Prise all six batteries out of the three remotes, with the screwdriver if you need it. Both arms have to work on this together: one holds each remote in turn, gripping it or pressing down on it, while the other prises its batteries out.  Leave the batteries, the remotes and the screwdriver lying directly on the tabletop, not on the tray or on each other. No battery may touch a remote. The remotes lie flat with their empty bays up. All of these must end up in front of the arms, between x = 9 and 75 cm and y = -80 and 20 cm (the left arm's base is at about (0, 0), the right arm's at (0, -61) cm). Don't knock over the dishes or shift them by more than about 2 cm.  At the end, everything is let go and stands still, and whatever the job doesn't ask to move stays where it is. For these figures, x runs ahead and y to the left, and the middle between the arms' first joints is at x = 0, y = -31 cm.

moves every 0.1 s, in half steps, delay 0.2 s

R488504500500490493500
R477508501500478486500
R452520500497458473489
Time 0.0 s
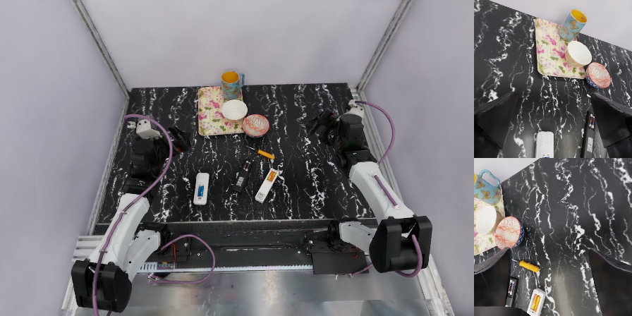C560 R570689391497541591590541484101 L443682379513518597591458496100

R431532499497442462489
R411542498496426453480
R404544497498418449488
R404540497499414446481
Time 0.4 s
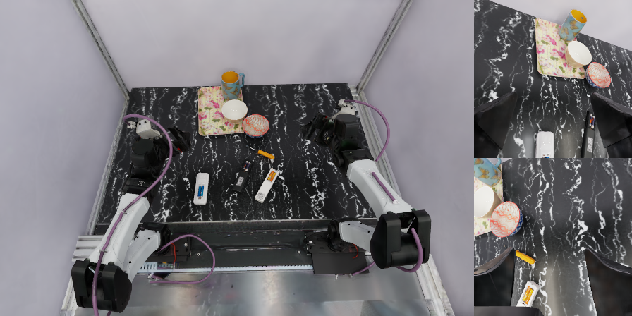C560 R562695390483547587596529503087 L443682379513518597591458496100

R403532500502412447488
R402524503503410446481
R404524502503410448488
R404526502503410448481
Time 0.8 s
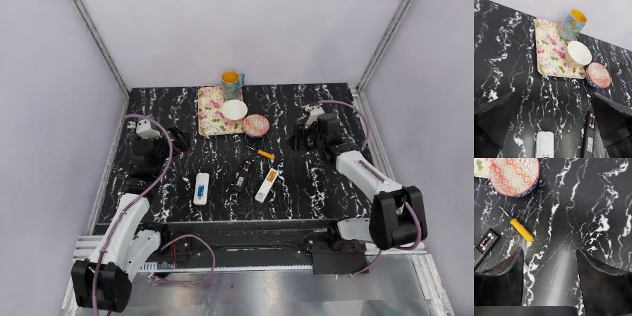C560 R548706388463559571591508541065 L443682379513518597591458496100

R407528502501412450488
R408522511505422459485
R412520518507434467492
R424518522508452479492
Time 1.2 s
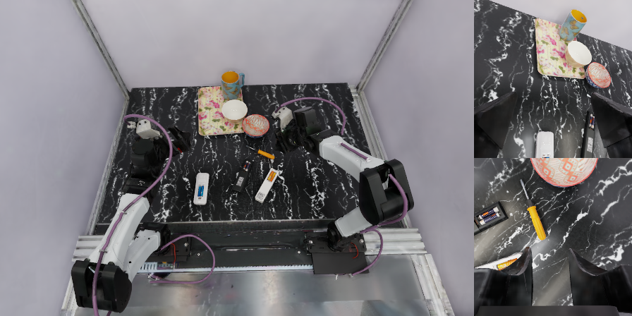C560 R533713388452571551566490575045 L443682379513518597591458496100

R434518527509468487500
R448516526507480493500
R457514525506488498500
R465504523507492500500
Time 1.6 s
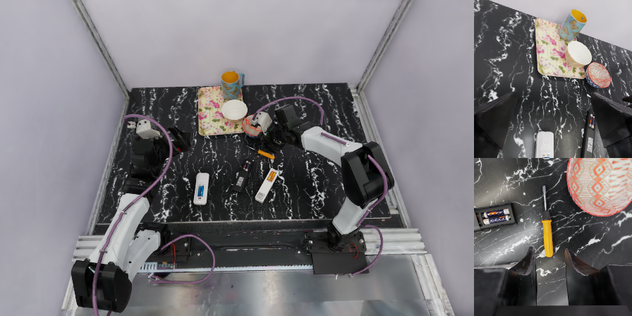C560 R524720389451577541549486586037 L443682379513518597591458496100

R470494524510494501500
R476482525511496502500
R479476527512498504500
R482474528512498504500
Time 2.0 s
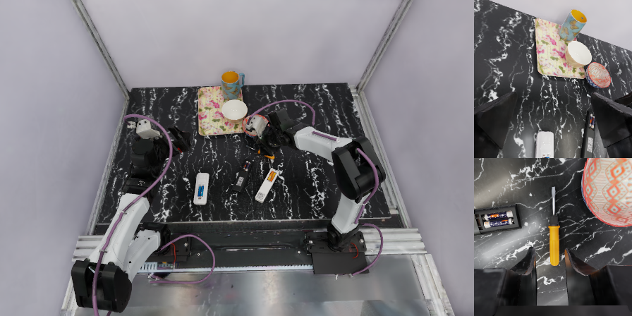C560 R521724389451579538546487588037 L443682379513518597591458496100

R483474525512498504500
R484476524511498502500
R484476524511498502500
R485480521509498504500
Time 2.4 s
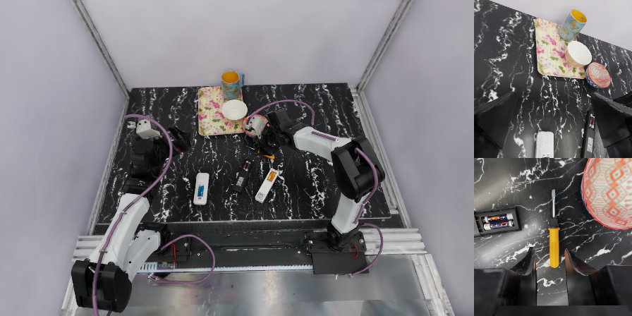C560 R521723390451578539546486587037 L443682379513518597591458496100

R491488513506498501500
R496496505
hold
hold
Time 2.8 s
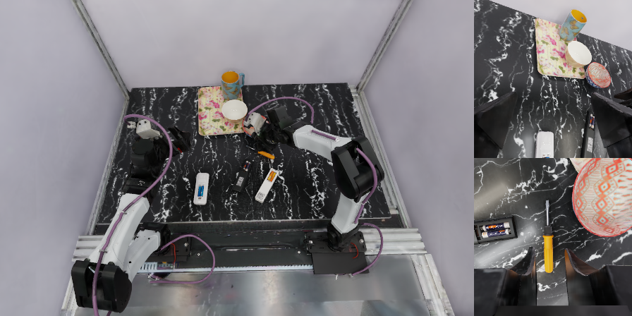C560 R519721393449575542546483587037 L443682379513518597591458496100

R502502496
R502502496
R502502496
R502502496
R502502496
R502502496
R502502496
R497504502501500502500
R491506508
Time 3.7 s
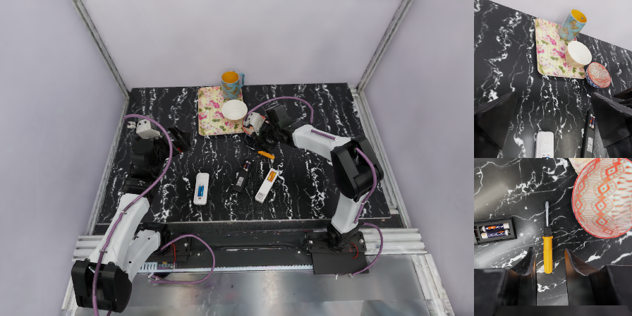C560 R519721393449576541546483587037 L443682379513518597591458496100

R482516516504500502494
R473526524504500502494
R463534531505500504490
R457536537506500506494
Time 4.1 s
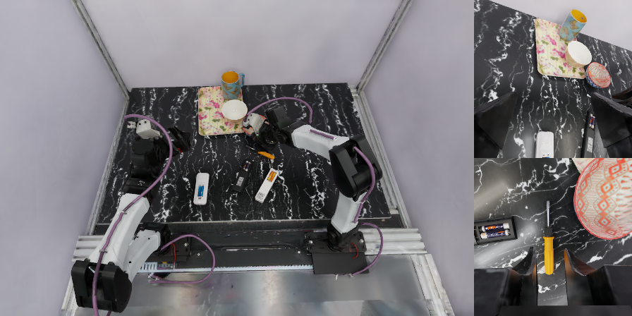C560 R518724393450577540545484588032 L443682379513518597591458496100

R459534536508500505492
R460532535506502506495
R467526530506502506495
R472522527507504507500
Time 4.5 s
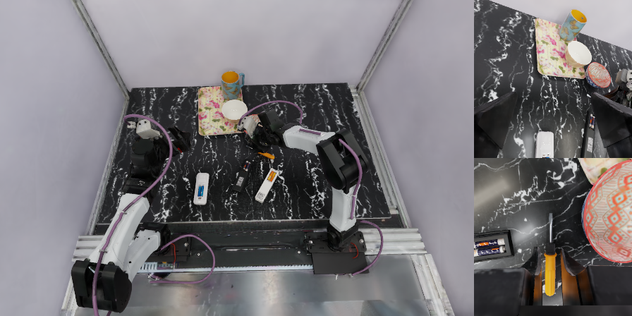C560 R513732396450578539543483589023 L443682379513518597591458496100

R480518520506504506500
R482516516504504507500
R486510511503504505500
R489510509502504506500
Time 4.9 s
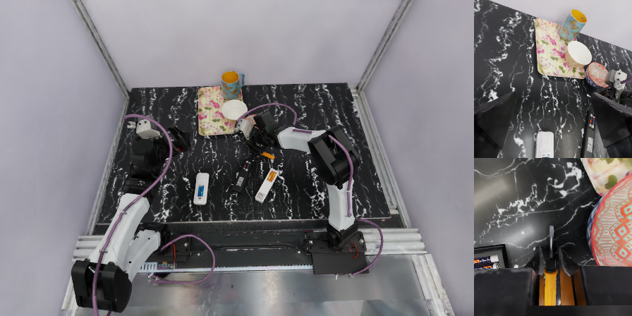C560 R511736398450577539543482589021 L443682379513518597591458496100

R493510504
R495510503
R497510502
R497510499
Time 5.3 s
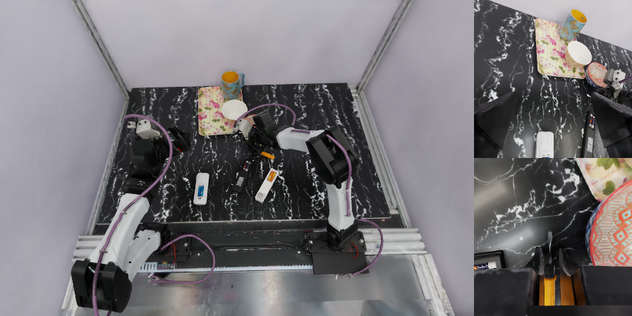C560 R510736399449576541543481588021 L443682379513518597591458496100

R497510499
R497510499
R499510498
R501510497
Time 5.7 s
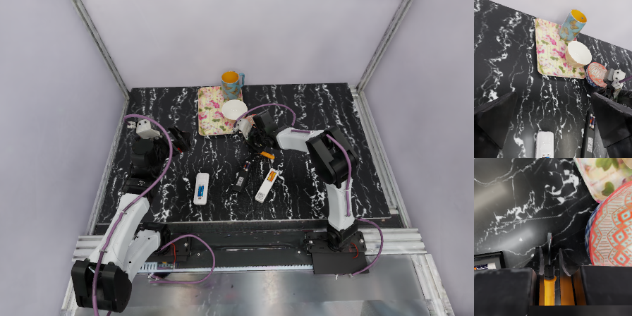C560 R509736399449575541544482588021 L443682379513518597591458496100

R502510496
R503510493
R503510493
R505510492
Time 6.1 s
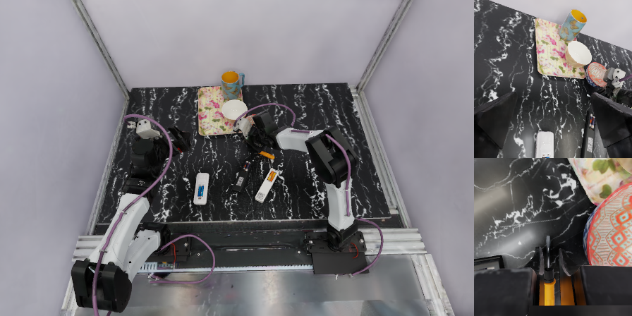C560 R509736400448574542545482587021 L443682379513518597591458496100

R505510492
R505516490495500496500
R504520488494500494500
R504520488494500494500
R504518488494500494500
R506518487494500494480
R504520488494500494480
R508518490495500496489
R509516492495500496500
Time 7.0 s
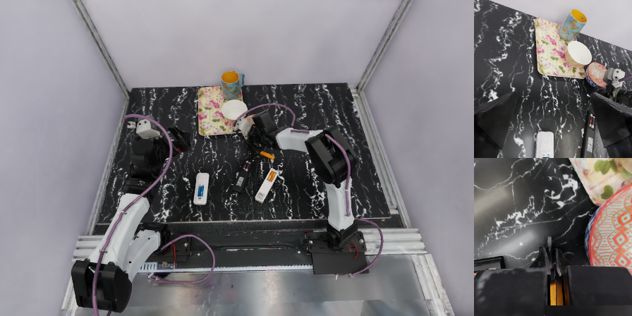C560 R508737399447574541545483588004 L443682379513518597591458496100

R509516492497500495500
R509516492497500495500
R510516494497500495497
R509516492495500496497
R509516492495500496497
R509516492495500496497
R509516492495500496497
R509516492495500496497
R509516492495500496497
R509516492495500496497
R509516492495500496497
R509516492495500496497
R509516492495500496497
R509516492495500496497
R509516492497500495497
R505506497498500497497
R500498500500500500497
R498490501
R498482504504500502497
R497458507508500505497 L496504498500494512500
R495436510513500509497 L492510495499486524500
R491406513517500513497 L515516486500486545495
R489376516524500516497 L533520477501486561495
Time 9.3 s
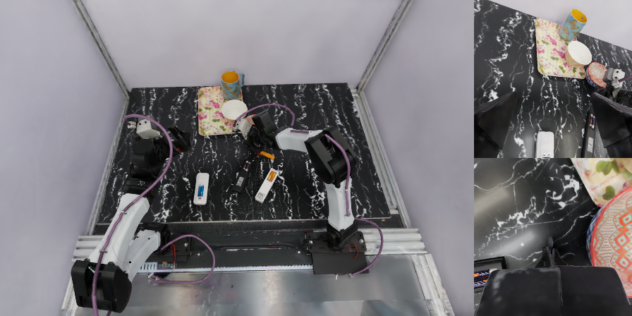C560 R508737399447574541545483588004 L443682379512519597592461496100

R492358517526504519497 L564524462502494574491
R491346520527506521497 L578530455502496584494
R500370507514520522497 L588538449501500594491
R510398494498534520497 L593542448501500599494
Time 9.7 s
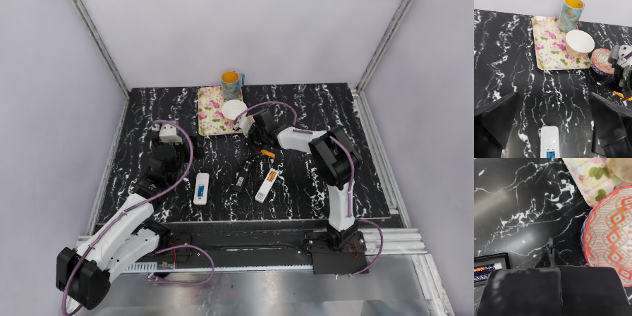C560 R508728400446571545546480587004 L459684372515519597599489487090

R520426475481552522497 L594532450505502601490
R526440460467564523497 L598510452511504600494
R526442448461574525497 L599498451515506597491
R527440445458580527497 L601498450513508598494
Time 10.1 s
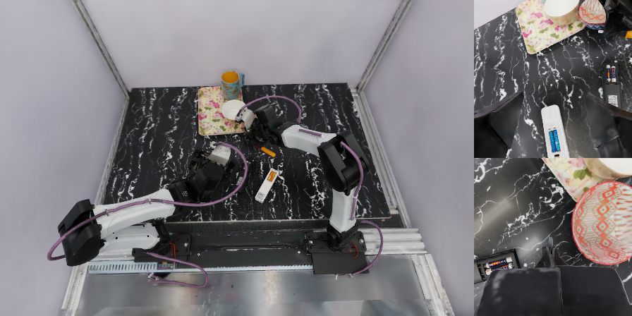C560 R510724397451573547562491578004 L481697362516531594587540472079

R527440445459582529497 L600504448512510601490
R527442445457584530497 L598508449512512604494
R528444447457584530497 L604506455514512593491
R526446448456584528497 L612504460515512580495
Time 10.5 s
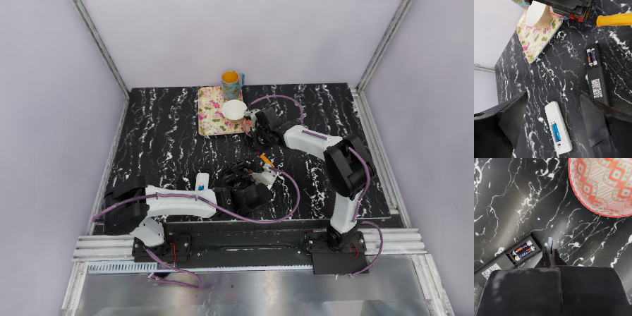C560 R514722388463582544586513549004 L503701352512534593555575465069

R524444456462576526497 L597500481517510556494
R522442467470568524497 L580496499515508535500
R514440484485552521497 L537492524513502520500
R512438500496538519497 L515486542514498510500
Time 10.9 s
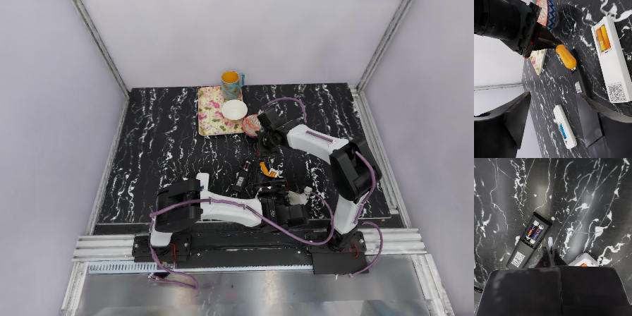C560 R517722380471589535596527511004 L522707346512536593525589462062

R508440509504524514497 L503486557512496504500
R508444512508516512497 L496490564511494502500
R504446514511510510497 L485502559509494506500
R502446515514506510497 L483508548507496507500
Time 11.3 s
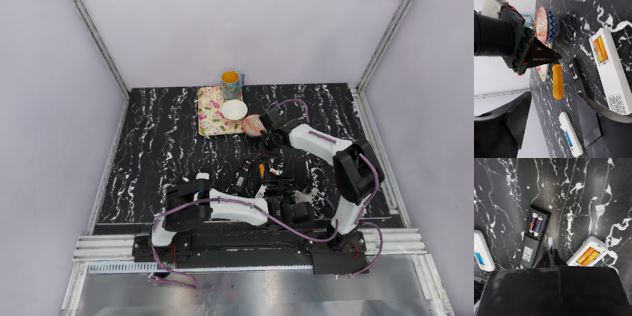C560 R518720378473591532595530495004 L525706352511533594522591465062

R502446518514506510497 L486510535504496507500
R502446518515504509497 L487510525502498506500
R502450518514504508497 L492506517
R501462513512502507497 L492508510
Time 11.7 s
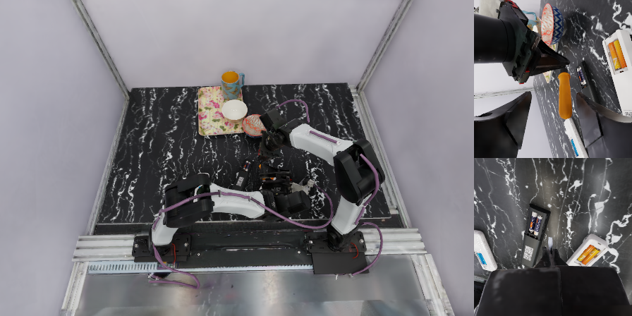C560 R518719378472590533595531494004 L523707358509532594520592467062

R499480510507502503497 L493506507
R498494508 L494506506
R497500507 L492506505
R496500505 L492506505
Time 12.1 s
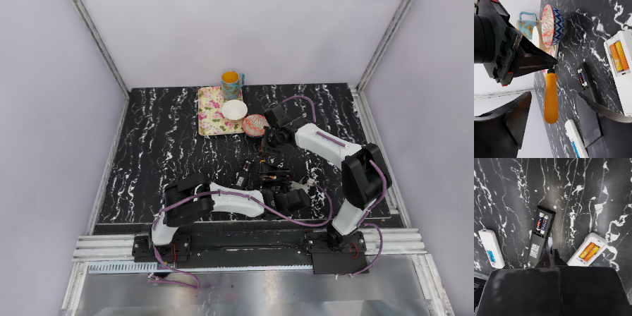C560 R519714379470588537594534494004 L523707359509532594520592467062

R496500505 L492506505
R496500505 L495504503
R496500505 L497502502
R495500503
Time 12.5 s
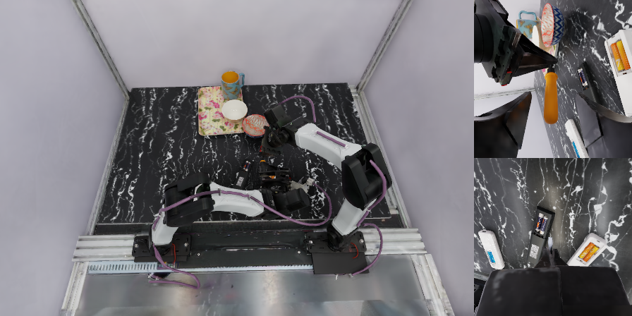C560 R519714379471588538594534494004 L522708359508532594519592467062

R495500503
R495500503
R497502502
R497504502
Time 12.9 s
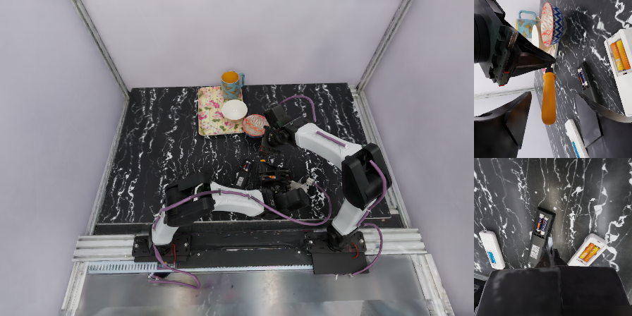C560 R519713380471588538594534494004 L522708360508532594519592467062

R499506498
R499504498
hold
hold
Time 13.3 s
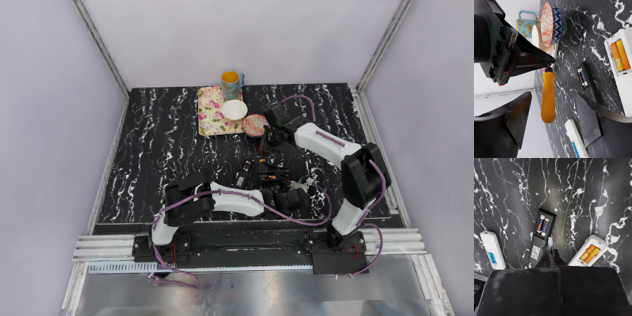C560 R519714380471588538594534494004 L522708360508532594519592467062

hold
L500498504
L504498507
L502498515502500499489
L505496523502500496489
L504494528502500496484
L501496528502500496491
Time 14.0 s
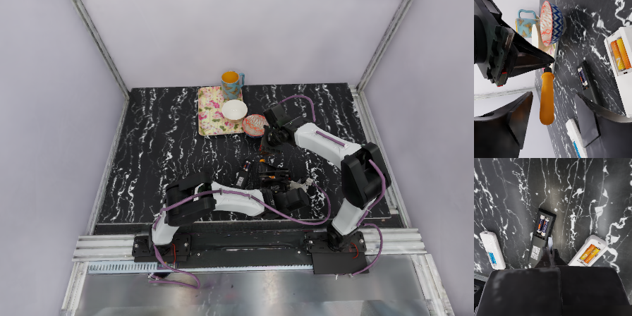C560 R519714380471588538594534494004 L522709361507532595517593467051

L501500521501502497491
L502504515
L507504507
L509504504
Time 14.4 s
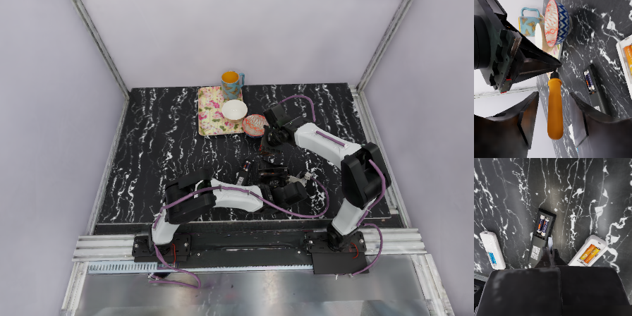C560 R519714380471588538594534494004 L520708365505530595518593469040

L510502501498504497500
L510504501498504497500
L510504501498504497500
L510504501498504497500
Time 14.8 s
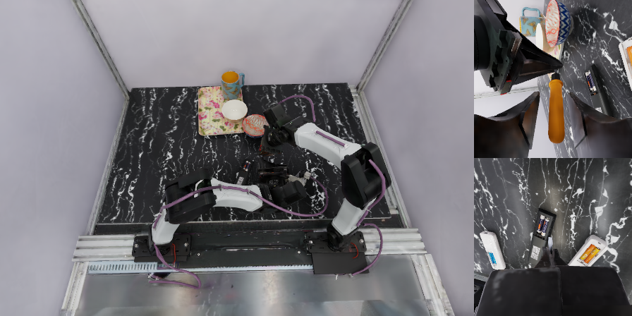C560 R519714380471588538594534494004 L520708365505530595518594469040

L509504499498504497500
L507502500
L504502500
hold
hold
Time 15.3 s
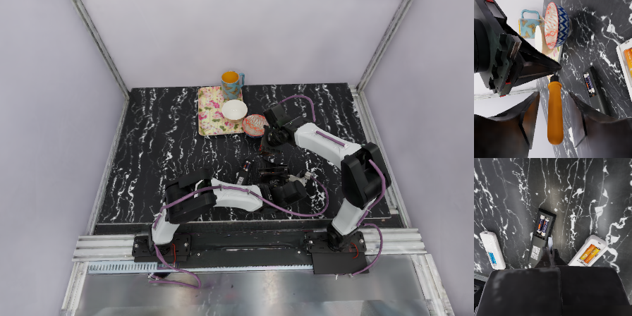C560 R519714380471588538594534494004 L522708365507531595519593469040

hold
hold
hold
L498500501500500500460
L500500500500500500460
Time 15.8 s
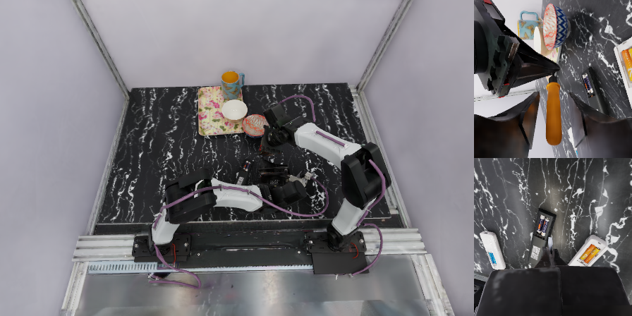C560 R519714380471588538594534494004 L522709365507531595518593468040

L500498500500500500475
L500498500500500500486
L500498500500500500486
L500498500500500500486
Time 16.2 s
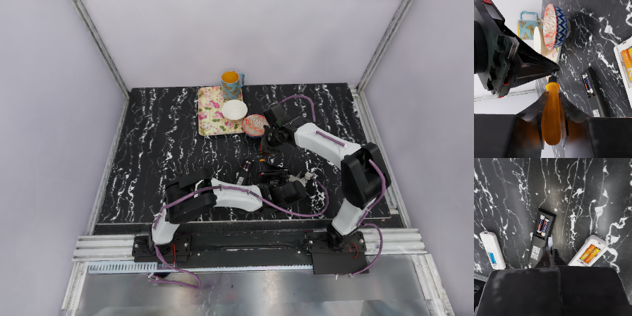C560 R519714380471588538594534494004 L522709365508531595518593468015

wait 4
R502500499500500500532
R502500499500498500532
R500500500500498500527
R499500498
hold
hold
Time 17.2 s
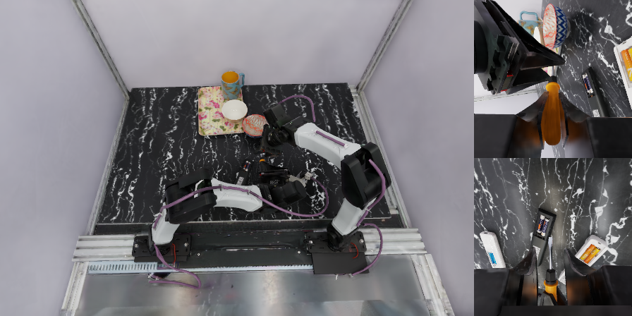C560 R519714380471588538594534494035 L522709365508531595518593468015

hold
R506498501497498499500
R509496504496496498500
R517488520494496499500
R526478541
R531472561
R534470564499500498500
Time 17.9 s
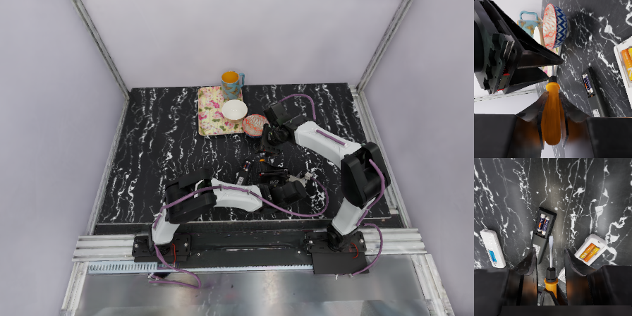C560 R519712382470588537594535494035 L522709365508531595518593468015

R525476550502498499500
R520484535
R512494516 L485508498490498499490
R507500507 L468516499483496499490
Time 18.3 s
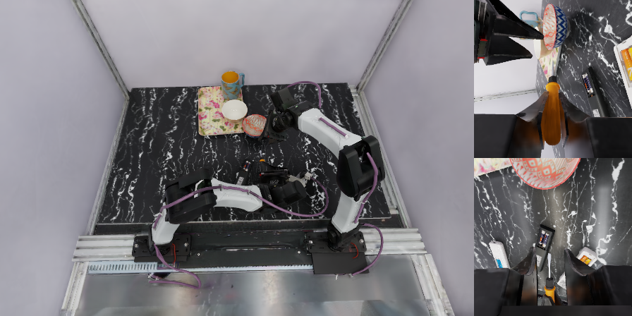C560 R523707392470587539593535494035 L522709365507531595518593468015

R508504502 L437516502470490493490
R507502500 L412506506460484483490
R507502503 L387492508454478472490
R507502503 L374486507452474466490
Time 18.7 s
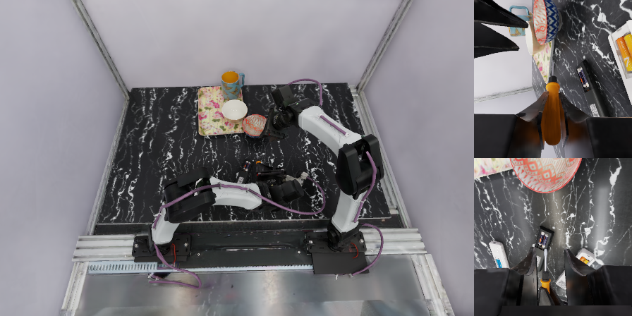C560 R523707393470587538594535495035 L515712366504542591518589458015

R505502504 L370492504448474467490
R504500502 L371504499446474468490
L374512495443476470490
L376514491441478471490
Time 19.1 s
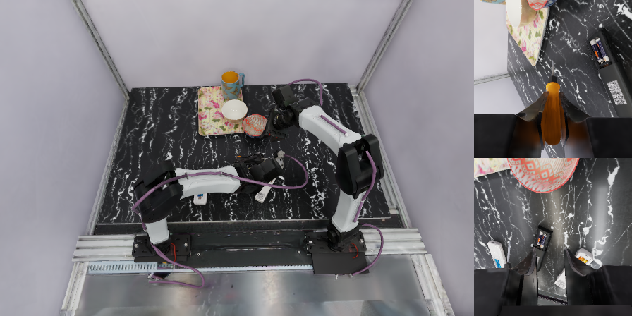C560 R524707393470588538594534494035 L495707371499560580539574445015

L379512489441480471490
L383510487441482471490
R490500499503506498500 L383508484440482469490
R480504498508512495500 L388504484442484468490
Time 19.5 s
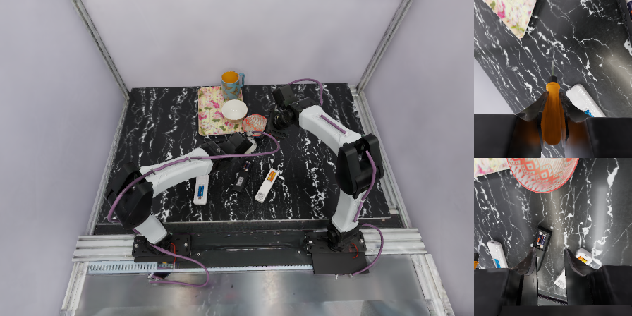C560 R524707393470588538594534495035 L473707374497578562558552437015

R445512473511514491509 L394494487444484467490
R414520450515516486509 L404478495449486464490
R385532419515514483514 L406472498451486465490
R378540405514514481508 L406480498447488465490
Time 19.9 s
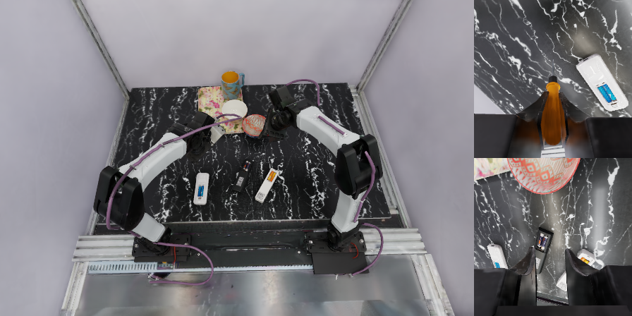C560 R518708391474588541595531494043 L450707374500592539575525439015

R383542406516518480513 L406492494442488465490
R390548409518520479508 L405494492441486464490
R392550412518522477513 L412490499451486467490
R391540415520520475508 L417488510461486468490
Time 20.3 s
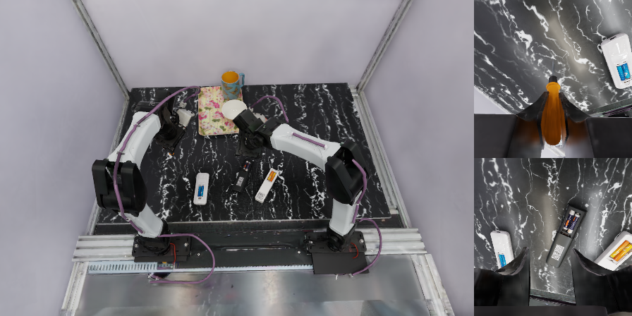C560 R496714372481588544598522498058 L430704378509598518586502449015

R392530417520520475513 L444490512474492474490
R400528417522518474509 L464494514484496479490
R408530423519516478512 L493496500489502483490
R414530429520514483506 L510496496491504486490
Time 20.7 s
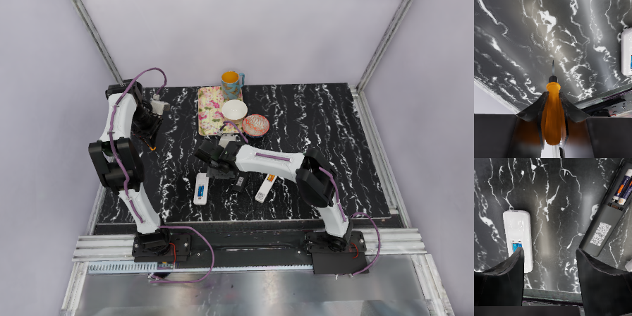C560 R473720357489586550599513499072 L414703383517598507591488460015

R440520450517512489506 L520496494495506489490
R461512473516510495500 L519498497495504489490
R496504490513510494500 L519500500496504490490
R510496505513510494500 L519500500496504490490
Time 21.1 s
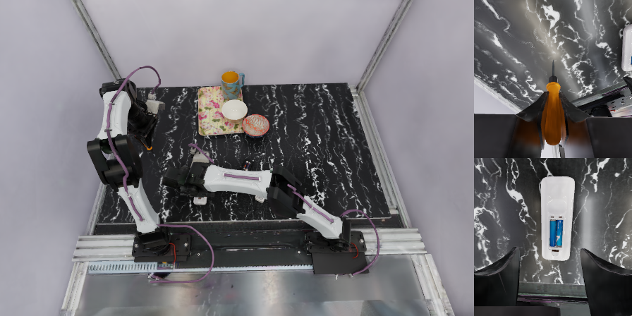C560 R457725345492584554600510500080 L413703383519598506590485460015

R514496508510510494500 L514500500497504492490
R513500506510508494500 L510500501
R512502504508506495500 L507500500
R515506505508506495500 L503498501
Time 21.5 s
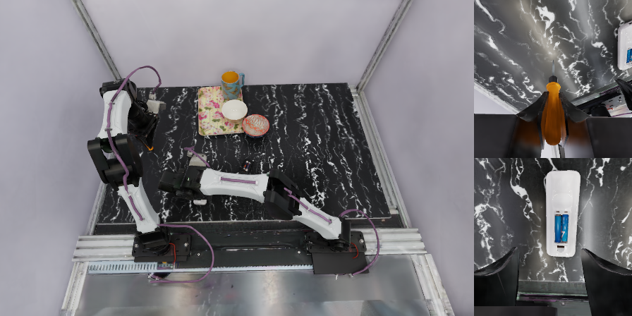C560 R456724345492583555599510498080 L415703383522597504589481459015

R514506503508506495500 L503500501
R513508501506504494500
R511508498501502494500
R507510496
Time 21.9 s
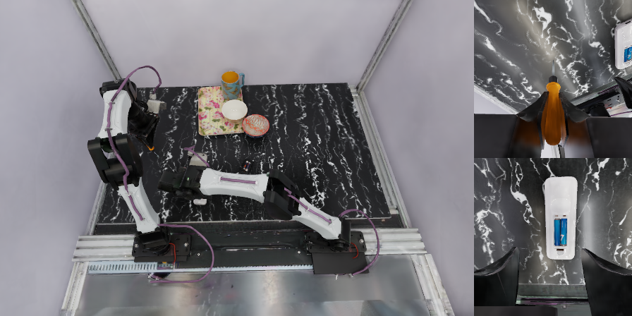C560 R457723347495581559599510495080 L415703383523597504589480459015

R504510495
R501508494
R500506496
hold
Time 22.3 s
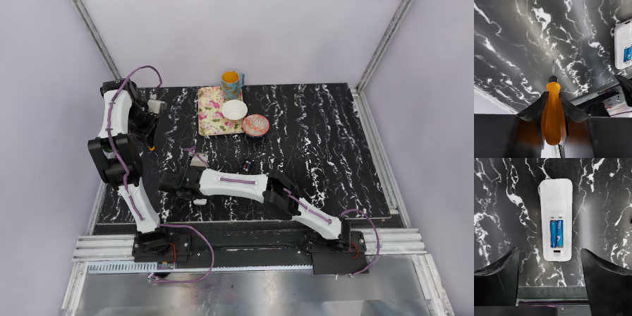C560 R458724347497581559600508495080 L416703383523597504589480459015

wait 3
R496506498500498500500
R494516494
R495536492498496494500
R496552490499494491500
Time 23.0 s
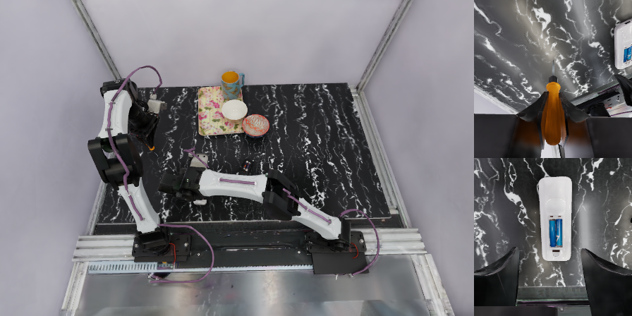C560 R458725346497581559600507495080 L416703383523597504589480459015

R497558492498496489500
R497554495497496492500
R496538498498496494500
R496526500
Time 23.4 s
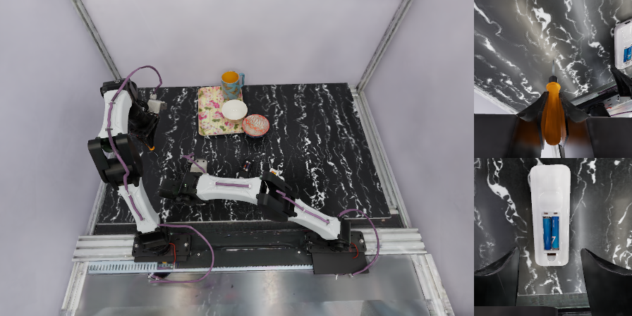C560 R460734345503582557600500496080 L416703383523597504589480459015

R494514502
R494510502500498500500
R496510500
R497508499
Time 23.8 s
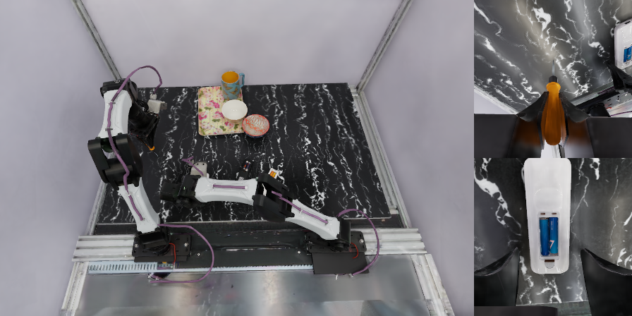C560 R459737345503582557600499496080 L416703383523597504589480459015

R497508499
R497508499
R497508499
R497508499
R499508498
R501508497
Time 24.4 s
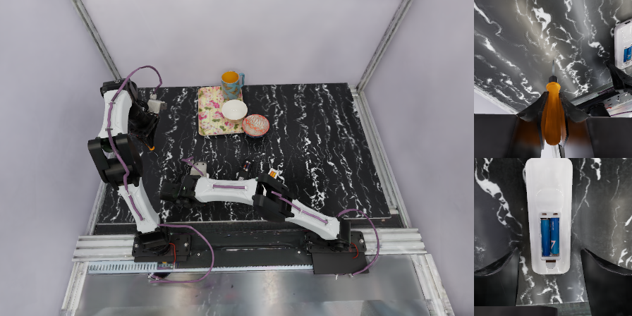C560 R459737345503582558600499496080 L416703383523597504589480459015

R501508497
R502508499
R501508497
R503508498
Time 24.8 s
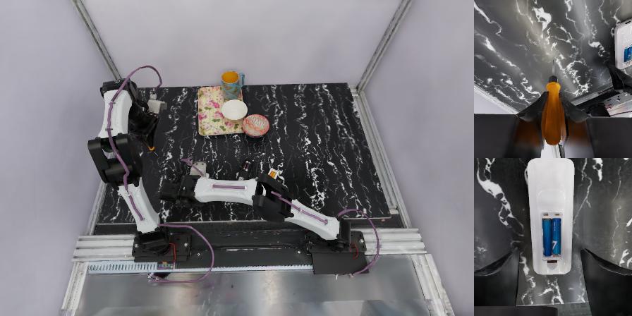C560 R459737345503582558600499497080 L415703383523597504589481459015

R503508498
R502502499
R500498500500500500500
R500498500500500500460
R500498500500500500460
R504498500500500500460
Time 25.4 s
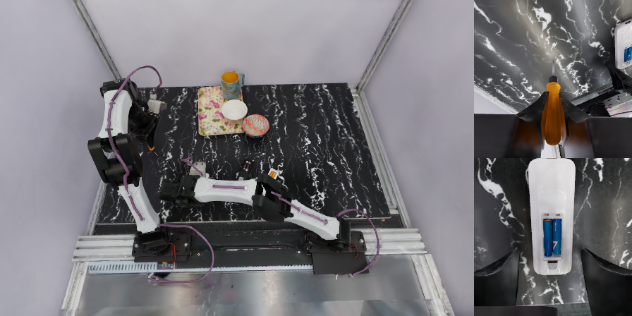C560 R458737345502581558600499497069 L415703383523597503589481459015

R504498500499502498460
R504498500499502498460
R506498498499502498460
R503488501499502503490
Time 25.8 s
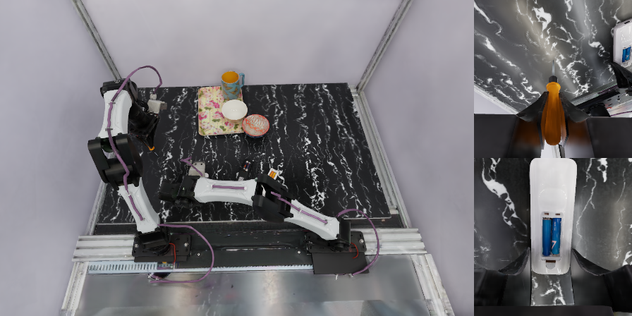C560 R458737345502581558600499498050 L415703383523597503589481459015

R500478500
R497454502502502511490
R492428503502502515490
R488396503505502523490
R485366502505502530490
R469344508508496538490
R452328514510488546490
R440344529513466544490
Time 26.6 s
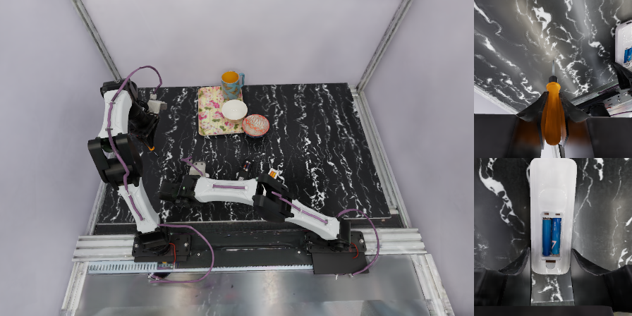C560 R458733344501582557600500498050 L415703383523597503589481459015

R436370538516446540490
R452402554519426526490
R462414571520412520490
R468416580523400518490
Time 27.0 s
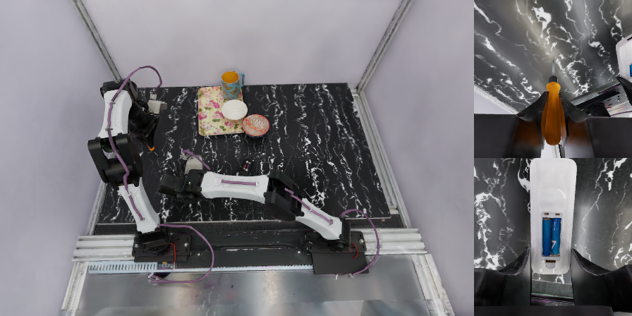C560 R455726345483582555598507519050 L415703383523597503589481459015

R466410581525392520490
R461404577526388522490
R459402573526384522490
R461406572527392523490
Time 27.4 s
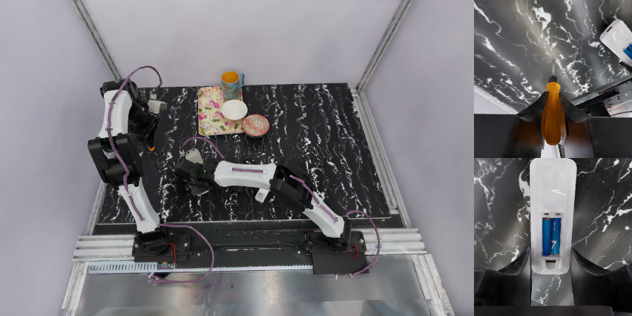C560 R459731354467585541580502560050 L415703383523597503589481459015

R466412574527400523490
R466430569524424523490
R463448564520446520490
R458472546515466519490
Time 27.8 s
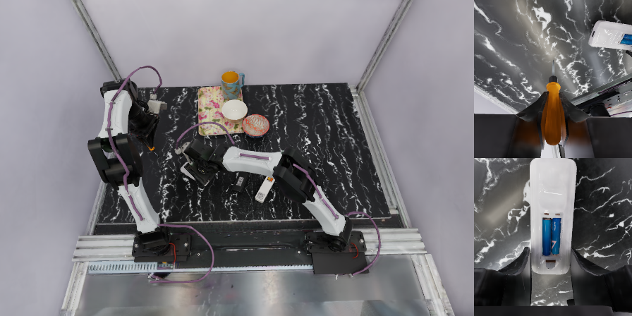C560 R462730363453585524545501589050 L415703383523597503589481459015

R462490529510480515490
R467490519507488515490
R466482521507494515490
R468482520504496514490
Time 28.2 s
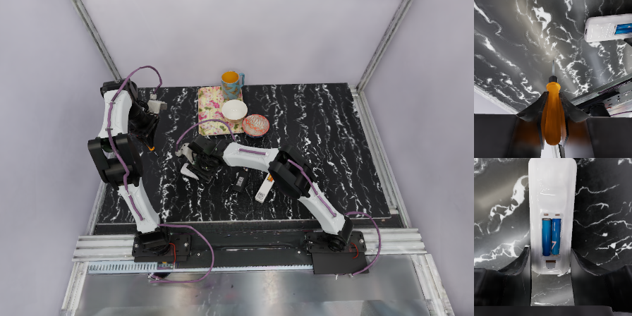C560 R461737365452586518534499594050 L415703383523597503589481459015

R471490518503498512490
R478494514502498511490
R481496512502498511490
R483496513502498511490
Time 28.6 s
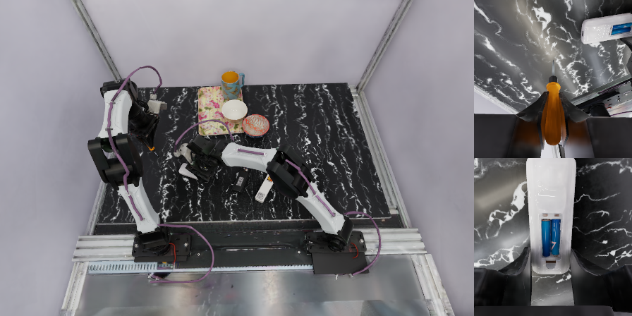C560 R460737366451585518532499595049 L415703383523597503589481459015

R481496512502500511490
R483496513501500509490
R484496512501500509490
R484496512501500509490
R484496512501500509490
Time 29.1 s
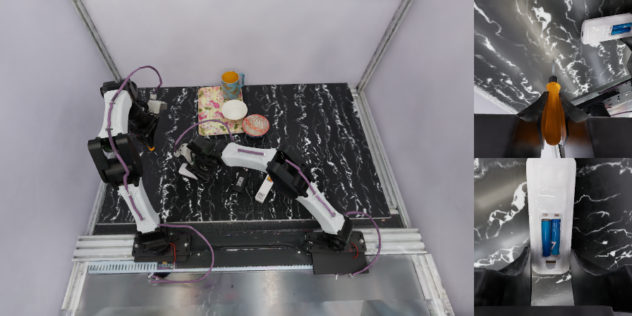C560 R460737366451585518532499595049 L415703383523597503589481459015

R486496511501500509490
R486496511501500509490
R488496510501500509490
R489496509502500506490
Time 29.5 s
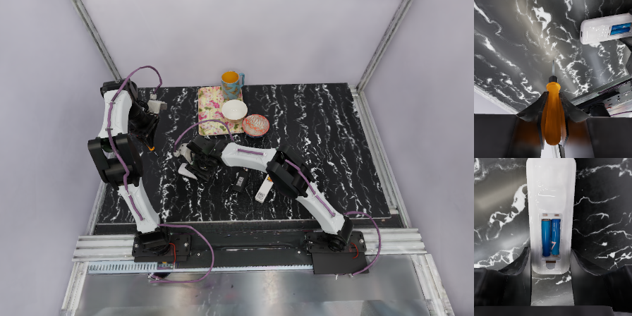C560 R459737366450585518532499595049 L415703383523597503589481459015

R494496506
R498498504
hold
hold
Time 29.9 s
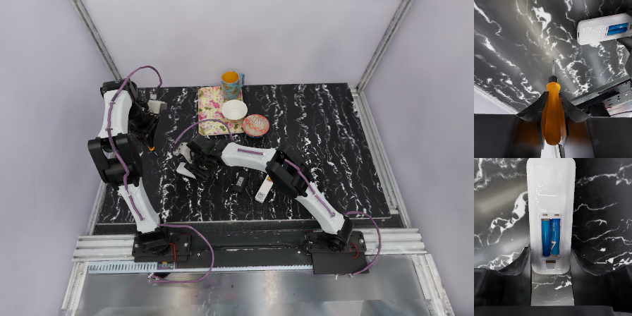C560 R458737367447583518531500595049 L415703383523597503589481459015

hold
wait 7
R501498502500500500538
R503496501500500500538
R503496501500500500536
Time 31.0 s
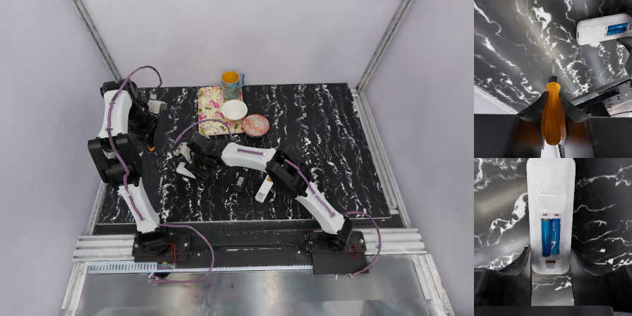C560 R457737367447583518531500595050 L415703383523597503589481459015

R506496501
R504486502
R502476503503502501500
R499448506506502506500
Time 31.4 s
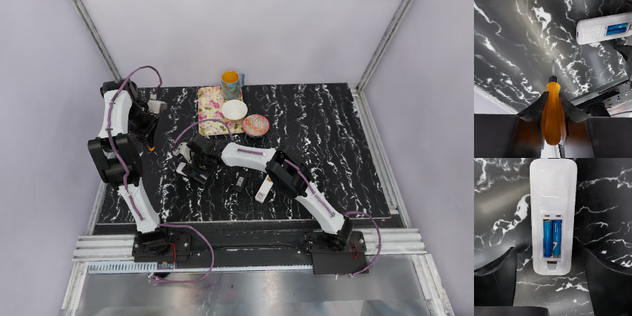C560 R457737367446583517531501595086 L415703383523597503589481459015

R495422508508502512500
R493388512512502516500
R490356514517502523500
R491340523527506523500
R488330529538510523500
R494354532552516512482
R503390527563520498482
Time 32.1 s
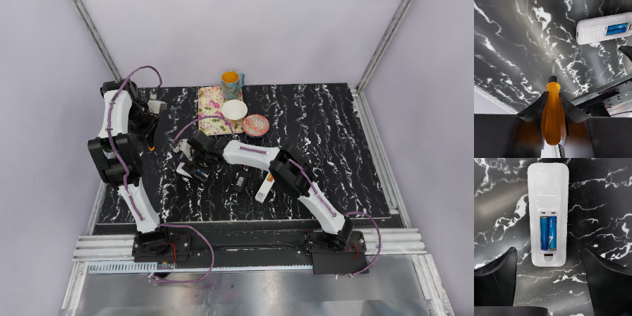C560 R458728369445580522533497594086 L415703383523597503589481459015

R506420513574522486466 L508500505505496504490
R504434495580522480478 L517500508509494506490
R502428492585522477463 L548496500512492511490
R502416499589524479477 L575484495517492515490
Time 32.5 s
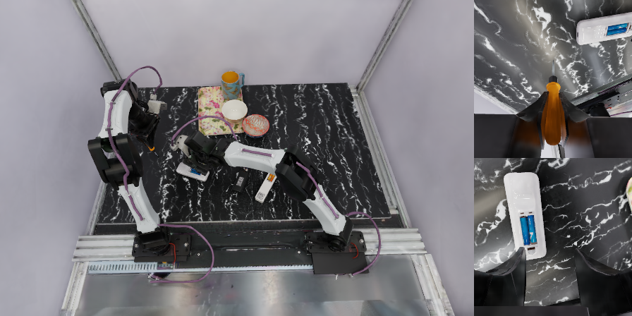C560 R461726371457577547538469587048 L416705383522597503589481460015

R500420504583524485468 L601474483522492517490
R503444501576522485483 L612472479523490518490
R501478494557516490480 L609480478524490516490
R496502490542512492491 L607488482524490516490
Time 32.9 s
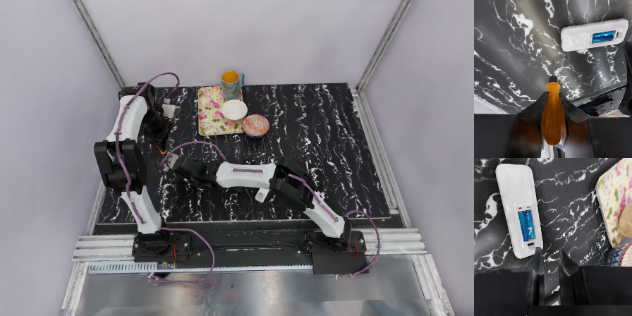C560 R460723369470561574536436568009 L431704378515599507590489457015

R498508494528508499500 L586500490521492510490
R496500498519506504500 L567508498519492507490
R494486499514504508500 L534516505515492505490
R492478498513502509500 L510522508511490502490
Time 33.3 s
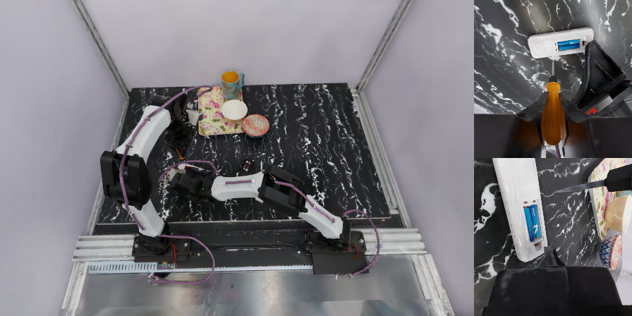C560 R462731368478554581531425558000 L449705373510599512589496454015

R491470496511502510500 L498516508508492502490
R490468495511502510500 L496508509508494502490
R491468494508502509500 L498496511508496502490
R491468494508502509500 L498492511508496502490
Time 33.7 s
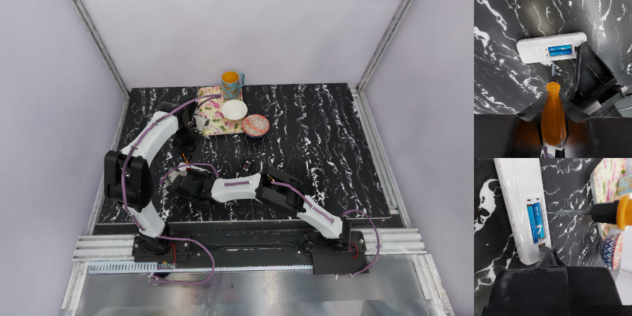C560 R462733368478552582531424557000 L450709371508599513590498456015

R491468494508502509500 L498490511507496500490
R491468494508500509500 L496490509507496500490
R491470494508500509500 L496490509507498500490
R491470494507500507500 L496490509507498500490
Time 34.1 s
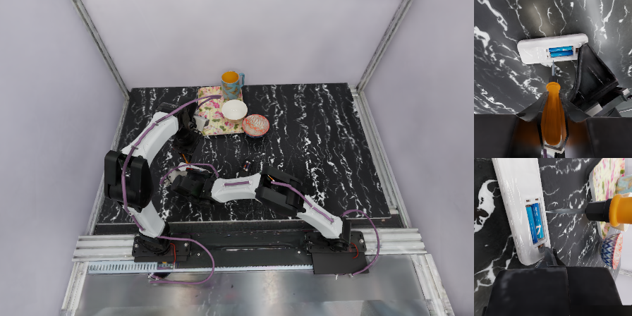C560 R462732368478551583532423556000 L450710372508599513590498457015

R490470495504500507500 L498490508507498500490
R492470498502500506500 L497490507507498500490
R495472503502500506500 L500494504
R496474505
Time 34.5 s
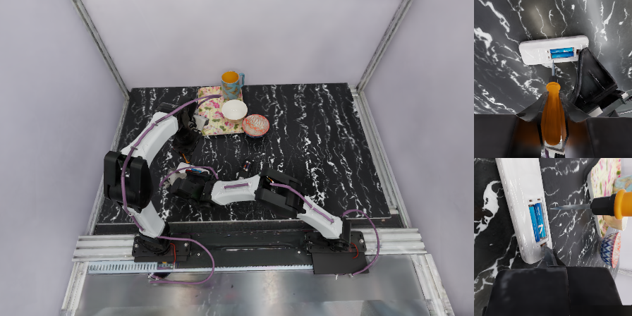C560 R461732367478549584532422554000 L450709373508598516590499457015

R498476504
R498486504 L499504498
L499504498
R501506502
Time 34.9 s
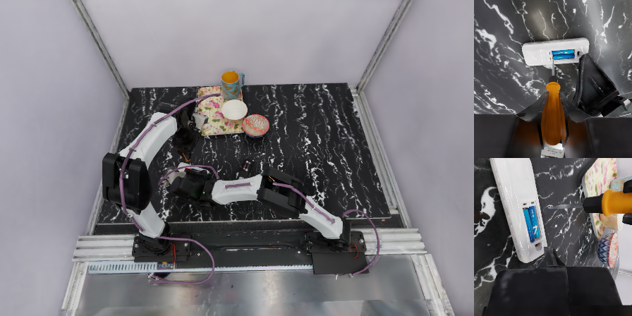C560 R461728367476548584535423554000 L450708373508598518591500458015

R500506500
R500506500
R500506500
R500506500
R500506500
R500506500
R500506500
R500506500
R497508499 L497502499
R497510502 L496504500497498499490
R497516502501500502500 L496510500496500500490
R497522502 L496514500494500502490
R497530502 L496520500491500501490
R503542501 L497524499489500502490
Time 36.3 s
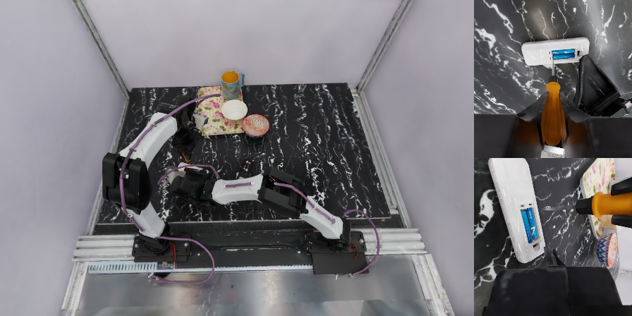C560 R460728367475547585536423553000 L450708373508598517591500458015

R508552497 L497526499489500502490
R513560494497500492500 L496524500489500502490
R515560493496500490500 L497524499489500502490
R516558492498500489500 L497524499489500502490
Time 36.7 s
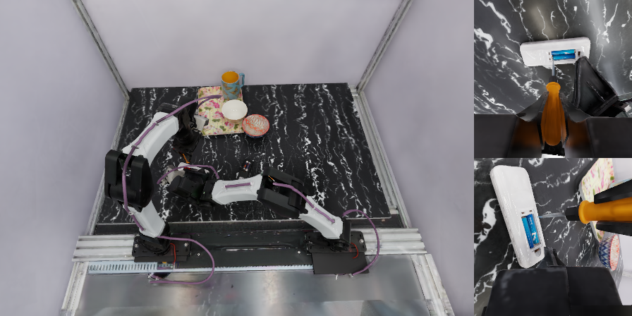C560 R459729368474546585538424553000 L450711373507599514591500458015

R515552493498500489500 L497518499491500501490
R515548493496500490500 L496512500494500502490
R513544494497500492500 L496508500
R513540494497500492500 L496506500
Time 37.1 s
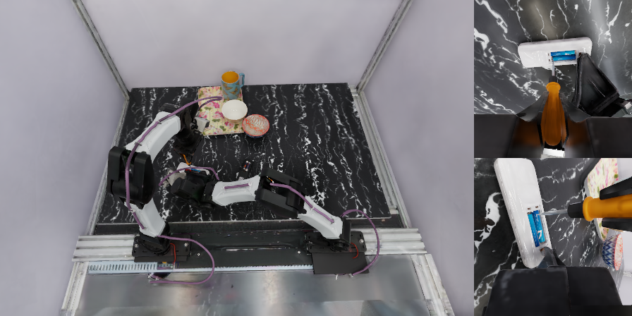C560 R460732367475546585537424553000 L450713373506599511591499458015

R513538494497500492500 L497506499
R513538494497500492500 L497506499
R513538494497500492500 L497506499
R513536494497500492500 L497504499
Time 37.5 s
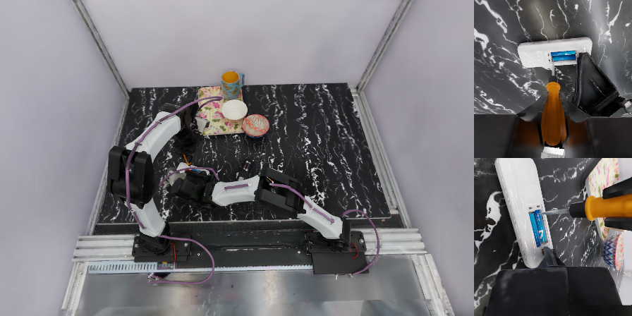C560 R460732367475546585537424553000 L450714373506599510591499458015

R512536492496500490500
R510534494496498490500
R510534494494498490500
R510532494492496491500
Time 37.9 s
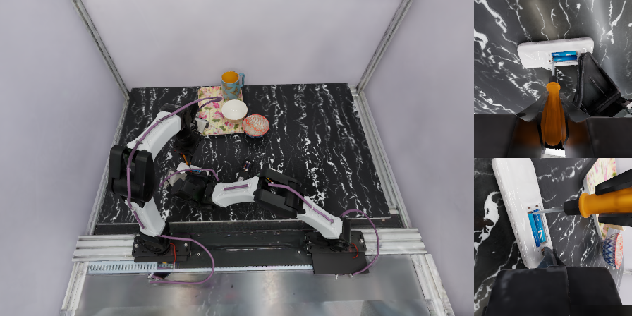C560 R460732368476544586539423550000 L449714373505599509591499458015

R510532494492496491500
R509532492492496491500
R509532492492496491500
R509532492492496491500
R510532494492498491500 L499496503
R509532492492496491500 L499496503
R510532494492496491500 L499496503
R510532494492496491500 L500496504
R510532494492496491500 L500496504
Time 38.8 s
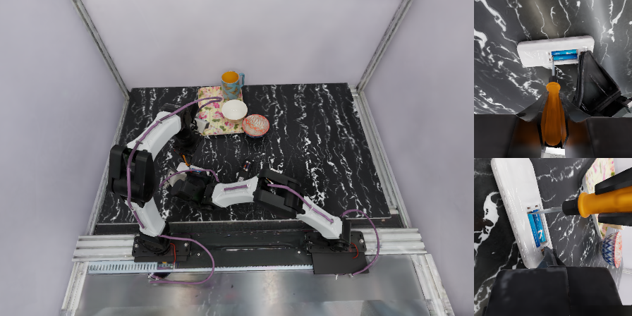C560 R460732368476543587539422550000 L449714372505599509591499458015

R509532492492496491500 L502496506
R509532492492496491500 L503498508503500498490
R509532492492496491500 L502500506
R509532492492496491500 L502502503
R509532492492496491500 L502502503
R509532492492496491500 L502502503
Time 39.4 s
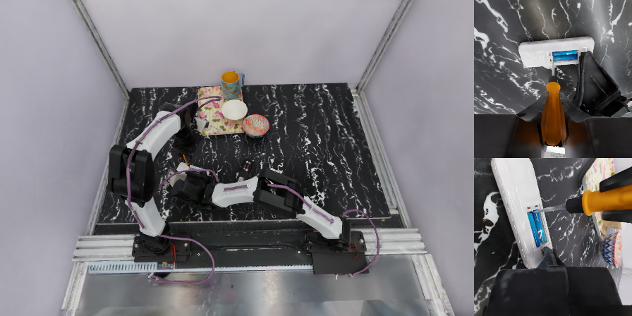C560 R460732368476543587539422550000 L449714373505599510591499458015

R510530494492498491500 L502502503
R510532494492498491500 L502502503
R510530494492498491500
R509532492492496491500
R510532494492498491500
R510532494492498491500
R510532494492498491500
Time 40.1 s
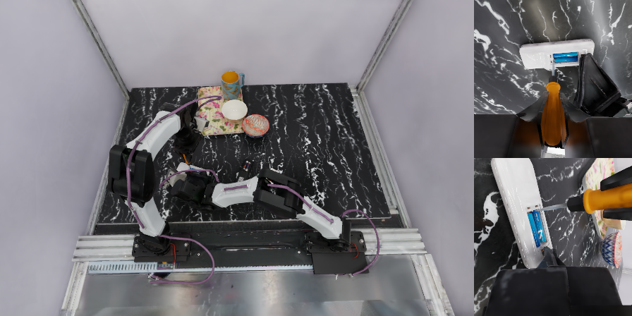C560 R460732368476543587539422550000 L449714374506599511591499458015

R509532492492496491500
R509532492492496491500
R510530494492496491500 L501502494498498501490
R510532494492498491500 L499502491
R509532492492498491500 L499502491
R509532492492496491500 L499502491
R510532494492496491500 L499502491
R510532494492498491500 L500502493
R509532492492496491500 L500500493
R509532492492496491500 L500498496
R510530494492498491500 L501498497
R510532494492498491500
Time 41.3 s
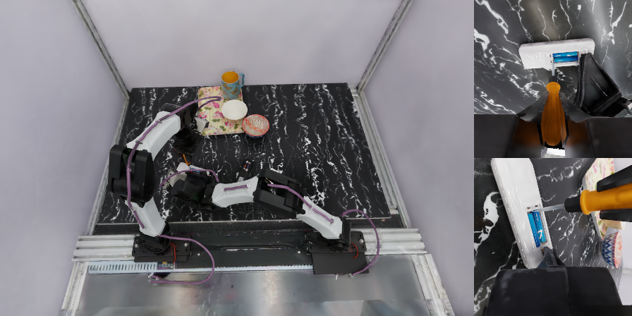C560 R460732368476543587539422550000 L449714373505599510591499458015

R509532492492496491500 L499496498
R510532494492496491500 L499496498
R510532494492498491500 L499496498
R510532494492498491500 L499496498
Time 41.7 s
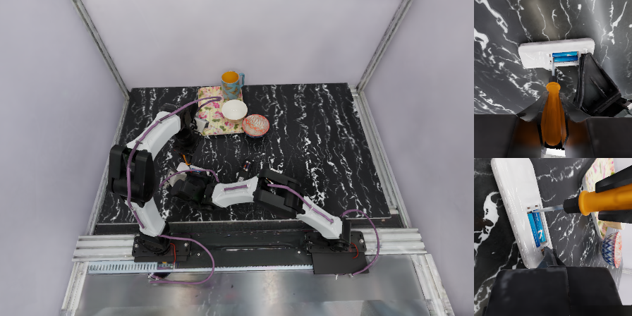C560 R460732368476543587539422550000 L449714373505599510591499459015

R509532492492496491500
R509532492492496491500
R509532492492496491500
R509532492492496491500
R510532494492498491500
R510532494492498491500
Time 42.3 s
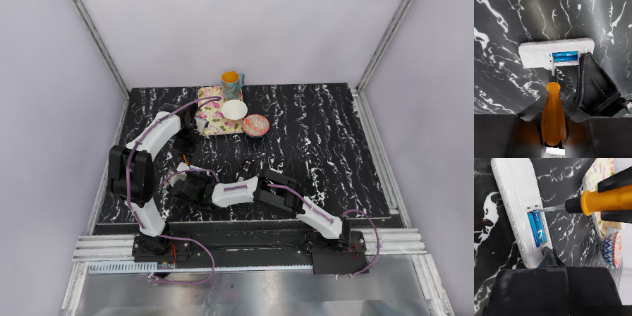C560 R460732368476543587539422550000 L449714373506599510591499459015

R510532494492498491500
R510530494492498491500 L500502500497498499490
R510532494492498491500 L502502499
R510532494492498491500 L501504502
R509532492492496491500 L501506502
R509532492492496491500 L502510503497498502490
R510532494492498491500 L502516503
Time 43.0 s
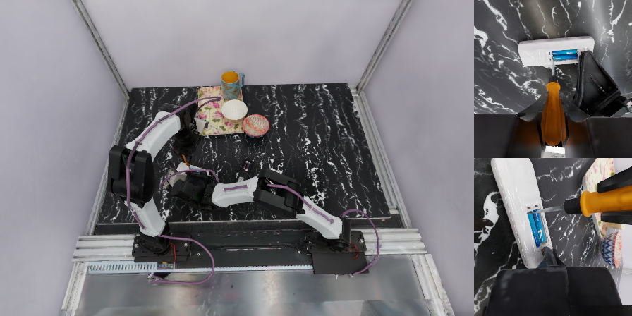C560 R460732368476543587539422550000 L449714372505599509591499459015

R510532494492498491500 L502520503494498502490
R510532494492498491500 L500524504494498502490
R510532494492498491500 L500524504494498502490
R509532492492496491500 L500524504494500502490
R509532492492496491500 L500522504494500502490
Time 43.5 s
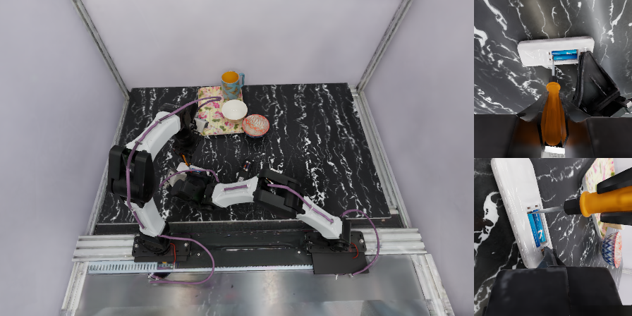C560 R460732368476543587539422550000 L449714372505599509592499460015

R510532494492498491500 L502520506
R510532494492498491500 L502520506
R510532494492498491500 L502518506
R509532492492496491500 L502514506
R510532494492496491500 L502506506
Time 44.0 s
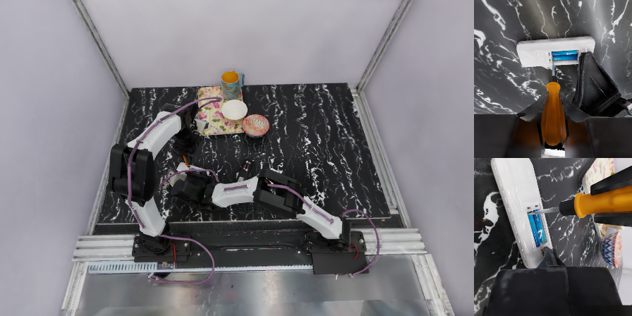C560 R460732368476543587539422550000 L449716372504600507592499460015

R510532494492496491500 L502500503
R510532494492498491500 L500496504
R509532492492496491500 L502496503
R509532492492496491500 L500496504
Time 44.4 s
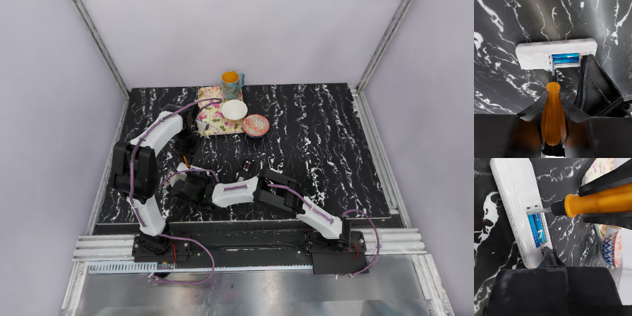C560 R460732368476543587539422550000 L449717373504600506592499460015

R510532494492498491500 L502496503
R509532492492496491500 L500496504
R509532492492496491500 L502496503
R509532492492496491500 L500496504
R509532492492498491500 L502496503
R510532494492498491500
R510532494492498491500
R510530494492498491500
R509532492492496491500
R510532494492498491500 L498504497500504500490
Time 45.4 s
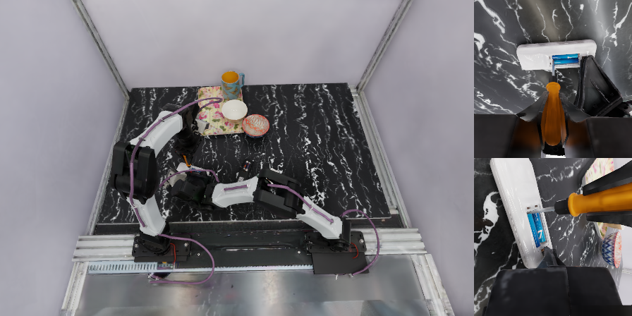C560 R460732368476543587539422550000 L449717373504600506592499460015

R510532494492498491500 L497506495500508500490
R510532494492498491500 L492506495496508486490
R510532494492496491500 L487506499492508472490
R510532494492496491500 L483508499487506461490
R509532492492496491500 L483508499483504454490
R509532492492496491500 L487510499482506452490
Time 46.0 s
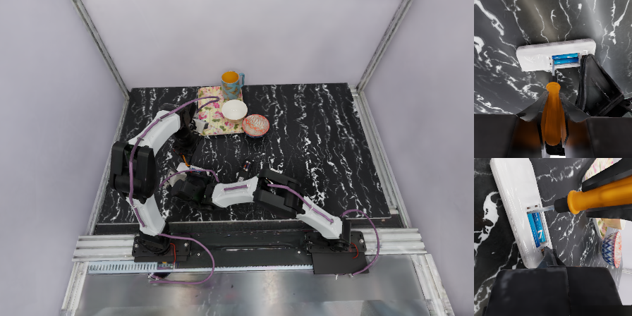C560 R460732368476543587539422550000 L447717374513599504591490459015

R509532492492496491500 L490508499482508452490
R510532494492498491500 L489510498484508453490
R509532492492496491500 L491510496483506451490
R509532492492496491500 L492512495483504451490
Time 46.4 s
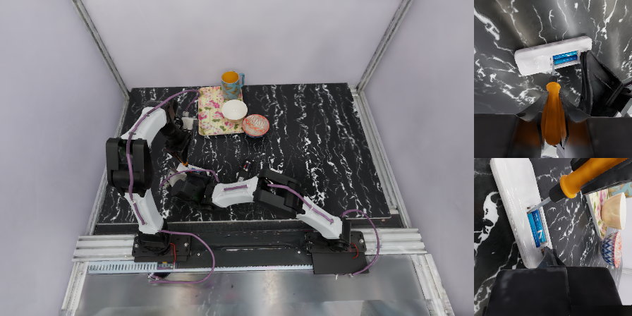C560 R460732368476543587539422550000 L444718375534594496586468461015

R509530492492498491500 L493514497484504449490
R510532494492498491500 L498512494487504461490
R510532494492498491500 L505512492492504472490
R510530494492498491500 L512510490495506484490
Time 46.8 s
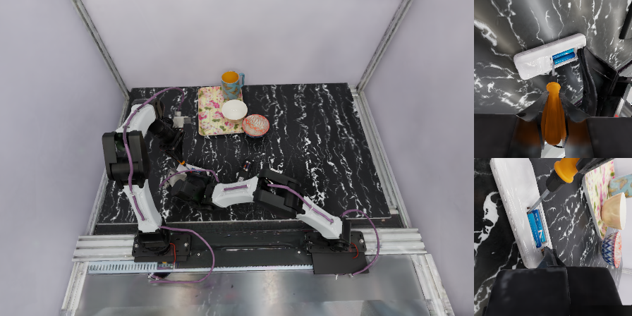C560 R460732368476543587539422550000 L441719376552585491578448465015

R510532494492498491500 L512510492499506491490
R510532494492498491500 L511510491497506492490
R510532494492496491500 L511510491497504492490
R510530494492498491500 L511510491496504493490
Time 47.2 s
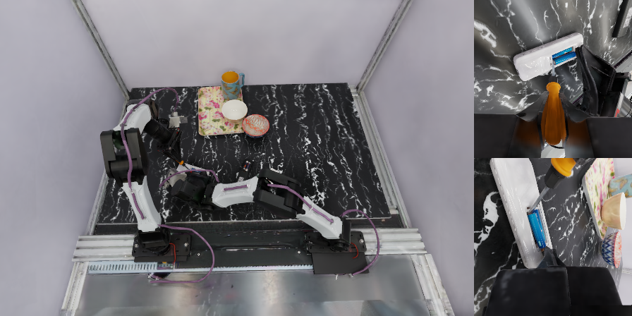C560 R460732368476543587539422550000 L440719376555583491576445465015

R509532492492496491500 L511508491496502493490
R509532492492496491500 L511508491494500494490
R509532492492498491500 L506500491
R510530494492496491500 L502494496
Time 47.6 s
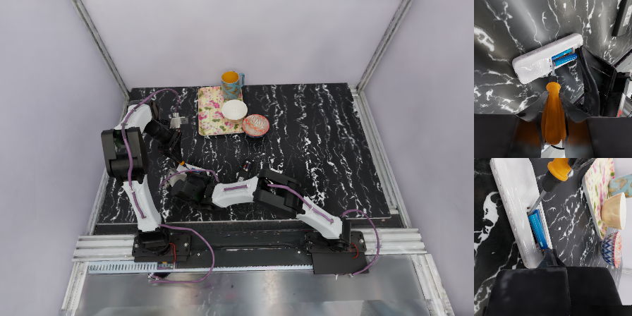C560 R460732368476543587539422549000 L441721376557581488574443464015

R510532494492496491500 L502494496
R509532492492496491500 L501494494
R509532492492496491500 L501494494
R509532492492496491500 L502494496
R509530492490496492500 L502494496
R507532493490496492500 L502494496
R507530493490496492500 L501494497
R506530491490496492500 L501494497
R506530491490496492500 L501494497
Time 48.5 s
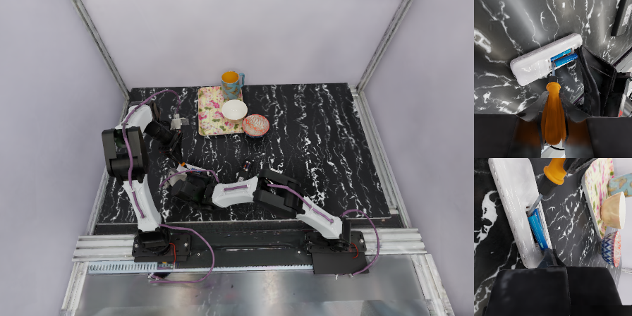C560 R460732368476543587538422549000 L441721376558581488574443464015

R506530491490496492500 L501494497
R506530491490496492500 L501494497
R506530491490496492500 L501494497
R506530491490496492500 L501494497
R506530491490496492500 L501494497
R506530491490496492500 L501494497
R506530491490496492500 L501496497
R506530491490496492500
R505530492490496492500
R505530492491496494500
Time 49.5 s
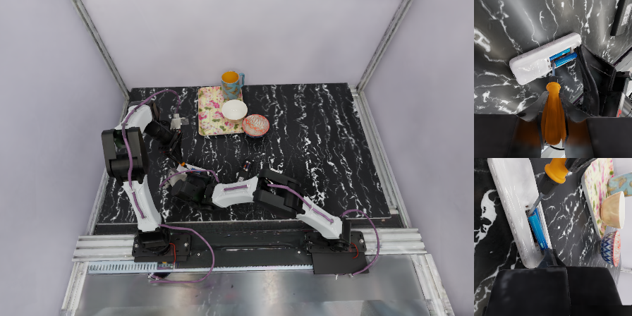C560 R461732368477543587538421549000 L441721375557581489574443464015

R505530492491496494500
R504530491491496494500
R504530491490496495500
R505530492491496494500 L497500499
R505530492491496494500 L494498499499502498490
R505530492490496495500 L487492501
R505530492490496495500 L478488502499502503490
R504530491490494495500 L470476509502500515490
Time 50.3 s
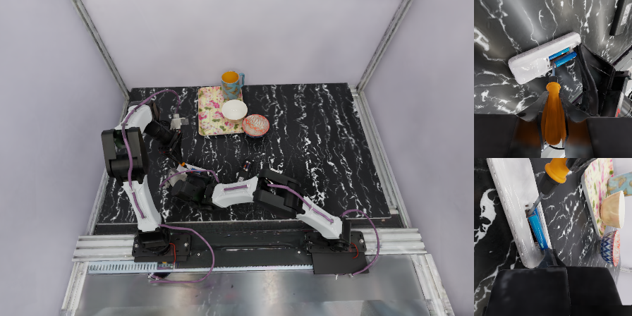C560 R461732368477543587538421549000 L441720375558581488574442465015

R502530492490494495500 L465468520507498526490
R502530492490494495500 L472460523515496545490
R502530492490494495500 L478454526523494562490
R501530490490494495500 L510452522531496568490
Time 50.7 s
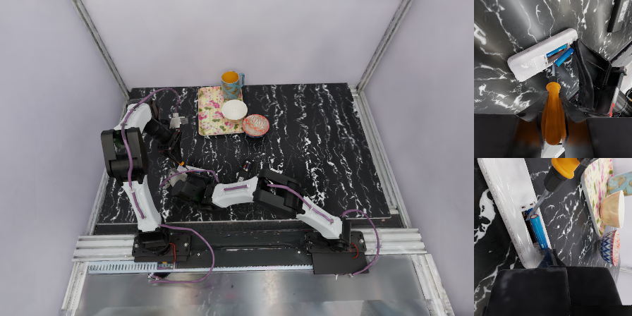C560 R461732368477543587538421548000 L440717374554583487577445467015

R501530490490494495500 L528454522537496569490
R501530490490494495500 L541472524537494562490
R501530490490494495500 L543492523533490555490
R501530490490494495500 L542510525529488546490
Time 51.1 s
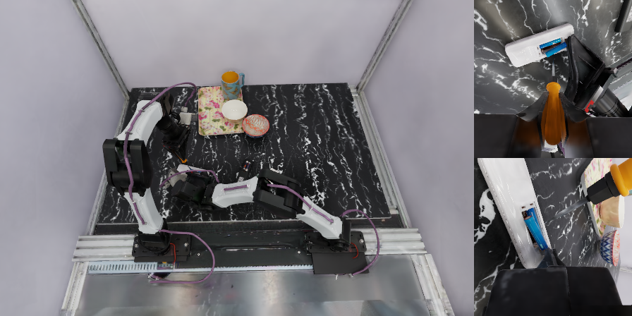C560 R461732368477543587538421548000 L449707372530595496586472458015

R501530490490494495500 L543516530529490538490
R501530490490494495500 L533518536530492528490
R502530492490494495500 L526518541530494521490
R501530490490494495500 L516522540524494511490
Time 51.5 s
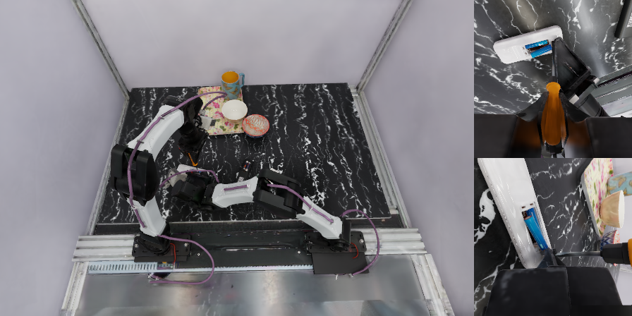C560 R461732368477543587538421548000 L458707368511599502589491455015

R501530490490494495500 L509526537518494505490
R501530490490494495500 L505524535515494502490
R501530490490494495500 L503520531513496501490
R502530492490494495500 L504514533513496501490
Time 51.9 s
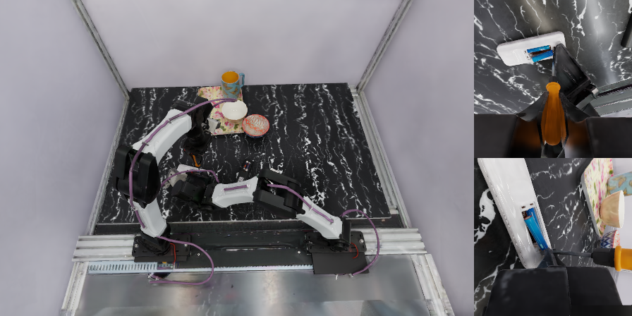C560 R461732368478543587538421548000 L460710368506600505590497456015

R501530490490494495500 L504510533513498501490
R501530490490494495500 L504508533513498501490
R501530490490494495500 L504508533513498501490
R501530490490494495500 L504508533513498501490
R502530492490494495500 L504508533513498501490
R501530490490494495500 L503508531512498500490
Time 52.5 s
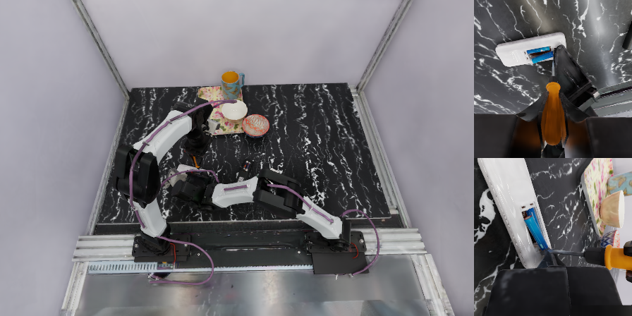C560 R461732368478543587538421548000 L460711368506600506590497457015

R501530490490494495500 L501508528510500501490
R501530490490494495500 L497508521507500503490
R501530490490494495500 L494508513
R501530490490494495500 L492508505
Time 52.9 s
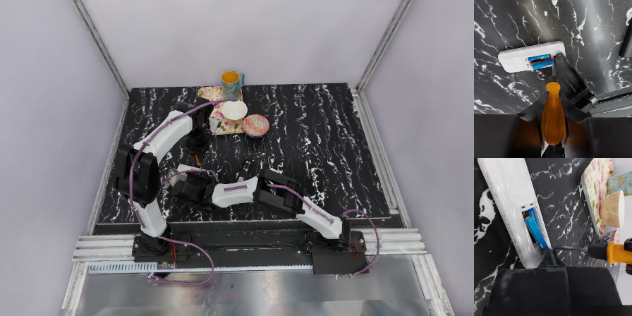C560 R461732368478543587538421548000 L461711371508599511590497457015

R501530490490494495500 L492506503
R501530490490494495500 L493506500
R502528492490494495500 L494504499
R501530490490494495500 L496500498
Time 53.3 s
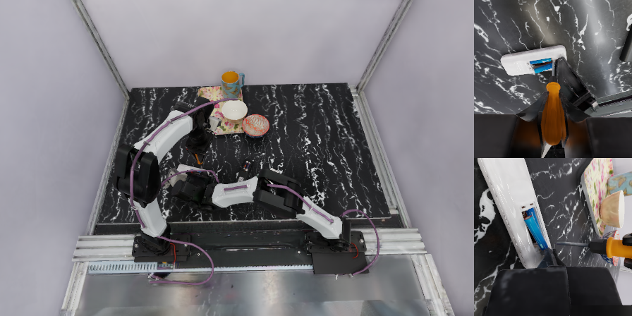C560 R461732368478543587538421548000 L461712372507599511590498457015

R501530490490494495500
R501530490490494495500
R501530490490494495500
R502530492490494495500
R501530490490494495500
R501530490490494495500
R501530490490494495500
R501530490490494495500
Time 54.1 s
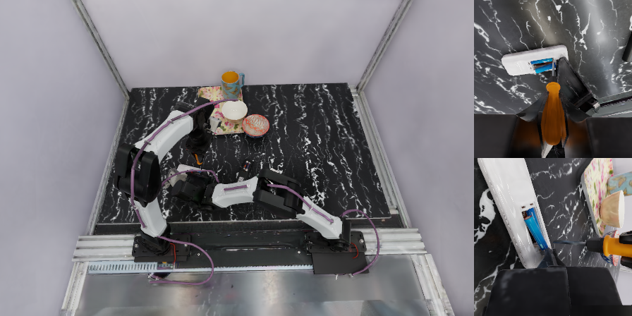C560 R461732368478543587538421548000 L461712372506599511590499457015

R501530490490494495500
R501530490490494495500
R501530490490494495500
R502530492490494495500 L503500501
R501530490490494495500 L503500501499498498490
R501530490490494495500 L503510501497496499490
R501530490490494495500 L500520500494496502490
R502530492490494495500 L503524501492498503490
R502530492490494495500 L503526501492498503490
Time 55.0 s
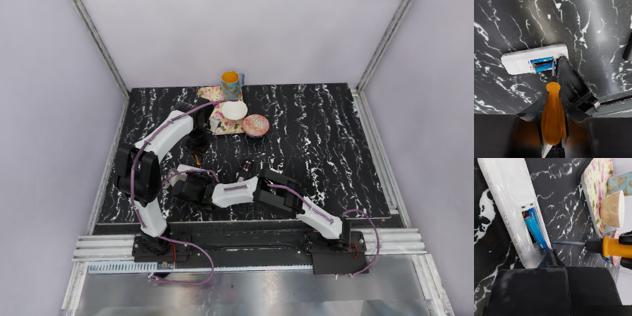C560 R461732368478543587538421548000 L461712372506599510590499457015

R501528490490494495500 L503522501494498502490
R501530490490494495500 L504518502
R501530490490494495500 L504512502
R501530490490494495500 L504510502
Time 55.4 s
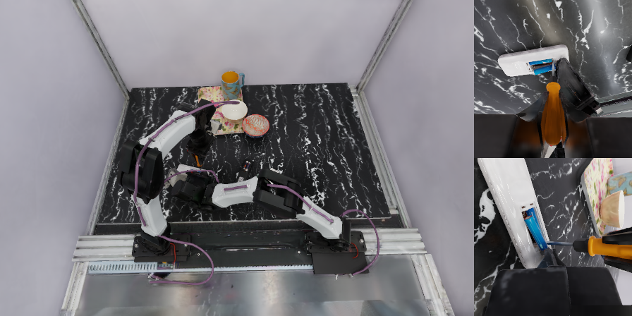C560 R461732368478543587538421548000 L460715371504600506590499457015

R501530490490494495500 L502510503
R501530490490494495500 L502510503
R501530490490494495500 L504510502
R501530490490494495500 L504508502
R501530490490494495500 L503506501
R501530490490494495500
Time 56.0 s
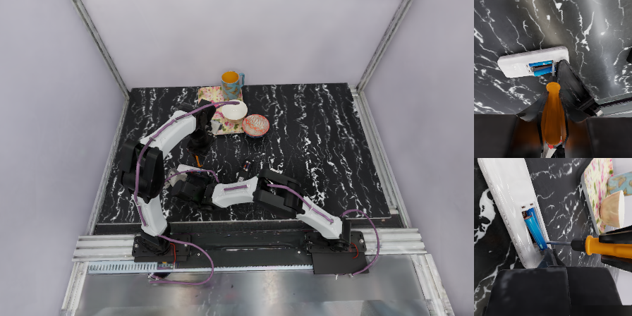C560 R461732368478543587538421548000 L461716372504600506590499457015

R501530490490494495500
R502530492490494495500
R502530492490494495500
R501530490490494495500
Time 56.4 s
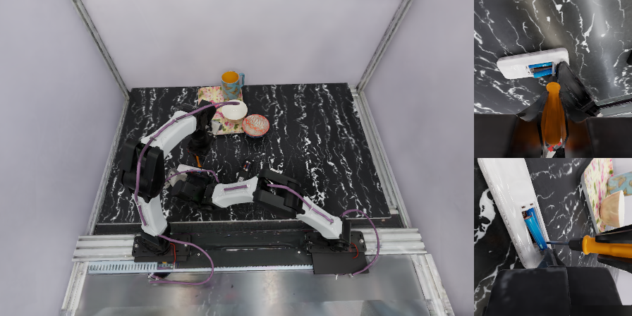C560 R461732368478543587538421548000 L461717372504600506590499457015

R501530490490494495500
R501530490490494495500 L498502497500492500490
R501528490490494495500 L496504493502484499490
R501530490490494495500 L502504492506486513490
R501530490490494495500 L510500494510490527490
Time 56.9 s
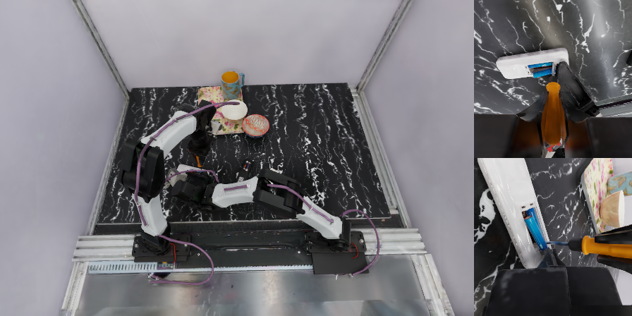C560 R461732368478543587538421548000 L461718371504600506591499460015

R501530490490494495500 L514498496515494538490
R501530490490494495500 L516500495515498545490
R501530490490494495500 L512502497514496548490
R502530492490494495500 L510502501514494548490
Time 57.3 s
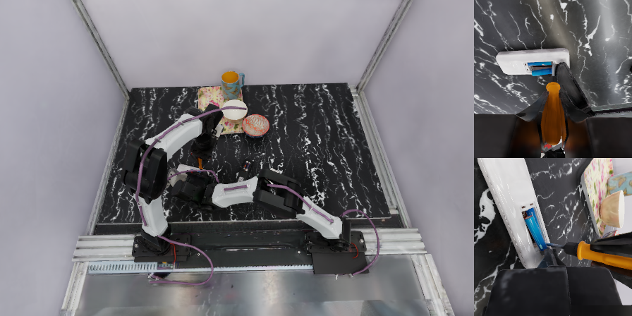C560 R461732368478543587538421548000 L463718370489599512591514462015

R502530492490494495500 L508502502512494545490
R501530490490494495500 L504504500512492542490
R498528489490494495500 L503504501511492540490
R495528489489494498500 L503506501513492539490
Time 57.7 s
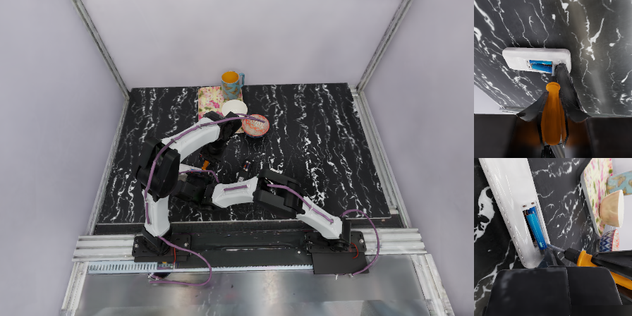C560 R462732368478543588537421548000 L466719369470594517586534462015

R494528490489492498500 L498506504510494531490
R492528491488492500500 L493504504508494521490
R492528491488492500500 L490502506506494513490
R491526489488492500500 L490502506503494508490
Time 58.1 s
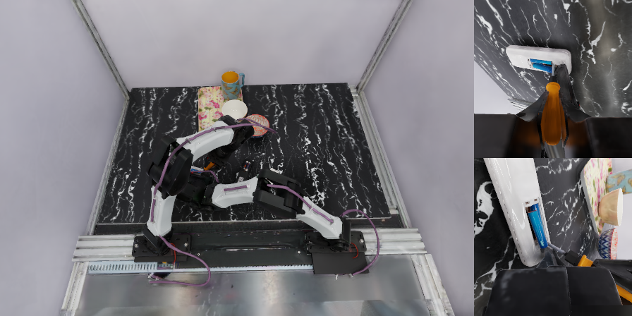C560 R462733368479543588536420548000 L468719369458588521580547463015

R491526489488492500500 L490502506503494508490
R490526492488492500500 L492502505503496508490
R490526492488492500500 L492502505503496508490
R491526489488492500500 L492502505502498506490
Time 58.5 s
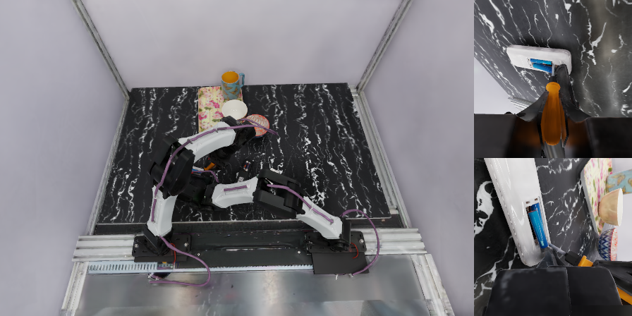C560 R462733368479543588536420548000 L468719369456588521580548465015

R491526489488492500500 L492500505
R491526489489492502500 L492500505
R492526491488492500500 L492500505
R492526491488492500500 L492500505
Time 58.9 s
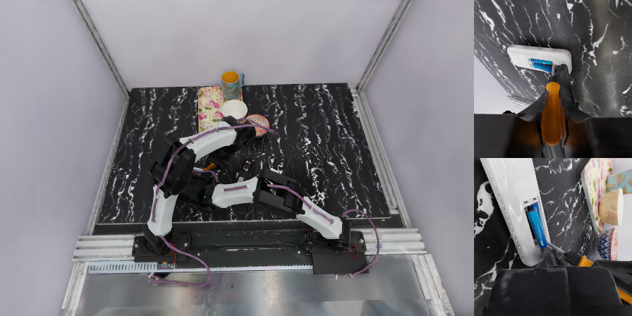C560 R462733368479543588536420548000 L468719369455587520580549467015

R492526491488492500500 L492500505
R492526491488492500500 L498504504504502517490
R492526491488492500500 L502508503507502526490
R492526491488492500500 L501508502507502526490
R492524491489494502500 L499506503506502517490
R490522492489494502500 L507492500
R490520492491494501500 L514488500505500492490
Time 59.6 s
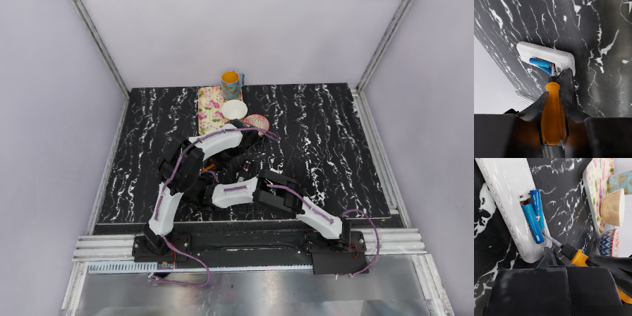C560 R462733367479544587535420549000 L466722369443579522572561466015

R490520492491494501500 L514488500505500492490
R490520492491494501500 L514486500504500491490
R490520492491494501500 L514488500502500492490
R490520492491494501500 L513488501502500492490
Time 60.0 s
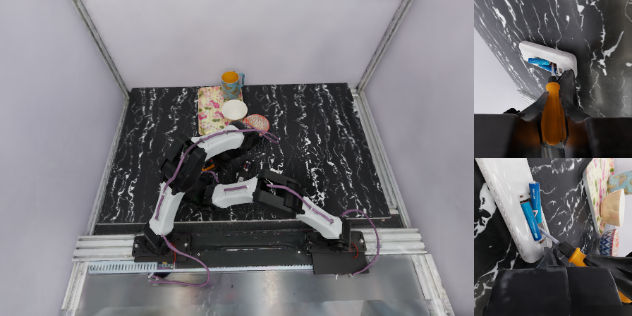C560 R462733367479544587535420549000 L466722369442579522572562467015

R490520492491494501500 L512488500503500493490
R490520492491494501500 L508490497
R491520494491494501500 L505490497
R491520494491494501500 L503490498
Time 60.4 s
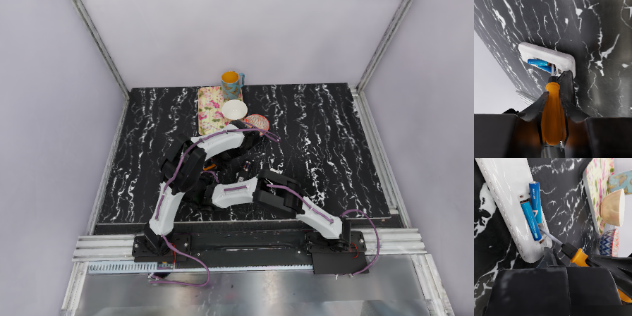C560 R462733367479544587535420549000 L467722370444579523573561468015

R490520492491494501500 L502490499
R490520492491494501500 L502490499
R490520492491494501500 L500492500
R490520492491494501500 L499496498
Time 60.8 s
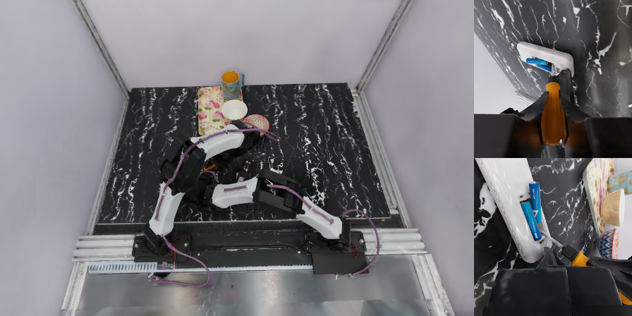C560 R462733367479544587535420549000 L468721369445580523574560469015

R491520494491494501500
R491520494491494501500 L496500498
R490520492491494501500 L496500498
R490520492491494501500 L496500498
R490520492491494501500 L496500498
R490520492491494501500 L496500498
R491520494491494501500
R490520492491494501500
R490520492491494501500 L499500498498502497490
R490520492491494501500 L500498500495502492490
R491520494491494501500 L500488500492502484490
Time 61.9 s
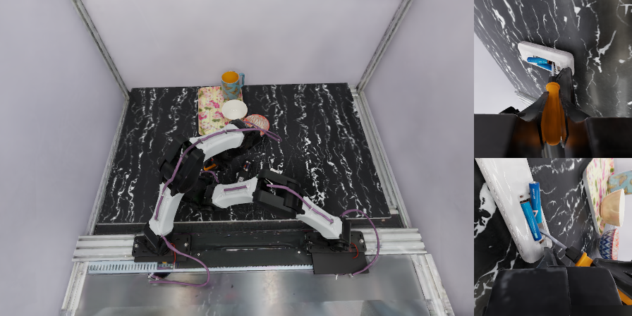C560 R462733367479544587535420549000 L468721369445580523574559469015

R491520494491494501500 L499478498488502477490
R490520492491494501500 L494464499485504465490
R490520492491494501500 L489454502482504457490
R490520492491494501500 L476446511481506448490
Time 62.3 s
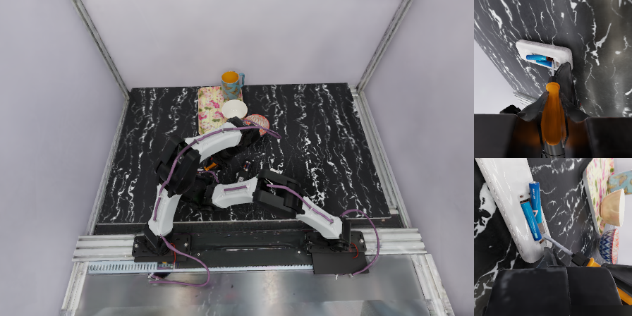C560 R462733367479544587535420549000 L469717368453586521579552466015

R490520492491494501500 L466444517480510442490
R490520492491494501500 L437456524482512442490
R490520492491494501500 L414466529483514444490
R490520492491494501500 L393482525484516449490
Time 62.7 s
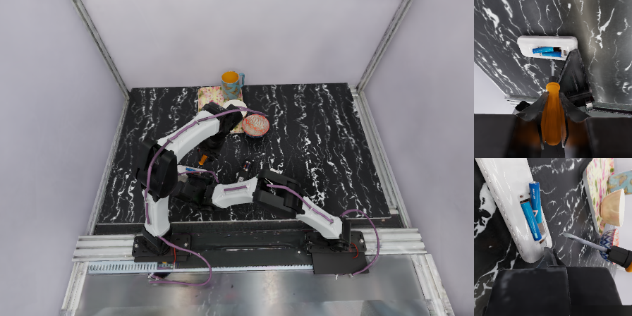C560 R462733367479544587535420549000 L461706370476596514590527465015

R491520494491494501500 L382496520482518452490
R491520494491494501500 L378506516480518454490
R490520492491494501500 L378508516482518452490
R490520492491494501500 L384506522488516455490
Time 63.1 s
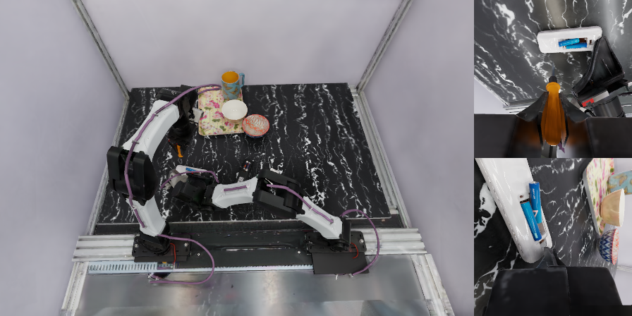C560 R462733367479544587535420549000 L439700374497600508594505466015

R490520492491494501500 L390504536493512459490
R490520492491494501500 L420512542497510469490
R491520494491494501500 L444520538498510475490
R491520494491494501500 L478522526498510482490
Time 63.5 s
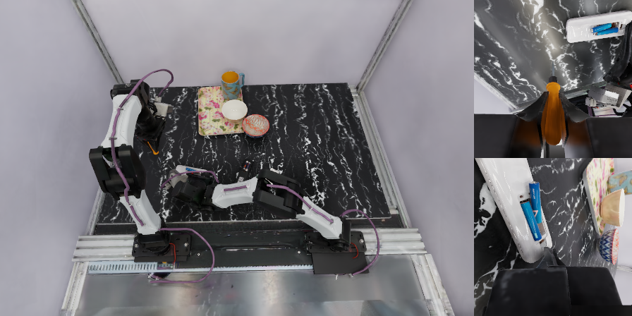C560 R462733367479544587535420549000 L417698377513599505594489469015

R490520492491494501500 L500518519499510484490
R490520492491494501500 L509518518500508488490
R490520492491494501500 L507518519500506488490
R490520492491494501500 L507520519501506490490
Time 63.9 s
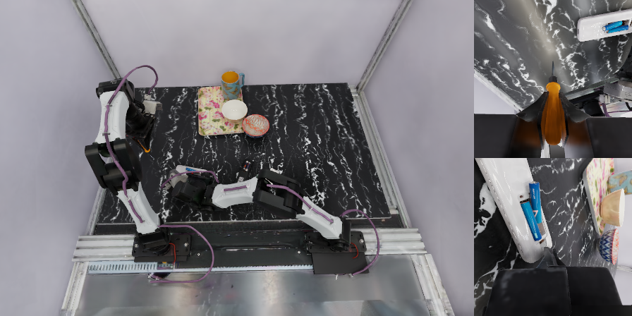C560 R462733367479544587535420549000 L414699378517598504593485467015

R490520492491494501500 L506520520501504490490
R490520492491494501500 L506520517500504493490
R491520494491494501500 L502514515
R491520494491494501500 L500504512
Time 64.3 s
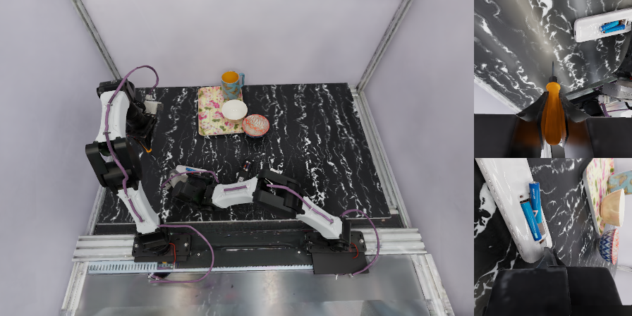C560 R462733367479544587535420549000 L415700379520598502592481466015

R490520492491494501500 L498498508
R490520492491494501500 L499496506
R490520492491494501500
R490520492489494502500
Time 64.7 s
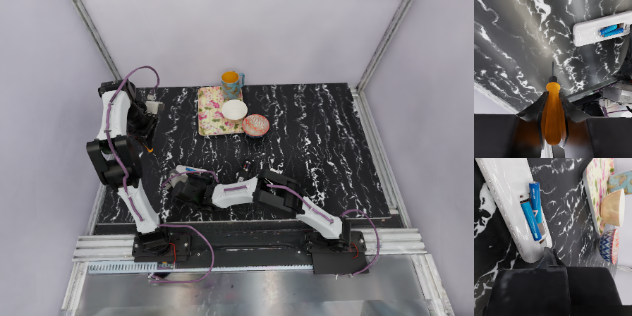C560 R462733367479544587535420549000 L415701380522598503591481464015

R490520492491494501500
R490520492491494501500
R495516492490494499500
R498512489488494496500
R498494489490494495500
R500476488488494493500
R496450490488494496500
R487420494491496501500
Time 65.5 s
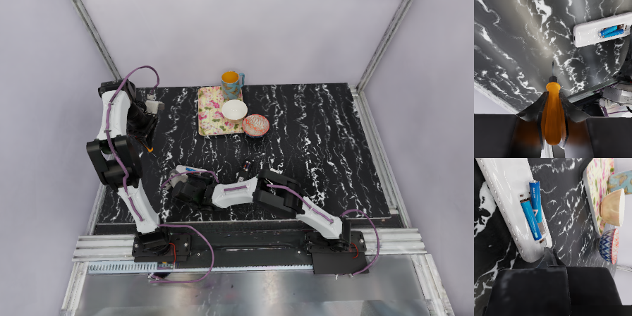C560 R464734367480546587532420550000 L415701381522598503591481464015

R475378506504502514500
R468350513510504522500
R466346517514506529500
R465342520516506533500
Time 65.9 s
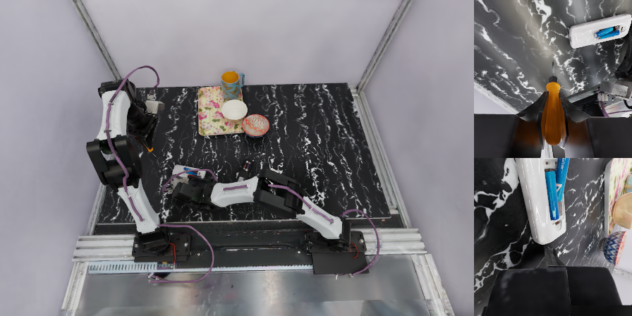C560 R465737364481557580522423560000 L415701381522598503591481464015

R463346521519508533540
R465352523519508533540
R466358521519508533540
R471364521519508533540
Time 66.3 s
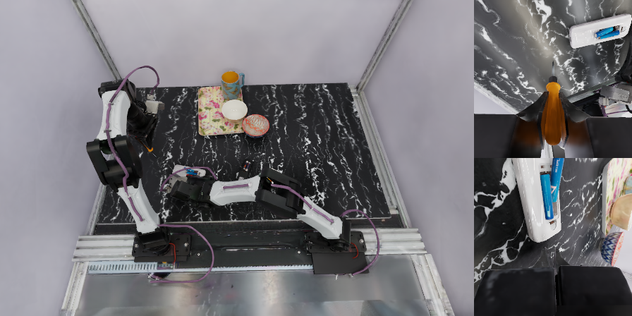C560 R464734364481558579522424561039 L415701381522598503591481464015

R472366520519508530540
R471374518518506531531
R474398514514504526509
R484416512511504521500
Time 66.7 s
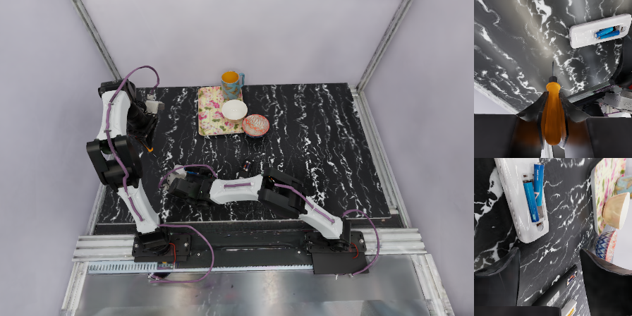C560 R462728365479555581526423558083 L415701381522598503591481464015

R488434510511504517500
R494460509509504511500
R500486507507504503500
R484506501496492512500
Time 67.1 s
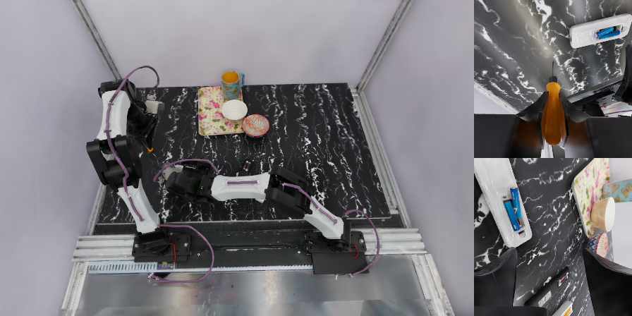C560 R460717366475549584534424555086 L415701381521598503592481464015

R463514495486482523500
R454518491472464542500
R456522490462452552500
R469520492455444560500
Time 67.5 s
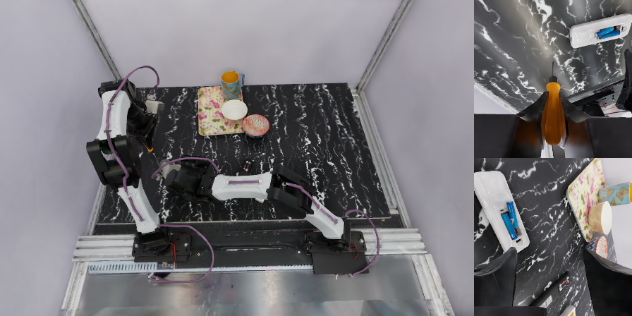C560 R456716365467547582540428558086 L415701381521598503592481464015

R467510493453438568500
R466510484451434572500
R464510473450430574500
R469514470451432572500
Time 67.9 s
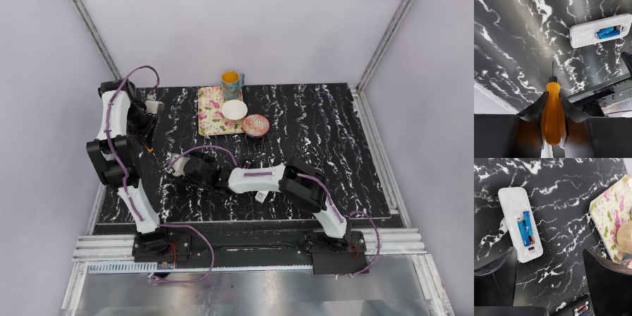C560 R456718368439549562542453578086 L415701381521598503592481464015

R477514467451432569500
R490524473458444557500
R498544478463452547500
R502580473472464527500
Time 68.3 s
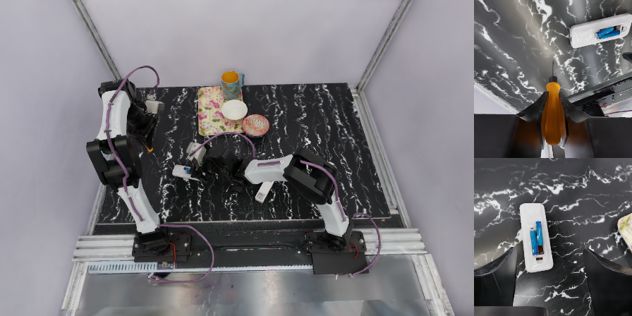C560 R456717370414534537533483593086 L415701381521598503592481464015

R506612468478472510500
R508612464481478500500
R509600466486484497500
R512586471488486496500
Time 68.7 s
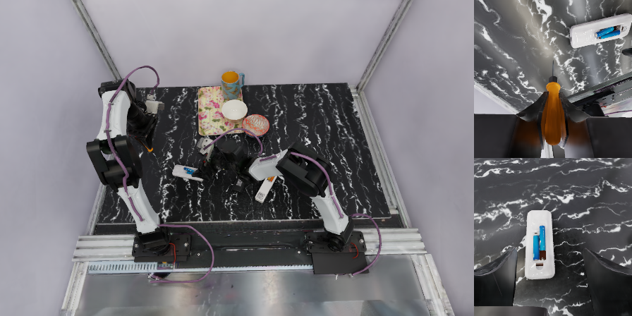C560 R455724370407526526525495597086 L415701381521598503592481464015

R514582474490488495500
R516576473488490493500
R517574475488490493500
R517566475488490493500
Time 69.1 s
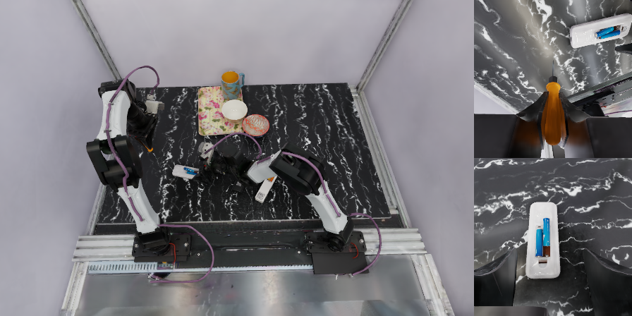C560 R455729370406525524524496597086 L415701381521598503592481464015

R517562475488490493500
R518562477490490492500
R517560475490490492500
R519562474489490490500
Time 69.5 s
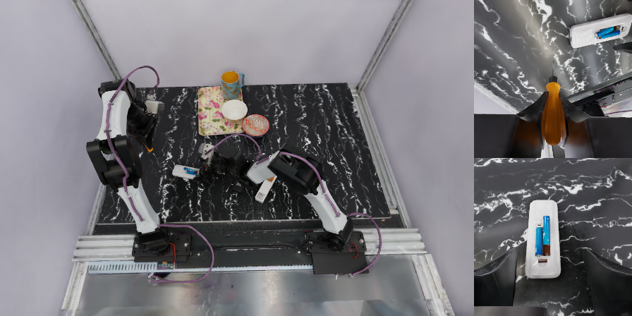C560 R455729370406525524524496597086 L415701381521598503592481464015

R519562474489490490500
R517558478489492490500
R513538487492494495500
R506514494
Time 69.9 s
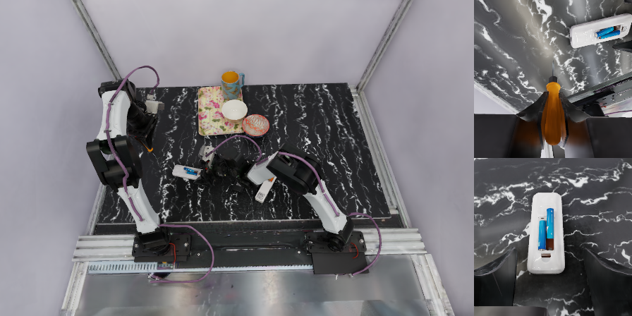C560 R456735367406528521521499598086 L415701381521598503592481464015

R506514494
R504514495
R505514497
R505514497497500495500
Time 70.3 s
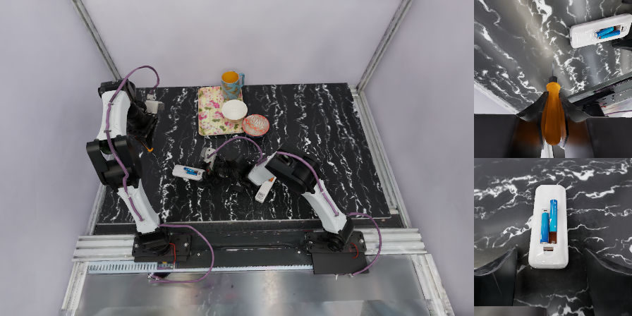C560 R456735367406527519520499598086 L415701381521598503592481464015

R505514497
R505514497
R505514497
R505512497
R505512497
R505512497
R505512497
R505512497
R497506499499500498500
R489498502
R489498502500500500460
R489498502500500500460
R489498502500500500460
R489498502500500500460
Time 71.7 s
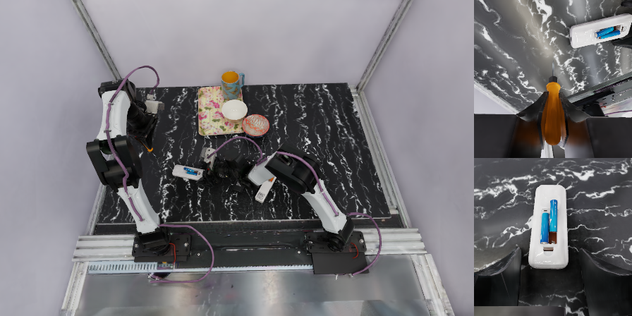C560 R456735367406527519519499598049 L415701381521598503592481464015

R490498504500500500460
R490498504500502500460
R490490504501502502490
R492480503502502503490
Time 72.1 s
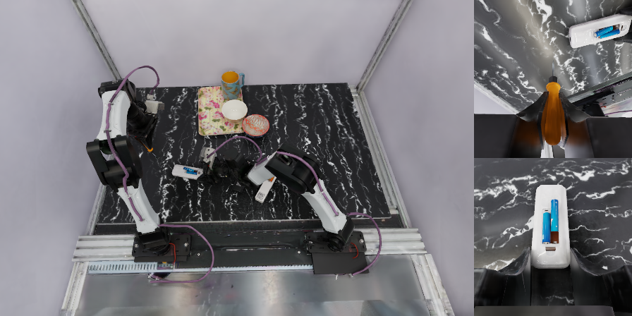C560 R456735367406527519519499598049 L415701381521598503592481464015

R493454507505502508490
R489428509509502514490
R488396510512502519490
R484366512517502523490
R487342513519502530490
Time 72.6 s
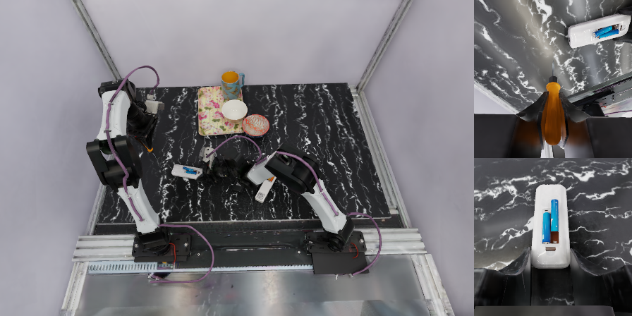C560 R456735367406528518519499598049 L415701381521598503592481464015

R489320516525504536490
R515310519527510542490
R542314518528516544490
R586328516525524543490
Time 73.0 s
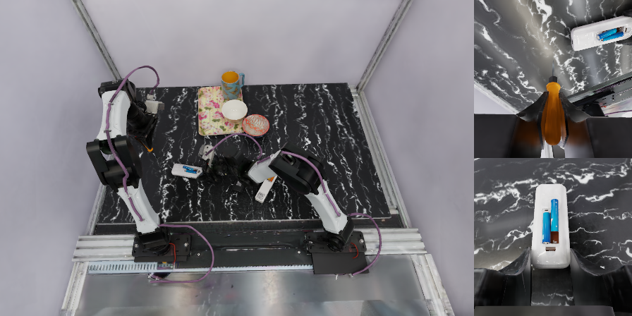C560 R457729367406529519520500598049 L415701381521598503592481464015

R614334527523530544490
R635340533525536546490
R636340535526538548490
R635346533527538547490
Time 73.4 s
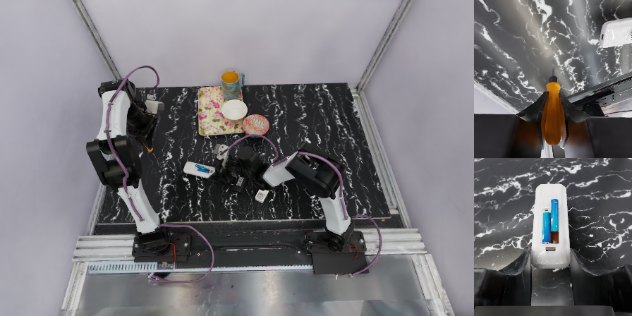C560 R476725364409529529531503595049 L415701381521598503592481464015

R634354528526538545490
R637362529527540542490
R639372528526540541490
R640382530526540538490
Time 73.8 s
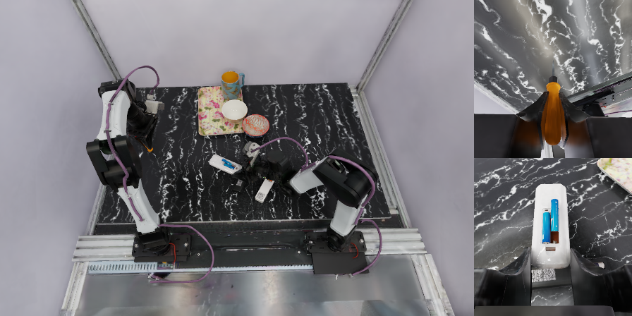C560 R500721365415526546549507587049 L415701381521598503592481464015

R639390528525540536490
R637396529527538535490
R635402526528536532490
R634408528529536531490
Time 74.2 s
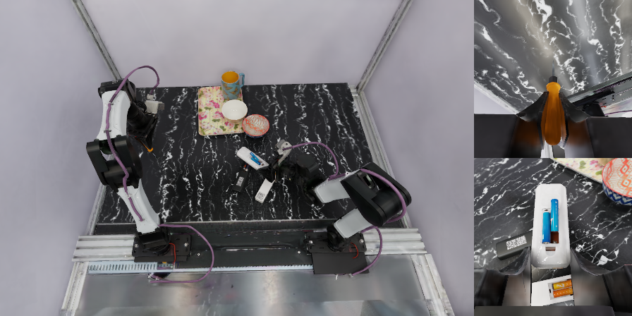C560 R525717368427523565568513572049 L415701381521598503592481464015

R635412530530536528490
R634416536531536523490
R635414540535534521490
R634416547536534515490
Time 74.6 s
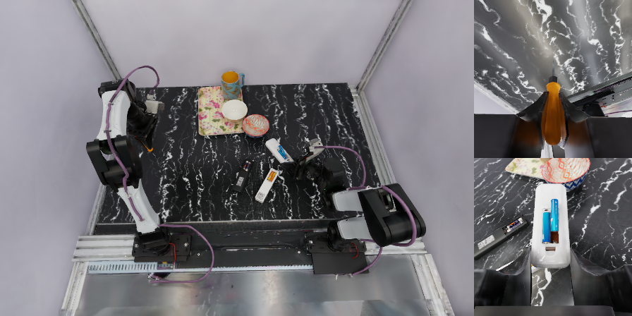C560 R549716373445519581583522552049 L415701381521598503592481464015

R637424551535534511490
R636436558532534506490
R638434568534534502490
R634430583536532501490
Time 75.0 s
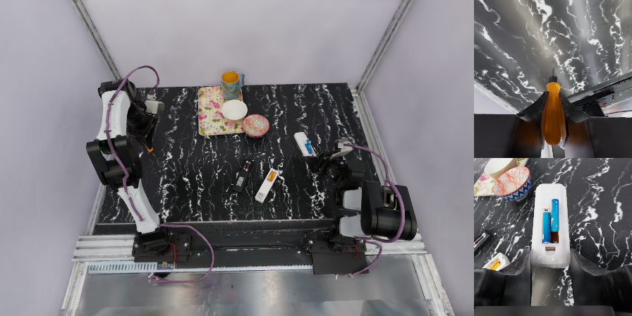C560 R573719378465520591591532528049 L415701381521598503592481464015

R630430588536530501490
R596436576531524511490
R571440564526518522490
R535442544521514534490
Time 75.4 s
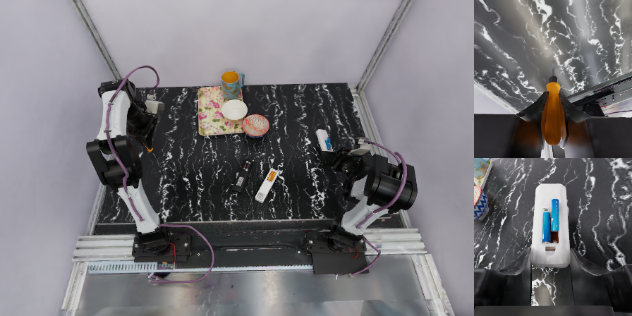C560 R592724387481524595591541508049 L415701381521598503592481464015

R516442533518512543490
R502442525516512551490
R499442524514514555490
R500436526514516560490
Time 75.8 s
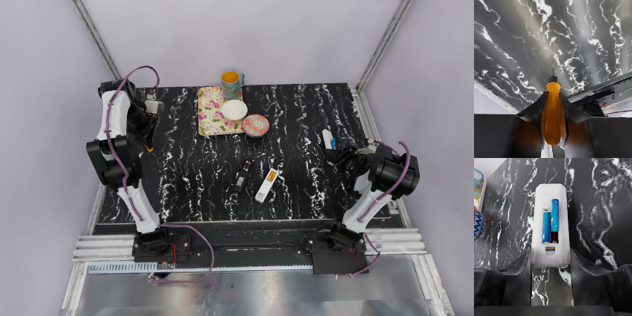C560 R594729389483528594577563495049 L415701381521598503592481464015

R502438525511518562490
R501440523509518563490
R501442521507518564490
R502442518506518565490
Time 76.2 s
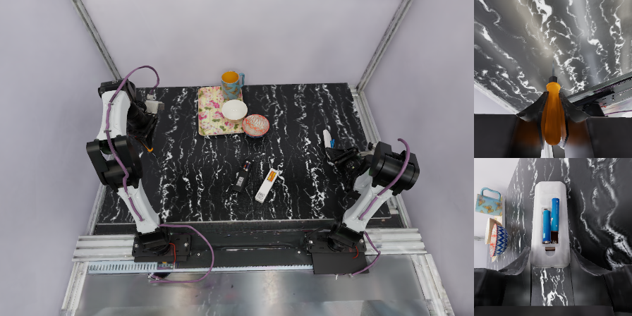C560 R592728390483528594551584484049 L415701381521598503592481464015

R502444518504518566490
R504448517502518567490
R504450517501520568490
R505454516499520569490
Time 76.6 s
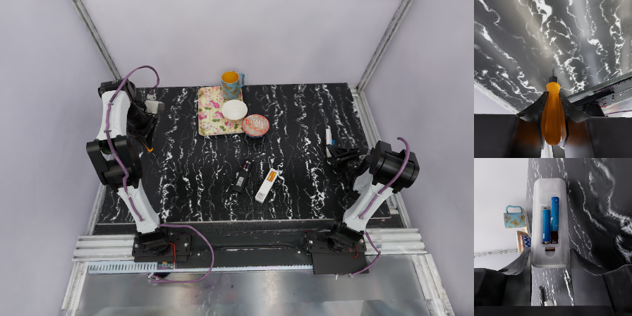C560 R592726391483528594518595475049 L415701381521598503592481464015

R507456515497520570490
R510462512498518563490
R509466511498518556490
R507472507500512540490
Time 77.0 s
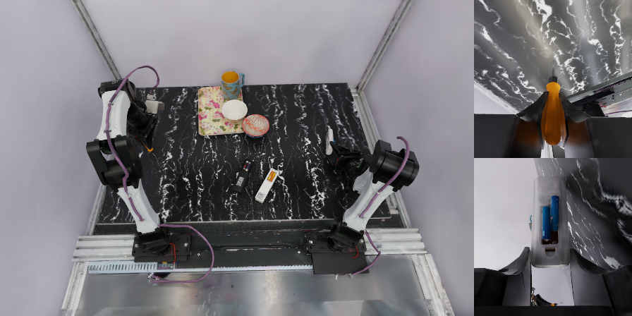C560 R593724392483528594483594469049 L415701381521598503592481464015

R504478507500508531490
R505482504504506517490
R502484503504504510490
R502484503504504507490
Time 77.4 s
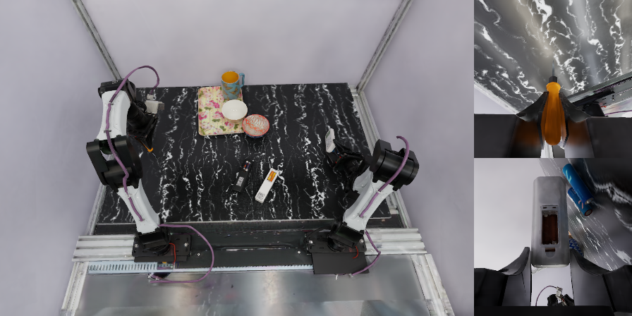C560 R594723393483527595466589469049 L415701381521598503592481464015

R504484502503504508490
R504484502503504508490
R504484502503504508490
R503486501503502508490
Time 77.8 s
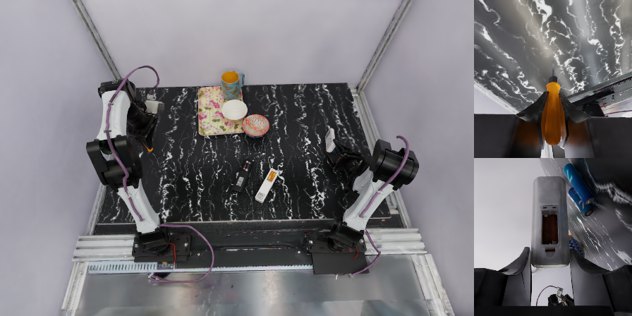C560 R594723393483527595466589469049 L415701381521598503592481464015

R500488500
R500490500
R497492499
R496494498
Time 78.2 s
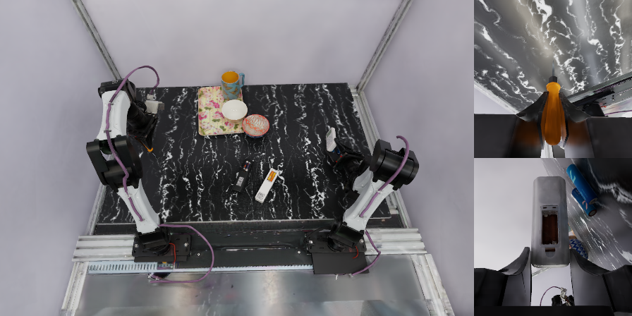C560 R595722393484526595463588470049 L415701381521598503592481464015

R494496499
R494498499
R496498498
R496498498
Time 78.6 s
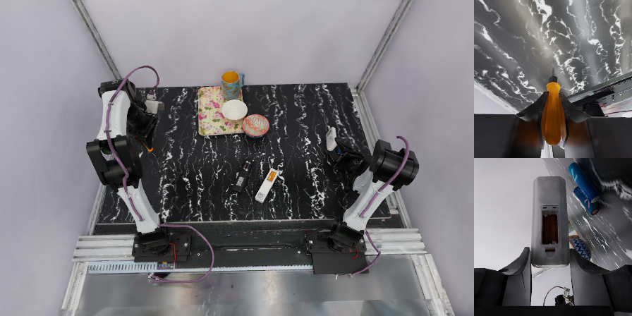C560 R595721394484526595461587470049 L415701381521598503592481464015

R496498498
R494498499
hold
hold
hold
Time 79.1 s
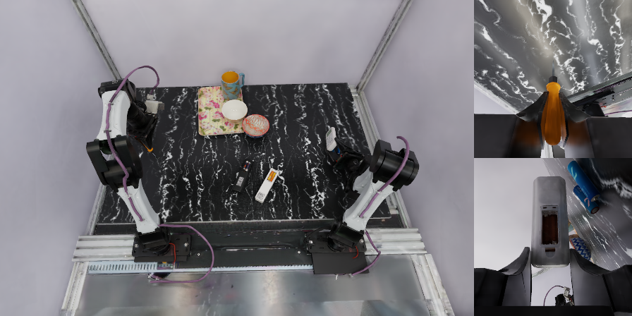C560 R594721393483526595461587470049 L415701381521598503592481464015

hold
hold
hold
hold
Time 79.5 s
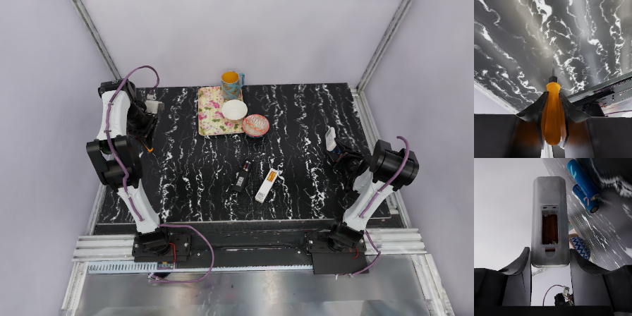C560 R594721393483526595462587469049 L415701381521598503592481464015

R502496499505498482490
R500494500510494467490
R503484501521490439490
R505470504531486414490
R513454509542484390490
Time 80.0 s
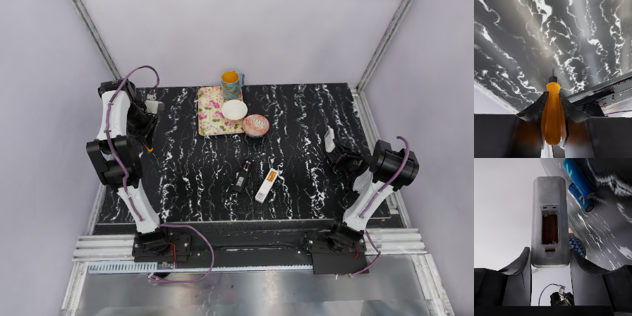C560 R593723392481528594469589467049 L415701380521598503592481464015

R519440514549484376490
R522442519549488369490
R523448521546494367490
R513460525539498368490
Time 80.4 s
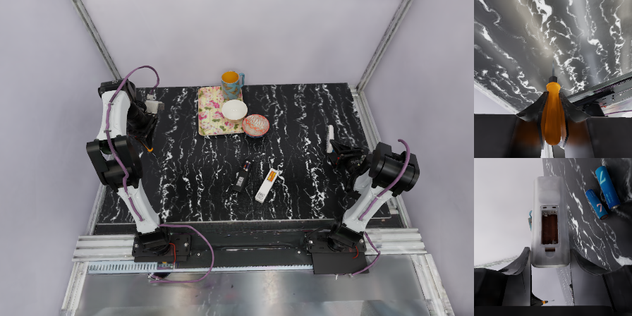C560 R592719392482522596514597480049 L415701380521598503592481464015

R501468528535502369490
R488474529532504371490
R484476531530506372490
R484472531529510375490
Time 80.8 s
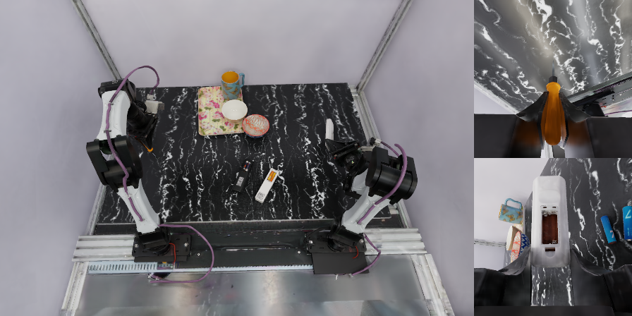C560 R587718393484518597564577496049 L415701380521598503592481464015

R488464534533512377490
R486468530531510388490
R485472529529506401490
R492486524523506424490
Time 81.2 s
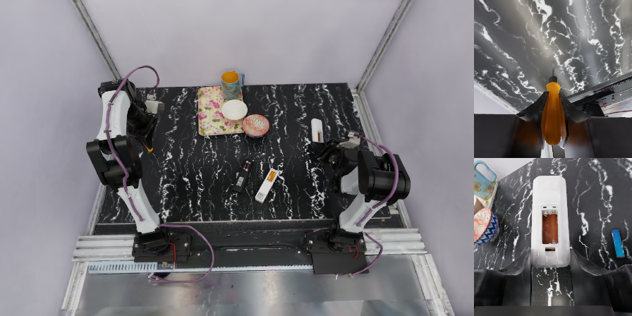C560 R576721394486520597594534506049 L415701380521598503592481464015

R497504521515504445490
R512516516508508464490
R520518516506510475490
R522506517508510483490
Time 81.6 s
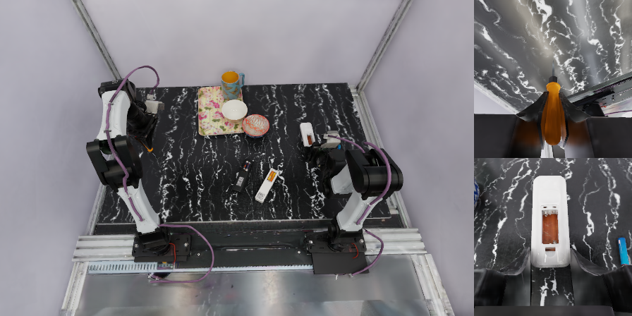C560 R571729393487527595599507512049 L415701380521598503592481464015

R518502517509508487490
R516490521512508490490
R515490519511508491490
R513492517509508492490
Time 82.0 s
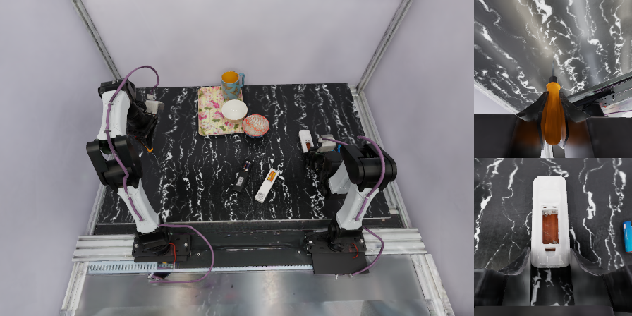C560 R572735392488532594599504511049 L415701380521598503592481464015

R514496515507508493490
R514496515507508493490
R514496515507508493490
R513496513505508492490
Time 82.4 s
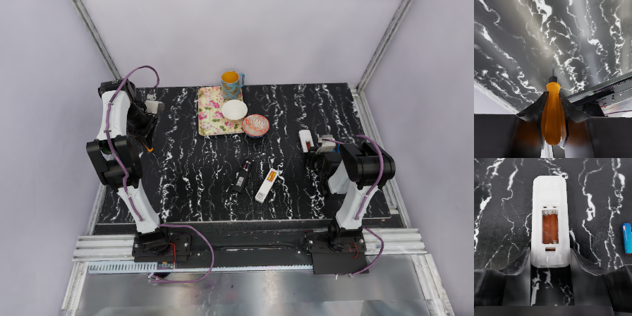C560 R572735392489531594599503511049 L415701380521598503592481464015

R513496513505508492490
R515496512505508492490
R515496512505508492490
R515496512505506492490
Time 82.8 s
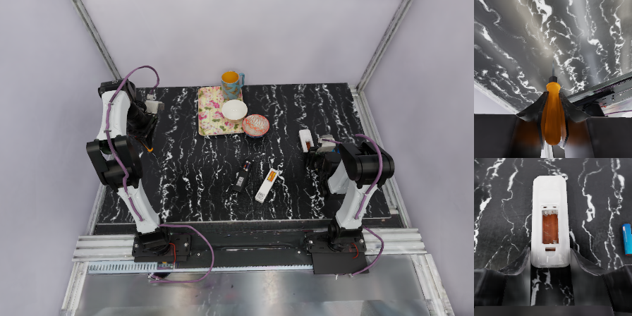C560 R572735393489531595599503511049 L415701380521598503592481464015

R512496511504506495490
R509496511502504496490
R506496506
R505496504
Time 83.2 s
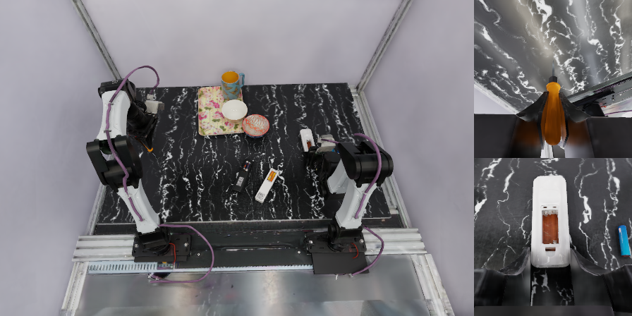C560 R573735394492530595600500508049 L415701380521598503592481464015

R501496502
R499496503
R497496502
R498496501
R498496501
R498496501
R498496501
R498496501
R497496499
R497494499501500502532
R497494499501500502532
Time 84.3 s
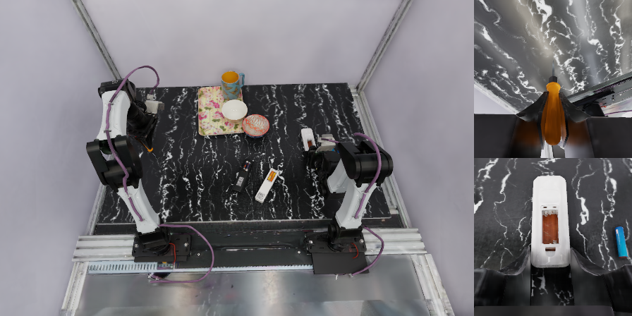C560 R574735394493530595600499508049 L415701380521598503592481464015

R498494501503500501530
R498490501
R499480506506500501500
R500472507510500501500
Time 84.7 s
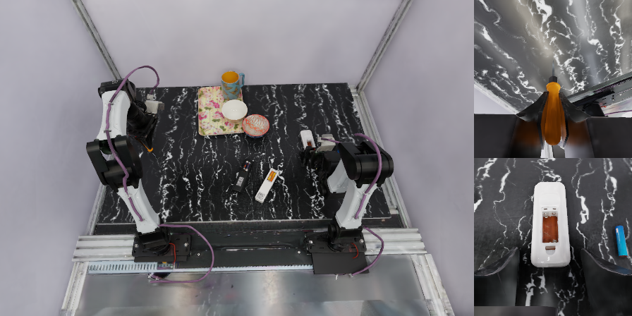C560 R574735394493531595600499508080 L415701380521598503592481464015

R499444513518500503500
R497422518525500503500
R498400520533500503500
R499390517535500504500
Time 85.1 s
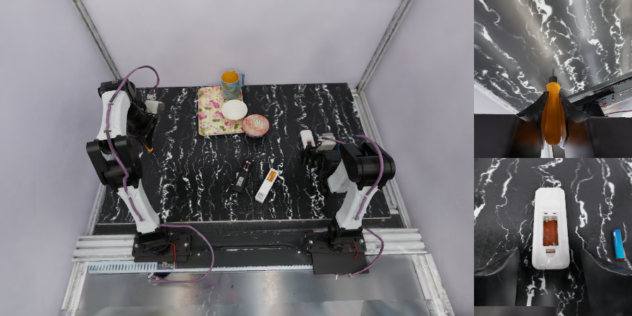C560 R574731395493526596600499508080 L415701380521598503592481464015

R505420504521510503500
R511452491507520503500
R504494465487534501500
R489526441469542500500
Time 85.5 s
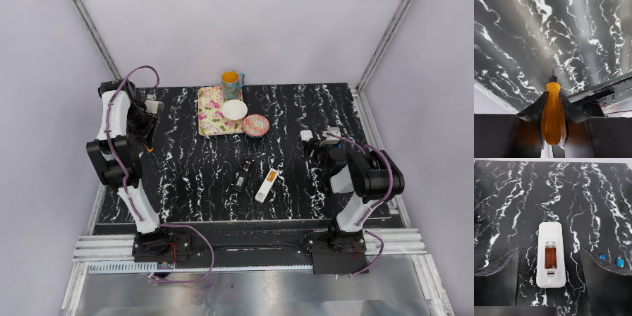C560 R574716397496512599600498505080 L415701380521598503592481464015

R462538418463544502500
R453542400461548501500
R448542396461548501495
R451536401465548501495
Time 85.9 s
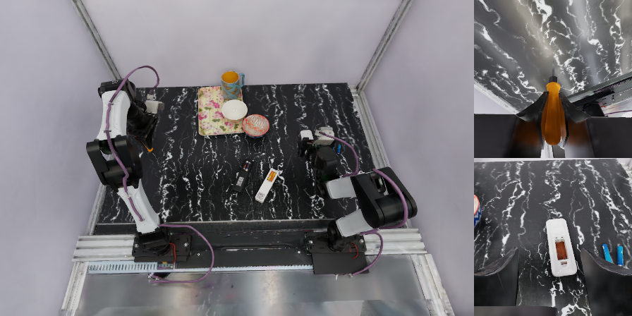C560 R564714389506521598600498494080 L415701380521598503592481464015

R461524416471548499494
R467520422476546499500
R477522427478544500500
R482524431480540498500
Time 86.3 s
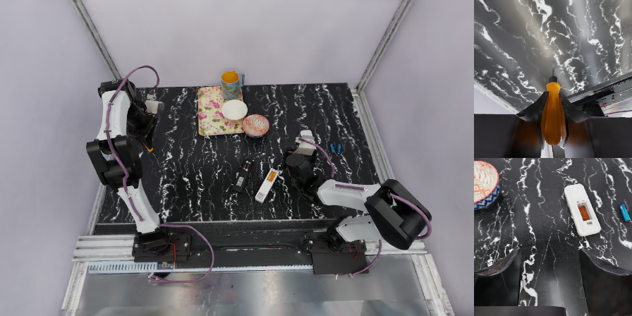C560 R549715376516536592599499483074 L415701380521598503592481464015

R488528432481540496500
R486524433481538496500
R479522433482540497495
R474520429481542500495
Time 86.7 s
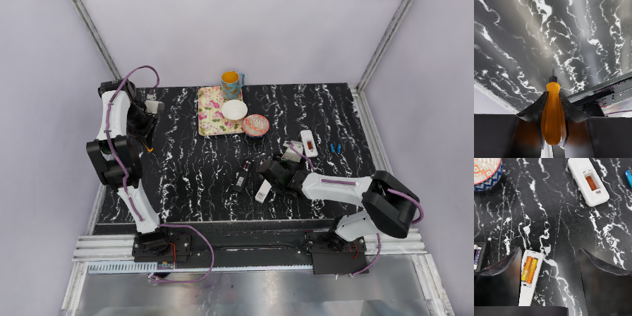C560 R539717367526547585596498472074 L415701380521598503592481464015

R463524434484540501495
R452526436485536502500
R459526450489528502500
R469524463494522502500
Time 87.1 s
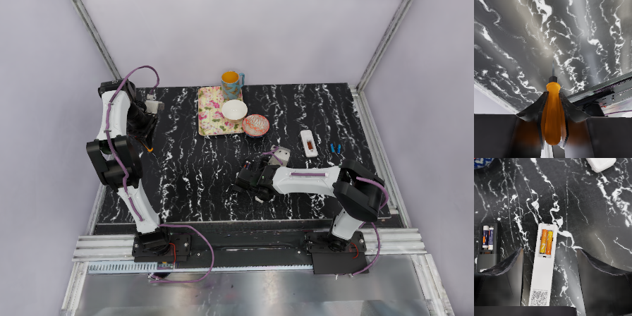C560 R527720359535555576591499459068 L415701380521598503592481464015

R495516477496516498500
R508510486498512497500
R514506491498508494500
R512504492500504493500
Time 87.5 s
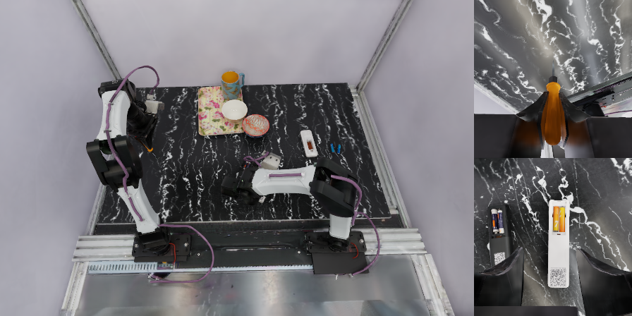C560 R522722356538558572588501452068 L415701380521598503592481464015

R511504495500504493500
R510504496500502493500
R508504497500502493500
R505504497
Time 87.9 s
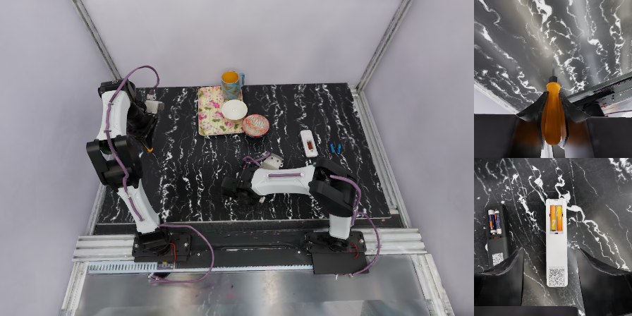C560 R523722355540558571587501450068 L415701380521598503592481464015

hold
hold
hold
R499498503
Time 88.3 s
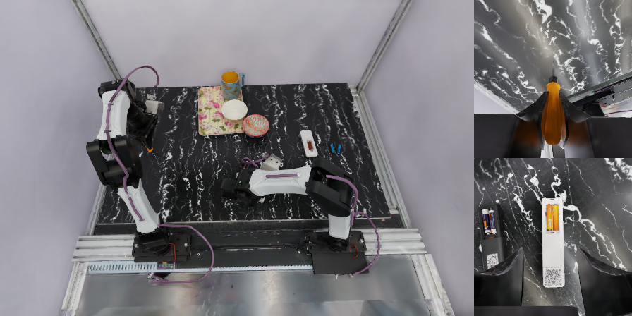C560 R523723354542558570587498450068 L415701380521598503592481464015

R499498503
R499498503
R499498503
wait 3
R496504505501498502500
R492510505503498505500
R489524505503498505500
R490536504503498505500
R499552498
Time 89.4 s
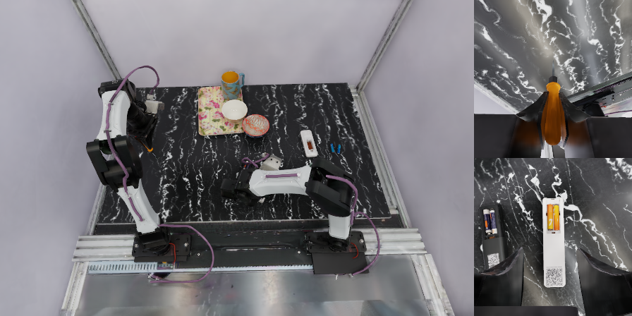C560 R522723355540558571587501450068 L415701380521598503592481464015

R508562495
R512562492498498497500
R510556494
R508544495498498497500
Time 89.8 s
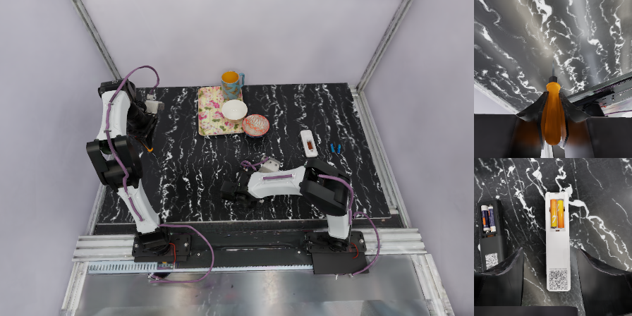C560 R522730355540558571587501450068 L415701380521598503592481464015

R510536494
R510528494
R512524492
R512520492
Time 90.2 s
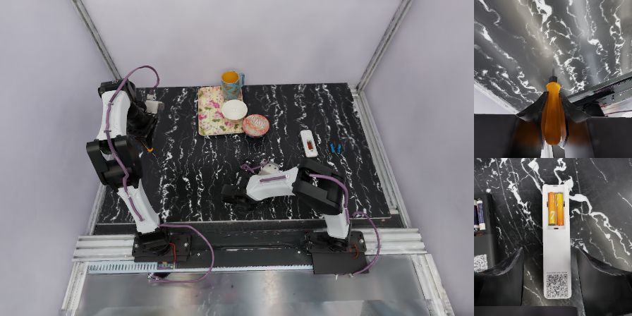C560 R522734355540558571587501450068 L415701380521598503592481464015

R512518492
R512516492
R515516493
R513512494
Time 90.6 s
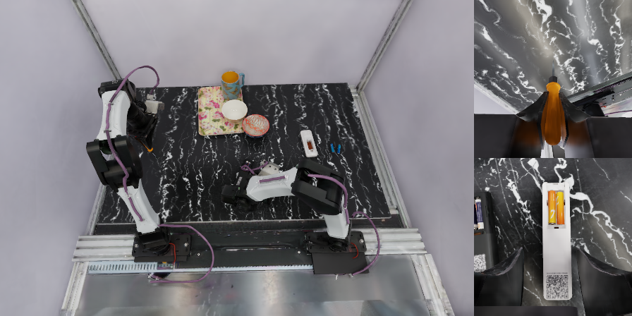C560 R522735355540558571587501450068 L415701380521598503592481464015

R505506497
R501504497
R501504497
R501504497
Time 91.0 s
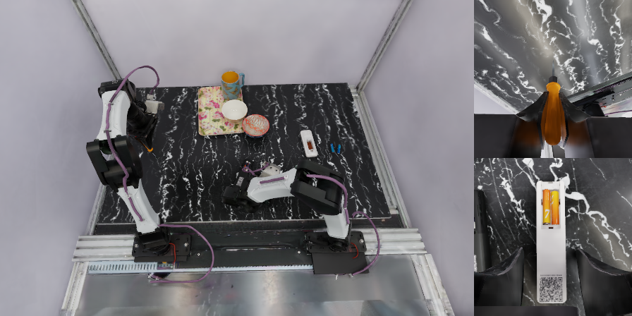C560 R524736354540557572587499451068 L415701380521598503592481464015

hold
R501504497
R501504497
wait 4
R501504497497500499460
R502504499497500499460
R499504498497500499460
R499504498497500499466
R499504498497500499466
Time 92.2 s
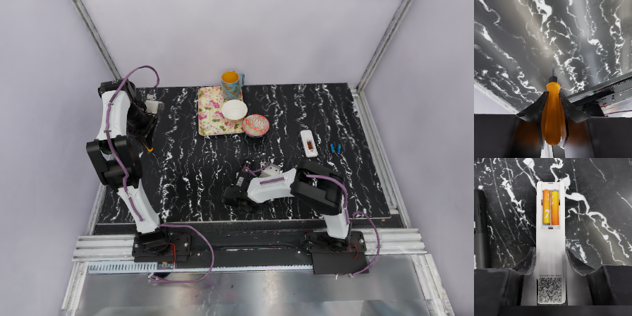C560 R524736354540557572587499452035 L415701380521598503592481464015

R499504498497500499466
R497494499499500503490
R493486500500500507490
R485464502502500515490
R479440504506500525490
R472410508511500536490
R470384512517500541490
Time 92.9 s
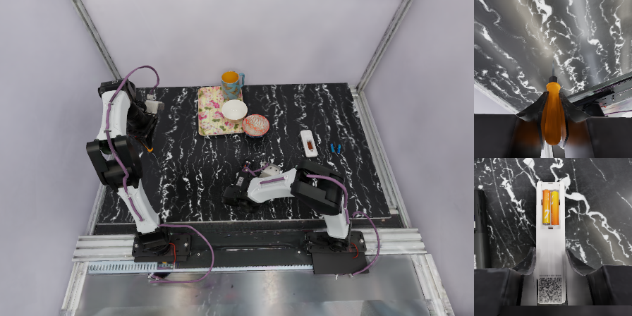C560 R523736354539558571587501451035 L415701380521598503592481464015

R465378520520498542490
R463386521522494538490
R448410526522480531490
R431424530523468525490
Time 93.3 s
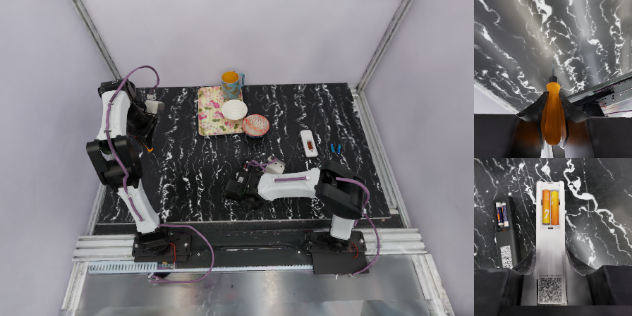C560 R518722354527562574586520452035 L415701380521598503592481464015

R419440533524450516490
R409446532526438507490
R399448531528428503490
R392442531530420502490
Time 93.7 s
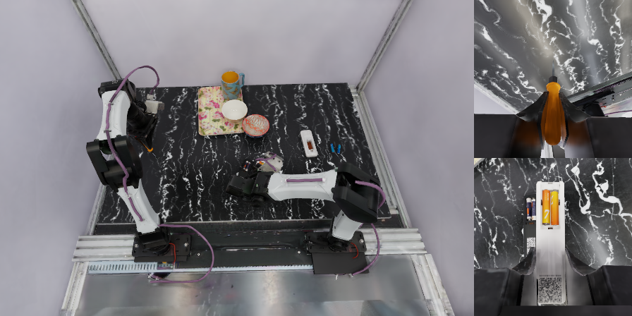C560 R510719356508560580592526471035 L415701380521598503592481464015

R384440531532412501490
R383436532534408502490
R381436533534404502490
R380440531536400501490
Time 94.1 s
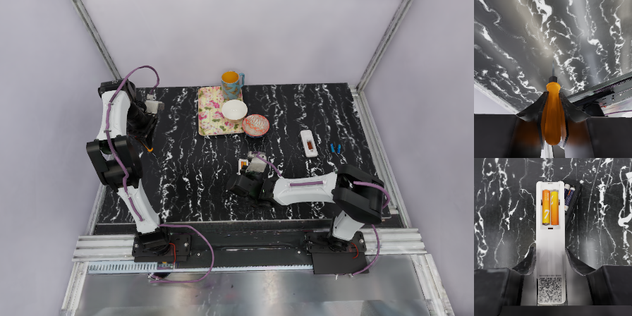C560 R498722356478557579597520512035 L415701380521598503592481464015

R381454528534396497490
R385464524533394496490
R384464522531394497490
R374446526532394501490
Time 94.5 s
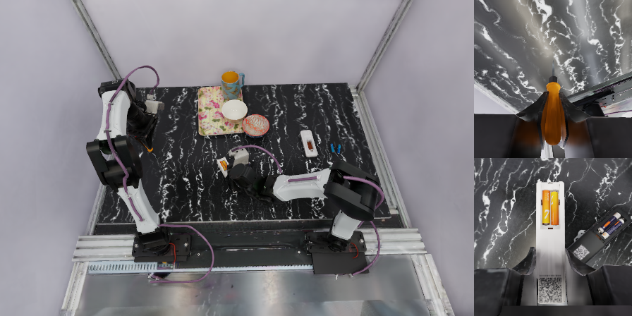C560 R487725358448556564581510557035 L415701380521598503592481464015

R372430537531406511490
R380428543530418514490
R410448541525442513490
R434470537518460510490
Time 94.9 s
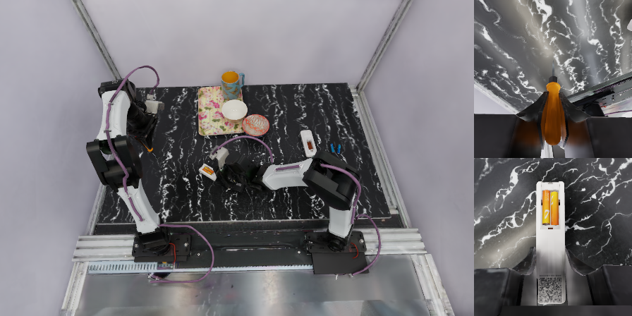C560 R473728361427557538548503588035 L415701380521598503592481464015

R459492526510478505490
R472502520507488503490
R480496520505494504490
R477488524504498507490
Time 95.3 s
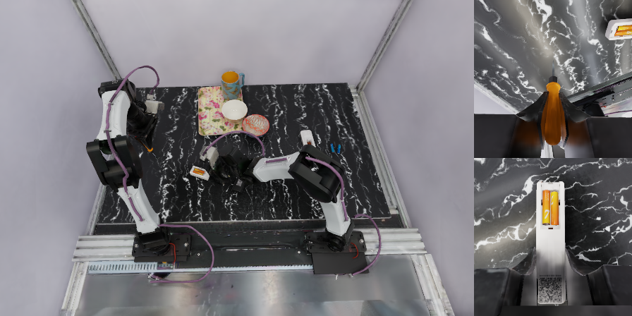C560 R469734362425560526533500594035 L415701380521598503592481464015

R479484523504500507490
R482492521503502505490
R488494519
R492498517
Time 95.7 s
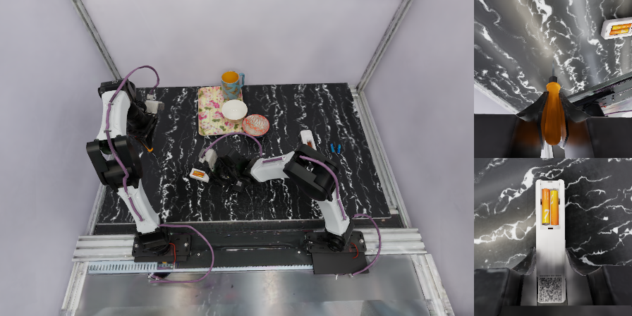C560 R468736362424560525531500595035 L415701380521598503592481464015

R494498516
R495498515
R497498514
R497498514
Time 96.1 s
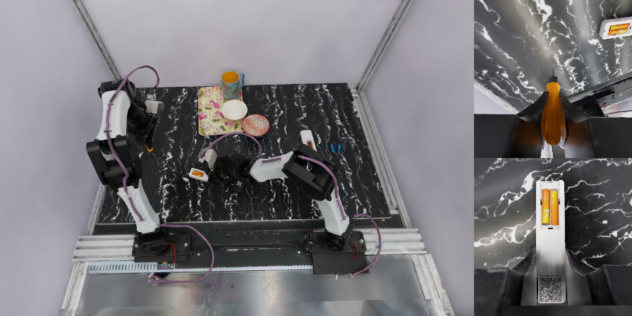C560 R467736363423559525531500595035 L415701380521598503592481464015

R497498514
R498498511
R501498509
R502498511
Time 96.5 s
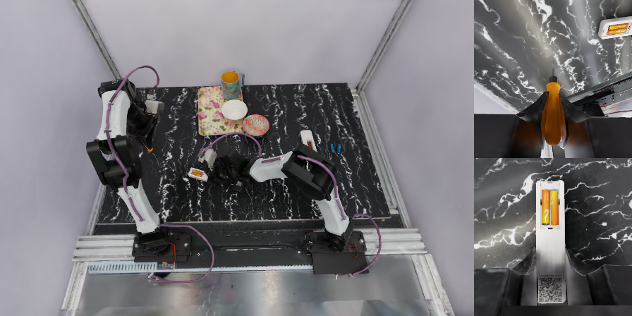C560 R467736363423558525531499595035 L415701380521598503592481464015

R501498509
R503498508
R503498505
R502498503
R502498503
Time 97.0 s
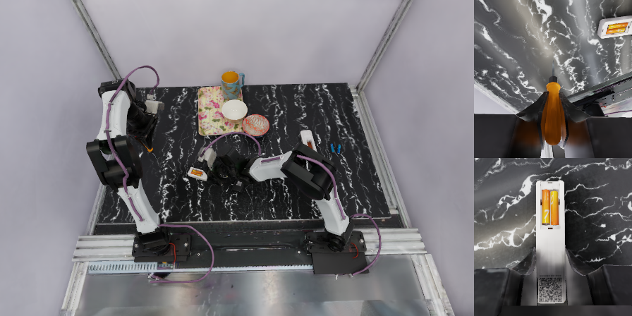C560 R467736364423558525531500595035 L415701380521598503592481464015

R502498503
R502498503
R502498503
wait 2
R501498502499500498538
R501496502500500500538
R500496500500500500536
R499494498
R496484498
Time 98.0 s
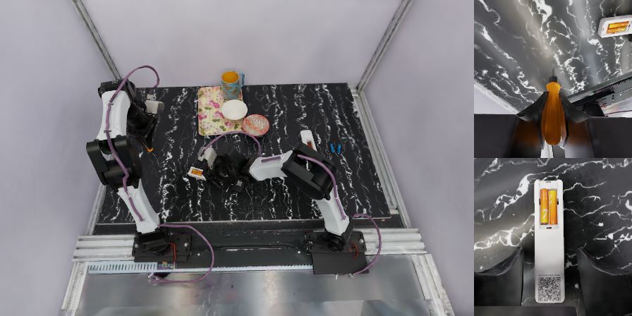C560 R467736365424559526532500595072 L415701380521598503592481464015

R494474499503500505500
R491446501506500510500
R488418503510498515500
R484386505514498522500
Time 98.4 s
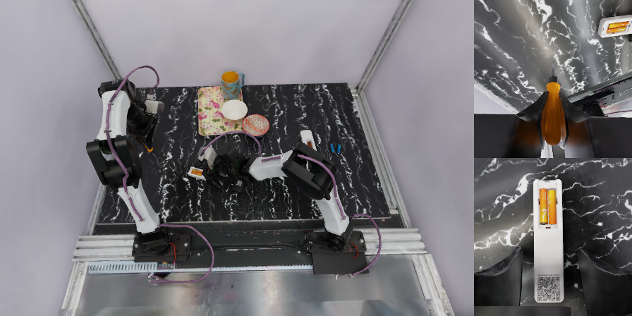C560 R467736365424560526532500595072 L415701380521598503592481464015

R481356507518498529500
R484356515527504523500 L508502505503498501490
R493376519529510512500 L517502508505496504490
R506420517539520490485 L541504505509496506490
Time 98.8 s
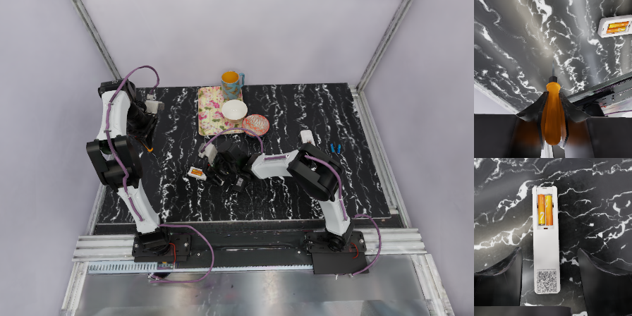C560 R467726366423556530534497594072 L415701380521598503592481464015

R510450512546526468485 L564506497511494510490
R502456503556528455471 L591502487512498511490
R492448495563528450481 L602498485515496512490
R493452497567530445470 L604500484515496512490
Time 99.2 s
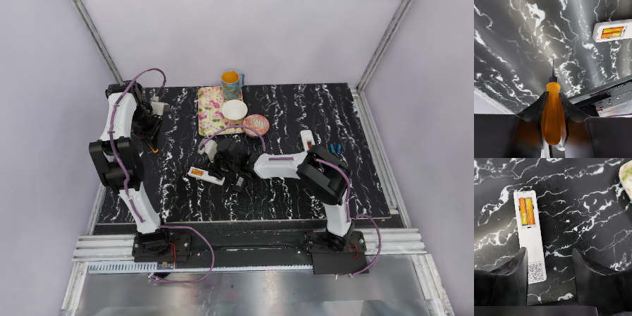C560 R471723369436561547543477587053 L424703379519598504592484464015

R503472501566534439482 L604506484515494512490
R500488500560532441474 L601510483515492512490
R492490495555530448485 L602512485515492512490
R482492495543520468482 L597512488516494511490
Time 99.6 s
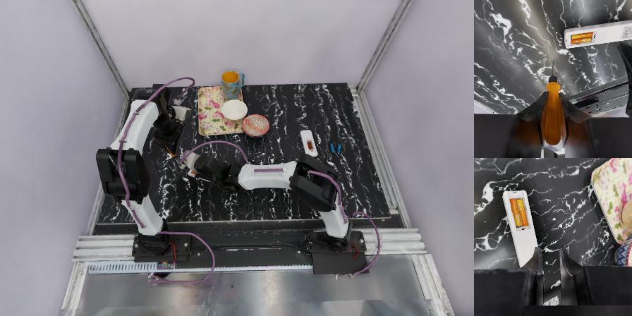C560 R468722367461559571541442570018 L442703374514599508591490459015

R473496491534512483493 L590514493515494509490
R481504493523506495500 L569520496513494506490
R482508495516504499500 L549526502512494504490
R482500495510500505500 L521532503509494504490
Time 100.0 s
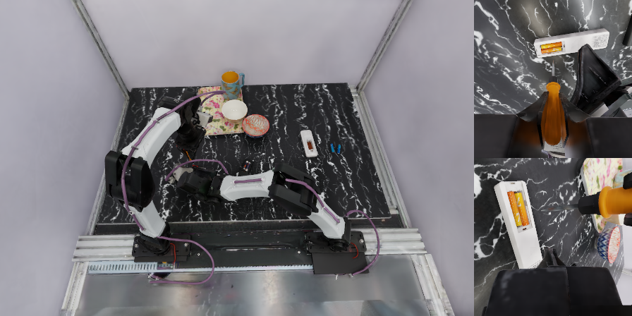C560 R468727366477553582533425557000 L458704370511599512589495455015

R479494492510498508500 L503532505508494505490
R476484492509498511500 L496526505507494503490
R475480490508498512500 L494518506507496503490
R476482489506496510500 L496508509506496501490
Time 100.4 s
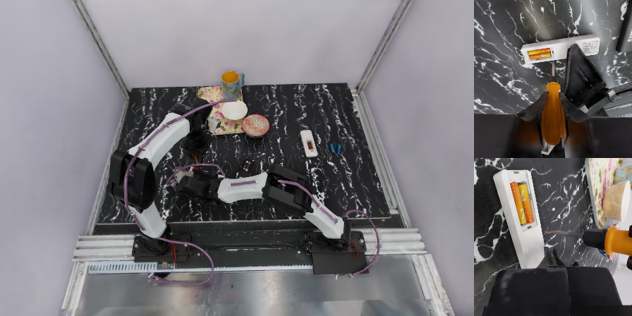C560 R469730367480552583532423555000 L461709368509599512590497456015

R476482489506496510500 L496502509506496501490
R476482489506496510500 L498500508506496501490
R476482489506496510500 L498500508506496501490
R479484490506496510500 L498500508506496501490
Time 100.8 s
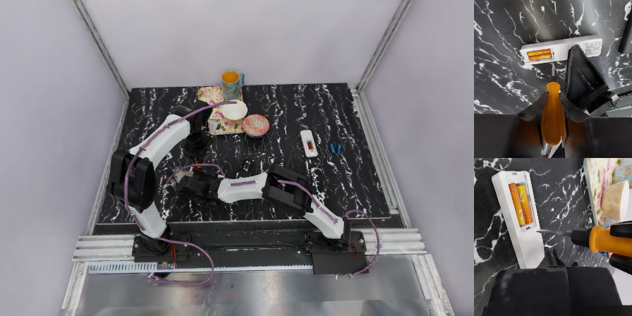C560 R469730367480551584532423555000 L461710368509599512590497456015

R483486492504498507500 L498500508506498501490
R493492497 L498500508506498501490
R501496502 L499500506
R502496503
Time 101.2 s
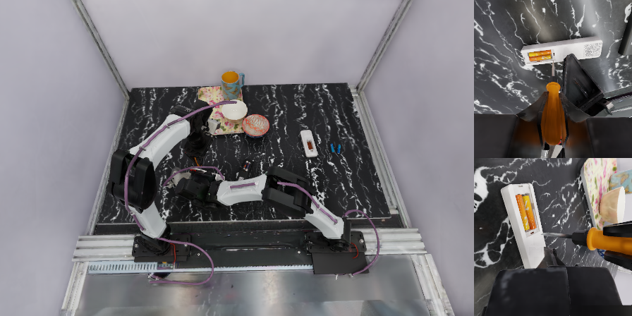C560 R465729365477548584534423554000 L461710369509599513590498457015

R502498503
hold
hold
hold
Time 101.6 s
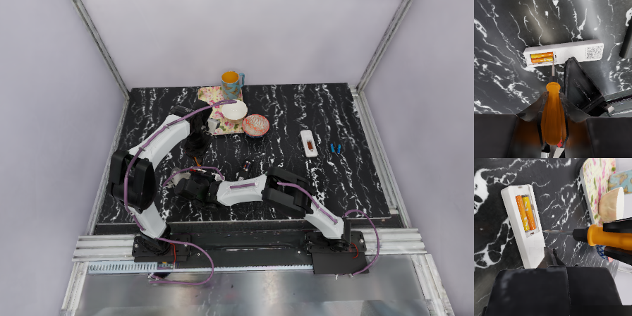C560 R465728366477548585534423553000 L461710369508599514590498457015

R500500500499500503500 L501502497
R498502501 L501504497498498501490
R500510500 L501508497
R502520499 L499510498497498502490
R503528498 L499516498494500502490
R506536498 L500518500492500503490
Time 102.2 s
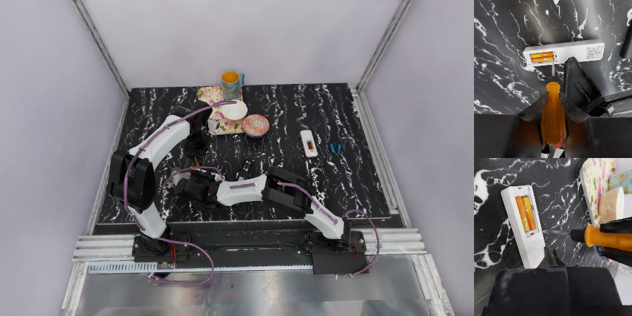C560 R465728366476547585535423553000 L460711369508599514591499458015

R505540497 L500522500490500504490
R506544494 L500526500490500504490
R506546491 L500526500490500504490
R508546490 L500524500490500504490
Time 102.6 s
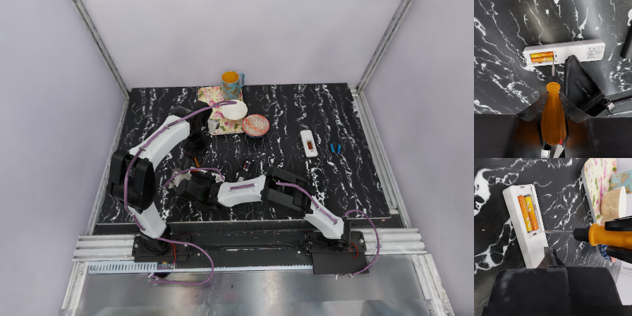C560 R465731366476547585536423553000 L460711369508599514591499458015

R507538493 L502520499492500503490
R507536493498500497500 L502520499492500503490
R506536491497498495500 L502518499492500503490
R506536491497498495500 L500518500492500503490
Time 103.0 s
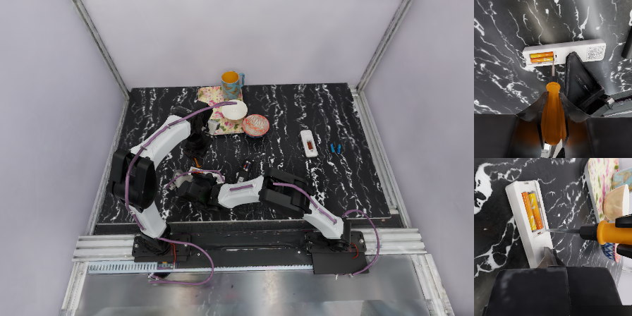C560 R466732366476546585537423552000 L460712369507599513591499458015

R506536491496498493500 L500516500494500502490
R508536490496498493500 L500508500
R508536490496498493500
R508536490496498493500
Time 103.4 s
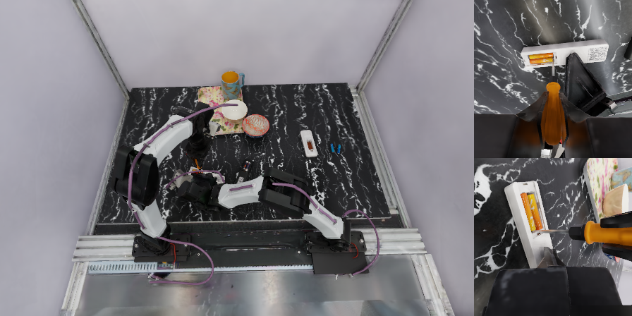C560 R466732366476545586538423551000 L460715369506599510591499458015

R506534491493496493500
R506534491493496493500
R508534490492496491500
R508534490492496491500
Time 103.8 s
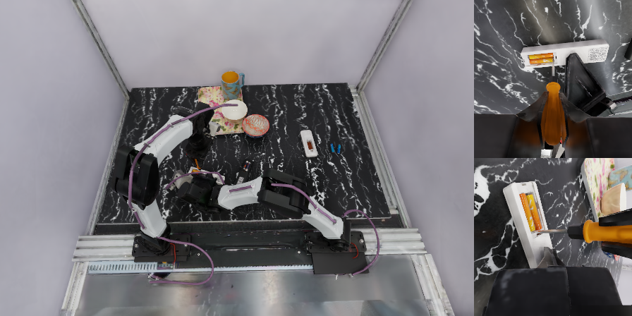C560 R466732366477543587539422549000 L460715369506599510591499458015

R509532492492496491500
R506532491490496492500
R507532493490496492500
R509532492490496492500
R506532491490496492500
R506532491490496492500
R506532491490496492500
R507532493490496492500
R506532491490496492500 L500498500
R506532491490496492500 L500500500
R506532491490496492500 L500502500498500501490
R507532493490496492500 L500506500
R506532491490496492500 L500510500497500502490
R507532493490496492500 L501516502495500503490
R506532491490496492500 L501520502493500504490
R506532491490496492500 L503524501492500503490
R509532492490496492500 L503522501492500503490
R507532493490496492500 L503516501
R509532492490496492500 L501512502
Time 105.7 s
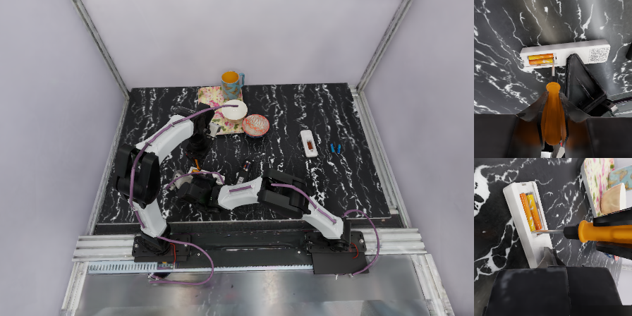C560 R466732366477543587539422549000 L460716369505600508591499459015

R506532491490496492500 L502510503
R506532491490496492500 L502510503
R507532493490496492500 L502508503
R506532491490496492500 L502502503
R509532492490496492500 L502496503
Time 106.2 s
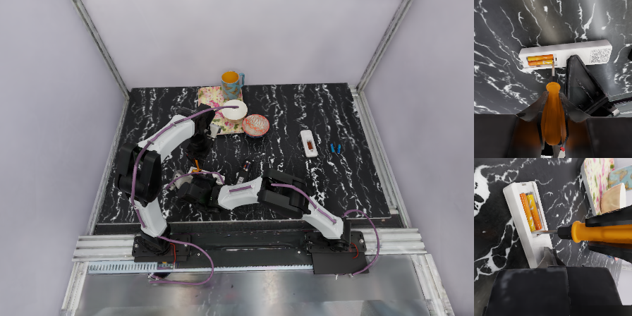C560 R466732366477543587539422549000 L460718368504600505591498459015

R507532493490496492500 L502494503
R508532490490496492500 L501496502
R509532492490496492500
R506532491490496492500
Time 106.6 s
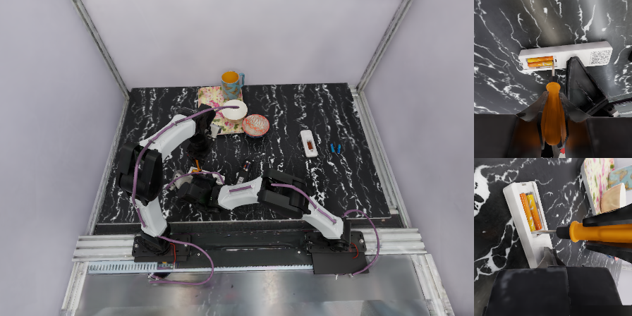C560 R466732366477543587539422549000 L460718369504600506591498459015

R507532493490496492500
R506532491490496492500 L500502496503500501490
R507532493490496492500 L498504494504500500490
R506532491490496492500 L504506491508500512490
R506532491490496492500 L507506488512498526490
R506532491490496492500 L511506484515498538490
R506532491490496492500 L511508484515498545490
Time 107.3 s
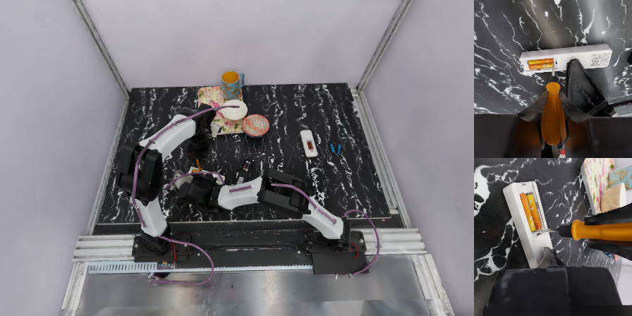C560 R466732366477543587539422549000 L461718369502600508591502458015

R506532491490496492500 L506512487514494548490
R509532492490496492500 L502514489515492550490
R509532492490496492500 L504512491515492545490
R509532492490496492500 L501510490513492544490
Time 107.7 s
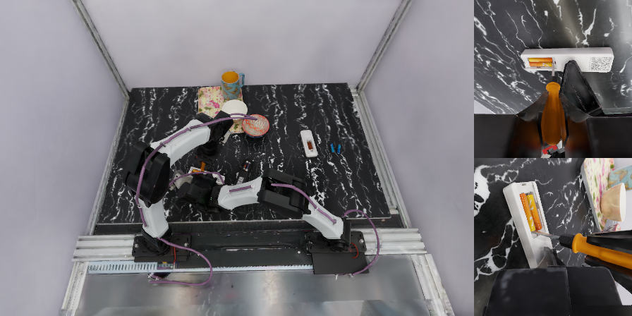C560 R466732366477543587539422549000 L465719368481597517587525456015

R506532491490496492500 L498512494512492542490
R507532493490496492500 L498512494511494540490
R507532493490496492500 L495512496512494537490
R507532493490496492500 L492514495511496533490
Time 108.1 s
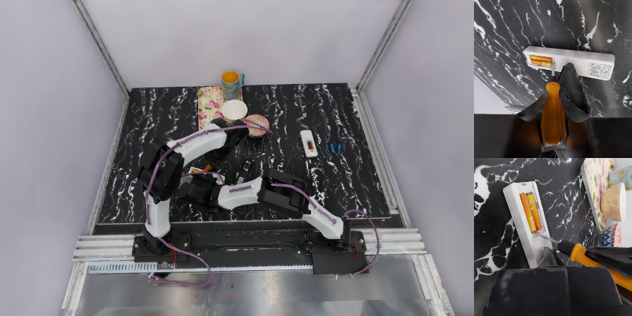C560 R466732366477543587539422549000 L468719367464591522581542459015

R506532491490496492500 L489512498509496525490
R506532491490496492500 L485510498506496517490
R509532492490496492500 L483508499503496512490
R509532492490496492500 L485508498502496511490
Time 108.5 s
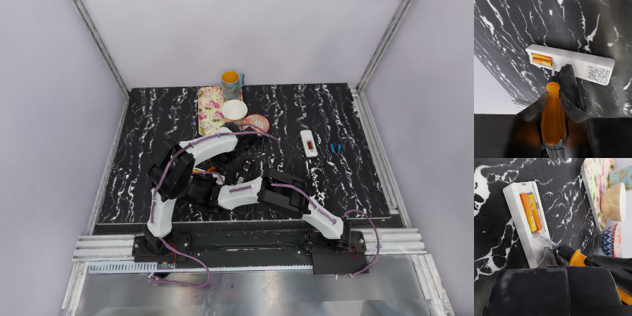C560 R466732366477543587539422549000 L469720366456586526577551461015

R507532493490496492500 L485510498502496511490
R506532491490496492500 L485510498502496511490
R507532493490496492500 L485508498501498509490
R507532493490496492500 L488502496499498506490
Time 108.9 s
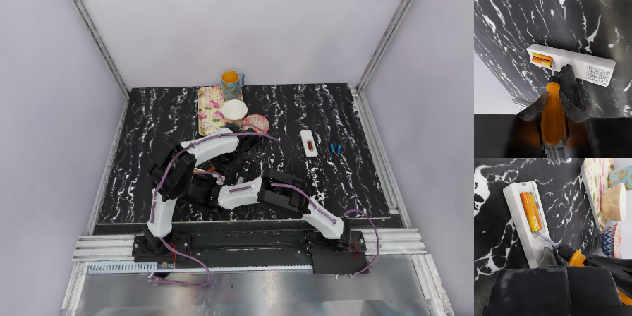C560 R466732366477543587538422549000 L469721366454585527576553463015

R509532492490496492500 L488502496499500506490
R506532491490496492500 L490502495497500507490
R507532493490496492500 L490502495497500507490
R506532491491496494500 L490502495497502507490
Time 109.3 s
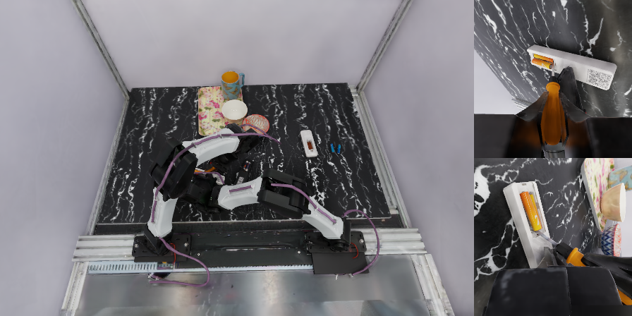C560 R466732366477543587538422549000 L469721366453584527576554464015

R509532492491496494500 L490502495496502505490
R506532491491496494500 L493500497
R506532491490496492500 L502496499
R507532493490496492500 L504496500
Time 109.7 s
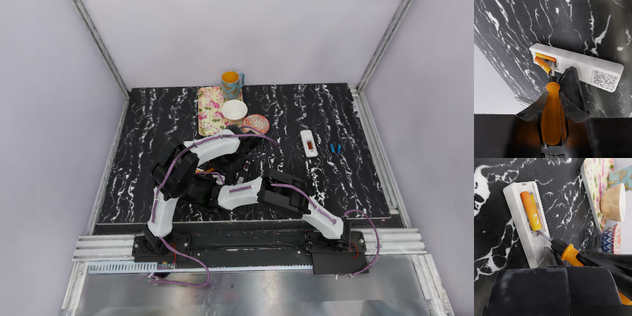C560 R466732366477543587538422549000 L467722366450583526574556463015

R509532492490496492500 L504496500
R507532493490496492500 L504496500
R506532491490496492500 L504496500
R506532491490496492500 L504496500
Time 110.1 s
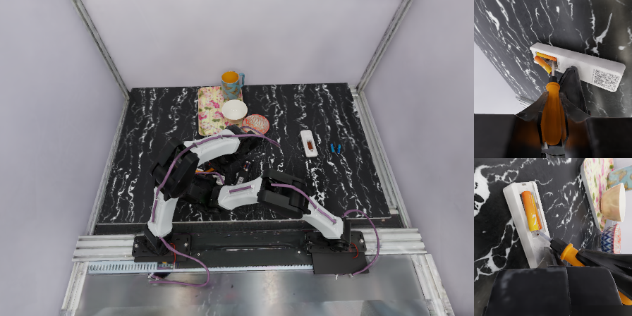C560 R466732366477543587538422549000 L467722366450583526573556462015

R509532492490496492500 L504496500
R507532493490496492500 L506496501
R509532492490496492500 L506496501
R508532490490496492500 L506496501
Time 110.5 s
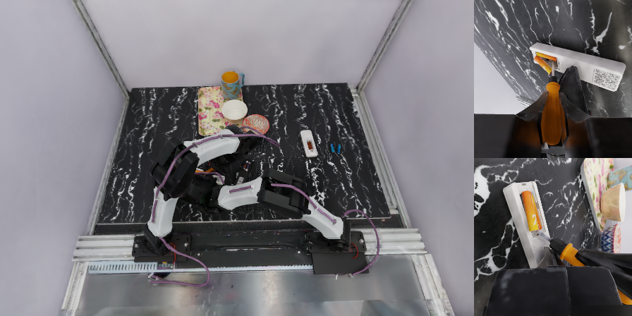C560 R466732366477543587538422549000 L467722366450583526573556462015

R507532493490496492500 L506496498502498499490
R507532493490496492500 L508494497
R507532493490496492500 L516490492
R507532493490496492500 L524484489498498497490
R506532491490496492500 L531474490494498487490
R507532493490496492500 L537468491490502478490
R507532493490496492500 L526462496485504462490
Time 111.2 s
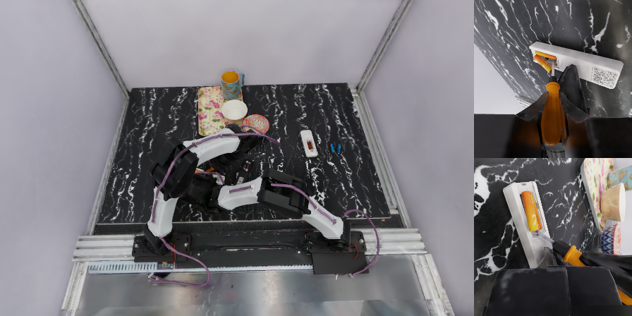C560 R466732366477543587538422549000 L469720366452584524575554462015

R509532492490496492500 L513452506483508447490
R507532493490496492500 L492444517484506434490
R506532491490496492500 L472446527488506432490
R507532493490496492500 L454462536491508442490
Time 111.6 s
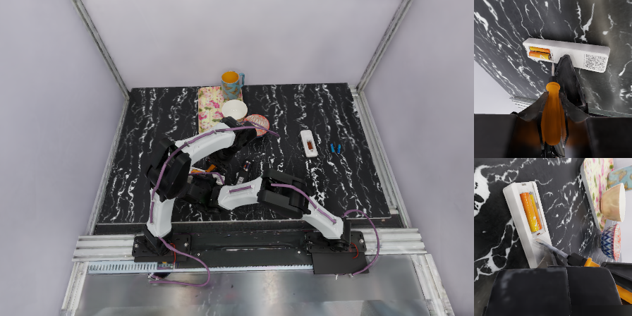C560 R466732366477543587538422549000 L469714366470594517584535459015

R507532493490496492500 L444484535493512452490
R507532493490496492500 L445504537494512461490
R507532493490496492500 L449512539498512468490
R507532493490496492500 L463514538503510475490
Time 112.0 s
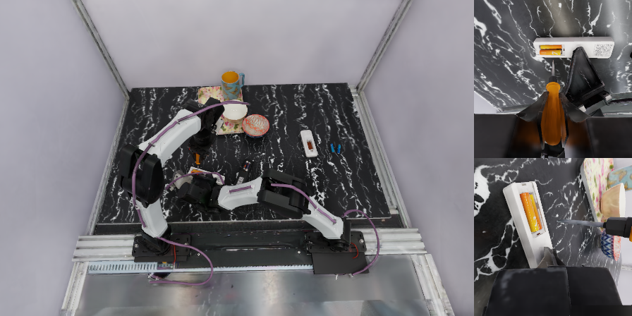C560 R466732366477543587538422549000 L458707371495599512592510461015

R507532493490496492500 L474518533507508481490
R507532493490496492500 L491522523509508487490
R507532493490496492500 L501526513507506493490
R507532493490496492500 L506520510506506494490
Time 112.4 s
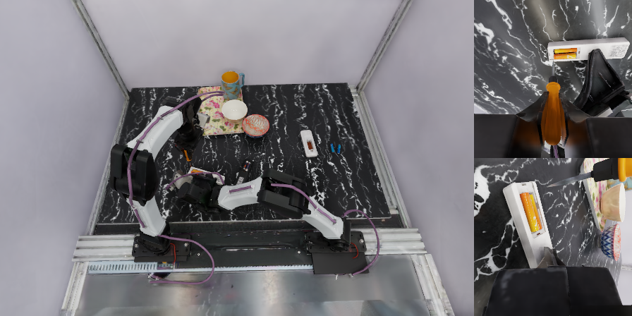C560 R466732366477543587538422549000 L450709374504599510592500461015

R507532493490496492500 L508516509507504496490
R507532493490496492500 L506510510507504496490
R507532493490496492500 L504508510506502498490
R507532493490496492500 L505504511506502498490
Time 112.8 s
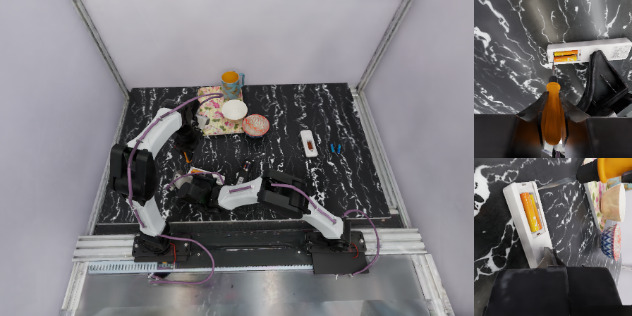C560 R466732366477543587538422549000 L450712374505599509592499460015

R507532493490496492500 L505504511508502497490
R507532493490496492500 L505504511508502497490
R506532491490496492500 L505504511508502497490
R507532493490496492500 L504502510506502498490
R507532493490496492500 L503500508
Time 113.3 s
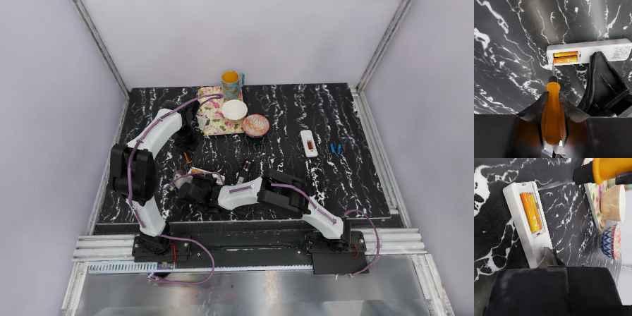C560 R466732366477543587538422549000 L450712374505599510591499460015

R509532492490496492500 L503500505
R507532493490496492500
R507532493490496492500
R507532493490496492500
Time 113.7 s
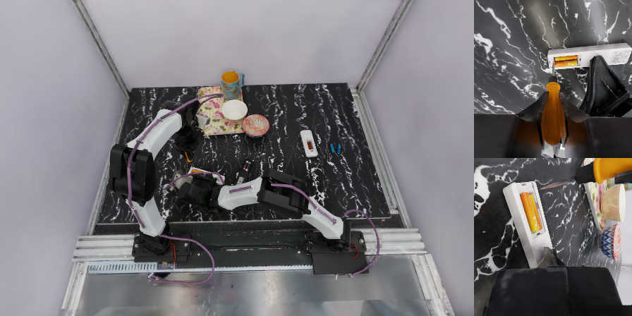C560 R466732366477543587538422549000 L451712375506599513591500459015

R506532491490496492500
R509532492490496492500 L501500494497496499490
R507532493490496492500 L501502494496492500490
R507532493490496492500 L500508493496492500490
R506532491490496492500 L500512493493494500490
R507532493490496492500 L500512493493494500490
R507532493490496492500 L500510496494494502490
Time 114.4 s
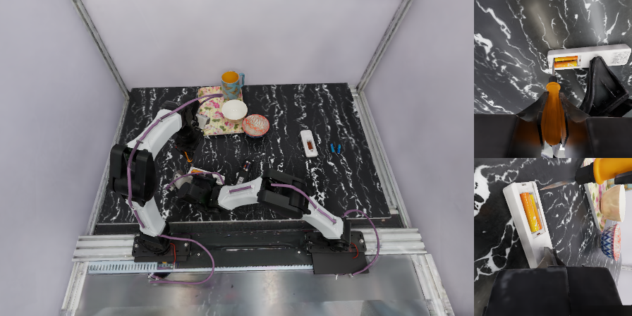C560 R466732366477543587538422549000 L451713375506599512592499460015

R507532493490496492500 L501510494494496502490
R507532493490496492500 L500510496494496502490
R507532493490496492500 L500510496494496502490
R506532491490496492500 L500510496494496502490
R507532493490496492500 L500510496494496502490
R507532493490496492500 L500508496494496502490
R506532491490496492500 L499508498
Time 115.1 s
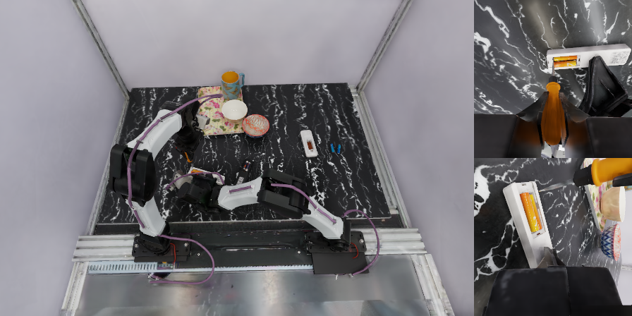C560 R466732366477543587538422549000 L451713375506599512592499461015

R509532492490496492500 L500506500
R507532493490496492500
R506532491490496492500 L500496504
R506532491490496492500 L500494504
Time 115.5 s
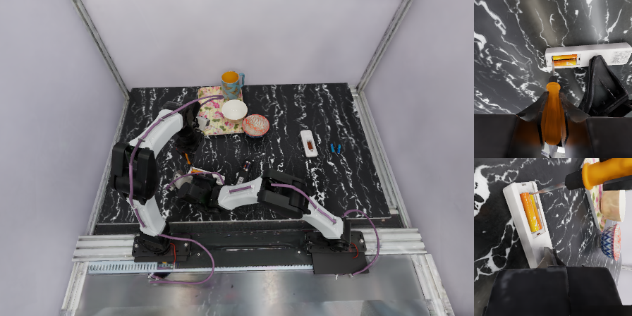C560 R466732366477543587538422549000 L451715374505600508593498462015

R507532493490496492500 L500494504
R507532493490496492500 L502494506
R507532493490496492500 L500496504
R507532493490496492500 L500494504
R507532493490496492500 L500496504
R506532491490496492500 L500496504
R507532493490496492500 L502496503
R507532493490496492500 L501498502
R506532491490496492500
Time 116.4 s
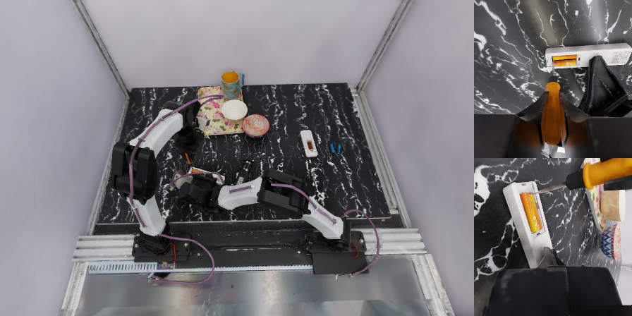C560 R466732366477543587538422549000 L451714374505599509593498462015

R507532493490496492500
R507532493490496492500 L499500503503504501490
R506532491490496492500 L499500506503508501490
R507532493490496492500 L499500506503508501490
R507532493490496492500 L499500506503506501490
R507532493490496492500 L499500506503506501490
R507532493490496492500 L499500506
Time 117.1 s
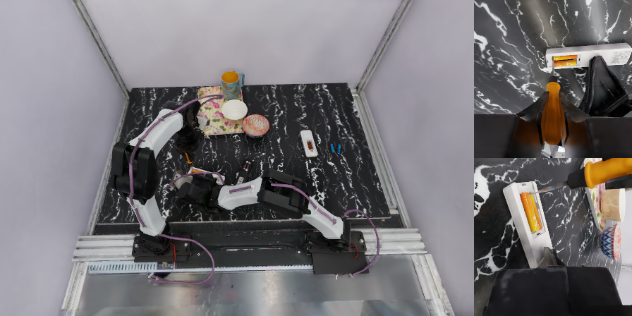C560 R466732366477543587538422549000 L451714374505599509592499461015

R507532493490496492500 L499500506
R507532493490496492500 L500500504
R507532493490496492500
R507532493490496492500
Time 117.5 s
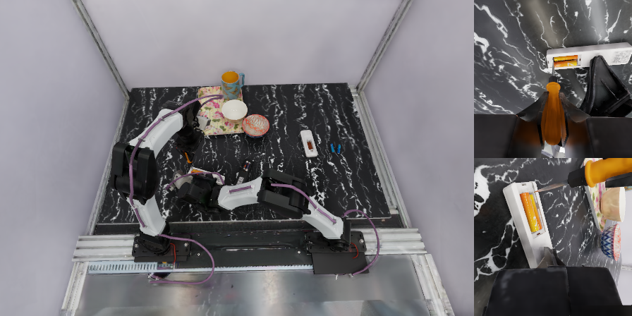C560 R466732366477543587538422549000 L451714375506599510591499459015

R507532493490496492500
R507532493490496492500
R507532493490496492500
R509532492490496492500
R507532493490496492500
R507532493490496492500 L499502498500496500490
R507532493490496492500 L501502497
R506532491490496492500 L501508497497496499490
R506532491490496492500 L500512496494496502490
R506532491490496492500 L498518494493496500490
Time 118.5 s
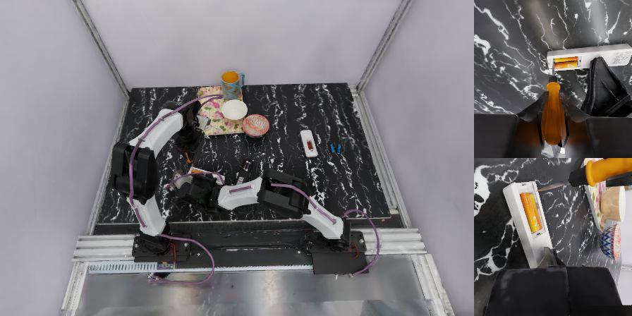C560 R466732366477543587538422549000 L451714375506599510591499459015

R506532491490496492500 L500522496491496501490
R507532493490496492500 L500526496489496502490
R507532493490496492500 L500530496489496502490
R507532493490496492500 L501524497492496503490
R506532491490496492500 L501520497494496502490
R507532493490496492500 L501520497494496502490
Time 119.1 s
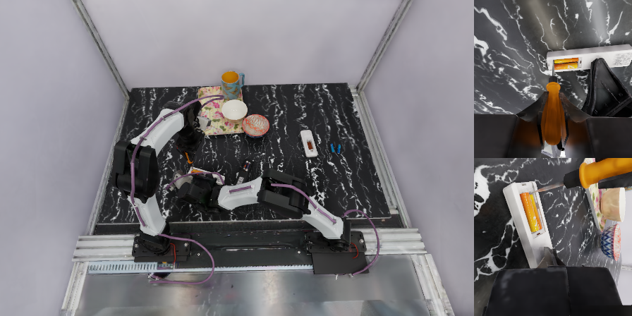C560 R466732366477543587538422549000 L451715375505599509591499459015

R507532493490496492500 L500520496494496502490
R507532493490496492500 L501520497494496502490
R507532493490496492500 L501520497494496502490
R507532493490496492500 L501520497494496502490
R507532493490496492500 L500520496494498502490
R506532491490496492500 L500520496494498502490
R506532491490496492500 L500518496494498502490
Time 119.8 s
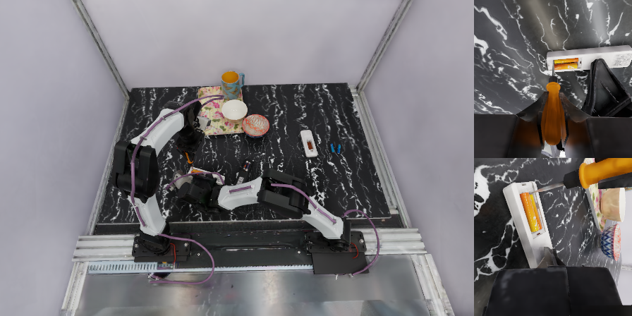C560 R466732366477543587538422549000 L451715375505600509592499460015

R507532493490496492500 L500518496494498502490
R507532493490496492500 L500518496494500502490
R506532491490496492500 L500518496494500502490
R506532491490496492500 L500510496496500500490
R507532493490496492500 L500500496500500500490
R507532493490496492500 L500494496
R506532491490496492500 L500488496503500498490
R509532492490496492500 L498488497
R507532493490496492500 L500490496
R507532493490496492500 L500490496
R508532490490496492500 L500490496
R506532491490496492500 L500490496
R507532493490496492500 L500490496
R507532493490496492500 L500490496
R507532493490496492500 L500490496
R506532491490496492500 L500492493
R507532493490496492500 L500496493
R507532493490496492500 L500500496
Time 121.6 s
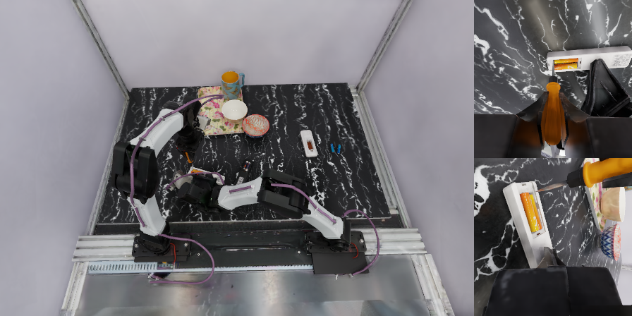C560 R466732366477543587538422549000 L451714376506599511592499460015

R507532493490496492500 L501504497
R507532493490496492500 L501502497
R509532492490496492500 L501502497
R507532493490496492500
R507532493490496492500
R507532493490496492500
R507532493490496492500
R506532491490496492500
R507532493490496492500
R507532493490496492500
R507532493490496492500
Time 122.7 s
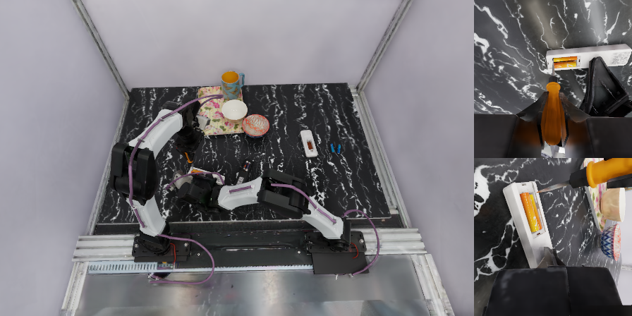C560 R466732366477543587538422549000 L451714375506599510592499460015

R507532493490496492500 L500504500
R506532491490496492500 L497504499498504501490
R507532493490496492500 L497510499495502503490
R507532493490496492500 L499516498493502504490
R507532493490496492500 L499522498492502503490
R507532493490496492500 L498524501492502503490
R506532491490496492500 L498522504495502503490
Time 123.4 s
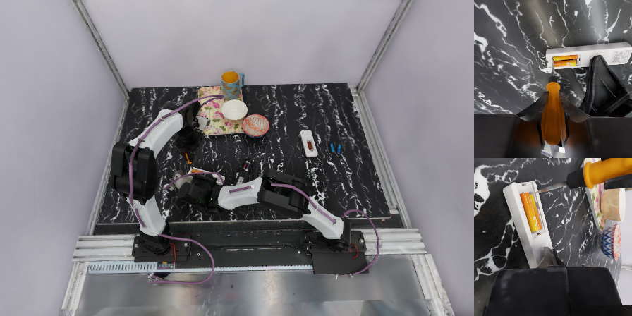C560 R466732366477543587538422549000 L451715374505600508592498460015

R507532493490496492500 L500522504495502503490
R506532491490496492500 L500518504
R506532491490496492500 L499514506
R507532493490496492500 L499510506
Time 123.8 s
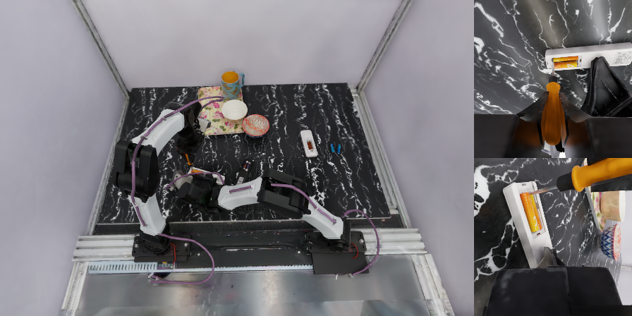C560 R466732366477543587538422549000 L451717374504600506592498460015

R507532493490496492500 L498508504
R507532493490496492500 L499508506
R507532493490496492500 L499508506
R507532493490496492500 L499508506
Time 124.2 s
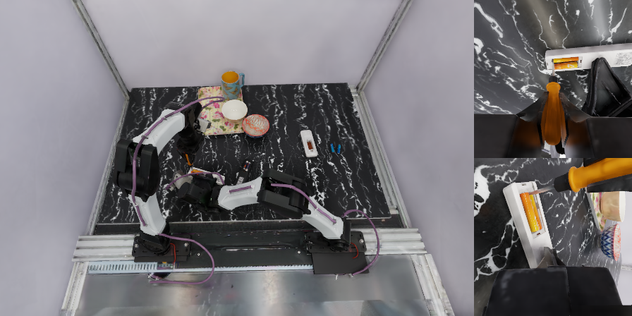C560 R466732366477543587538422549000 L451717374504600505592498460015

R507532493490496492500 L499504506
R506532491490496492500 L499500503
R506532491490496492500
R506532491490496492500
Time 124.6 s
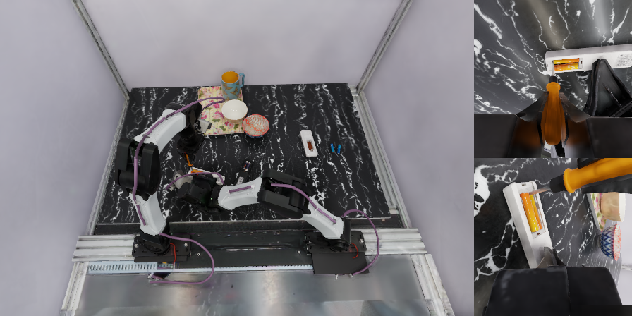C560 R466732366477543587538422549000 L451718374504600504592498460015

R507532493490496492500 L499498503
R507532493490496492500
R507532493490496492500
R509532492490496492500
R507532493490496492500
R506532491490496492500
R506532491490496492500
R507532493490496492500 L501502502503500498490
R507532493490496492500 L500504500508502497490
R507532493490496492500 L494504502502502485490
R507532493490496492500 L488504503498502471490
R507532493490496492500 L483504506491500460490
R507532493490496492500 L483506506489500453490
R507532493490496492500 L488508503486502452490
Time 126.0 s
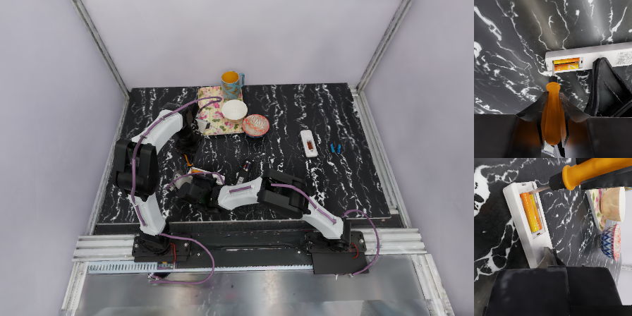C560 R466732366477543587538422549000 L449718375513599504591489460015

R507532493490496492500 L489510502483506451490
R506532491490496492500 L490508499484506456490
R509532492490496492500 L492510498483506459490
R509532492490496492500 L494510499484504460490
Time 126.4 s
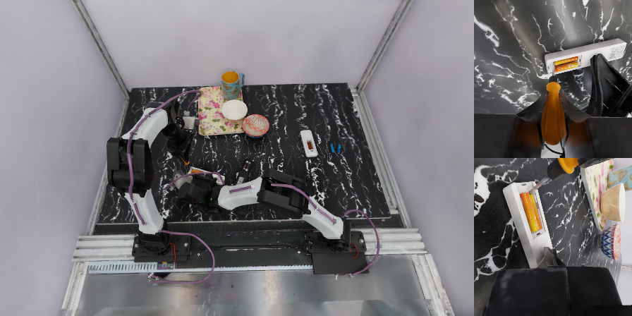C560 R466732366477543587538422549000 L445719376535594499587467463015

R509532492490496492500 L496510498484504460490
R507532493490496492500 L498510497486502464490
R507532493490496492500 L501510497487502468490
R506532491490496492500 L507508496489502476490
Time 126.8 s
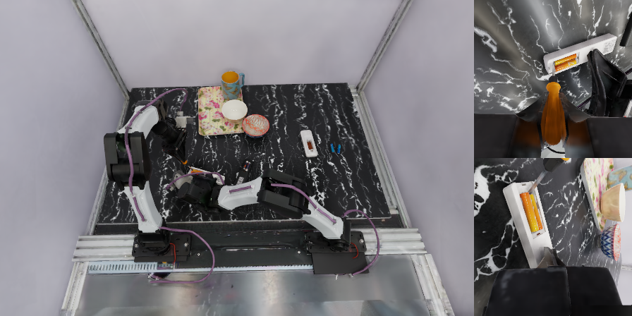C560 R466732366477543587538422549000 L443720377549587494580452464015

R509532492490496492500 L508506497492504484490
R509532492490496492500 L505500497496504490490
R507532493490496492500 L505500497497502492490
R506532491490496492500 L505500497496500493490
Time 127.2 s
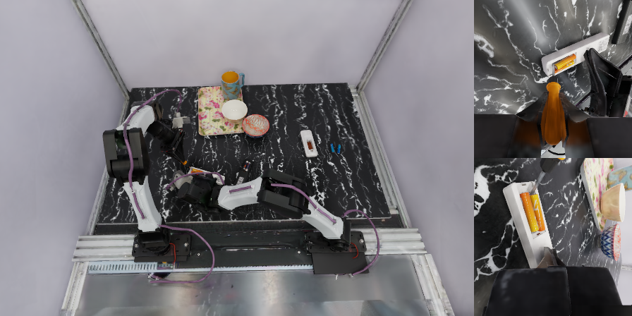C560 R466732366477543587538422549000 L443721377556583492576445465015

R506532491490496492500 L505500497496500493490
R509532492490496492500 L505500497496500493490
R507532493490496492500 L505500497497500495490
R509532492490496492500 L505498497
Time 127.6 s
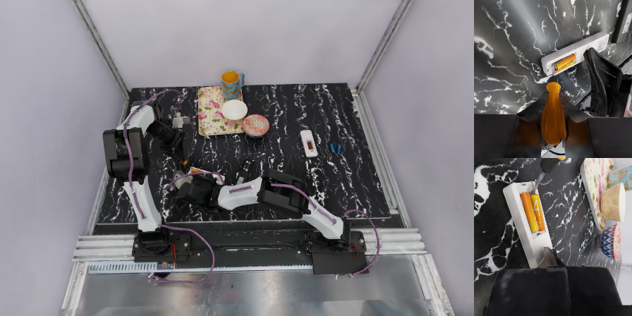C560 R466732366477543587538422549000 L443722377557582491575444465015

R507532493490496492500 L502498496
R509532492490496492500 L502498496
R509532492490496492500 L502498496
R507532493490496492500 L502498496
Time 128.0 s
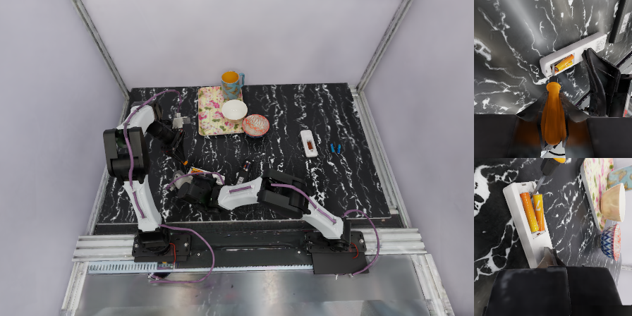C560 R466732366477543587538422549000 L443722377558581490574443465015

R509532492490496492500 L501498497
R507532493490496492500
R507532493490496492500
R507532493490496492500
R507532493490496492500
R507532493490496492500
R509532492490496492500
R507532493490496492500
R507532493490496492500
R506532491490496492500
R509532492490496492500
R509532492490496492500
R507532493490496492500
R508532490490496492500 L499498498499500498490
R507532493490496492500 L496498498498500497490
R507532493490496492500 L488492500497500499490
R507532493490496492500 L481488503497500502490
R509532492490496492500 L470478509500500512490
R507532493490496492500 L463470512502498522490
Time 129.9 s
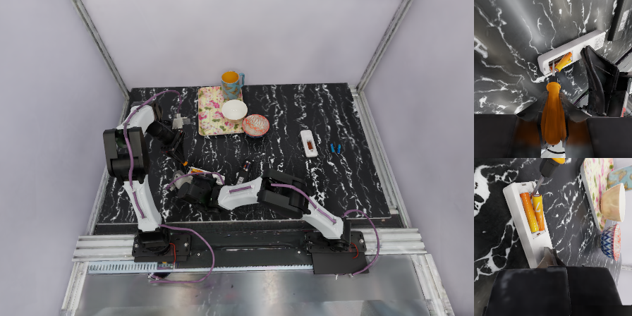C560 R466732366477543587538422549000 L443721376558581489574442466015

R507532493490496492500 L468458509509498540490
R507532493490496492500 L474446504512498552490
R509532492490496492500 L476430499517502556490
R507532493490496492500 L473414498523506554490
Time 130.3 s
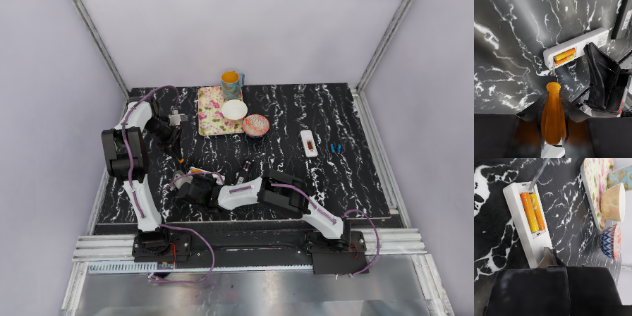C560 R466732366477543587538422549000 L439718378550586490580450467015

R507532493490496492500 L434422509523506544490
R508532490490496492500 L398436515518504536490
R507532493490496492500 L373456524514500529490
R507532493490496492500 L361468527511498524490
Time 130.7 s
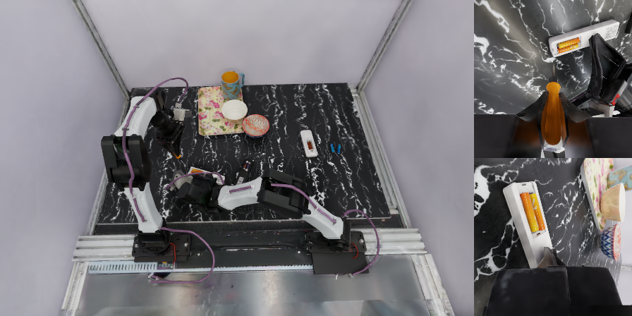C560 R466732366477543587538422549000 L437707378533594496586469459015

R509532492490496492500 L389484523507498519490
R509532492490496492500 L417498519502500515490
R509532492490496492500 L453504511500504512490
R507532493490496492500 L470502509502504511490
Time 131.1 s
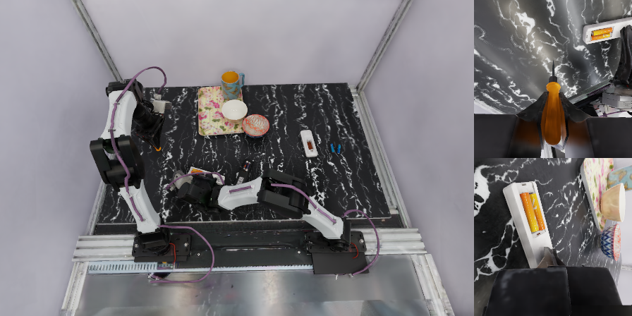C560 R466732366477543587538422549000 L419702382526596503589477462015

R507532493490496492500 L481500507504504510490
R507532493490496492500 L484500508504504510490
R509532492490496492500 L484500508504502510490
R509532492490496492500 L484500508504502510490
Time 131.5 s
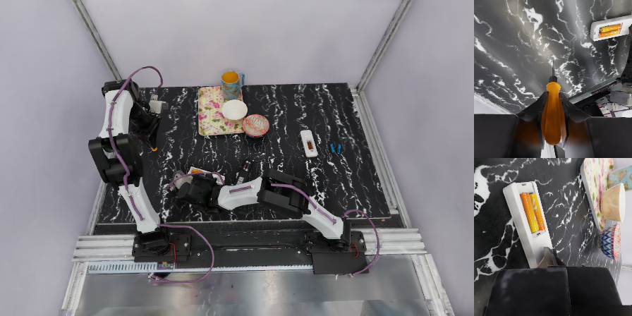C560 R466732366477543587538422549000 L418702382526597502589477461015

R507532493490496492500 L486498509503502508490
R507532493490496492500 L489498509503502505490
R509532492490496492500 L494498509
R507532493490496492500 L497502507
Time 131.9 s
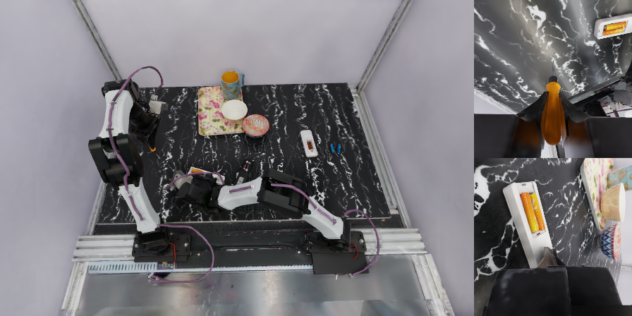C560 R466732366477543587538422549000 L417702382523597502589480460015

R507532493490496492500 L500504504
R509532492490496492500 L500502504
R508532490490496492500
R507532493490496492500
R507532493490496492500
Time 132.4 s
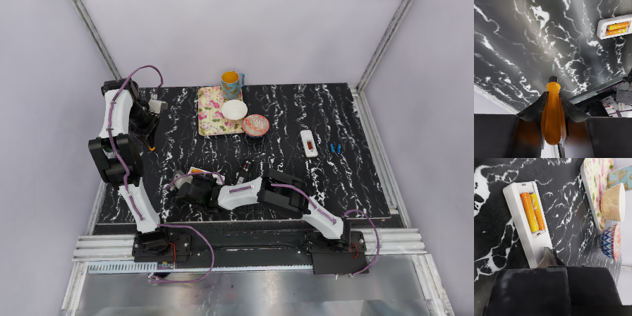C560 R466732366477543587538422549000 L416702383522597502589481459015

R507532493490496492500
R507532493490496492500
R511528491489496490500
R515524490489496486500
R515508490489496486500
R517490489488496484500
R514464491489496486500
R512440492490496488500
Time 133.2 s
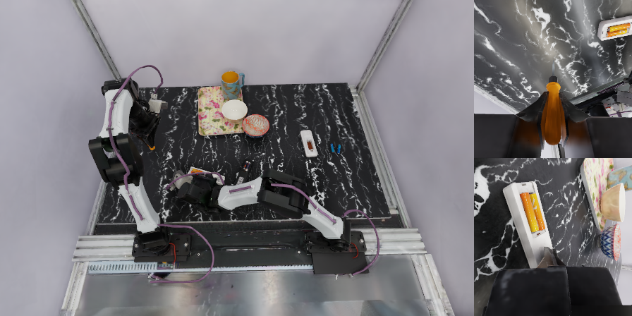C560 R466732366477543587538421549000 L416702383522597503589481459015

R505420497491498494500
R497402502497498502500
R487394506500500512500
R480386510505502518500
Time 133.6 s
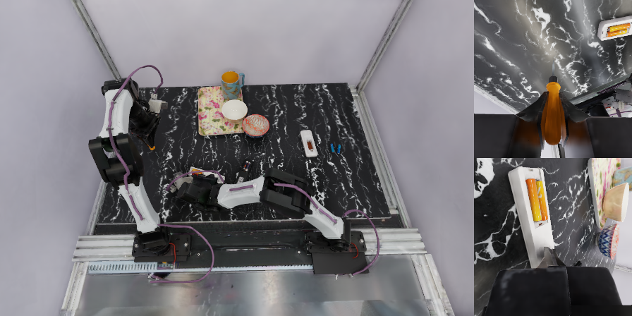C560 R469733364480551583527421555000 L416702383522597503589481459015

R475386513508504523540
R472386515510504527540
R471390514510504527540
R476414511505502523535
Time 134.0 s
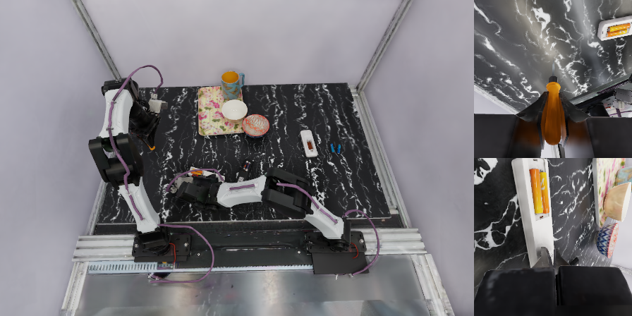C560 R469729364481552583526421556038 L416702383522597503589481459015

R479416511507504522531
R478424510504502521519
R483440506502502518500
R486440509505504516500
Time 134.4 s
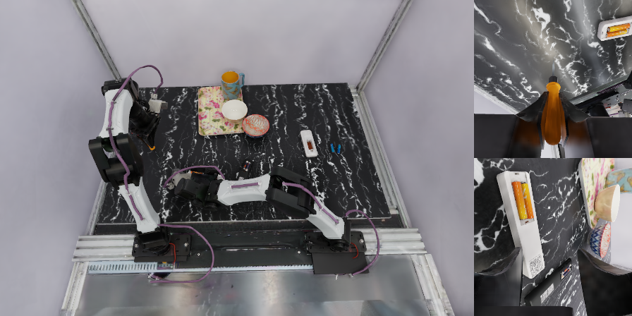C560 R468726364479552583528422556073 L416702383522597503589481459015

R489444509507504515500
R494458509506504510500
R483482504498496520500
R469500500490486530500
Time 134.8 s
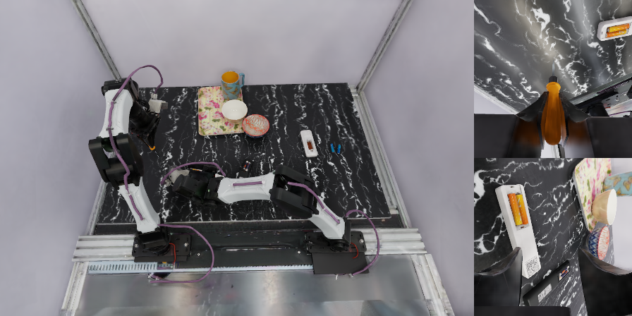C560 R465719364475550583533424555073 L416702383523597503589481459015

R467508497478474547500
R472512494469462560500
R486512492463456569500
R488506489460452575500
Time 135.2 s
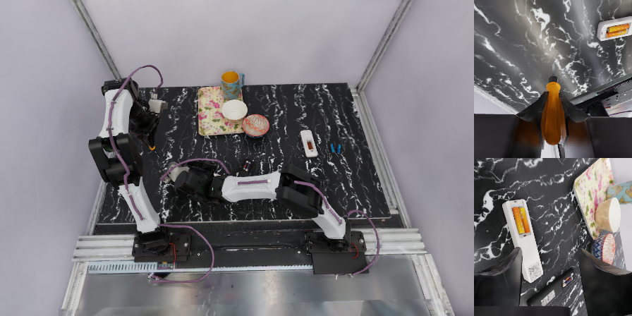C560 R463718363461550577540434564073 L416702383523597503589481459015

R487500483458446579500
R485496476459444581500
R492500477459444578500
R501504476462446574500
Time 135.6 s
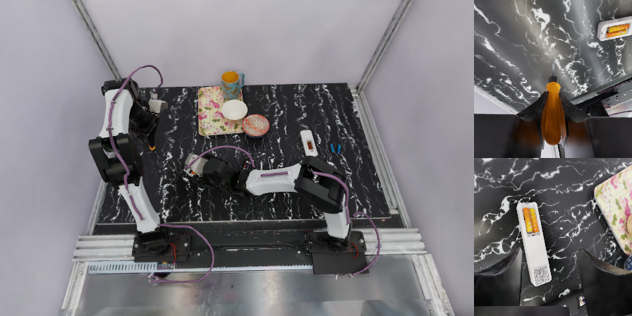C560 R467718364433547557545464582073 L416702383523597503589481459015

R508520479469456560500
R513532483476466548500
R506554480484476531500
R506582480488482515500
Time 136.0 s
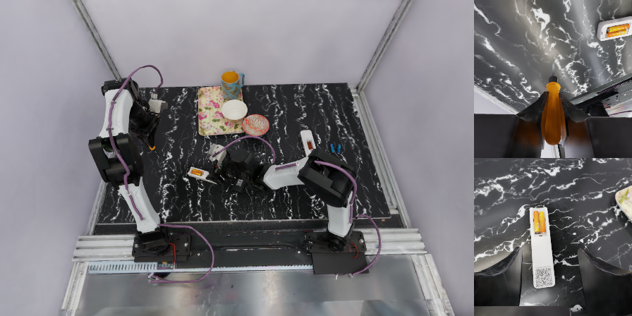C560 R471719366413531540539491592073 L416702383523597503589481459015

R507590477490488504500
R509586480496490500500
R511574484496492498500
R514570484496494498500
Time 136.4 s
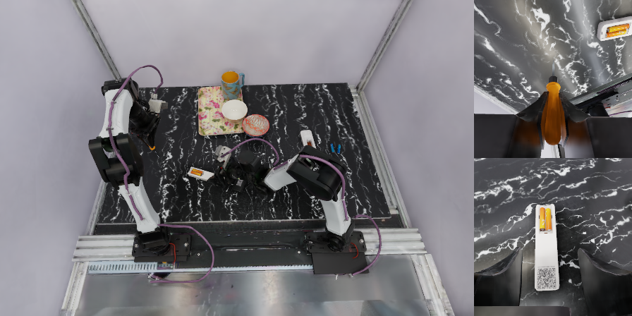C560 R471727364410527534535498594073 L416702383523597503589481459015

R515562486497494495500
R515556486497496495500
R517550487497496495500
R517548487497496495500
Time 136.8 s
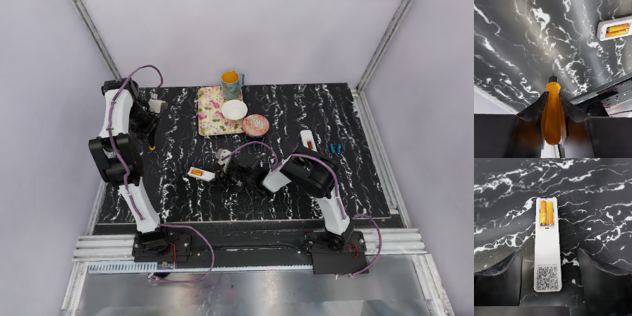C560 R470730364410527533534499594073 L416702383523597503589481459015

R517546487497496495500
R516548485496496493500
R517550487496496493500
R519550485496496493500
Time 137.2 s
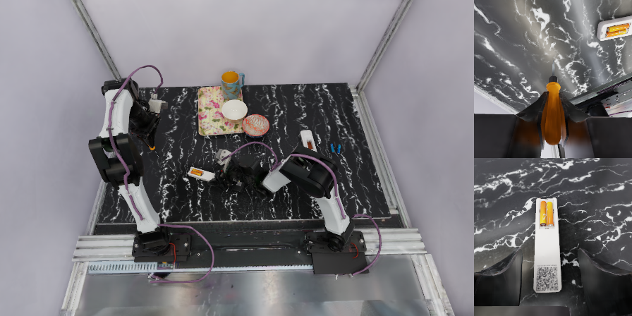C560 R470730364409526533534499594073 L416702383523597503589481459015

R516546488496496493500
R509526492
R503508498
R503508498
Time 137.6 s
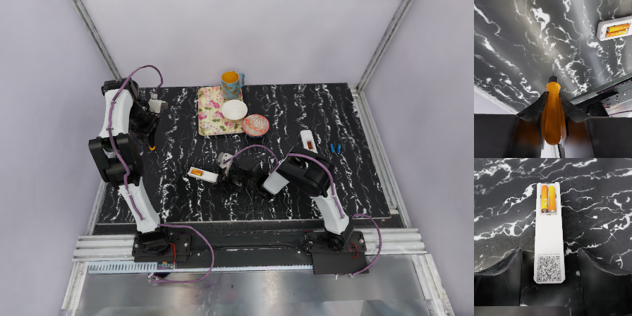C560 R472735363409529531533500595073 L416702383523597503589481459015

R503508498
R503508498
R503508498
R503508498
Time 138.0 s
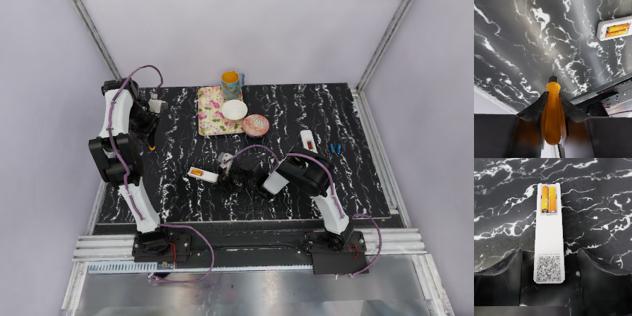C560 R472735363409528531532500595073 L416702383523597503589481459015

R503508498
R503506498
R503506498
R502506499
R502502499
R500498500500500500500
R500498500500500500460
R500498500500500500460
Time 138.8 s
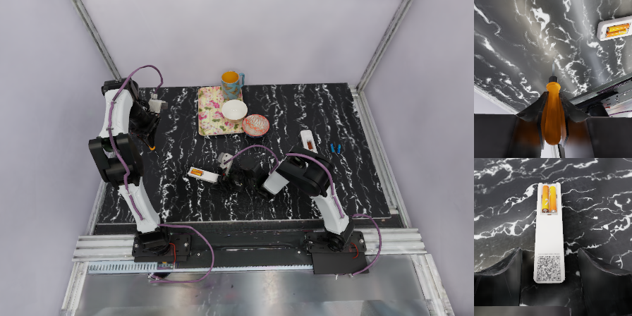C560 R472735362409528531532499595073 L416702383523597503589481459015

R500498500500500500460
R500498500500500500466
R499498498500500500466
R499498498500500500466
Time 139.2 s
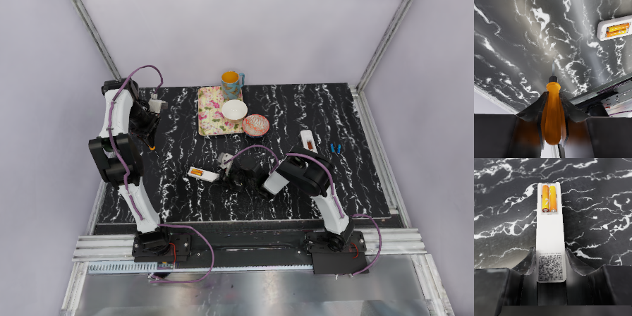C560 R472735363409528531532499595035 L416702383523597503589481459015

R498488501501500502490
R497478502502500503490
R493452504505500508490
R490426506509500514490
R486394509513500520490
R481364512519500526490
R484352512521498529490
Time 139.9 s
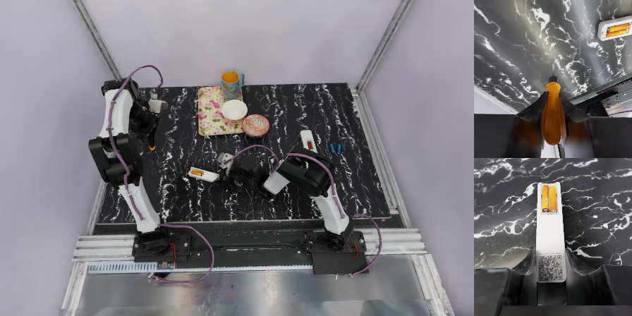C560 R473734362410530531532499595035 L416702383523597503589481459015

R489356509521496529490
R524384504514494522490
R553410502510492515490
R598430502505492508490
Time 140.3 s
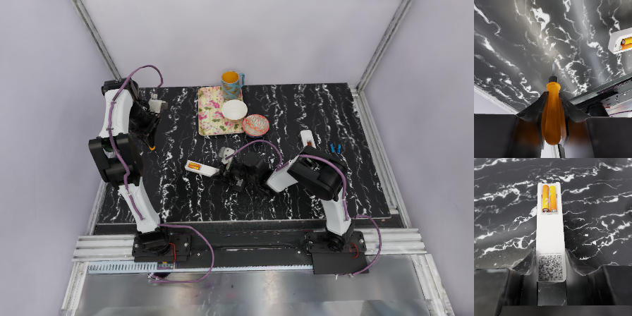C560 R473721362407520531531497595035 L416702383523597503589481459015

R621436504506492506490
R635442500505492504490
R637450496507488503490
R636462490506486501490
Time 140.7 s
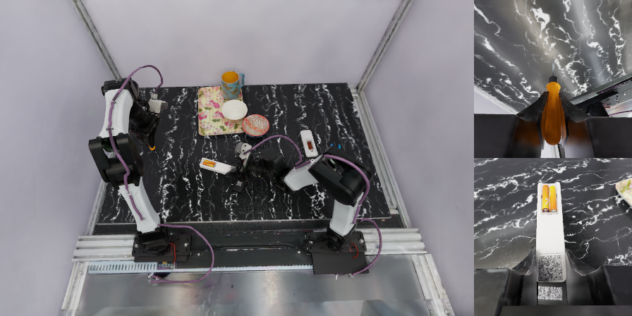C560 R493718364408524531532501595035 L416702383523597503589481459015

R637474484502484499490
R636484480501482497490
R636492475499482498490
R630496474499482498490
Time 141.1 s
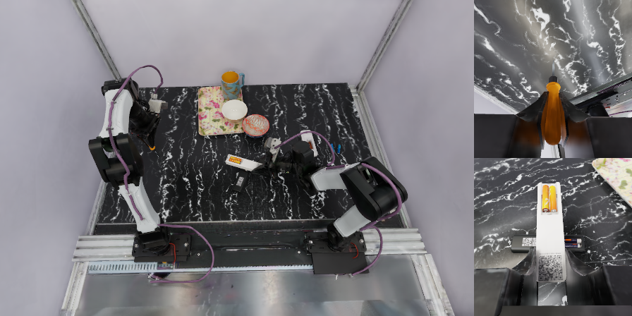C560 R518716365409527531533503594035 L416702383523597503589481459015

R627502472497484499490
R610498472500484500490
R598486478504484502490
R579470490510484505490
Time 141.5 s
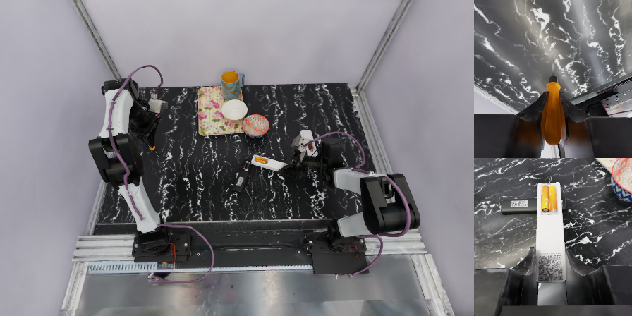C560 R542719364411532532536508593035 L416702383523597503589481459015

R570470491512484504490
R561478492509486506490
R557480497507490507490
R544482503496496512490
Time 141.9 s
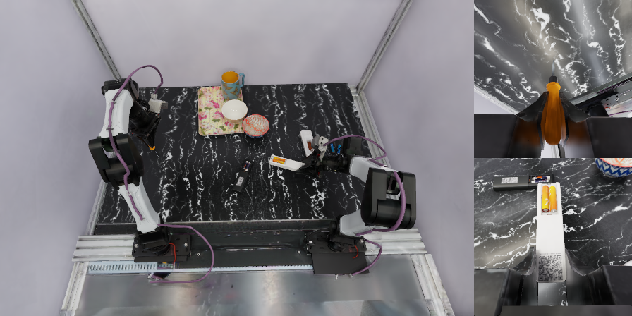C560 R557719365411534532536505593035 L416702383523597503589481459015

R532486506487502517490
R509490499468508525490
R496496493454512529490
R486496490443516534490
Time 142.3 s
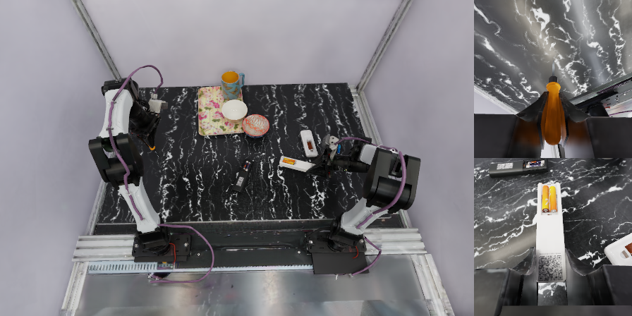C560 R564722365411535530537514592035 L416702383523597503589481459015

R486496490434518535490
R486492492428522536490
R486488492425524536490
R487482494427526534490
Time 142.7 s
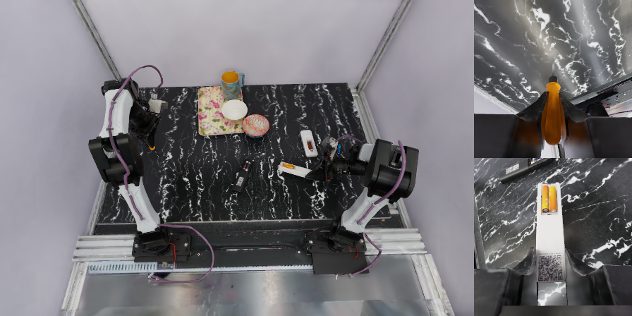C560 R563726361409534525539545580035 L416702383523597503589481459015

R486476497427526534490
R487474499426526533490
R487470501426526533490
R489468505426526533490
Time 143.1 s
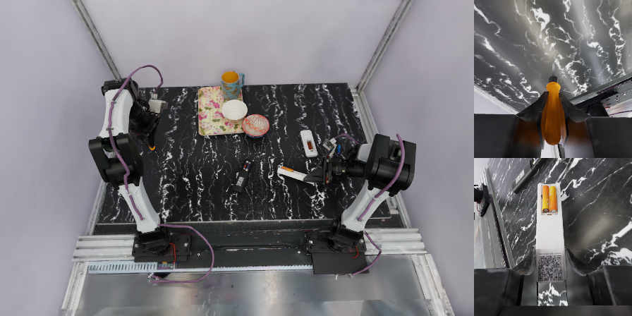C560 R561727359408533523540574554035 L416702383523597503589481459015

R489466505426526533490
R491466508425526531490
R490464511425528531490
R492462514425528531490
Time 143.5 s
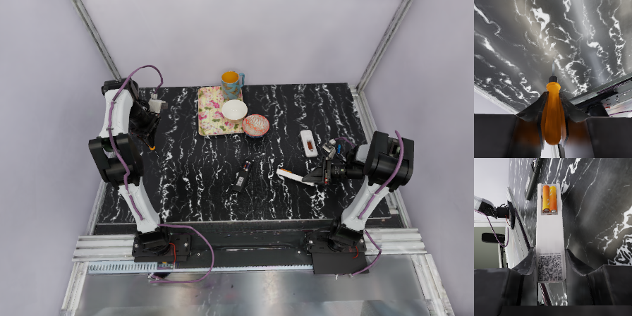C560 R560727357408532521536591520035 L416702383523597503589481459015

R494464516425528531490
R494468516431526530490
R495470518436524526490
R496472517455518522490
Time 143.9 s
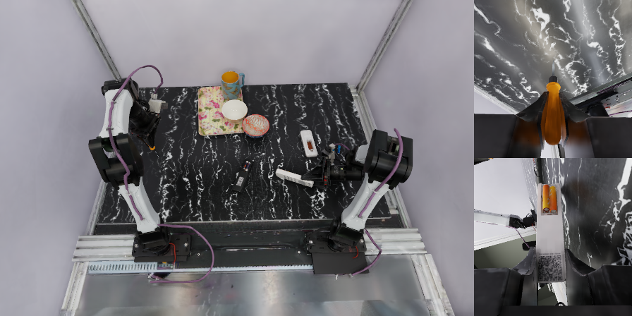C560 R559726357407531521528595483035 L416702383523597503589481459015

R498476515467514519490
R500478514481510515490
R500480514488508510490
R501480513494506509490
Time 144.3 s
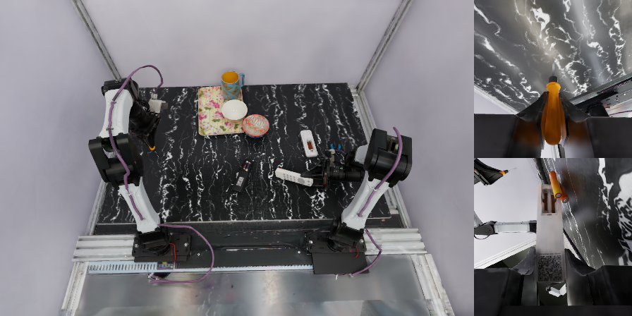C560 R558725358407529521521591464035 L416702383523597503589481459015

R501482513495504508490
R500482512500504507490
R500482512500504507490
R500484512499504506490
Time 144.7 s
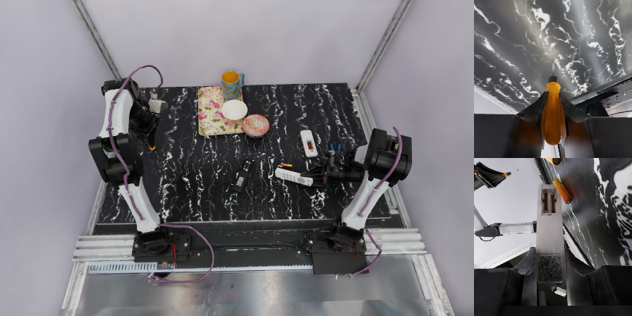C560 R558724358407529521520590462035 L416702383523597503589481459015

R501488509
R502492506
R501496502
hold
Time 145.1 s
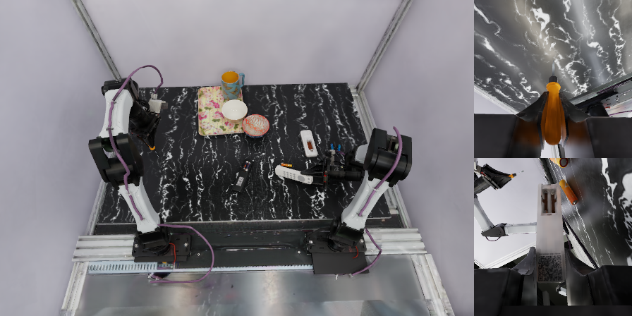C560 R558723359406527522516590460035 L416702383523597503589481459015

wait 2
R503498501516496495490
R503498501530492491490
R505492504558488482490
R509488506582482476490
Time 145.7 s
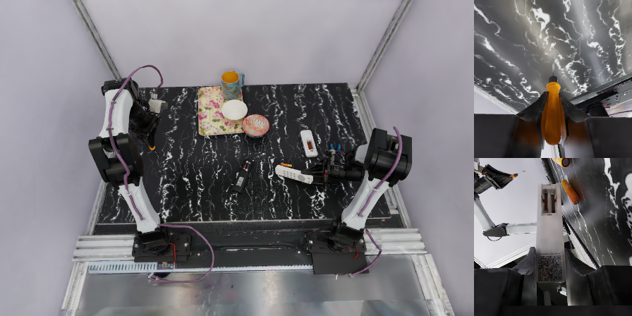C560 R558723359406526522517591462035 L416702383523597503589481459015

R512480511601478469490
R513480513613476466490
R515478519618474463490
R516478525622474460490
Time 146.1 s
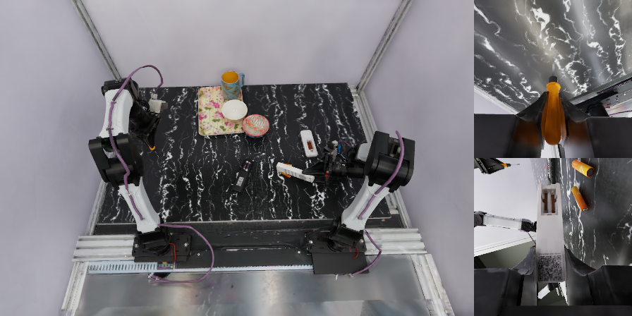C560 R559719360407528525529596501035 L416702383523597503589481459015

R512480526622474458490
R510484527622474458490
R500494514618476458490
R488506500612476460490
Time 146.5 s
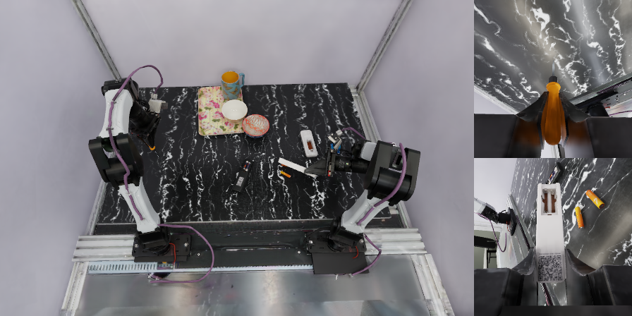C560 R561714362410529531542573553035 L416702383523597503589481459015

R481514488606476461490
R477510491607476463490
R480508494608474462490
R477506493608476462490
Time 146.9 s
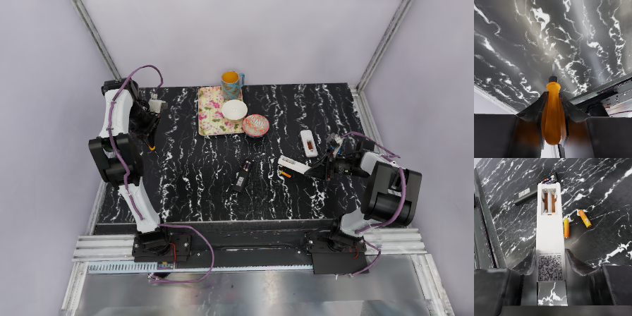C560 R559714359412529537545532583035 L416702383523597503589481459015

R476508489602476463490
R474510486596476465490
R478522483569480475490
R481536481546482483490
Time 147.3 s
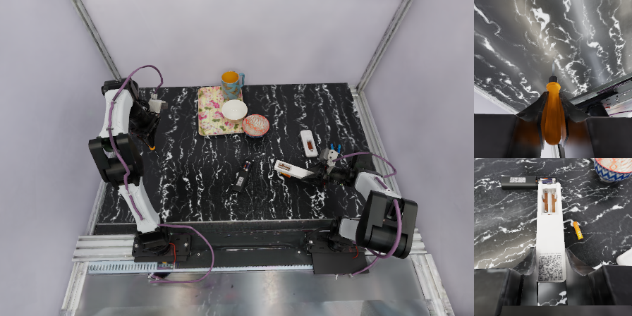C560 R556716355412526540537484591035 L416702383523597503589481459015

R483556477513488494490
R485568476488492500490
R486570474475494506490
R487566473471494507490
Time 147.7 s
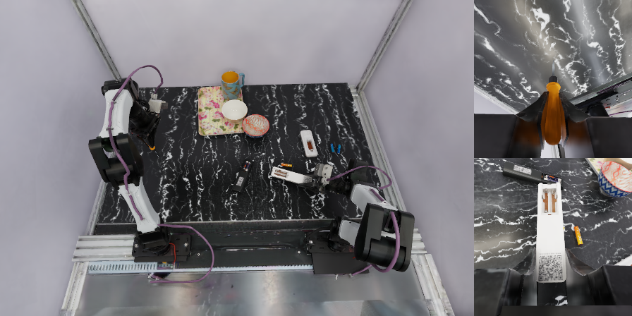C560 R554722351411525538532474591035 L416702383523597503589481459015

R488554474477496505490
R489544476483496504490
R490536478487496501490
R489536476485496502490
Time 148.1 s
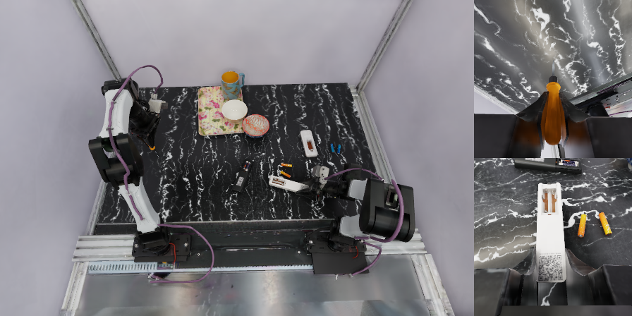C560 R553730348410527533532493594035 L416702383523597503589481459015

R490528480489496502490
R491524482493496500490
R492516488
R494514490
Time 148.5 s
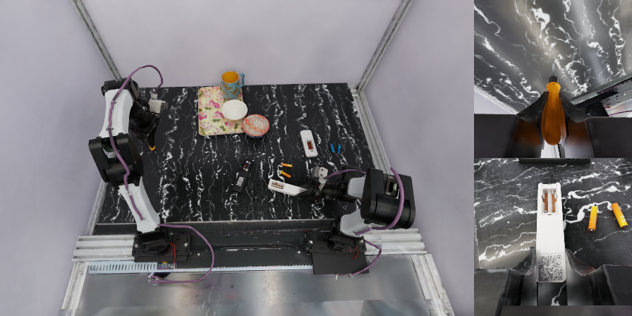C560 R552733346409528531532501595035 L416702383523597503589481459015

R494514490
R494514490
R494512490
R494512490
R495512492
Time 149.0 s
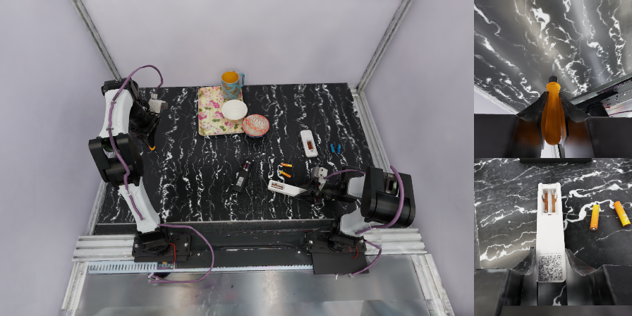C560 R552733345409528530532502595035 L416702383523597503589481459015

R498510494
R501506497
hold
hold
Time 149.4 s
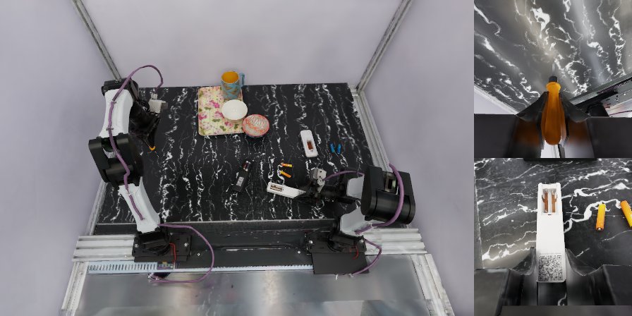C560 R551734344408528529531502595035 L416702383523597503589481459015

hold
hold
hold
R501500502500500500532
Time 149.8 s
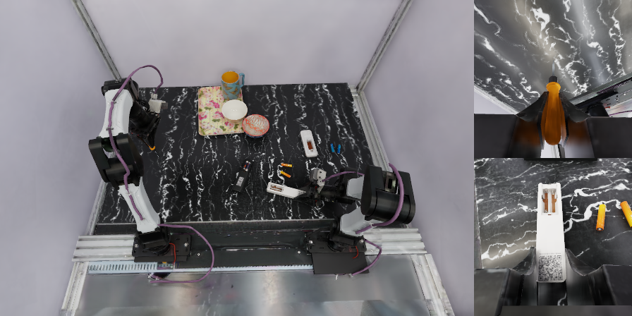C560 R551735344408528529530501595035 L416702383523597503589481459015

R501498502500500500532
R501496502500500500531
R500496500
R502488506506500498500
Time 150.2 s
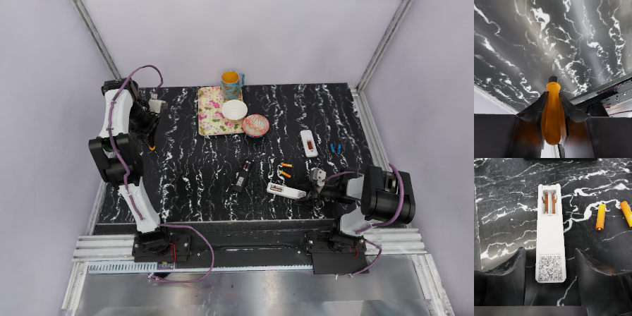C560 R551735344408528529530500595066 L416702383523597503589481459015

R503480512512500497500
R507456526531500492500
R510436534543500489500
R510414539557500485500
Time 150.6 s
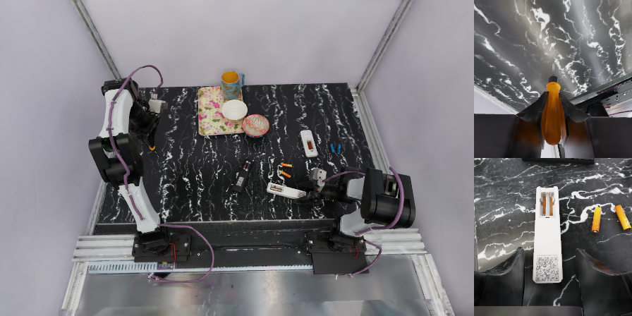C560 R552732346409528531530493595066 L416702383523597503589481459015

R509404537563500484500
R509418525544504487500
R507438515521508489500
R505470508477516491500
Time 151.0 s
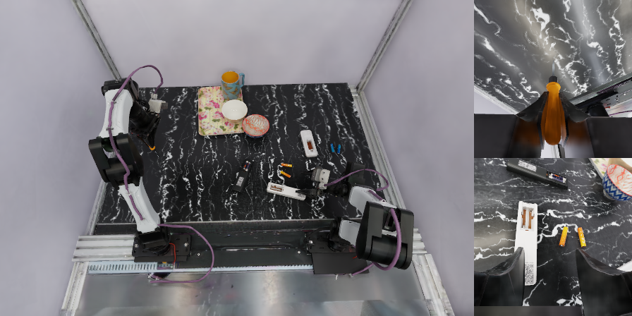C560 R553718352411524540527457586066 L416702383523597503589481459015

R505488508444524493500
R504490517418532490500
R502492522405540489500
R500500519399548486500
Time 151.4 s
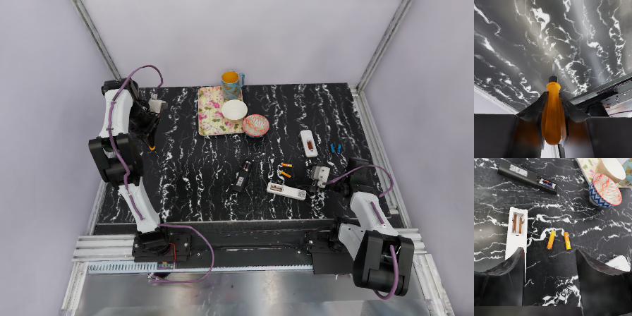C560 R553713353415532542529463588066 L416702383523597503589481459015

R500508514396556481500
R501514509400564476500
R500510512405570470500
R497508514415578464500
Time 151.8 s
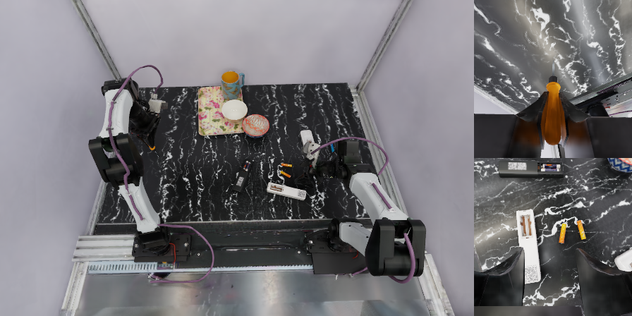C560 R550713356425557534543503590066 L416702383523597503589481459015

R496508517421584458500
R491506520434592452500
R490506525445598447500
R482504531465604444500
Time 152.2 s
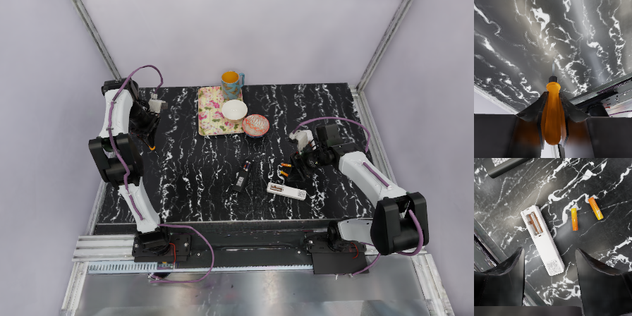C560 R545714357447581525569524569066 L416702383523597503589481459015

R478504536480610442500
R466502543503612441505
R457500551521612444505
R443500555544608450500
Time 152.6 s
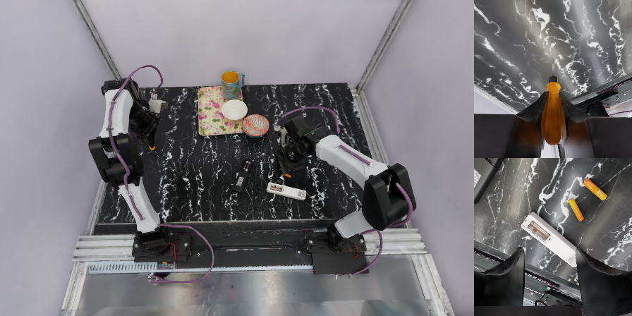C560 R537716360482596523594510533067 L416702383523597503589481459015

R432496557565604456500
R417494555584594472500
R402490555599584484500
R398494541600564498500
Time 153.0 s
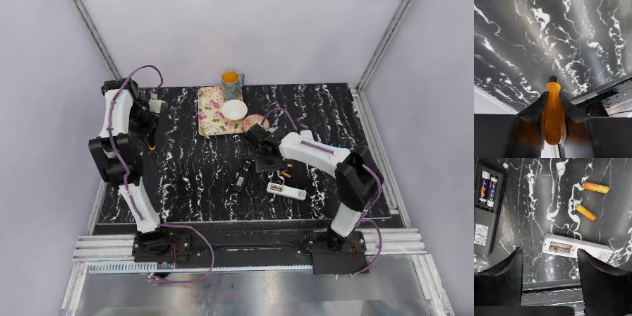C560 R522720364516590540599485495070 L416702383523597503589481459015

R394496532599548506500
R422496523578532507500
R443492522560522509500
R473480529543516508500
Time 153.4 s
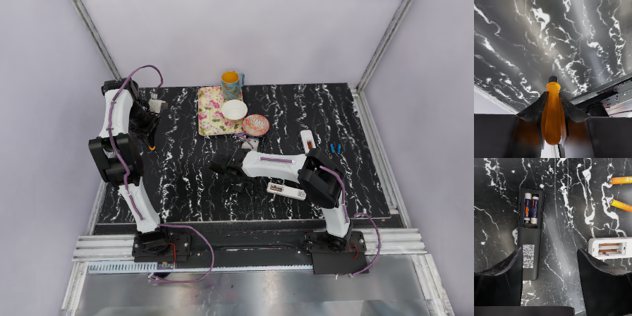C560 R504726363528570566595489471070 L416702383523597503589481459015

R493470533532514506500
R499468532525510503500
R499470529522508500500
R500472526521506499500
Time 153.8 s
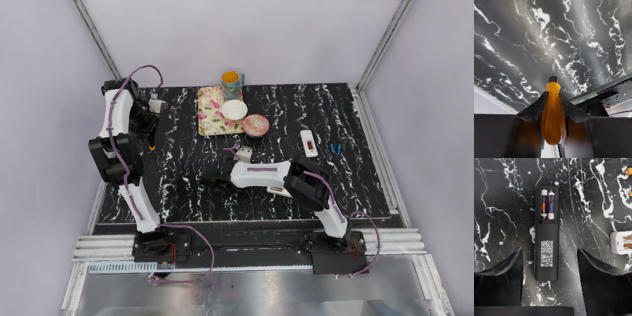C560 R500727363529564571594496466070 L416702383523597503589481459015

R502474525518506498500
R502478522517504496500
R505486516512502497500
R506492510507502496500
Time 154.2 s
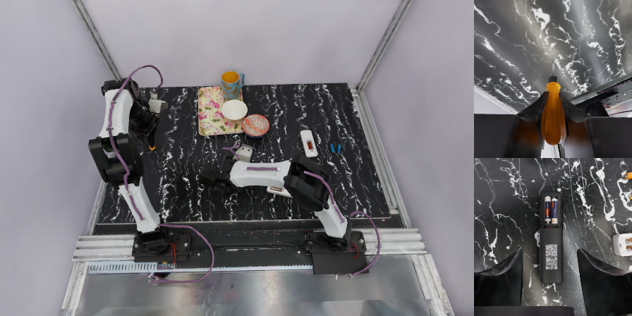C560 R499724365529561574593499464070 L416702383523597503589481459015

R503496505
hold
hold
hold
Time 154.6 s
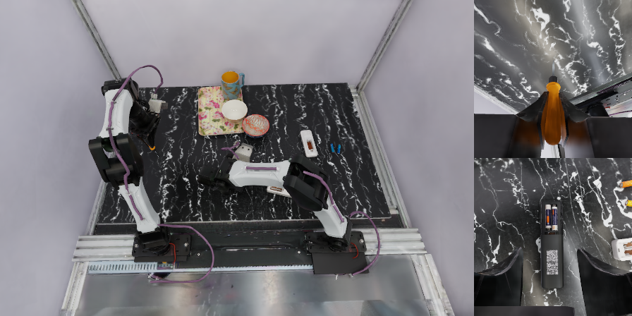C560 R500723366531557576593498463070 L416702383523597503589481459015

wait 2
R496506500500498504500
R490510504502498506500
R489522505503498508500
R490536504502496506500
R500552500
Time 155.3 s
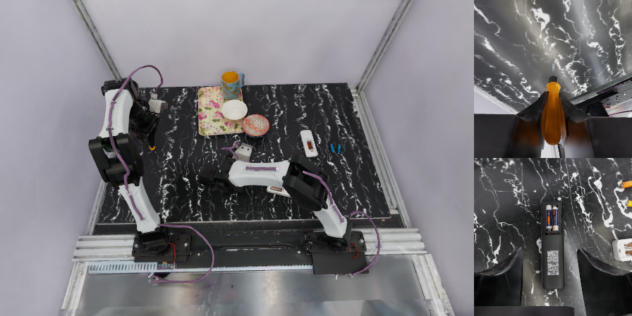C560 R499723366530557576593500463070 L416702383523597503589481459015

R508562497498496497500
R510562496497496495500
R511558495497496495500
R511546495497496495500
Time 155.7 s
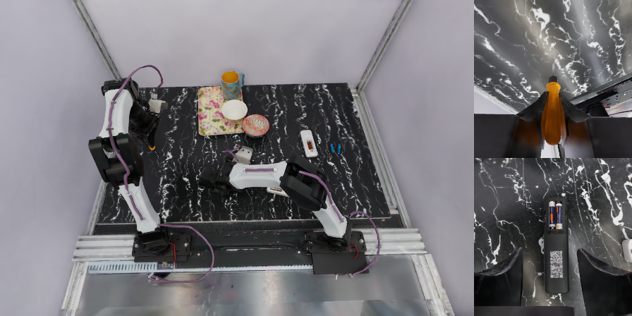C560 R499729366529557577593501464070 L416702383523597503589481459015

R510538496497496495500
R508528497497496495500
R510526496497496495500
R511522495497498495500
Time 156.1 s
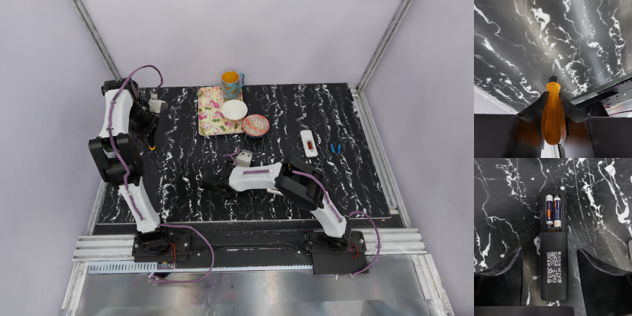C560 R499734366529557577593500464070 L416702383523597503589481459015

R511520495497498495500
R511518495497498495500
R511516495
R511516495
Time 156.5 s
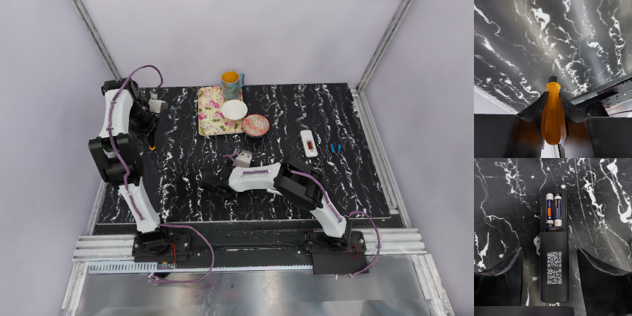C560 R500734366529557577593500464070 L416702383523597503589481459015

R510514496
R505508497
R502504499
R502504499
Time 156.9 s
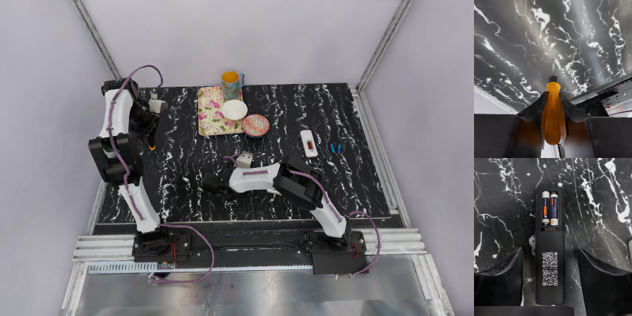C560 R501736366530557576594498465070 L416702383523597503589481459015

R502504499
R503504498
R503504498
R502504496
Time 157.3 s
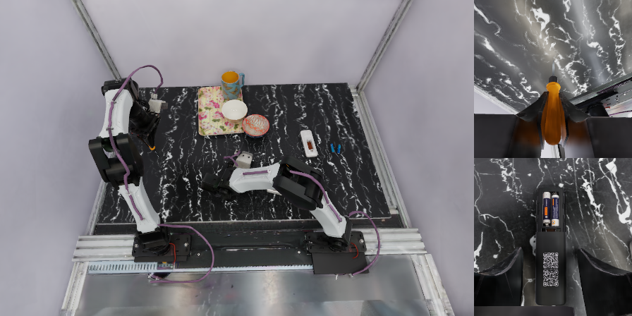C560 R501736366529557577594498465070 L416702383523597503589481459015

R502504496
R502504496
R502504496
R502504496
R502504496497500499460
R501504497497500499460
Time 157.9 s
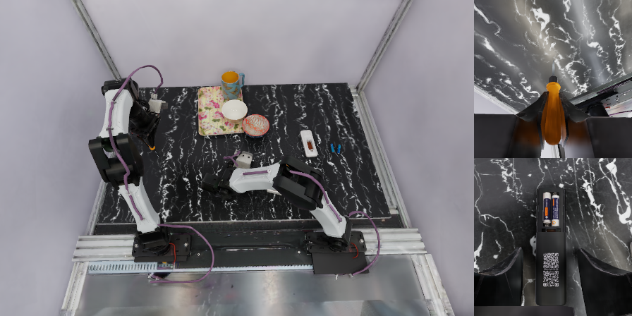C560 R501736366529557577594499465070 L416702383523597503589481459015

R502504496497500499460
R502502496497500499461
R502502496497500499461
R502502496497500499461
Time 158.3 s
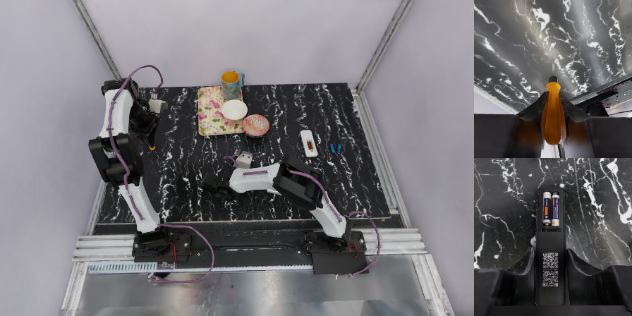C560 R500736366529557577594499465041 L416702383523597503589481459015

R501494497498500501490
R497486499500500504490
R491462501502500511490
R488438503505500518490
R482408505509500525490
R475378509513500532490
R462364519521496537490
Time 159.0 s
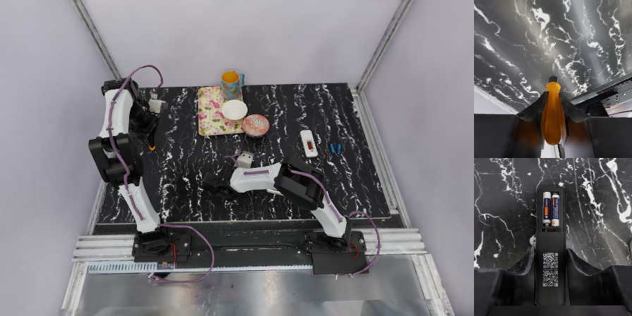C560 R501735365528560575594500465041 L416702383523597503589481459015

R454364525525492539490
R439386527524478534490
R423408528525466532490
R413428524526446522490
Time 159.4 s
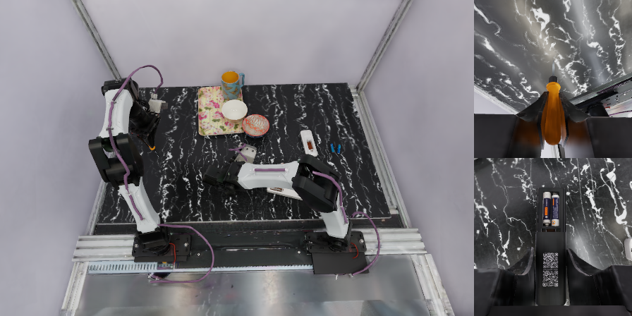C560 R497721366517560578594514469041 L416702383523597503589481459015

R404434521528430518490
R402432517529416512490
R394424515532408513490
R389418516535400514490
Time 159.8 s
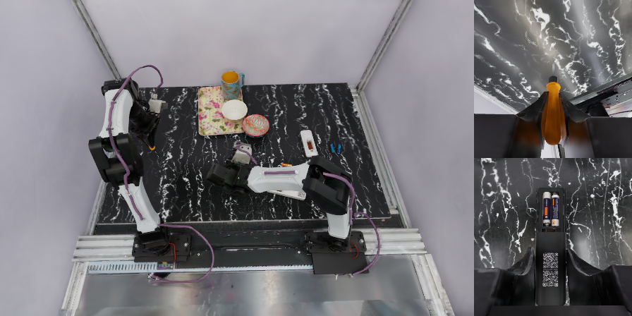C560 R491723365494559580599512498041 L416702383523597503589481459015

R387418513535396514490
R388422507535392514490
R389422504533390515490
R391426500533390515490
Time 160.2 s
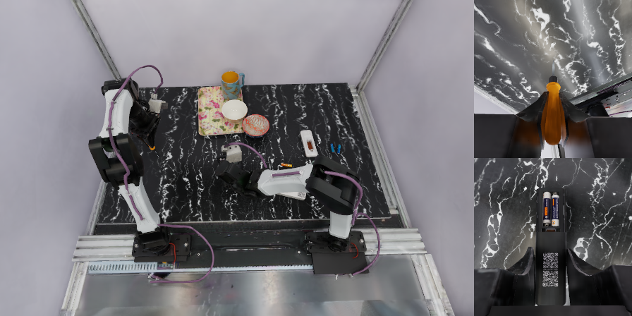C560 R483726364460559570589507545041 L416702383523597503589481459015

R395434498532390513490
R401446504529402512490
R402448513527414513490
R411448524525438517490
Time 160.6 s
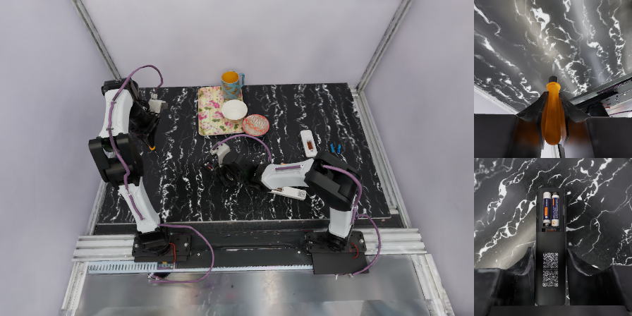C560 R476728362433560544557503582041 L416702383523597503589481459015

R424456529521458518490
R445478521515474512490
R457494518508486509490
R463492516508492509490
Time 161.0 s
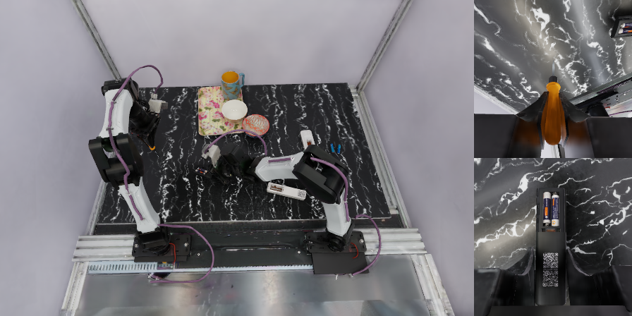C560 R471732363425560528535501594041 L416702383523597503589481459015

R462484519508496512490
R464482518508498512490
R469492518506500510490
R472494515505500508490
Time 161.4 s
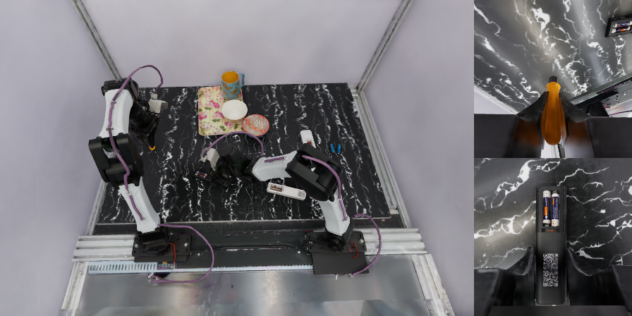C560 R470736363425562525532501595041 L416702383523597503589481459015

R475496513504500507490
R480496513
R481496512
R483496511
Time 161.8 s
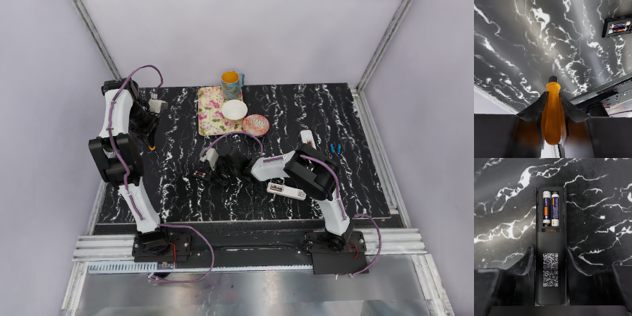C560 R469736363424560525531500595041 L416702383523597503589481459015

R483496511
R483498511
R485496510
R492498505
R497498502
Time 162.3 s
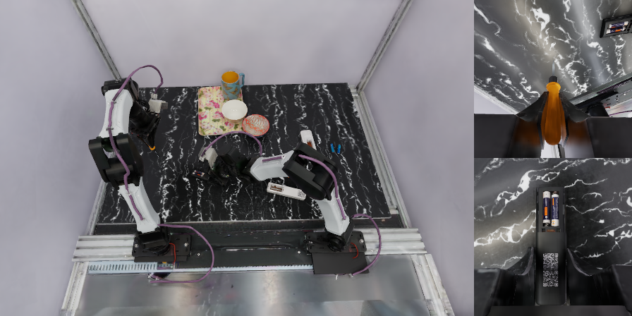C560 R467736364423559525531500595041 L416702383523597503589481459015

R497496502
R498498501
R498498501
R498498501
hold
R497496499
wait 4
R498496501500502500539
R498496501500502500539
R499494503500502500537
R501494502
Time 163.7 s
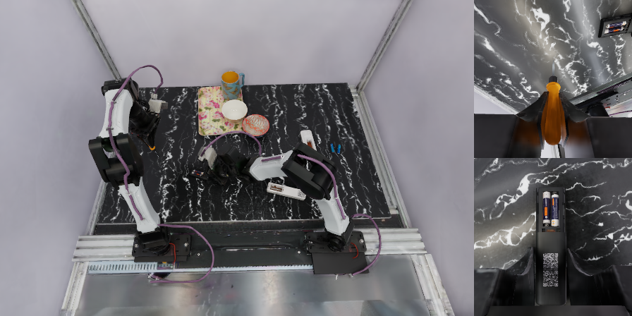C560 R467736364423559525531500595075 L416702383523597503589481459015

R499484503501502502500
R497474502502500503500
R493446504505500508500
R490418506509500514500
R486386509513500520500
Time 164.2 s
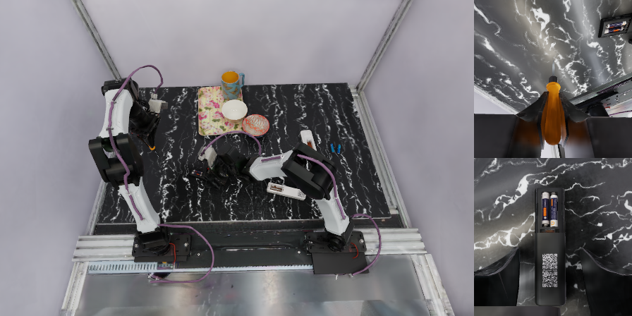C560 R467736365423559526532500595078 L416702383523597503589481459015

R483354511519500526500
R488352519527506521500 L509502504502496503490
R497370525531512511500 L519504507506494506490
R512412526540522489483 L550506501511492510490
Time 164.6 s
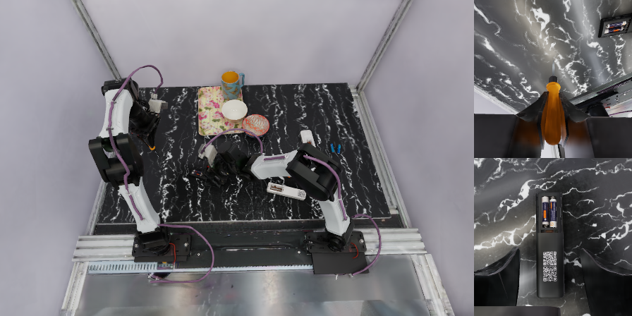C560 R467727365422556529533498594078 L416702383523597503589481459015

R518444521547528470483 L577506491512492511490
R517456513558530454469 L606498480516494514490
R518454510564532448480 L615492476519492514490
R519454512568536443467 L614496475520490516490
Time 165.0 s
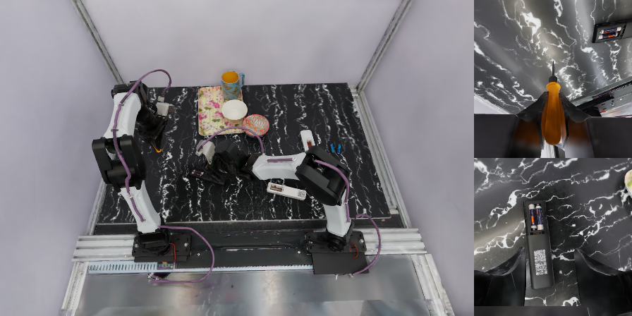C560 R469724367434560546542479588057 L427705380519598503590484459015

R526468514567538438480 L613502476517486515490
R521488510561536440472 L608508479516486514490
R514494508556534446484 L607512482517488513490
R504496507545524462481 L587518487515490509490
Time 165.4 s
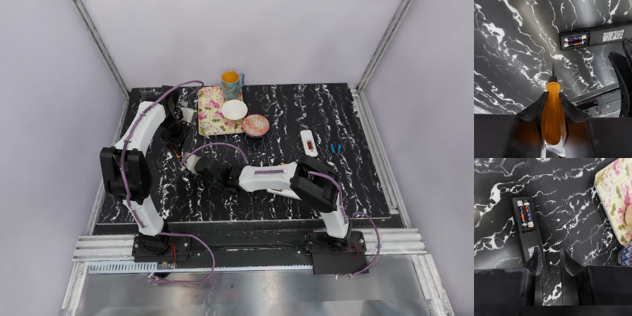C560 R468722365458558570541443571020 L447704374513599509589492456015

R494496506535518477492 L570522491516492506490
R498502508524510489500 L535526499514490503490
R499506510517506496500 L511530502509490504490
R498500508512504500500 L496524505509490504490
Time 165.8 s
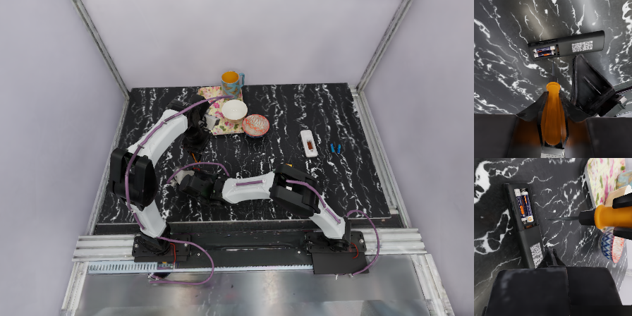C560 R468728364475552582534426558000 L461708370511599511589496454015

R497494507509502504500 L494516506507494503490
R496486505509502504500 L494508506507494503490
R493482504508500505500 L495502508508496502490
R495480503508500505500 L497500507508496502490
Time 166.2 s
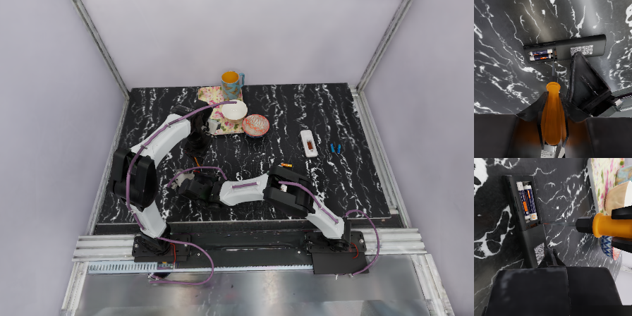C560 R469731365477551583533424556000 L461712369509599511590496456015

R493480504508500505500 L496500505507496503490
R493482504508500505500 L496500505507496503490
R493480504508500505500 L496498505507496503490
R494484502506500506500 L496498505506496501490
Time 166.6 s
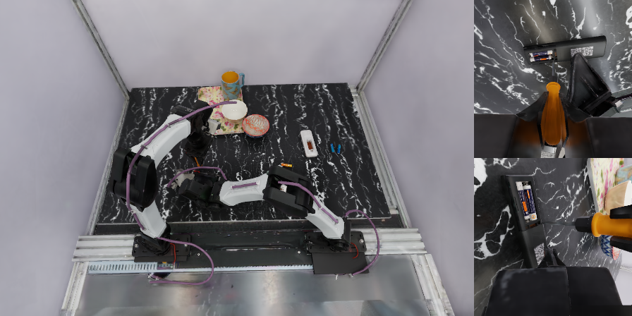C560 R469731365478551583533424556000 L461712370509599512590497456015

R497488499 L498498504
R499492498 L498498504
R502494499
R503496498
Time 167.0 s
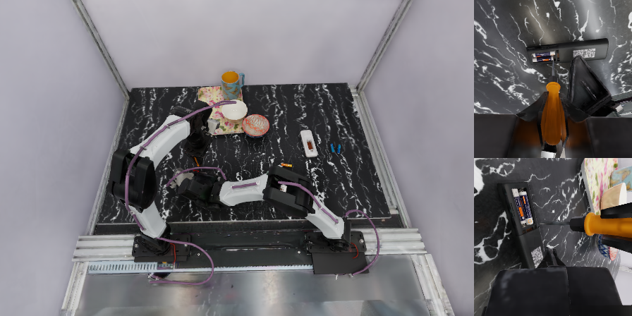C560 R468730365477548585535423553000 L460712370508599515591499458015

R502494499
R502494499
R500492500
R500492500
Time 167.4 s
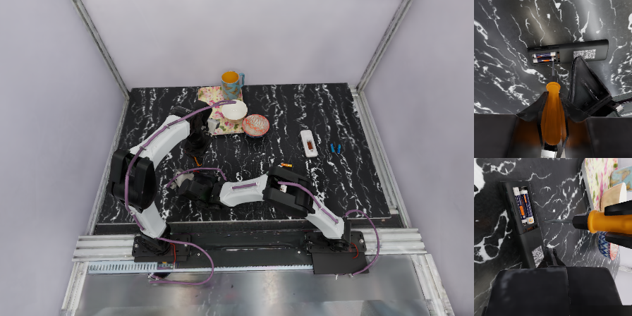C560 R468730365477548585534423553000 L460712370508599515591499458015

R500492500
R500492500
R500492500
R497494499 L502502496498502501490
R496498500 L506504494
R498508501 L506510494495504503490
R498518501501500502500 L501518494492502503490
R500526500 L502522496490502504490
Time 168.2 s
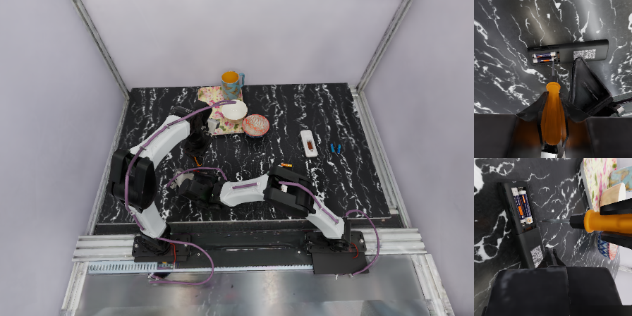C560 R468729365477548585535423553000 L460712370508599515591499458015

R502534499 L501528494489502505490
R501536497 L501528494489502505490
R500540496 L501524494490502504490
R501544494 L501520494492502503490
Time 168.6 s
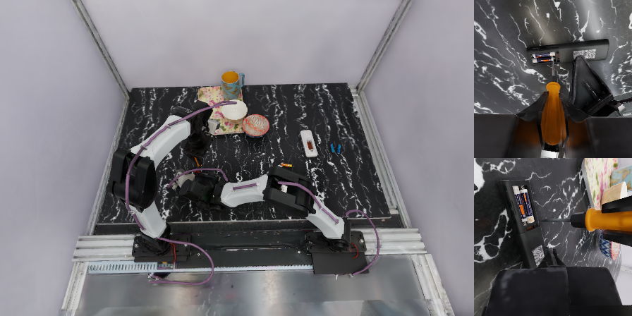C560 R468731365476547585536423553000 L460713370508599513591499458015

R503548493 L502516496492502503490
R504550495498500494500 L501516497492502503490
R504548495497500492500 L501516497494502502490
R505548497497500492500 L501514497495502503490
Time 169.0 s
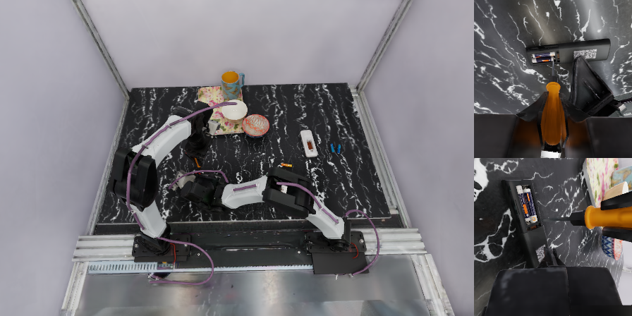C560 R468732364475546585537423553000 L460714370507599512591499458015

R505546497497500492500 L502506499
R505544497497500492500
R505544497497500492500
R505544497497500492500
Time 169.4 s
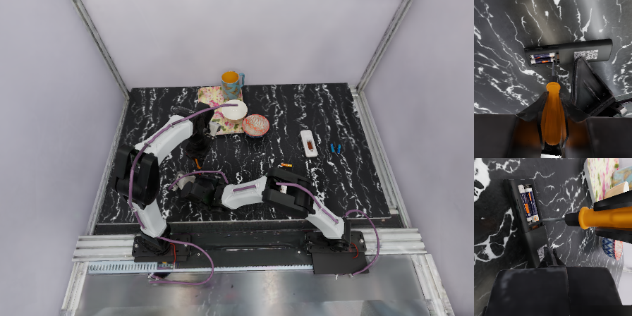C560 R468732364475546585537423553000 L461716369506599510590499457015

R505540497498500494500
R503528498
R503528498495498496500
R503528498494498494500
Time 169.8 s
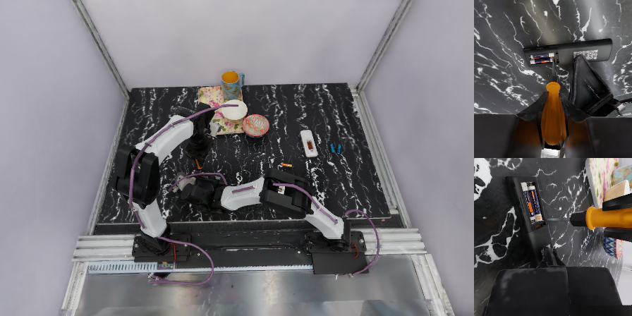C560 R468734364476545586537422551000 L461716369506599510590499457015

R504528495491496494500
R504526495491496494500
R503526493491496494500
R503526493491496494500
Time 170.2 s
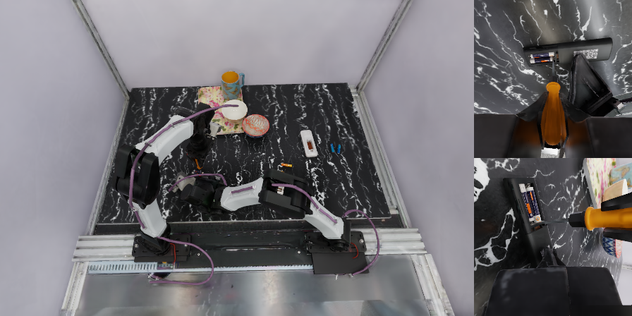C560 R468734365477544587538422549000 L460716369506599510590499457015

R503526493491496494500
R503526493491496494500
R503526493491496494500
R502526492491496494500
R503526493491496494500
R503526493491496494500 L501498502501496497490
R503526493491496494500 L504500502501494497490
R503526493491496494500 L504504502499494498490
R502526492491496494500 L503508501497494499490
R503526493491496494500 L503514501496494500490
R503526493491496494500 L503518501496494500490
R503526493491496494500 L503518501496494500490
R503526493491496494500 L504518502496494500490
R503526493491496494500 L504512502
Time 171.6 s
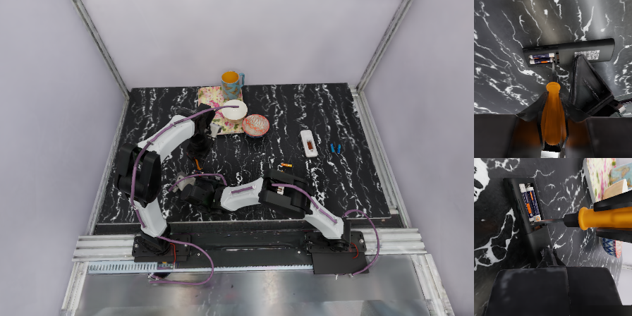C560 R468734365477544587538422549000 L460718369505600507591499458015

R503526493491496494500 L504508502
R502526492491496494500 L503504505
R503526493491496494500 L503500505
R503526493491496494500 L503502505
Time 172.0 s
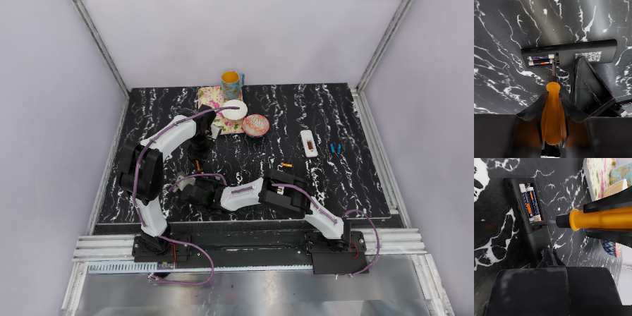C560 R468734365477544587538422549000 L460719369504600505591499458015

R503526493491496494500 L502502503
R503526493491496494500 L502502503
R502526492491496494500
R502526492491496494500
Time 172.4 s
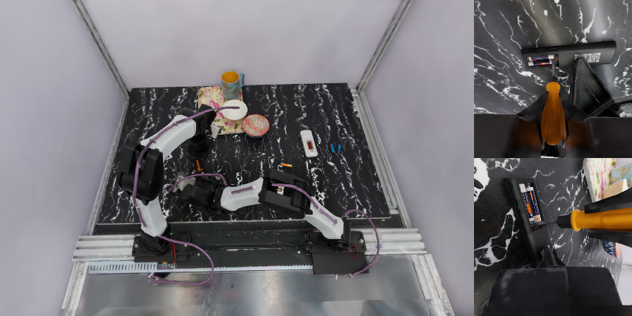C560 R468734365477544587538422549000 L461719369504600506591499459015

R503526493491496494500
R503526493491496494500
R503526493491496494500
R503526493491496494500
R503526493491496494500 L497506492502502499490
R502526492491496494500 L496510486503504498490
R503526493491496494500 L503510482508504512490
R503526493491496494500 L508508479510504527490
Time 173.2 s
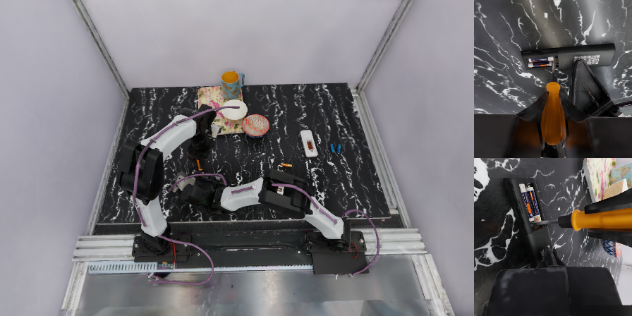C560 R468734365477544587538422549000 L461720370505600507592499460015

R503526493491496494500 L515510479512504537490
R502526492491496494500 L515512479513500544490
R502526492491496494500 L512514481512496545490
R502526492491496494500 L513514483512494545490
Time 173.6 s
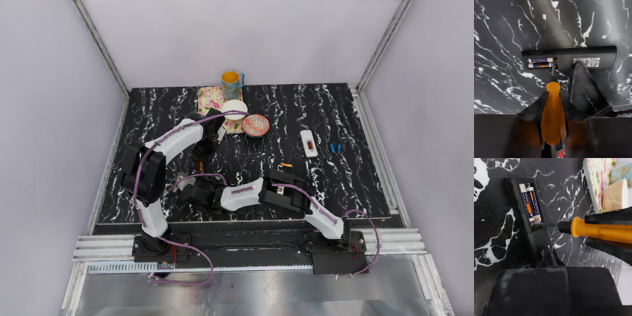C560 R468734365477544587538422549000 L464720368491599515589515456015

R503526493491496494500 L511516484511494543490
R503526493491496494500 L511518484511492540490
R503526493491496494500 L509518485511492540490
R503526493491496494500 L509520485511494540490
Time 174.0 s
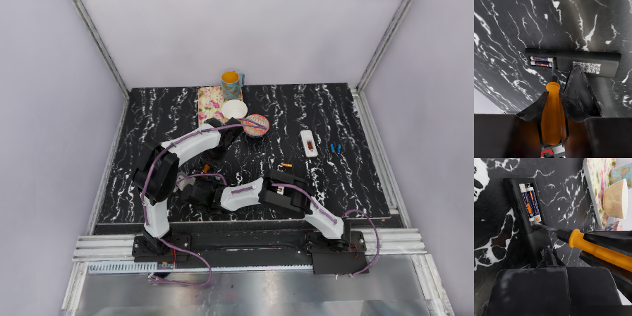C560 R468734365477544587538422549000 L467721367471593522583536458015

R503526493491496494500 L508522486510494539490
R503526493491496494500 L504522488508496535490
R502526492491496494500 L500522488509496532490
R502526492491496494500 L500524488509496532490
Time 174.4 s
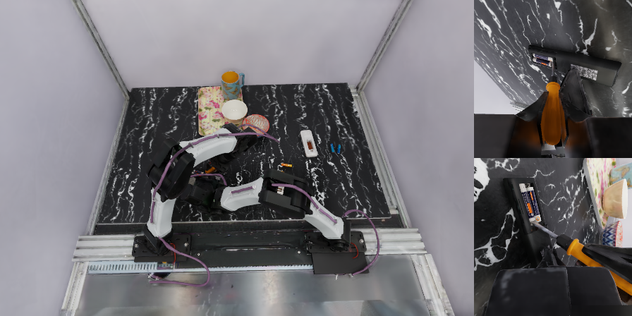C560 R468734365477544587538422549000 L470722366454585527575553462015

R502526492491496494500 L489514490507496529490
R503526493491496494500 L480502494506498527490
R503526493491496494500 L478496495502498518490
R503526493491496494500 L481492496500498512490
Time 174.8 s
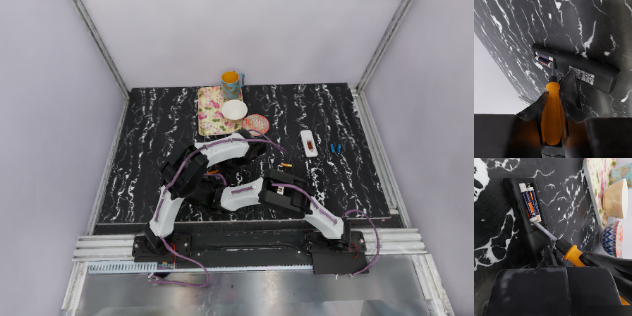C560 R468734365477544587538422549000 L472723366444577532567564463015

R503526493491496494500 L481488496500498512490
R503526493491496494500 L479484497499498513490
R503526493491496494500 L479482497499498513490
R503526493491496494500 L479478497498500511490
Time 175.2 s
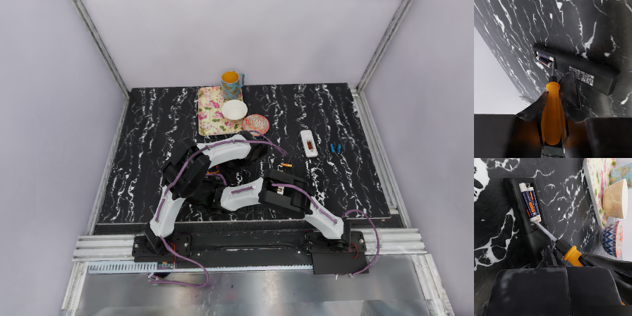C560 R468734365477544587538422549000 L472723366444576532568565465015

R503526493491496494500 L479474497498500511490
R502526492491496494500 L478472495498500511490
R502526492491496494500 L478468495498500511490
R502526492491496494500 L476468496499500513490
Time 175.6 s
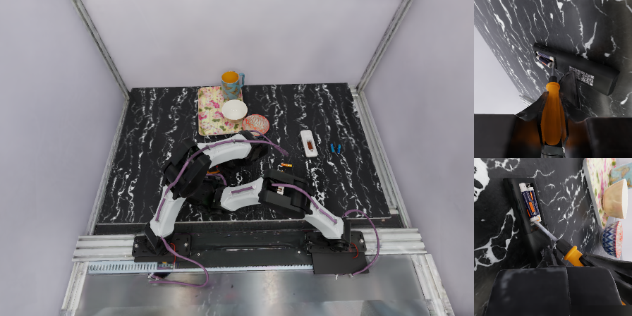C560 R468734365477544587538422549000 L472723366443576532568565465015

R503526493491496494500 L475468494499500513490
R503526493491496494500 L473470496499502513490
R503526493491496494500 L472474494499502513490
R503526493491496494500 L472474494499502513490
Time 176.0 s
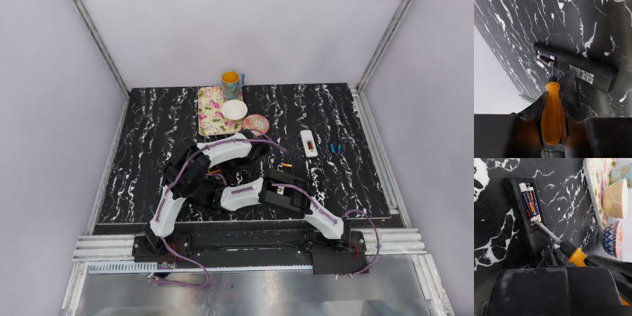C560 R468734365477544587538422549000 L472722366444576532568565466015

R503526493491496494500 L472474494499502513490
R503526493491496494500 L472474494497502514490
R502526492491496494500 L472474494499502513490
R502526492491496494500 L473474496499502513490
R503526493491496494500 L475476494499502513490
R505526492491496494500 L475476494498502511490
R507526493493496493500 L479478497499502510490
R507528493492498491500 L483484499500502507490
R508526495492498491500 L503504501
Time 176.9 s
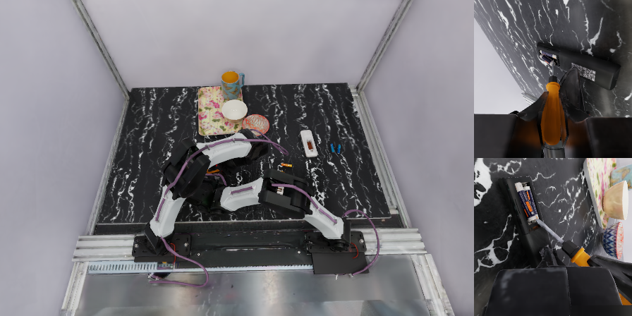C560 R468734365476544587538422550000 L469718365439573531563569464015

R508526495492498491500 L518520503501500490490
R508526495493498493500 L521526503501498490490
R507526493493498493500 L521524503501498490490
R509526492493498493500 L520524502501498490490
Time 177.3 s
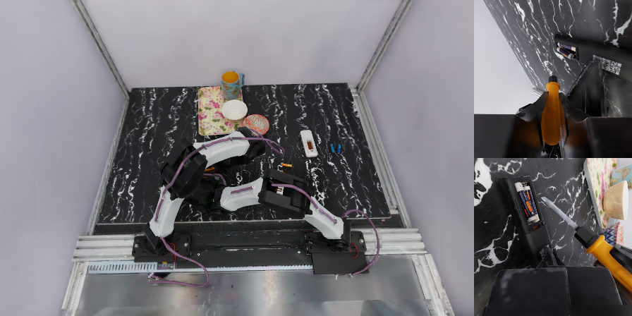C560 R468734365476544587538422550000 L467716365437571532561571464015

R507526493493498493500 L516522499499498491490
R508526495493498493500 L512518497498498494490
R508526495493498493500 L507514496
R508526495493498493500 L502510496
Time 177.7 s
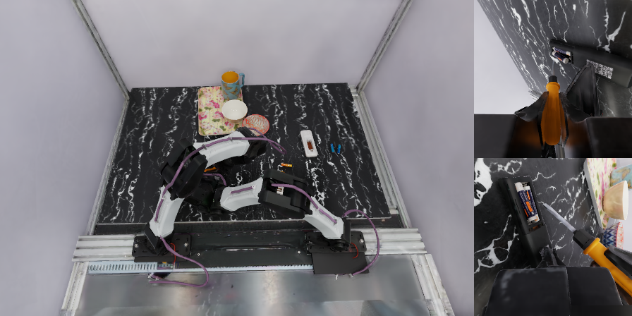C560 R468734365476544587538422550000 L468717366440573533564568465015

R507526493493496493500 L498506497
R507526493493498493500 L498506497
R507526493493498493500 L499504498
R507526493493498493500 L497504499
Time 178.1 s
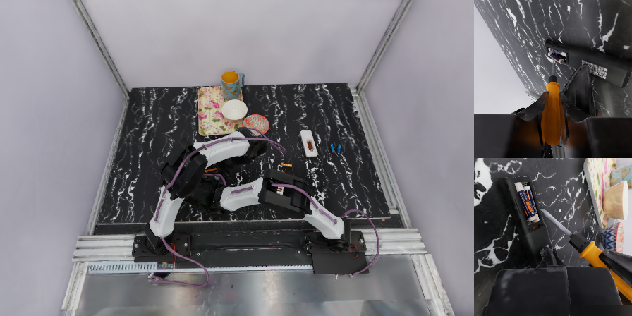C560 R468734365476544587538422550000 L469718366440574532565567465015

R508526495493498493500
R508526495493498493500
R508526495493498493500
R509526492493498493500
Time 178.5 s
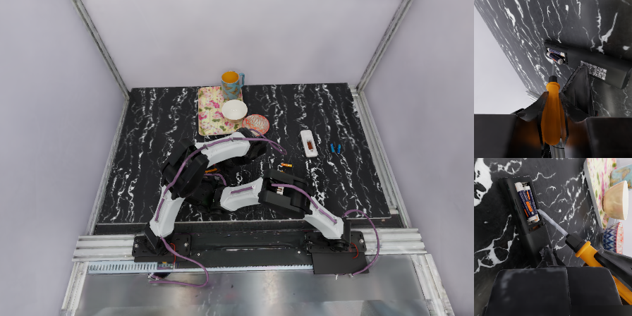C560 R468734365476544587538422550000 L469719365440574531565568465015

R508526495493498493500
R507526493493498493500
R508526495493498493500
R507526493493496493500
R507528493493498493500 L503498498495500492490
R506530491493498493500 L508498497490500480490
R505532490493498493500 L511490502483498459490
R504532491493498493500 L514480510480498439490
R505532492493498493500 L509466518480498416490
R505532492490496492500 L511460521481502399490
R505532492490496492500 L500460522486508400490
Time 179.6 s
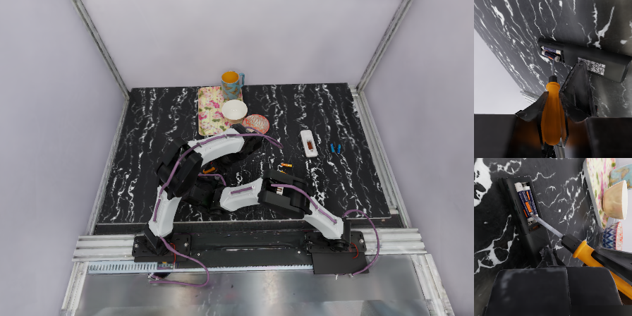C560 R467734365477543587538421549000 L467718366453586521577552463015

R504532491490496492500 L492464524491512404490
R504532491490496492500 L489476524498512426490
R504532491490496492500 L490488521502510444490
R504532491491496494500 L507494519505512463490
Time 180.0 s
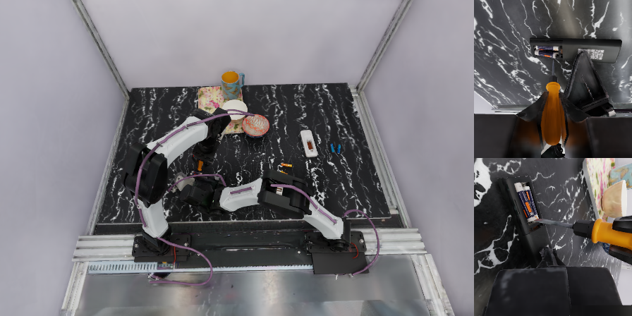C560 R467734365477543587538421549000 L459713367491599511593513466015

R504532491491496494500 L517496515508512476490
R504532491491496494500 L524490516510512482490
R505532492491496494500 L521486518512510485490
R505532492491496494500 L518484517511508488490
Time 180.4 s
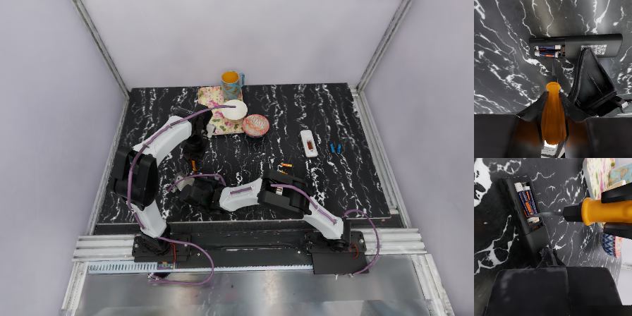C560 R467734365477543587538421549000 L457715367500600508594503465015

R505532492491496494500 L518482517511508488490
R505532492491496494500 L518482517511508488490
R505532492491496494500 L516482518511508488490
R505532492491496494500 L515484516512506490490
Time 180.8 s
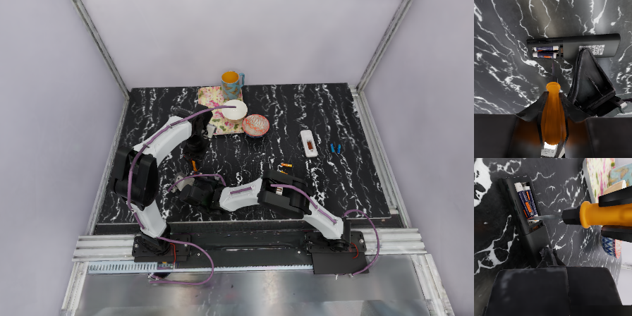C560 R467734365477543587538421549000 L458715367502600508593502464015

R504532491491496494500 L511486514509504492490
R504532491491496494500 L508492509507502496490
R504532491491496494500 L503498505
R505532492491496494500
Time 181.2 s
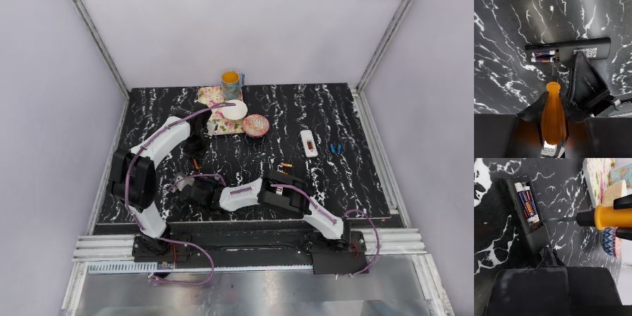C560 R467734365477543587538421549000 L459713369506599513592499462015

R505532492491496494500
R505532492491496494500
R505532492491496494500
R505532492491496494500 L499504498498498501490
R504532491491496494500 L499504498496496500490
R504532491491496494500 L499512498494496502490
R504532491491496494500 L500520496492496503490
R505532492491496494500 L501518497492496503490
R505532492491496494500 L501518497492496503490
R505532492490496495500 L500518496492496503490
R505532492491496494500 L501516497492496503490
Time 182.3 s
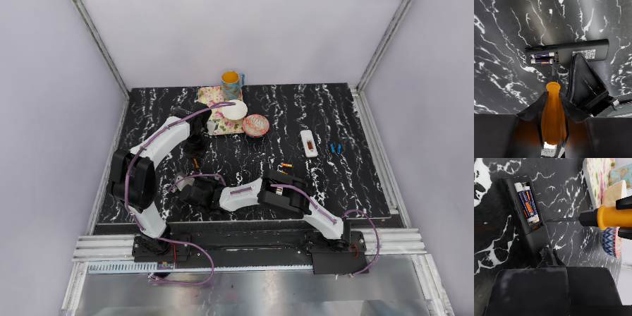C560 R467734365477543587538421549000 L459713369507599513592499462015

R504532491491496494500 L501516497492496503490
R504532491491496494500 L501514497494496502490
R504532491491496494500 L501506497
R505532492491496494500
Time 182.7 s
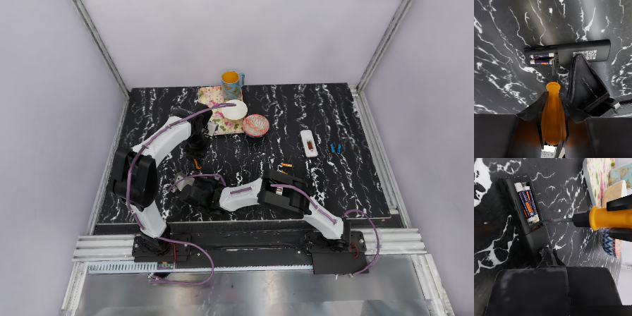C560 R467734365477543587538421549000 L459716369505599511593499463015

R505532492491496494500
R505532492491496494500
R505532492491496494500
R504532491491496494500
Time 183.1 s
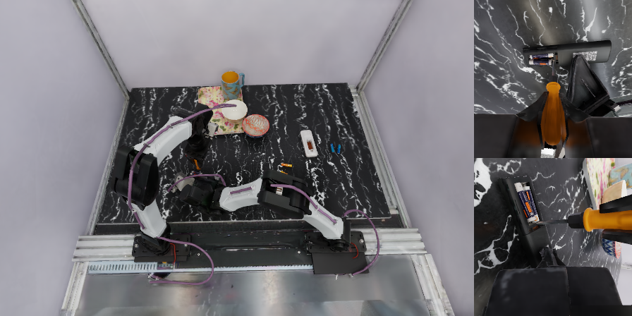C560 R467734365477543587538421549000 L459716368505599510593499464015

R504532491491496494500
R504532491491496494500
R505532492491496494500
R505532492491496494500
R505532492490496495500
R505532492491496494500 L498498501501504502490
R504532491491496494500
R504532491491496494500 L498502501498506501490
R504532491491496494500 L497506502
R505532492491496494500 L499512503497504502490
R505532492491496494500 L499516503495504503490
R505532492491496494500 L501522502495504503490
R505532492491496494500 L500524504493502504490
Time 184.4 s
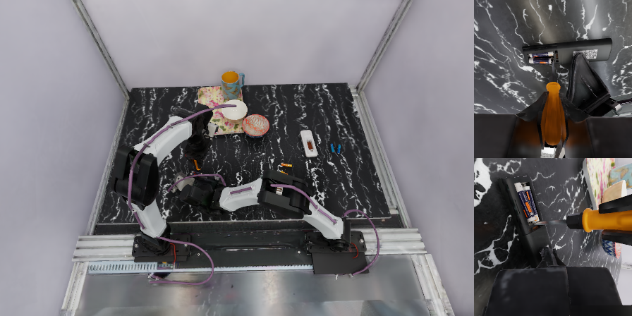C560 R467734365477543587538421549000 L459716368505599509593499463015

R504532491491496494500 L500522504495502503490
R504532491491496494500 L500518504
R504532491491496494500 L500512504
R505532492490496495500 L500510504
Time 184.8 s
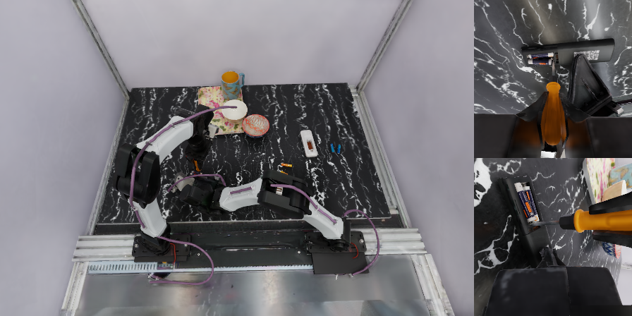C560 R467734365477543587538421549000 L459718368504600507593499463015

R505532492491496494500 L500510504
R505532492491496494500 L500510504
R504532491491496494500 L500510504
R505532492491496494500 L500508504
R504532491490496495500 L500504504
R505532492491496494500 L500500504
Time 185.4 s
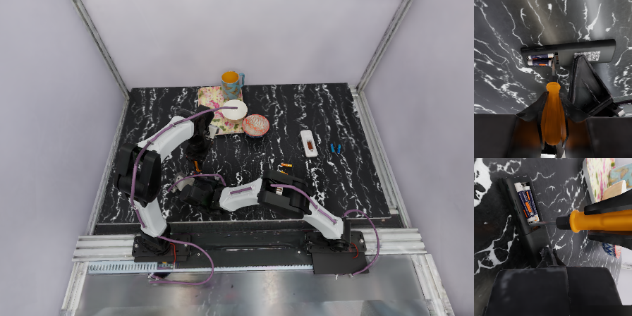C560 R467734365477543587538421549000 L459719368504600506593499463015

R504532491491496494500
R504532491491496494500
R504532491491496494500
R505532492491496494500 L507500496508502512490
R505532492491496494500 L514500491513504525490
R505532492491496494500 L520502487516504537490
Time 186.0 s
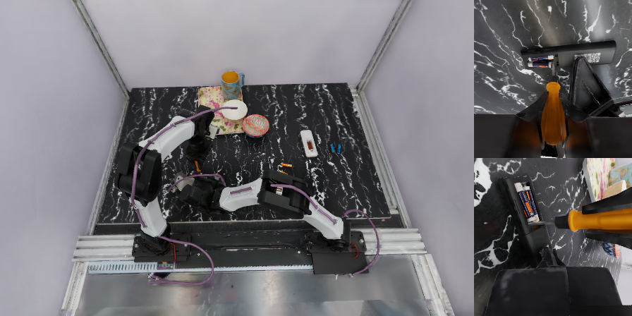C560 R467734365477543587538421549000 L459719368503600507593499462015

R505532492491496494500 L520504487516500544490
R504532491490496495500 L516508488516494544490
R504532491491496494500 L515510490515490545490
R504532491491496494500 L514508489517488546490
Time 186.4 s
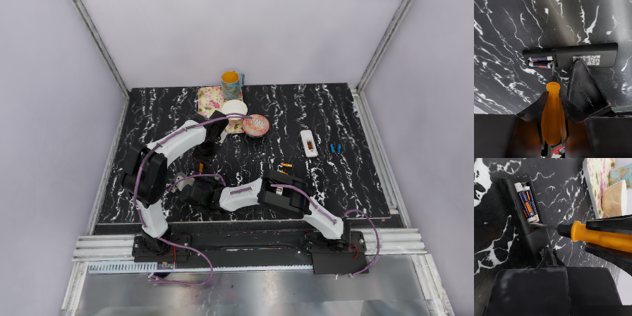C560 R467734365477543587538421549000 L463720367484598515587521456015

R504532491491496494500 L514506489517488546490
R505532492490496495500 L512506490519490545490
R505532492491496494500 L511506488519490545490
R505532492491496494500 L510506489519490540490
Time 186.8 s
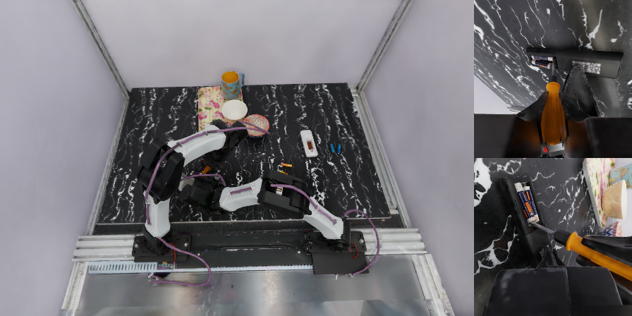C560 R467734365477543587538421549000 L467722366462590522579544458015

R504532491491496494500 L508506490518490536490
R504532491491496494500 L503502493515490524490
R504532491491496494500 L498500494512490511490
R505532492491496494500 L495496496509492504490
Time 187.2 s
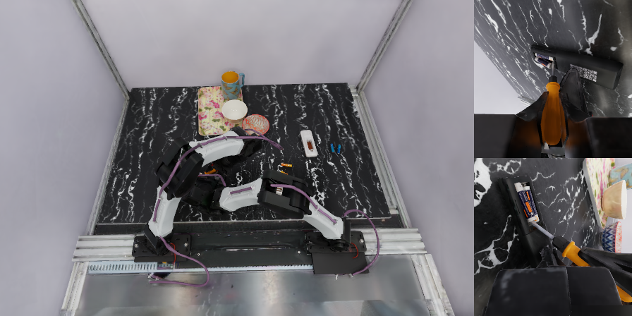C560 R467734365477543587538421549000 L469723365446579528569561461015

R505532492490496495500 L495496496507492503490
R505532492490496495500 L495496496507494503490
R504532491490496495500 L495496496504494502490
R504532491491496494500 L495496496
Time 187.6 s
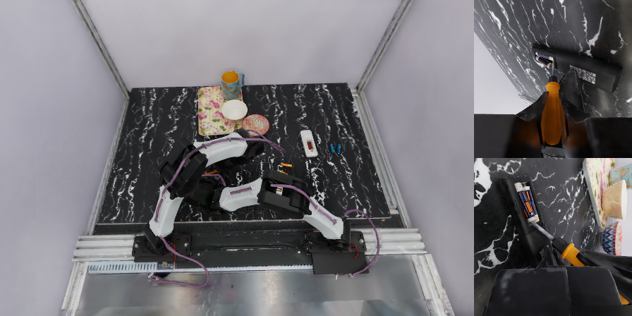C560 R467734365477543587538421549000 L469723365445578528570562464015

R504532491491496494500 L495496496
R504532491490496495500 L495496496
R504532491491496494500 L495496496
R504532491491496494500 L495496496
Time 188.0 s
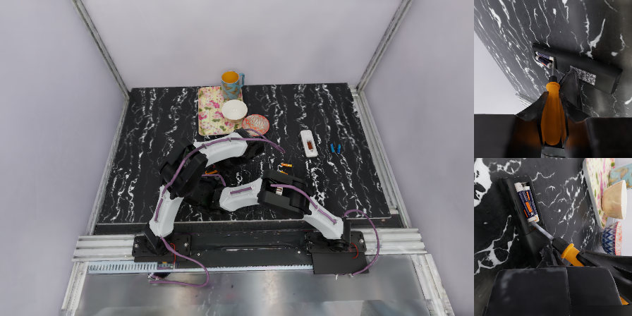C560 R467734365477543587538421549000 L469723365444578528571563467015

R504532491491496494500 L495496496
R505532492490496495500 L495496496
R505532492490496495500 L496498493500502507490
R505532492491496494500 L496500490500502512490
R504532491490496495500 L493498493500502512490
R504532491491496494500 L491498496501500509490
R504532491491496494500 L489496498
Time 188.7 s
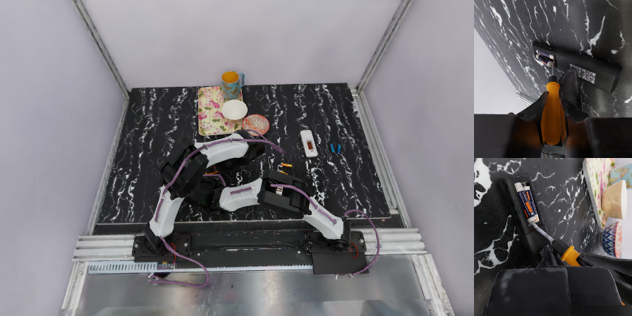C560 R467734365477543587538421549000 L470723365443576530569565467015

R504532491490496495500 L489498498
R504532491490496495500 L489498498
R505532492491496494500 L489498498
R504532491491496494500 L489498498
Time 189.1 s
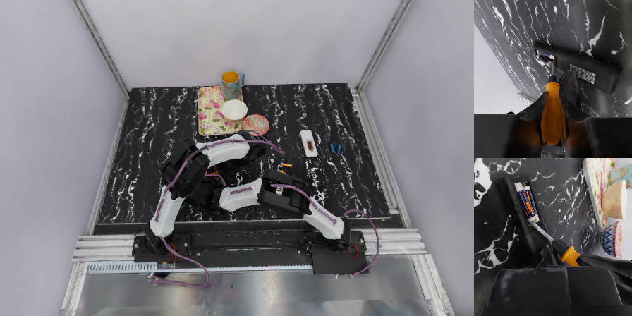C560 R467734365477543587538421549000 L470723365442576530569565468015

R504532491490496495500 L489498498
R504532491490496495500 L489498498
R504532491491496494500 L491498496
R504532491491496494500 L491498496
R504532491490496495500 L492498495
R505532492490496495500 L492498495
R505532492491496494500 L492498495
R504532491491496494500 L492498495
R504532491490496495500 L493498497
R504532491490496495500 L493498497
R505532490491496494500 L493498497
R505532490491496494500 L493498497
R506532491490496492500 L496498498
R506532491490496492500 L496498498
R507532493490496492500
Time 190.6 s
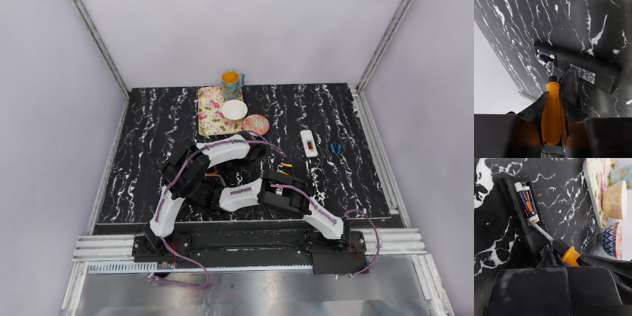C560 R467734364476543587538422549000 L469723364441575530568566467015

R507532493490496492500
R507532493490496492500 L497496499
R506532491490496492500 L494492499
R506532491490496492500 L494488499
R507532493490496492500 L493486500
R509532492490496492500 L494484502
R509532492490496492500 L498484504
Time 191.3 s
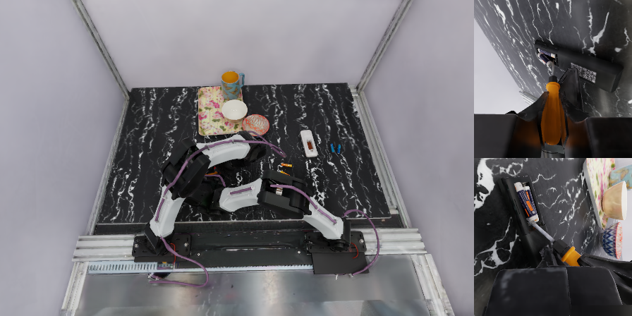C560 R467734364476543587538422549000 L469722364440575529567567467015

R509532492490496492500 L498480504
R510532494490496492500 L498478504
R510532494490498492500 L499480506
R512534492490498492500 L500480507
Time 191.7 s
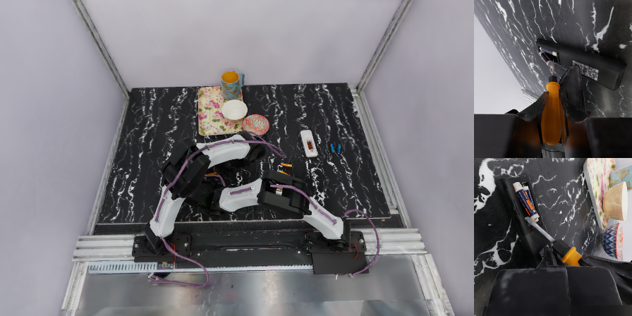C560 R466734364475543587538422549000 L468722363439574529566567466015

R512534492491498489500 L504482510504500495490
R512534492491498489500 L514490515509500487490
R512534492491498489500 L523500521512498481490
R512532492492498491500 L526502522513498480490
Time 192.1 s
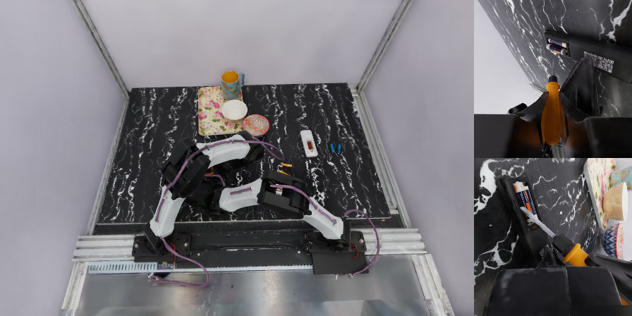C560 R466734364475543587538422549000 L465719361434571526560570462015

R513532494492498491500 L527502521513498480490
R512532492492498491500 L526502519512498481490
R512534492492498491500 L523504514509500485490
R512532492492498491500 L518504510504500488490
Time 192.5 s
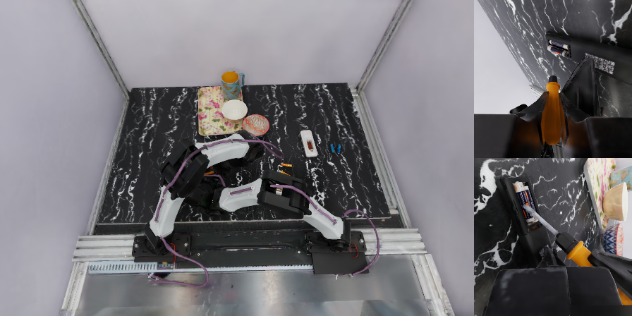C560 R466734364475543587538422549000 L466719363437572528563569464015

R513532494492498491500 L512506504502500492490
R512532492492498491500 L507504500
R513532494492498491500 L503502498
R512532492492498491500
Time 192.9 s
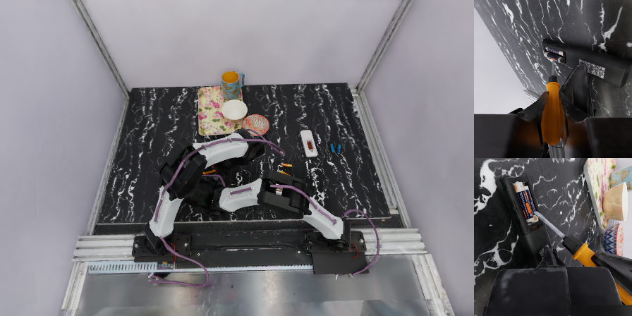C560 R466734364475543587538422549000 L468720364441574531566567466015

R512534492492498491500
R512534492492498491500
R512534492492498491500
R513534494492498491500 L502498499495500496490
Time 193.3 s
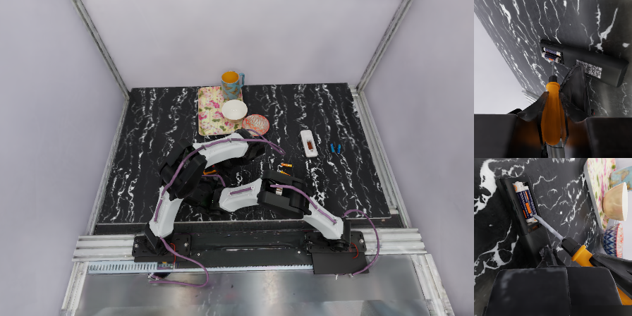C560 R466734364475543587538422549000 L468720364441575530567566466015

R513532494492498491500 L505498497491500489490
R513532494492498491500 L503490501483500470490
R512532492492498491500 L500480504479500452490
R512534492492498491500 L484466512476500432490
R512532492492498491500 L469462515475502423490
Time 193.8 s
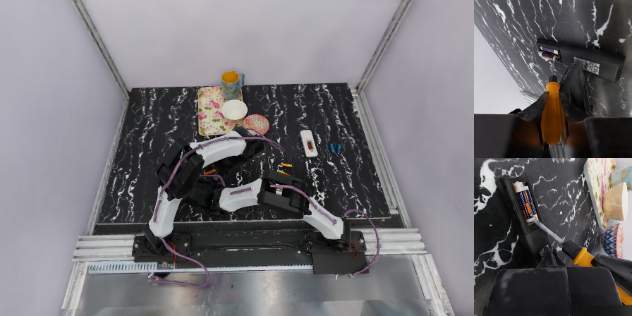C560 R466734364475543587538422549000 L468718365450583525574556464015

R513532494492498491500 L454474517474506426490
R513532494492498491500 L451490519478510431490
R512534492492498491500 L452510526483514444490
R512534492492498491500 L454522529489514453490
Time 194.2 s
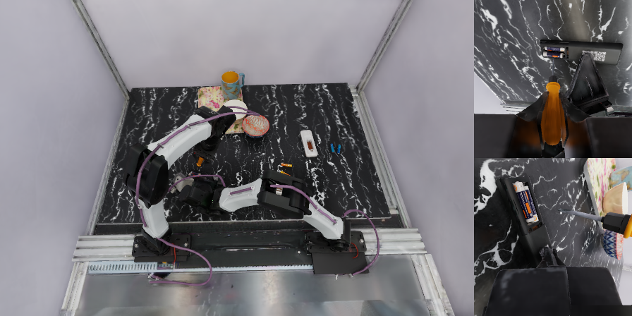C560 R466734364475543587538422549000 L459707370483597518592522467015

R512534492492498491500 L466532529492512465490
R513532494492498491500 L476536525496508474490
R512532492492498491500 L493542512496508483490
R512532492492498491500 L506548501495508489490
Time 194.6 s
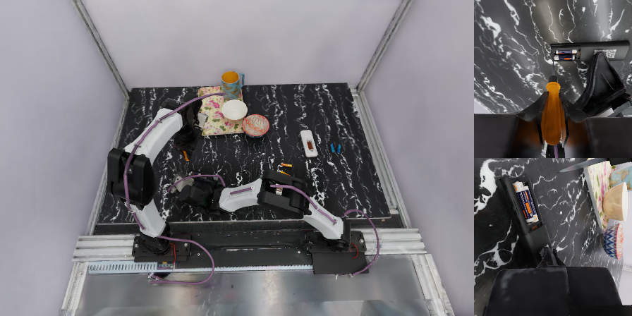C560 R466734364475543587538422549000 L448707374501599515594504467015

R512532492492498491500 L511544495496506493490
R512532492492498491500 L511538495495504496490
R513534494492498491500 L508530497497504495490
R512534492492498491500 L508526497497502495490
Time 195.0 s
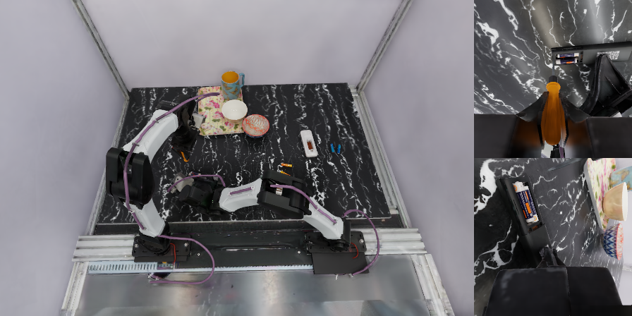C560 R466734364475543587538422549000 L448711374504599514593501465015

R513532494492498491500 L508526497495502496490
R513532494492498491500 L508524497
R512532492492498491500 L507524496
R512532492492498491500 L507524496
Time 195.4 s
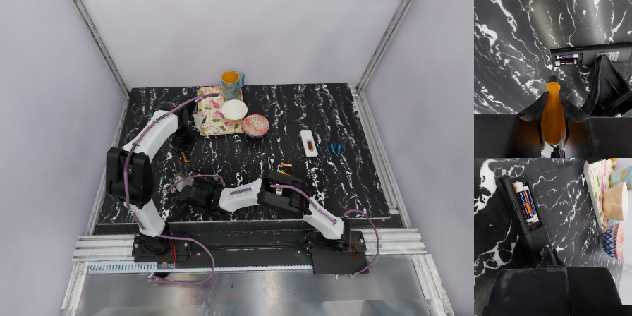C560 R466734364475543587538422549000 L448711374504599514593501464015

R513534494492498491500 L505522497
R512532492492498491500 L504516500
R513532494492498491500 L503512501
R512532492492498491500 L503510501
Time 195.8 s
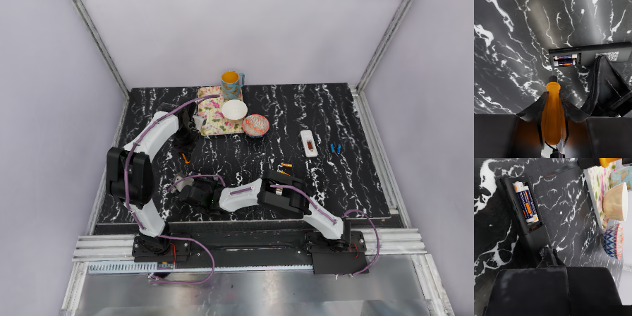C560 R466734364475543587538422549000 L449712374506599513593499464015

R512534492492498491500 L501510497
R512532492492498491500 L499508498
R513534494492498491500 L499506498
R512534492492498491500
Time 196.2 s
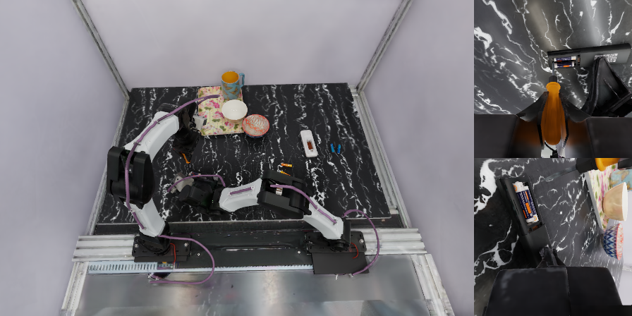C560 R466734364475543587538422549000 L449714374506599513593499464015

R512532492492498491500
R512532492492498491500
R512532492492498491500
R513534494492498491500 L496500498
R512532492492498491500 L493502497498498501490
R512534492492498491500 L493506497
R512532492492498491500 L493510497495498503490
R513532494492498491500 L493508497
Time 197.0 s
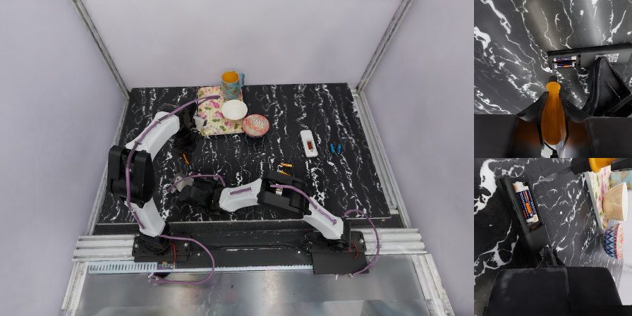C560 R466734364475543587538422549000 L449714374506599512593499464015

R512534492492498491500 L494506499
R513532494492498491500 L494500499
R513532494492498491500 L496498500
R512534492492498491500 L496496500
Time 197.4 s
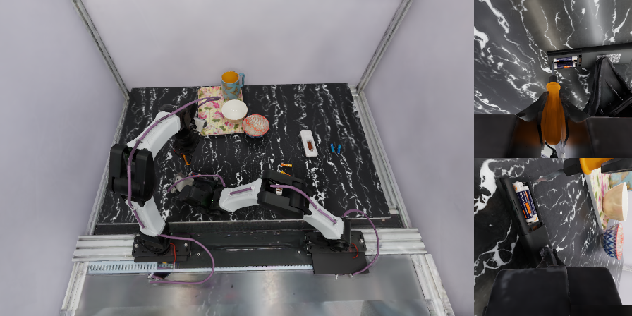C560 R466734364475543587538422549000 L449716374505599510593499464015

R512532492492498491500 L496496500
R512532492492498491500 L496498500
R512532492492498491500 L496498500
R513534494492498491500
R513532494492498491500
R512534492492498491500
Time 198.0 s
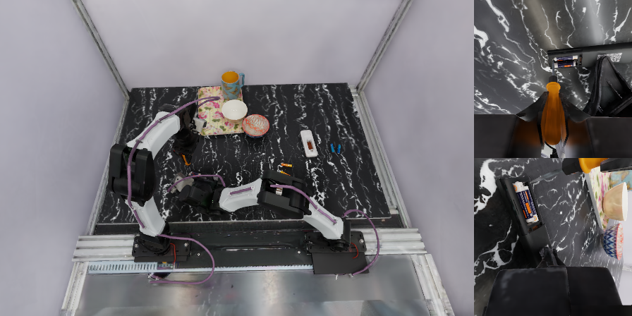C560 R466734364475543587538422549000 L448716373505599509593499464015

R512532492492498491500
R512532492492498491500
R512534492492498491500
R512532492492498491500
R513532494492498491500 L501504502500502500490
R512534492492498491500 L501508502497502499490
R513532494492498491500 L501514502
R512532492492498491500 L501516502496502500490
R512532492492498491500 L502516503496500500490
R512532492492498491500 L502516503
R512532492492498491500 L502512503
R513532494492498491500 L503504505
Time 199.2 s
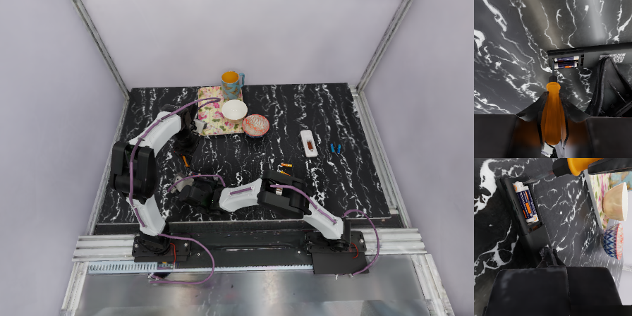C560 R466734364475543587538422549000 L448719373504600506593498464015

R512534492492498491500 L502502506
R513532494492498491500 L502502506
R512532492492498491500 L502502506
R512532492492498491500 L503502505
R512534492492498491500 L503502505
R512534492492498491500
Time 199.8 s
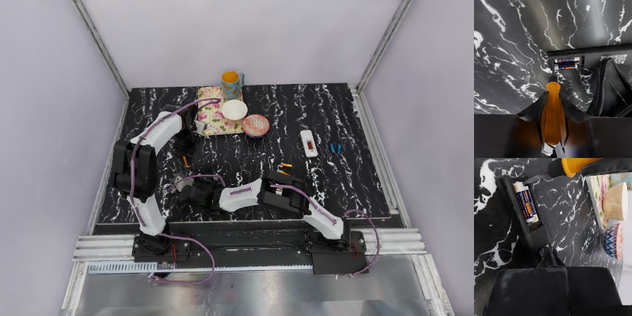C560 R466734364475543587538422549000 L448719373504600506593498464015

R513532494492498491500
R513534494492498491500
R513534494492498491500
R512532492492498491500
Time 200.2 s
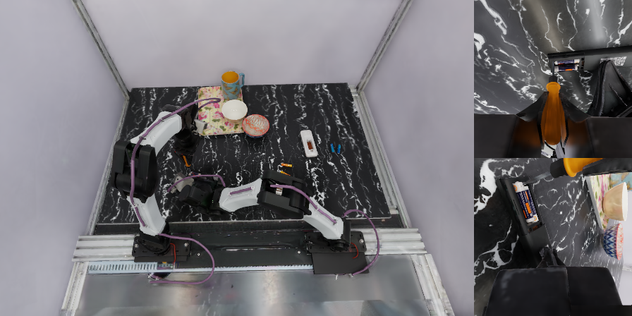C560 R466734364475543587538422549000 L448719374504600506593498464015

R512532492492498491500
R512534492492498491500 L495506484
R513532494492498491500 L490512469503500498490
R513534494492498491500 L483512470500500486490
R512534492492498491500 L476506477496500474490
R512532492492498491500 L473508487486500464490
R512532492492498491500 L476510489485504458490
R513532494492498491500 L476512489483506459490
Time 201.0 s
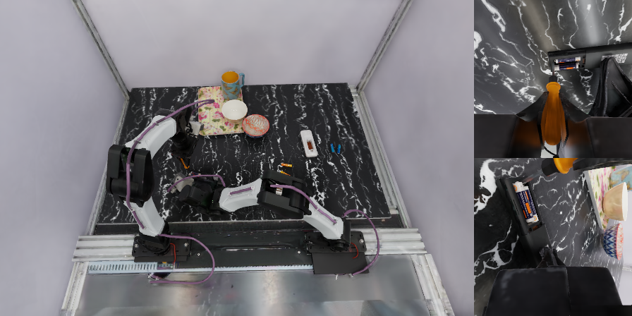C560 R466734364475543587538422549000 L446720372515599508594488467015

R512532492492498491500 L477512491483508459490
R513532494492498491500 L480514491484510460490
R512532492492498491500 L481514493485510462490
R512532492492498491500 L483516492488512463490
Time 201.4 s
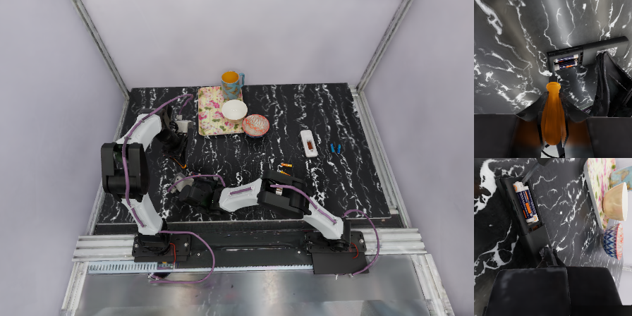C560 R466734364475543587538422549000 L442721373537593503589465470015

R512532492492498491500 L483516492488510463490
R513532494492498491500 L487518491489510464490
R512534492492498491500 L489516490489510467490
R512532492492498491500 L492518491490510469490
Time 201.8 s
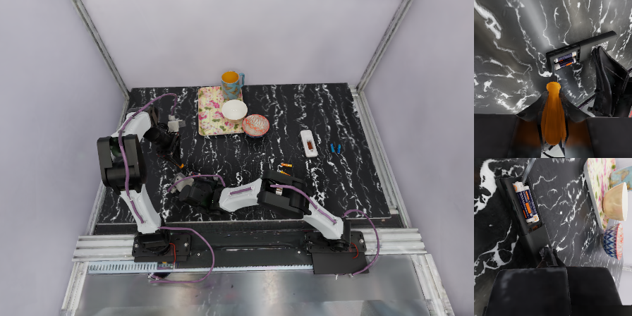C560 R466734364475543587538422549000 L439722374554584498580447472015

R513532494492498491500 L491516494492510472490
R512534492492498491500 L494512494495508482490
R512532492492498491500 L496508493498508489490
R513532494492498491500 L498506494501508497490
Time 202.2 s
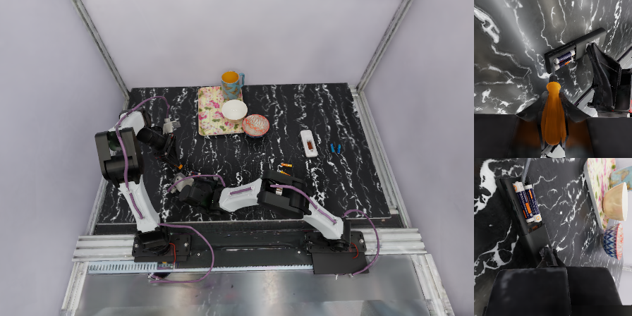C560 R466734364475543587538422549000 L437724374567574494571434474015

R512532492492498491500 L498504494500508500490
R512534492492498491500 L500504493498506501490
R513532494492498491500 L500504493498506501490
R512532492492498491500 L500504493
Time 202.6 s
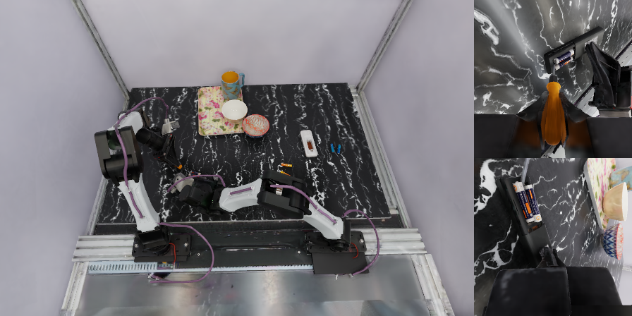C560 R466734364475543587538422549000 L437725374568573494570434473015

R512534492492498491500 L498504494
R513534494492498491500 L498504494
R512532492492498491500 L498504494
R512532492492498491500 L498502494
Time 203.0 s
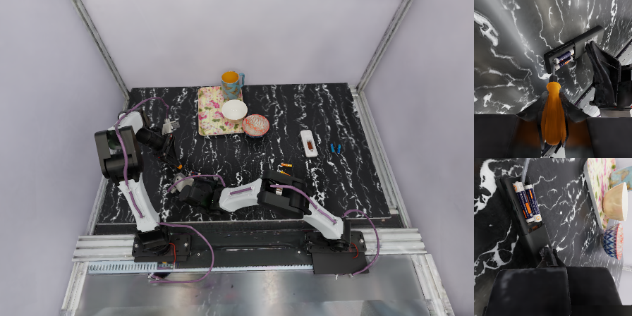C560 R466734364475543587538422549000 L437725374568573494569433471015

R512532492492498491500 L498502494
R512532492492498491500 L498502494
R512534492492498491500 L498500494494500499490
R513532494492498491500 L497496492492500495490
R512532492492498491500 L490488495492500498490
R512534492490498492500 L485480498493500500490
R513534494492498491500 L473468503497498514490
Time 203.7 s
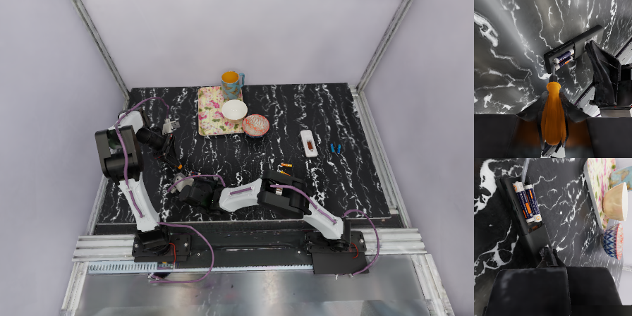C560 R466734364475543587538422549000 L437725374569572492568432471015

R512532492492498491500 L460456509501496528490
R513534494491498489500 L466440510509494548490
R515534493491498489500 L476426515519494566490
R515534493491498489500 L480412513529498576490
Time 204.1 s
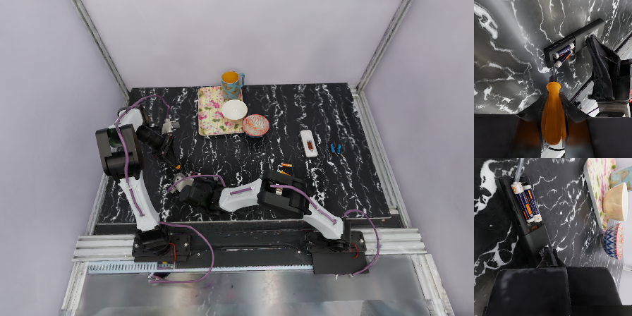C560 R466734364475543587539422549000 L435723373564575487571435475015

R516534495491498489500 L480402510536502575490
R515532493492498491500 L459406514532500551490
R515532493492498491500 L431420518528498532490
R515532493492498491500 L404436523522492519490
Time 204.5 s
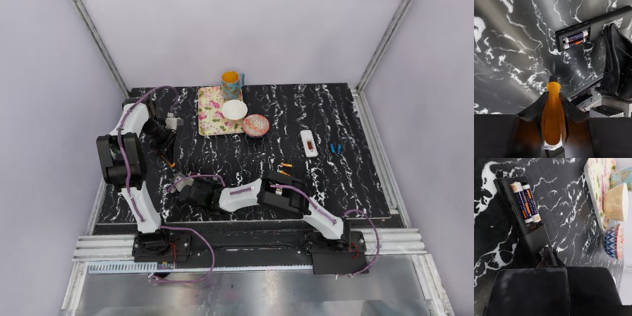C560 R466734364475543587539422549000 L432713372531595492587468462015

R515532493492498491500 L386446523519490512490
R515532493492498491500 L409454520518492505490
R515532493492498491500 L438466523514494500490
R513532494492498491500 L477478517510498496490
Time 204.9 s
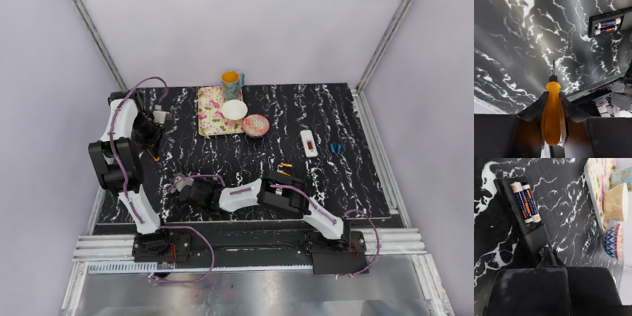C560 R466734364475543587539422549000 L415706375521598500592481465015

R515532493492498491500 L500482514508498495490
R515532493492498491500 L510480512510498494490
R515532493492498491500 L513478513512498492490
R515532493492498491500 L513478513512496492490
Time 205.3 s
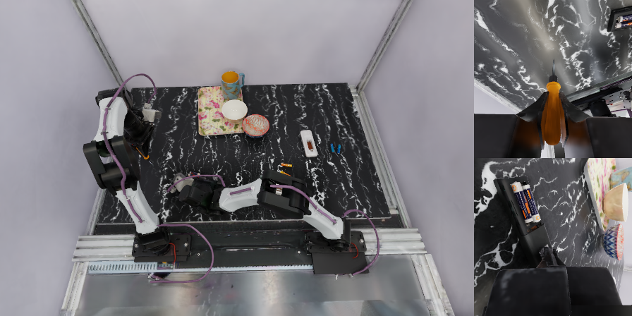C560 R466734364475543587539422549000 L410707375519598499592482465015

R515532493492498491500 L514478515512496492490
R515532493492498491500 L514478515512496492490
R515532493492498491500 L513480513510496494490
R515532493492498491500 L510484508508496495490
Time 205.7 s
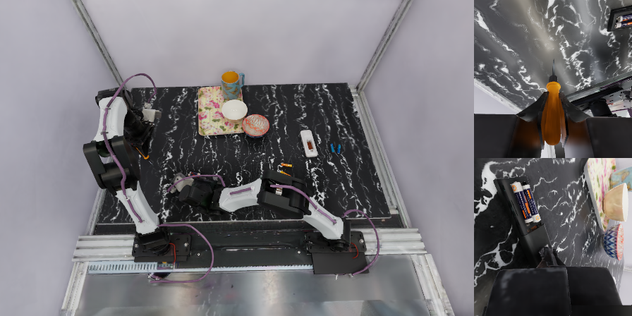C560 R466734364475543587539422549000 L411706376520598500592482464015

R515532493492498491500 L508488502505498497490
R515532493492498491500 L506490501
R515532493492498491500 L503490501
R515532493492498491500 L500494500
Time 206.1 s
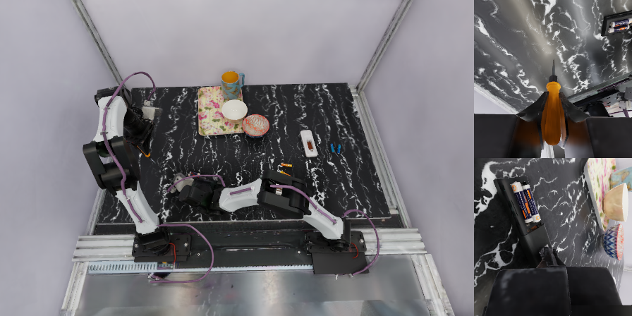C560 R466734364475543587539422549000 L412705377522597503591480465015

R515532493492498491500
R515532493492498491500
R515532493492498491500
R515532493492498491500
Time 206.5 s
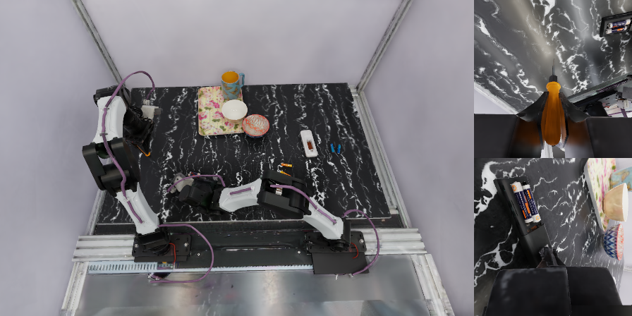C560 R466734364475543587539422549000 L412704377522597504592480465015

R517528494490498488500
R519524493490498485500
R520506494489498483500
R520490494489498483500
R517464496490498485500
R512438500491498489500
R505418504495500496500
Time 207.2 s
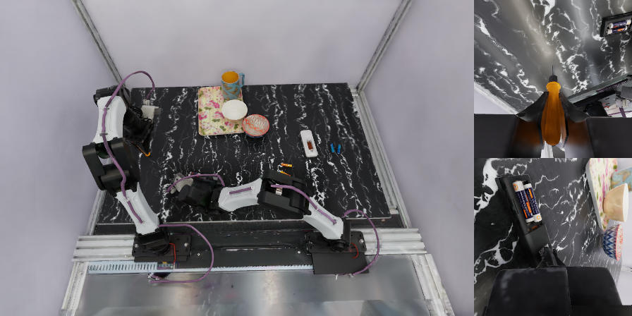C560 R467734364476546586534421551000 L412704377522597504592480465015

R496400509
R489392516503504512500
R482384521508504521500
R479384523512506526540
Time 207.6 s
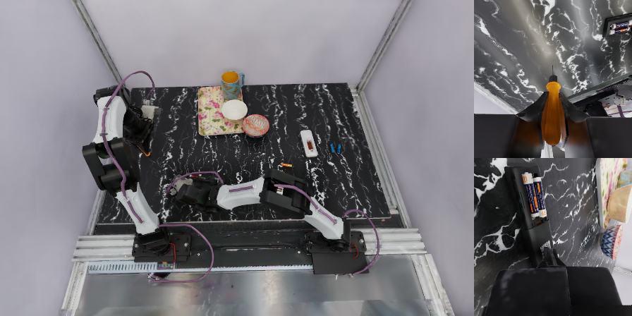C560 R469734361480555581524422558000 L412704377522597504592480465015

R477382524513508527540
R476388522513506527540
R480412513510504522540
R483414513512504523537
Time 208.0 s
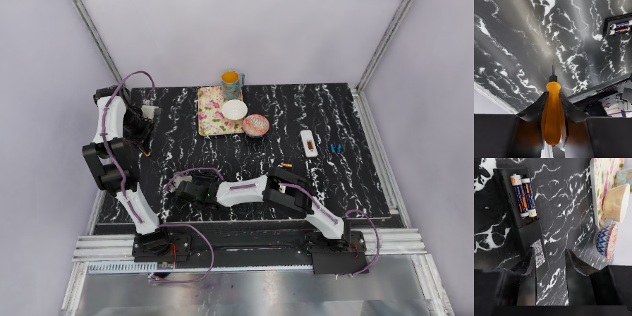C560 R468730363480554582526423558042 L412704377522597504592480465015

R480422510510502522524
R484438508507502519500
R486438511509504518500
R488442510508504516500
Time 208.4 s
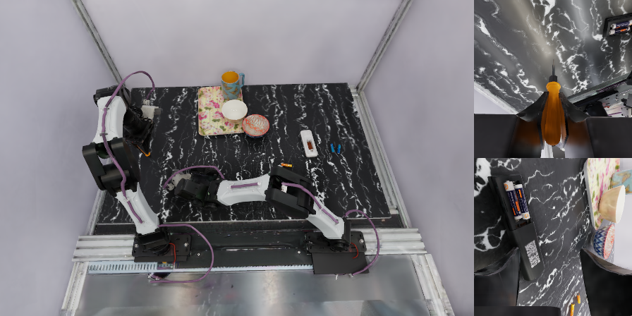C560 R468727363478553582528423557078 L412704377522597504592481465015

R489454509509504514500
R475472506501494523500
R463488502490486533500
R463500495476470544500
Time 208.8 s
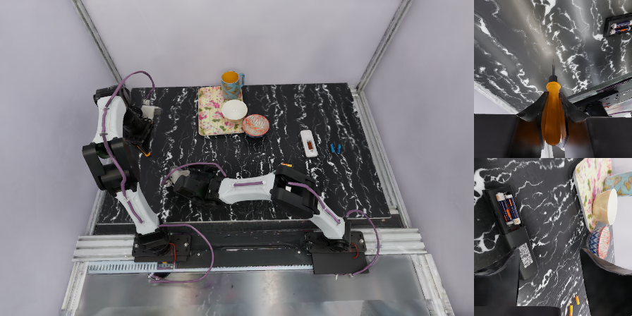C560 R465720364474549583534424555078 L412704377522597504592481465015

R472512489465456553500
R487518487457446558500
R489516483454442565500
R488510477453438568500
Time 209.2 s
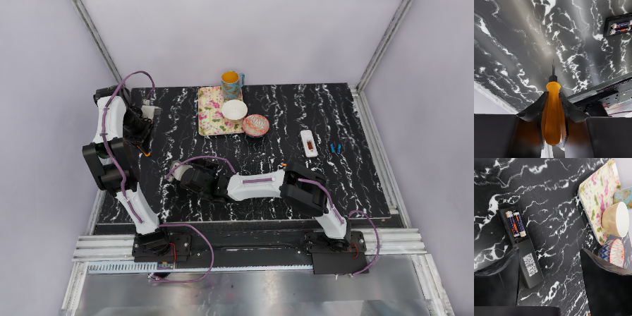C560 R463718364452550572542441569078 L412704377522597504592481465015

R484506467453434572500
R490508466454434569500
R497508466456436568500
R506522472463446557500
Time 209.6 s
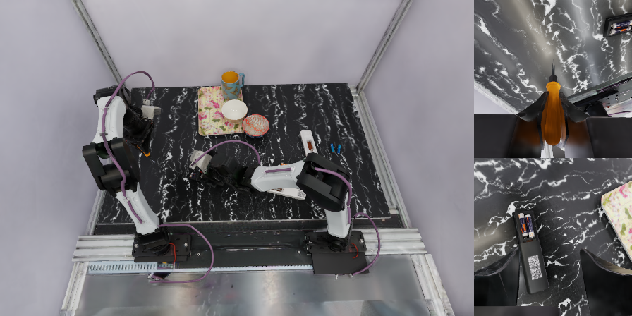C560 R466718365424543548539471588078 L412704377522597504592481465015

R511536476470456545500
R506566472478466526500
R510598470482476509500
R507604467486482500500
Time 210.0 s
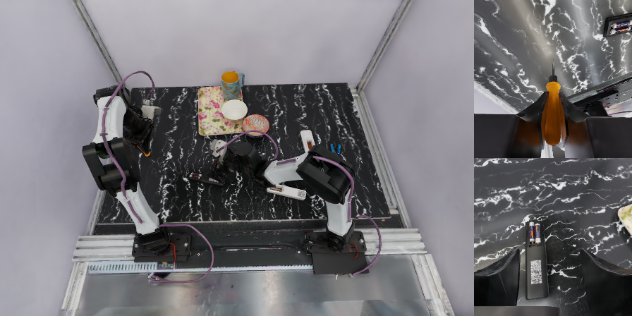C560 R469718367408526530529493595078 L412704377522597504592481465015

R510600470488488496500
R513586475490490495500
R514580477491492494500
R517572478491492494500
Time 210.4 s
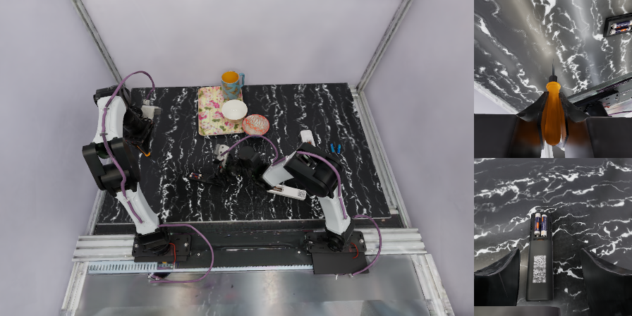C560 R469727365406525525525497597078 L412704377522597504592481465015

R517570478492494491500
R518566479492494491500
R518562479492494491500
R518560479492494491500
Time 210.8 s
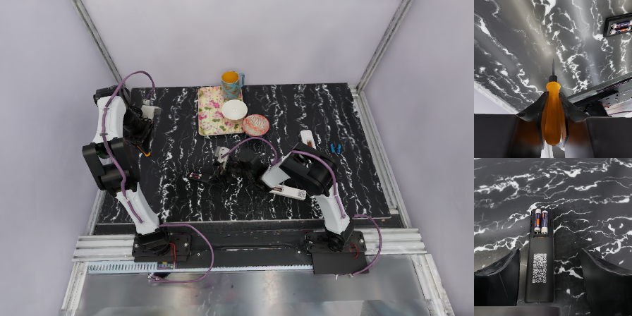C560 R468729365406525524524497597078 L412704377522597504592481465015

R519560478491494489500
R519560478491494489500
R519562478491494489500
R516554480491494489500
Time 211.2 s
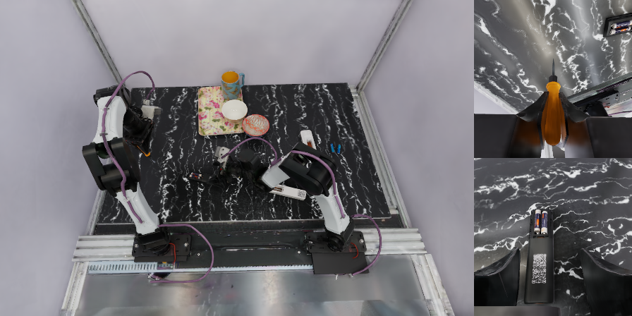C560 R469729365406525524524497597078 L412704377522597504592481465015

R511534488494496494500
R502508496
R502506496
R502506496
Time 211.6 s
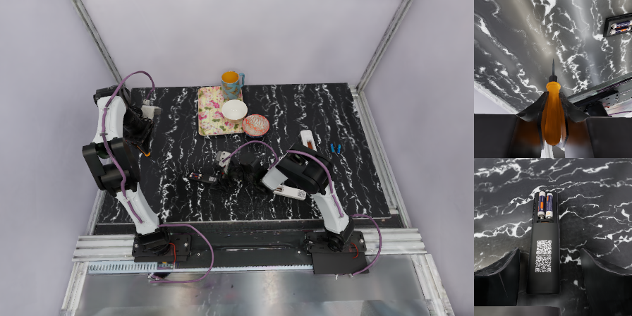C560 R470735363406528521522500598078 L412704377522597504592481465015

R503506498
R503506498
R502506499
R502506499
R502506499
R502506499
R502506499
R502506499
R502502499
R500496500500500500500
R500498500500500500460
R500498500500500500460
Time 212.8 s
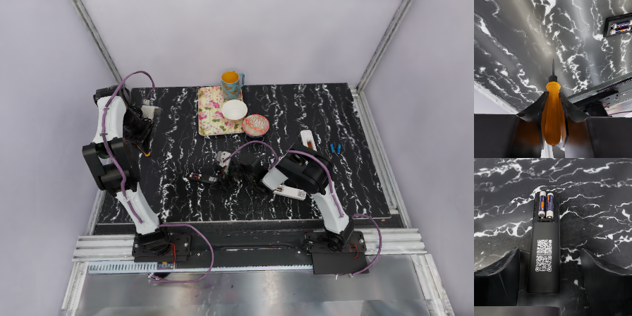C560 R471735363406528521522500598078 L412704377522597504592481465015

R500498500500500500460
R500498500500500500460
R500498500500500500460
R500496500500500500460
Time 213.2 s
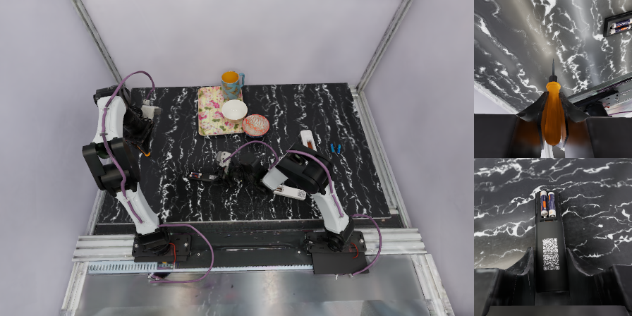C560 R471735363406528521522499598041 L412704377522597504592481465015

R498488501501500502490
R497478502502500503490
R494452506505500508490
R491426508510500512490
R488394510515500519490
R484364512521500525490
R481348515517500534490
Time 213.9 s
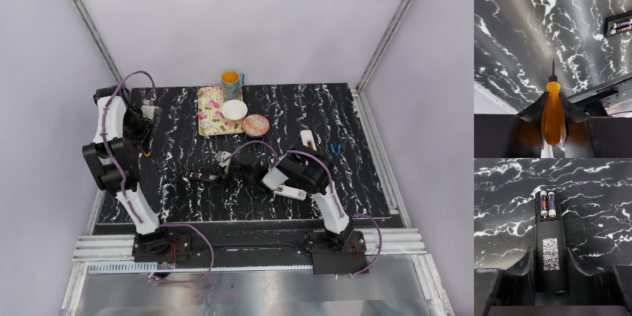C560 R471734362407529521522500598041 L412704377522597504592481465015

R483348513512500537490
R493390523489502538490
R503424531470506538490
R510458539452512536490
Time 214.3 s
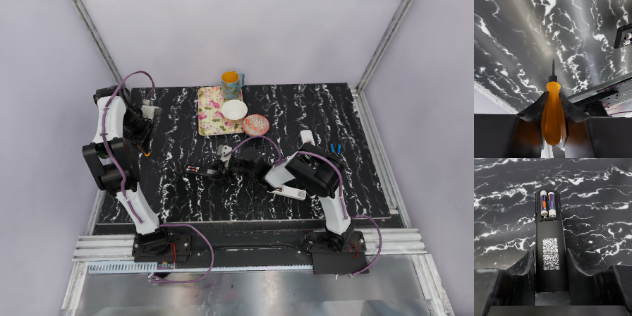C560 R470722363404520521522500598041 L412704377522597504592481465015

R512486537439514531490
R502502518434512527490
R491498501435510525490
R483482492437510528490
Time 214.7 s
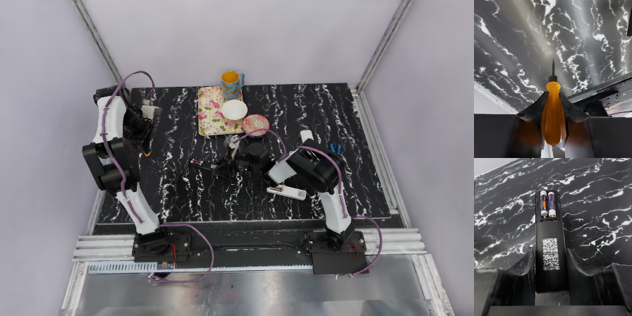C560 R474725369405520524530531590041 L412704377522597504592481465015

R479474490437510528490
R477474491436512529490
R480474491434514527490
R480464494433514529490
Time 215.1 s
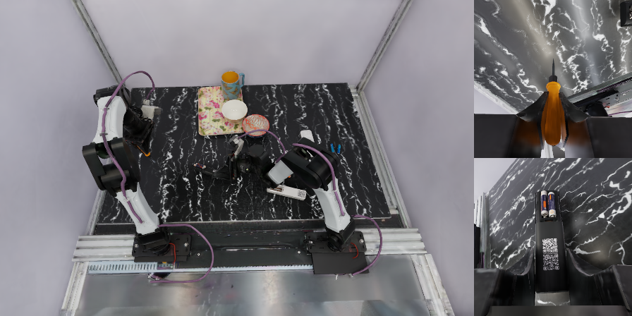C560 R474730366406524523533562571041 L412704377522597504592481465015

R478456495434516530490
R479456497433516529490
R479454497431516530490
R480456498430516528490
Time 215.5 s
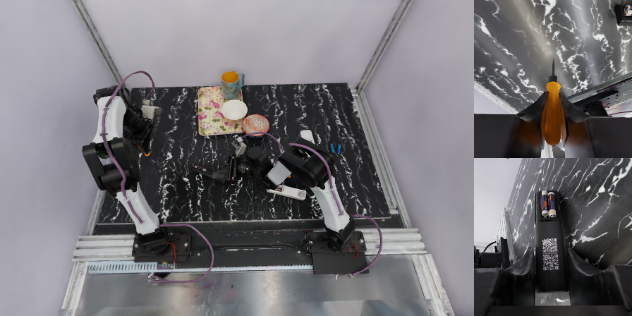C560 R474730365406525523533585542041 L412704377522597504592481465015

R481458500430516528490
R482460502429516526490
R482462502429518526490
R483466504435516525490
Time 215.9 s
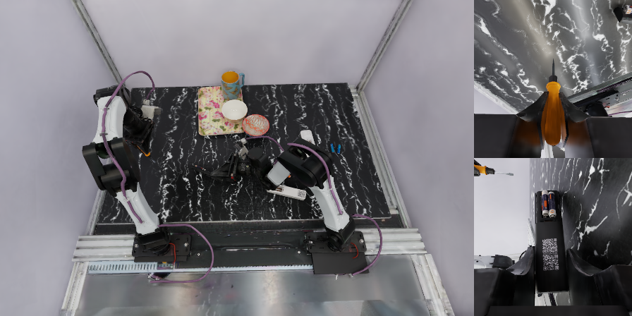C560 R473729365406526523528596506041 L412704377522597504592481465015

R484468505443514522490
R487472506460512519490
R486474504474508514490
R488478503486504511490
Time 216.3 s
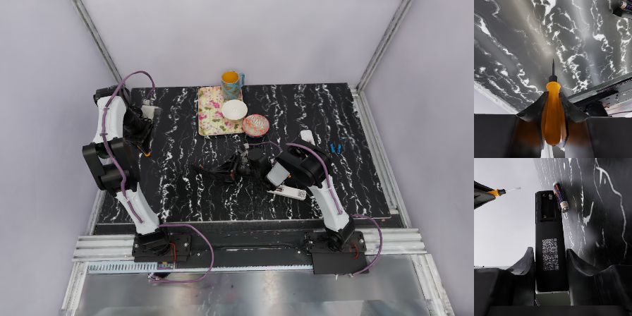C560 R473727366406526523520594474041 L412704377522597504592481465015

R489482502492502510490
R489486502494502506490
R490488499496502505490
R490488499496500505490
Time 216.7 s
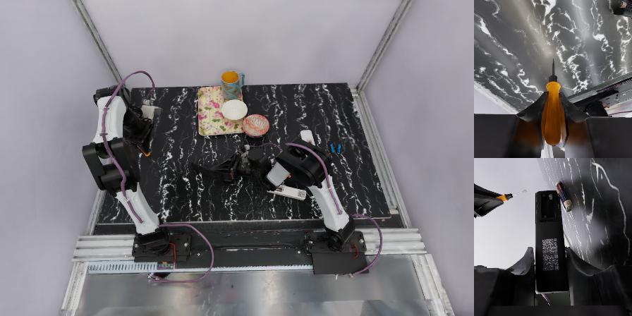C560 R472726366406524523517594470041 L412704377522597504592481465015

R491490501
R491492501
R493494500
R493496500
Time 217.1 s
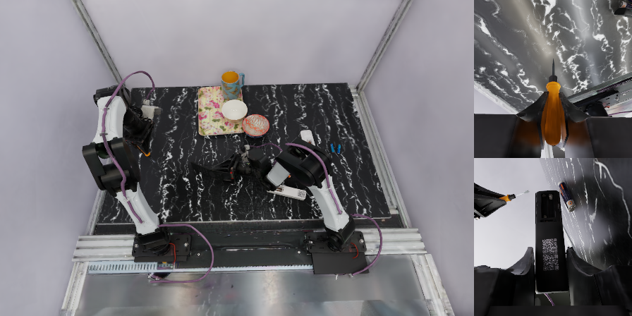C560 R472725366406523524515594468041 L412704377522597504592481465015

R494498499
R496500498
hold
hold
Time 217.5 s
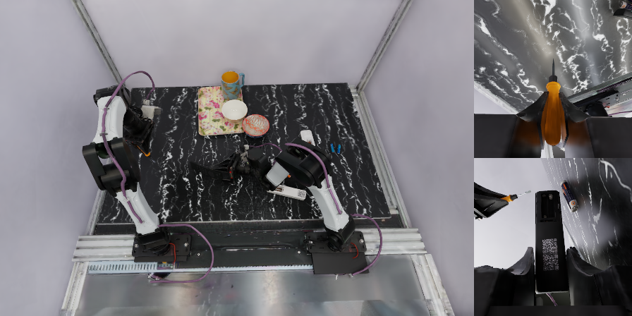C560 R471724366405523523514593467041 L412704377522597504592481465015

hold
R501500497519496497490 L497502528516498499490
R501498497536494494490 L495506555531496497490
R500486500567488490490 L490508589552492496490
R500470504593484490490 L492506610567490490490
R502454515616484488490 L487496617581486489490
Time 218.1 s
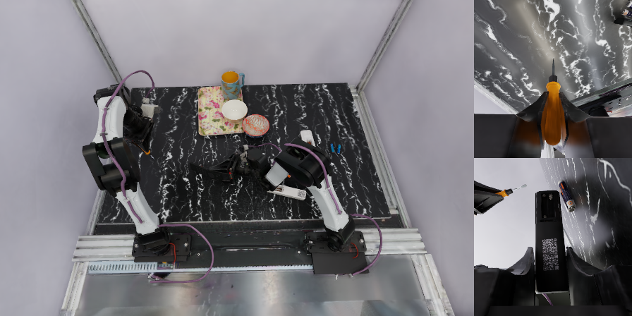C560 R471726365406524522518595475041 L411706382522597512592484464015

R502436522630484488490 L482478628591484487490
R496424524637488484490 L480464633597484488490
R491418523639492480490 L481456638600486489490
R482430505636496475490 L482456632600486489490
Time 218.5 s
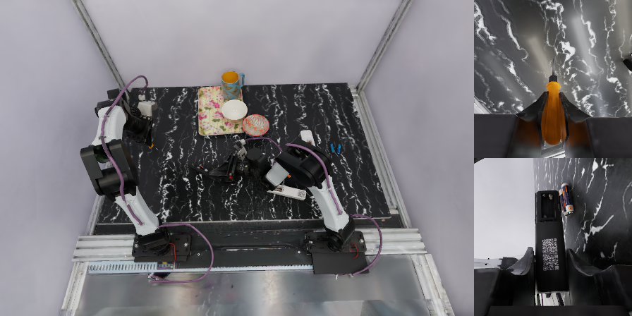C560 R471726365405522523528593523041 L409711394525588541594490467015

R478446488630500470490 L483452627598488490490
R478460476624504464490 L482444621596488491490
R481468474620508462490 L480432617596488491490
R484468475613508466490 L481428612594488492490
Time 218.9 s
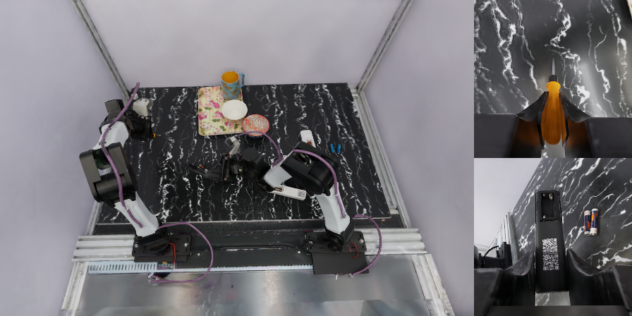C560 R466721359406519528534562571041 L407716407524567570596495472015

R486468474606506468490 L480434603590490493490
R493484481581506475490 L484448593585490491490
R500496488563504479490 L484456583582490491490
R510514505540506484490 L488468571573490492490
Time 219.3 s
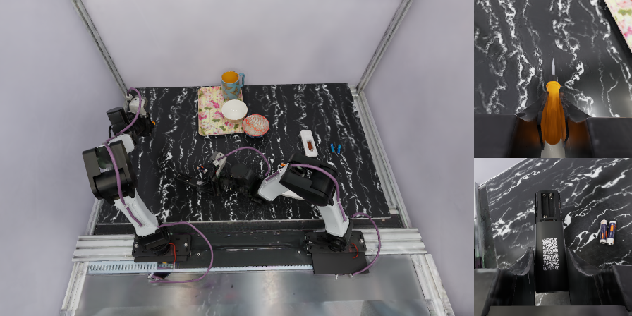C560 R460723348408522532536518591041 L405716421521539590597500478015

R519534514524508485490 L492476562566492491490
R525548520512508485490 L497490544551494494490
R523552518508508486490 L496504531540496496490
R522536517508506490490 L497506518531496500490
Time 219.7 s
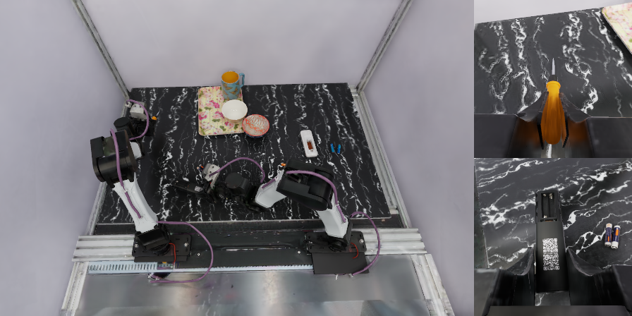C560 R459728346409525534536504593041 L404723429518517597598498482015

R520524516507506493490 L499506513524498501490
R517512515508506497490 L499500510520498502490
R515506516508506497490 L498498508518498503490
R515500516507506500490 L499492510518498503490
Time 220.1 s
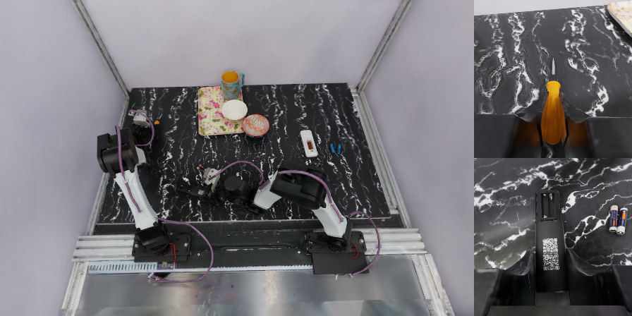C560 R461735346411531534537503593041 L404732430518513597598496482015

R515498516507506500490 L498494508515498502490
R515498516507506500490 L498494508510498501490
R515498516507506500490 L498496508506498498490
R515498516507506500490 L500494507
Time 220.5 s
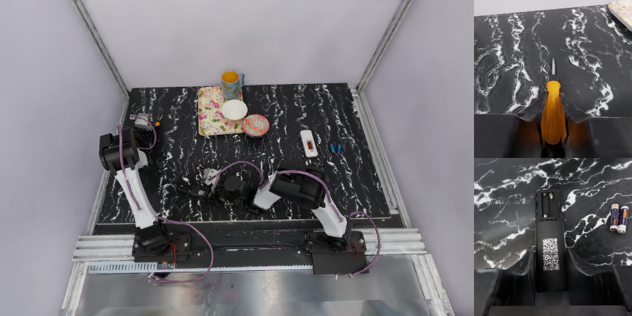C560 R461735346411530534537503593041 L404734430518509598598499482015

R513498513507504500490 L499494506
R509498511504504500490 L499494506
R505498508 L499494506
R504498507 L499494506
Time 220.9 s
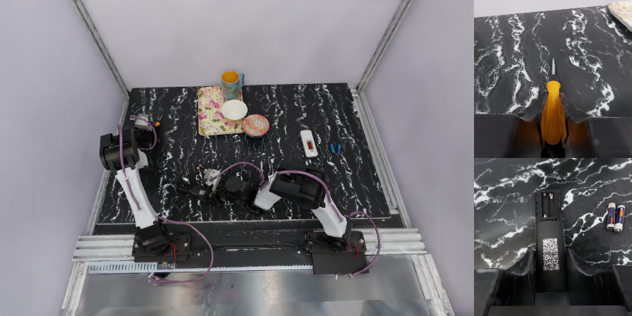C560 R462735347411530536537500593041 L404734430518508598598499482015

R503498505 L499494506
R502498506 L499494506
R500498504 L498494504
R502498503 L499494503
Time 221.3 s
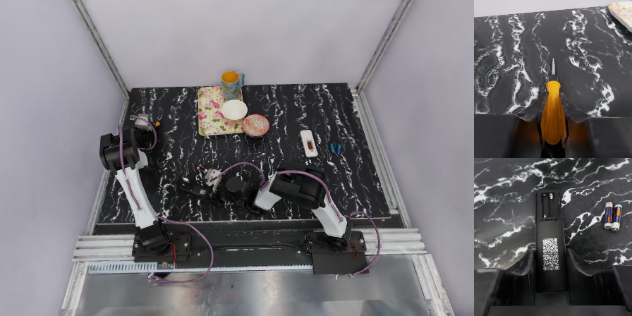C560 R462735347412530537538499592041 L404734431518508598598498482015

L499494503
L499494503
L499494503
L498494501
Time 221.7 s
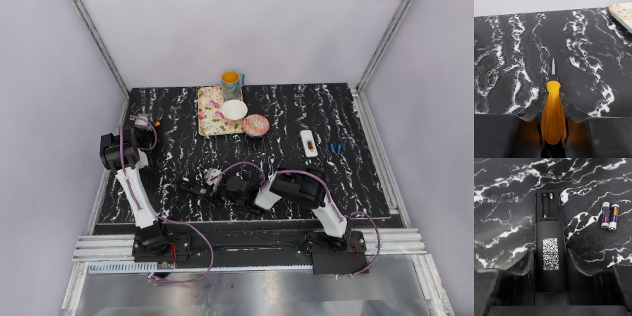C560 R462735348412530537539499592041 L404734431517508598599497483015

L498494501
L498494501
L498494501
L498494501
L498494501
R499496498500498500532 L498494501501500502530
R499496498500498500532 L498492501503500501530
R499494498500498500531 L498492501501500502528
R499494498 L498490501
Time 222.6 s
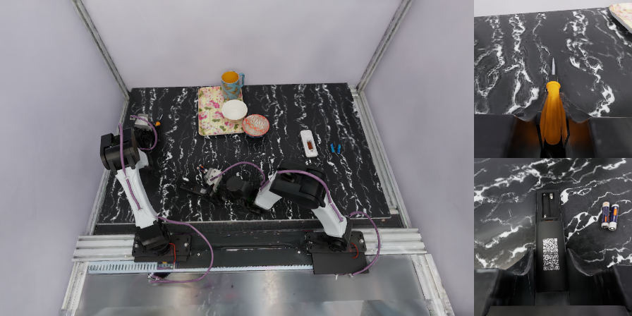C560 R462735348412530537539499592069 L404734431517508598599497483042

R497484499501500502500 L499482503504500502500
R496474500502500503500 L498472504507500503500
R490446504505500511500 L497442507512500504500
R486418504507500519500 L496412512519500507500
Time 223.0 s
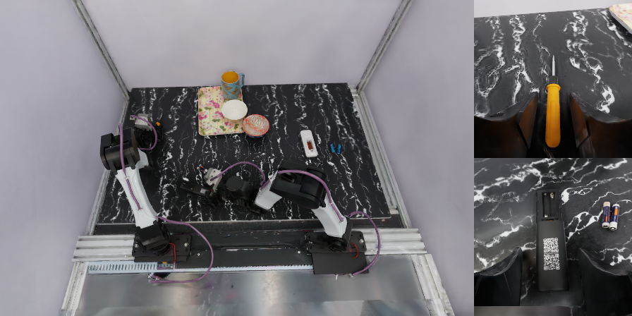C560 R463735348412530537538499592072 L404734431517507598599498483044

R483390506511500524500 L496384512523500509500
R483376506513500527500 L494358513528500511500
R499394510508504521500 L493378497514494508500
R515420512503508512500 L493414478498490504500
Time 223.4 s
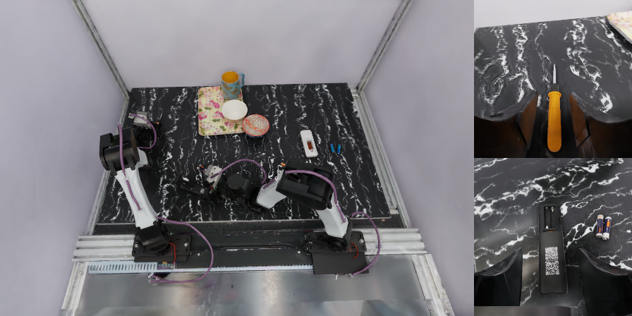C560 R461724348410522538538499592072 L403725432517501599599501483044

R561456521494518499500 L503460430470482498500
R596480529487528487500 L515502382445476492500
R636488535483536480500 L527516341433472491500
R655486539479542478500 L535512324428472491500
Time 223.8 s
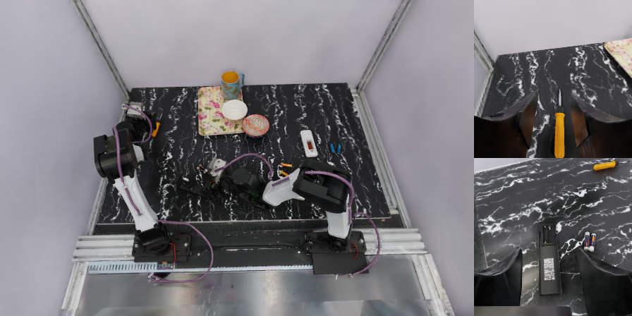C560 R468714350412521542543499590072 L403711426510504599599501489044

R666486537477544479500 L532514319429472493500
R672494535475544476500 L530530315426472492500
R671502531472544475500 L526546317425472493500
R674508527471542473500 L527560315421472491500
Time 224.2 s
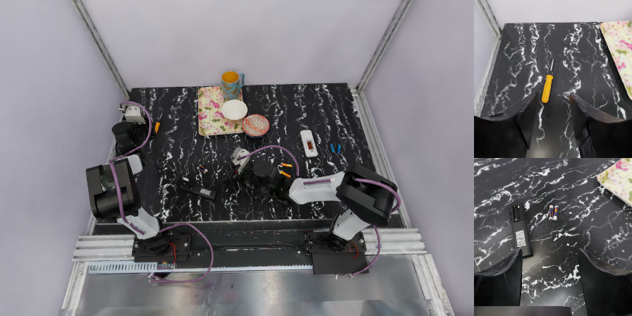C560 R492708356424531557560501580072 L408699405498524597600498502044

R671510524471542473500 L528550331431474492500
R669510520469540474500 L526530351442478492500
R664506519471538476500 L518510394461484494500
R658498521470536479500 L511492431477488498500
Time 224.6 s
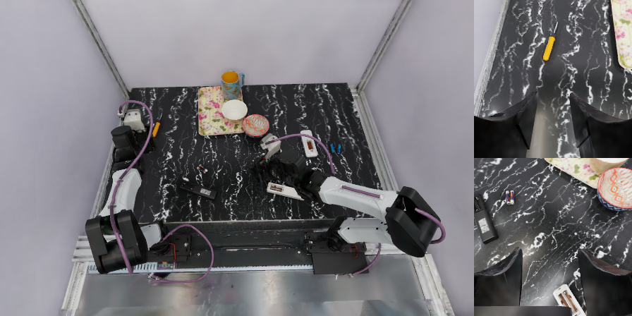C560 R519703363442541570578501563072 L412698383489546588599499513044

R638476526479534485500 L505500459485492498500
R621456534486530490500 L505512471488494496500
R585456529494520494500 L502514480491496496500
R558460525498514497500 L502508485493498497500
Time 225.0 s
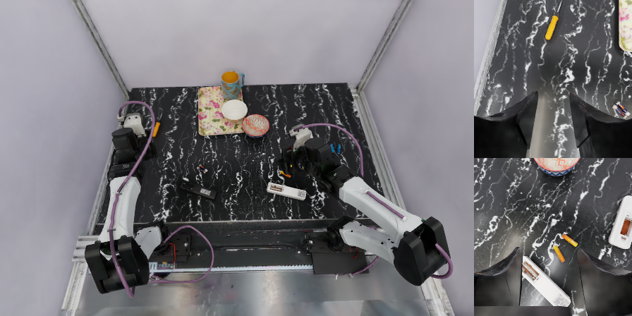C560 R545701369464553577591500542072 L413696376486552584599500517044

R523472514 L502504489
R502474511 L502504489
R492474510506496501500 L502502492
R490472514507496503500 L501498494
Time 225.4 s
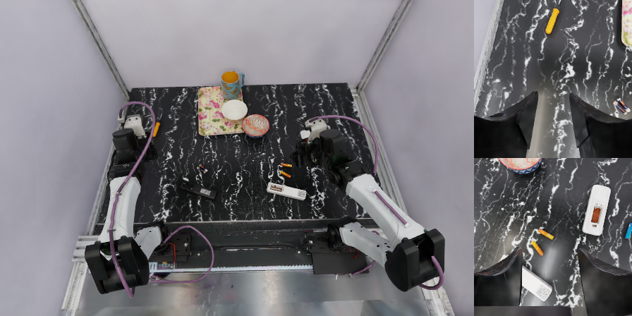C560 R554700371472557577594499535072 L414697375486554583598499518044

R490470514508496502500
R490470514507496503500
R492474514507498503500
R495484510
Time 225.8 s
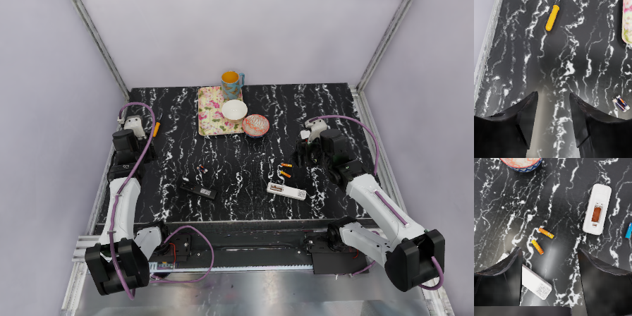C560 R553698371471556577593499536072 L414697374486555582598499518044

R497498507
R498502504
hold
R499496503
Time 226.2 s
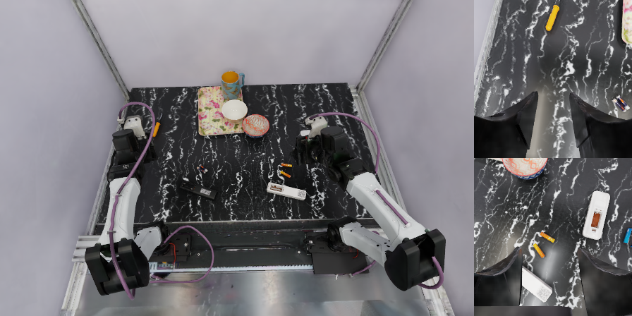C560 R553697372470555578593500537072 L414697374485555583598499518044

R499496503
R499496503
hold
hold
hold
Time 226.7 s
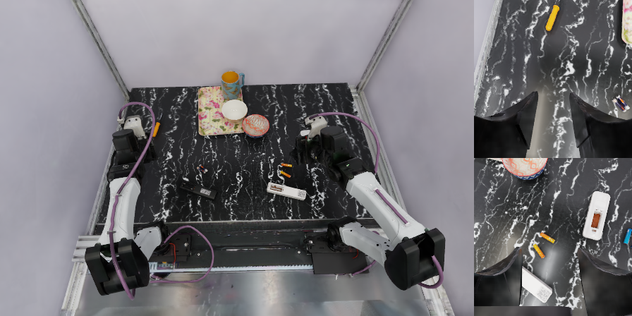C560 R552696372470555578593500537072 L414697374485555583598499518044

hold
hold
hold
hold
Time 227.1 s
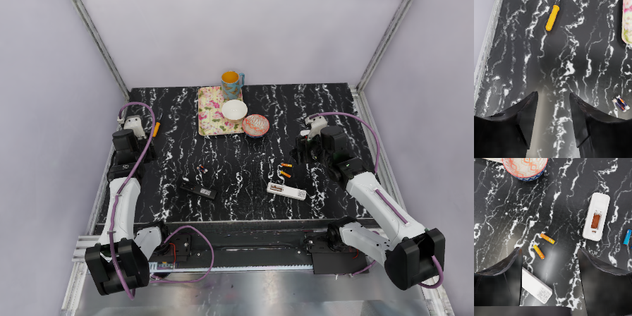C560 R552696372470554578593500537072 L414697374485555583598499518044

hold
hold
hold
hold
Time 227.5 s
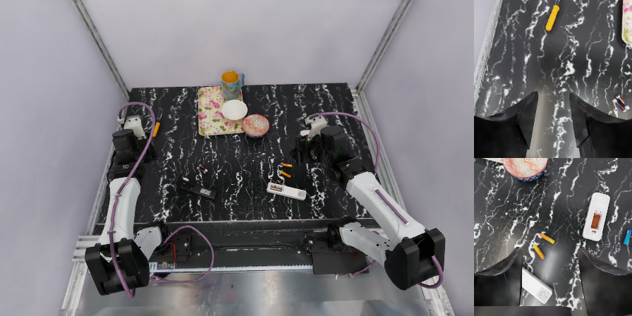C560 R552696372470554578593500537072 L414697374485555583598499518044

hold
hold
hold
hold
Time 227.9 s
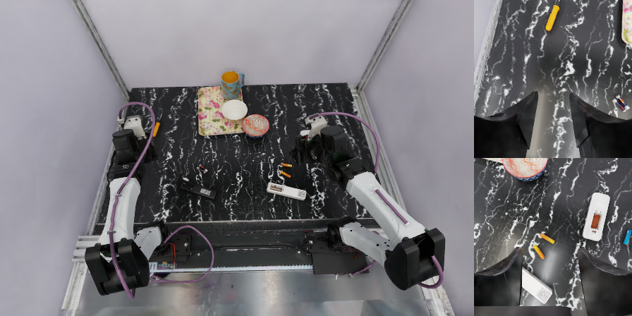C560 R552696372470554578593500537072 L414697374486555583598499518044

done
